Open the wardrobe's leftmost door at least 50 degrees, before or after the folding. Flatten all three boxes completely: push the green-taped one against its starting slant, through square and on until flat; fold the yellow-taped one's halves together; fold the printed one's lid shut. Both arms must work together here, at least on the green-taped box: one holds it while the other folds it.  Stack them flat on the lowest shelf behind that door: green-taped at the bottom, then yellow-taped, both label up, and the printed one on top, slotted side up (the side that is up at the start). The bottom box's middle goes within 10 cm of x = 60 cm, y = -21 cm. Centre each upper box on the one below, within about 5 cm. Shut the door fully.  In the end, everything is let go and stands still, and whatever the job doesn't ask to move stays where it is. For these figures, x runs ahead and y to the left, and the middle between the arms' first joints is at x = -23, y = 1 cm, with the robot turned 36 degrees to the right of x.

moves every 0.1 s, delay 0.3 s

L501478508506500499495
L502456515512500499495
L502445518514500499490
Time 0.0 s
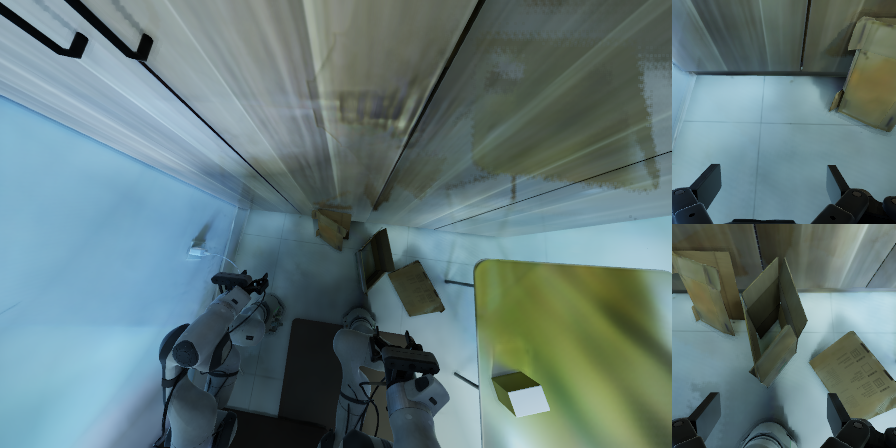C579 R532667194506588548599501487088e497687082 L404700235506586550599500488088e369690096

L502449518513500499494
L502449520514500498491e500485504
L502449518514500498495e498486505
L503449518513501498490
L503449519513500498495
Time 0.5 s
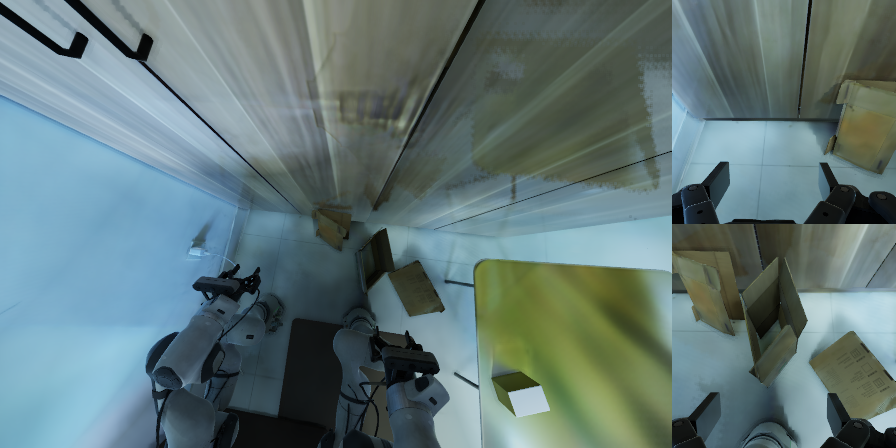C579 R532667194506588548599501487088e497687082 L405676243508572568599500488077e372687097

L502448519513500498490
L501449519514500499494
L502449519514500499491
L502449519514500498495
L502448519513500498490
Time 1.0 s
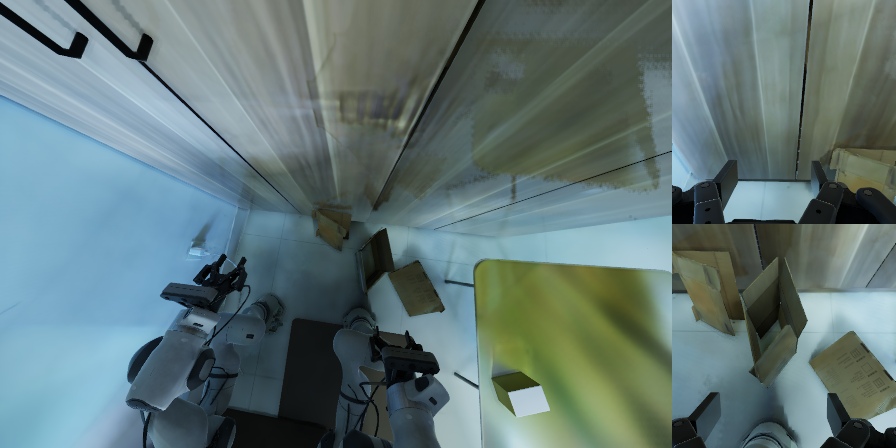C579 R532667194506588548599501487088e497687082 L407649252511552585599500487063e374680099

L502448519513500499495
L502448520514500499494
L502448520514500498500
L502449520514500498500
L502448519513499498500
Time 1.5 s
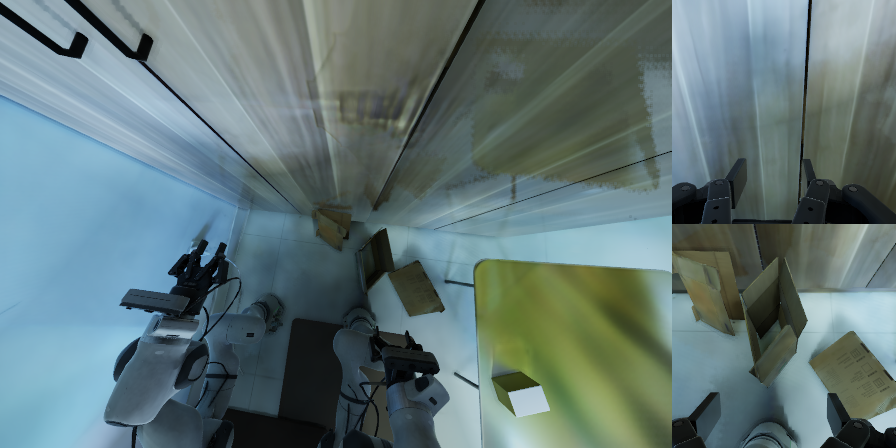C579 R532667194506588548599501487088e497687082 L408621261513528595599500487051e378670104

L502448519514499498500
L503448519514500499500
L503448520514500498500
L503447520513500498500
L502447520513499498495
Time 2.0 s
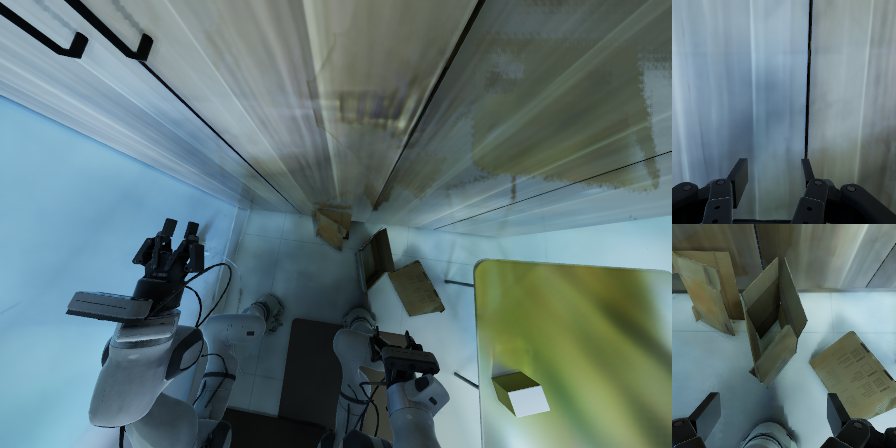C579 R532667194506588548599501487088e497687082 L409593270513502599599500487049e382657113

L503447519514500498495
L503447520514500498495
L503448520514500498500
L503447519514499498500
L503447519514499498500
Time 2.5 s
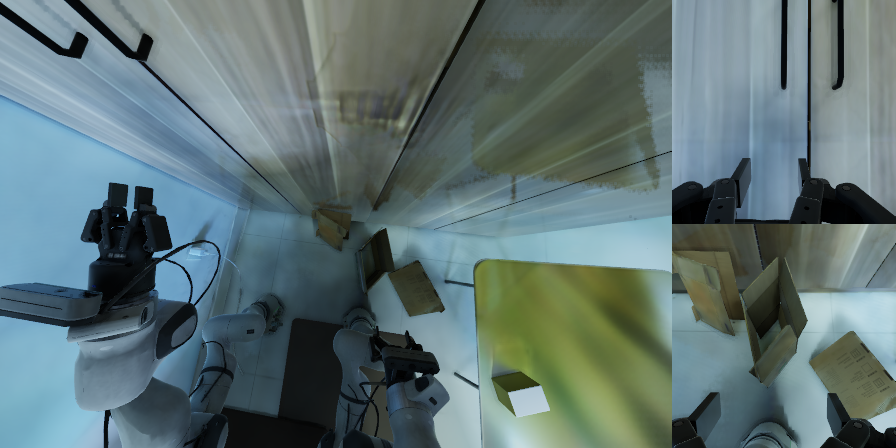C579 R532667194506588548599501487088e497687082 L411565280513476596599500487044e386645128

L502469512508500499500
L501490505
L500502497
L500501497
hold
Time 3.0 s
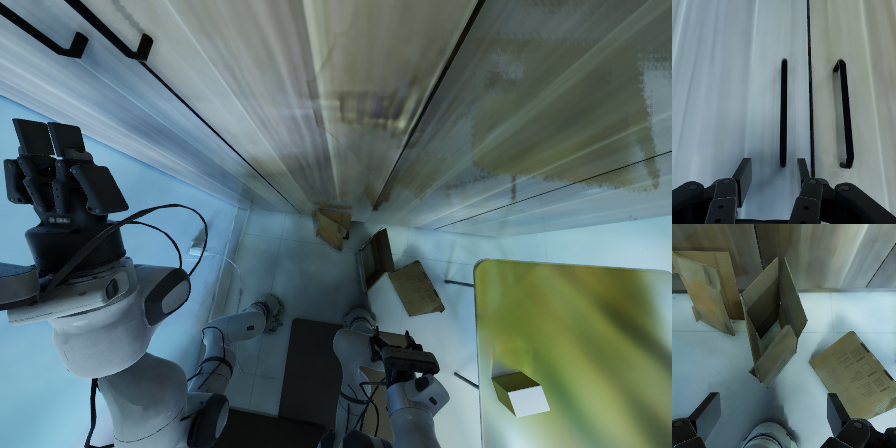C579 R532667194506588548599501487088e497687082 L412544288512457590599500487043e391636145

hold
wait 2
L502495510
L503491520
L504486527
L504486525
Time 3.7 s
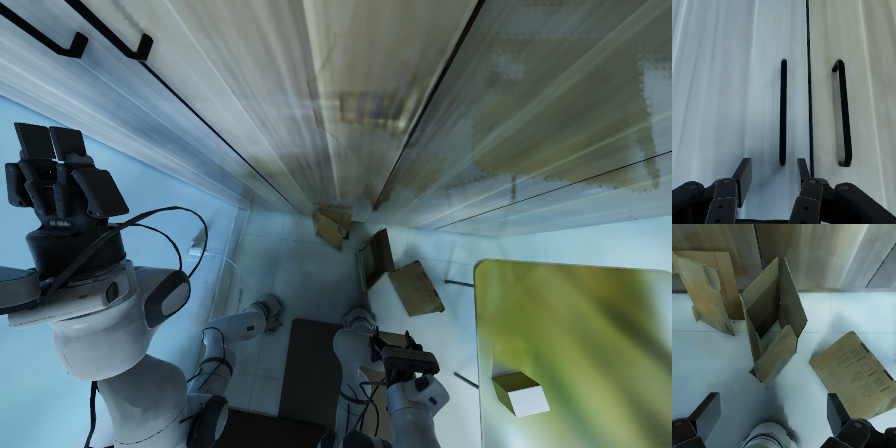C579 R532667194506588548599501487088e497687082 L412544287512457590599500487043e390636145

L505486522
L504487523
L503488522
L503489519
L503491514
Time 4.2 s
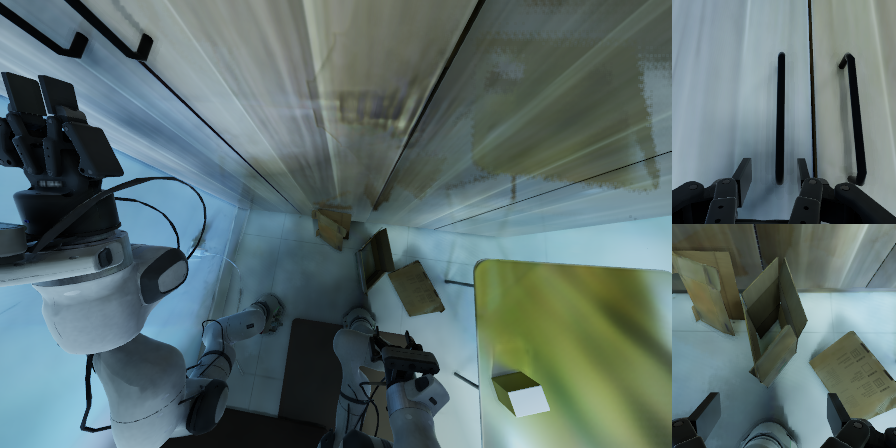C579 R532667194506588548599501487088e497687082 L414538300512458590599500487043e392632157

L501494508
L501496506
L501496506
L501495508
L500495508
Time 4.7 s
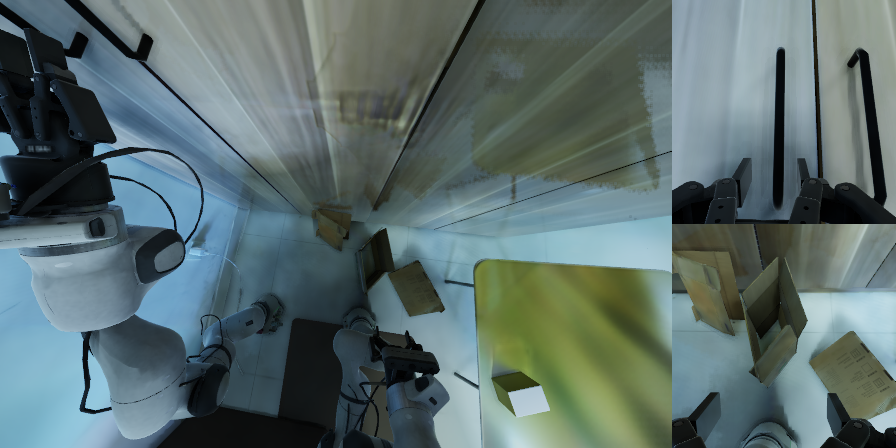C579 R532667194506588548599501487088e497687082 L415535307512457590599500487043e392631167

L501496507
L502496507
L501496506
L500497503500500500473
L500499501500500500473
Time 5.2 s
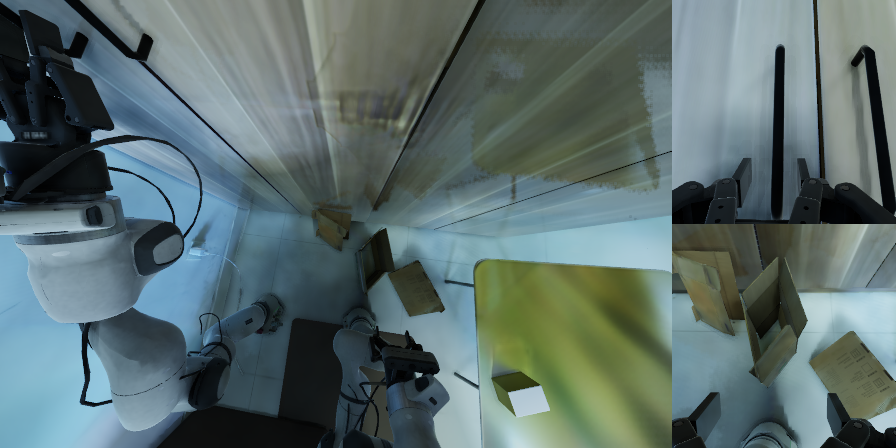C579 R532667194506588548599501487088e497687082 L415533311512457590599500487043e393630170

L500499500500500500477
L500500500500500500488
hold
hold
hold
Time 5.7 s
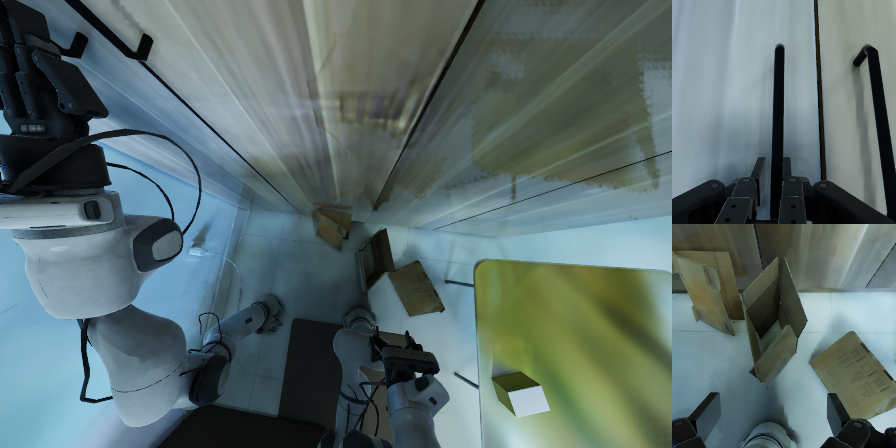C579 R532667194506588548599501487088e497687082 L415532312512457590599500487016e393630172

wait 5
L500500500500500500485
L500500500500500500485
L498500500500499500488
L498500501500499500490
L498500500500499500490
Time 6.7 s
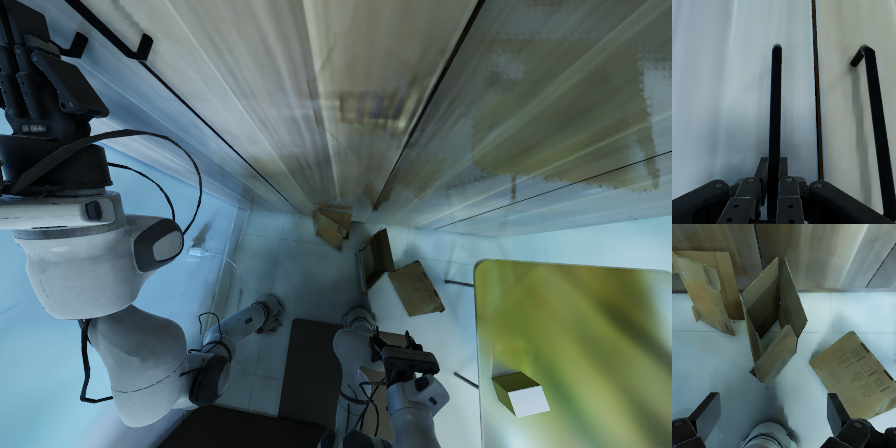C579 R532667194506588548599501487088e497687082 L416532312512457590599501487012e393630172

L498500500499500500490
L498500500
L498500501
L498500501
L498499501
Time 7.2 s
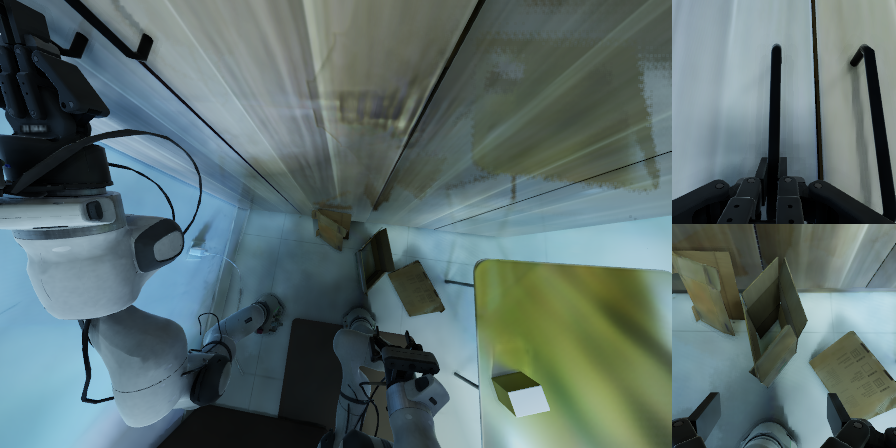C579 R532667194506588548599501487088e497687082 L416532312512458590599501487012e393630172

L498500501
L498499501
L498499501
L498499501
L498499501
L498499501
L498499501
L498499501
L498499501
L498499501
L498499501
L498499501
L498499501
L498499501
L498499501
L495499490
L492500479
L488500467
L485500462
L487500472
L486500475
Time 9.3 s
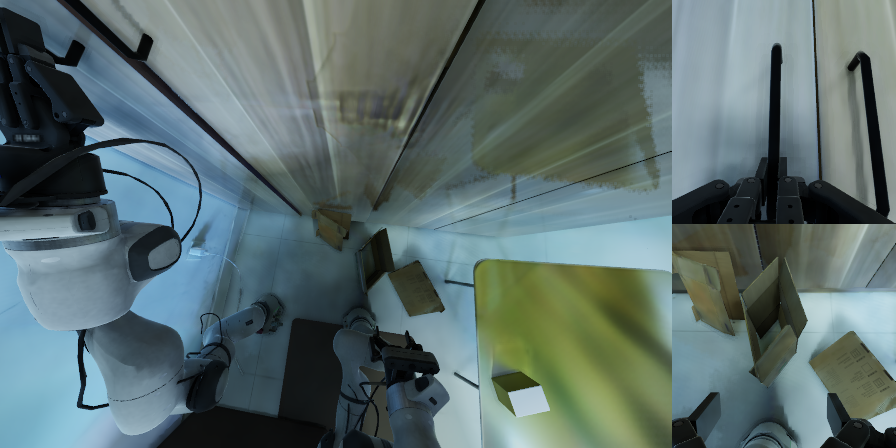C579 R532667194506588548599501487088e497687082 L415532307513458590599501486011e391630168

L484499473
L481500468
L478500466
L477500468
L478500472
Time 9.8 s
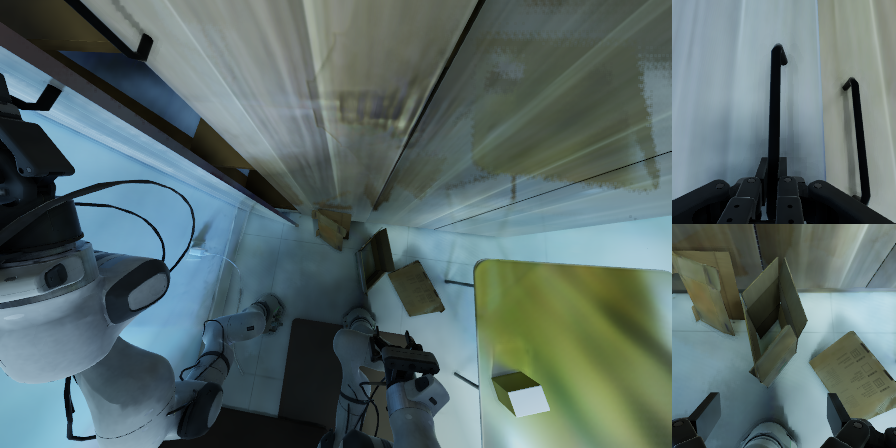C579 R532667194506588548599501487088e497687082 L409532292513458590599501486011e387632153

L476500473
L474500473
L474500473
L472500475
L471500476
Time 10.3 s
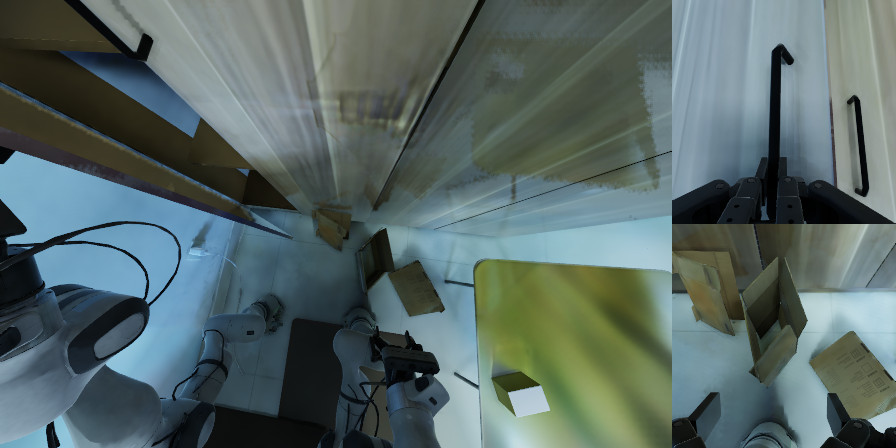C579 R532667194506588548599501487088e497687082 L400532276512458590599501487011e381637140

L471500478
L469500479
L468500480
L469500482
L468500484
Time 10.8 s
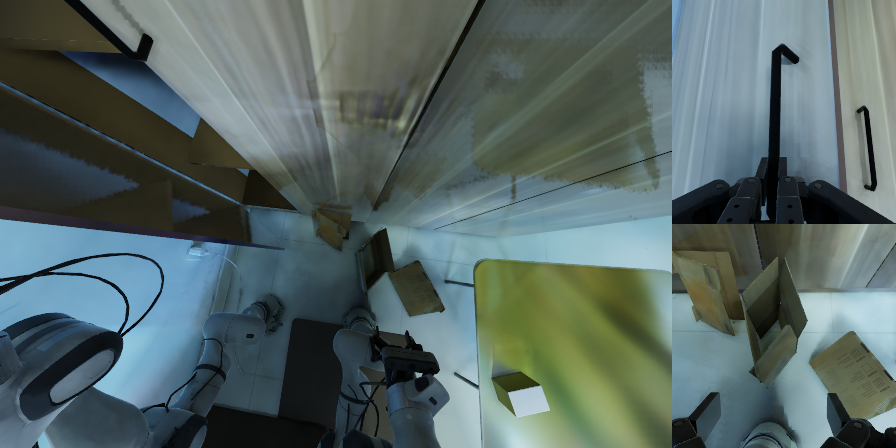C579 R532667194506588548599501487088e497687082 L387532262512458590599500486011e373643130

L467500485
L467500486
L465500488
L465500489
L469500492
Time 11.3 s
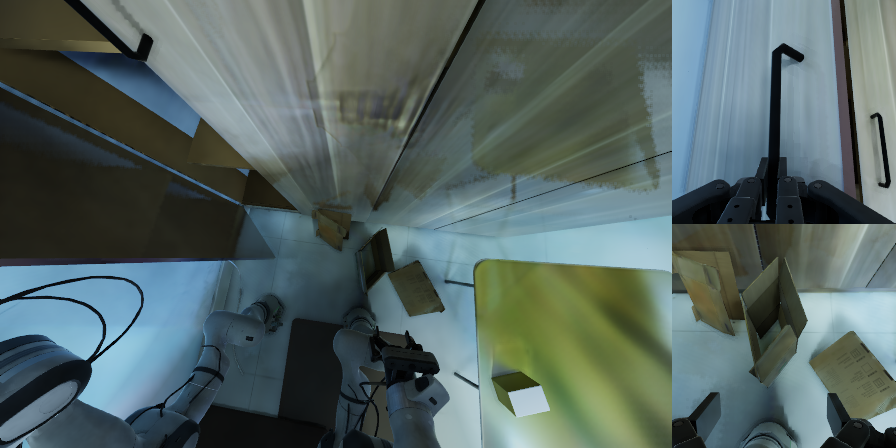C579 R532667194506588548599501487088e497687082 L372532251512458590599500487011e364648124

L480500497
L485500500
L487500501
L484500500
L483500500
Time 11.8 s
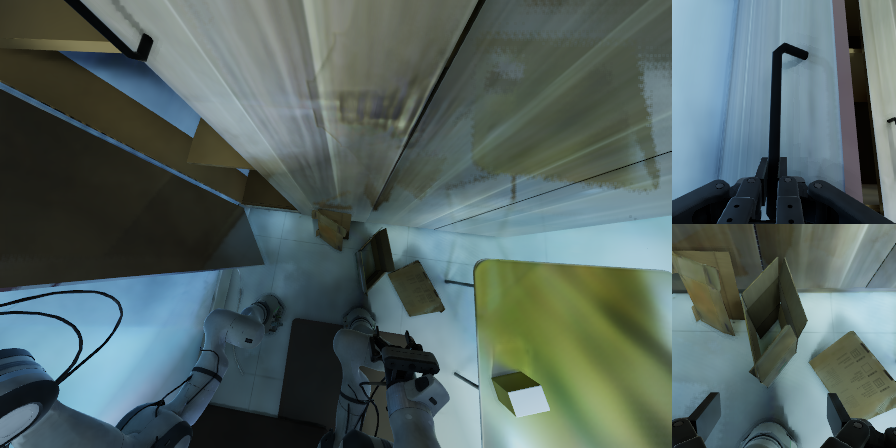C579 R532667194506588548599501487088e497687082 L357532245512458590599500487011e357653121

L487500501
L493500503
L495500503
L494500503
L492500502
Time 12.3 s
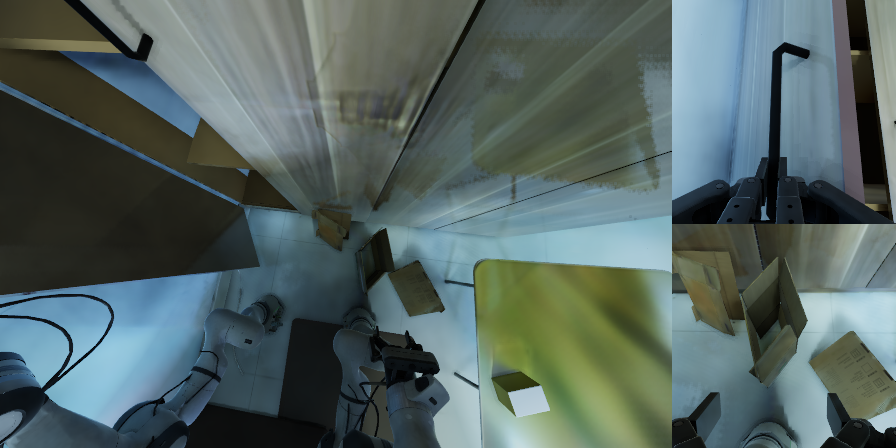C579 R532667194506588548599501487088e497687082 L351532243512458590599500487011e354654121

L492500502
L496500503
L499500504
L502500504
L502500504
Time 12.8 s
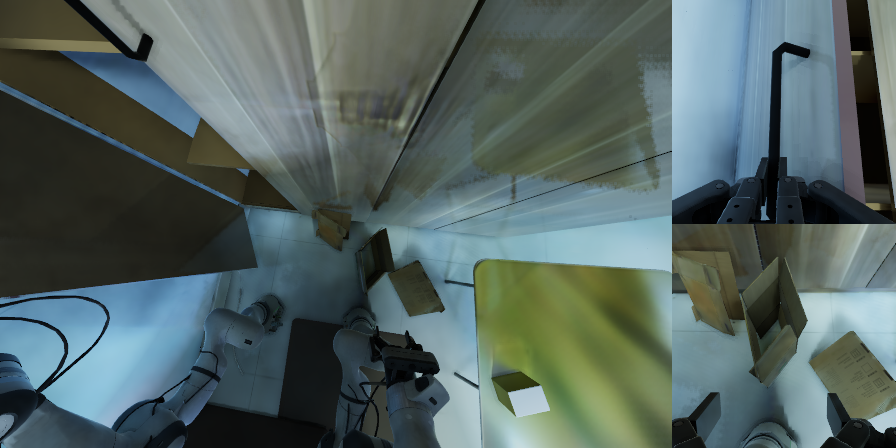C579 R532667194506588548599501487088e497687082 L348532242512458590599500487011e353655121

L501500504
L501500504
L501500504
L501500504
L501500504
L501500504
L501500504
L501500504
L501500504
L501500504500500500514
L501500504
L501500504
L503498499501501500492
L502499498500501500488
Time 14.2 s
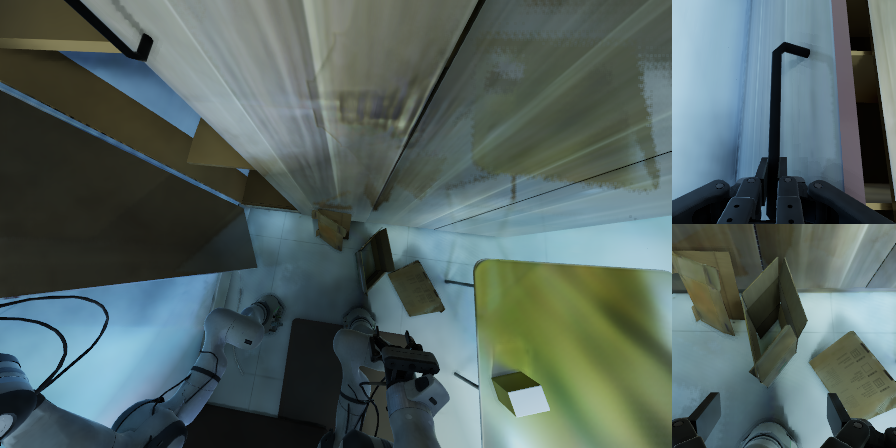C579 R532667194506588548599501487088e497687082 L347532243511458590599500487016e352655121

L501501499500500500492
hold
hold
hold
hold
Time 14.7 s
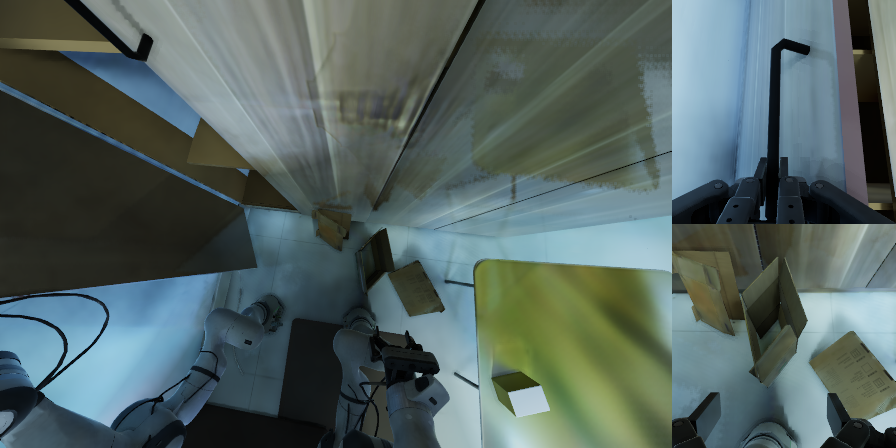C579 R532667194506588548599501487088e497687082 L347532243512458590599500487013e352654122

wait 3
L500500500500500500513
L500500500500500500513
L500500500500500500510
hold
hold
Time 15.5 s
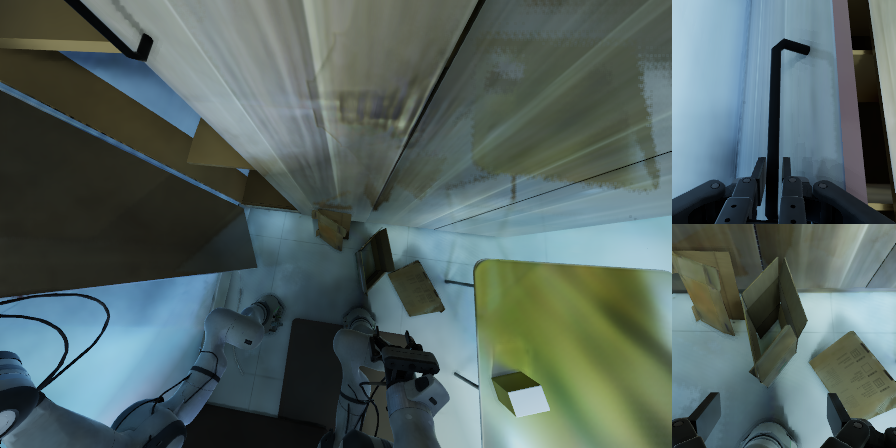C579 R532667194506588548599501487088e497687082 L348532243511458590599500487022e352655121

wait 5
L499506487
L497513473
L496514473
L496514475
L498512476
L498512477
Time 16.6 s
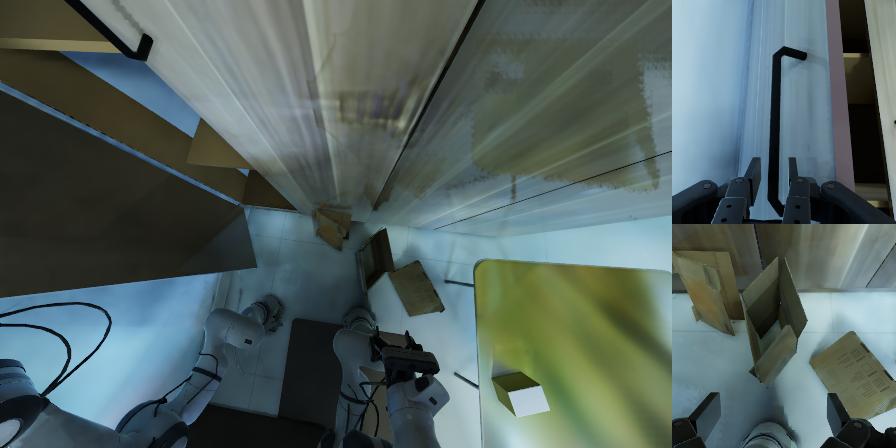C579 R532667194506588548599501487088e497687082 L347535236511457590599500488027e352659117

L502516476498500500500
L508517477497500501500
L507513482
L513514487495500500500
L524515495493500500500
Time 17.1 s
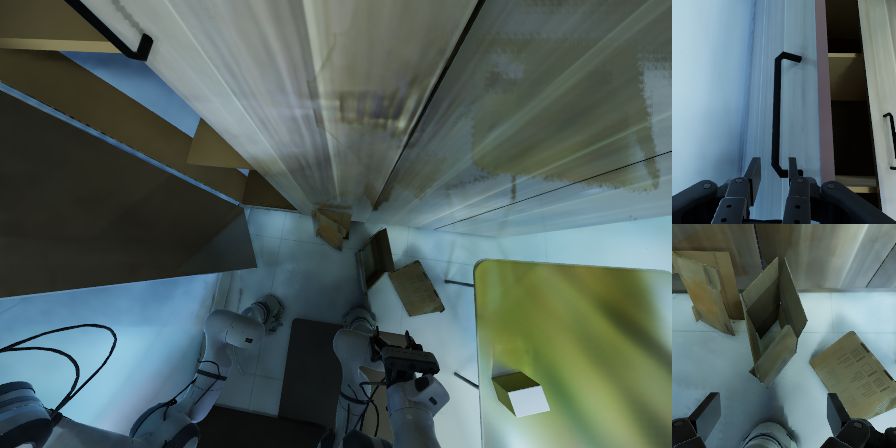C579 R532667194506588548599501487088e497687082 L347542224512458590599500487027e354668109

L532517492492500501500
L516512492495499500500
L516512494494500501500
L523515496493501501500
L532518492492501501500
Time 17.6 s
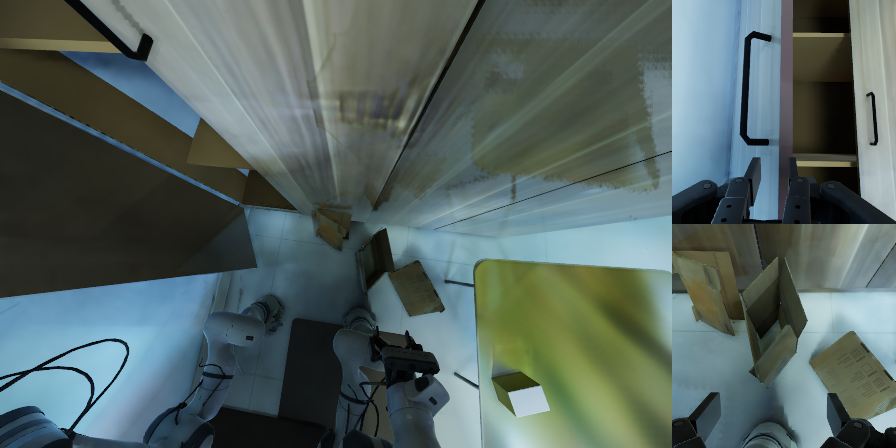C579 R532667194506588548599501487088e497687082 L357549217512467594599500488027e361675104

L518512492495499500500
L516515498494500500500
L521519501492501501500
L528524499490501502500
L515513497495499501500
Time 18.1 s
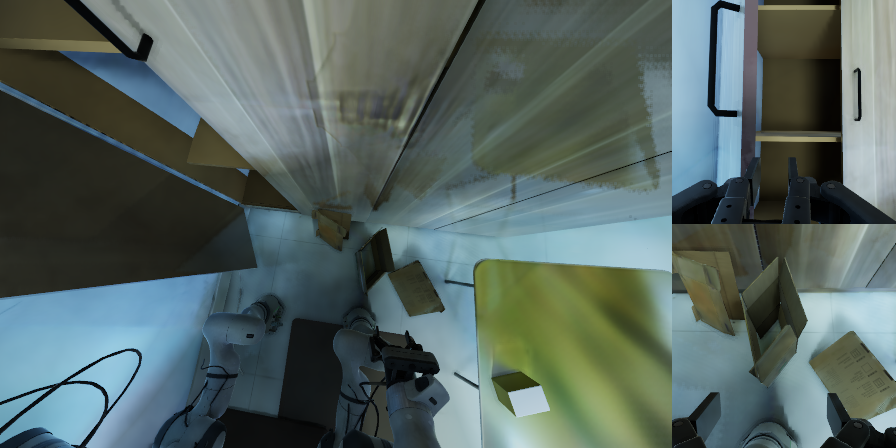C579 R532667194506588548599501487088e497687082 L368557215512478597599500488027e368678101

L511515501494500501500
L516522506492501501500
L523529506490501501500
L513515502495500500500
L509517505494500501493
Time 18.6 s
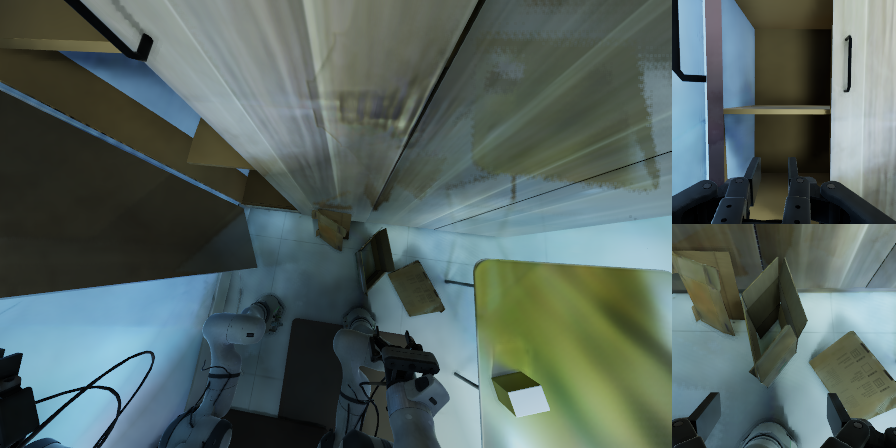C579 R532667194506588548599501487088e497687082 L379567216513492599599501487027e372680100

L512523509492501501493
L517530512490502502493
L511518507495501501500
L510519507494501501500
L513524508492501501500
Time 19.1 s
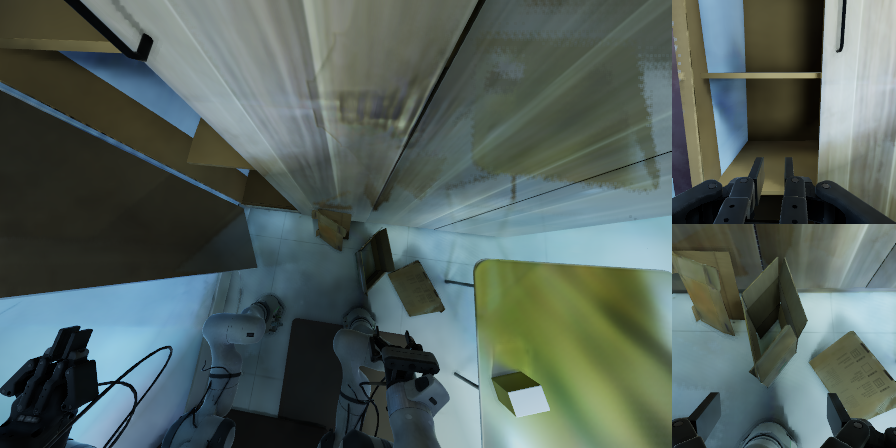C579 R532667194506588548599501487088e497687082 L387579220514507599599501486020e374681099

L518530511490501501500
L511518508494500501500
L511519508494501501493
L513523509492501501493
L517529512490501502495
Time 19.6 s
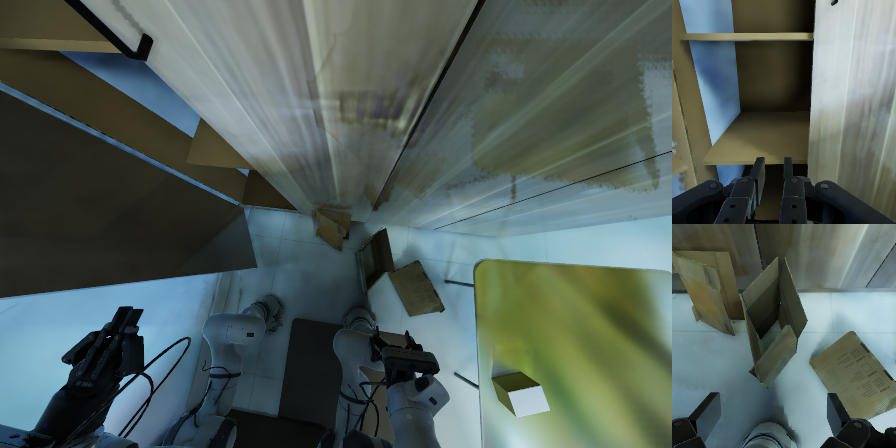C579 R532667194506588548599501487088e497687082 L394592225515521597599501484020e375681099

L511518509494500501500
L511518508494501501500
L513524509492501501500
L518529512490501502500
L512517508494501501500
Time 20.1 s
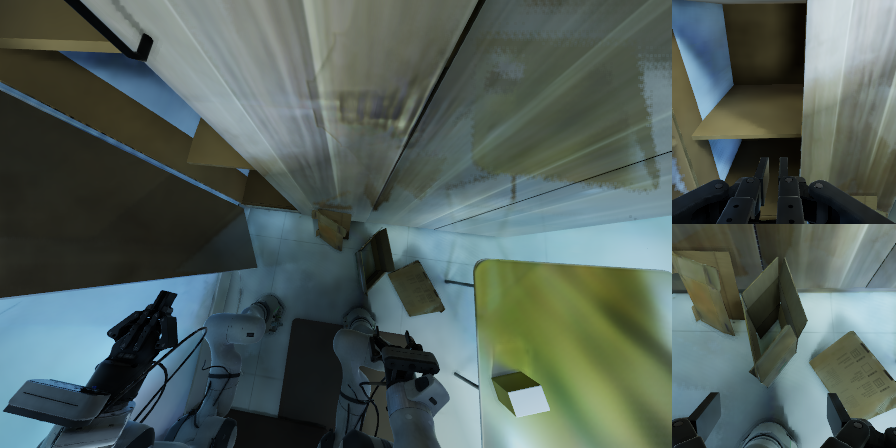C579 R532667194506588548599501487088e497687082 L401604230515534593599501484013e376679100

L511517507494501501493
L513524508492501501493
L518530512491501501495
L513517509495501501500
L512517507495501501500
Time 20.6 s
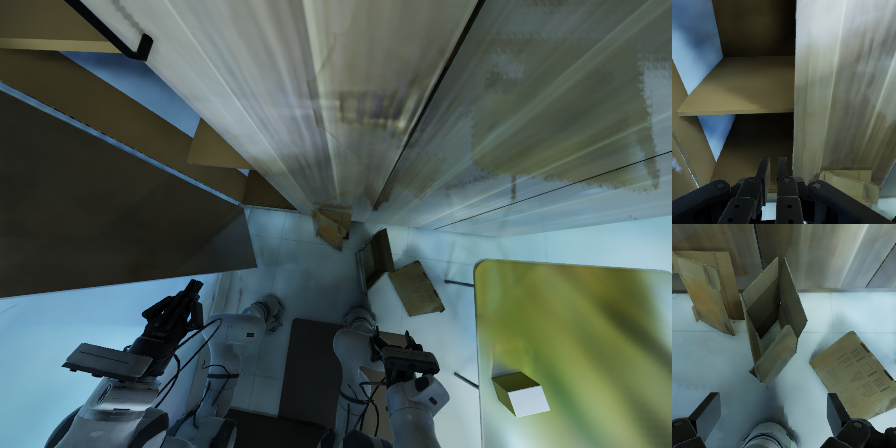C579 R532667194506588548599501487088e497687082 L407617235515547587598501482008e377676101

L515522508493501501500
L519529513492502501490
L513517509495501501495
L513516507496501501500
L517522508495502501500
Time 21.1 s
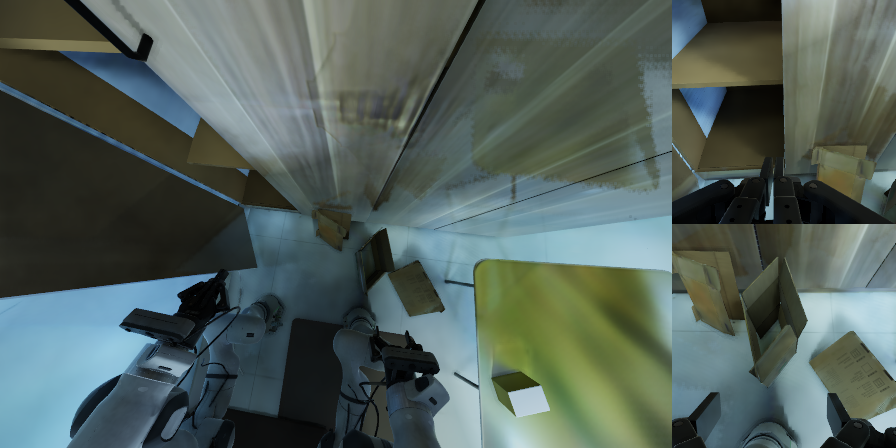C579 R532667194506588548599501487088e497687082 L415630241515559580598501481005e377672103

L521529513494502501500
L513517510496501500500
L514515507497502501500
L517520508496502501500
L522528512495502501500
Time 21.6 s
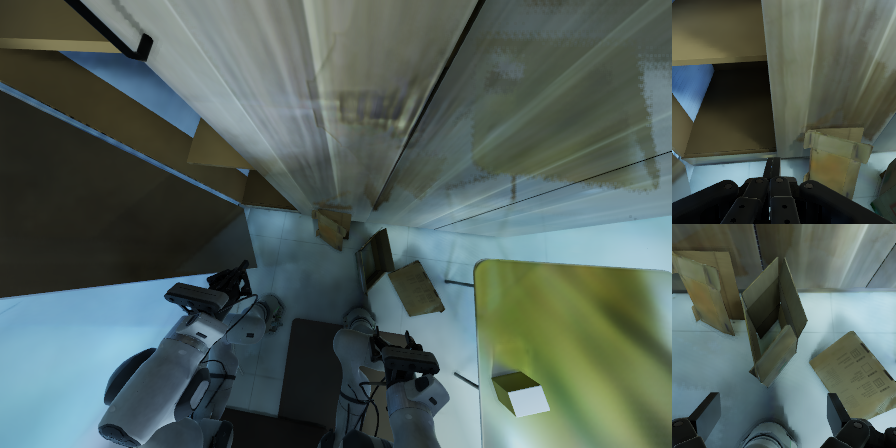C579 R532667194506588548599501487088e497687082 L423643246515566573598501479000e378667106

L515517510497501501500
L514515508498502501500
L517520509497502501500
L522528513496503501500
L516517510498502500500
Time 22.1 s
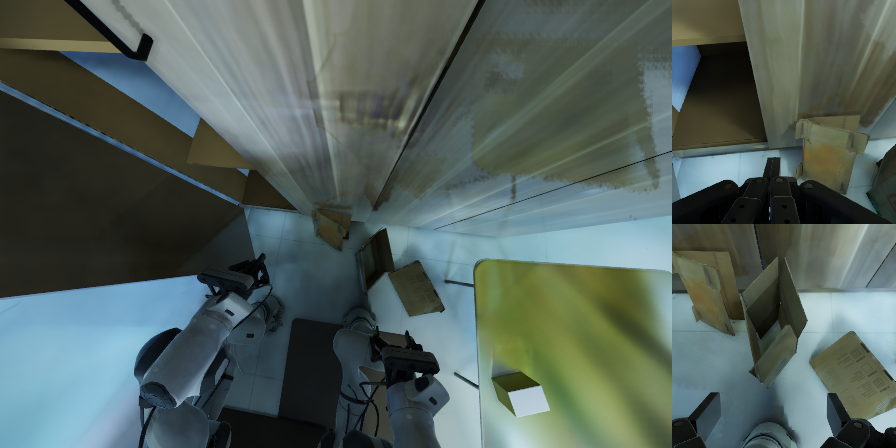C579 R532667194506588548599501487088e497687082 L430654251516572568597501476000e379663109

L515515507498502500500
L518520508497502501500
L523527513497503501500
L517516511
L515516508498502500500
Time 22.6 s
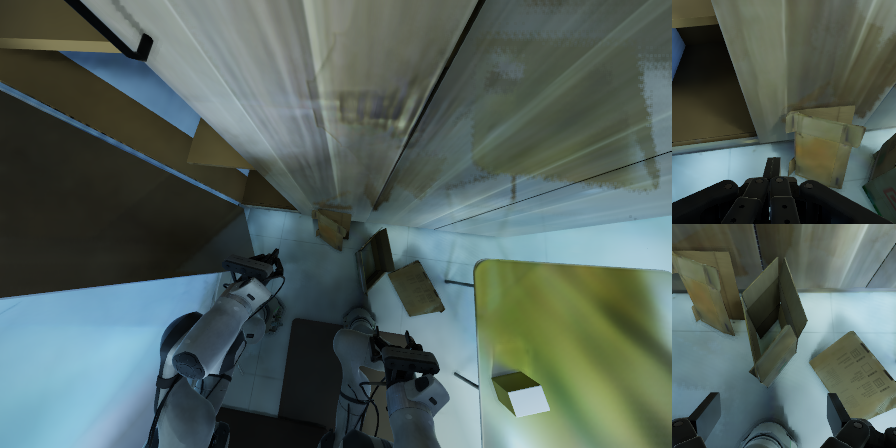C579 R532667194506588548599501487088e497687082 L439665256517576563596501473000e380658112

L518520508497502501500
L523527513496502501500
L516517511
L515515508499502501500
L519519508498503501500
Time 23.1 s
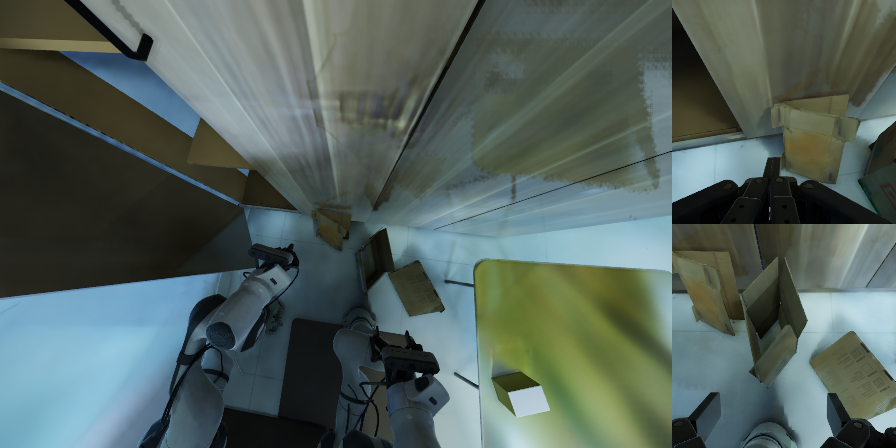C579 R532667194506588548599501487088e497687082 L448677261518579558595501470000e382652119

L524527513497503501500
L516518512
L516515509498502500500
L519519508497502501500
L523525513496502501500
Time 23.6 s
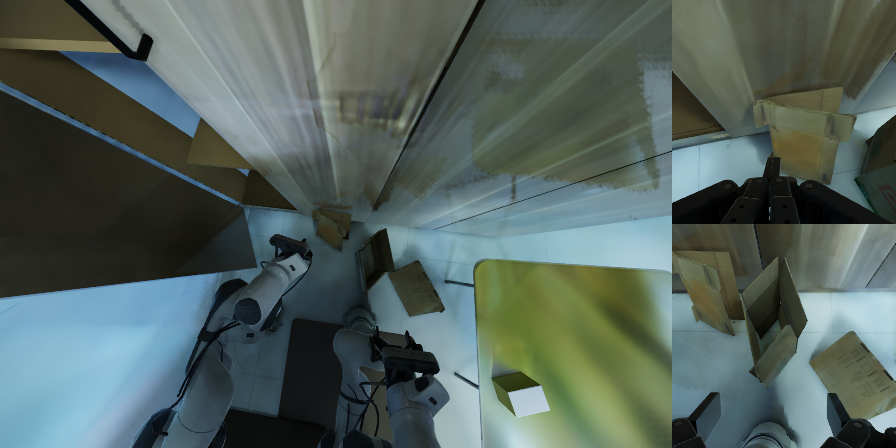C579 R532667194506588548599501487088e497687082 L456689267518582554594501467000e386645128

L517517512
L514511507499502501500
L512510504
L513512507498502500500
L510509507
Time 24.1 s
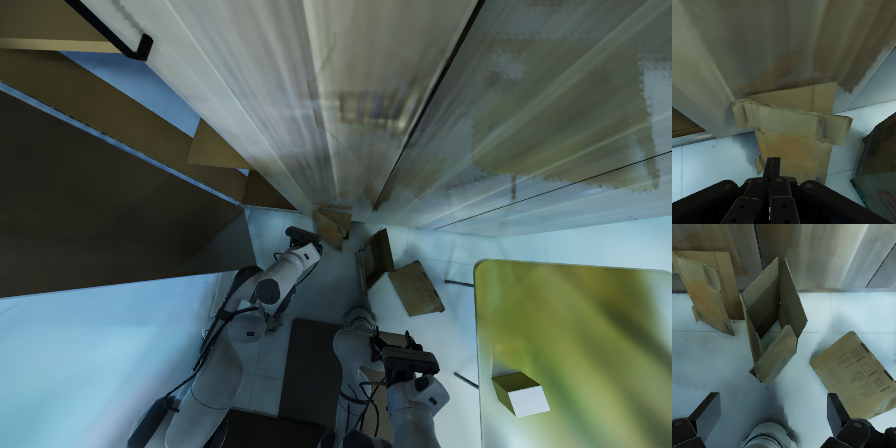C579 R532667194506588548599501487088e497687082 L464700272519585550593500464000e391639138

L509506505
L507505503500501501500
L507505502
L507503503
L507503503500501501500
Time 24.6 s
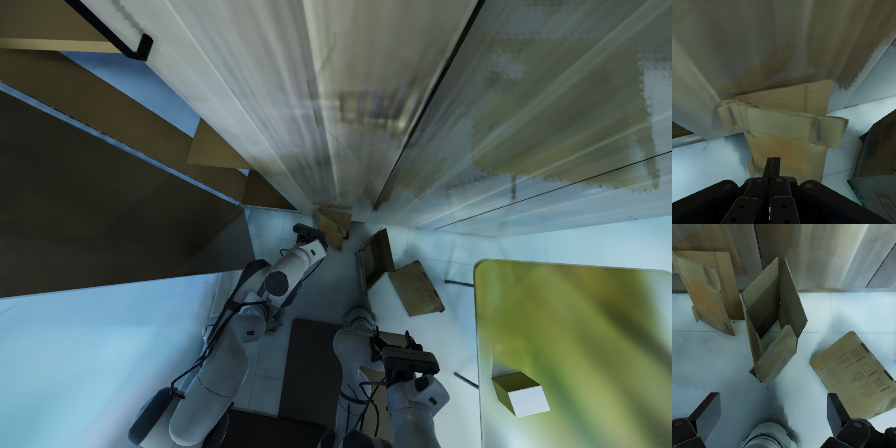C579 R532667194506588548599501487088e497687082 L468705274519586547593500463000e392636144

L506504503
L505502503
L504500501
L503499500
L502498500
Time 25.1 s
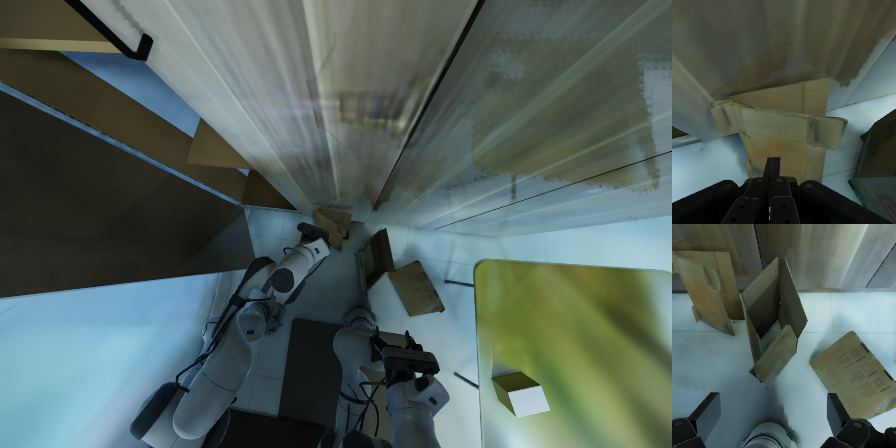C579 R532667194506588548599501487088e497687082 L470708275519586547593500462000e394636146

L502498500
L502498500
hold
hold
hold
L503513506
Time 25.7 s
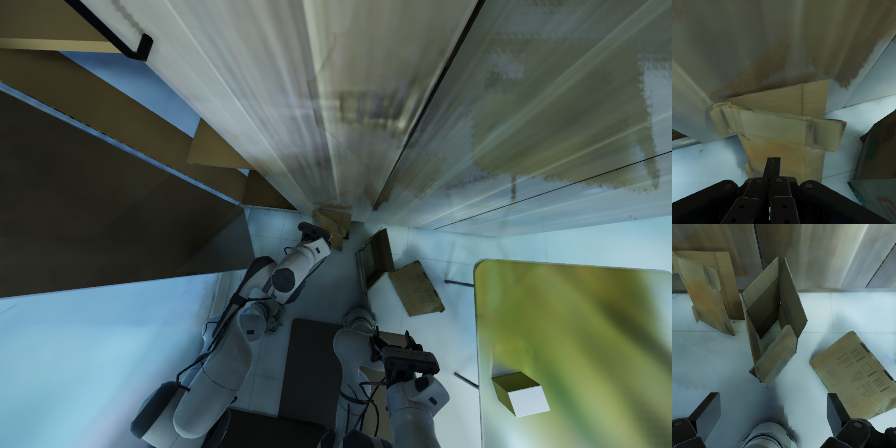C579 R532667194506588548599501487088e497687082 L471708276519586547592501462000e394635148

L505527512
L505526514
L505523514
L506523513
Re491499503 L505522511
Re490499503 L504523514
L505525514
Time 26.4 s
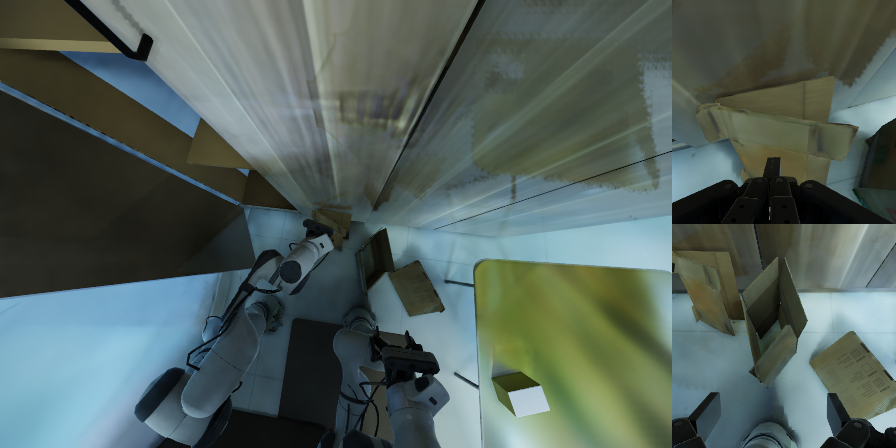C579 R532667194506588548599501487088e496687082 L473719280519587546592501462000e396633156

L506523511
L506519515
L507517515
L512518516
Re491499503 L510512517
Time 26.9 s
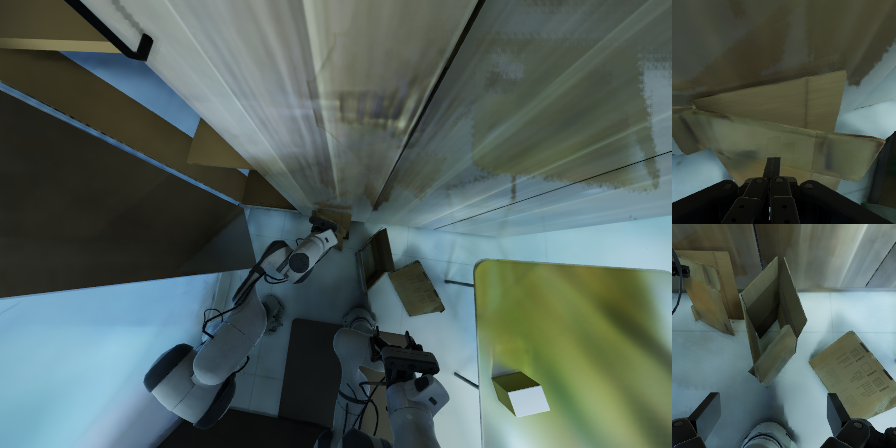C579 R532667194506588548599500487088e494687083 L476731287519587546592500462000e399632170

R502509509495506502494e483486510 L509507513
R502509509495506502494 L507506508e506503512
R502514517493508502495 L508509509e519506503
R502513515494509502495 L505492502
R502517517492509503495 L502484495
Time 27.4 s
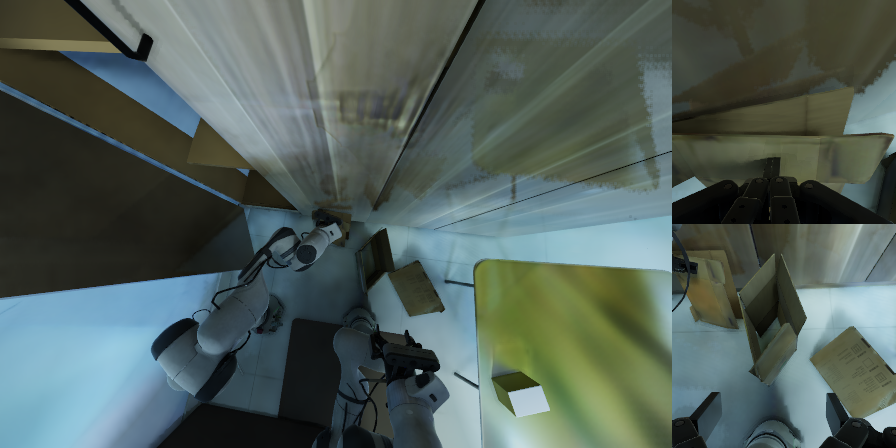C579 R533669196506589545598502483085e492685084 L480737294519586547592500462000e398632184

R502509512495505502495 L499480488
R501506509496505501500 L494481492e501498475
R500509510495507502494 L500470486e517500450
R501516516492509503494 L503462479500500500500
R504515517493509503495 L499470483
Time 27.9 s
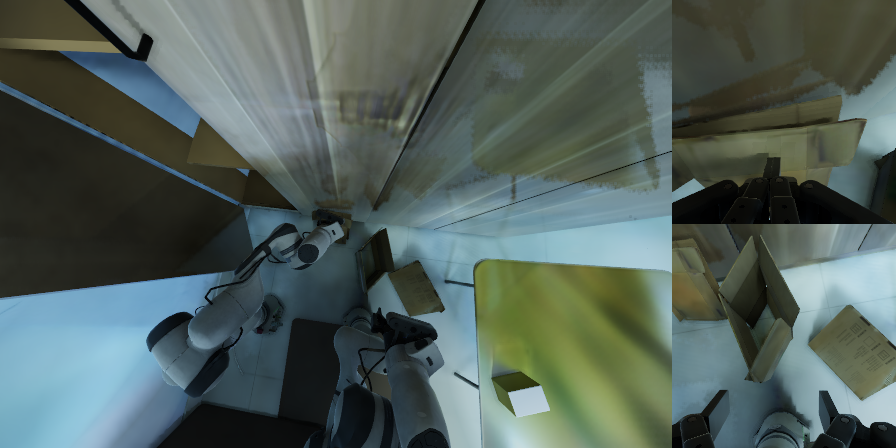C579 R534675203508594533595503469077e487673091 L482733293519587546592500462000e395631186

R503515517493510502494 L504477489497503501500
R501517517491511503494 L513476487497505502500
R501514515493507502495 L513482487498503502500
R502513514495506502495 L516490490497504502514
R499515510496508502495 L524497490495507503513
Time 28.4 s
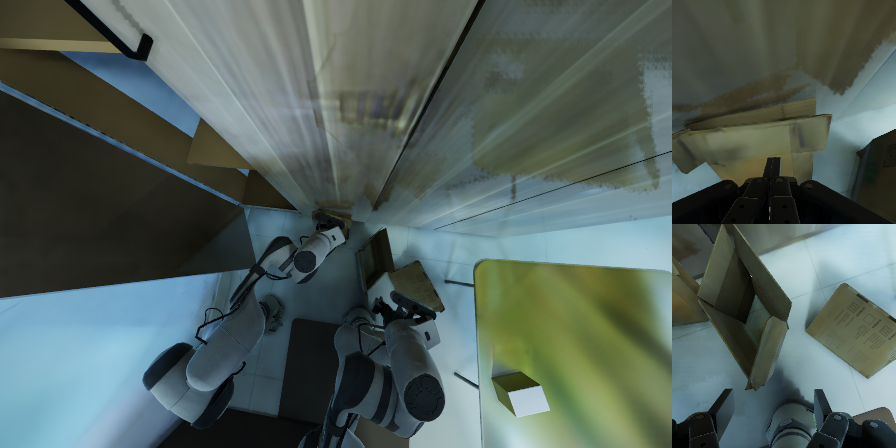C579 R535683210507598519588503453067e485664099 L485718285519587545591500459000e398632170

R498517510495507502500 L526495492495507503510
R500519513496506502500 L525495495495506503511
R499519510497506502500 L529501492495508504510
R497521509497506501500 L534500491494508504508
R498523510498505501494 L532498495494507503510
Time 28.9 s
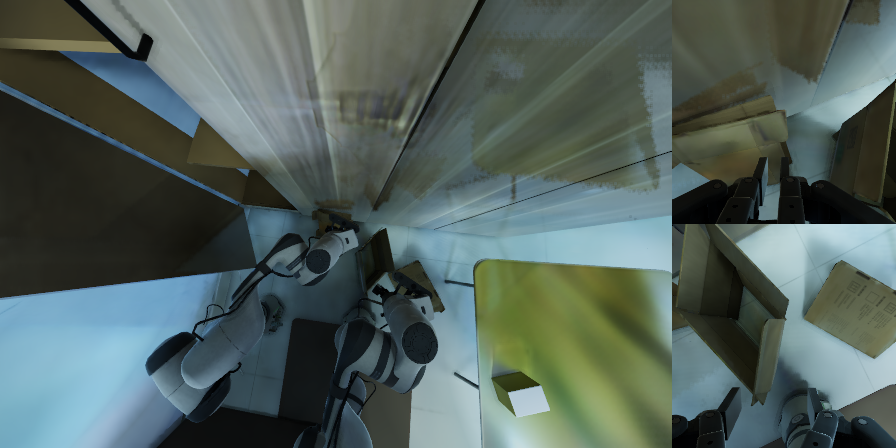C579 R536692217505600508581501442059e484654107 L496713279519591536587502450016e397632178

R497523509498505502494 L532500493494508504511
R497522507498505502495 L530500490496508504508
R498514505499503501500 L517496495498504503500
R499510504500502500500 L513498498498503502510
R499510503499502500500 L514500497497504502510
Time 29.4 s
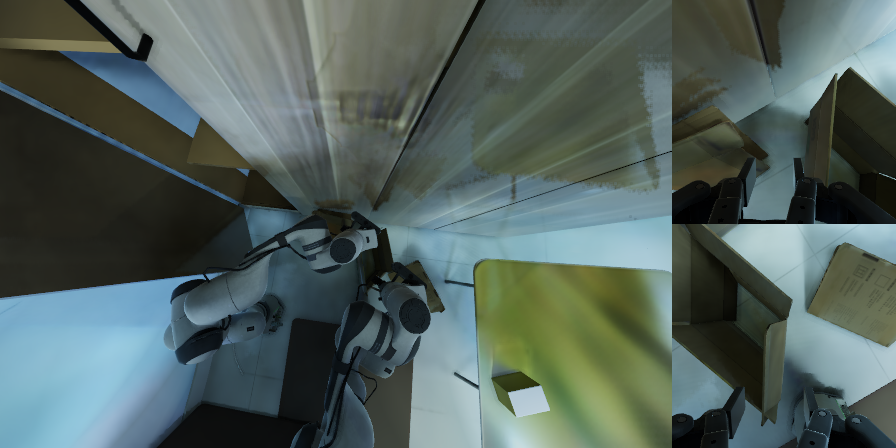C579 R535703221502600503575500434053e484650112 L513713275518595523578501437035e393637208

R498512504499502500500 L517501495497505502507
R498510505499502501500 L512499498498503502500
R499507503 L509499499499502501500
R500506502500502500500 L508499497499503501500
R499506502 L507500498499503501500
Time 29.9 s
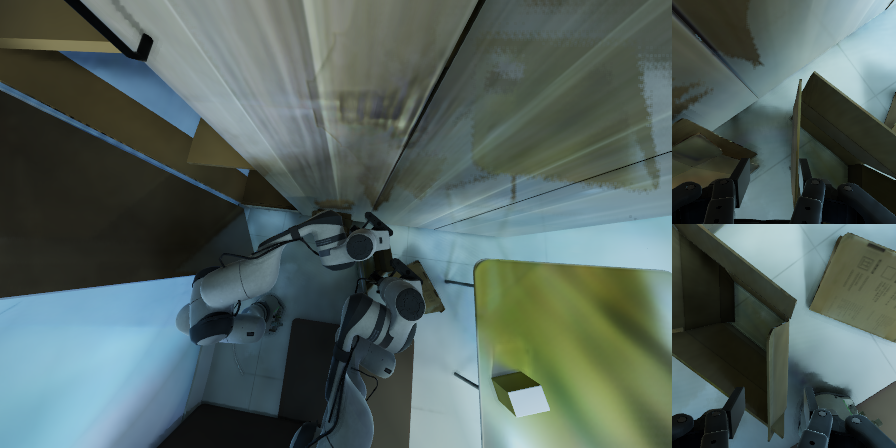C579 R534709223501600501572500431053e484649114 L520713273516597518573500432046e399643216

R499506501 L507499499499502501500
R499506501500501500500 L508500498499502501500
R499505501 L506500497499502501500
R499503501 L503499499
hold
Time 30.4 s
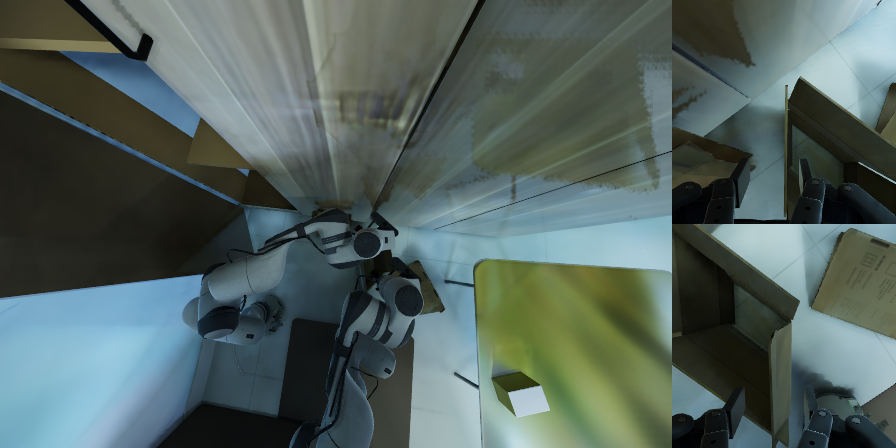C579 R534712224500600500571500429053e484648115 L524713272515598516571500430046e402646219

hold
hold
hold
hold
hold
hold
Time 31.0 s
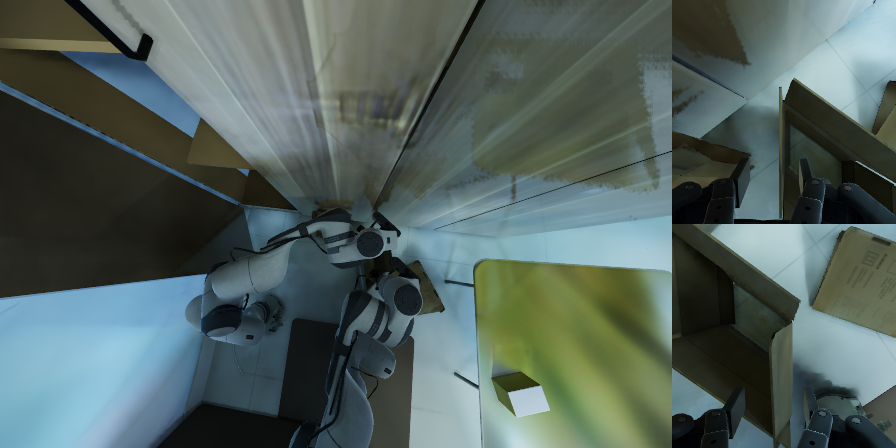C579 R533713224500600500570500429053e484648116 L526713271515598515570500429046e404647220

R503515500499499500500 L500515499500499500500
R505530500499497500500 L500530499500497500500
R506533501500497500500 L501534499500497500500
R503527501 L502528501
R500521500 L501521501
R500519499 L501518500
R500516500 L500516500
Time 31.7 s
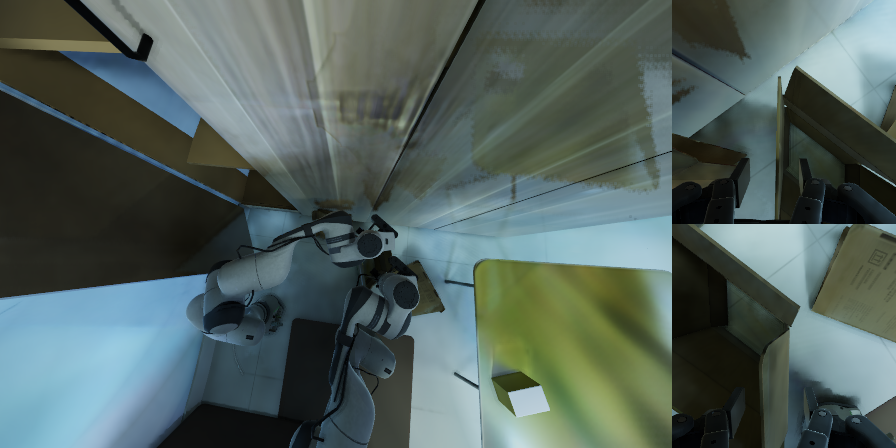C579 R535723225500600500572500431053e484647117 L525724271514598515572500431046e404648221

R499512501 L500512501
R499513500 L500512500
R500511500 L501511500
R500508500 L501508500
R499507501 L501507500
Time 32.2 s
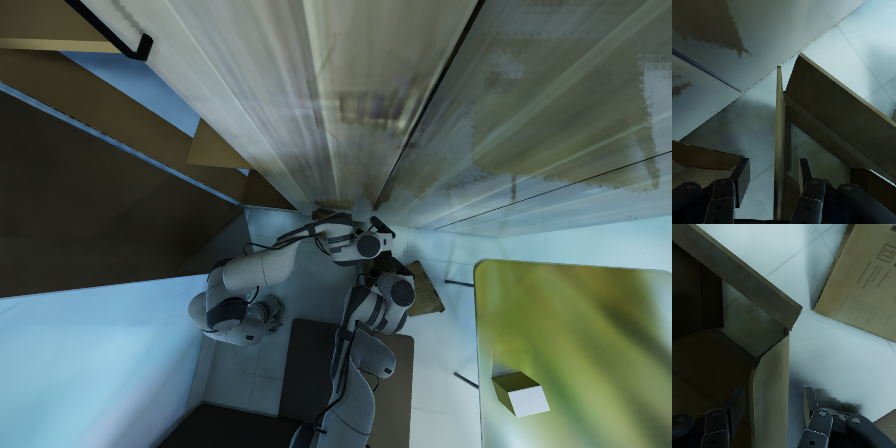C579 R535732224500600500572500431053e485647117 L525732271514598515572501431046e404650223

R499504500500499500487 L501504500500500499490
R500502500500499500487 L501502501500500499490
R501500499500500500467 L500500501500499499472
R502500497500500500476 L500500500500500500479
R503500496500500500460 L500500500500500500470
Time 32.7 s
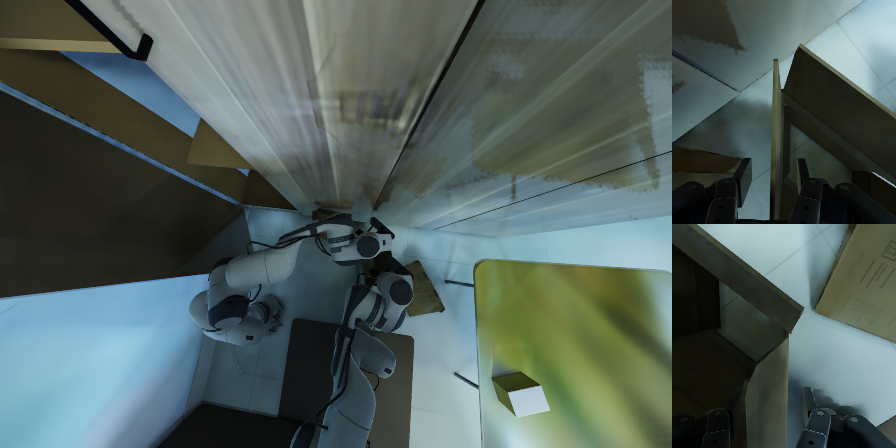C579 R535735224500600500572500431047e485646118 L526735271514598515572500431039e405651224

R503499496500499500468 L500500500500500500480
R503499497500499500477 L500500500500500500490
R502500497500500500486
R501500498500500500495
hold
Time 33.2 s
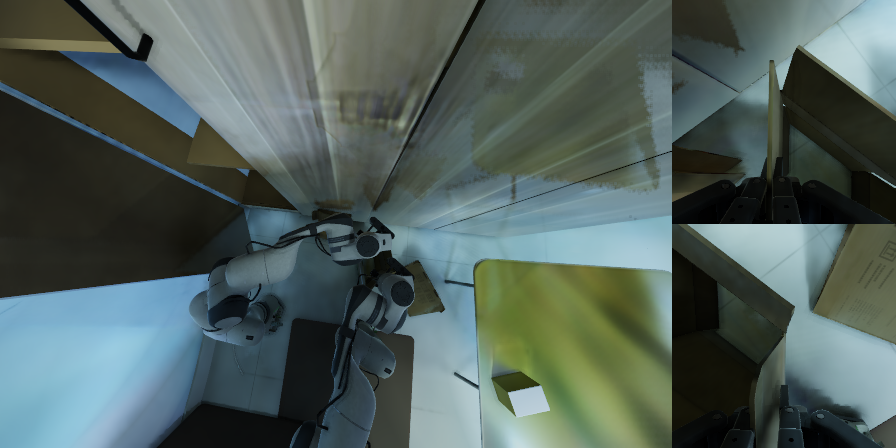C579 R536735224500600500572500431010e485646117 L526735271514598515572500431004e405651224

hold
hold
R500496499500502500497 L489497497500502500497
R501493498500505500497 L478493495500505500497
R501491500500506500497 L470491494500506500497
R500492501500506500497 L471492494500506500497
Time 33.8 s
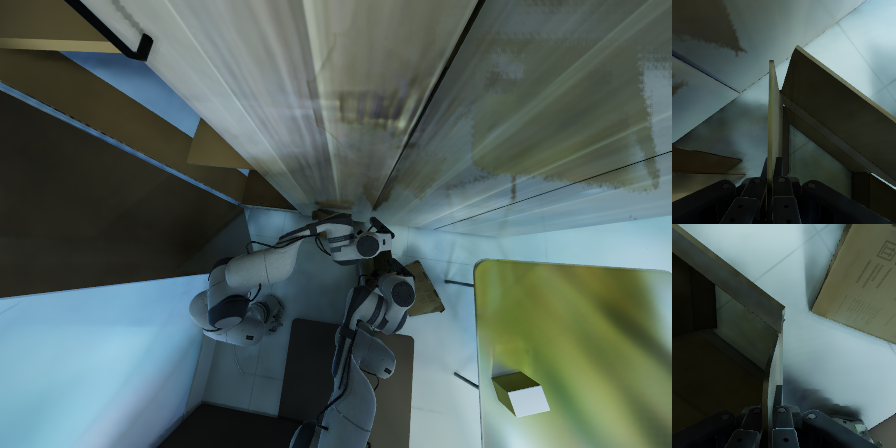C579 R537735223500600500572500430004e484647117 L525735271514598515572500430004e404650223

R499494501500506500497 L474495493500506500497
R499494501500506500497 L474495492500506499497
R498494501500506500497 L473496490501506499497
R497496501500506500497 L473497490501507500497
R496498501500507500497 L474499489500507500497
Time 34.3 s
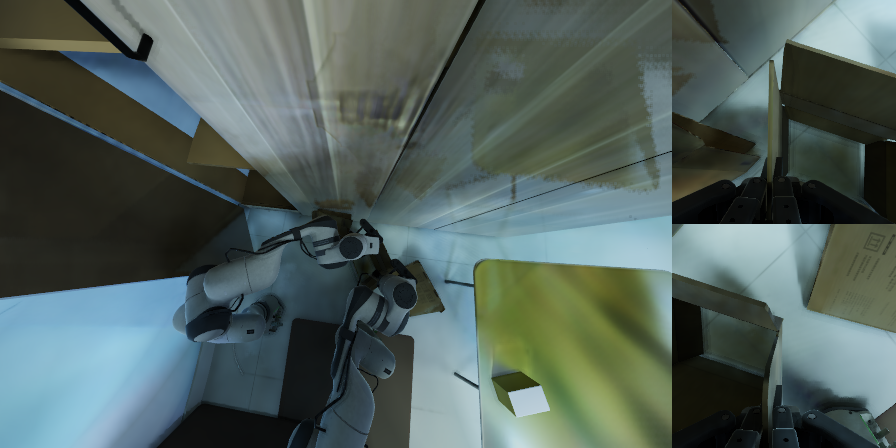C579 R537732223500600500564500423004e483647117 L512732268515598513564500423004e394642216

R496499502500507500497 L475499489500507500497e490484465
R495499503500507500497 L474500488500506499497e487486467
R494499503500506500497 L474501487501506500497
R493499503500507500497 L475499486500507500497
R492498504501507500497 L474498487499508499497
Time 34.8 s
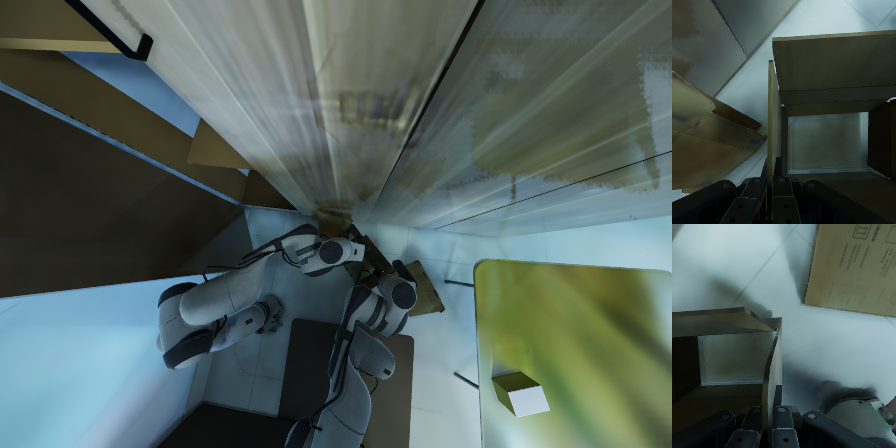C579 R536731223500600500554500416004e481648117 L499731262517598511554500416004e384635205

R491499504500507500497 L473500486500507499497
R490499504500507500497 L474502485501507500497
R488500504500507500497 L474501486501507500497
R487499505500508500497 L473500487500507500497
R484498506500508500497 L472500488500508500497
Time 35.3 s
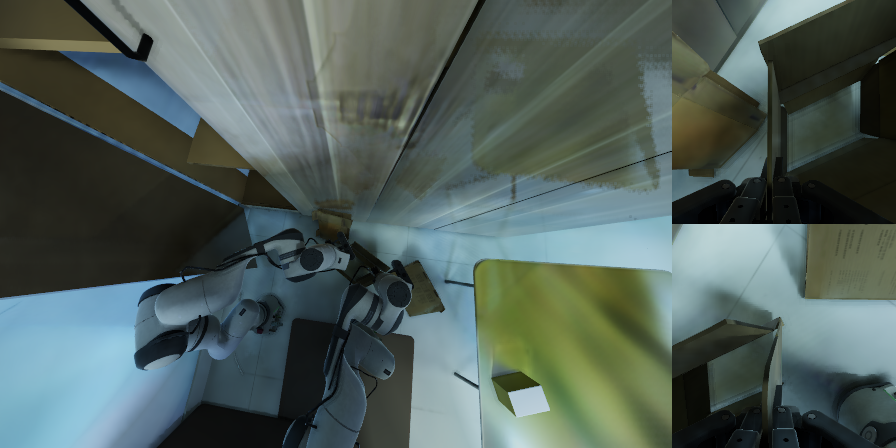C579 R532731225500600500543500410004e479649118 L486731255519598509543500410004e367635204

R482499506500508500497 L471501488500508500497
R480499507500507500497e492505500 L471501490500507500497
R478499507500507500497e492505500 L469501490500507500497
R476499508500507500497 L469501492500508500497
R475499509500507500497 L467501493499508499497
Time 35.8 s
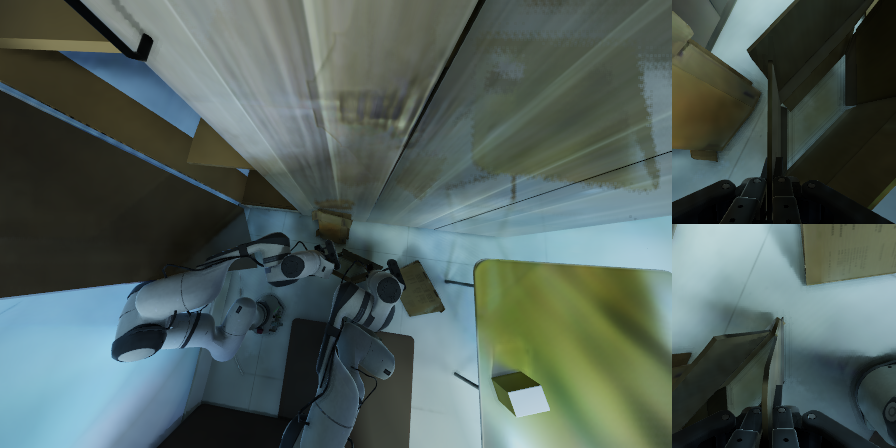C579 R525731227500600500530500405004e477650118 L472730249520598506530500405004e350640205

R500500500500500500497 L500500500500500500497
R500500500500500500497 L500500500500500500497
R504501498 L506501503
R496501501 L496502502
R497499502 L497501502
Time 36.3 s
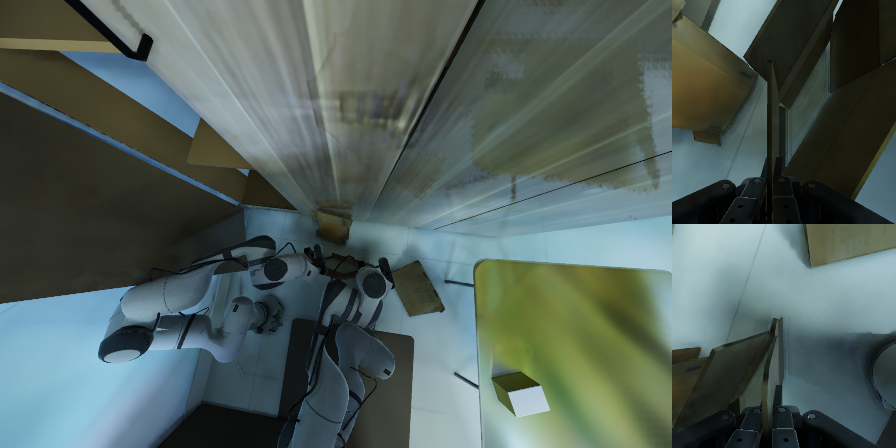C579 R518731230500600500522500402004e475652118 L463730246520598506523501403004e337645202

hold
hold
hold
hold
hold
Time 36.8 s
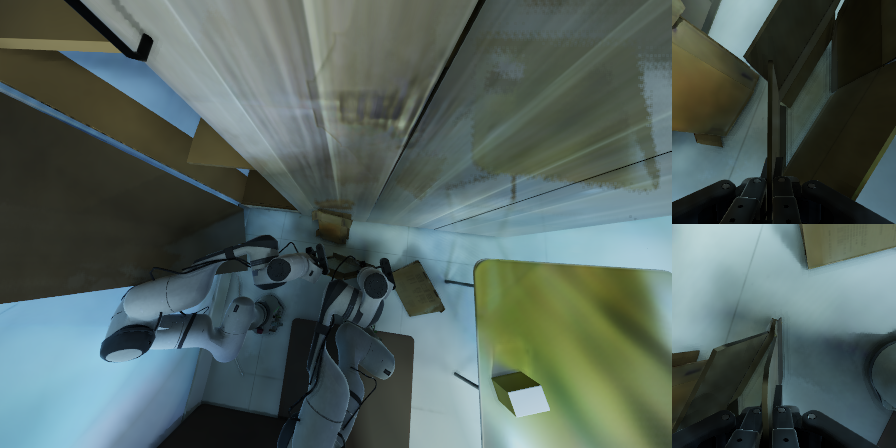C579 R518731230501600499521499402004e475652118 L463730246519598506522502403004e339644203

hold
hold
hold
hold
hold
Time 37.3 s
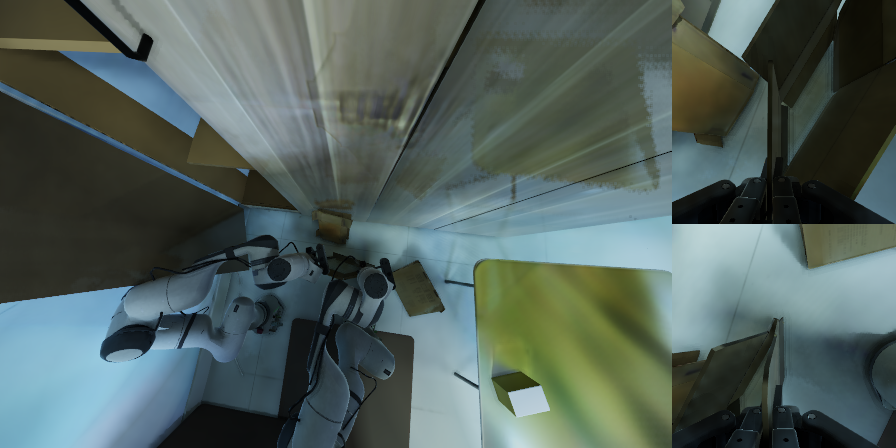C579 R518731230501600499521499402004e475652118 L463730247519598506522502402004e340644202

Le506492489
Le512485477
Le517480468
Le518482468
Le518484468
Le523483465
L501503500e528483463
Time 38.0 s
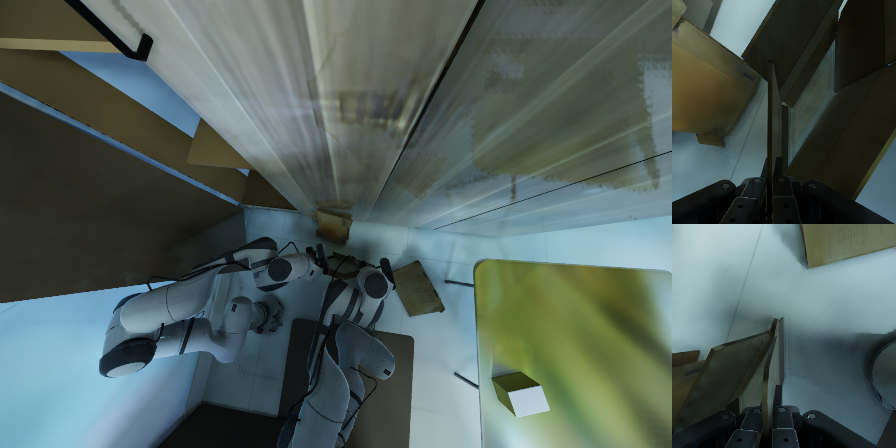C579 R518731230501600499521499402004e475652118 L463730247519598507522503403004e344639195

L501503500e529485463
L501503500e530487463
L501504500
L501505500
L501504500
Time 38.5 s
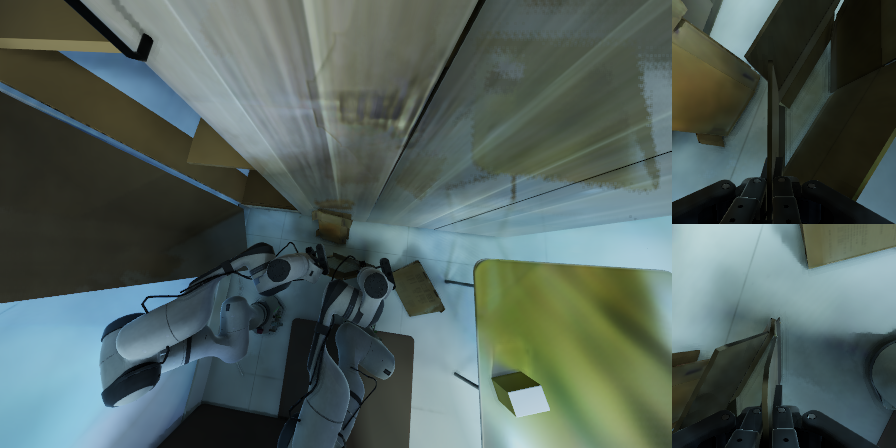C579 R517731230500600499521499402004e475652118 L463729247519598507522503402004e351634183

L500502500
hold
hold
hold
hold
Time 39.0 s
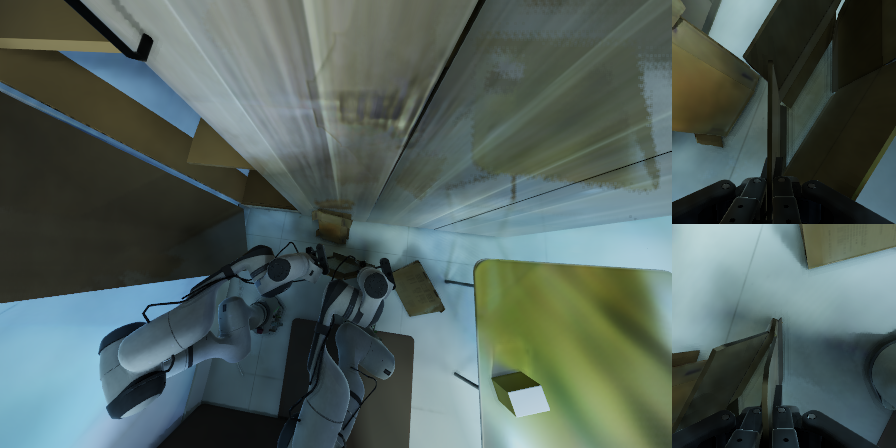C579 R518731230501600499521499402004e475652118 L463730247519598506522502402004e355632178

hold
hold
hold
hold
R491499503500502500497 L490501500499503502497
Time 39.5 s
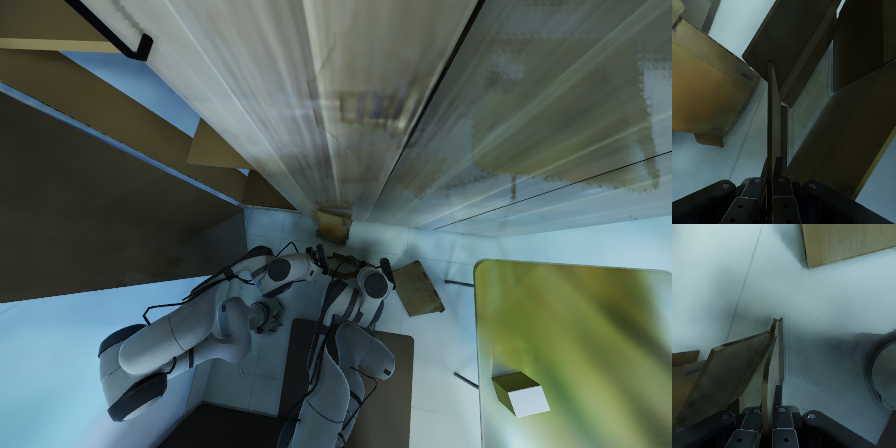C579 R518731230501600499521499402004e475652118 L463730247519598506522502402004e356632177

R482498506501505501497 L479503501497506503497
R476498509501506501497 L472501501497507505497
R477499508500506500497 L473499501498506505497e477508510
R478500508499505500497 L475499501499505506497e478508512
R477500509500505500497 L475500502499505506497
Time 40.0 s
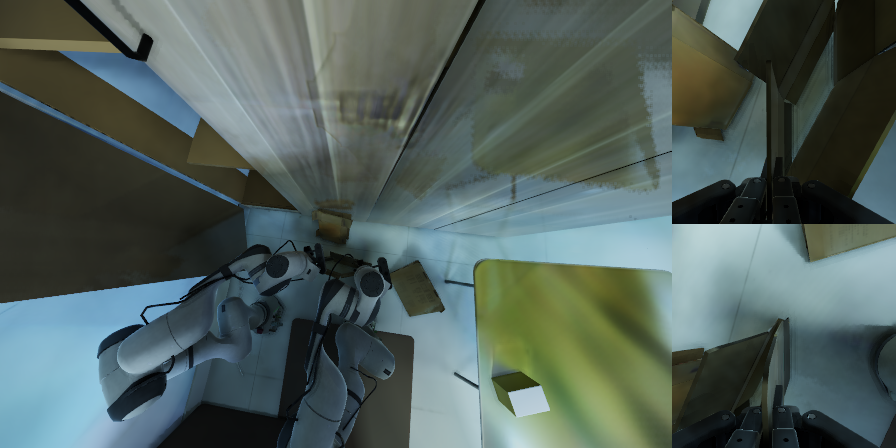C579 R513731232500600500516500401004e474652118 L458731247516599503517501401004e355632177

R477499510500504500497 L475499504500505506497
R477500509500504500497 L475499503500504506497
R476500510500504500497 L475500504499503506497
R477499510500504500497 L475499504499503506497e487506504
R476499509500503500497 L475500505500503506497e487506505
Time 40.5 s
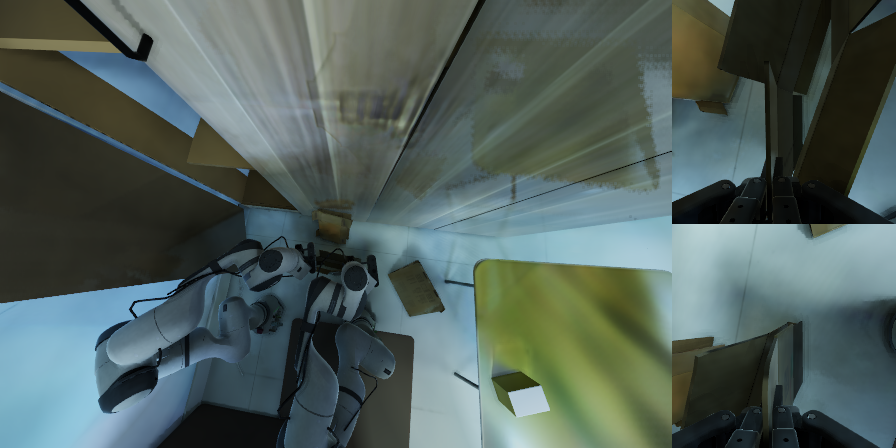C579 R502731236500600500508500400004e474652119 L445731249506600501507500400004e347635179

R476500509500503500497 L476499504500503505497
R476502509 L476503504500503505497
R476505510500502500497 L476506505500502506497
R478506509 L478507505500501506497
R482504508501502501497 L482505504500501505497
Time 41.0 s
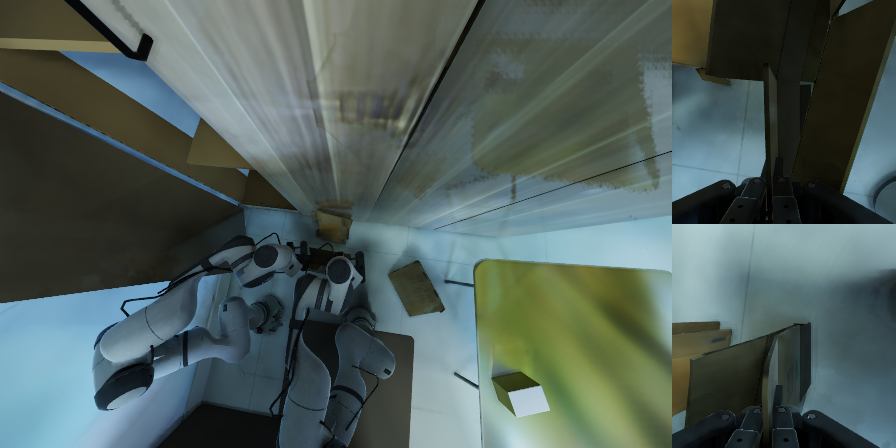C579 R490731240500600500502500400004e473650121 L432731251497600500502500400004e343637178

R486502506e496500504 L486504504500501503497
R491501504 L492503502
R492501504 L493503502500500502497
R492500503 L493502502
R491501503 L492502502500500502497
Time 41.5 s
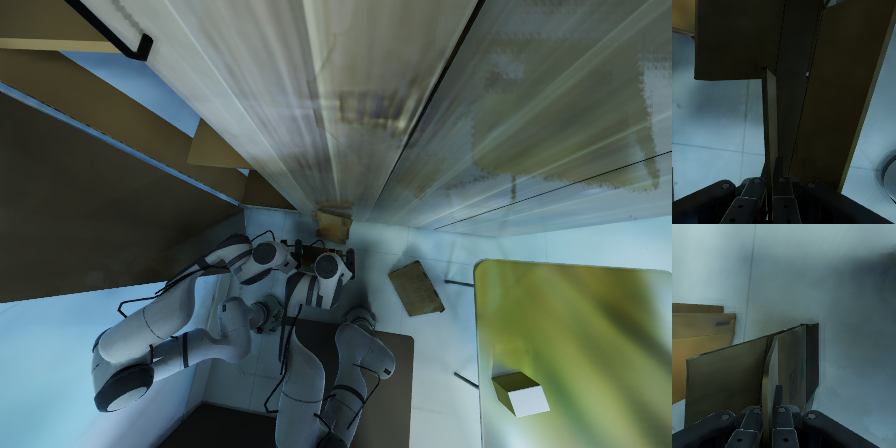C579 R481734244500600500500500400004e473649124 L423734254489599500500500400004e342637177

R491501504 L492502502500500502497
R491501504 L493502502
R492501504 L493503502500500502497
R493501503 L495502502
R496500502 L497501500
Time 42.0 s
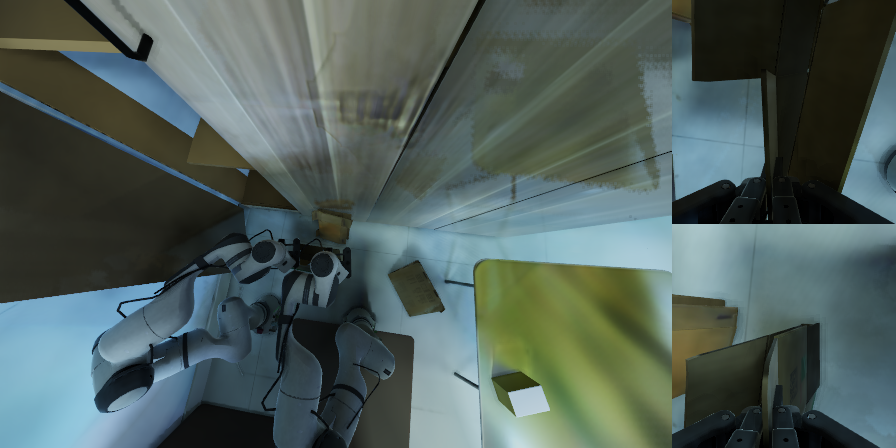C579 R478734245500600500500500400004e472649125 L419734255486599500499500400004e342637177

R498499501 L499501500
R498499501
R498499501
R498499501
R498499501
hold
R499500500500501500514
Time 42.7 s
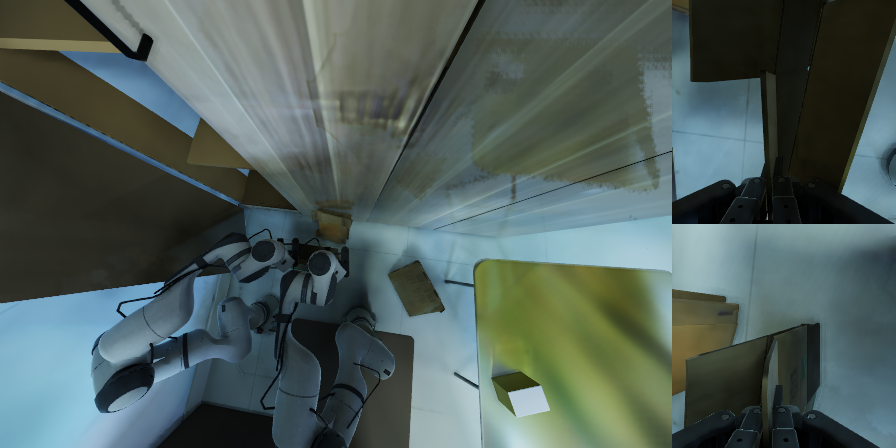C579 R476735245500600500500500400004e472649126 L418735255485599500499500400004e343637176

R499500500500500500514
R500500500500500500514
R503501498499500499505
R504501498 L498499501
hold
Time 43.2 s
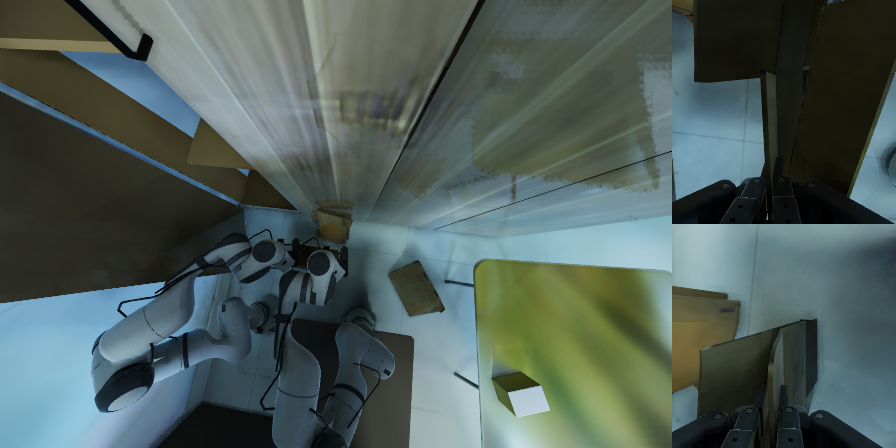C579 R475734246499600501499501400015e472648126 L418735255484599500499500400004e343637177

hold
hold
hold
hold
hold
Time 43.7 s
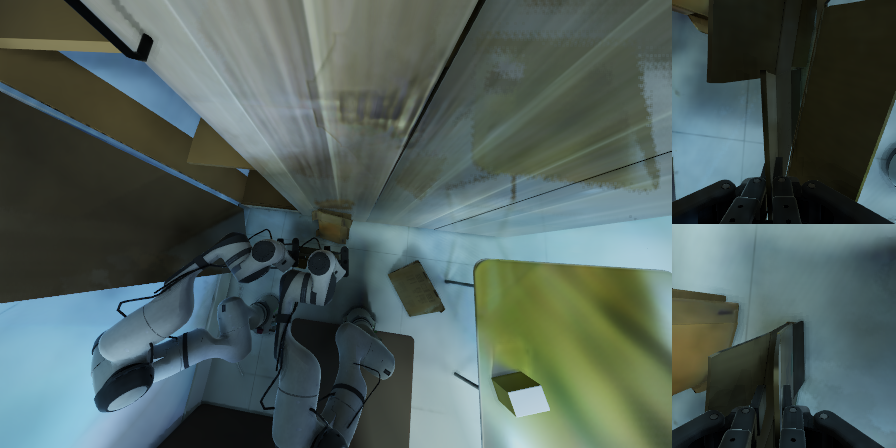C579 R476735246500600500499500400018e472648126 L418735255485599500499500400004e342637177

R500483500
R500466500
R508460499
R518470497
R530485496
R533490495
R531494495
R530494496
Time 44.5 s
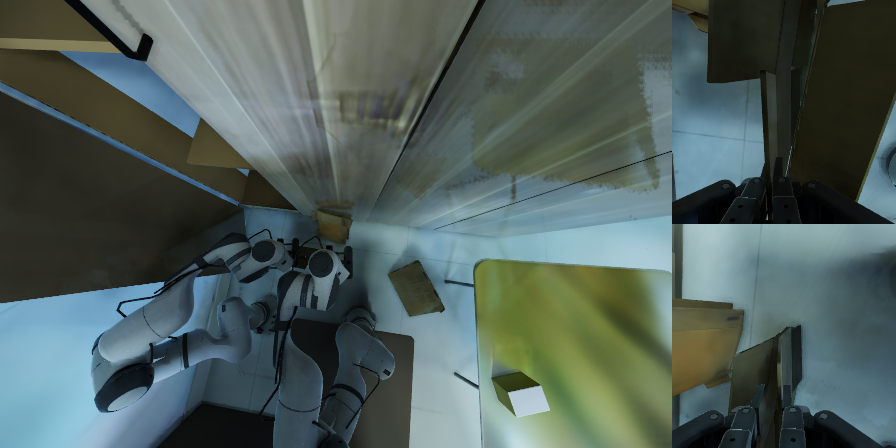C579 R481720245500600500499500400018e473649125 L418735255485599500499500400004e342637177

R532494496
R532494496
R518497497500476500507
R503499499500452500507
R497501501501446501511
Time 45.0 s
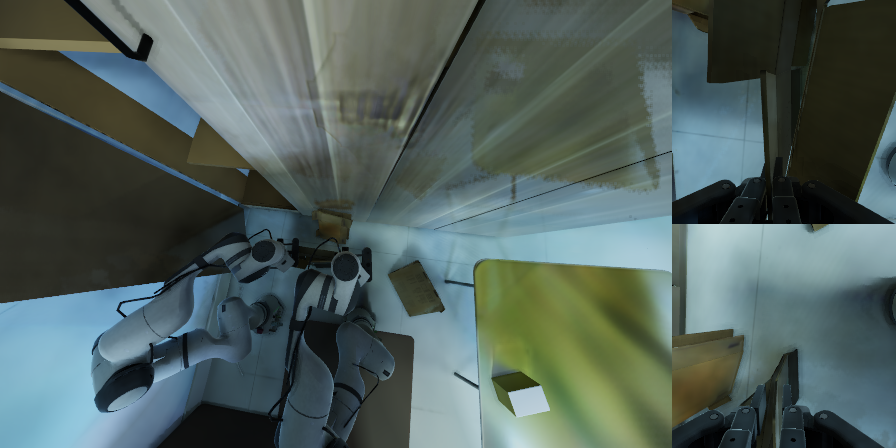C579 R498716243500600500498500400018e475648125 L418735255485599500499500400004e342637177

R500501501501447501506
R502501500500447500512
R500501500500446500507
R500501501500447501511
R500501501500447501506
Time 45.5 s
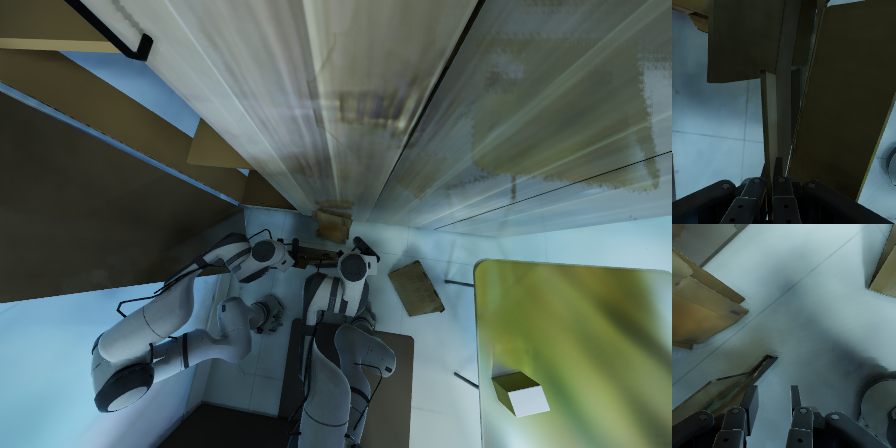C579 R500716243500600500576500435031e486642124 L418735255485599500499500400004e342637177

R500501501500446500511
R500500501501446500507
R500500501500447501511
R500501500500447501506
R500501501500446501511
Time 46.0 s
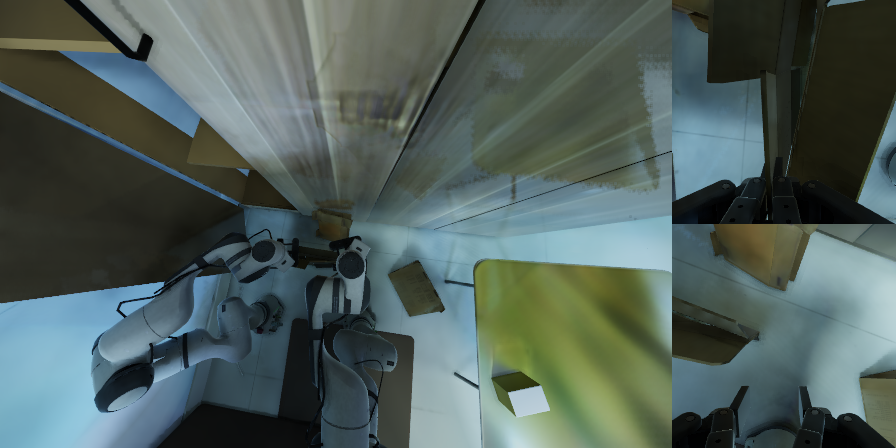C579 R500716243501600500595499532048e500638124 L418735255485599500499500400004e342637177

R500500501500447501507
R501508501503469508505
R502516502504492515500
R505521502504498519500
R501519500504497518500
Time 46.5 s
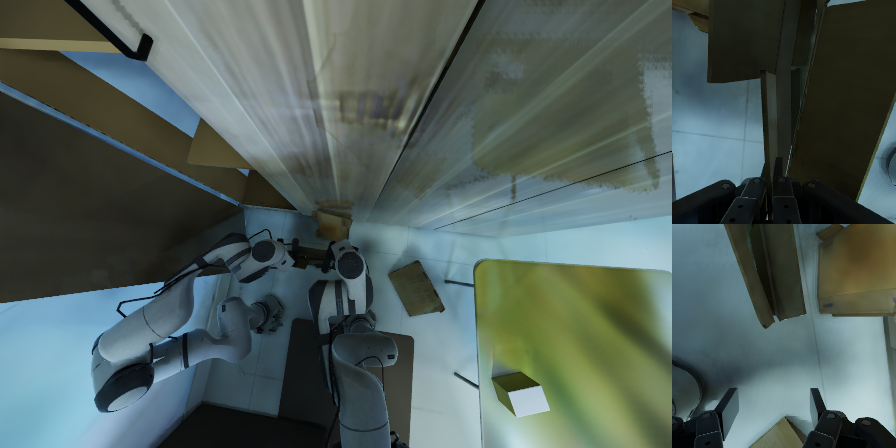C579 R501716243498600500529501596063e512636124 L418735255485599500499500400004e342637177

R500517502504497518500
R501517501505497519500
R502517502505497519500
R501517502504497519500
R501518503503497518500
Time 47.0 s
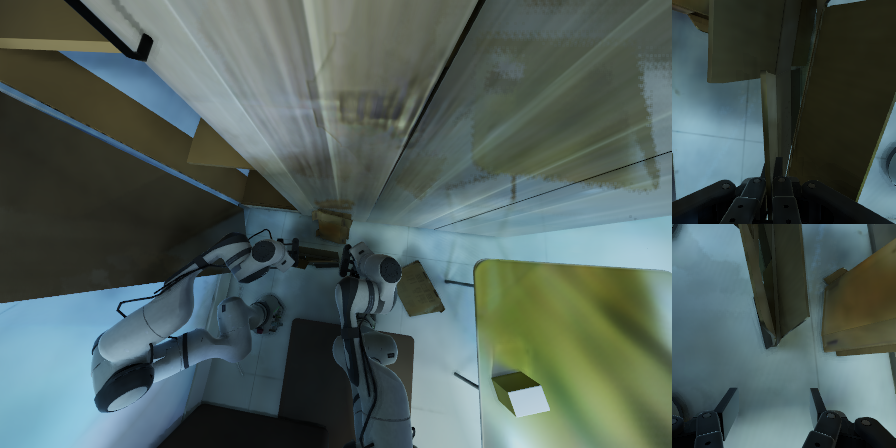C579 R503725243467594505522503597063e519637123 L418735255485599500499500400004e342637177

R502518504504498518500
R502517503504498518500
R502516502504497518500
R502516503504497518500
R503516504504498519500
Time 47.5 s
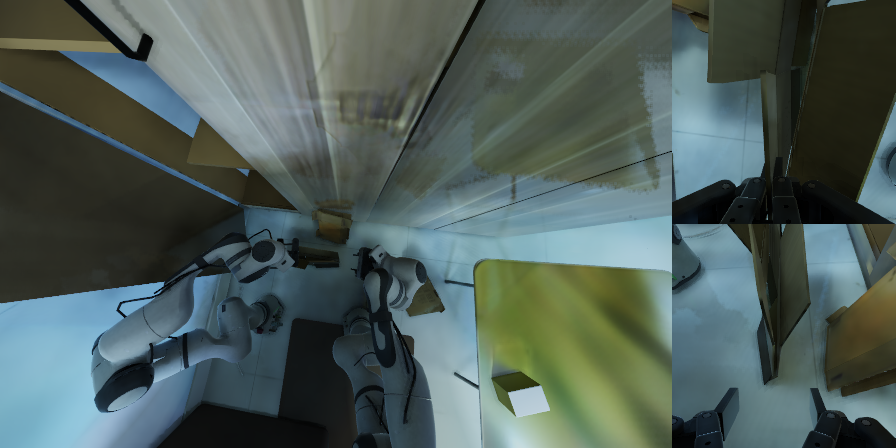C579 R505734244437578509517503598063e526635130 L418735255485599500499500400004e342637177

R501517504504498519500
R499518504504498518500
R493517505503498513500
R490514504502499508500
R490509503501500506500
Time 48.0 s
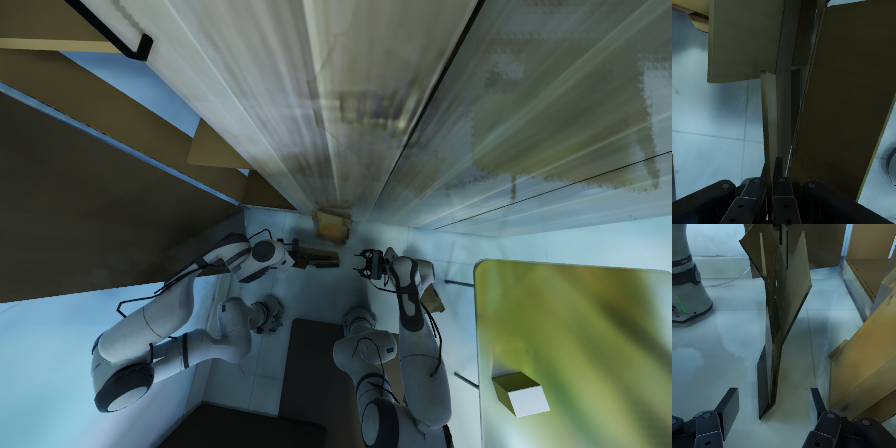C579 R506742244415552510513501599063e531631149 L418735255485599500499500400004e342637177

R493506502501501505500
R495506502501500504500
R493506502501500503500
R494506502501500503500
R495506501501500503500
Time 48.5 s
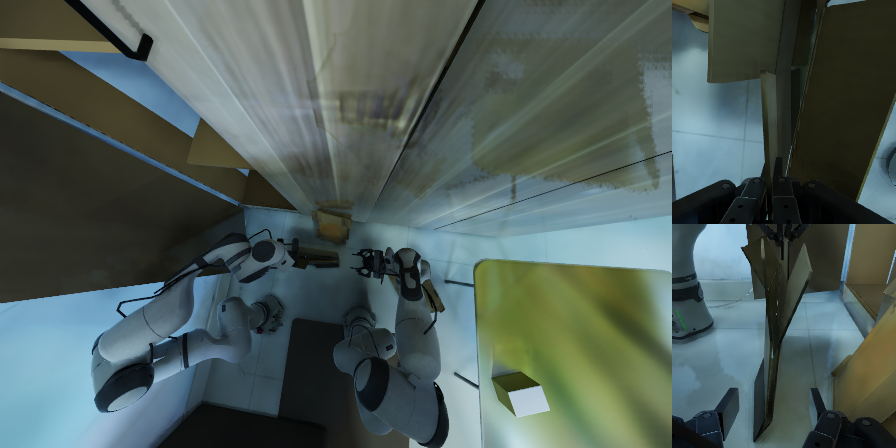C579 R502748245409539510511501599063e528631168 L418735255485599500499500400004e342637177

R495505502500500503500
R497503502
R498501501
hold
hold
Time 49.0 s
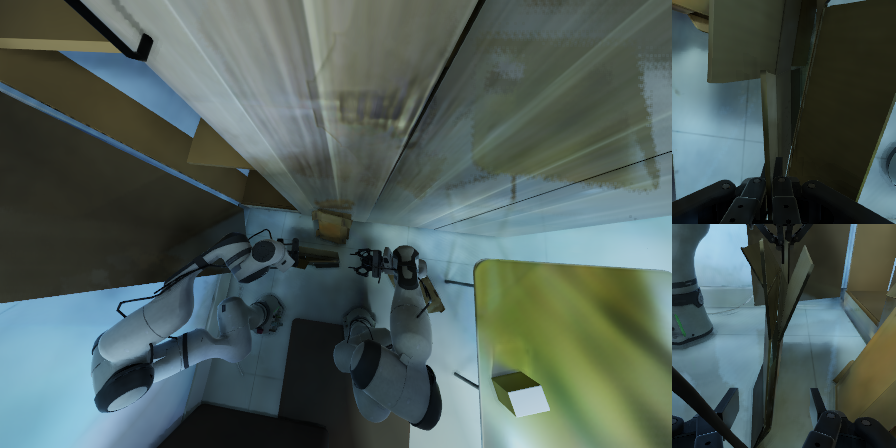C579 R500751245407535510511501599063e525631176 L418735255485599500499500400004e342637177

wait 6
R488505501
R476509501
R468513500
R471512501
R476509502
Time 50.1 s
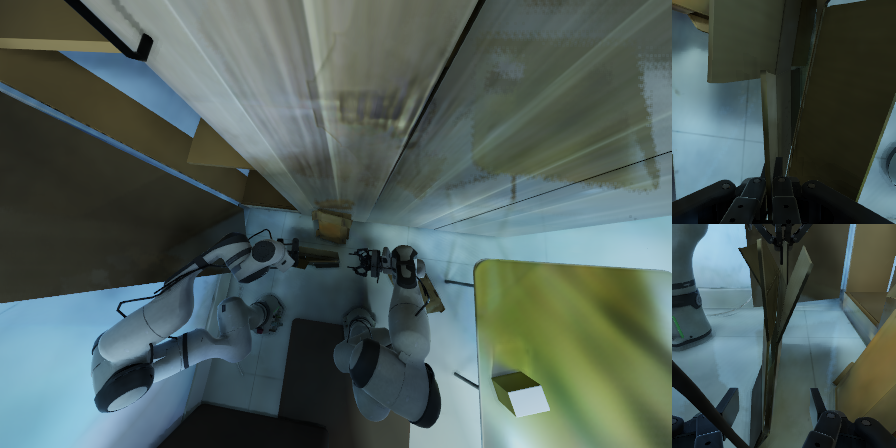C579 R497752245407534510511501599063e524632177 L418735255485599500499500400004e342637177

R480508501
R483507501
R491505501
R493504501
R493504501
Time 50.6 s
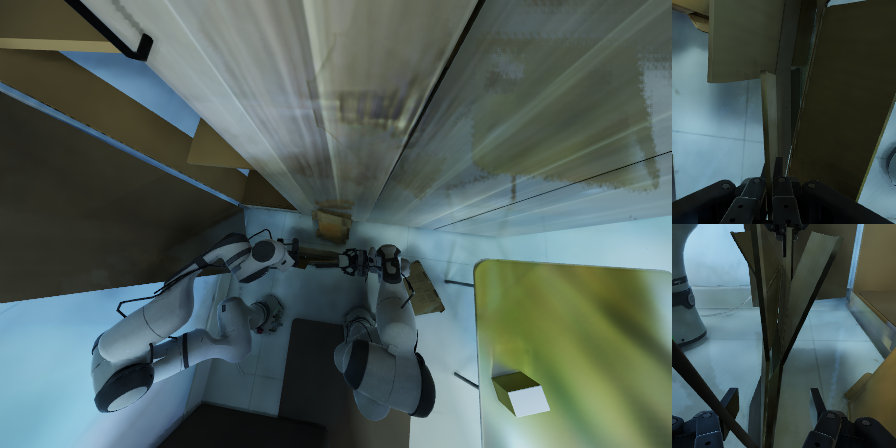C579 R483757246407535510511501599063e521632179 L418735255485599500499500400004e342637177

R491504500
R492505500
R493503500
R493503501
R493504501
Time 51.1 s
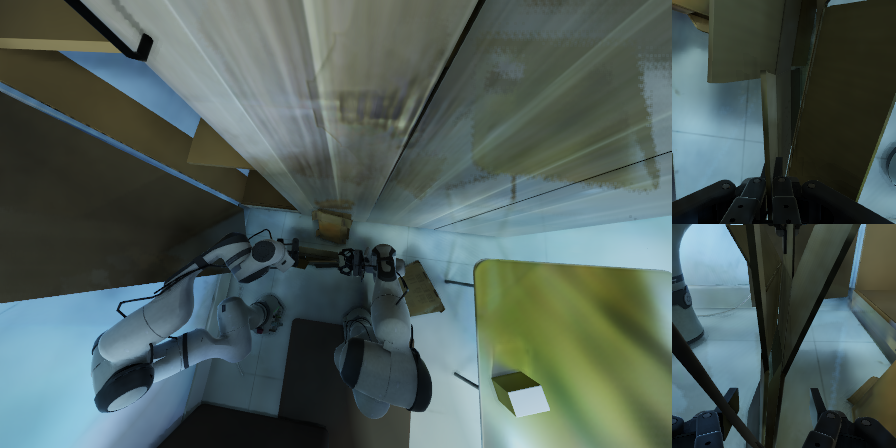C579 R479758246407535510511501599063e519632180 L418735255485599500499500400004e342637177

R495503501
R498502500501500500460
R500501500501500500460
R500500500500500500460
R500500500500500500460
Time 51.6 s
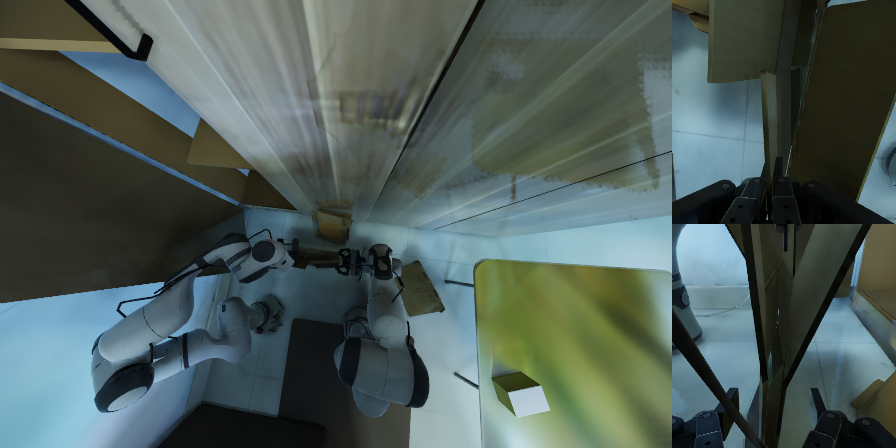C579 R476760246407535510511501599062e518632181 L418735255485599500499500400004e342637177

R500500500500500500460
R500500500500500500468
R500500500500500500477
R499500500500500500484
R499499499500500501486
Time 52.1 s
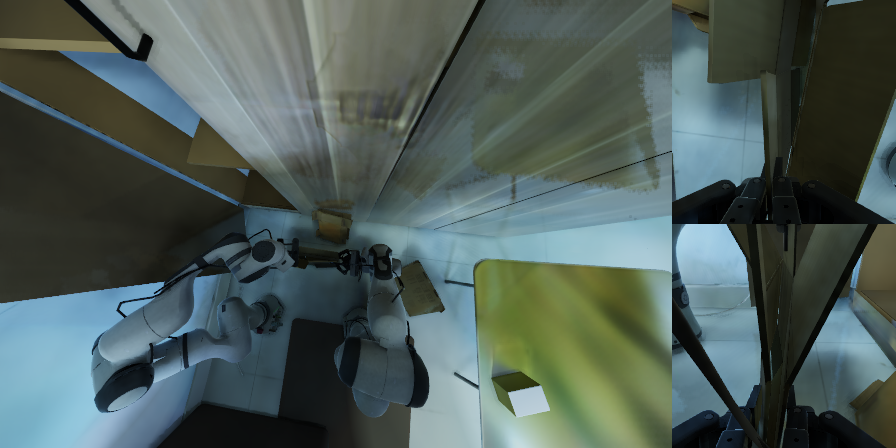C579 R476760246407535511511500599020e518632181 L417735255485599500499500400004e342637177

R499499499500500501486
R499499499500500501486
hold
hold
hold
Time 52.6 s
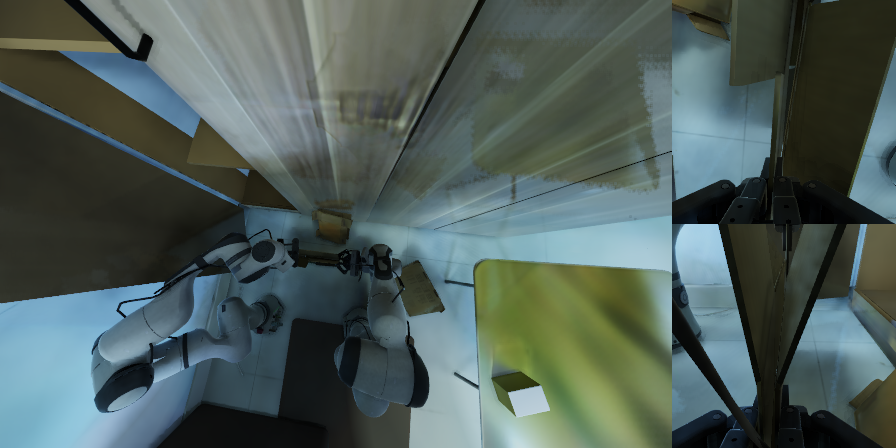C579 R476760246407535511511500599014e518632181 L417735255484599500499500400004e342637176

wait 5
L501500500500501500517
L501500500500501500517
R500501501500500499487 L501500500500501500514
R504502503500501498487 L498501499
R502500502500500499487
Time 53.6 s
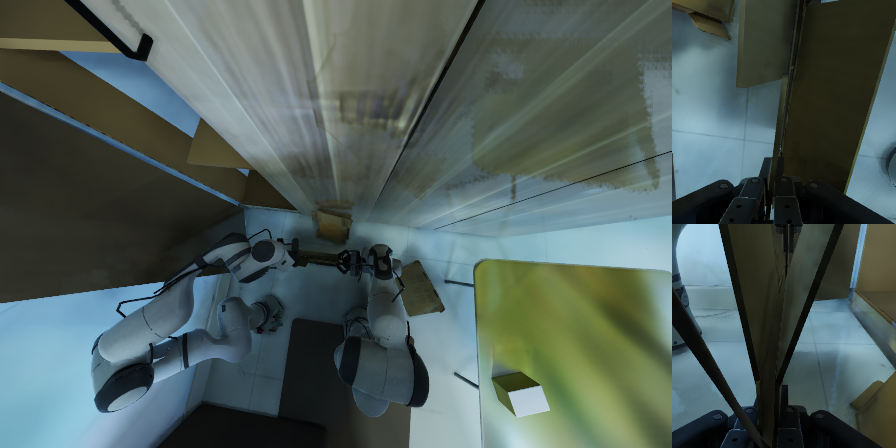C579 R475759245406533510511500599013e518632182 L418735255485599501500501400011e342637177

hold
hold
hold
hold
hold
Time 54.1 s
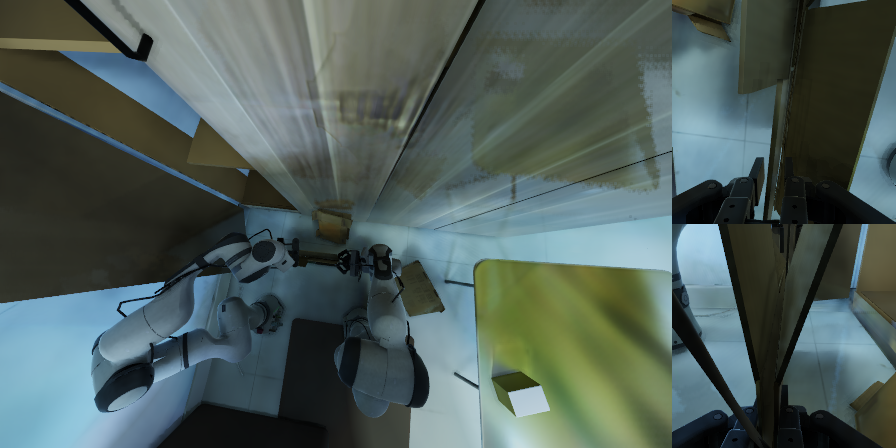C579 R476759246407534510511500599013e518632181 L418735255485599500499500400021e342637177

hold
L500478500
L500456500
L504444500
L508451501
L520460504
L527461507e522490518
L533462509e528489521
L534463509
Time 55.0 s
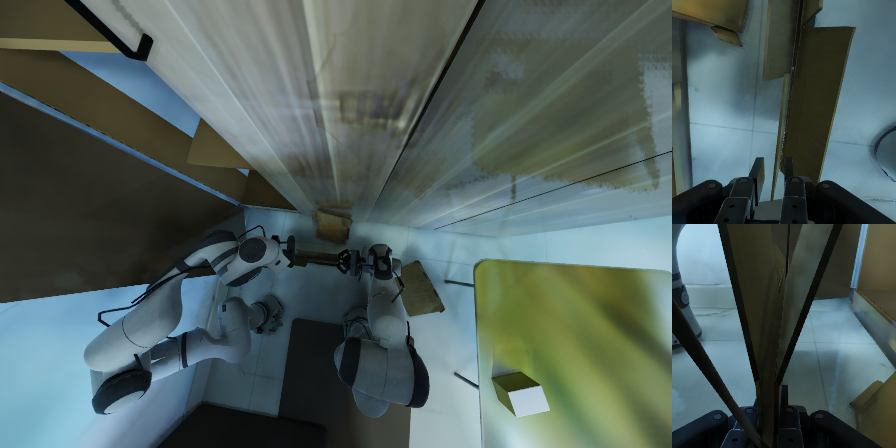C579 R476760246407535510511500599013e518632181 L420714256485599501499501400021e342637176

L534463510
L534464510
L535464510
L535463510
L520478506
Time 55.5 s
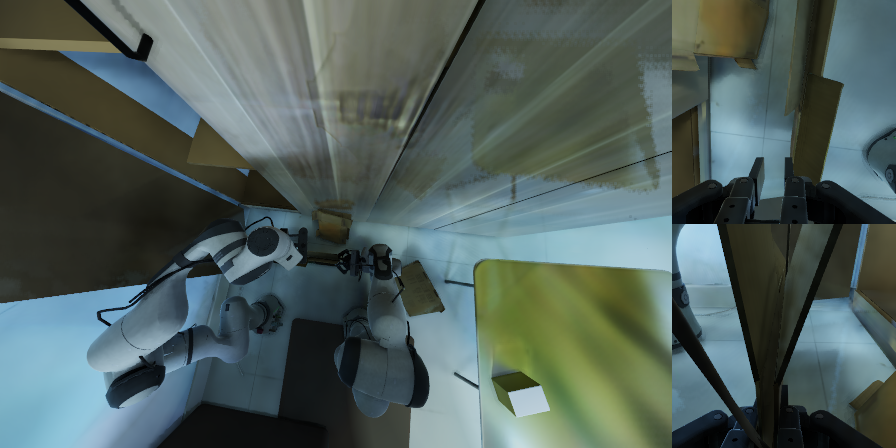C579 R476760246407535510511500599013e518632181 L437694261485599501499501400021e356632183

L506494502
L497504500
hold
hold
L502501499
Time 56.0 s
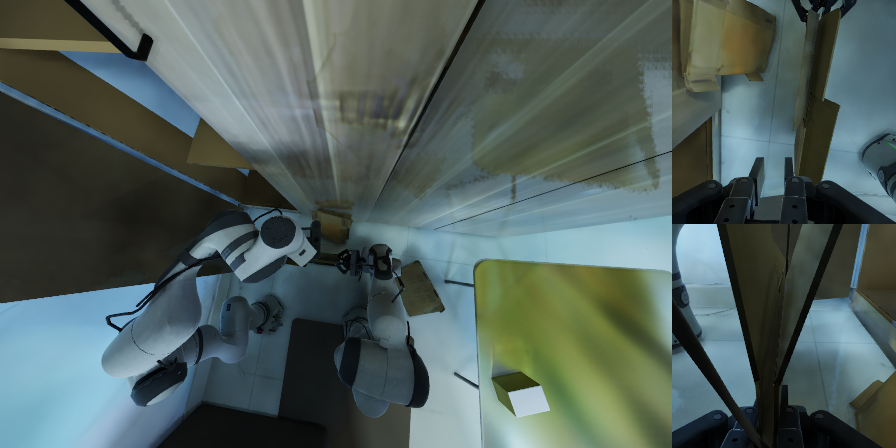C579 R476760246407535510511500599013e518632181 L447683264484599501499500400021e370630186

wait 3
Le503500501
L500502501499499501500e504500502
L500504501498498501500e506500505
L501506501496498502500e508500508
L501507500496498503500e509501509
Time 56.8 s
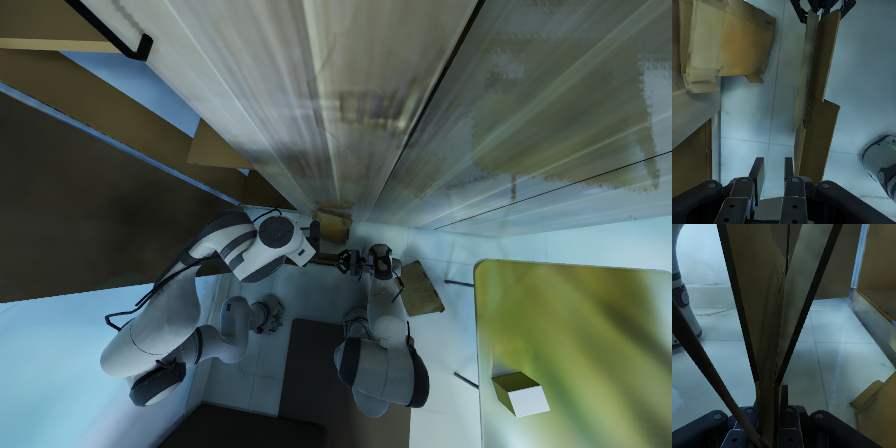C579 R476760246407535510511500599013e518632181 L447683264484599500499500400021e370630186

L501508500496497503500e511501510
L501509500496496504500e512501509
L500509500495495504500e515501510
L501508500495495505500e518502509
L502507499496495506500e519502507
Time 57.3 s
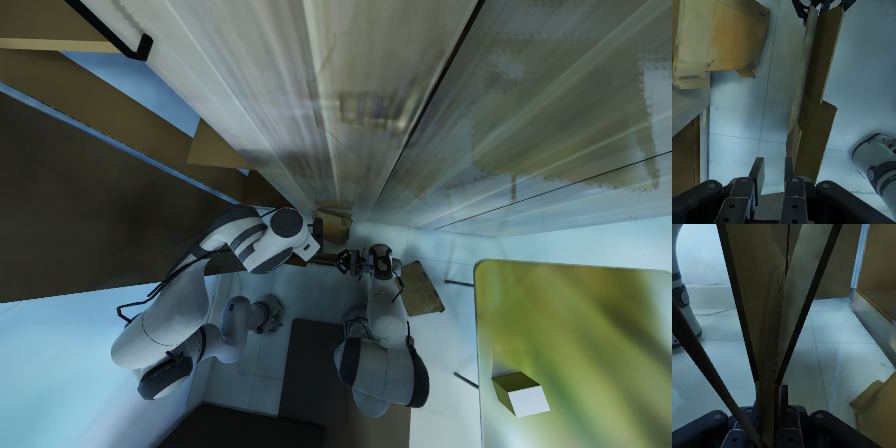C579 R476760246407535510511500599013e518632181 L448687264480598494504494400021e374630190

L501504498497495506500e520502505
L501501497498494506500e519502502
L499497496499493506500e520501499
L500493495500493507500e520501497
L501488493501494506500e521501493
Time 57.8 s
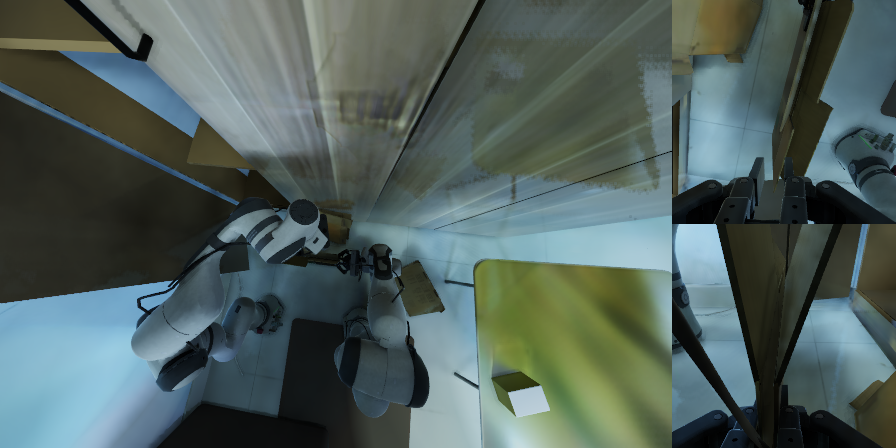C579 R476760246407535510511500599013e518632181 L448692264472595485514489402021e383631193

L501482491502493506500e519501490
L499477490503493505500e518500485
L499472488504493504500e513500484
L499465483506493501500e508499480
L496460482507493500500e509498471
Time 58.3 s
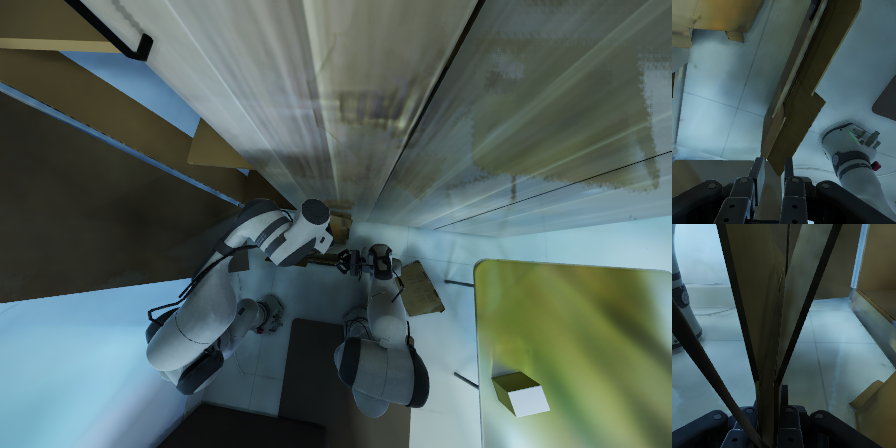C579 R476760246407535510511500599013e518632181 L448686261464592483528493404021e391631190

L495452476509492500500e512498461
L494438468511491499500e513498452
L490429462512491497500e512498445
L486429460511492494500e510498440
L483443466508495493500e514500441
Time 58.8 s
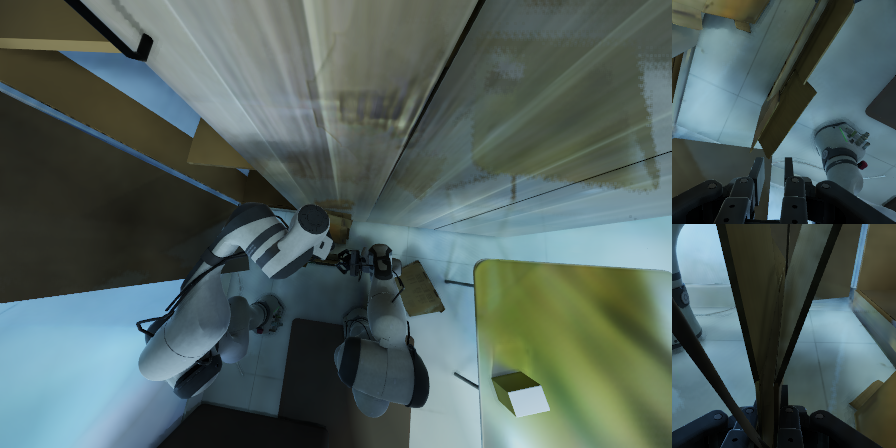C579 R476760246407535510511500599013e518632181 L448674255464592486537500407021e390631188

L484463477504495494500e521502444
L484464475504496494500e524502442
L479460472504497492500e520502439
L475464475503498491500e519502437
L476471479502498492500e523502438
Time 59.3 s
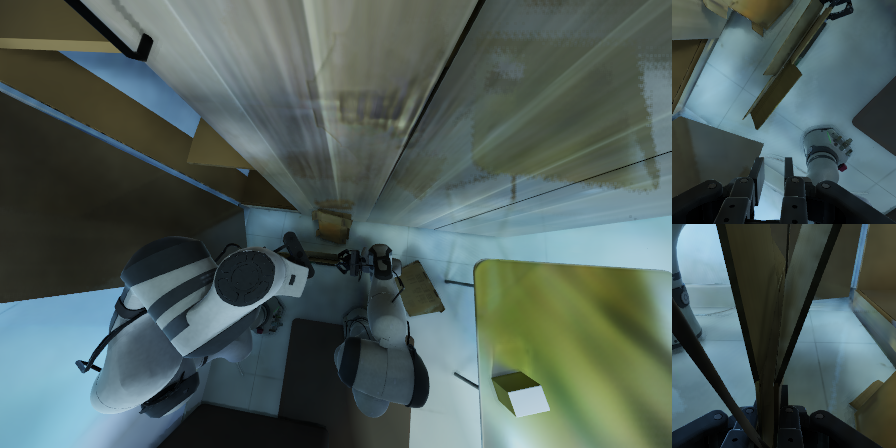C579 R476760246407535510511500599013e518632181 L442645238476597497548509413021e379629181

L478475480501498493500e527502439
L478477482500499493500e529502440
L479481486500499494500e530501441
L482485489499499495500e532500442
L486490492499499496500e535500443
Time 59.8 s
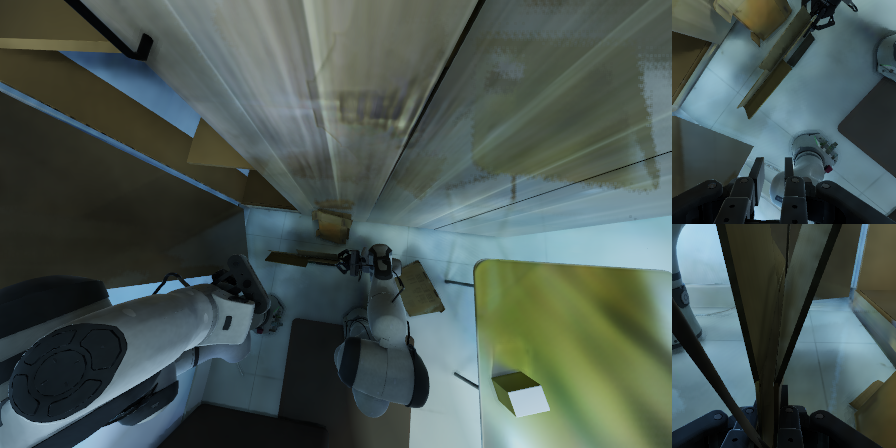C579 R476760246407535510511500599013e518632181 L430628226492600501552505415021e367630177

L489493495499499497500e537499444
L493496497e538499445
L497498498e541498446
Le542498446
Le542498446
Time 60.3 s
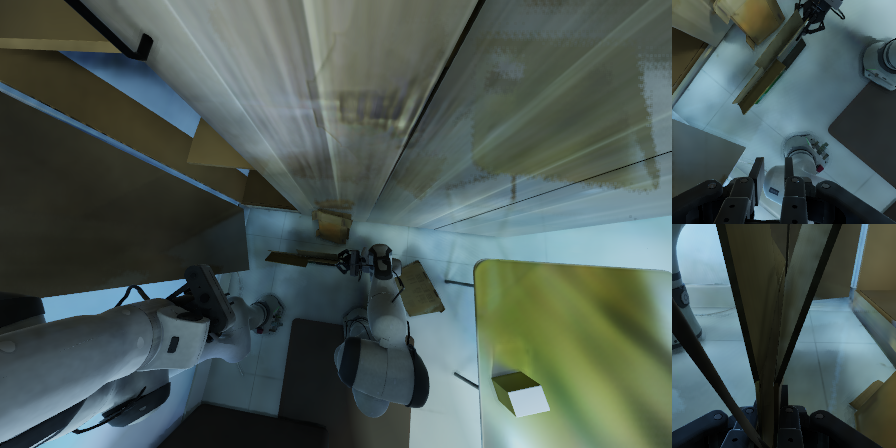C579 R476760246407535510511500599013e518632181 L423622222500600500554500416021e361631176

L498499499e541498446
Le541498446
Le541498446
Le541498446
Le541498446
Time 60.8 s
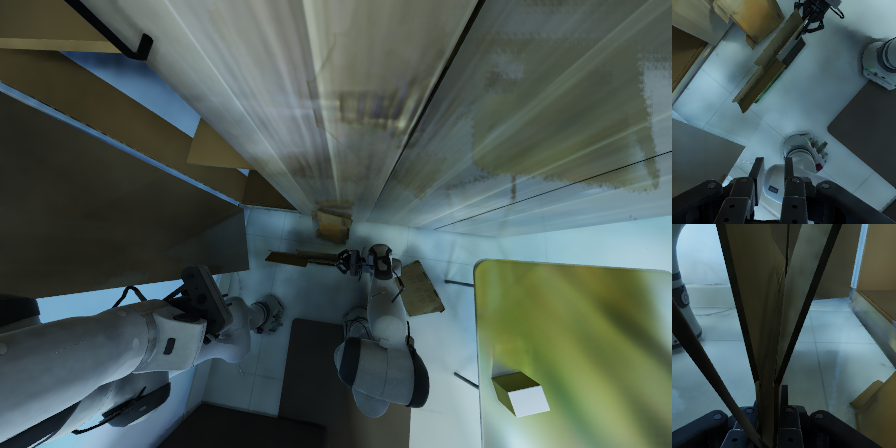C579 R476760246407535510511500599013e519632180 L422621222500600500554500416021e361631176

R496492498493505498490
R491484496487510496490
R486478495485511494490
R487478494485511495490
R488483498485510495490
R487483499485511495490
R487482501485511494490
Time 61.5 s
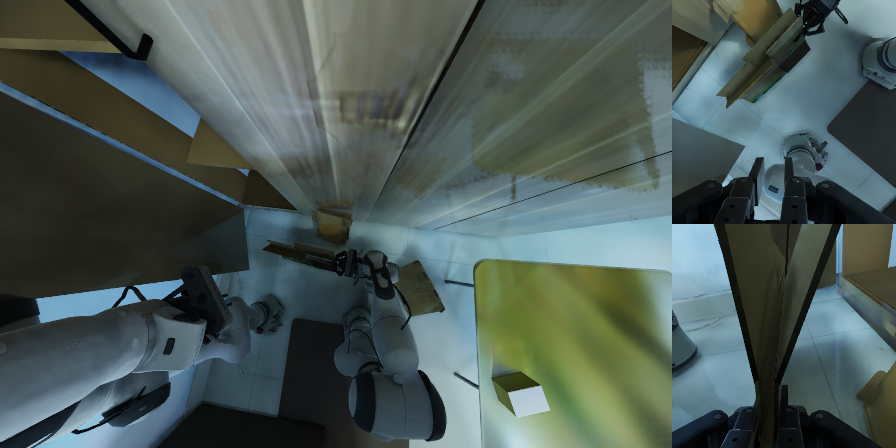C579 R472753245410541516525517595013e526630163 L422621222499600500554500416021e361631176

R488482502485511494490
R487483505485511494490
R488484506485511494490
R487485508485511494490
R488484510485511495490
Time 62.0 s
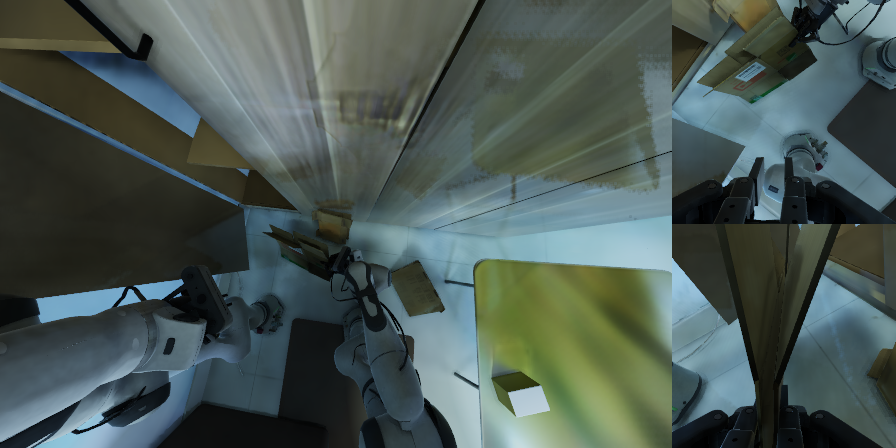C579 R465744245418554520546540580013e531632144 L422621222499600500554500416021e361631176

R487484510485511495490
R486483510486511495490
R477477504490513497490
R470470498494515499490
R463463490497517500490
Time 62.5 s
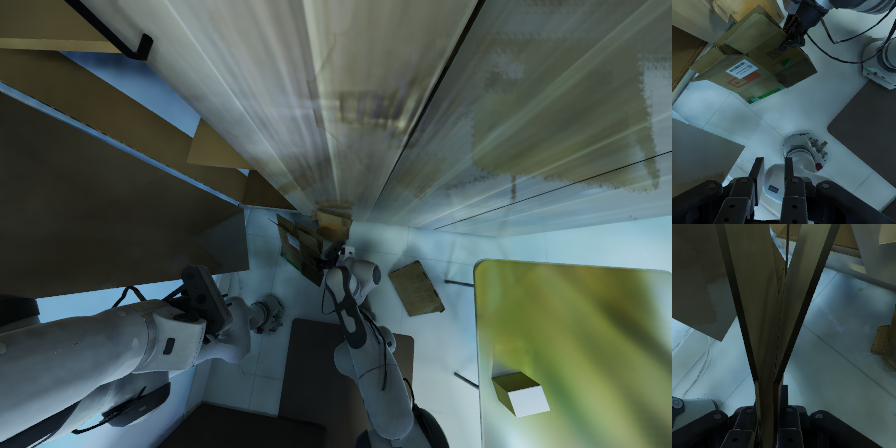C579 R458736249427566518564554555013e528633138 L422621222500600500554500416021e361631176

R461461487499518501490
R459461487499519501490
R460463487499519501490
R460461489499518500490
R461460490499518500490
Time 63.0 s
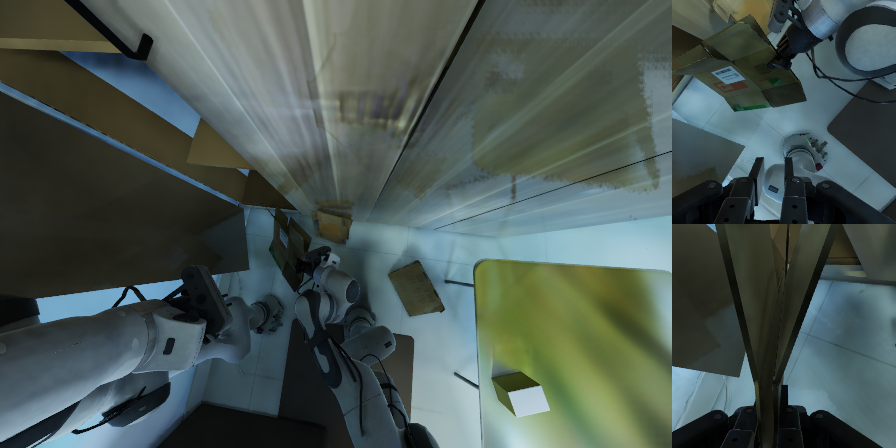C579 R440720246434569531575559528013e526637125 L422621222500600500554500416021e361631176

R478476495499511500490
R495493499500504500490
R506502504
R501498502
R497496500
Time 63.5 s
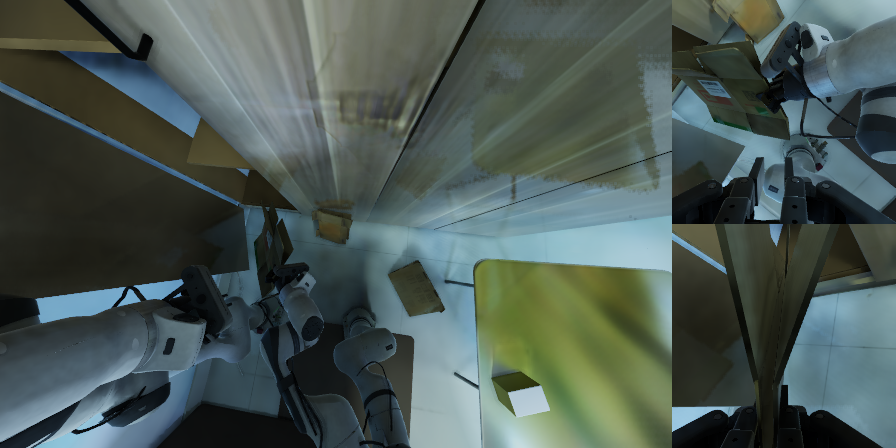C579 R422704240444569546580560507013e519643113 L422621222500600500554500416021e361631176

R499498501
hold
hold
hold
hold
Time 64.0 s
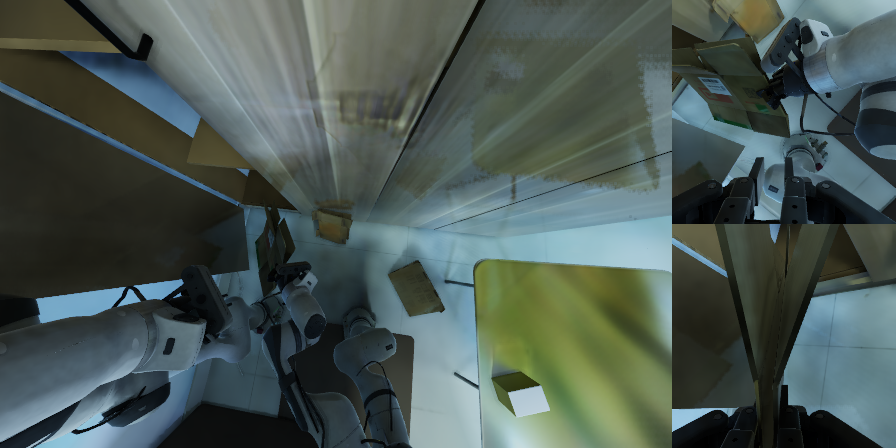C579 R423704241444569546579561506013e518642114 L422621222500600500554500416021e361631176

hold
R490503510501504499490
R480507521502509498490
R474511528502512496490
R483507520501508497490
R485505518502508498490
R482506520502509498490
R475511527502511497490
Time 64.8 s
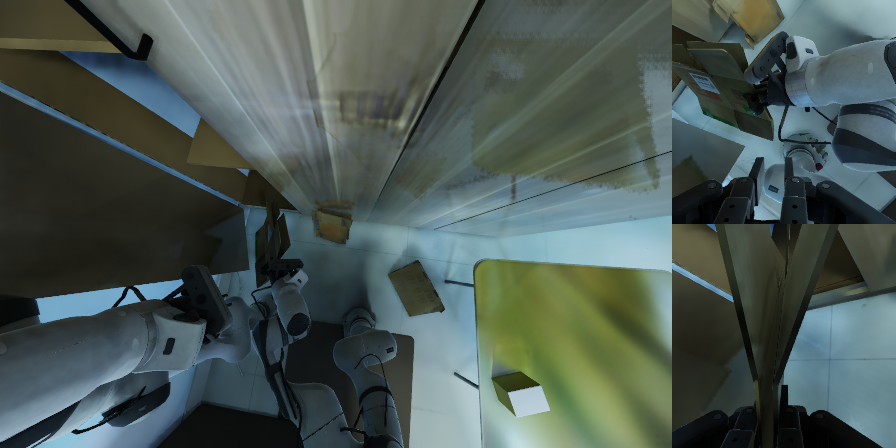C579 R416707249451569553581559498013e508638121 L422621222499600500554500416021e361631176

R483506521501508498490
R486504521502507499490
R485506523502508500490
R480508532502510499490
R487505523501506499490
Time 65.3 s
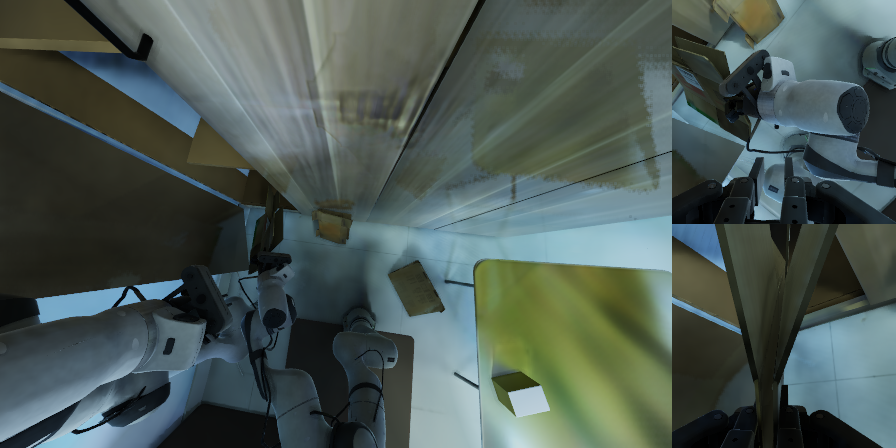C579 R406710259461569562581557488013e491639127 L422621222499600500554500416021e361631176

R489503522501504501490
R489504525501505503490
R485506536501507503490
R490504525501505501490
R491502522501503502490
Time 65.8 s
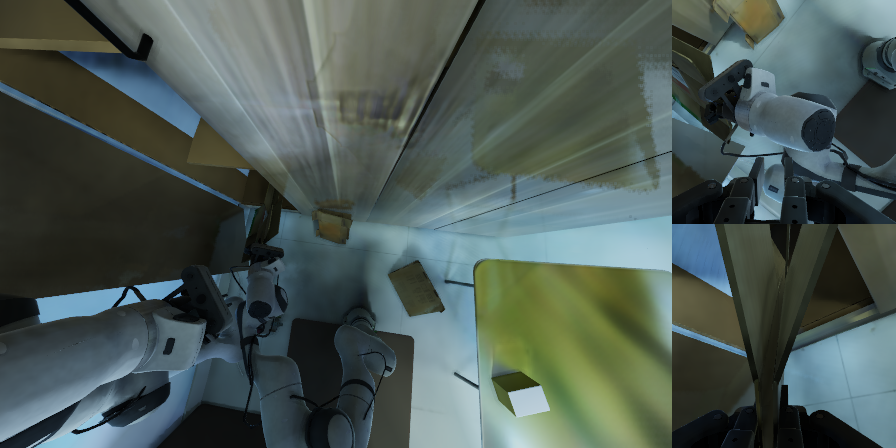C579 R399712270468566567578559480013e478642134 L422621222499600500554500416021e361631176

R491503526500504504490
R491503539501504505490
R494502528501502503490
R492504523501502504490
R490505526500504505490
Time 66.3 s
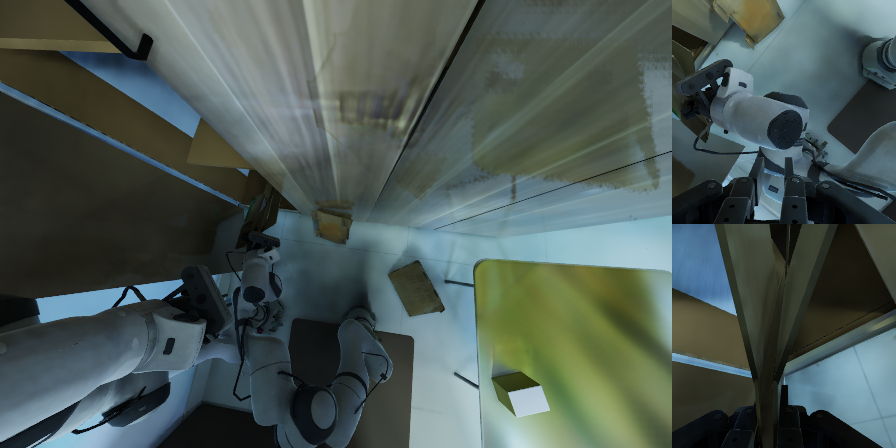C579 R393714285469563571572564474013e468645145 L422621222499600500554500416021e361631176

R491505539500505506490
R496503526500503503490
R494505521500504504490e487511516
R493508525500506506490
R494510537501507506490
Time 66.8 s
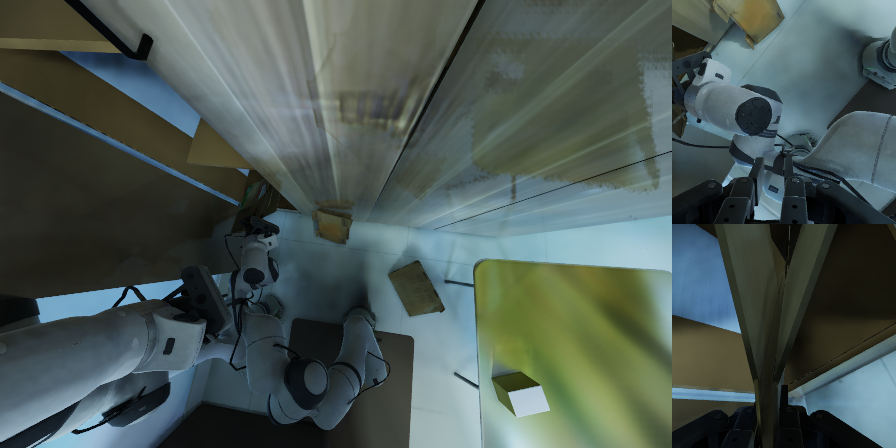C579 R389715300468560573564571470013e462648159 L422621222500600500554500416021e361631176

R498511538500507508490
R495510533499508509490
R497511529499507507490e484522519
R498514531499508508490
R498515531499510510490
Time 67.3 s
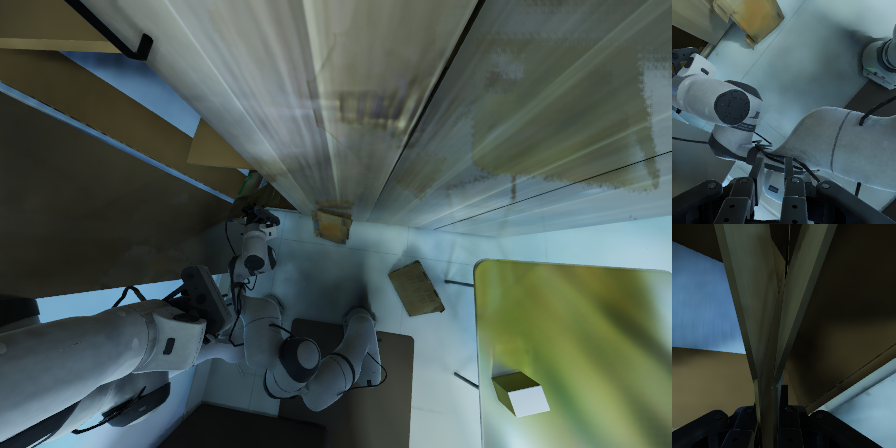C579 R386718314469556577550578463013e455656169 L422621222500600500554500416021e361631176

R501511529499508508490
R500514529499508507490
R500514529498509510490
R501513529498508508490
R501515530499509507490
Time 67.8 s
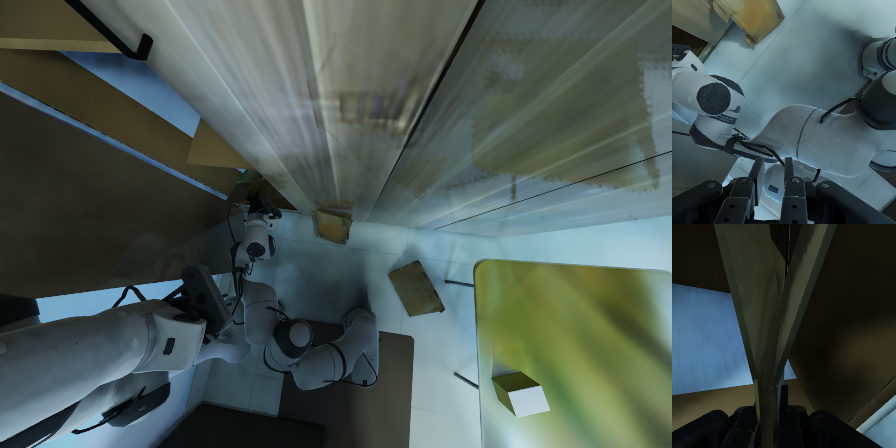C579 R386724329473553580530584455013e447669179 L422621222500600500554500416021e361631176

R500512530498510509490
R500513527499508507490
R502515530499508508490
R502513532498510510490
R501512529498509507490
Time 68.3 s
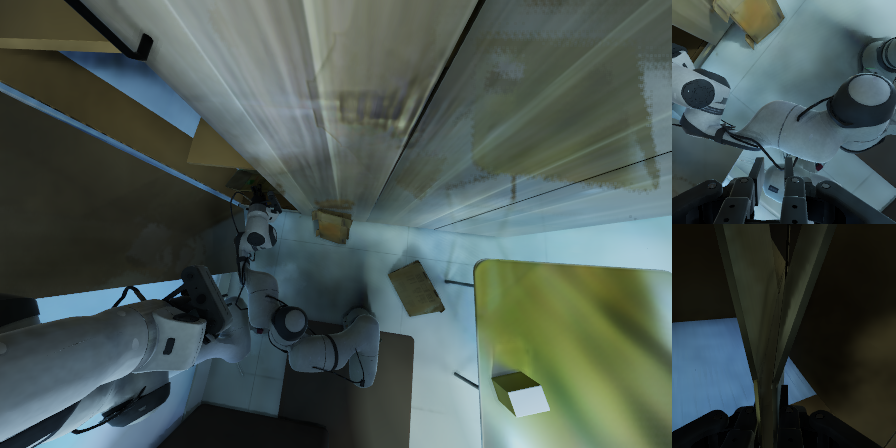C579 R385730343477551583507586449013e443684187 L422621222500600500554500416021e361631176

R502510515499504502514
R502506502500501500505
R502505497499500499523
R504510498499500499516
R506523496500500499516
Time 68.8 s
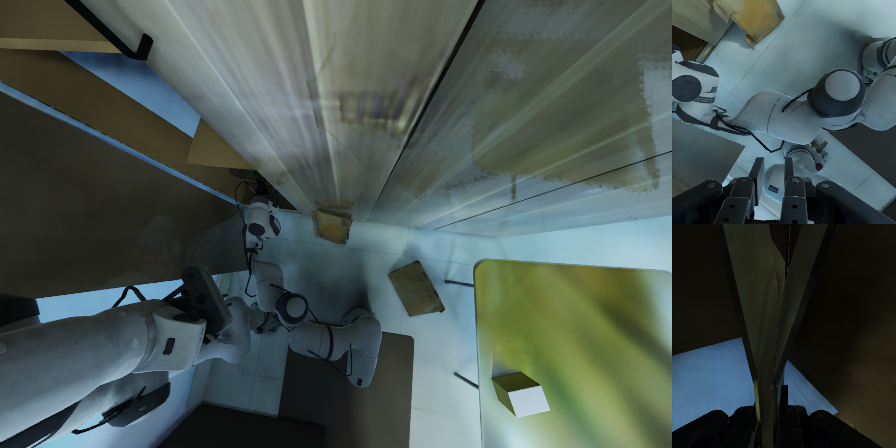C579 R385735354481550585490585448016e443698196 L422621222500600500554500416021e361631176

R506533493500500499507
R505532492
R505530493e496514495
R506531493e496514496
R506530493
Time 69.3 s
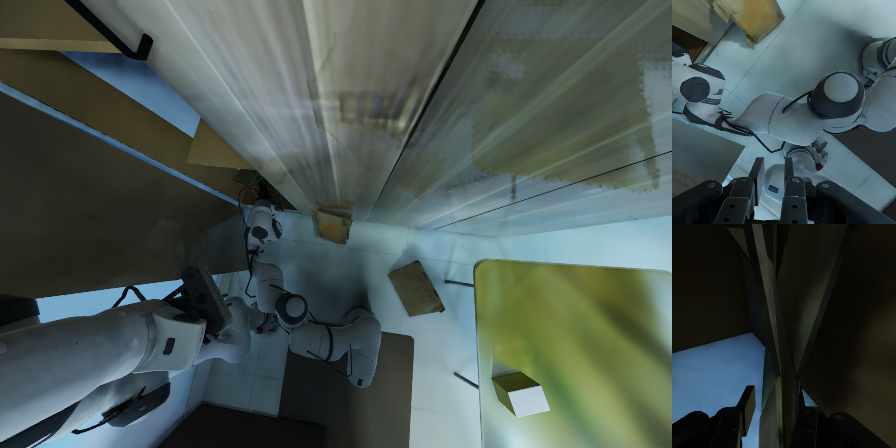C579 R386744351481550585490585448036e442700194 L422621222500600500554500416021e361631176

R505530493
R505531492
R506528494
R506528495
R505527497
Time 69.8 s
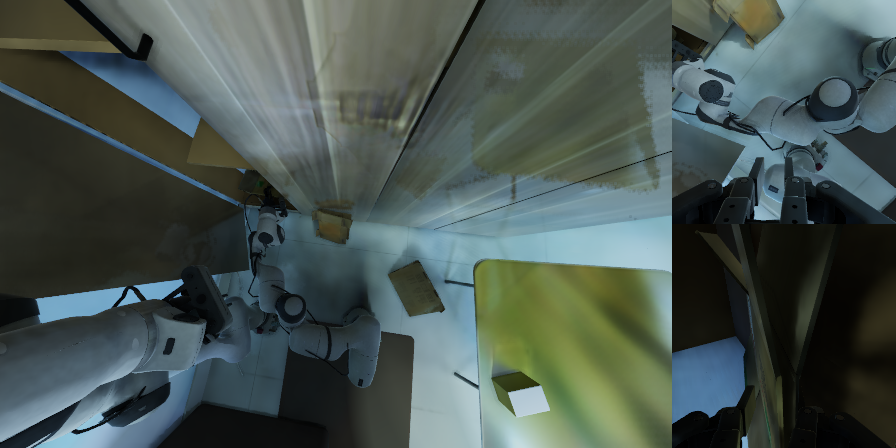C579 R386758347481550584490585448036e441706192 L422621222500600500554500416021e361631176

R505521491498500499500
R506513486497500499500
R507499479495499499500
R508494477495499498500
R509495480496499498500
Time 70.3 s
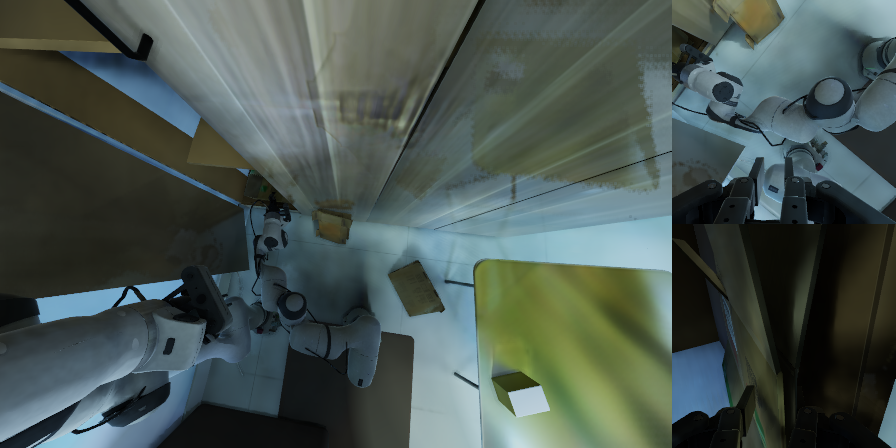C579 R388771342481551584490584447036e440709192 L422621222500600500554500416021e361631176

R507502489497500498500
R506503492
R506501493497500499500
R506500490497500499500
R505499491497499498500
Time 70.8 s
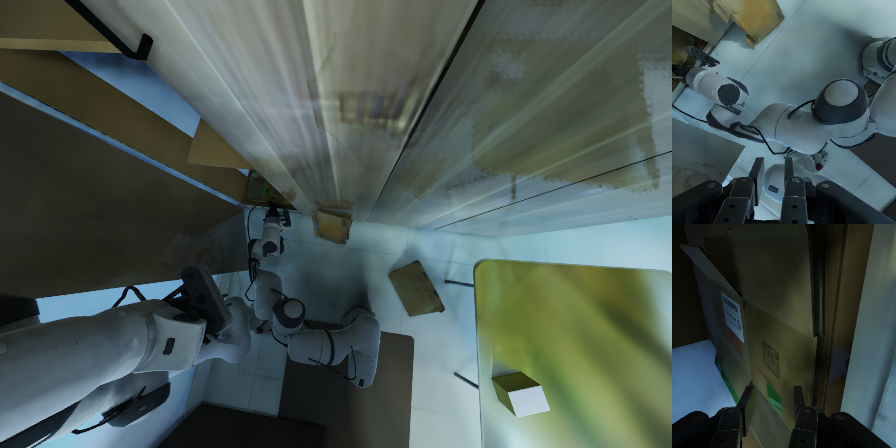C579 R389768333481556581492581442036e439696187 L422621222500600500554500416021e361631176

R505502493
R505503493
R505501493498500499500
R504501493
R504502497
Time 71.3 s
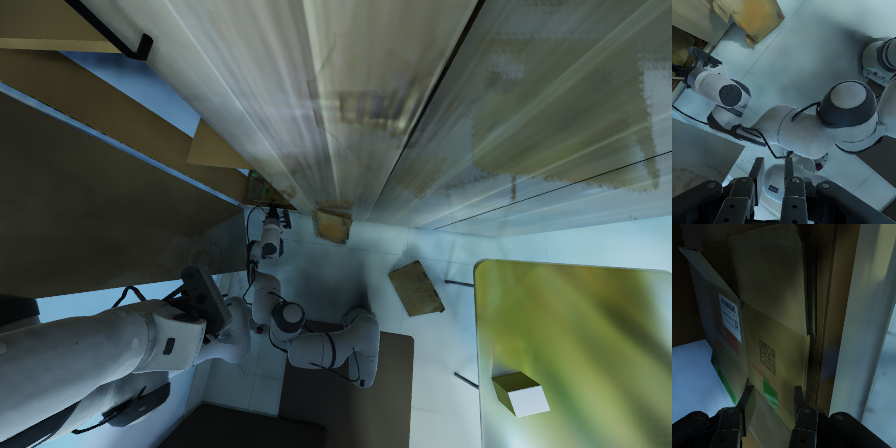C579 R390766329481558579493580440036e440691185 L422621222500600500554500416021e361631176

R504504500
R504504501
R503504501
R503504501
R502503500
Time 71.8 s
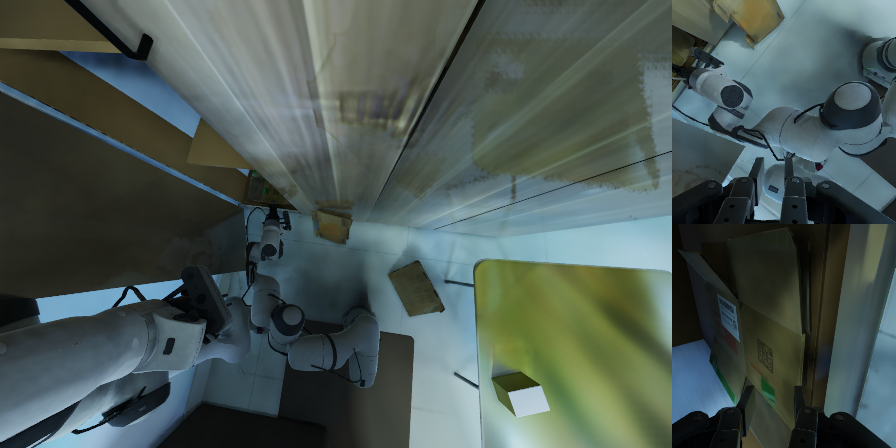C579 R391765327481559578493579439036e440689183 L422621222500600500554500416021e361631176

hold
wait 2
R503481488493502499500
R506462475487503498500
R510449464484506498500
R513456463486507499500
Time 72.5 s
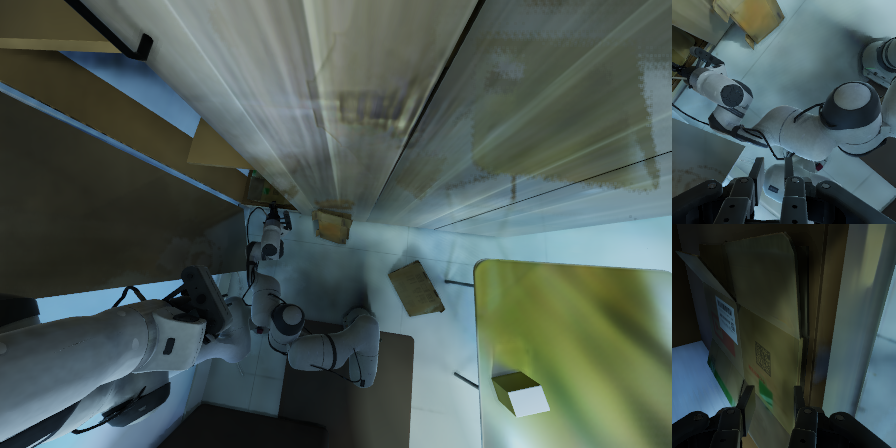C579 R392766327481561577494578437036e440688181 L422621222500600500554500416021e361631176

R520469469490510499500
R522472467491512501500
R523479467494512502500
R523484470496512502500e503496465
R522490476498512502500e501502470
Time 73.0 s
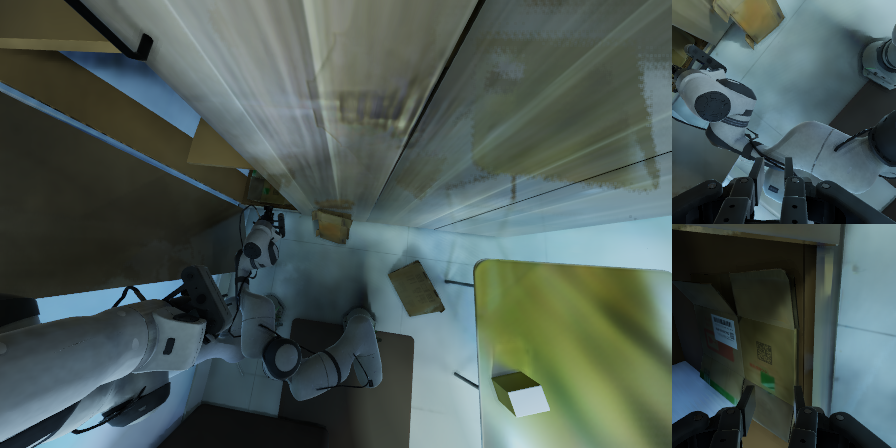C579 R397745311490577563485561422036e441675162 L422621222500600500554500416021e361631176

R521489476498512502500
R522488474497511503500
R524488476497511503500
R524489476497509504500
R526491477497508505500
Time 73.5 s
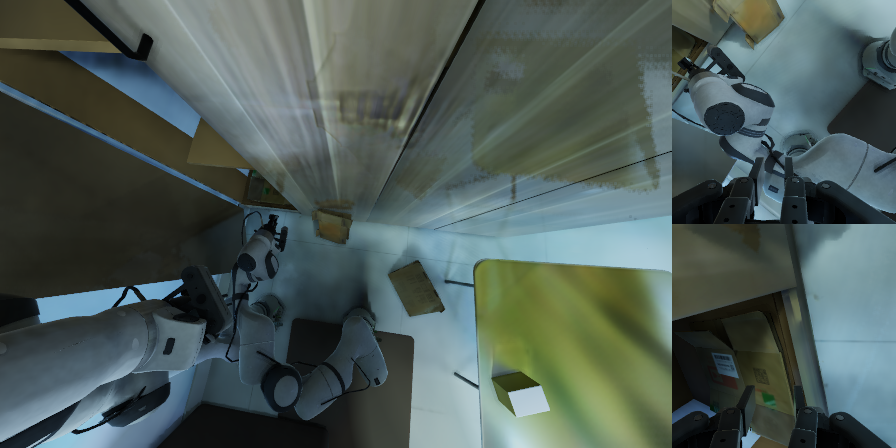C579 R407737297498581559466555424036e444671146 L422621222500600500554500416021e361631176

R528492478497507505500
R527492480497506506500
R528494480497505508500
R530495481497504508500
R531495482497502508500e519486483
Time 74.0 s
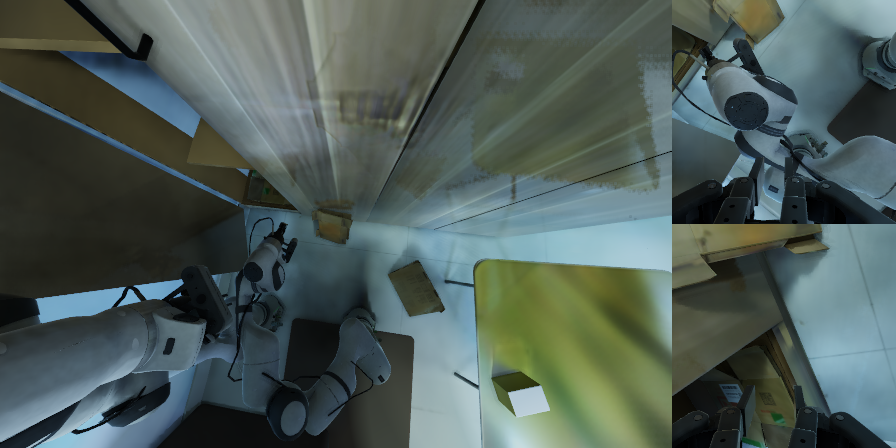C579 R420731286499584554450546427036e450666135 L422621222500600500554500416021e361631176

R530495484498501509500e519487485
R532497484498501510500
R521499489498500506500
R519498490498500506500
R524497489498501508500
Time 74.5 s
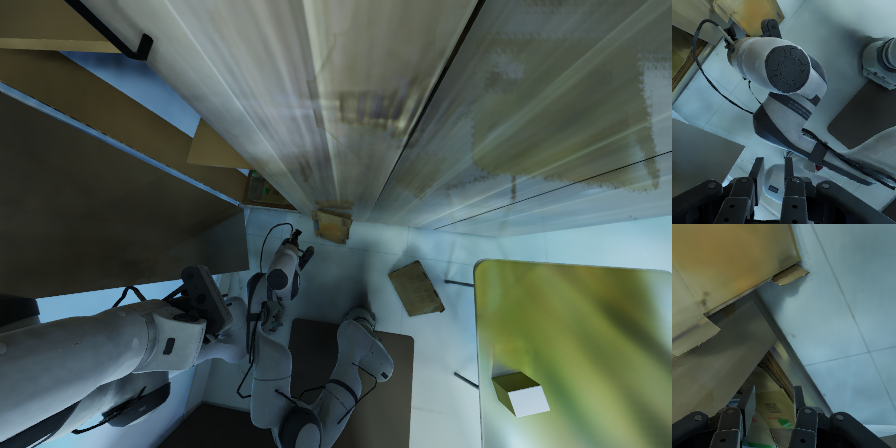C579 R436729277489586550439534428036e459659127 L422621222500600500554500416021e361631176

R536498484497500510500
R521498488499499506500
R518497490499500506500
R524498489498501508500
R537498484497500510500
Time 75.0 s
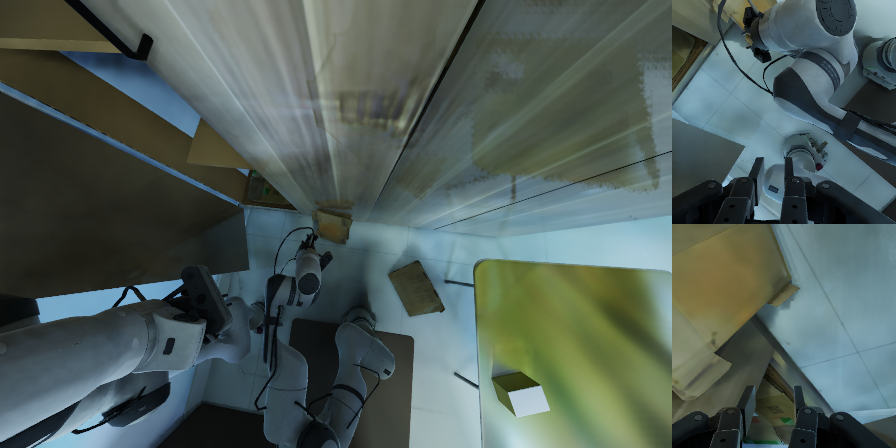C579 R449727271477585547435522427036e469653123 L422621222500600500554500416021e361631176

R521498490498499506500
R517501493499499506500
R525504494498500509500
R535505492498500511500
R532507496498499512507
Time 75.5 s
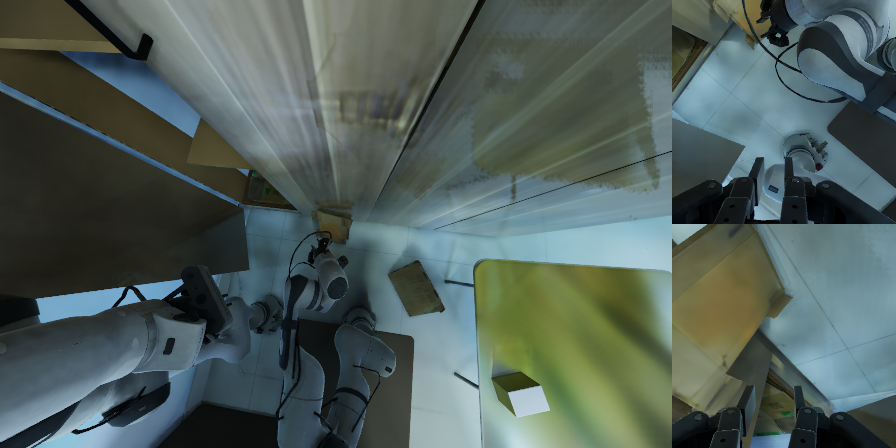C579 R460726266466583544433511427036e476649120 L422621222500600500554500416021e361631176

R528509500499499512507
R527511501499499510505
R527514506499498510511
R523516509500498511511
R526518511500499512511
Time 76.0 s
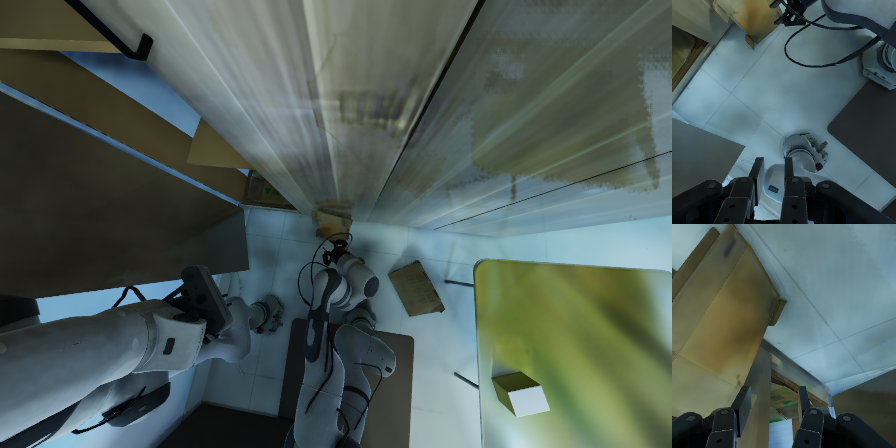C579 R476730264450576542432495427044e483643127 L422621222500600500554500416021e361631176

R526520512500498512515
R522519514500498511511
R523522516500498511509
R516514510500499507500
R515513509500498507511
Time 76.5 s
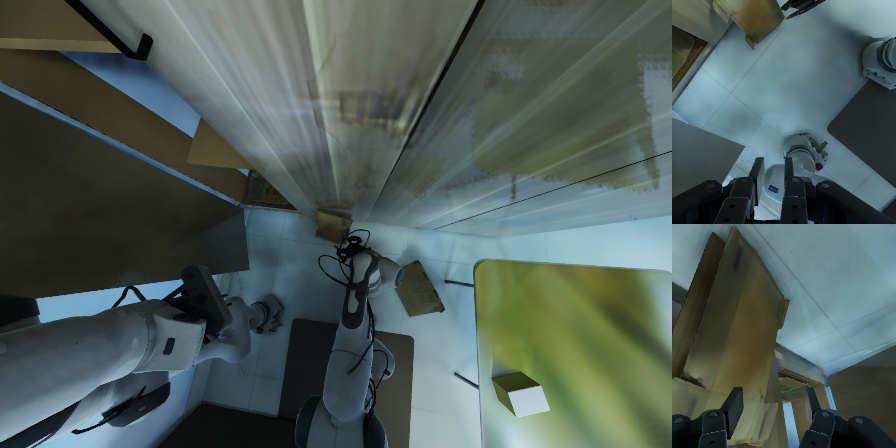C579 R488739269434564540437481425061e494632148 L422621222500600500554500416021e361631176

R516515509500498508511
R523522513500498511509
R520517510500499508500
R512510507500498505511
R507506505500498503511
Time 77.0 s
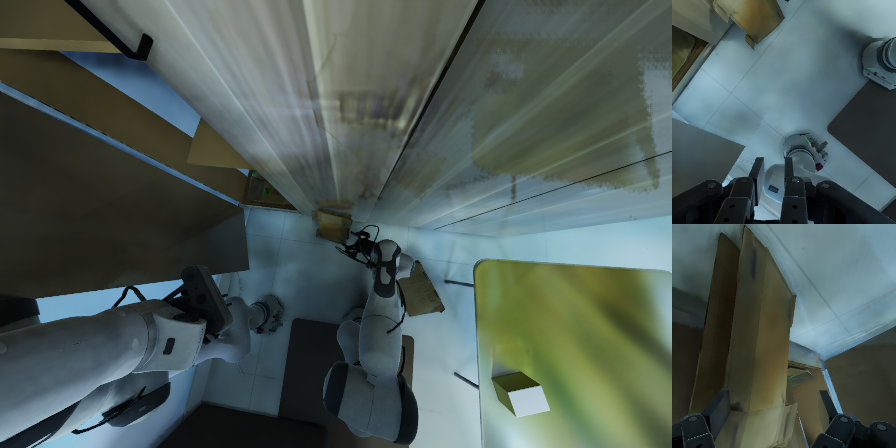C579 R498747275424552539442472424077e512630168 L422621222500600500554500416021e361631176

R510511506499499505512
R512512505500499505500
R508507503500499504500
R505505502
R505505502499499502500
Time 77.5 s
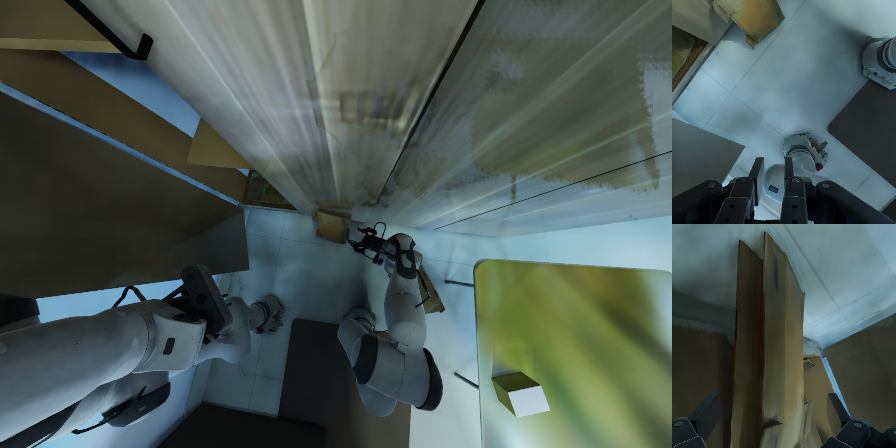C579 R505753279418543538447466423088e527633182 L422621222500600500554500416021e361631176

R505506502
R506505502499499503500
R505505501500499503500
R503503500
R501503499
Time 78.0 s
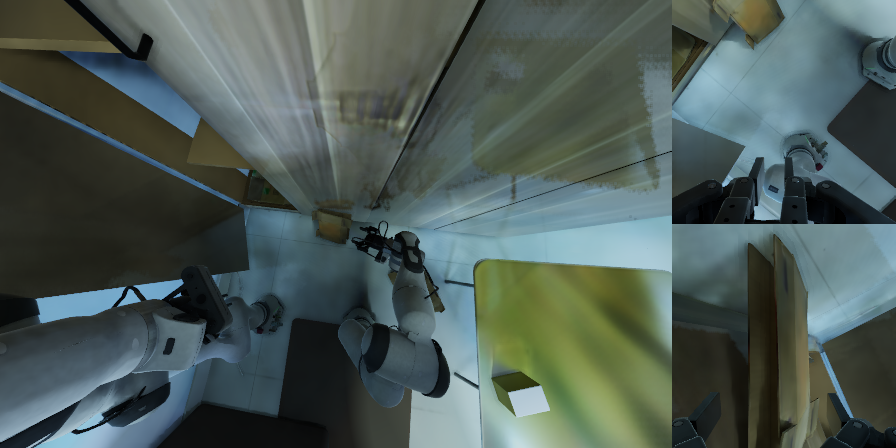C579 R508756281416539537449464422088e533636186 L422621222500600500554500416021e361631176

hold
hold
hold
hold
hold
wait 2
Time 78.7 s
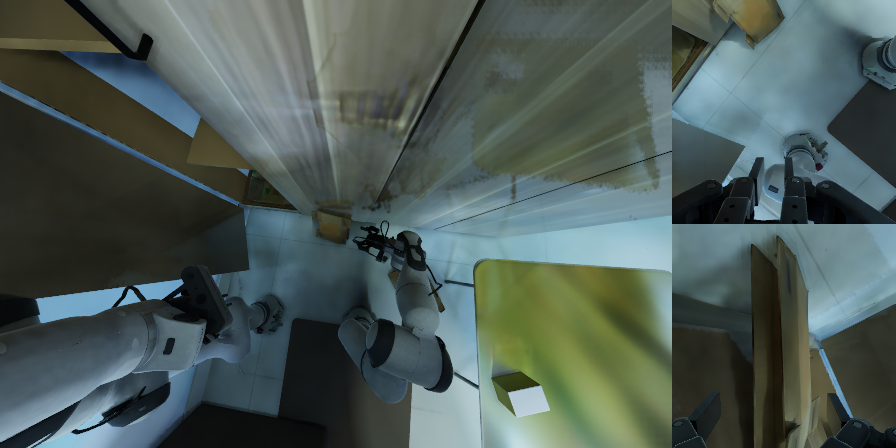C579 R509757282415537537450463422088e536638189 L422621222500600500554500416021e361631176

R488506505500497500500
R475513511500495499500
R471517515500494499500
R476514513501497500500
R481510511
R479511509
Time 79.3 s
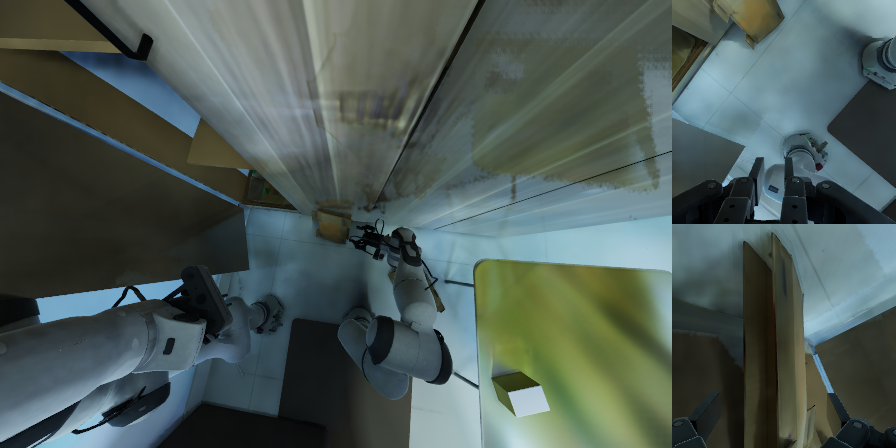C579 R502760283413538532454463419088e537639191 L422621222500600500554500416021e361631176

R475512510
R477511511
R482509510
R488507507
R494503503500500500478
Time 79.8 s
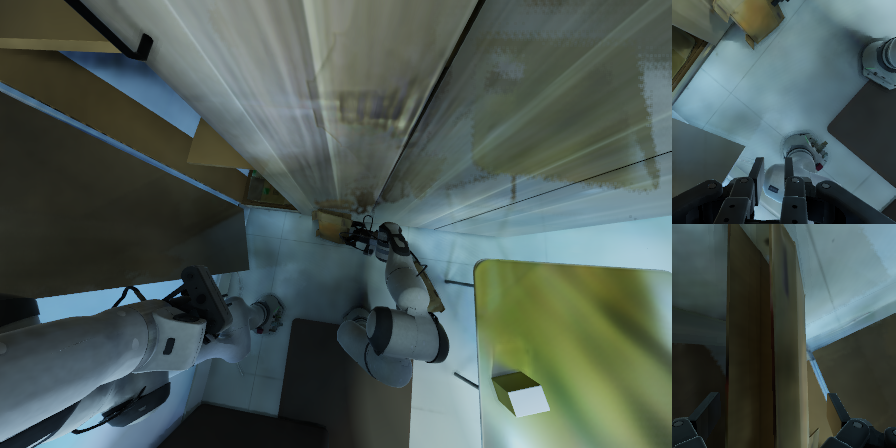C579 R489766288412538530456463418088e537643198 L422621222500600500554500416021e361631176

R498500500500500500478
R498498497500500500460
R496497495500501500468
R494496494500501500460
R495496494501500500464
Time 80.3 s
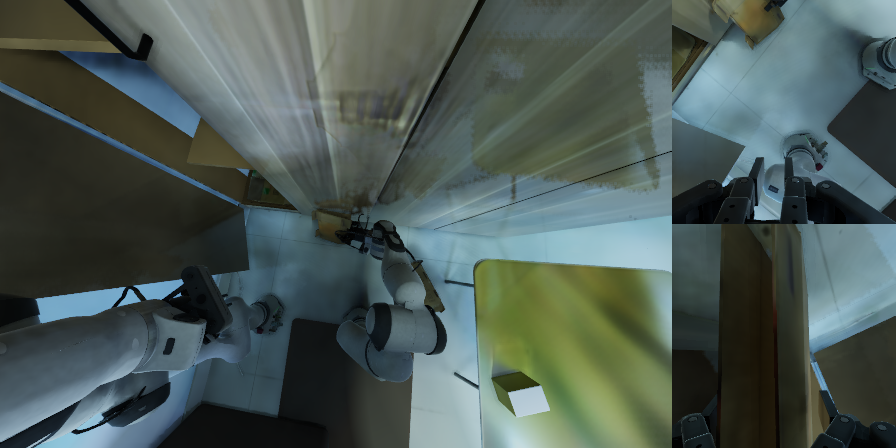C579 R485768290412538530456463418072e537645201 L422621222500600500554500416021e361631176

R497498496501500500473
R497498496500501500460
R496497496500501500470
R495497495500500500479
R497498497501500500488
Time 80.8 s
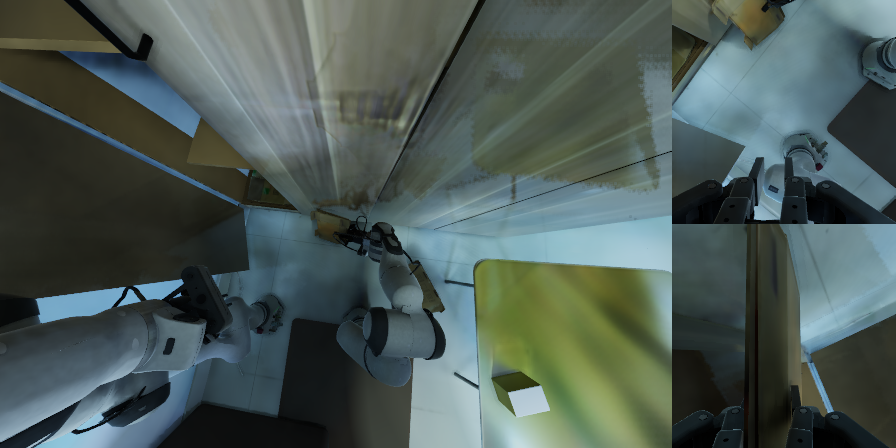C579 R483766287413538530456463418026e535643199 L422621222500600500554500416021e361631176

R498499499500501501491
R499500500500501501492
R500500501500501500493
hold
hold
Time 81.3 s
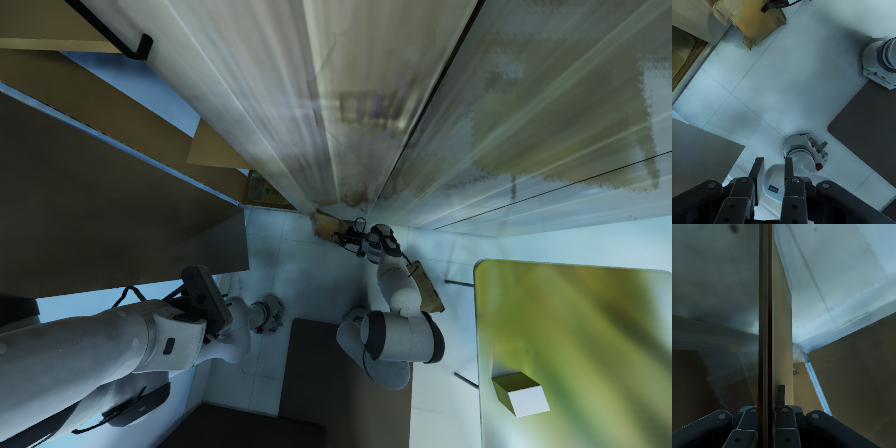C579 R481765285413538530456463418008e534641197 L422621222500600500554500416021e361631176

R501500502
R501500502
R501500502
R501500502
R501500502
R501500502
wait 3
R498483489
R495465476501500499493
R482460469503497494493
R470471471505495488493
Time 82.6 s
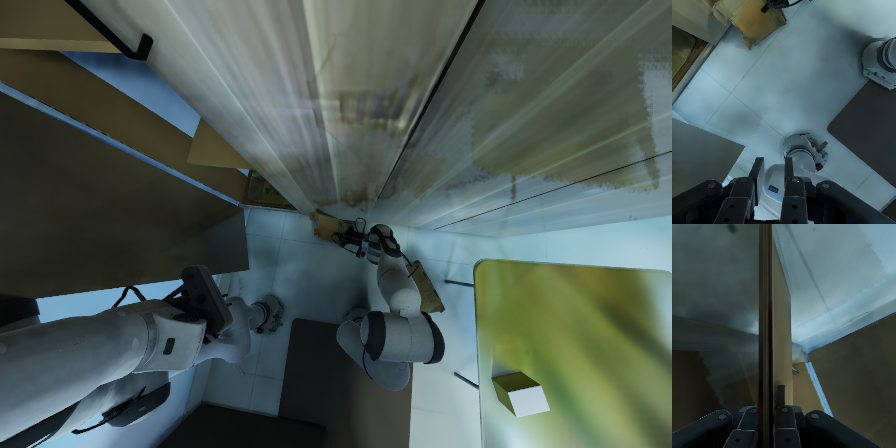C579 R481765284413538531455463418007e531640195 L422621222500600500554500416021e361631176

R464484479505495487493
R469486482506496488493
R479489486504497491493
R477490485504496491493
R473489484505495489493
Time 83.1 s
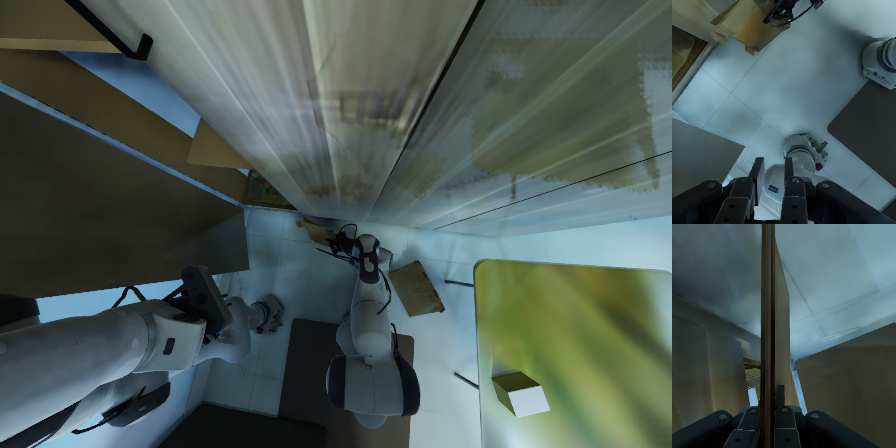C579 R470750274419550531454478414007e510631173 L422621222500600500554500416021e361631176

R476489485505496490493
R475489485504497489493
R475490486505496489493e486508462
R477491488504497491493e492506470
R475491488504497489493
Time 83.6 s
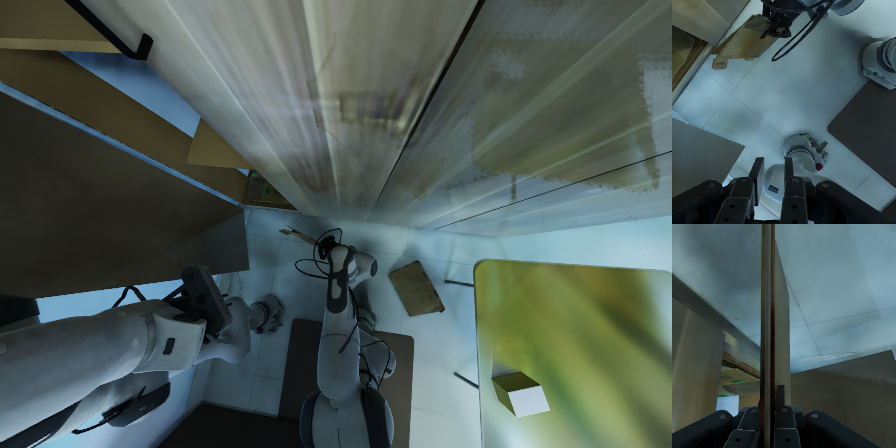C579 R458744268428562531457496410007e495631153 L422621222500600500554500416021e361631176

R475491489506495487493
R479493492504496490493
R479493494504497490493
R479494497505496486493
R468490500507496483493
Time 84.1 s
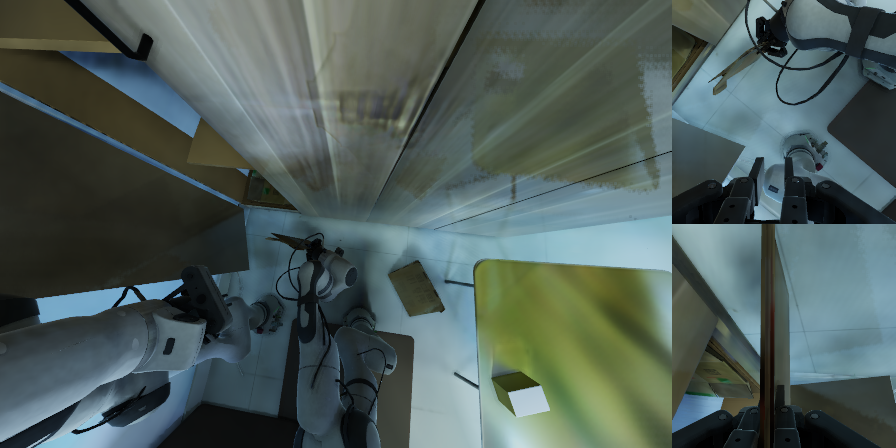C579 R444738263439572535463514408007e489636138 L422621222500600500554500416021e361631176

R467491499507496483493
R474496505506496483493
R477496511506496483493
R474495513507497483493
R474497510507497483493
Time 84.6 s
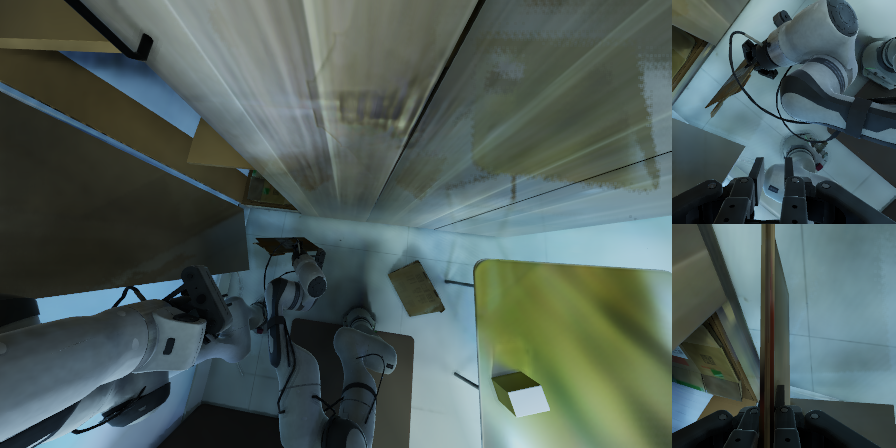C579 R430733263457580541476534409007e483641130 L422621222500600500554500416021e361631176

R475497511507497482493
R475496513507497483493
R478496512506497484493
R482498509505498487493
R488498507503499489493
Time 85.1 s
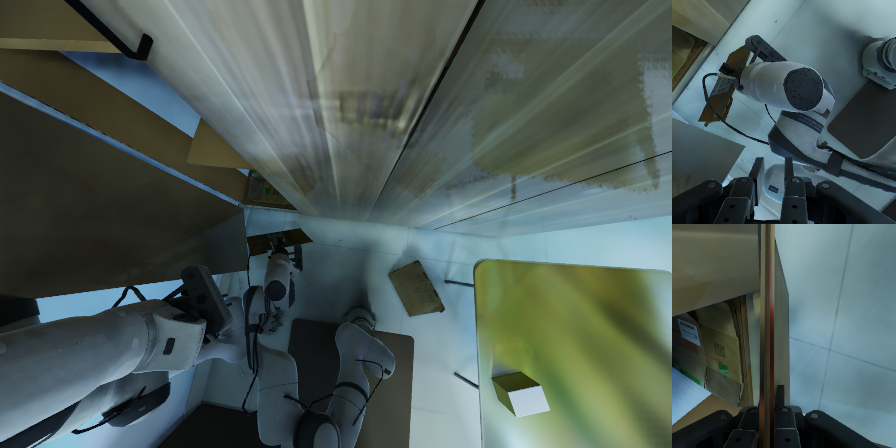C579 R416730269478583552494552415007e469650128 L422621222500600500554500416021e361631176

R495500504501499493493
R496500503501500494493
R497499503502499494493
R494500503502500493493
R496501503501500494493
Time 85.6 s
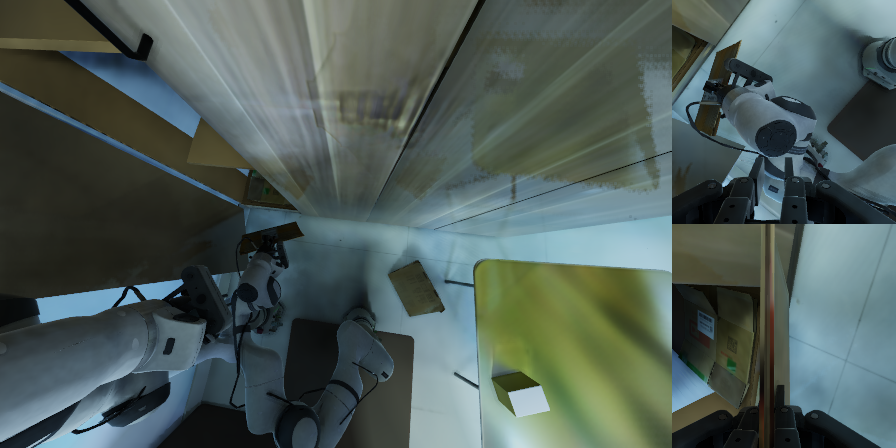C579 R407728273490581558507559419007e458661127 L422621222500600500554500416021e361631176

R498500504501500495493
R499499503501500495493
R499500502501500494493
R498501502501500495493
R501501501
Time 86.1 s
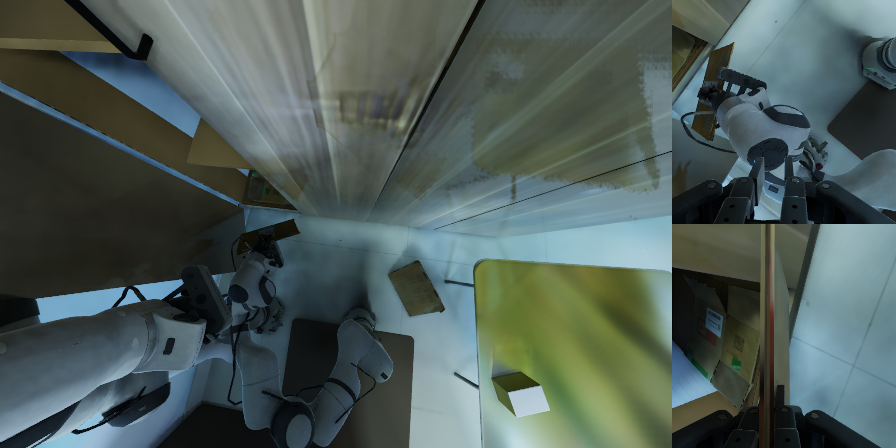C579 R403727275495579561513561422007e454665127 L422621222500600500554500416021e361631176

R505501501
R505500500
R505501499
R505501499
R505501499
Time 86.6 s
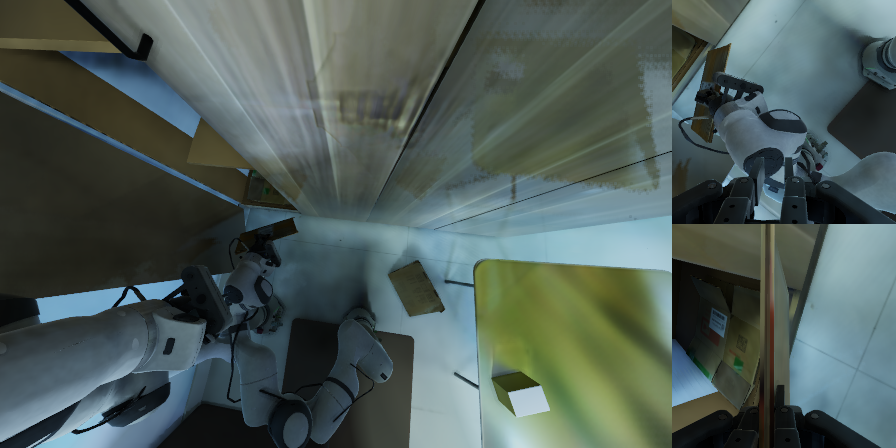C579 R401727276498578562516562423007e453667127 L422621222500600500554500416021e361631176

R503500499
hold
hold
hold
hold
hold
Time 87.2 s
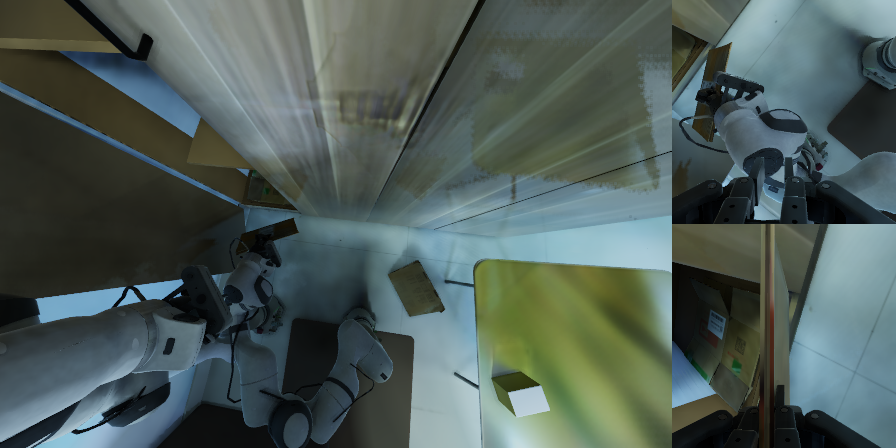C579 R402727275499578562516561423007e452667128 L422621222500600500554500416021e361631176

hold
R494501514501496497493
R488501528503492493493
R485502537503491492493
R486503536503492492493
R484502532503491492493
R484503530504491493493
R486504533504492493493
R487503534504492493493
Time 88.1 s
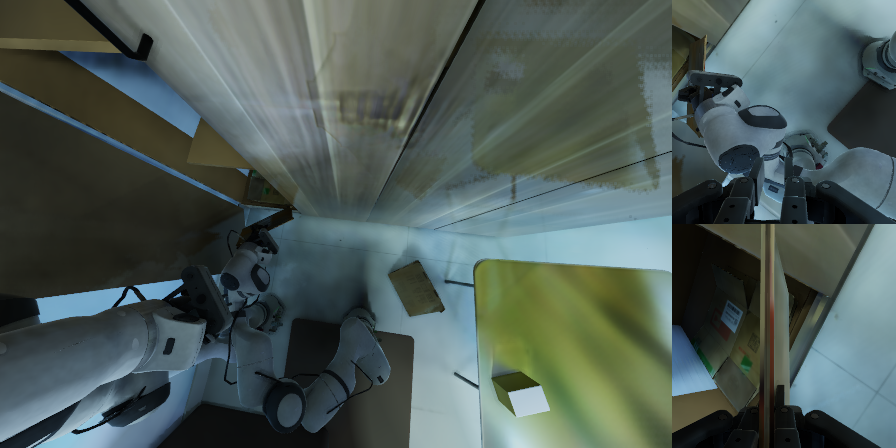C579 R397728289501576565534561429007e447669139 L422621222500600500554500416021e361631176

R486503532503493494493
R488504534503494496493
R490506535504494497493
R491507534504495498493
R492509533504497500493
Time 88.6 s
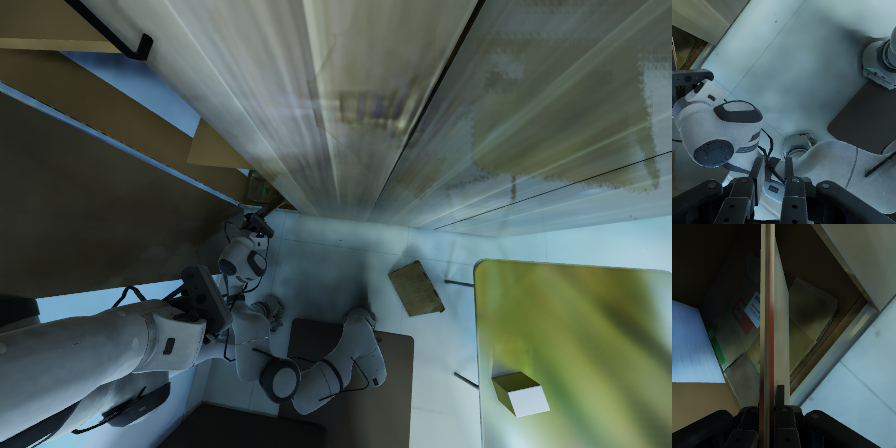C579 R391729305500571570551560439007e442674153 L422621222500600500554500416021e361631176

R493509534504498502493
R495509534504498503493
R497511535504500505493
R497511534504501506493
R498513534505501507493
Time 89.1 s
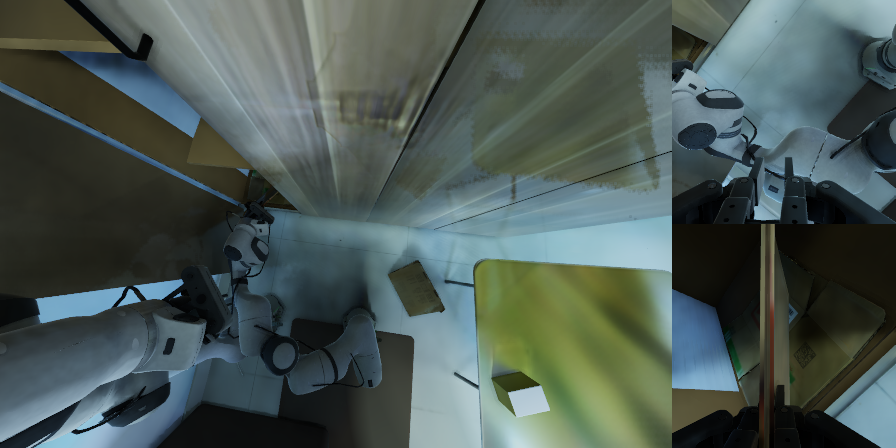C579 R388733322497566575555564446007e439681167 L422621222500600500554500416021e361631176

R500513535505502508493
R501512535505502509493
R499512535505502509493
R499508522503501505493
R499509522503502505493
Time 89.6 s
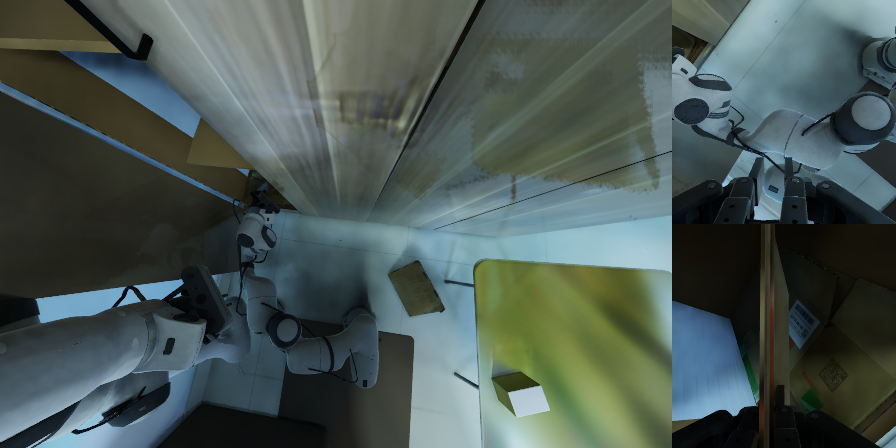C579 R388739339492559580546574450007e439690182 L422621222500600500554500416021e361631176

R499508525503503508493
R503513537505503508493
R503510527503501505493
R498507523503501506493
R497506524503502508493
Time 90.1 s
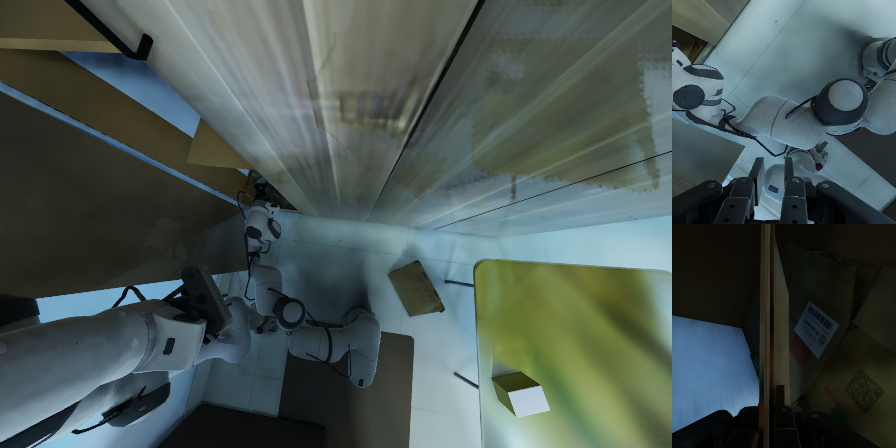C579 R388744352489553584534582453007e442700194 L422621222500600500554500416021e361631176

R503515536505503508493
R505513527503501505493
R499504508501499502514
R495497495499500501509
R498505494499501500525
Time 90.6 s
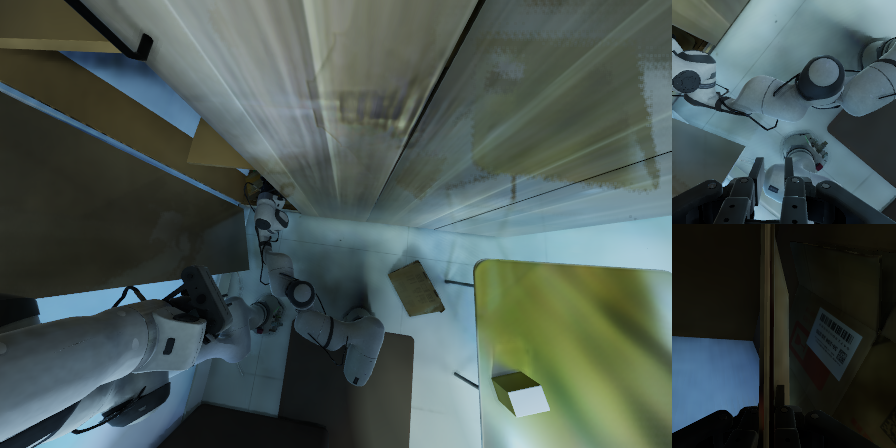C579 R390750367487545588522588458007e450714208 L422621222500600500554500416021e361631176

R504510499500501500517
R506518495501500500515e497500496
R503527488500500500507e492500490
R503525487
R503521492
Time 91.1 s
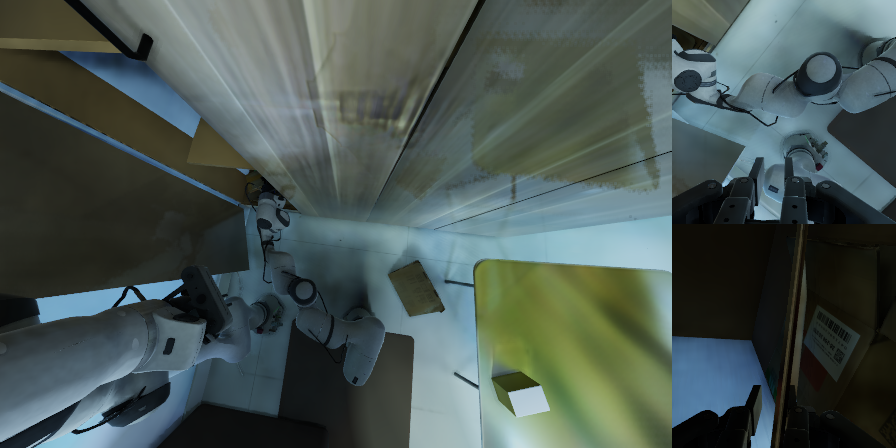C579 R389752366487545588522588458029e451716209 L422621222500600500554500416021e361631176

R503520497
R504517491498499501500
R503509484496499501500
R504494477494499499500
R504491476493499498500
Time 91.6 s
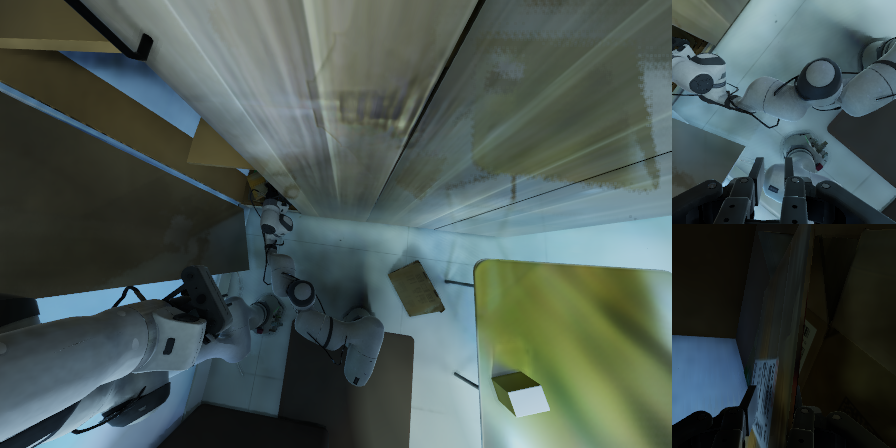C579 R390764361487546588522588457033e448717205 L422621222500600500554500416021e361631176

R506496480494499499500e494463488
R507499491497500500500e500479497
R505499494498499500500
R503500492497499500500
R502497490497499500500
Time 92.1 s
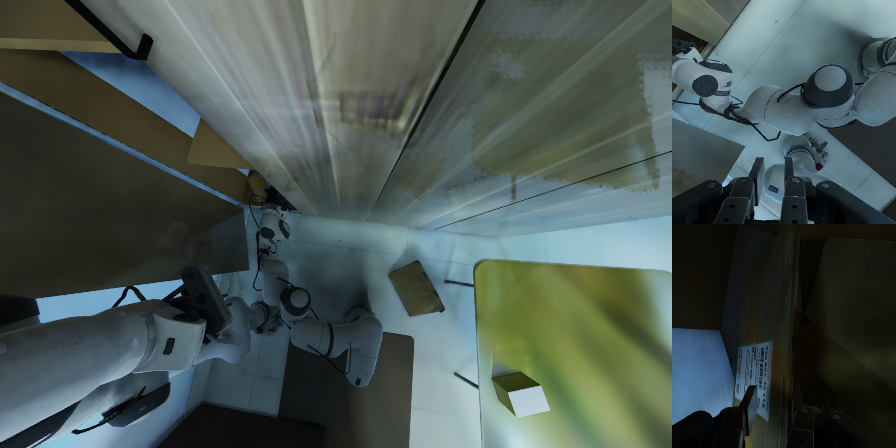C579 R391763351486554583524583450032e444704198 L422621222500600500554500416021e361631176

R503496492
R503500493498500499500
R502500493498500500500
R502498493497500500500
R502498494
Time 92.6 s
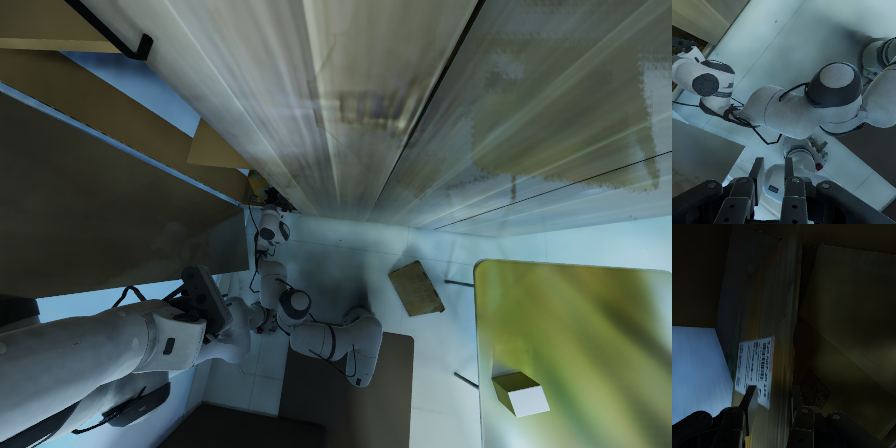C579 R392761348485557580525581447032e444696197 L422621222500600500554500416021e361631176

R502500497
R501502499
hold
hold
hold
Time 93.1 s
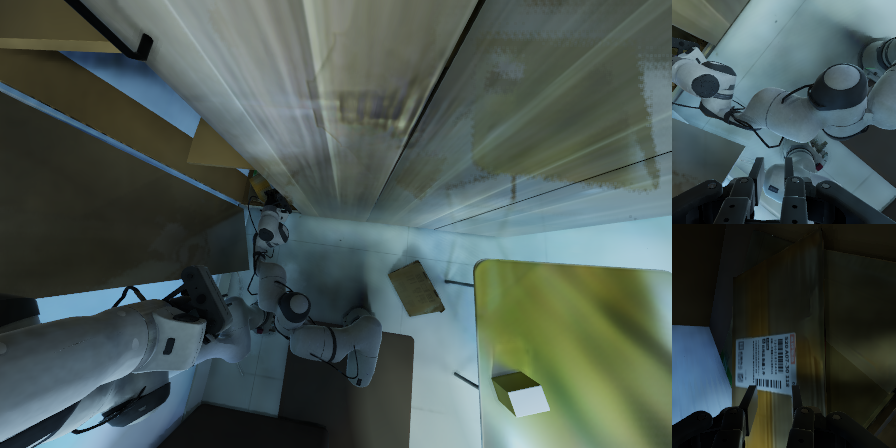C579 R392761345485560579526579444032e443693194 L422621222500600500554500416021e361631176

R499484483496503503500
R496468465492507505500
R498459451490507504500
R502463451491507503500
R515478465494504500500
R519483473496501497500
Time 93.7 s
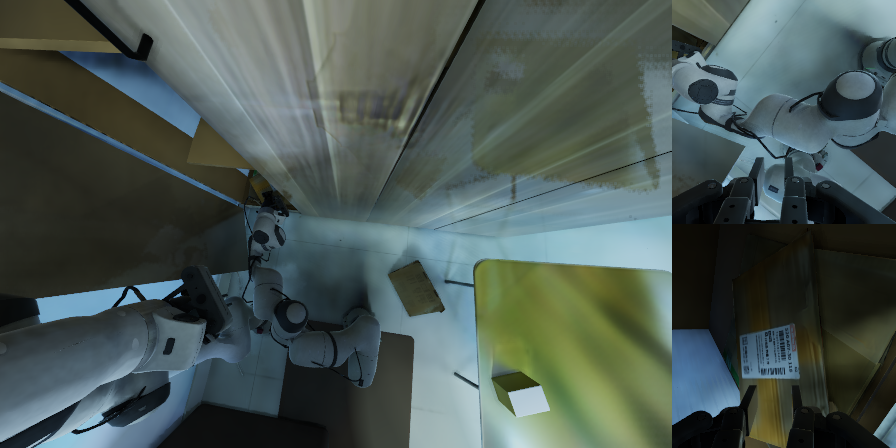C579 R391752336487564575519576438032e443686187 L422621222500600500554500416021e361631176

R520485475497499497500
R522487474497498496500
R524490473497497495500
R527490474497496494500
R518493483498497496500e507487483
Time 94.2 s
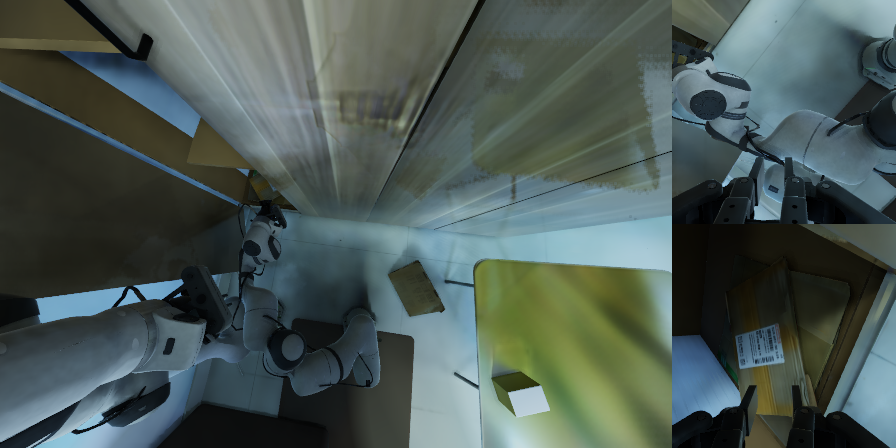C579 R397740320490571570518570431032e445670170 L422621222500600500554500416021e361631176

R517493482498497497500e508489482
R520493480499497495500
R527490474498496495500
R518492480498497497500
R519492482498497496500
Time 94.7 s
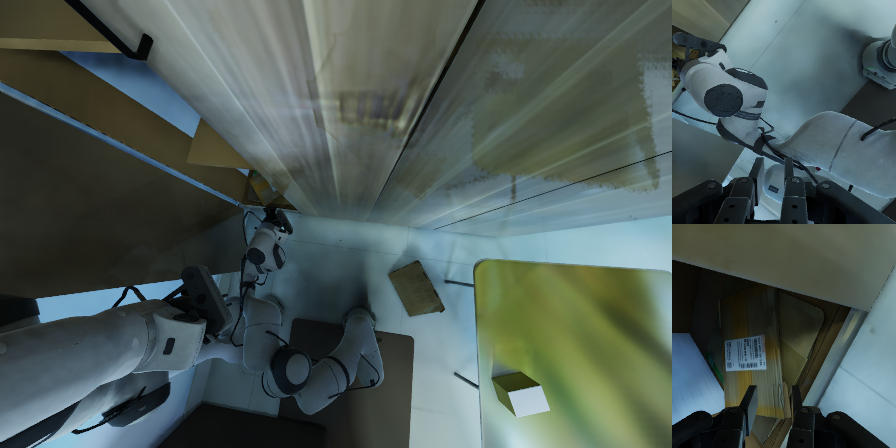C579 R408736309492574567528566430032e450660160 L422621222500600500554500416021e361631176

R522492481499497494500
R525490473498496495500
R517493480498497497500
R520494484497497497500
R524494483497496495500
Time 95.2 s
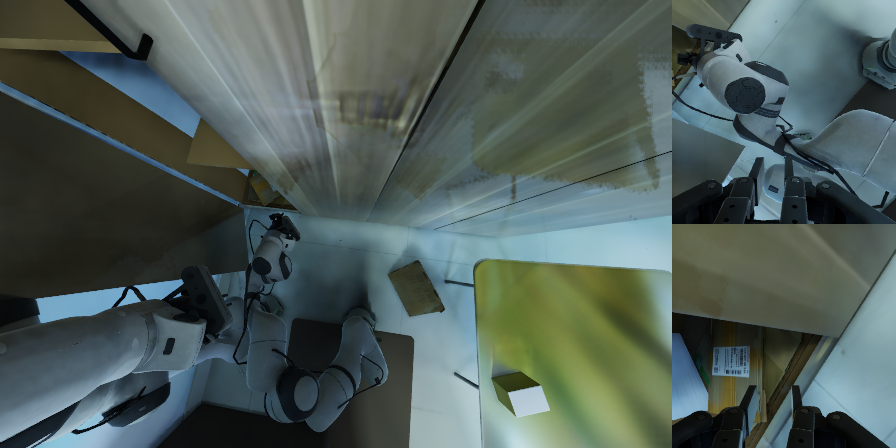C579 R419731299495576565538562431032e457653151 L422621222500600500554500416021e361631176

R529493475496496495500
R518496483498497497500
R518498486497497497500
R525500486496496496500
R534498481494495496500
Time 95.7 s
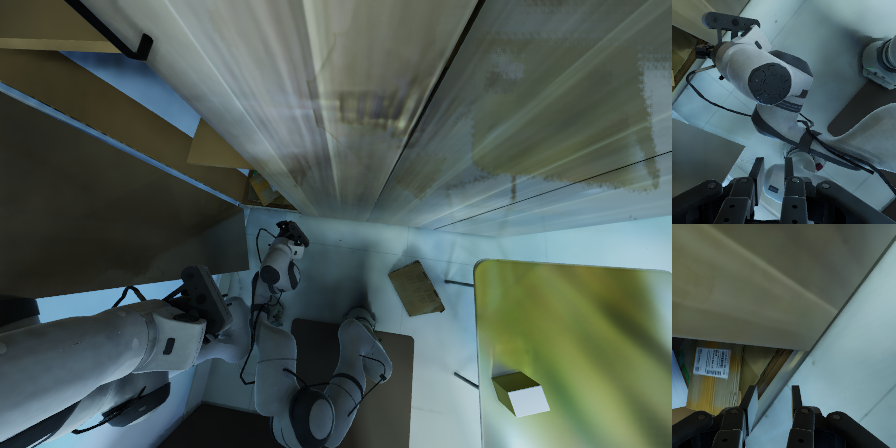C579 R431727289497579561546555431032e466647142 L422621222500600500554500416021e361631176

R518499486497496499500
R519502489496497499506
R525504489495495497506
R536504486493495497505
R520502490496497499500
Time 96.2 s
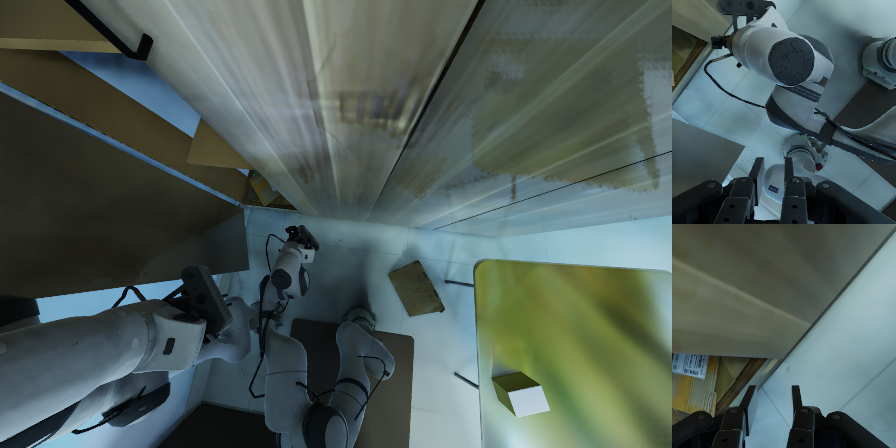C579 R442727282497583556554548431033e474643136 L422621222500600500554500416021e361631176

R519505491495496499500
R525507490494495498500
R536508489492495498500
R522504493495496499500
R520505492495496499507
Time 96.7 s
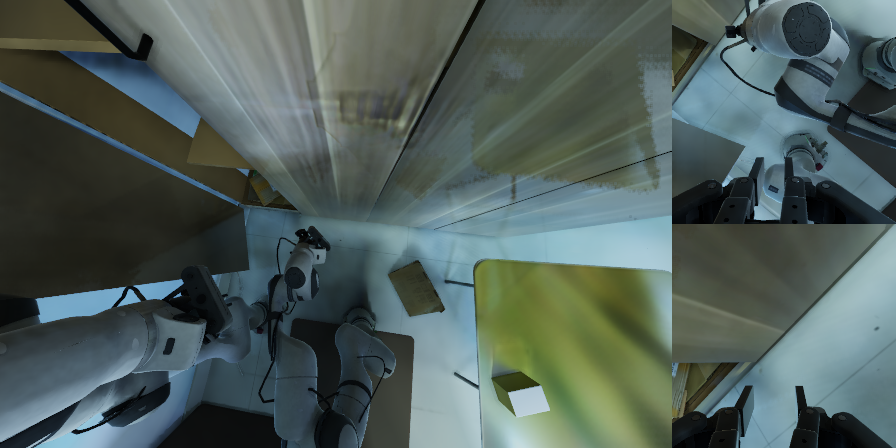C579 R455729277497588548561539431039e479641134 L422621222500600500554500416021e361631176

R526506489494495498507
R536508488493495498506
R522504492495496499500
R520505492495496498500
R526506490494495498500
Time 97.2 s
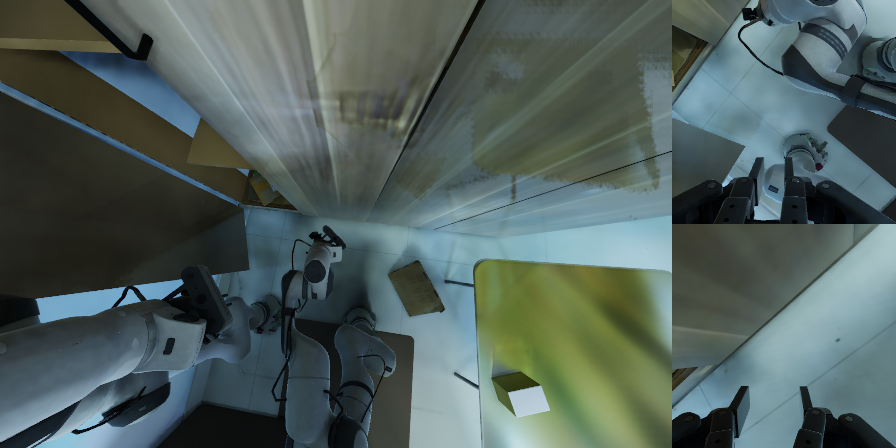C579 R471733272497593537567529432046e484639134 L422621222500600500554500416021e361631176

R536508489493495498500
R524505493495497499500
R520505493495497498508
R526506491494495498508
R537507489492495498506
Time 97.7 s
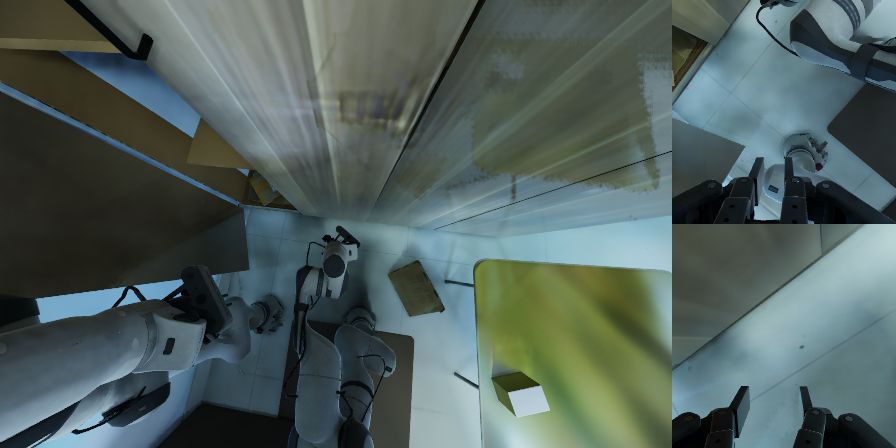C579 R485736268498596528573521435046e486637135 L422621222500600500554500416021e361631176

R524505494495496499500
R520505493495496499500
R525506489494495498500
R536507487492494498500
R523504493495496499500
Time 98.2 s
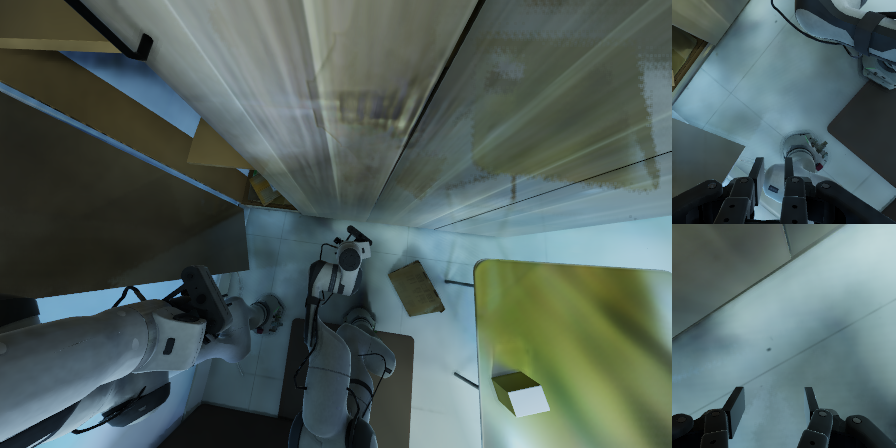C579 R498739263499598518578512439054e488636139 L422621222500600500554500416021e361631176

R519504492495496499507
R524506487494494498507
R533508484493493499506
R522506490495495500500
R519505489495495499500
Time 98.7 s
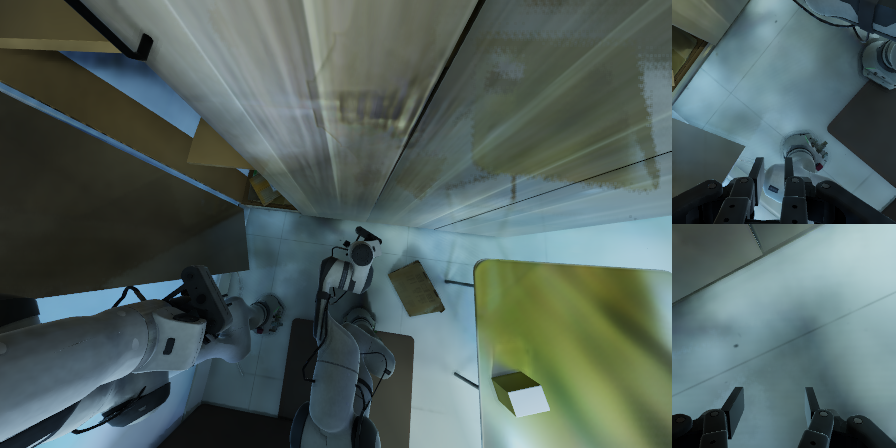C579 R511742258502600507584502445058e489634142 L422621222500600500554500416021e361631176

R523505484494493498500
R532507480493493499500
R521506488495495500500e510496506
R518506488495495500507e510496505
R521506484494493500507
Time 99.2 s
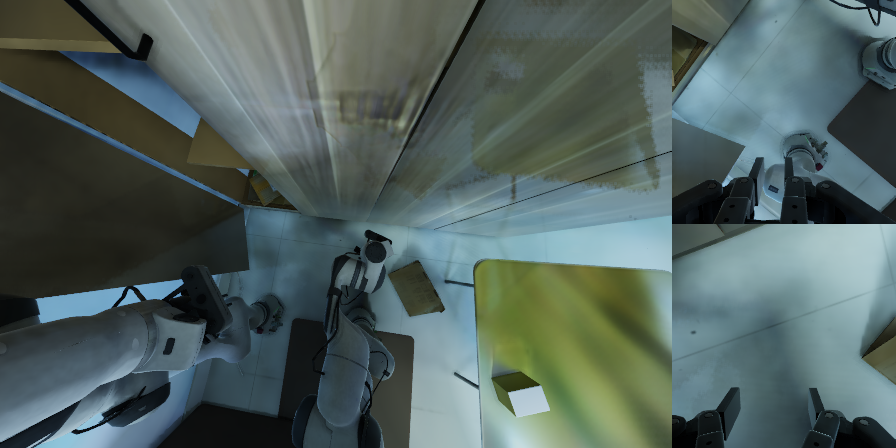C579 R525745250504600497589495455061e491633146 L422621222500600500554500416021e361631176

R530507478493492500506
R520505486496494500500
R518505486496494500500
R522506482494492499500
R530508477493492499500
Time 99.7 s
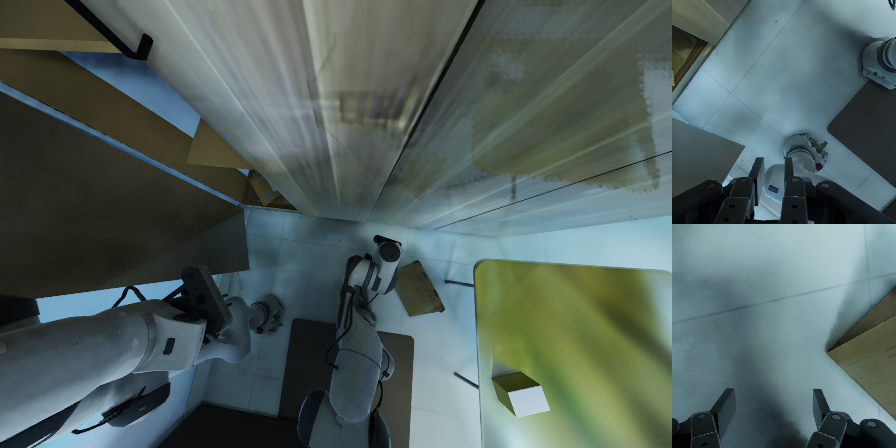C579 R538748242505599487594491467068e495632149 L422621222500600500554500416021e361631176

R520506487495495500500
R519505487495495500506
R523506483494492500506
R530508478493492500505
R520506486496495500500
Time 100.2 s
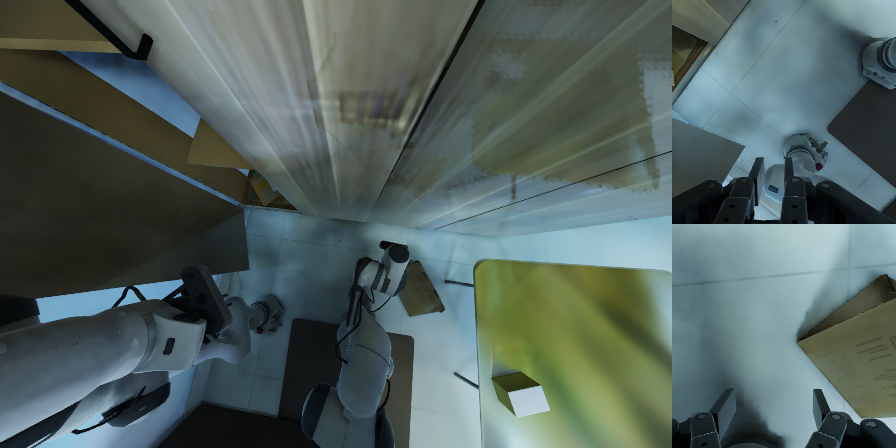C579 R548752233509597479597487479069e497631152 L422621222500600500554500416021e361631176

R519506487496494499500
R523506482494492499500
R530509477493492500500
R521506487496495500500
R520505488496494499507
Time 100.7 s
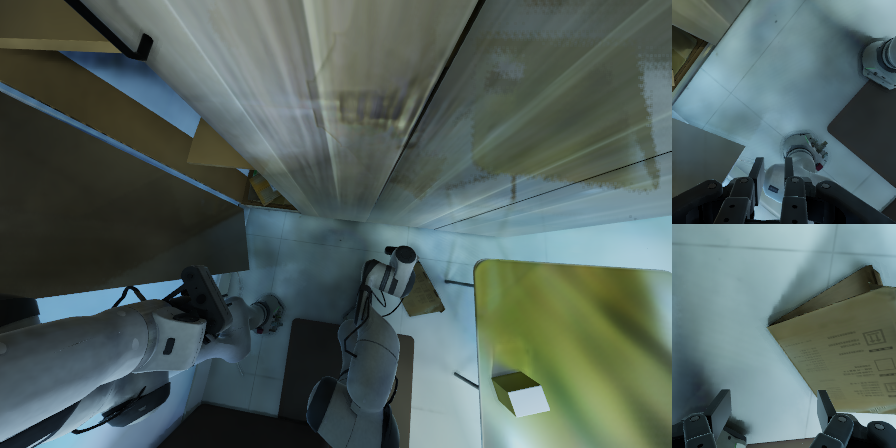C579 R560754224513595471599484493074e500630155 L422621222500600500554500416021e361631176

R523505483494492499507
R529509477493492500505
R521508486496495500500
R519506488496494500500
R523506483494492499500
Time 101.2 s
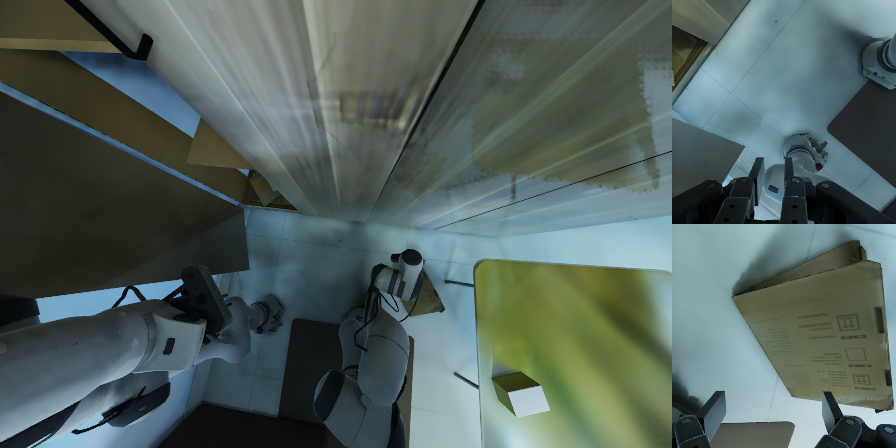C579 R573758215519591463598483508082e504630159 L422621222500600500554500416021e361631176

R529508478493493499500
R521507486496495500500
R516504490497495500507
R515503490496495500507
R515505489496496500506
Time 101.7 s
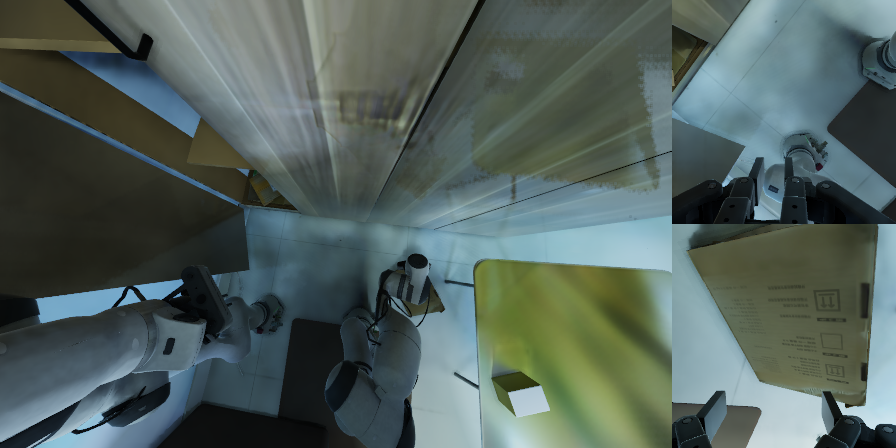C579 R585761206524587456596484521081e510629163 L422621222500600500554500416021e361631176

R512505493498497500500
R509502495498497500500
R507502494
R506503494499498500500
R507502495499498500500
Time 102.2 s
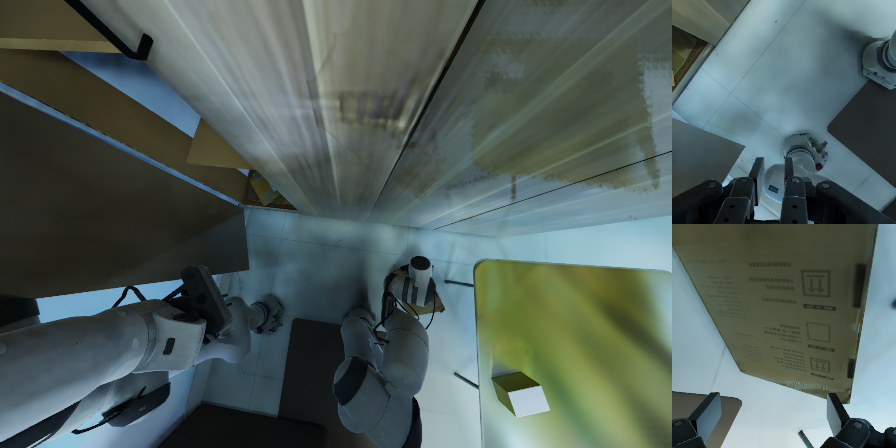C579 R592763201528584454594485529088e514629165 L422621222500600500554500416021e361631176

R506502495498498500500
R506502496
R505502497
R503501499
hold
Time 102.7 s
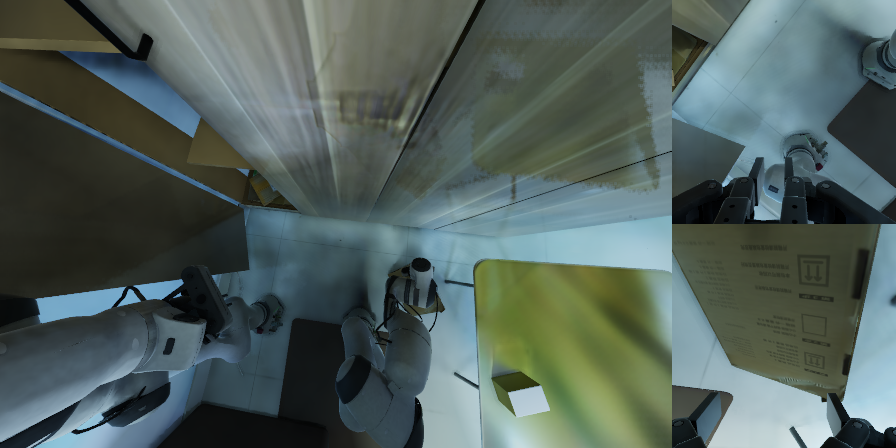C579 R595764199530583452593485533088e515629165 L422621222500600500554500416021e361631176

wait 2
R514506497500495500500
R528511494500491500500
R531514491500491500500
R529514492500492500500
R529512494500491500500
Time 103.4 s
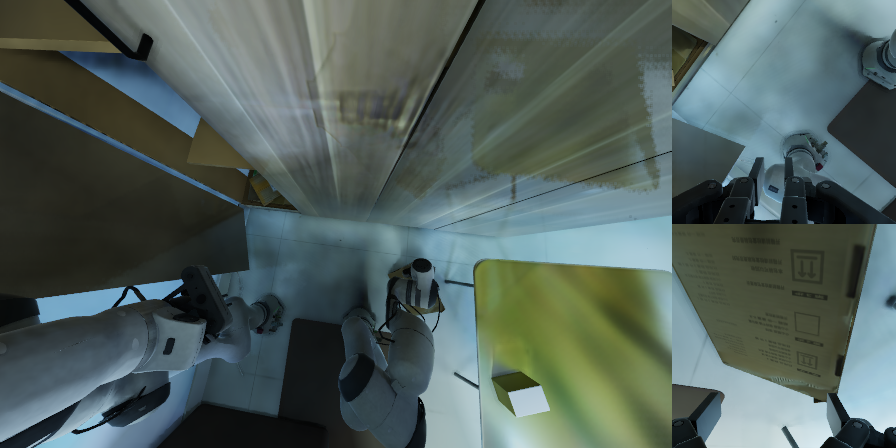C579 R599765198532582453592485537088e517629166 L422621222500600500554500416021e361631176

R525511493500493500500
R519517490500496500500
R514521490
R512526487
R513526487
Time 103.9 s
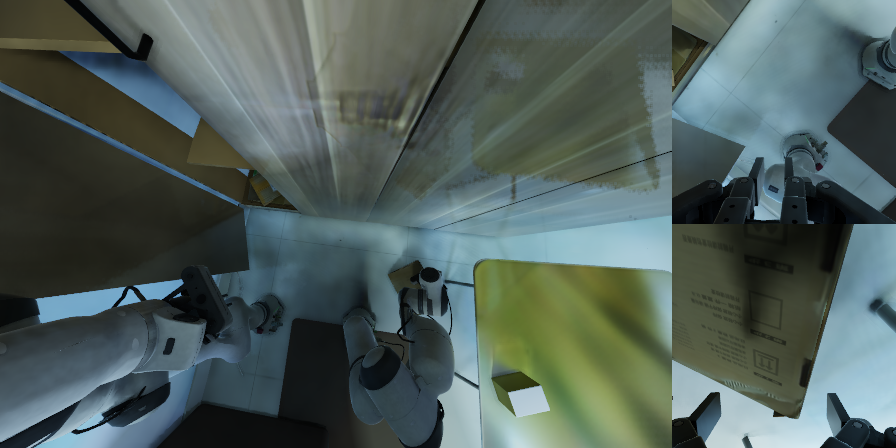C579 R613772193538583458585486550088e529631169 L422621222500600500554500416021e361631176

R497516493501501500500
R483508499501503501500
R471500502501505501500
R466498503500507501500
R465498504500507502500
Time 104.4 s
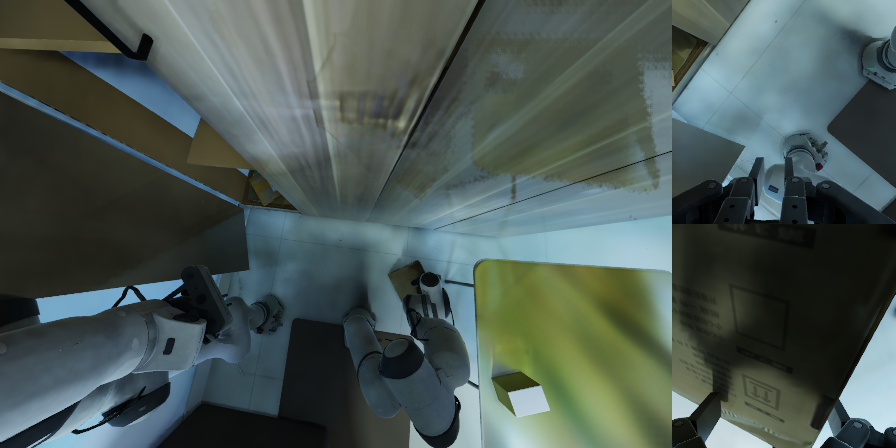C579 R616783188537583459586486550088e540634171 L422621222500600500554500416021e361631176

R466498506500507502500
R467499507500507502500
R466499508500507502500
R467498510501508502500
R468497510501508502500
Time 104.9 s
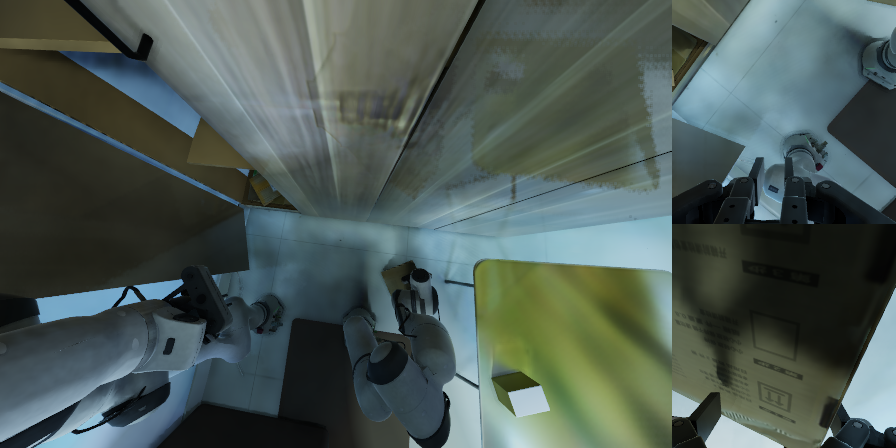C579 R599783191530585456591488539088e532632171 L422621222500600500554500416021e361631176

R468498510500508502500
R467499511500508503500
R467499512501508503500
R468498511501508502500
R467498511501507502500
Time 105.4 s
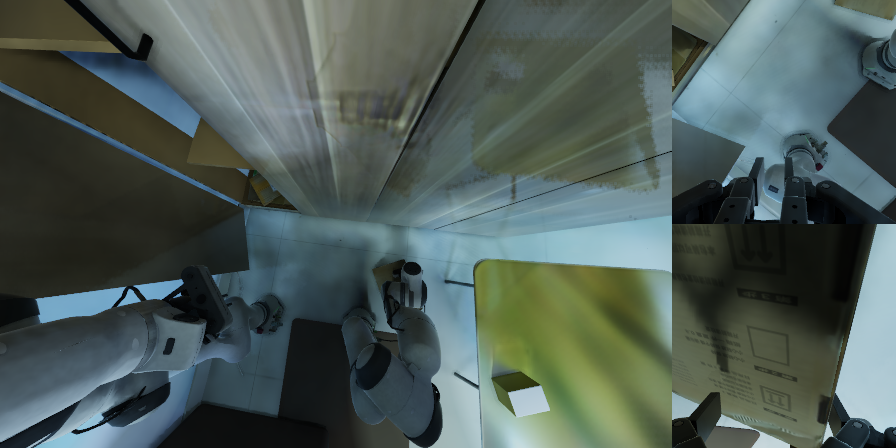C579 R583783196520586454596491526088e526631172 L422621222500600500554500416021e361631176

R467499513501507502500
R468498513501508502500
R469498513501508502500
R469498514501508502500
R469498515501508502500
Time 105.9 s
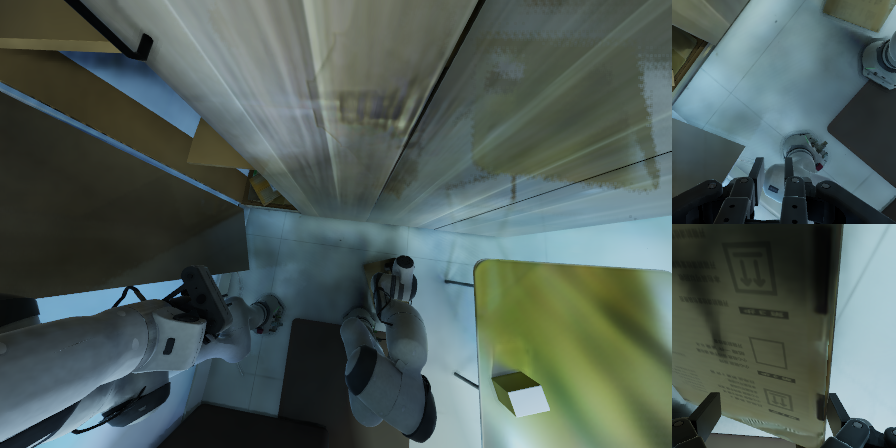C579 R566783203511588454599494512088e521630172 L422621222500600500554500416021e361631176

R469499515501507502500
R469499516501507502500
R469499515501508502500
R469499516501508503500
R487487516501504502500
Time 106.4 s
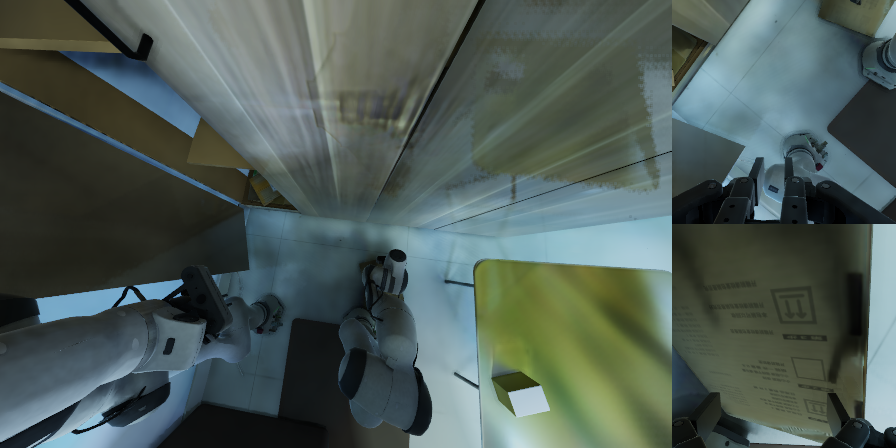C579 R550783211502589455600497499088e518630173 L422621222500600500554500416021e361631176

R504475517
R514471516502501503500
R511478514503501506500
R509491513507501510500
R508496514510502513500
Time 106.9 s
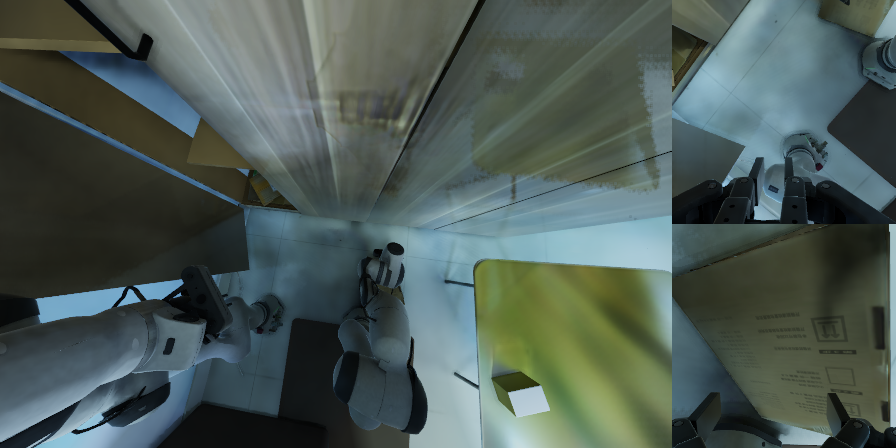C579 R544776220496590457600500491088e516630172 L422621222500600500554500416021e361631176

R508500514512502515500
R509500513512501515500
R508500515512502515500
R508499515512502515500
R504500508507501509500
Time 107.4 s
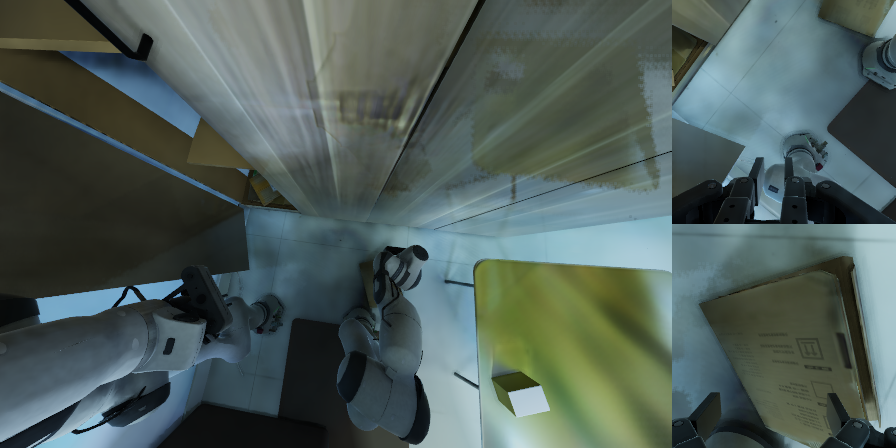C579 R549772227476593472597522490088e518630171 L422621222500600500554500416021e361631176

R503500508506501508500
R501498510507500509500
R505498510508501510500
R505500505504501506500
R501499505504500504500
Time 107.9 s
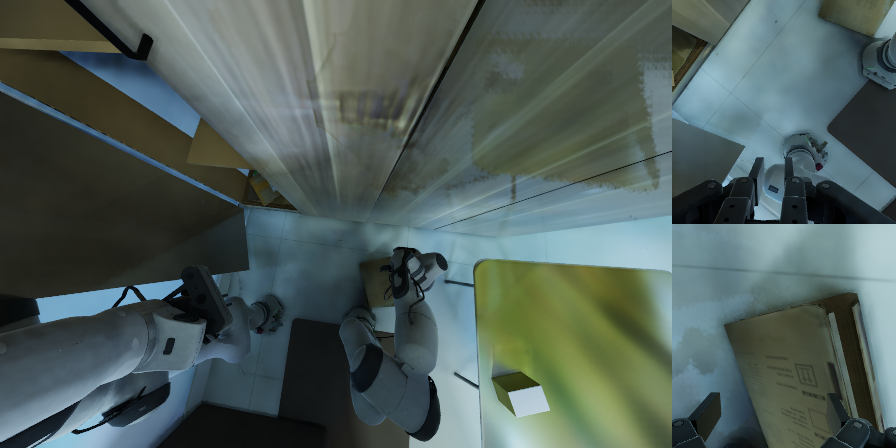C579 R552772232458590488591541493088e525631173 L422621222500600500554500416021e361631176

R500498507505500505500
R503498507505501507500
R504500506505501507500
R503499507505501506500
R501498504503500504500
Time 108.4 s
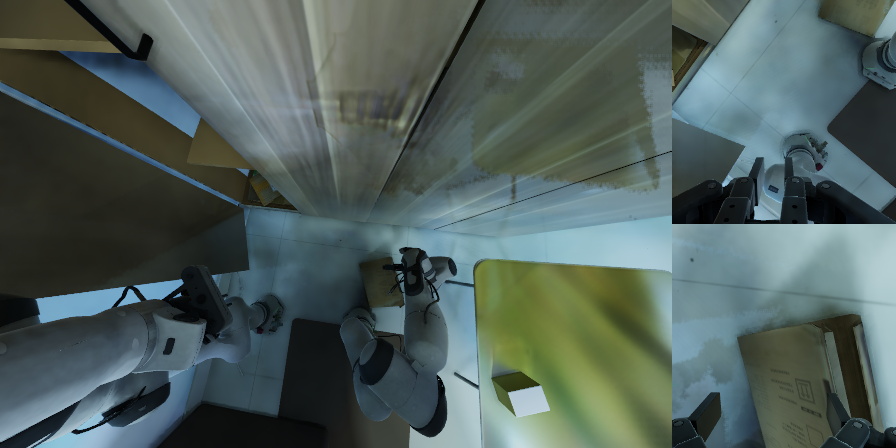C579 R555772235448586496586552496088e530632175 L422621222500600500554500416021e361631176

hold
hold
hold
hold
R509504489500495501495
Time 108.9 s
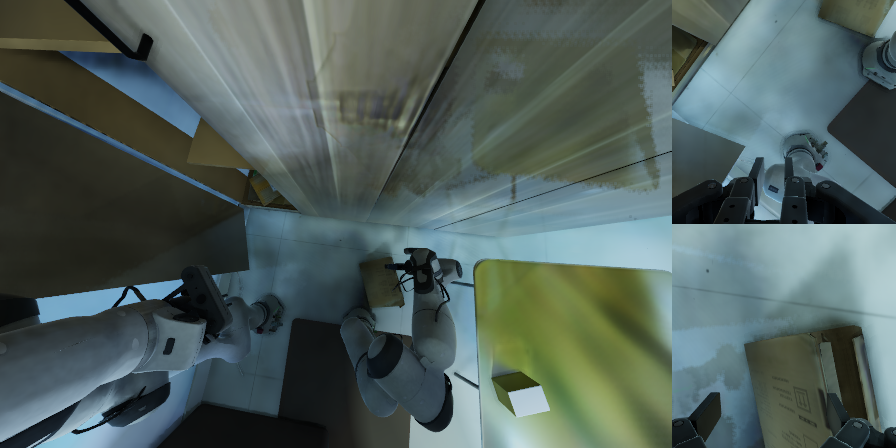C579 R556772237442582501582558498088e535634177 L422621222500600500554500416021e361631176

R520508479500491503495
R521508480499493504500
R522507482499492504500
R520507481500489503500
R519506483500492503500
R515510483500494503493
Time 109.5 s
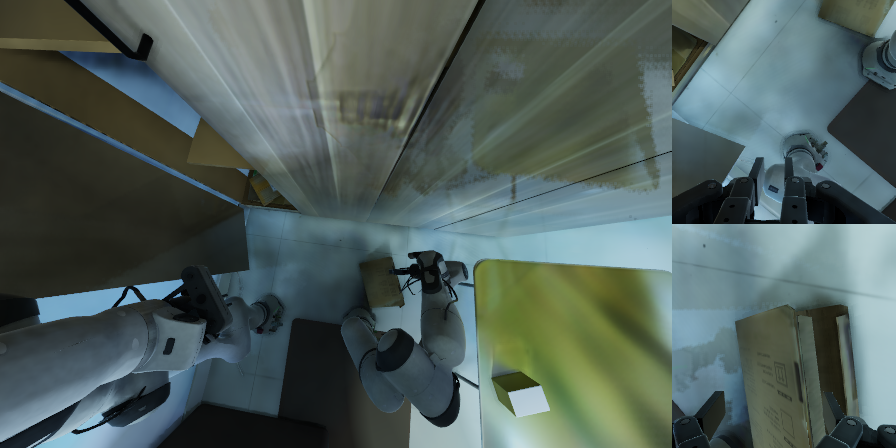C579 R563775230440580494579561507083e541636178 L422621222500600500554500416021e361631176

R510512483499493502493
R499517486499495501494
R491519490
R485520492
R485517494
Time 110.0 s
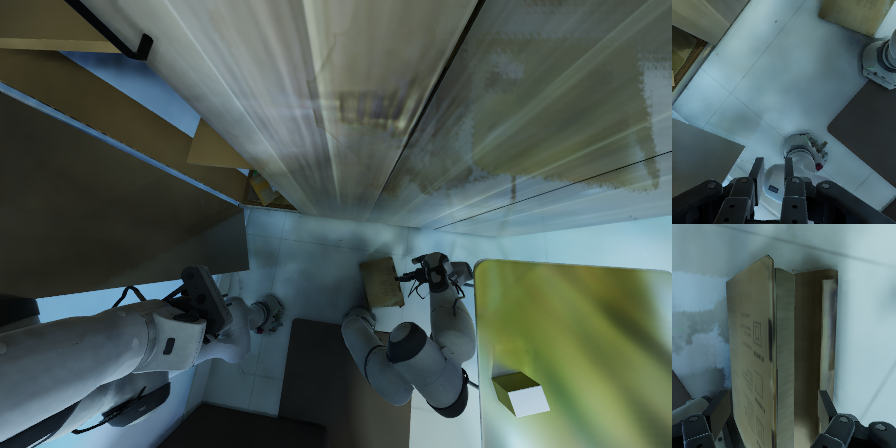C579 R569780221438577485575564517076e548639181 L422621222500600500554500416021e361631176

R491512497
R494510498
R494509498
R492509498
R494508499
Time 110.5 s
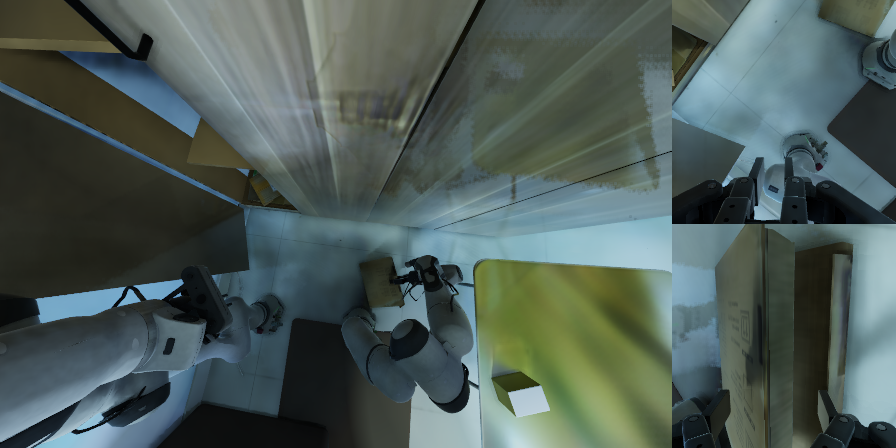C579 R564788217438577484575564518076e550641182 L422621222500600500554500416021e361631176

R497509499
R500508500
R499503500501501500479
R499499500501501500479
R498498499500500500460
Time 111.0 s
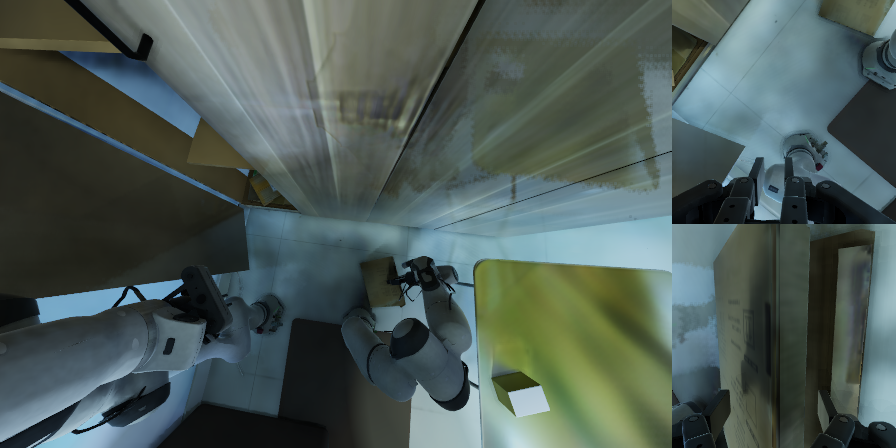C579 R561791216438577484575564518076e550641183 L422621222500600500554500416021e361631176

R497497499500500500469
R496497500500500500460
R496496500500500500465
R499499501501500499462
R501503501501501499464
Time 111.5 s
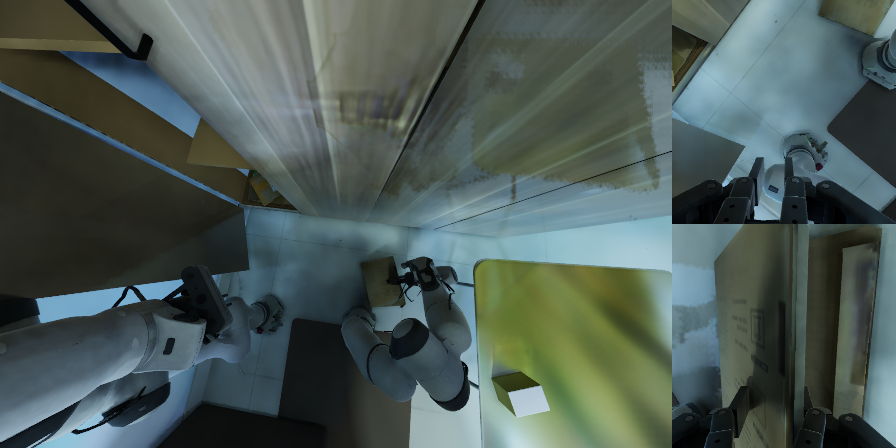C579 R560791215437576484574565518042e550641183 L422621222500600500554500416021e361631176

R501504501500501499465
R501504501500501499465
R501504501
R501504501
R501504501
R501504501
R501504501
R501504501
R501504501
R501504501
R501504501
R501504501
R501504501
R501504501
R501504501
R501504501
R501504501
R501504501
R501504501
R501504501
R501504501
R501504501
R501493509500502502490
R501481516500504505490
R502473523499506507466
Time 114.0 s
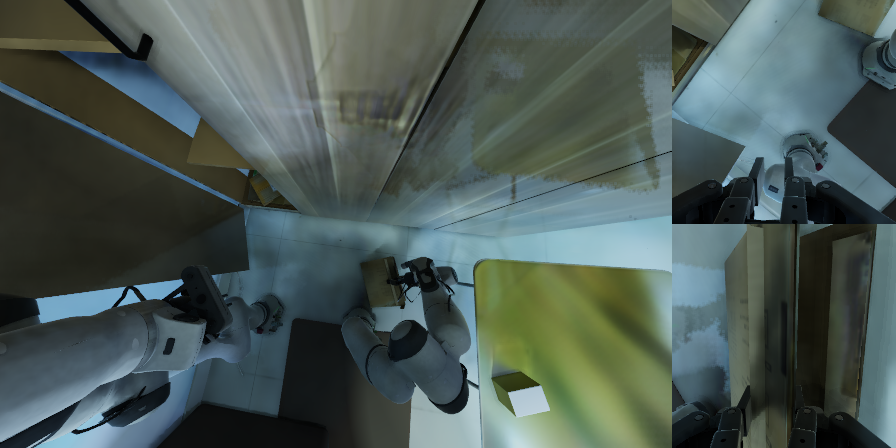C579 R559789215437576484574565517035e549640182 L422621222500600500554500416021e361631176

R502473521499506507473
R497476520499506506480
R494477522499507505487
R483481523500507502491
R475484521500507501493
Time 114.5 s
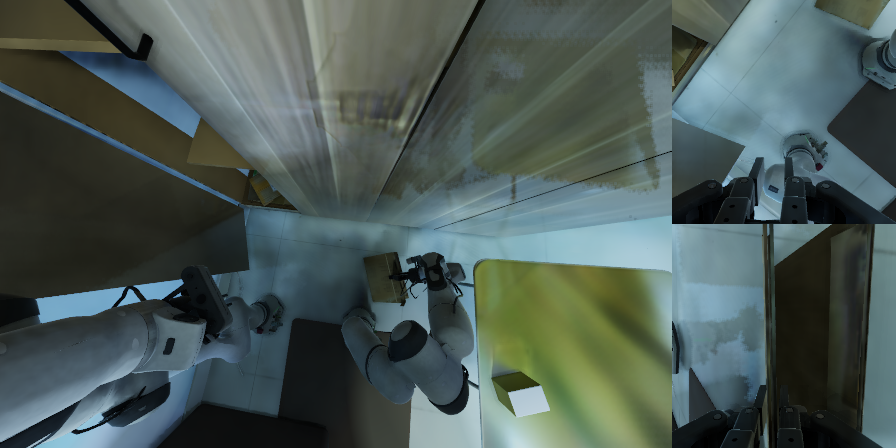C579 R558778223428568488567573511011e548640181 L422621222500600500554500416021e361631176

R471486518500507500493
R473488518500507499493
R473488519500507499493
R471488519500507499493
R481492512500505499493
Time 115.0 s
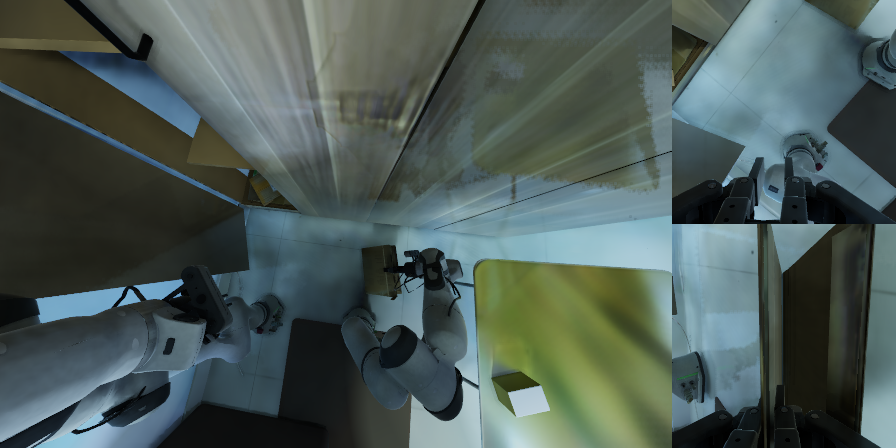C579 R548769233425566497566575502007e542637180 L422621222500600500554500416021e361631176

R482491510500505499493
R477488512500507499493
R469485516500507498493
R479490510500504498493
R481491507500505499493
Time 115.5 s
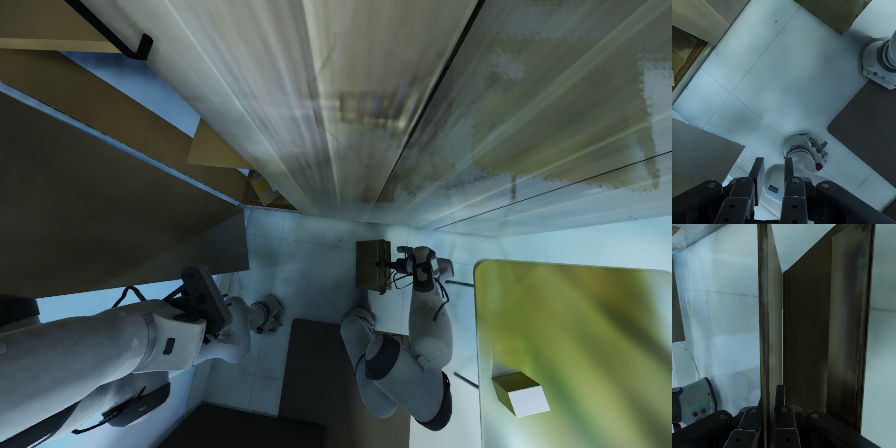C579 R536764241426567504566575495007e532633176 L422621222500600500554500416021e361631176

R478489508500507499493
R469483510500508497493
R478488507499505497493
R481490504500505497493
R478488505499507498493
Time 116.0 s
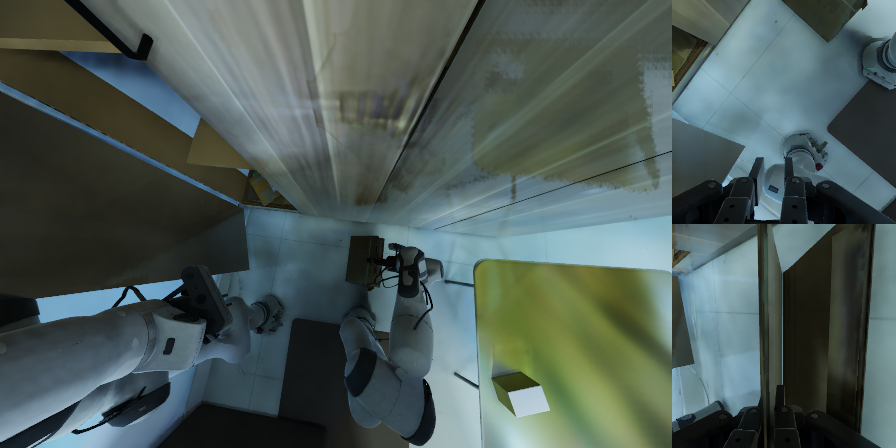C579 R523758246428569511568573488007e519630170 L422621222500600500554500416021e361631176

R468482506499507496493
R477487504499504496493
R481489504500505498493
R478487506499507499493
R468482506499507496493
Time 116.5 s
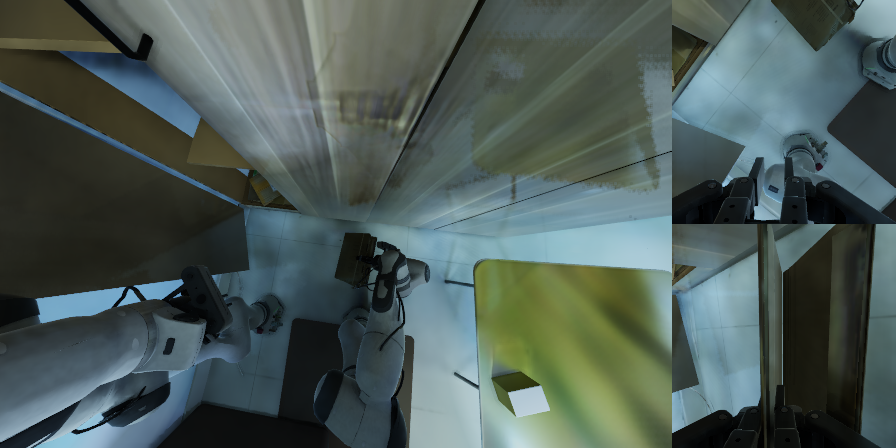C579 R510750249434573516571568480007e502630158 L422621222500600500554500416021e361631176

R477487503499505496493
R480490503500506498493e485509474
R478489506500507499493
R467483507500507496493
R477488503500504496493
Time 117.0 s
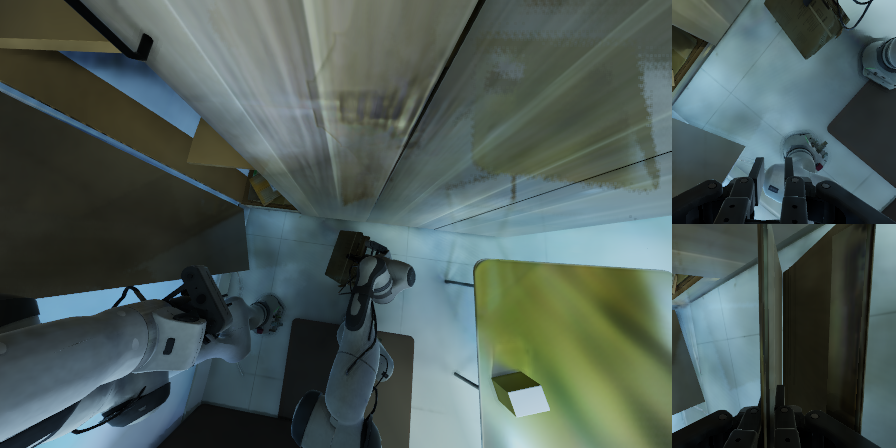C579 R499743251440577522571564471007e489634144 L422621222500600500554500416021e361631176

R480492503500504498493
R477493507499506500493
R466488508500507497493
R476491504500505497493
R480494504500504498493
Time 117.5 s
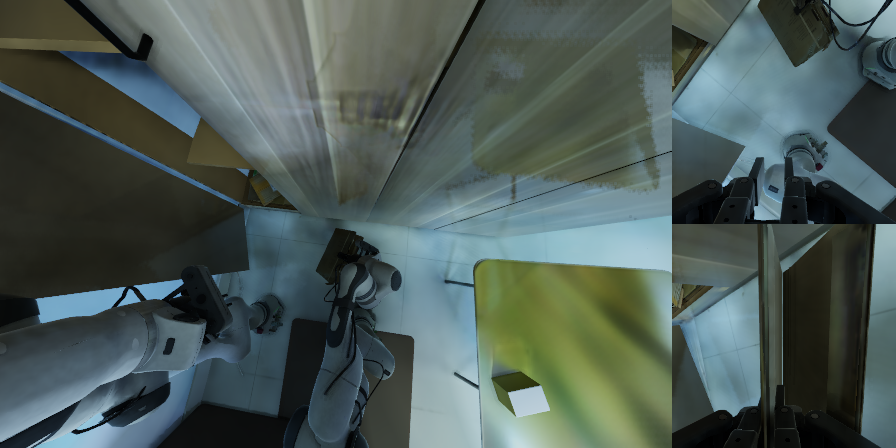C579 R487738253445579526570561464007e483639133 L422621222500600500554500416021e361631176

R476495507500505499493
R464492510501506498493
R475494504501504498493
R480497504501504499493
R476496508501505499493
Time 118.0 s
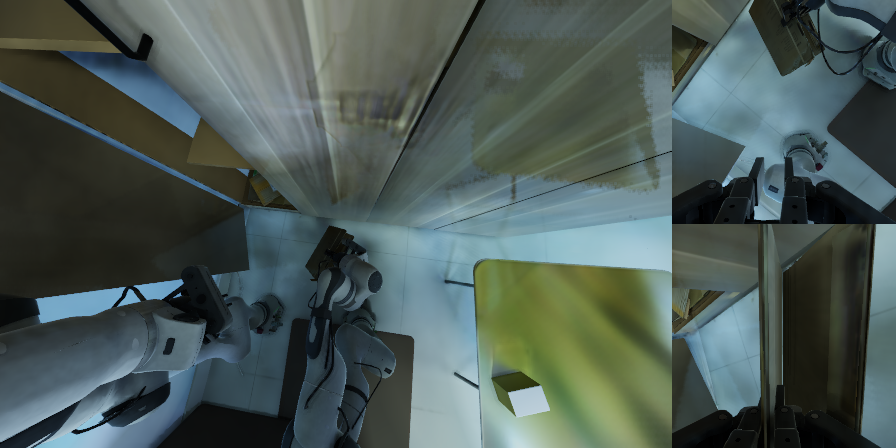C579 R472734256451581531570558458007e480644125 L422621222500600500554500416021e361631176

R463495509501505498493
R475497505501504498493
R480498505501504499493
R474497507501505499493
R462495509501505498493
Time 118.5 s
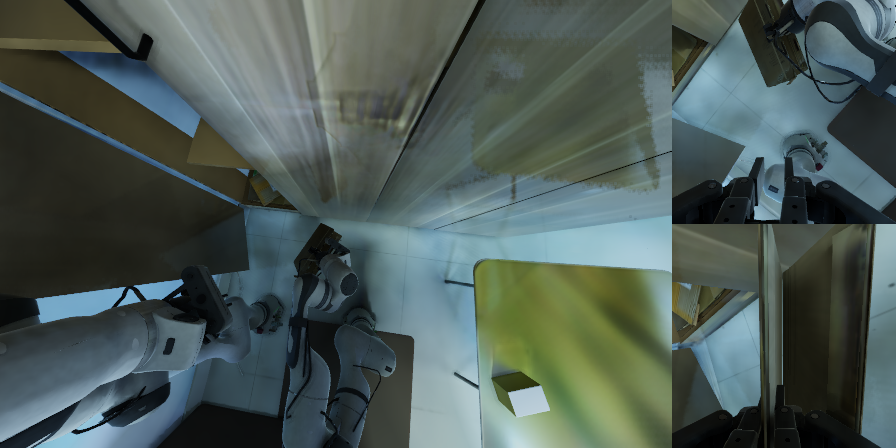C579 R457731259456583535568556453007e477648120 L422621222500600500554500416021e361631176

R476497506501504499493
R481497507500504499493
R475496508500504499493
R461495509501505498493
R476498506501504498493
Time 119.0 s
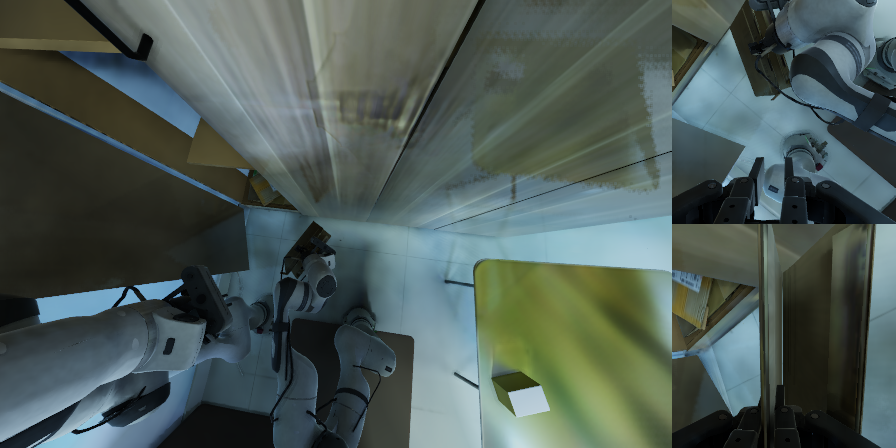C579 R445730261461583539566555449007e474651119 L422621222500600500554500416021e361631176

R481498506501504498493
R475496508501505499493
R463495509501505498493
R477498506501504498493
R480497507500504498493
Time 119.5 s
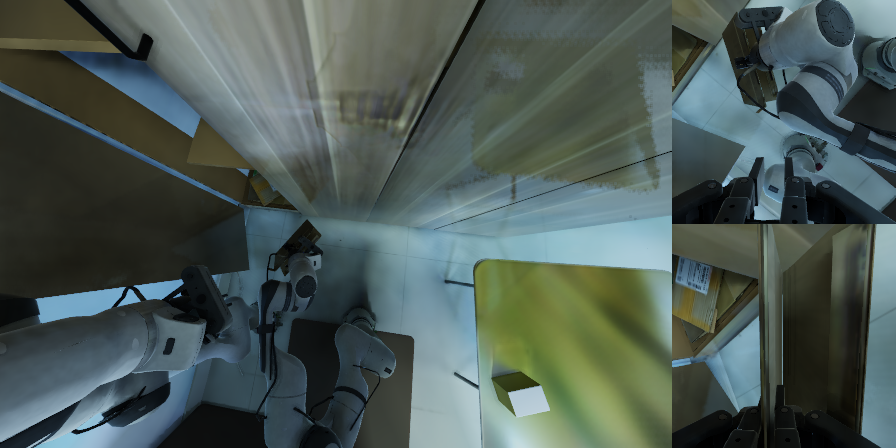C579 R431728264466584543564554445007e470654121 L422621222500600500554500416021e361631176

R474496507500504498493
R465496508501505498493
R477498507501504498493
R485499505501503498493
R484496504500503499493
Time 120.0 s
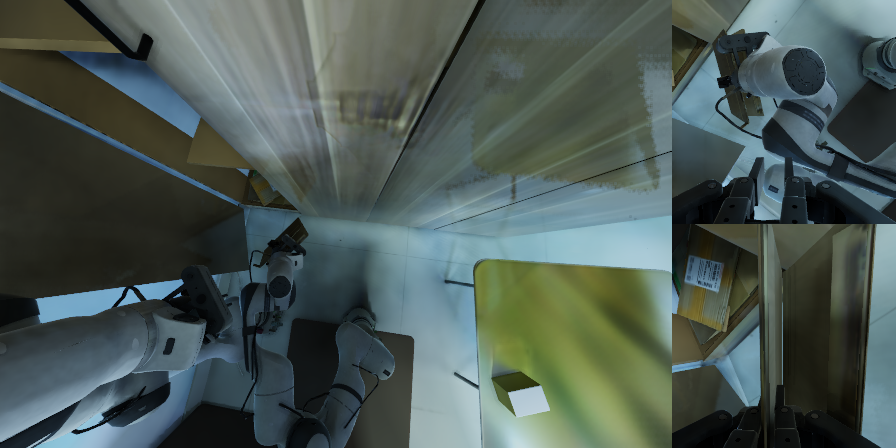C579 R415726267471584546561553441007e463658123 L422621222500600500554500416021e361631176

R482497504
R487499505500502499493
R491499504
R492498503500502500493
R492499502e493508500
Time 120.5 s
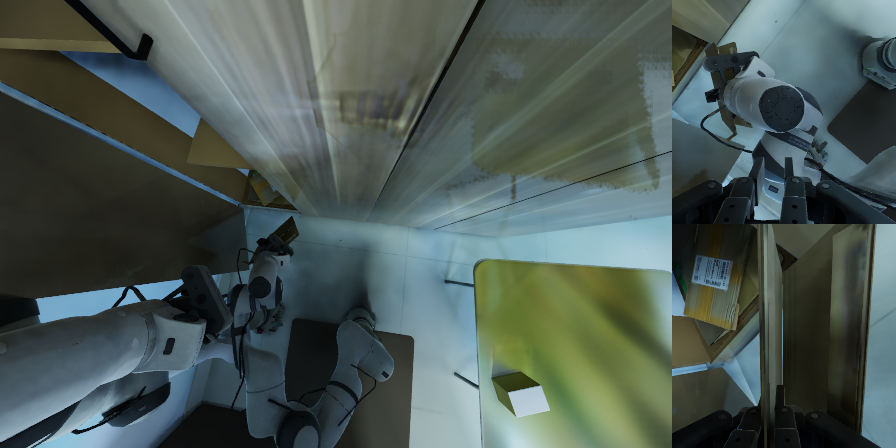C579 R406726269476584548560552439007e458663124 L422621222500600500554500416021e361631176

R493499502500502499493
R493499503
R492499503
R496499502500501500493
R498499501
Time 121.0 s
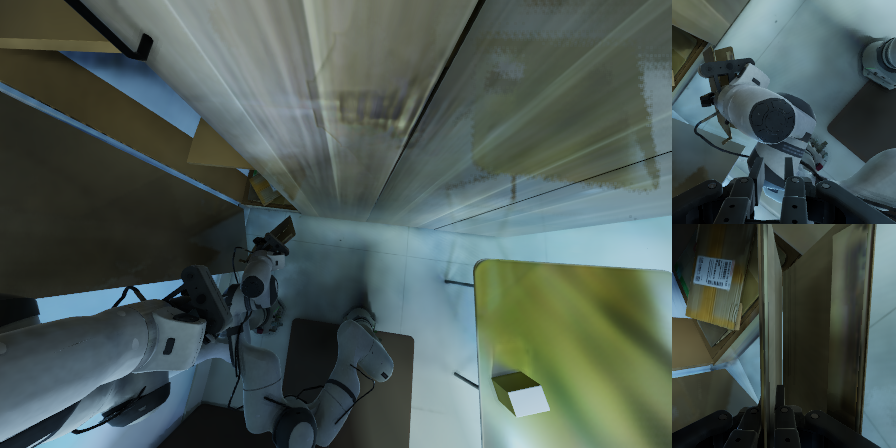C579 R402725270477584549558552437007e455665125 L422621222500600500554500416021e361631176

hold
hold
hold
R494503514502504502493
R488506527504508505493
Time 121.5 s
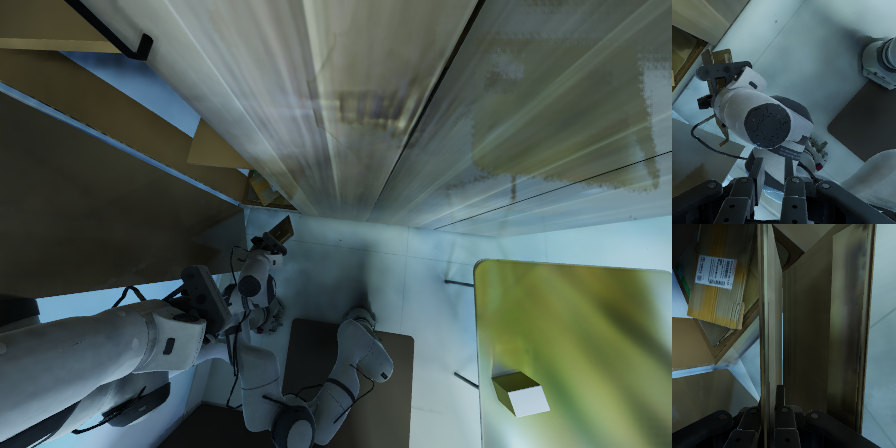C579 R400725270478584549558552437007e453667127 L422621222500600500554500416021e361631176

R483509537505509506493
R488507525503505504493
R487503522503505504493
R486503524504507506493
R484508534505509506493
R489508525503506504493
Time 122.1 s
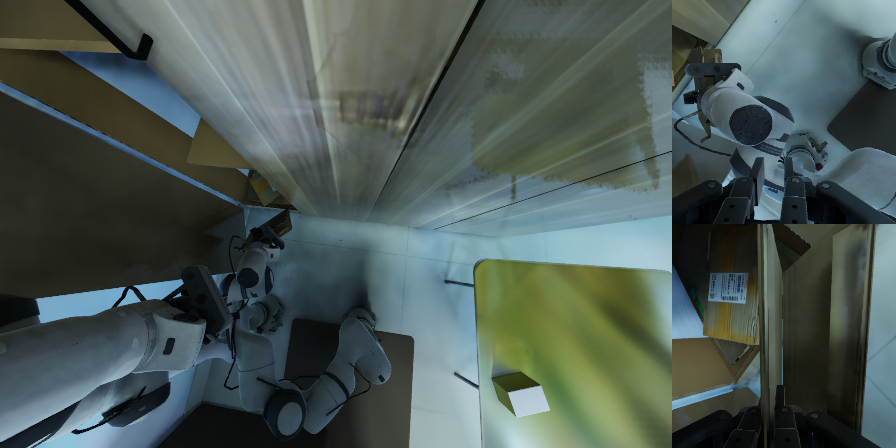C579 R395728283478580556547559434007e447672134 L422621222500600500554500416021e361631176

R488504523503505504493
R486502525503507506493
R485507534505508506493
R490508527504505504493
R491504523504504504493
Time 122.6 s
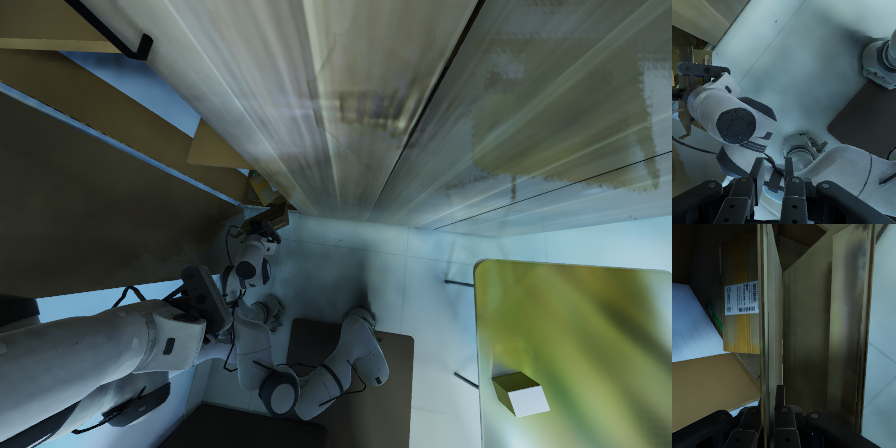C579 R389730295479575563532566432007e441679143 L422621222500600500554500416021e361631176

R491501525503505505493
R490506536505507505493
R494507527504504503493e493522522
R495505523504502502493
R496501524504503503493
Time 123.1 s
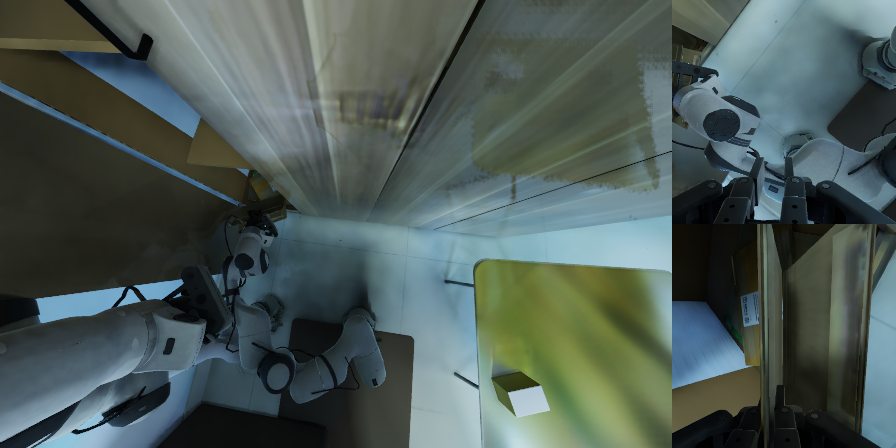C579 R384733310481569570519573434007e436688153 L422621222500600500554500416021e361631176

R498504537505504503493
R499506528503503502493
R499504523504501502493
R500500524505501501493
R504505536506501501493
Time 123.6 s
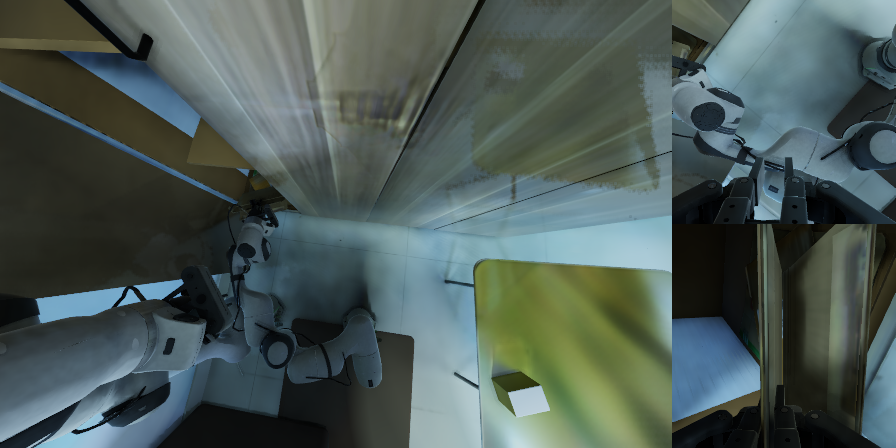C579 R384737325483563576512578438007e434698166 L422621222500600500554500416021e361631176

R503506529504501501493
R501502525504501501493
R500500524504501501493
R506505535506501501493e511510535
R506505530504501501493e510504530
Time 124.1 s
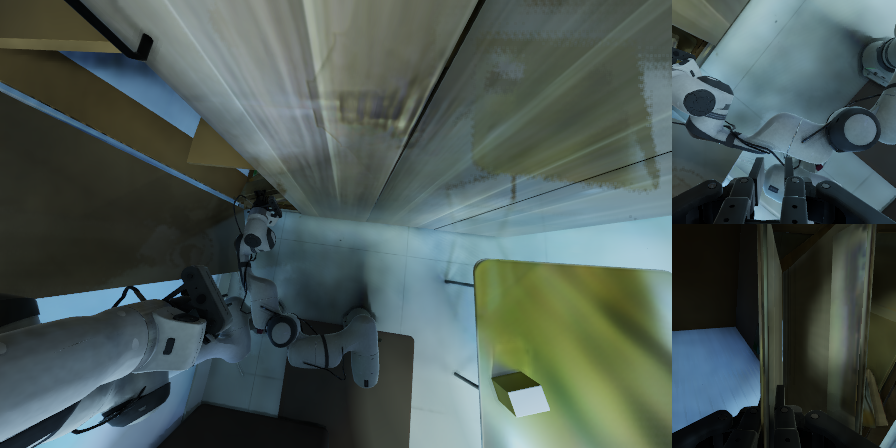C579 R386740339484557581510582444007e436705179 L422621222500600500554500416021e361631176

R501501526504500501493
R499501525504500501493
R505505535506501500493
R506505529505502500493
R498502511502500501514e509500515
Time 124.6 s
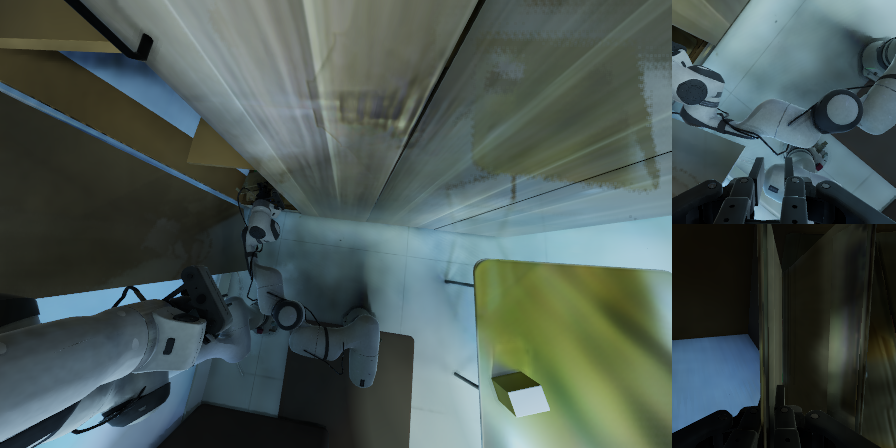C579 R387742352485551584508586449007e440709191 L422621222500600500554500416021e361631176

R494499497500499501508e500490501
R497502496500500501523
R502506501501501500515
R502516497499500500513
R500521492496500500500e498494497
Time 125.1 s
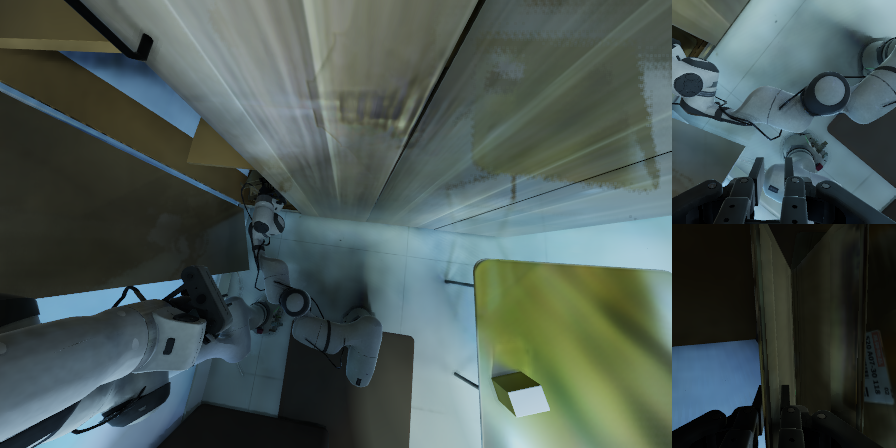C579 R389745360486548587507588453016e445713200 L422621222500600500554500416021e361631176

R501513482492500499500e492479487
R502501478492500499500
R502495480493500499500
R503497485495500500500
R504498490496500500500
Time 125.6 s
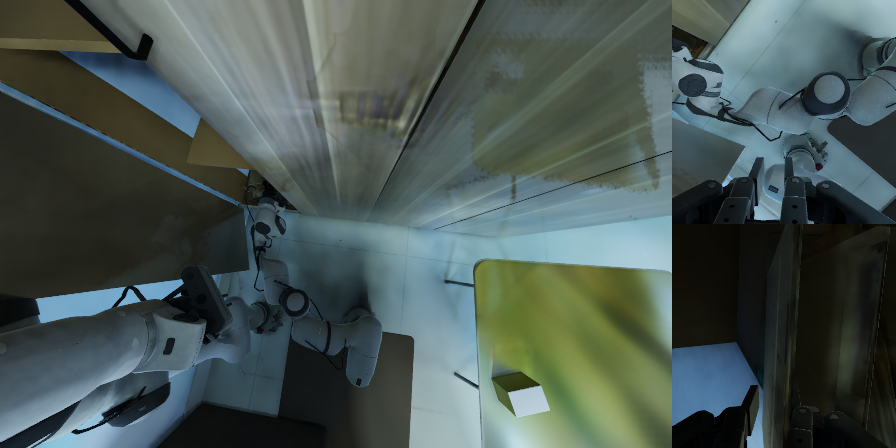C579 R390754356487554583508584447030e444711199 L422621222500600500554500416021e361631176

R502496490496499500500
R500494489496499500500
R500497491497500500500
R502498492497500499500
R501497492
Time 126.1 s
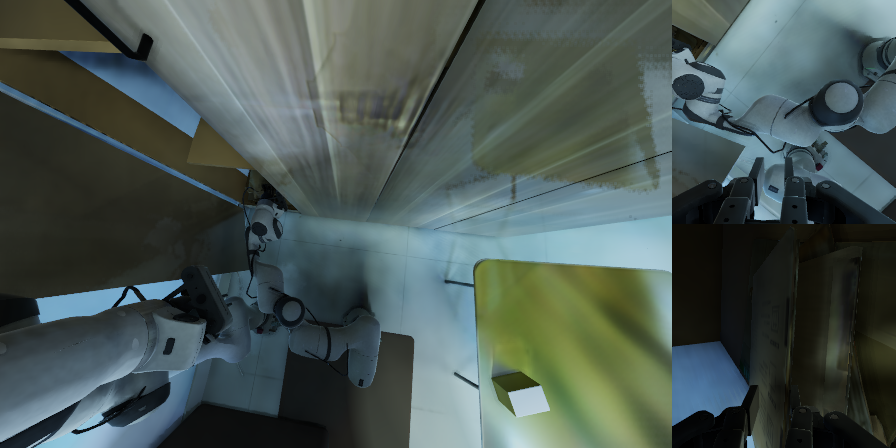C579 R390752349487562578509579439030e441703192 L422621222500600500554500416021e361631176

R501495492497500500500
R501497494
R501498498
hold
hold
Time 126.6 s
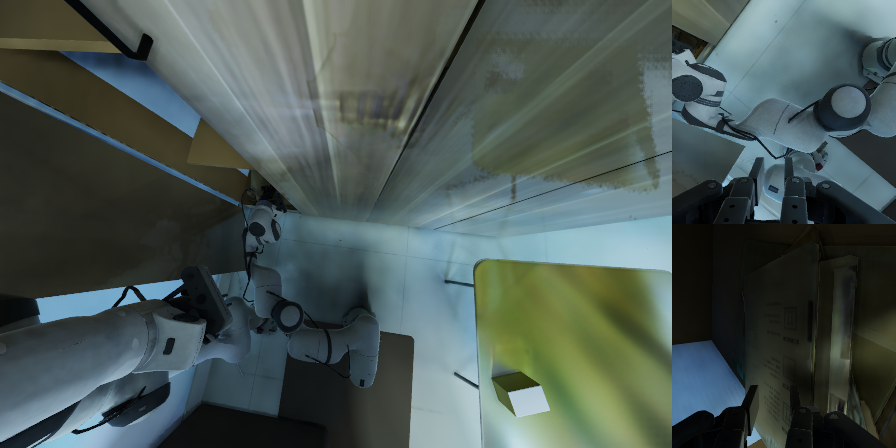C579 R391751345488566575510575435030e440699190 L422621222500600500554500416021e361631176

hold
R499485502500500500479
R500471504500500500479
R497476515502501500473
R495491525505501501482
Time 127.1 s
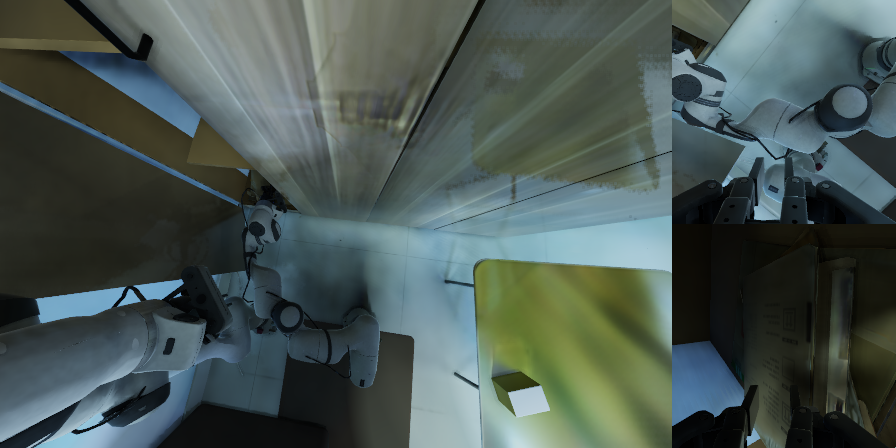C579 R391750345488566574510575435029e440699190 L422621222500600500554500416021e361631176

R493516532506502500491
R494525530506502500500
R493515519504501501500
R495517509
R498524503
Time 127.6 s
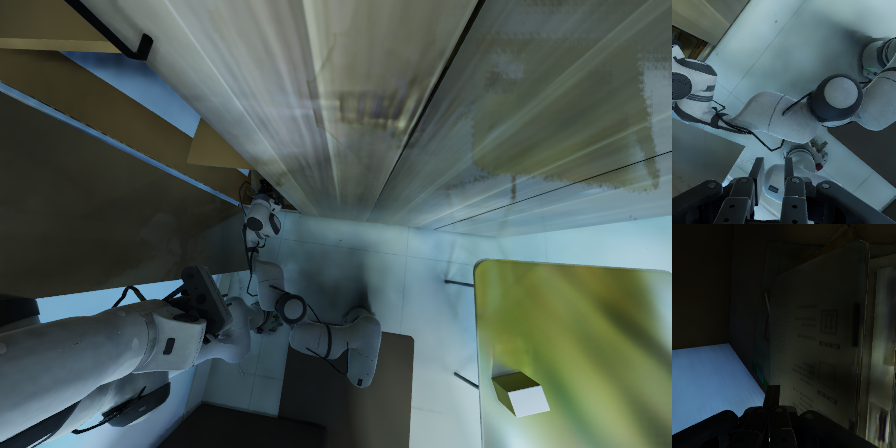C579 R390747355489561579509579440000e443704197 L422621222500600500554500416021e361631176

R498521502
R499518504
R499514504
R499517503
R499516503e507504509
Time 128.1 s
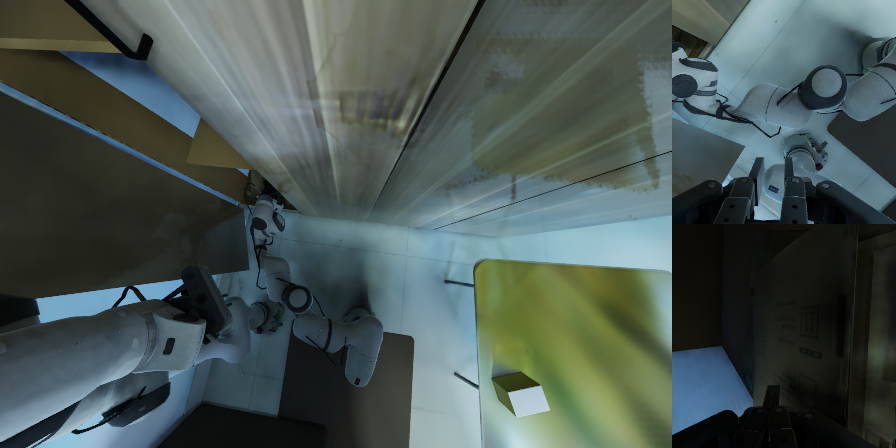C579 R388758359490559580508581442000e447714204 L422621222500600500554500416021e361631176

R499510504e507500509
R498506504
R499503502
R499505501
R499505502
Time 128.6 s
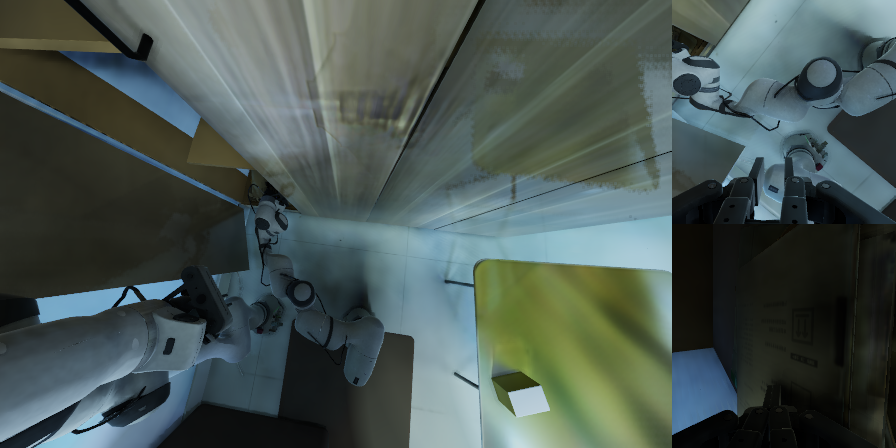C579 R388765361489559580508581442000e449717207 L422621222500600500554500416021e361631176

R499507503
R500507503
R500504502e505498506
Re503495504
R499498501
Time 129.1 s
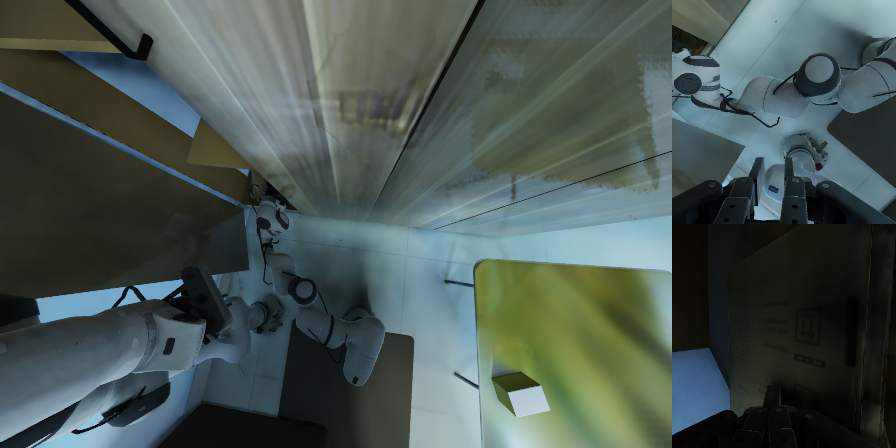C579 R388769361489559580508581442000e451719209 L422621222500600500554500416021e361631176

hold
hold
hold
hold
hold
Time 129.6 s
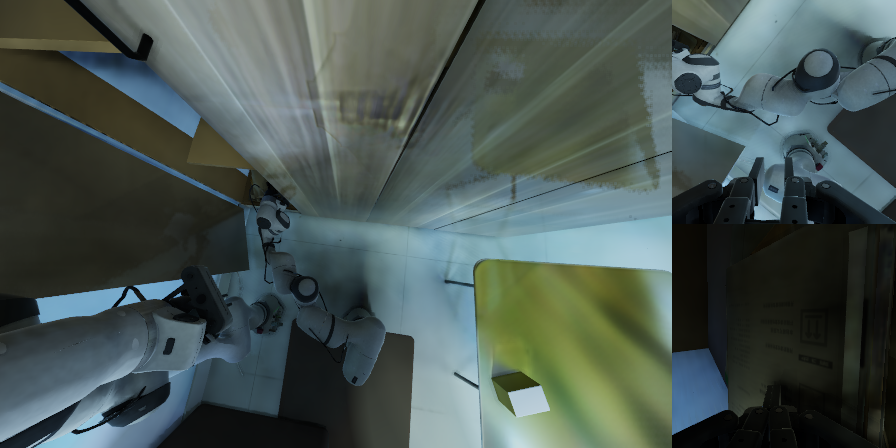C579 R388769362489559580508581442000e451717209 L422621222500600500554500416021e361631176

R501479491
R503457481
R504450467498500499500
R504461460496500499500
R506480463496500499500
R507489466496500499500
R504491465495500499500
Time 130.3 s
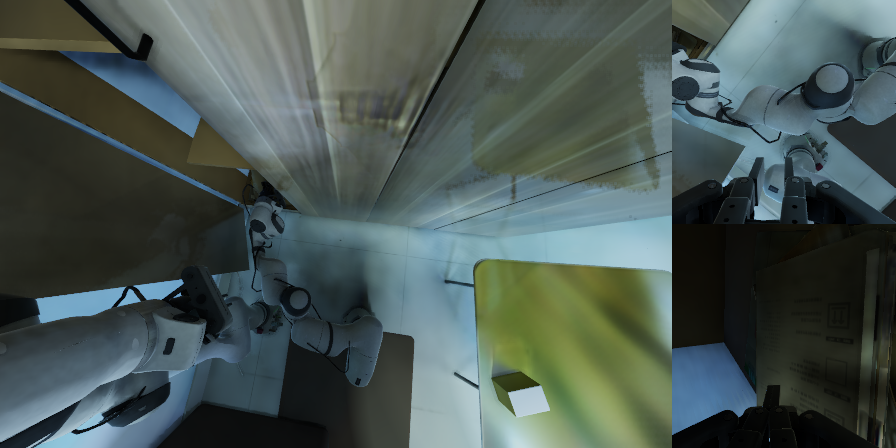C579 R388753353489560579508580441000e444703199 L422621222500600500554500416021e361631176

R503494477497500499500
R506492478497499498500
R509493475497499498500
R508490464495499498500
R512487462496498497500
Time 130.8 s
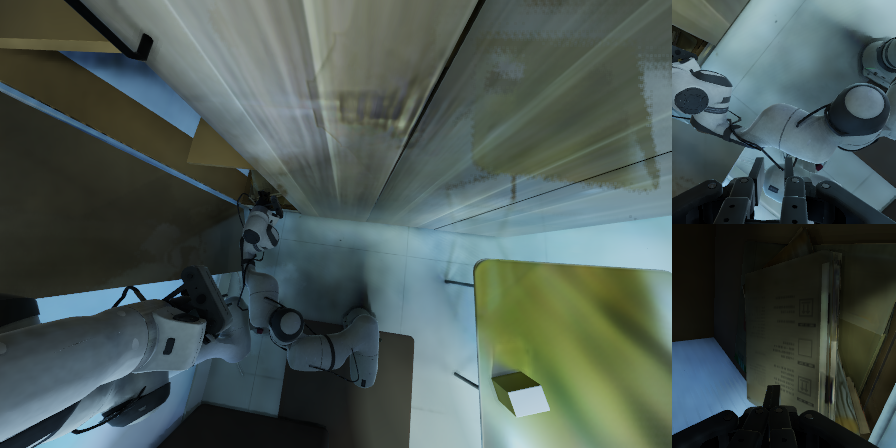C579 R389746337489565575509576435000e440687183 L422621222500600500554500416021e361631176

R520489468497497496500
R523491472497497495500
R523489473497497495500e507479474
R524489474498496494500e508481473
R527490474498496494500
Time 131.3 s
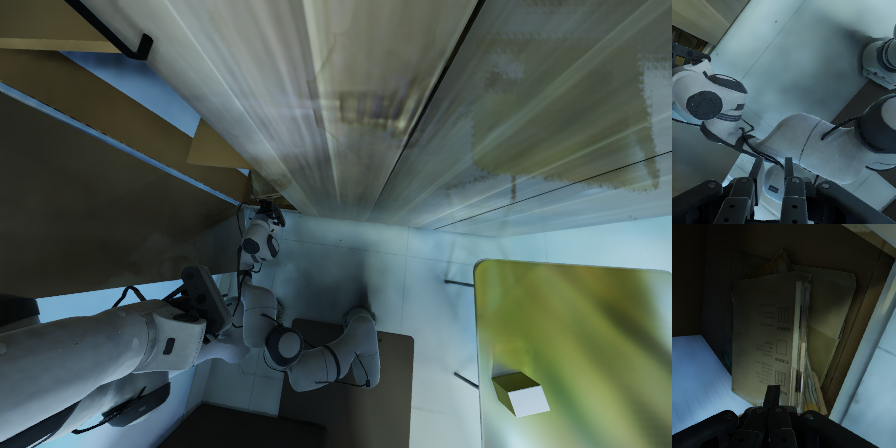C579 R395741322490571570515571431000e442675171 L422621222500600500554500416021e361631176

R518494483499498497500
R518492483499497497500
R521492481499496495500
R528490474498496494500
R517492481499497496500
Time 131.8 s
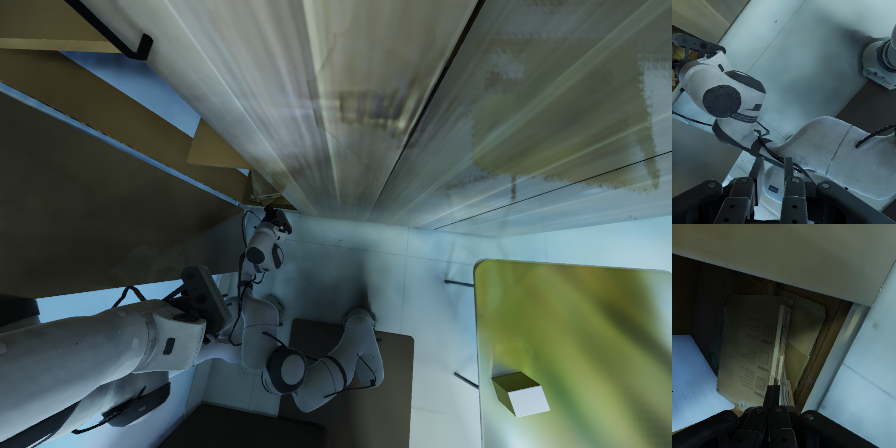C579 R406736311492574567525567430000e447664159 L422621222500600500554500416021e361631176

R517494483499498496500
R522492482499497494500
R528489474498496494500
R517492480498497497500
R519494484498497497500
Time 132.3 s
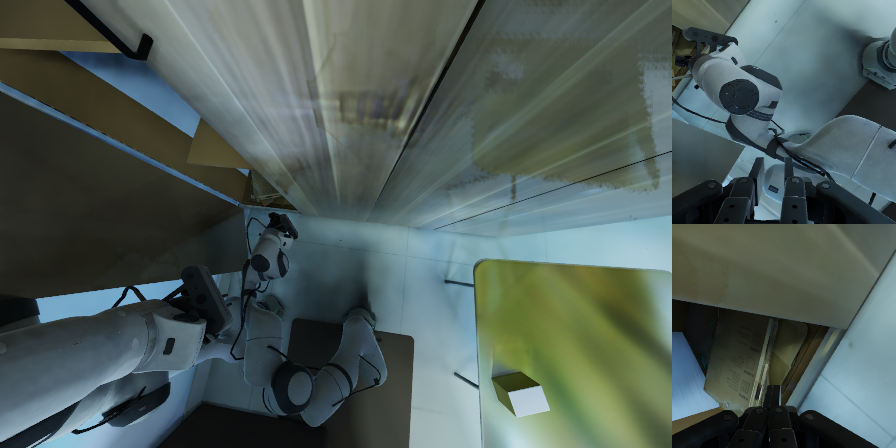C579 R416732302494576565535563430000e453657152 L422621222500600500554500416021e361631176

R524494483498496495500
R529492475498496496500e518490475
R517495482499497498500e512495482
R518496486499497498500
R526496487498496497500
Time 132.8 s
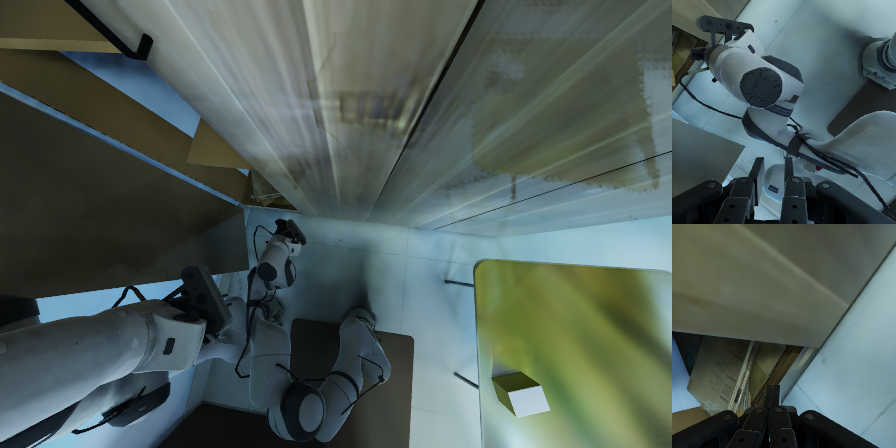C579 R427728292496578562544557431000e461651143 L422621222500600500554500416021e361631176

R534494480497495498500
R518497486498496499500
R519499489499497500514
R526499489498496499506
R537499484498494500500
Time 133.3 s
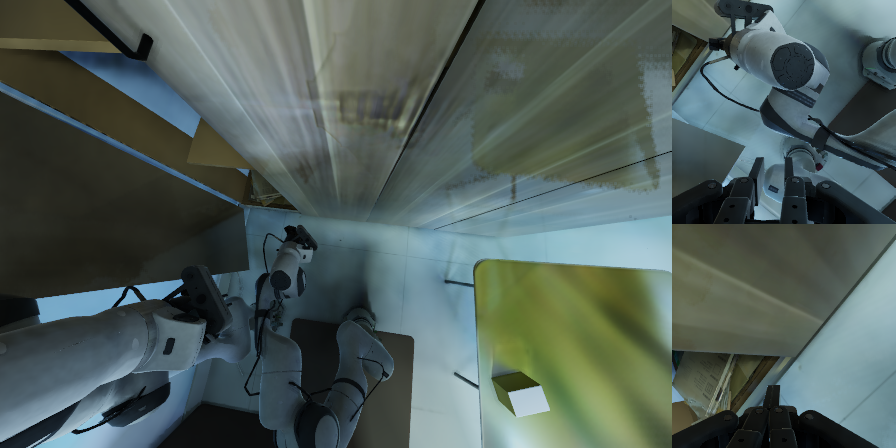C579 R439725284494580559550554432000e469647135 L422621222500600500554500416021e361631176

R520499489498496501495
R519501492499496501500
R525501492498495501500
R537501488497494502500
R523501492498496502514
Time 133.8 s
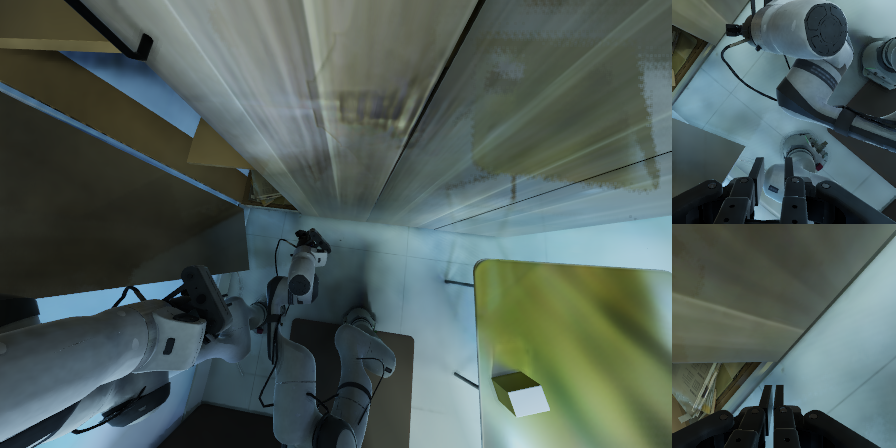C579 R451724279491582557555552435006e479643131 L422621222500600500554500416021e361631176

R519500492499496501509
R525502490498495501506
R537501488497494502500
R523500492498496502500
R520500492499496501504
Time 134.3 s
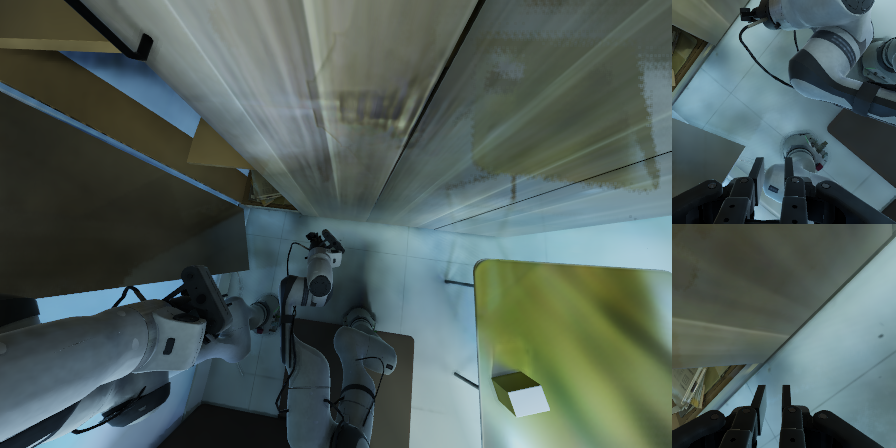C579 R465725275485583553559551437016e486640128 L422621222500600500554500416021e361631176

R526502489499495501500
R537502487498494502500
R523501492498496502500
R520500493498496501504
R526501491498495500500
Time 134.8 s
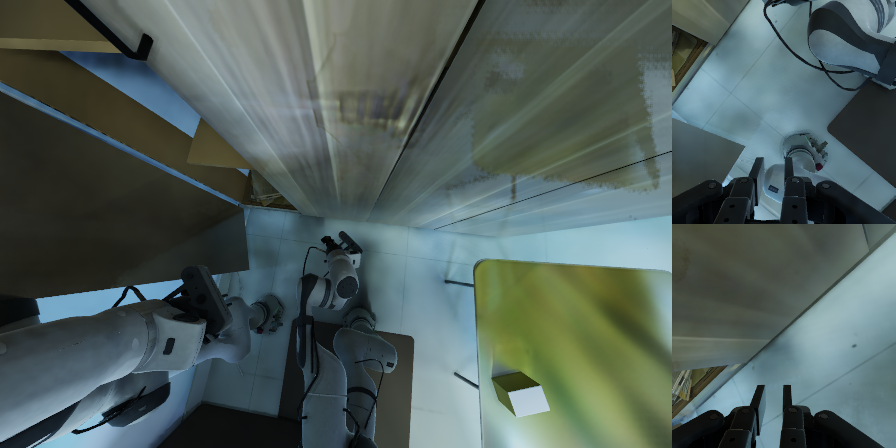C579 R480725270478585549563550441019e491640125 L422621222500600500554500416021e361631176

R538501488497494502500
R524501492498496501500
R521501493498496501504
R525502491498495500500
R538501488497494502500
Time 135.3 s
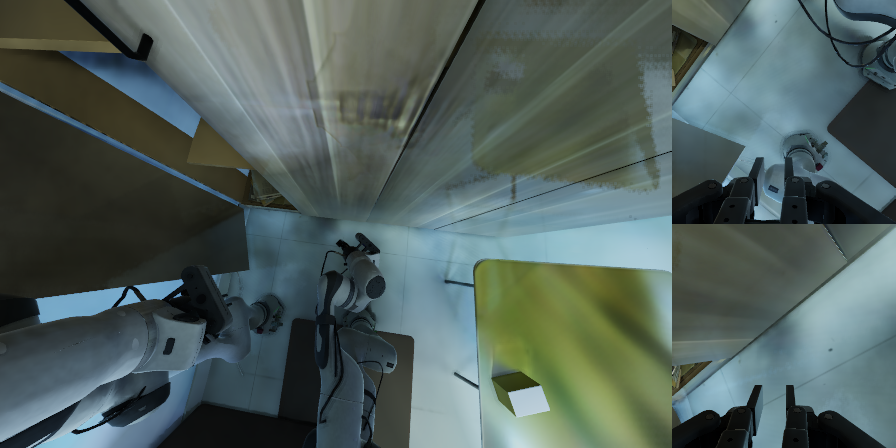C579 R494725266472585544566550444023e494639124 L422621222500600500554500416021e361631176

R525501492498496501500
R521501494498496501504
R525502492498495501500
R537502489497494502500
R525501493498496501500
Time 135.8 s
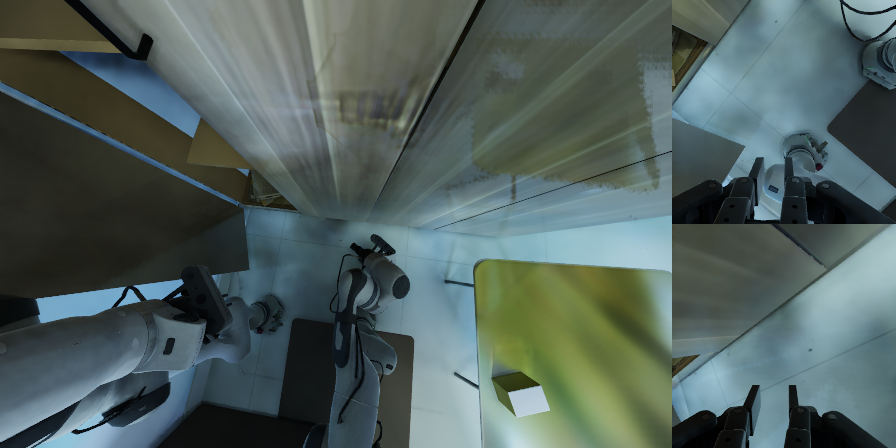C579 R507725262467586539569550448027e496638126 L422621222500600500554500416021e361631176

R521501494498496501504
R525501491498495501500
R535501489497495502500
R525501493498496501500
R516501495498496500504
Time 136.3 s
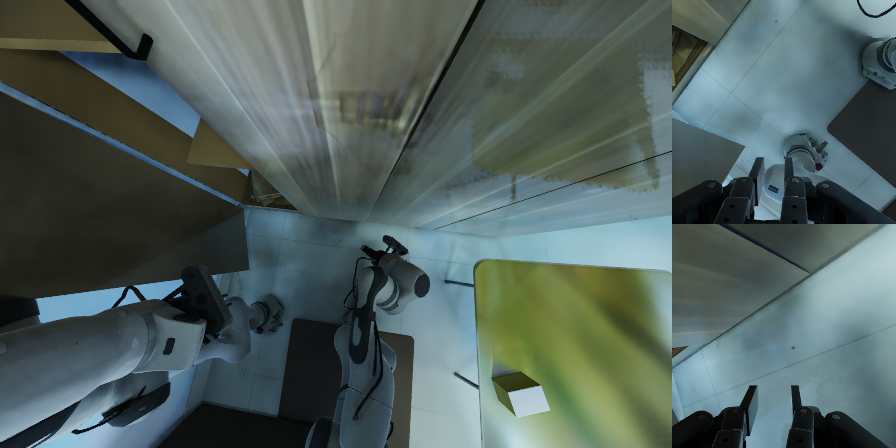C579 R520726258462587533572550452033e499635131 L422621222500600500554500416021e361631176

R515502494499497500500
R518501494498497501500
R515502495499497501500
R510501497
R508501496499499500500
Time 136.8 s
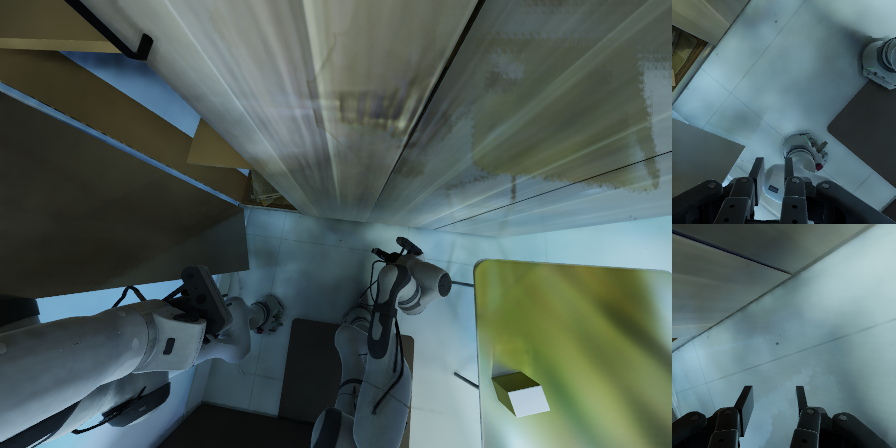C579 R532726255459587528574550455040e502633137 L422621222500600500554500416021e361631176

R507501496
R507501498499498501500
R508502497
R508502497499498500500
R505501498
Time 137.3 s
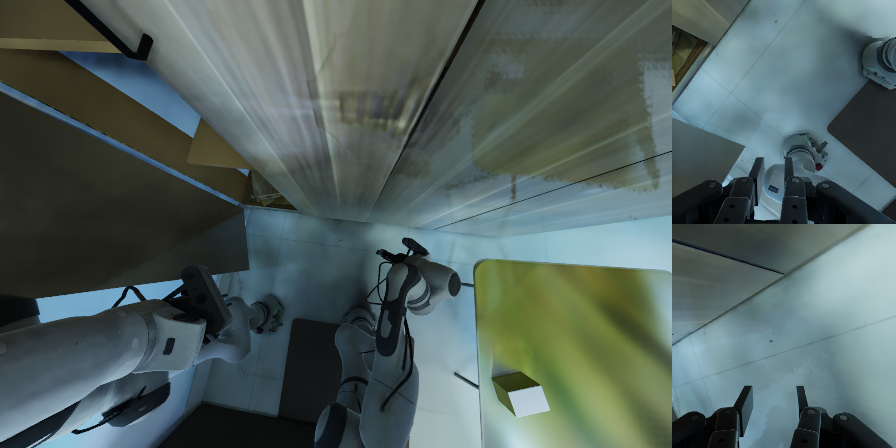C579 R537726253457587526575550456040e504632139 L422621222500600500554500416021e361631176

hold
R500502499
R500502499
R500502499
hold
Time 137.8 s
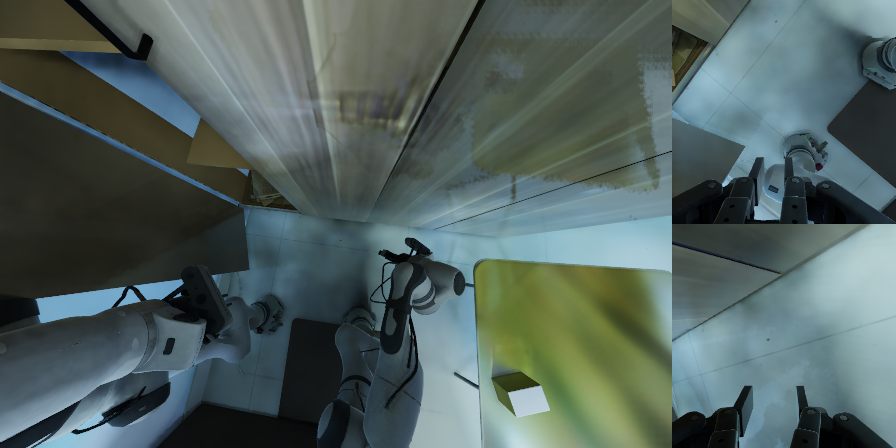C579 R539726253457587525575550457040e505631141 L422621222500600500554500416021e362631176

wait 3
L512507507
L524514513
L532518518e502500515
L519511510e497501517
L515508510
L518511513
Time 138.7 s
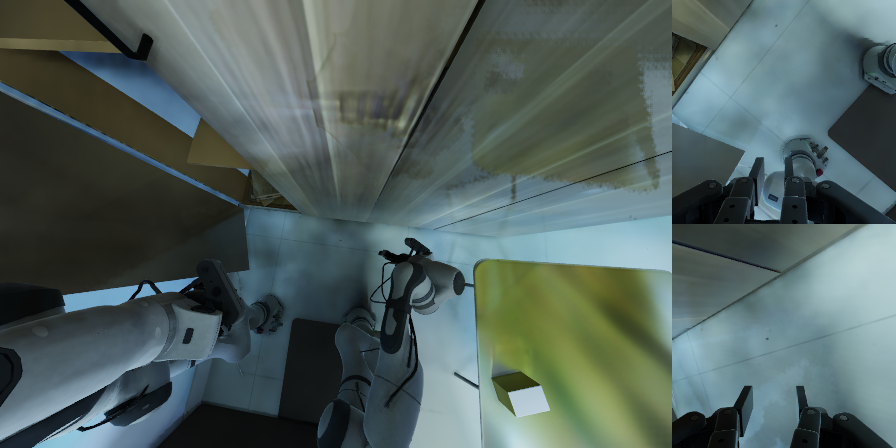C579 R540726252457587525576550457040e505631141 L428625225499600500554500416021e363630177

L529517518501500499500e505500513
L521512511e502501515
L517509510
L518511513
L529517517
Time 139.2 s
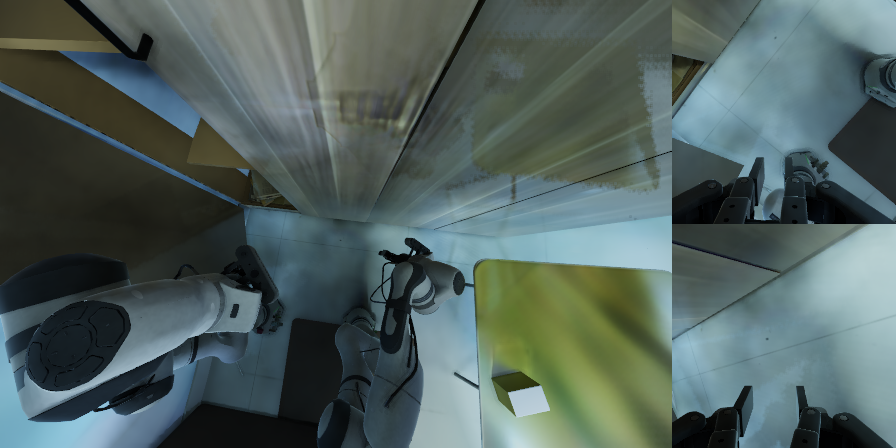C579 R540726252457587525576550457040e505631141 L440632232499600500554501416021e366630183

L521512510e510500509
L517508510500501499505e508501510
L519510513500500499505
L528517519
L522512510
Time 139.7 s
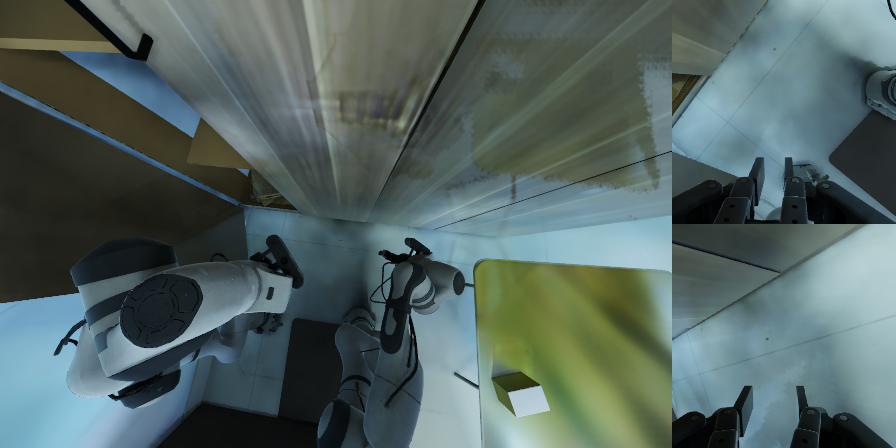C579 R540726252457587525576550457040e505631141 L450637237500600501553501416021e370630187

L518508510
L519509513
L528517518
L521512510
L518507510
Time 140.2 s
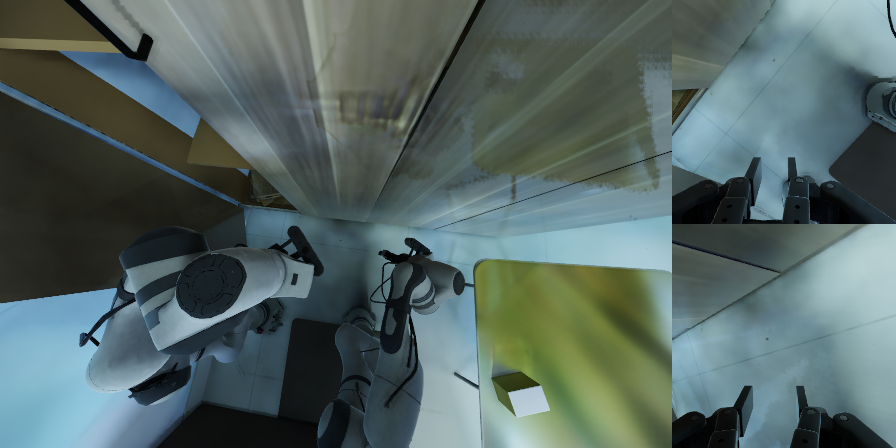C579 R540726252457587525576550457040e505631141 L460643244500600501554500416026e377630188

L519508514
L529517519
L521512510
L517507510
L518508514
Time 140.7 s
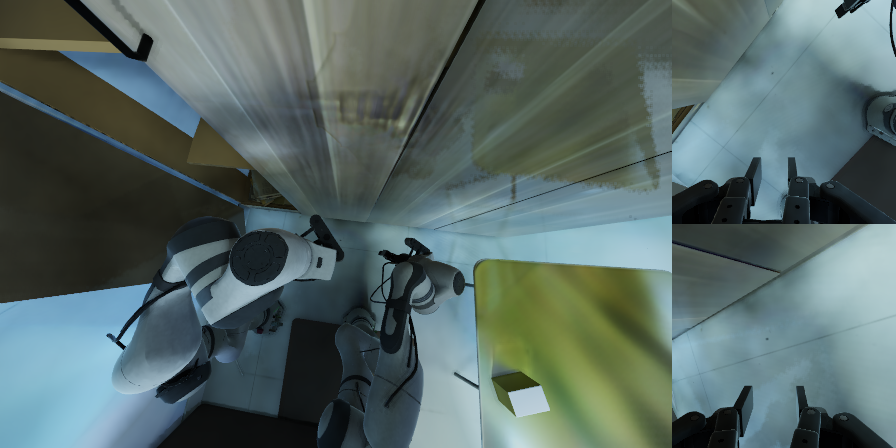C579 R540726252457587525576550457040e505631141 L472650251500600500554500416026e388631188

L526516518
L522513511
L514505508500501499505
L509502509499500498505
L511508510e520508500
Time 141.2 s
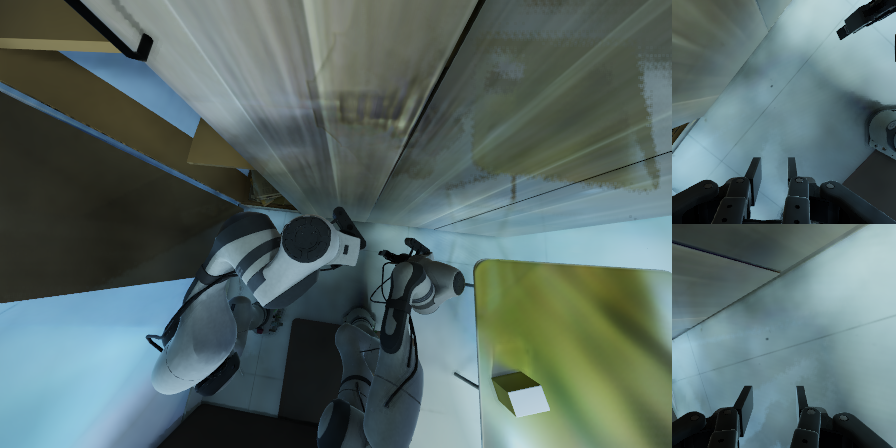C579 R540726252457587525576550457040e505631141 L484657257499600501554501416026e403634188

L513508507e521508499
L510503504
L504502505
L503503506
L506504504
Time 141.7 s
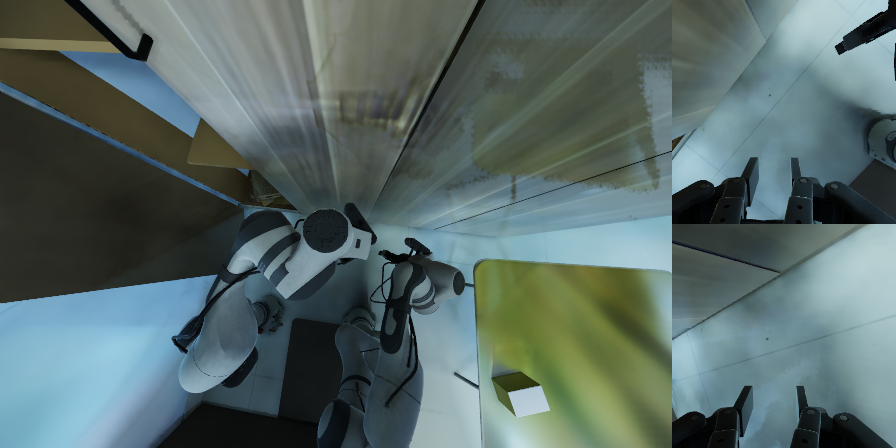C579 R540726252457587525576550457040e505631141 L490660260500600501554500416031e411637188

L507503504
L506503504
L503501503
hold
hold
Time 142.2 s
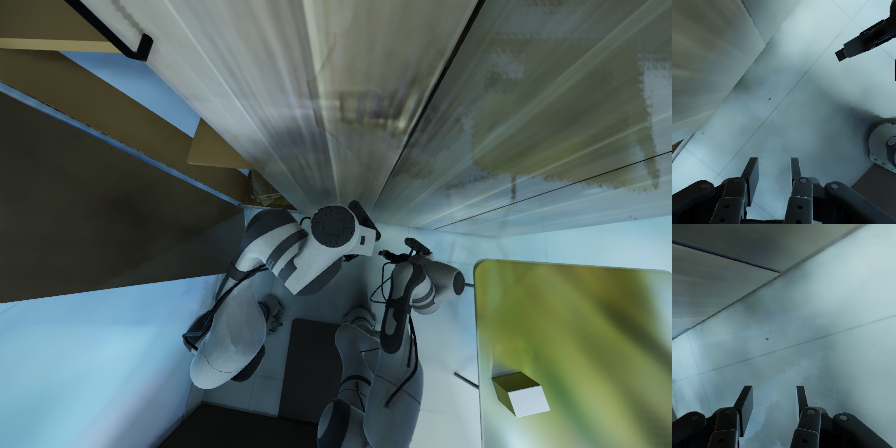C579 R540726252457587525576550457040e505631141 L493662262501600500554500416031e415639190

hold
hold
hold
hold
hold
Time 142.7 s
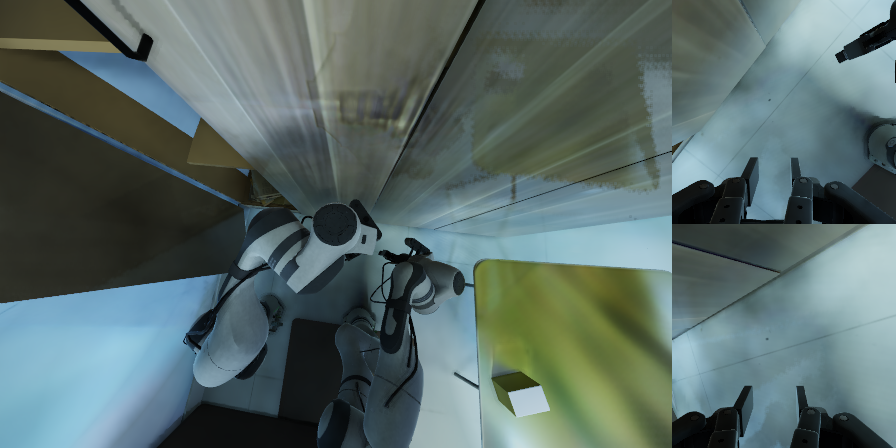C579 R540726252457587525576550457040e505631141 L493662263501600500554500416031e416640190

Le509503493
Le521509486
Le529515483
Le531518486
L504500494499503499500e531521489
L513500483500506500500
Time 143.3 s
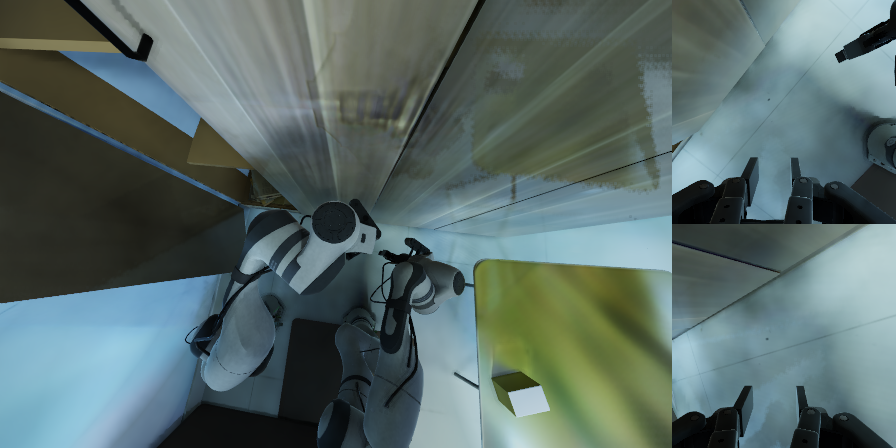C579 R540726252457587525576550457040e505631141 L493662264500600500555500416031e420642188

L518501481502505501500
L510498489502503500500
L501496496
L502499497
L505499498
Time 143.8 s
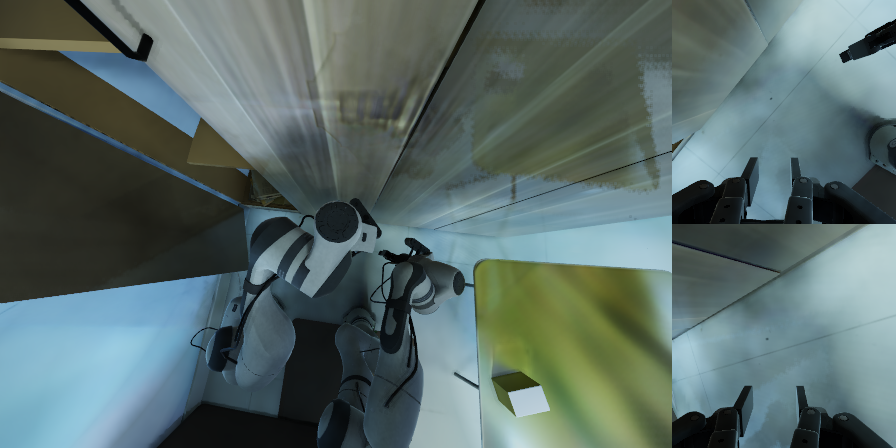C579 R540726252457587525576550457040e505631141 L493662264500600500555500416031e428647186

L500496499
L498496499
hold
L502501499
hold
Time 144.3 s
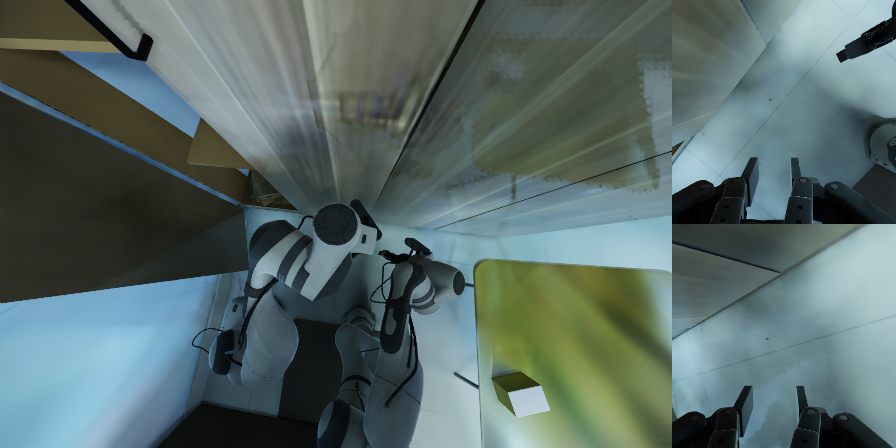C579 R540726252457587525576550457040e505631141 L493662263500600500553500415031e430648185

hold
hold
hold
hold
L486487495505496496500
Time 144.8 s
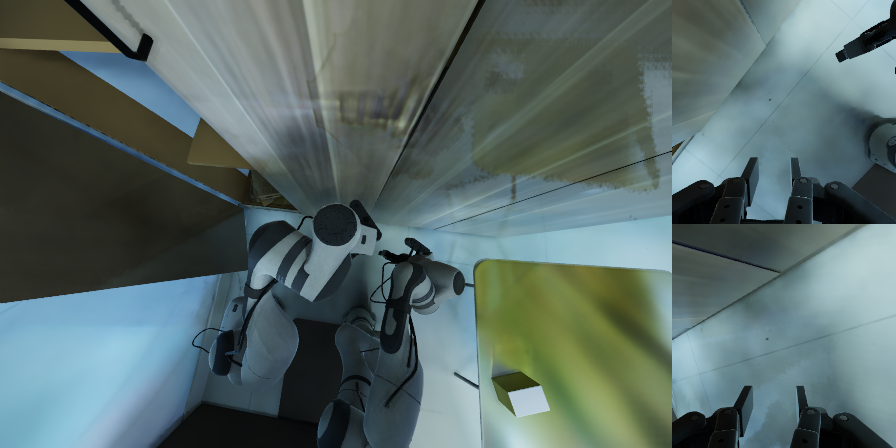C579 R540726252457587525576550457040e505631141 L493662263500600500553500415031e429648183

L483485494505496495500
L469476484508494492500
L463473487511491491500
L456466482513490488500
L456467479512491489500
L459471486513491490500
L460470486513490489500
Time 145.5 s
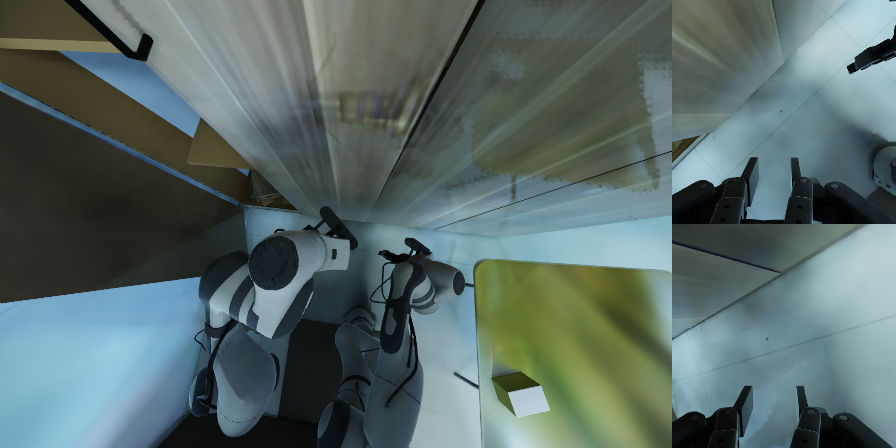C579 R540726252457587525576550457040e505631141 L480649258513598516564504423031e423644163

L459468483513491488500
L459468484512491489500
L459468485512491490500
L459468483513491490500
L459468482513491490500
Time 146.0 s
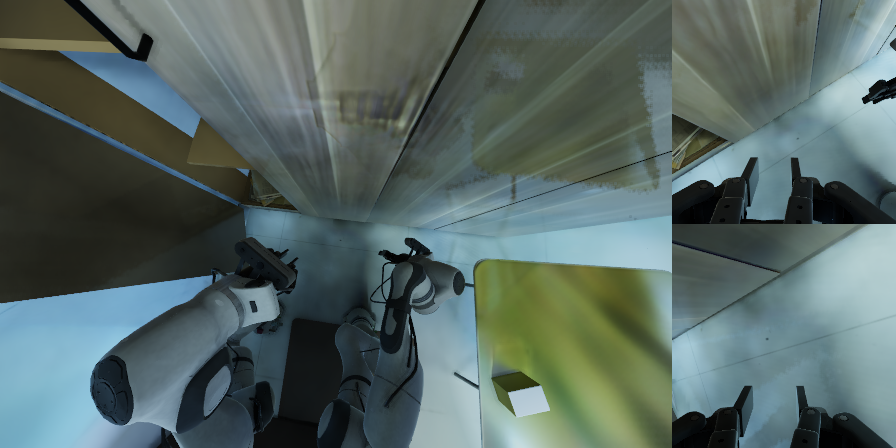C579 R540726252457587525576550457040e505631141 L457630250527586542578506437031e419651137

L459470481514492491500
L460470483514492491500
L459470482514493492500
L459470481514493493500
L458470481515492493500
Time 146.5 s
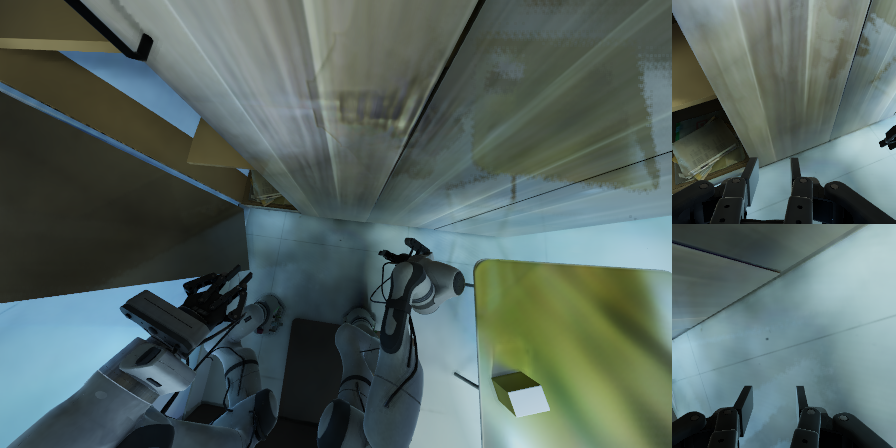C579 R540726252457587525576550457040e505631141 L435611240532567567588505453031e419661125

L458471481516492494500
L458472479516493495500
L458472478516494495500
L458472478516494495500
L458472479516493495500
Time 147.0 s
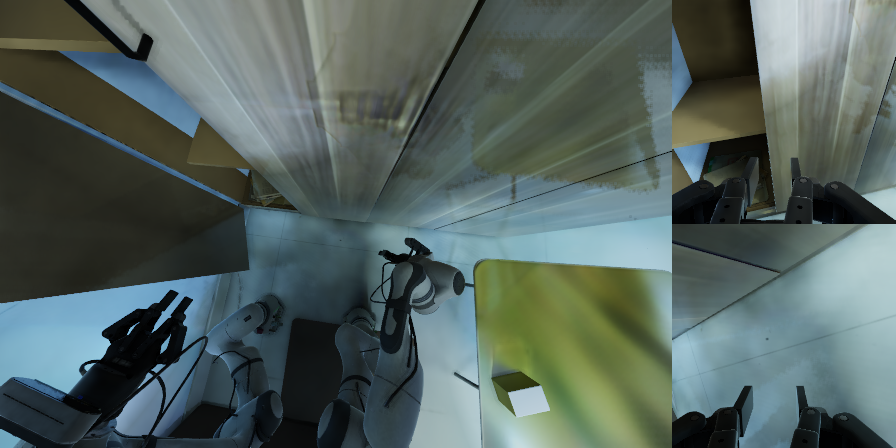C579 R540726252457587525576550457040e505631141 L413594229529540587594504467031e420670118

L459471481516493496500
L458471483516494496500
L457471488515495496500
L456471491514495497500
L456470497513495498500
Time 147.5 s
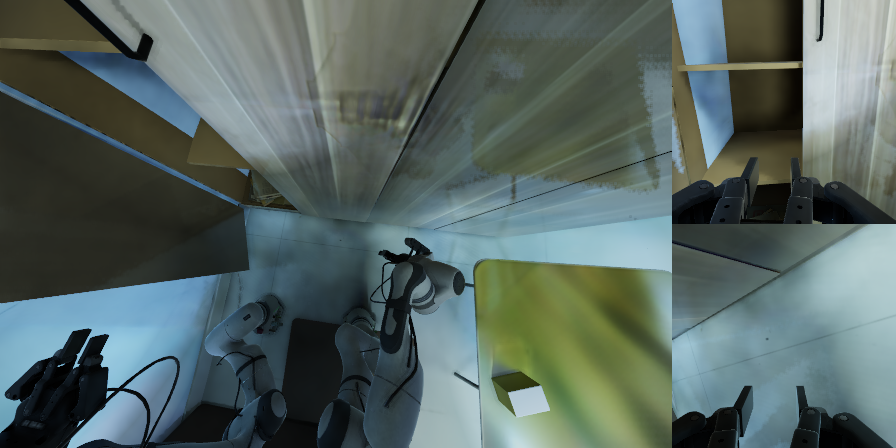C579 R540726252457587525576550457040e505631141 L390577217520508598598503480031e422676116

L456469501513496498500
L455469506513497498500
L455468509512498499500
L455467513511498499500
L455466514511499499500
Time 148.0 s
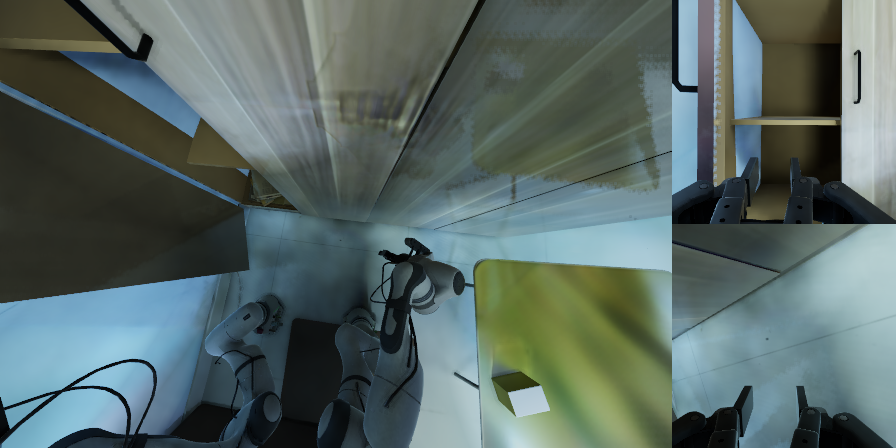C579 R540726252457587525576550457040e505631141 L365561213511481598599500489031e419671117

L455467514512498500500
L454467514512498500500
L475480509507499500500
L496492503
L506500497
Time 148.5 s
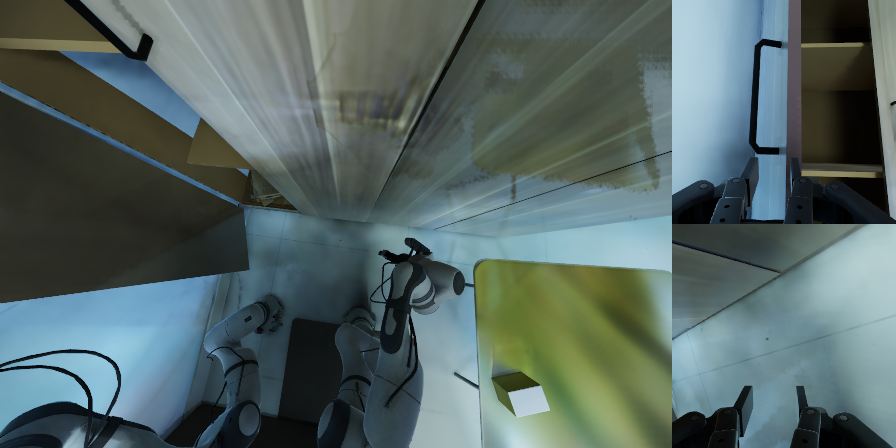C579 R540726252457587525576550457040e505631141 L340545219507460591600500493031e408659119

L504501499
L501501504
L502499502
hold
hold
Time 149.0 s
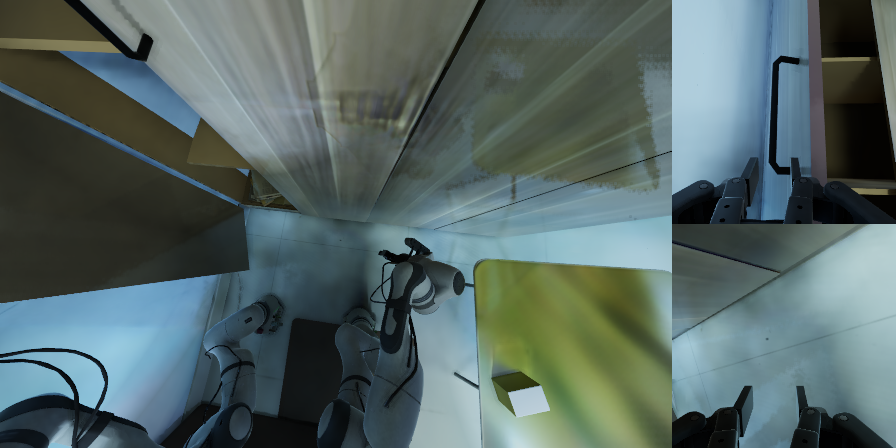C579 R540726252457587525576550457040e505631141 L336542220506456590600500493031e404656120

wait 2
L497494513
L494487526
L493486526500499500500
L497487519
L501490513
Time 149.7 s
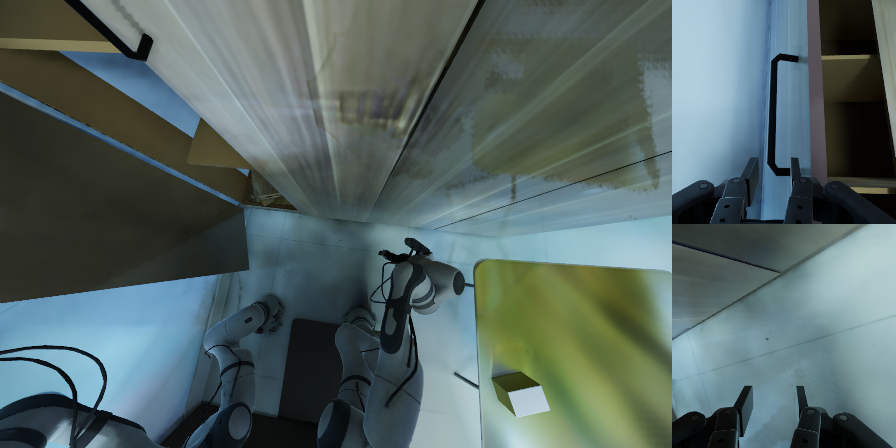C579 R540726252457587525576550457040e505631141 L336541223506457590600500493031e403654122

L501494511
L499494512
L501494508
L501493510
L500496508
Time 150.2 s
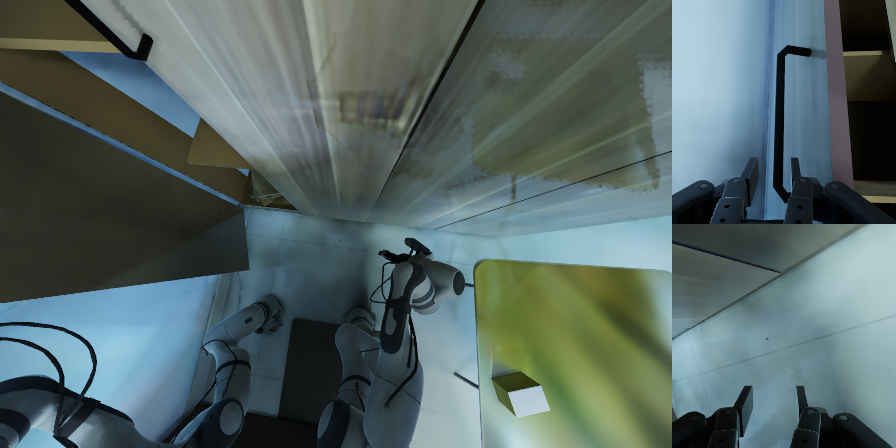C579 R540726252457587525576550457040e505631141 L334536233505458590600500494031e400647128

L501496504
L501496504
L501496507
L500496508
L501496507
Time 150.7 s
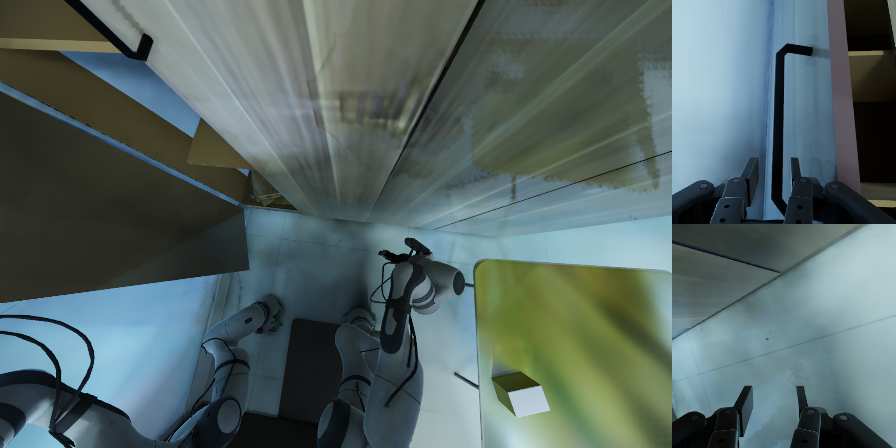C579 R540726252457587525576550457040e505631141 L335534237506457590600500494031e399646130

L501496505
L501497502501500500480
L500499500501500500480
L500500500501500500484
L498500500500499500495
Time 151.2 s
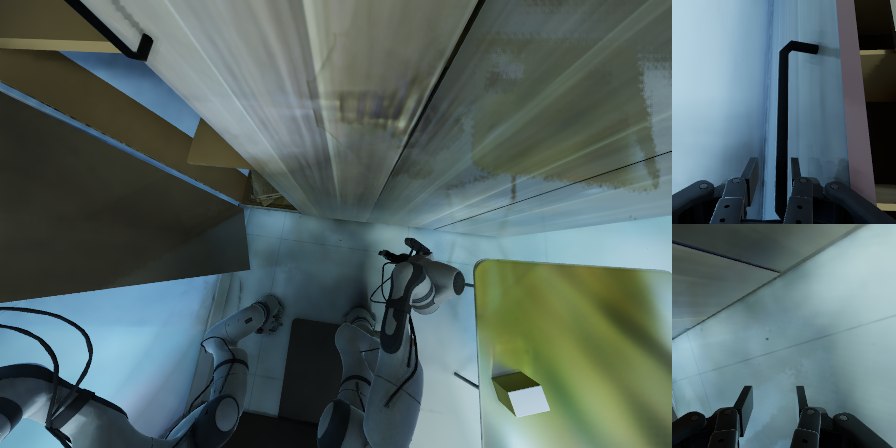C579 R540726252457587525576550457040e505631141 L335532240506457590600500494029e398644132

hold
hold
hold
hold
hold
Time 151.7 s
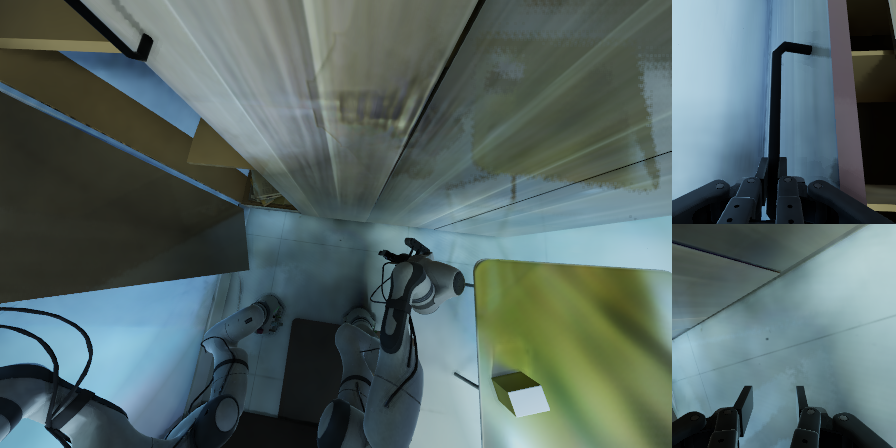C579 R540726252457587525576550457040e505631141 L335532240506457590600500494011e398644132

hold
hold
L499500500500500500490
L498500500500500500490
L498500500500500500490
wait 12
L514500502500502500490
L529500504500504500490
L543500507500506500490
L538501506500506501490
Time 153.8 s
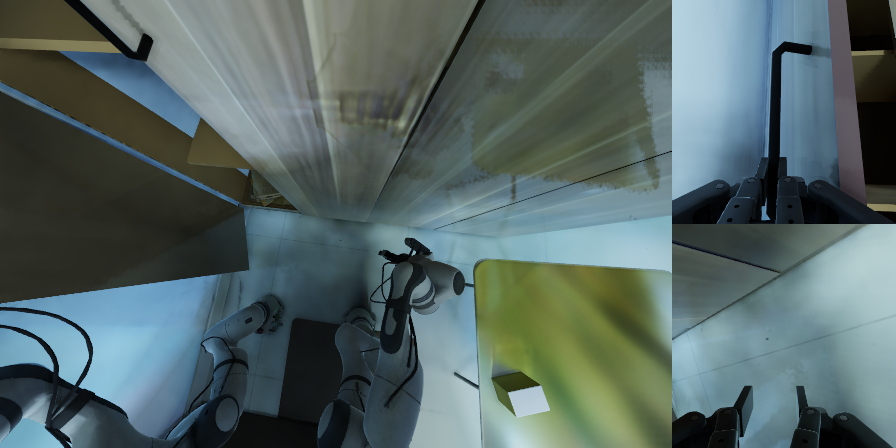C579 R540726252457587525576550457040e505631141 L336532240506457590600500494011e399644132

L535500508500505501490
L532500509500503500490
L541501512500503500490
L537501511499504501490
L535501512499504501490
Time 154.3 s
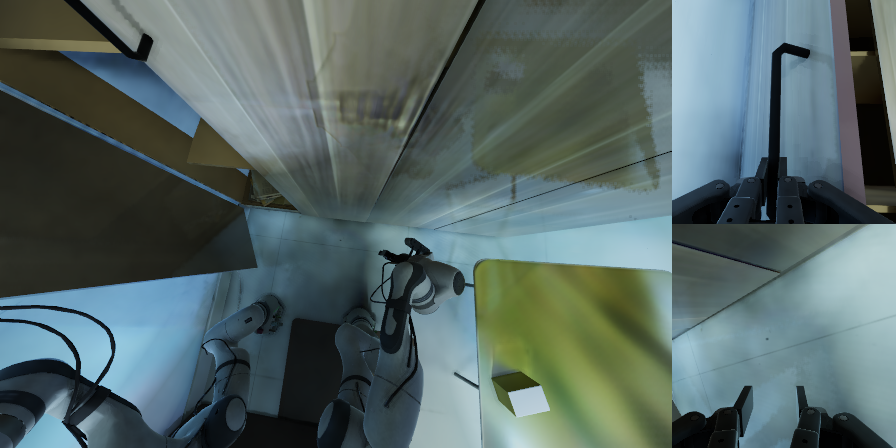C579 R540726252457587525576550457040e505631141 L348532242509457590600500490011e402646131

L530501512
L536501515
L532501514
L531501516
L528501516
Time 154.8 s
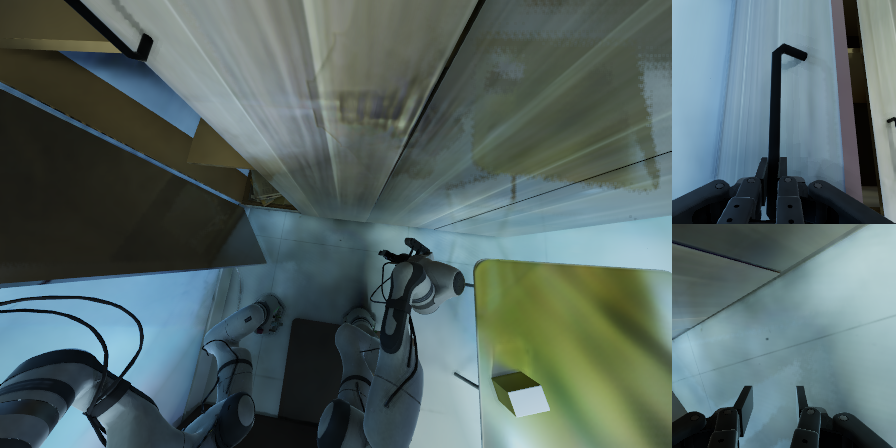C579 R540726252457587525576550457040e505631141 L362532247510456589599500489011e407648131

L534501520
L528501517
L526501518
L525501518
L532501524
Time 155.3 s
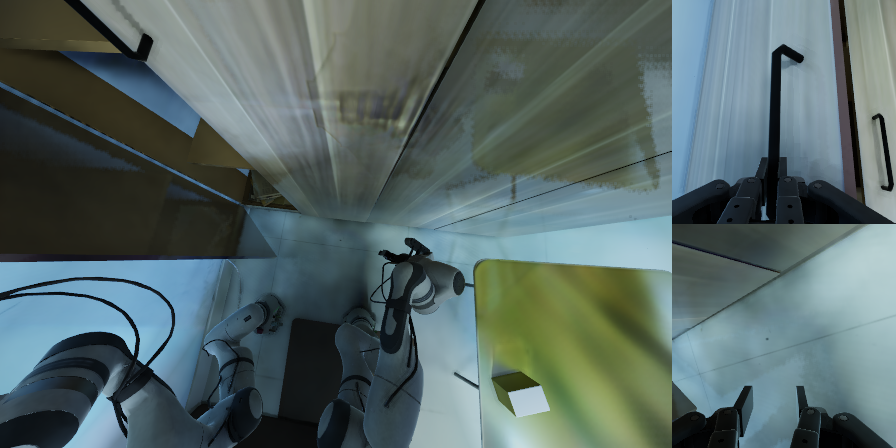C579 R540726252457587525576550457040e505631141 L377532255511456589599501489011e411648134

L527500521
L524501521
L521501521
L527500527
L522500523
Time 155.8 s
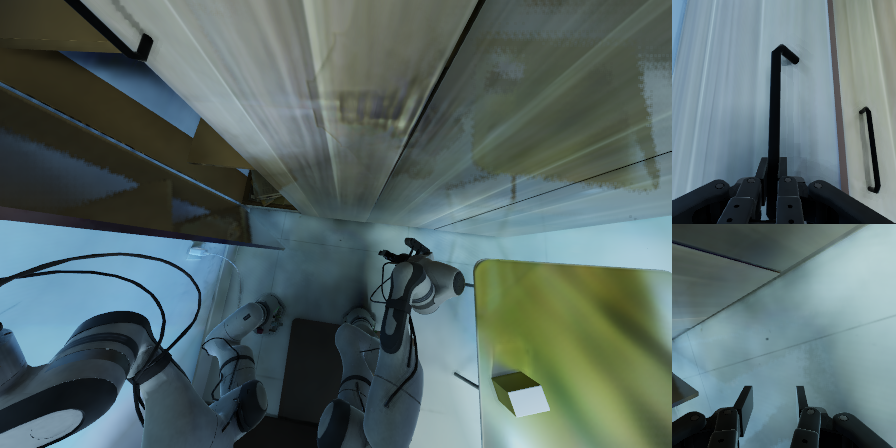C579 R540726252457587525576550457040e505631141 L389532264511457589599501488011e415647139

L519501522
L517501522
L523501531
L519501525
L516501524
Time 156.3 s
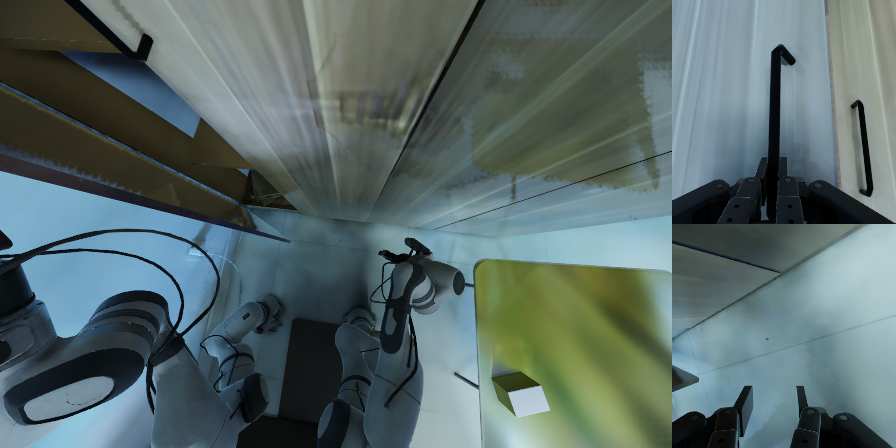C579 R540726252457587525576550457040e505631141 L398532274511457589599501488012e416645145

L514501524
L519501534
L515501527
L511501525
L510501525
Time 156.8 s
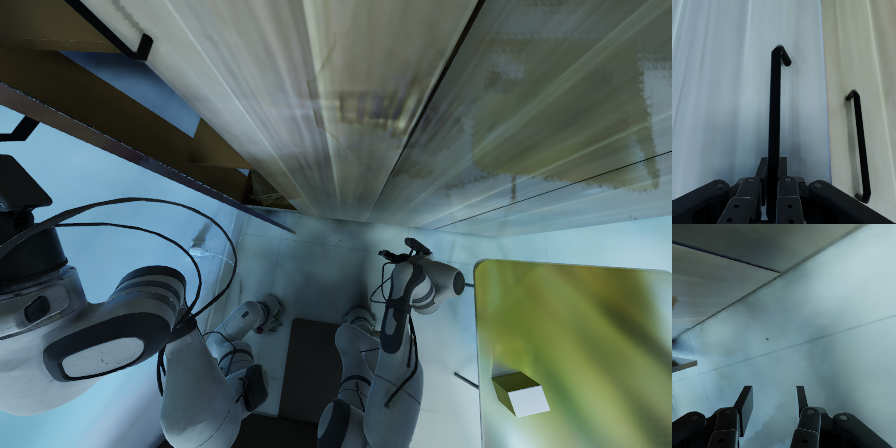C579 R540726252457587525576550457040e505631141 L406532286511456589599501488011e417642154

L513501532
L510501525
L506501518
L504501515
L505501518
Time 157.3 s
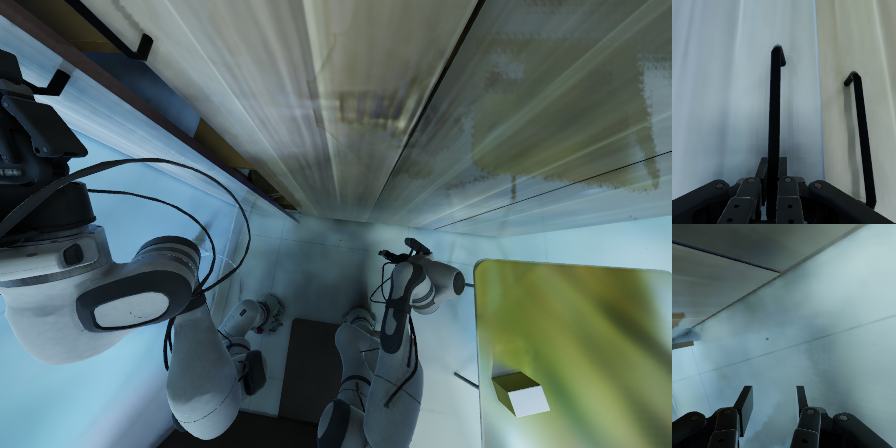C579 R540726252457587525576550457040e505631141 L413532300512457589599501487012e416639165

L504501514
L502501510
L502501508
L501501508
L501501508
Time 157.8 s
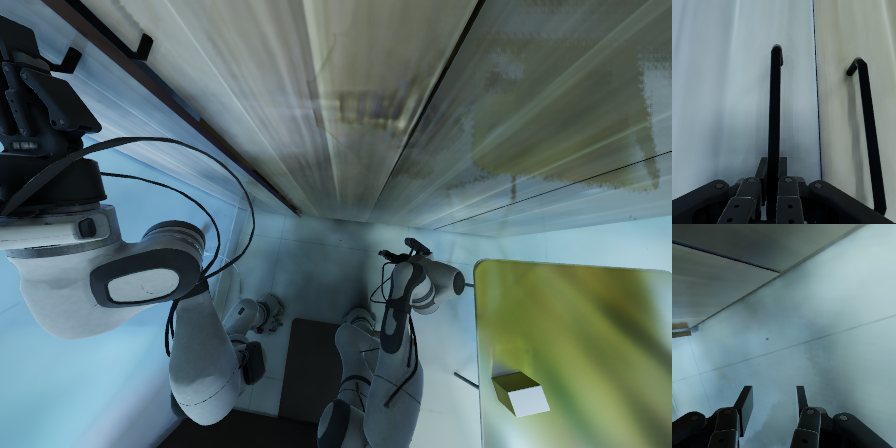C579 R540726252457587525576550457040e505631141 L415532307512457589599501487012e415638172

L501501508
L502501509
L502501509
L501501506
L500501503
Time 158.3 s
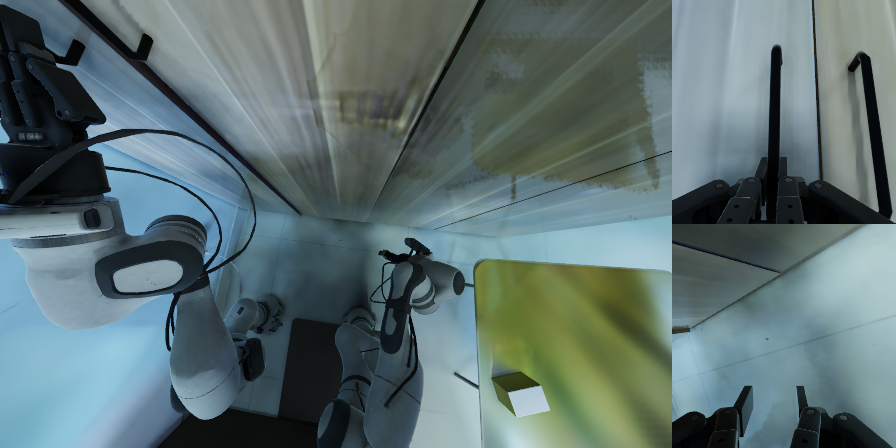C579 R540726252457587525576550457040e505631141 L416532310512457589599501487012e415638174

L500501502
L500501502
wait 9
L500501501499500500514
L500502500499500500510
L499502500500500500529
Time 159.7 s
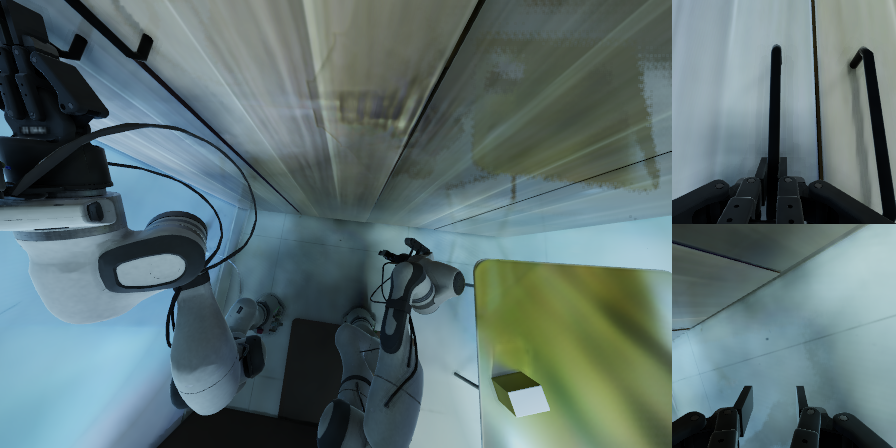C579 R540726252457587525576550457040e505631141 L416532311512457589599501487012e415637176

L504502498499501500519
L504509485499502500516
L507515472499503501506
L508520464499503502500
L508515475
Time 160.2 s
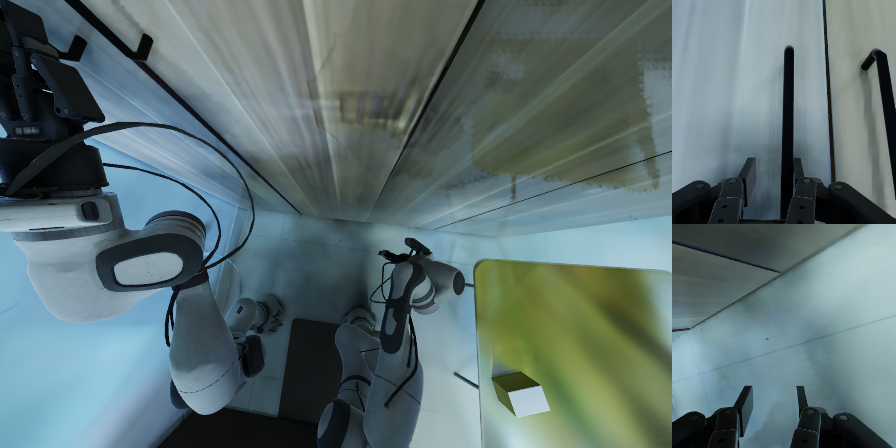C579 R540726252457587525576550457040e505631141 L413532311509456589599499489038e415638175

L506514477
L506515473
L506518465
L508514473
L507512481
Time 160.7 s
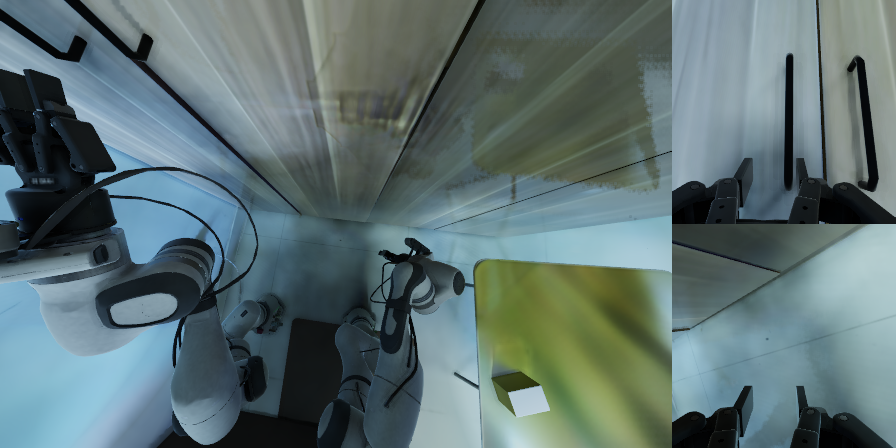C579 R540726252457587525576550457040e505631141 L411539297510456590599500489041e416640160

L506509484
L508509481
L509508483
L508506488
L507505491
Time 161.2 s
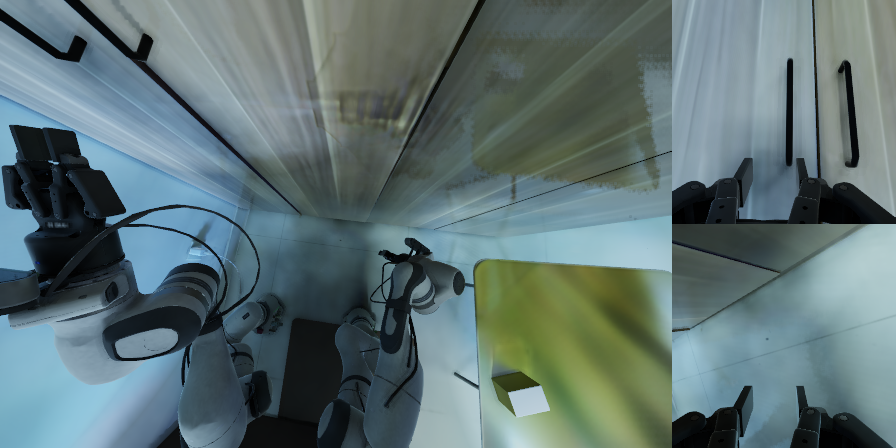C579 R540726252457587525576550457040e505631141 L410544286510457590599500489041e418645148

L508504491
L509505491
L509504490
L509504491
L509503493
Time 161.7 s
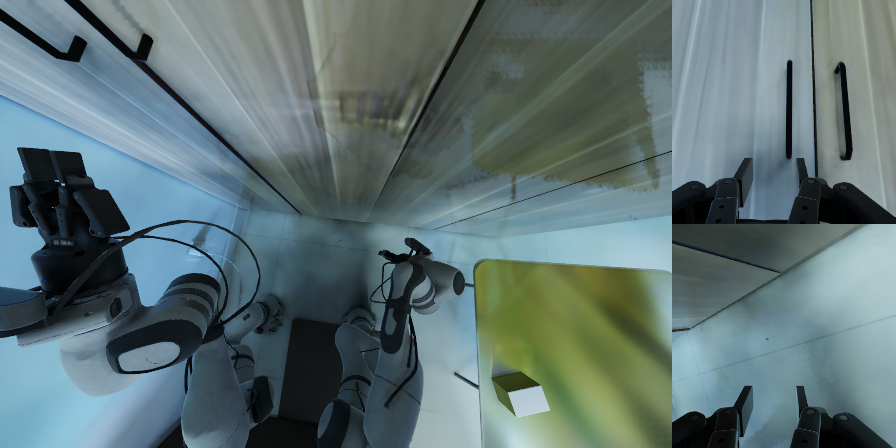C579 R540726252457587525576550457040e505631141 L409547281510457590599500489041e419648143

L509502496
L509501497
L509501497
L509501497
L505500498
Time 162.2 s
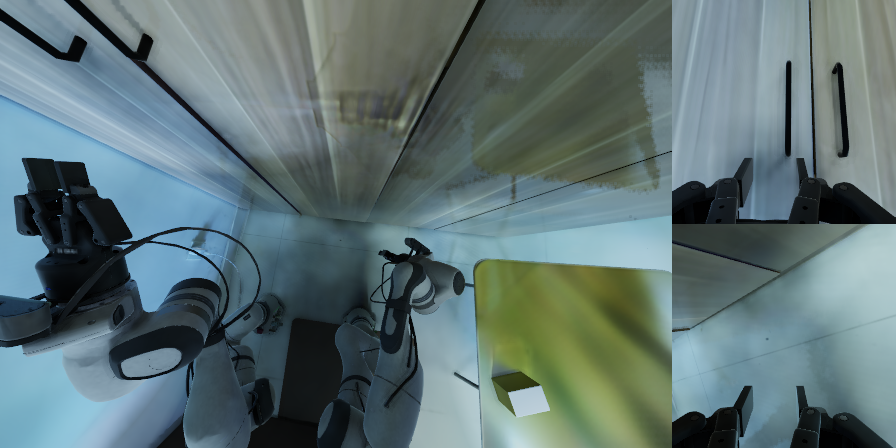C579 R540726252457587525576550457040e505631141 L409548279510457590599500489041e419649140

L503500500
hold
hold
hold
hold
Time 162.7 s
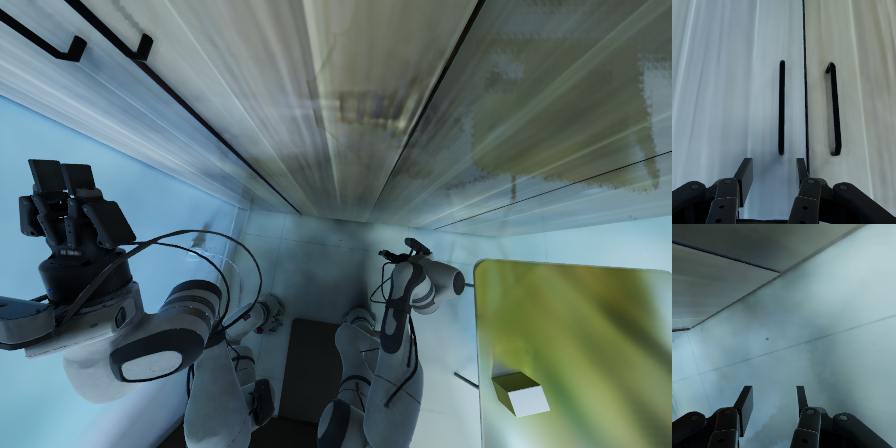C579 R540726252457587525576550457040e505631141 L411548278512457590599501487041e419649140

hold
L502493513500500500487
L504485526500500500487
L502485526500499499491
L501485524500499499487
L506485523501500500487
L504487522501499500487
L500486524500499500484
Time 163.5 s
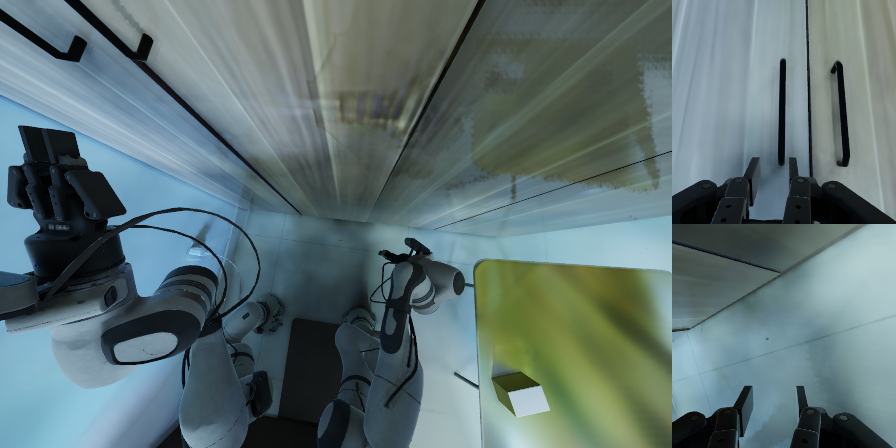C579 R540726252457587525576550457040e505631141 L412543286512457590599500487028e419645149

L505487520500500500488
L504486521500500500491
L499492514
L502495509
L503496509
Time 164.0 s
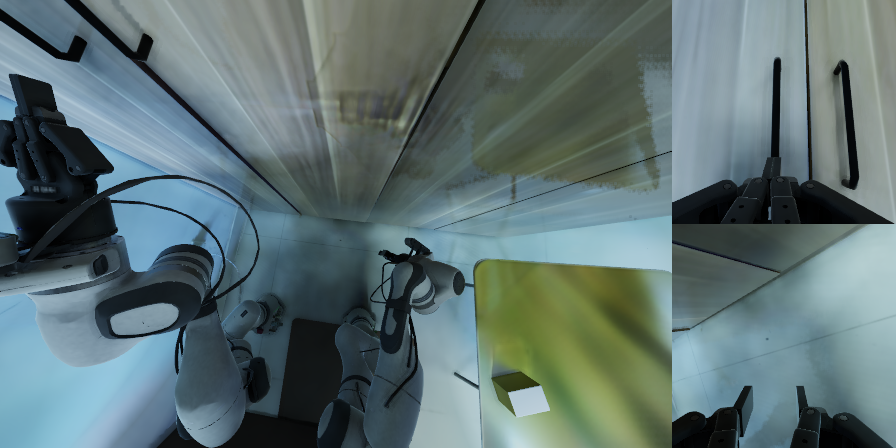C579 R540726252457587525576550457040e505631141 L414537297513457590599501486002e418641160

L501496512
L499496511
L502497505
L502498504
L500498506
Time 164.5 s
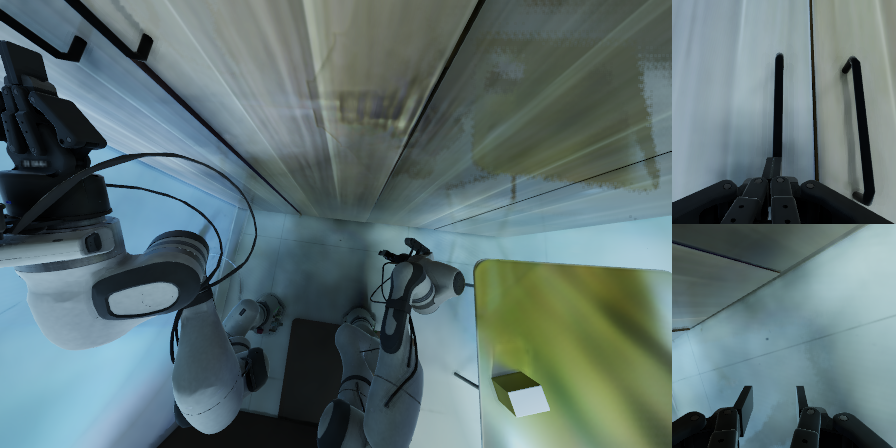C579 R540726252457587525576550457040e505631141 L414535303512457590599500487002e417639167

L500498507
L500497507
L501498507
L500498507
L500499504
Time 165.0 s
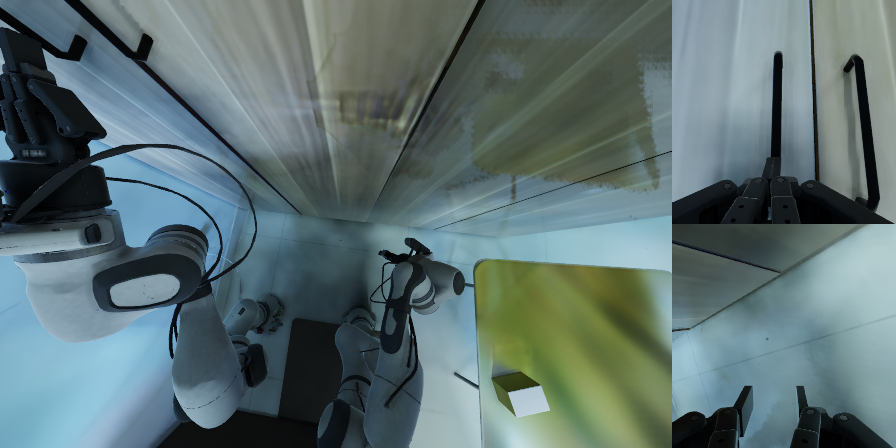C579 R540726252457587525576550457040e505631141 L415534306512457590599501486002e416639169

L500501504
L500502504
L499502504
L500502504
L500502504
L499502504
L499502504
L500502504
L500502504
L499502504
L499502504
L500502504
L498508491500500500519
L496514477500500500519
L496517468500500500515
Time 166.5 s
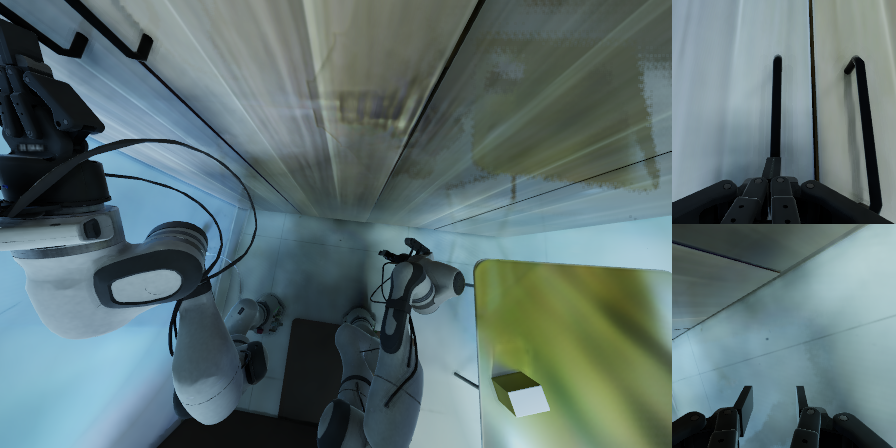C579 R540726252457587525576550457040e505631141 L415533306512457589599500487002e416639170

L499512477500500500505
L497511487499499500520
L496508488499499500520
L498508484500500500516
L499508486500500501506
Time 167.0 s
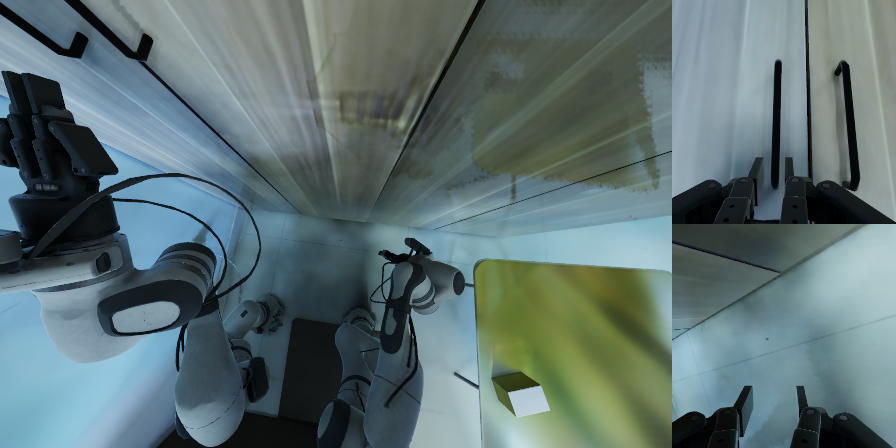C579 R540726252457587525576550457040e505631141 L414538297512457589599500487023e418641159

L498507491
L498504493
L500504493
L499504493
L499505493
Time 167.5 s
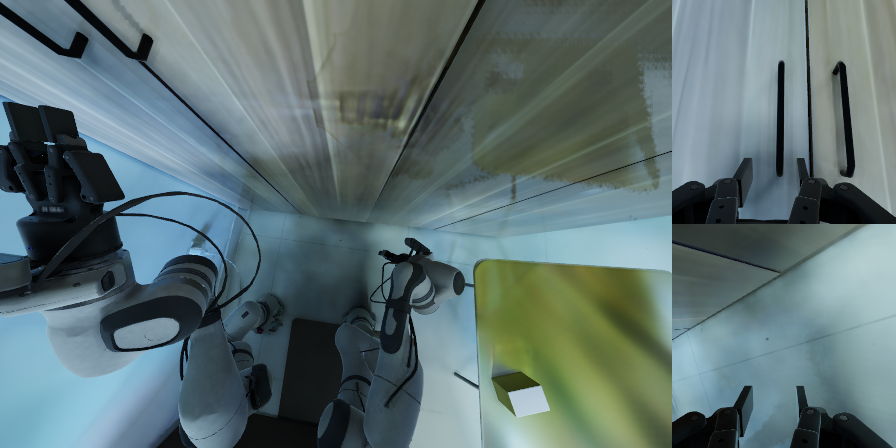C579 R540726252457587525576550457040e505631141 L413541290512457589599501487041e419643153

L499505494
L500503496
L501501498
hold
hold
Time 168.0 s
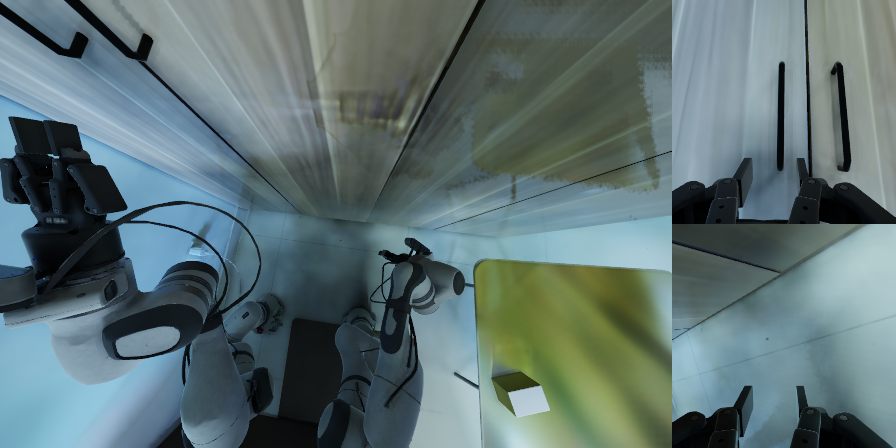C579 R540726252457587525576550457040e505631141 L413542287512457589599501487041e419645150

hold
hold
hold
hold
hold
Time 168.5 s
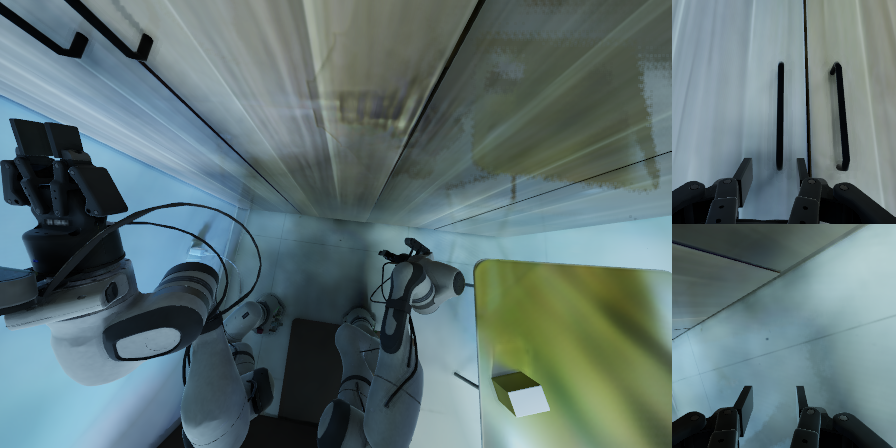C579 R540726252457587525576550457040e505631141 L413543287512457589599501487041e420645150

hold
hold
hold
hold
hold
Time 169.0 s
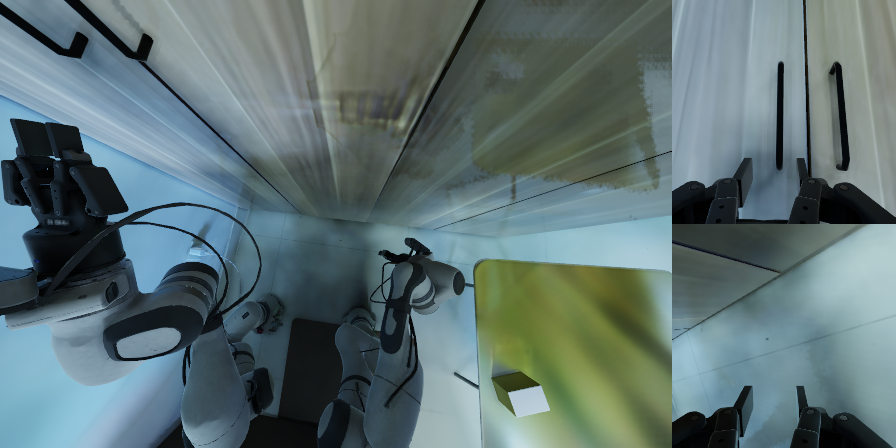C579 R540726252457587525576550457040e505631141 L413543287512457590599501487041e420645149

hold
hold
hold
hold
hold
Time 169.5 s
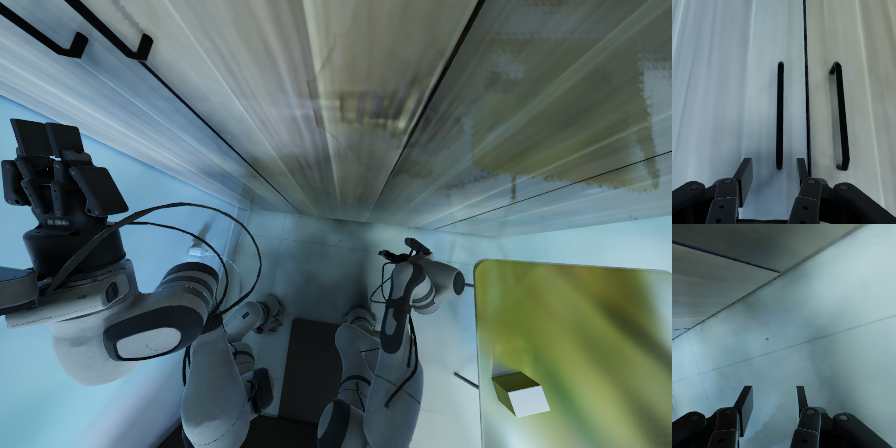C579 R540726252457587525576550457040e505631141 L413543287512457590599501487041e420645149

done
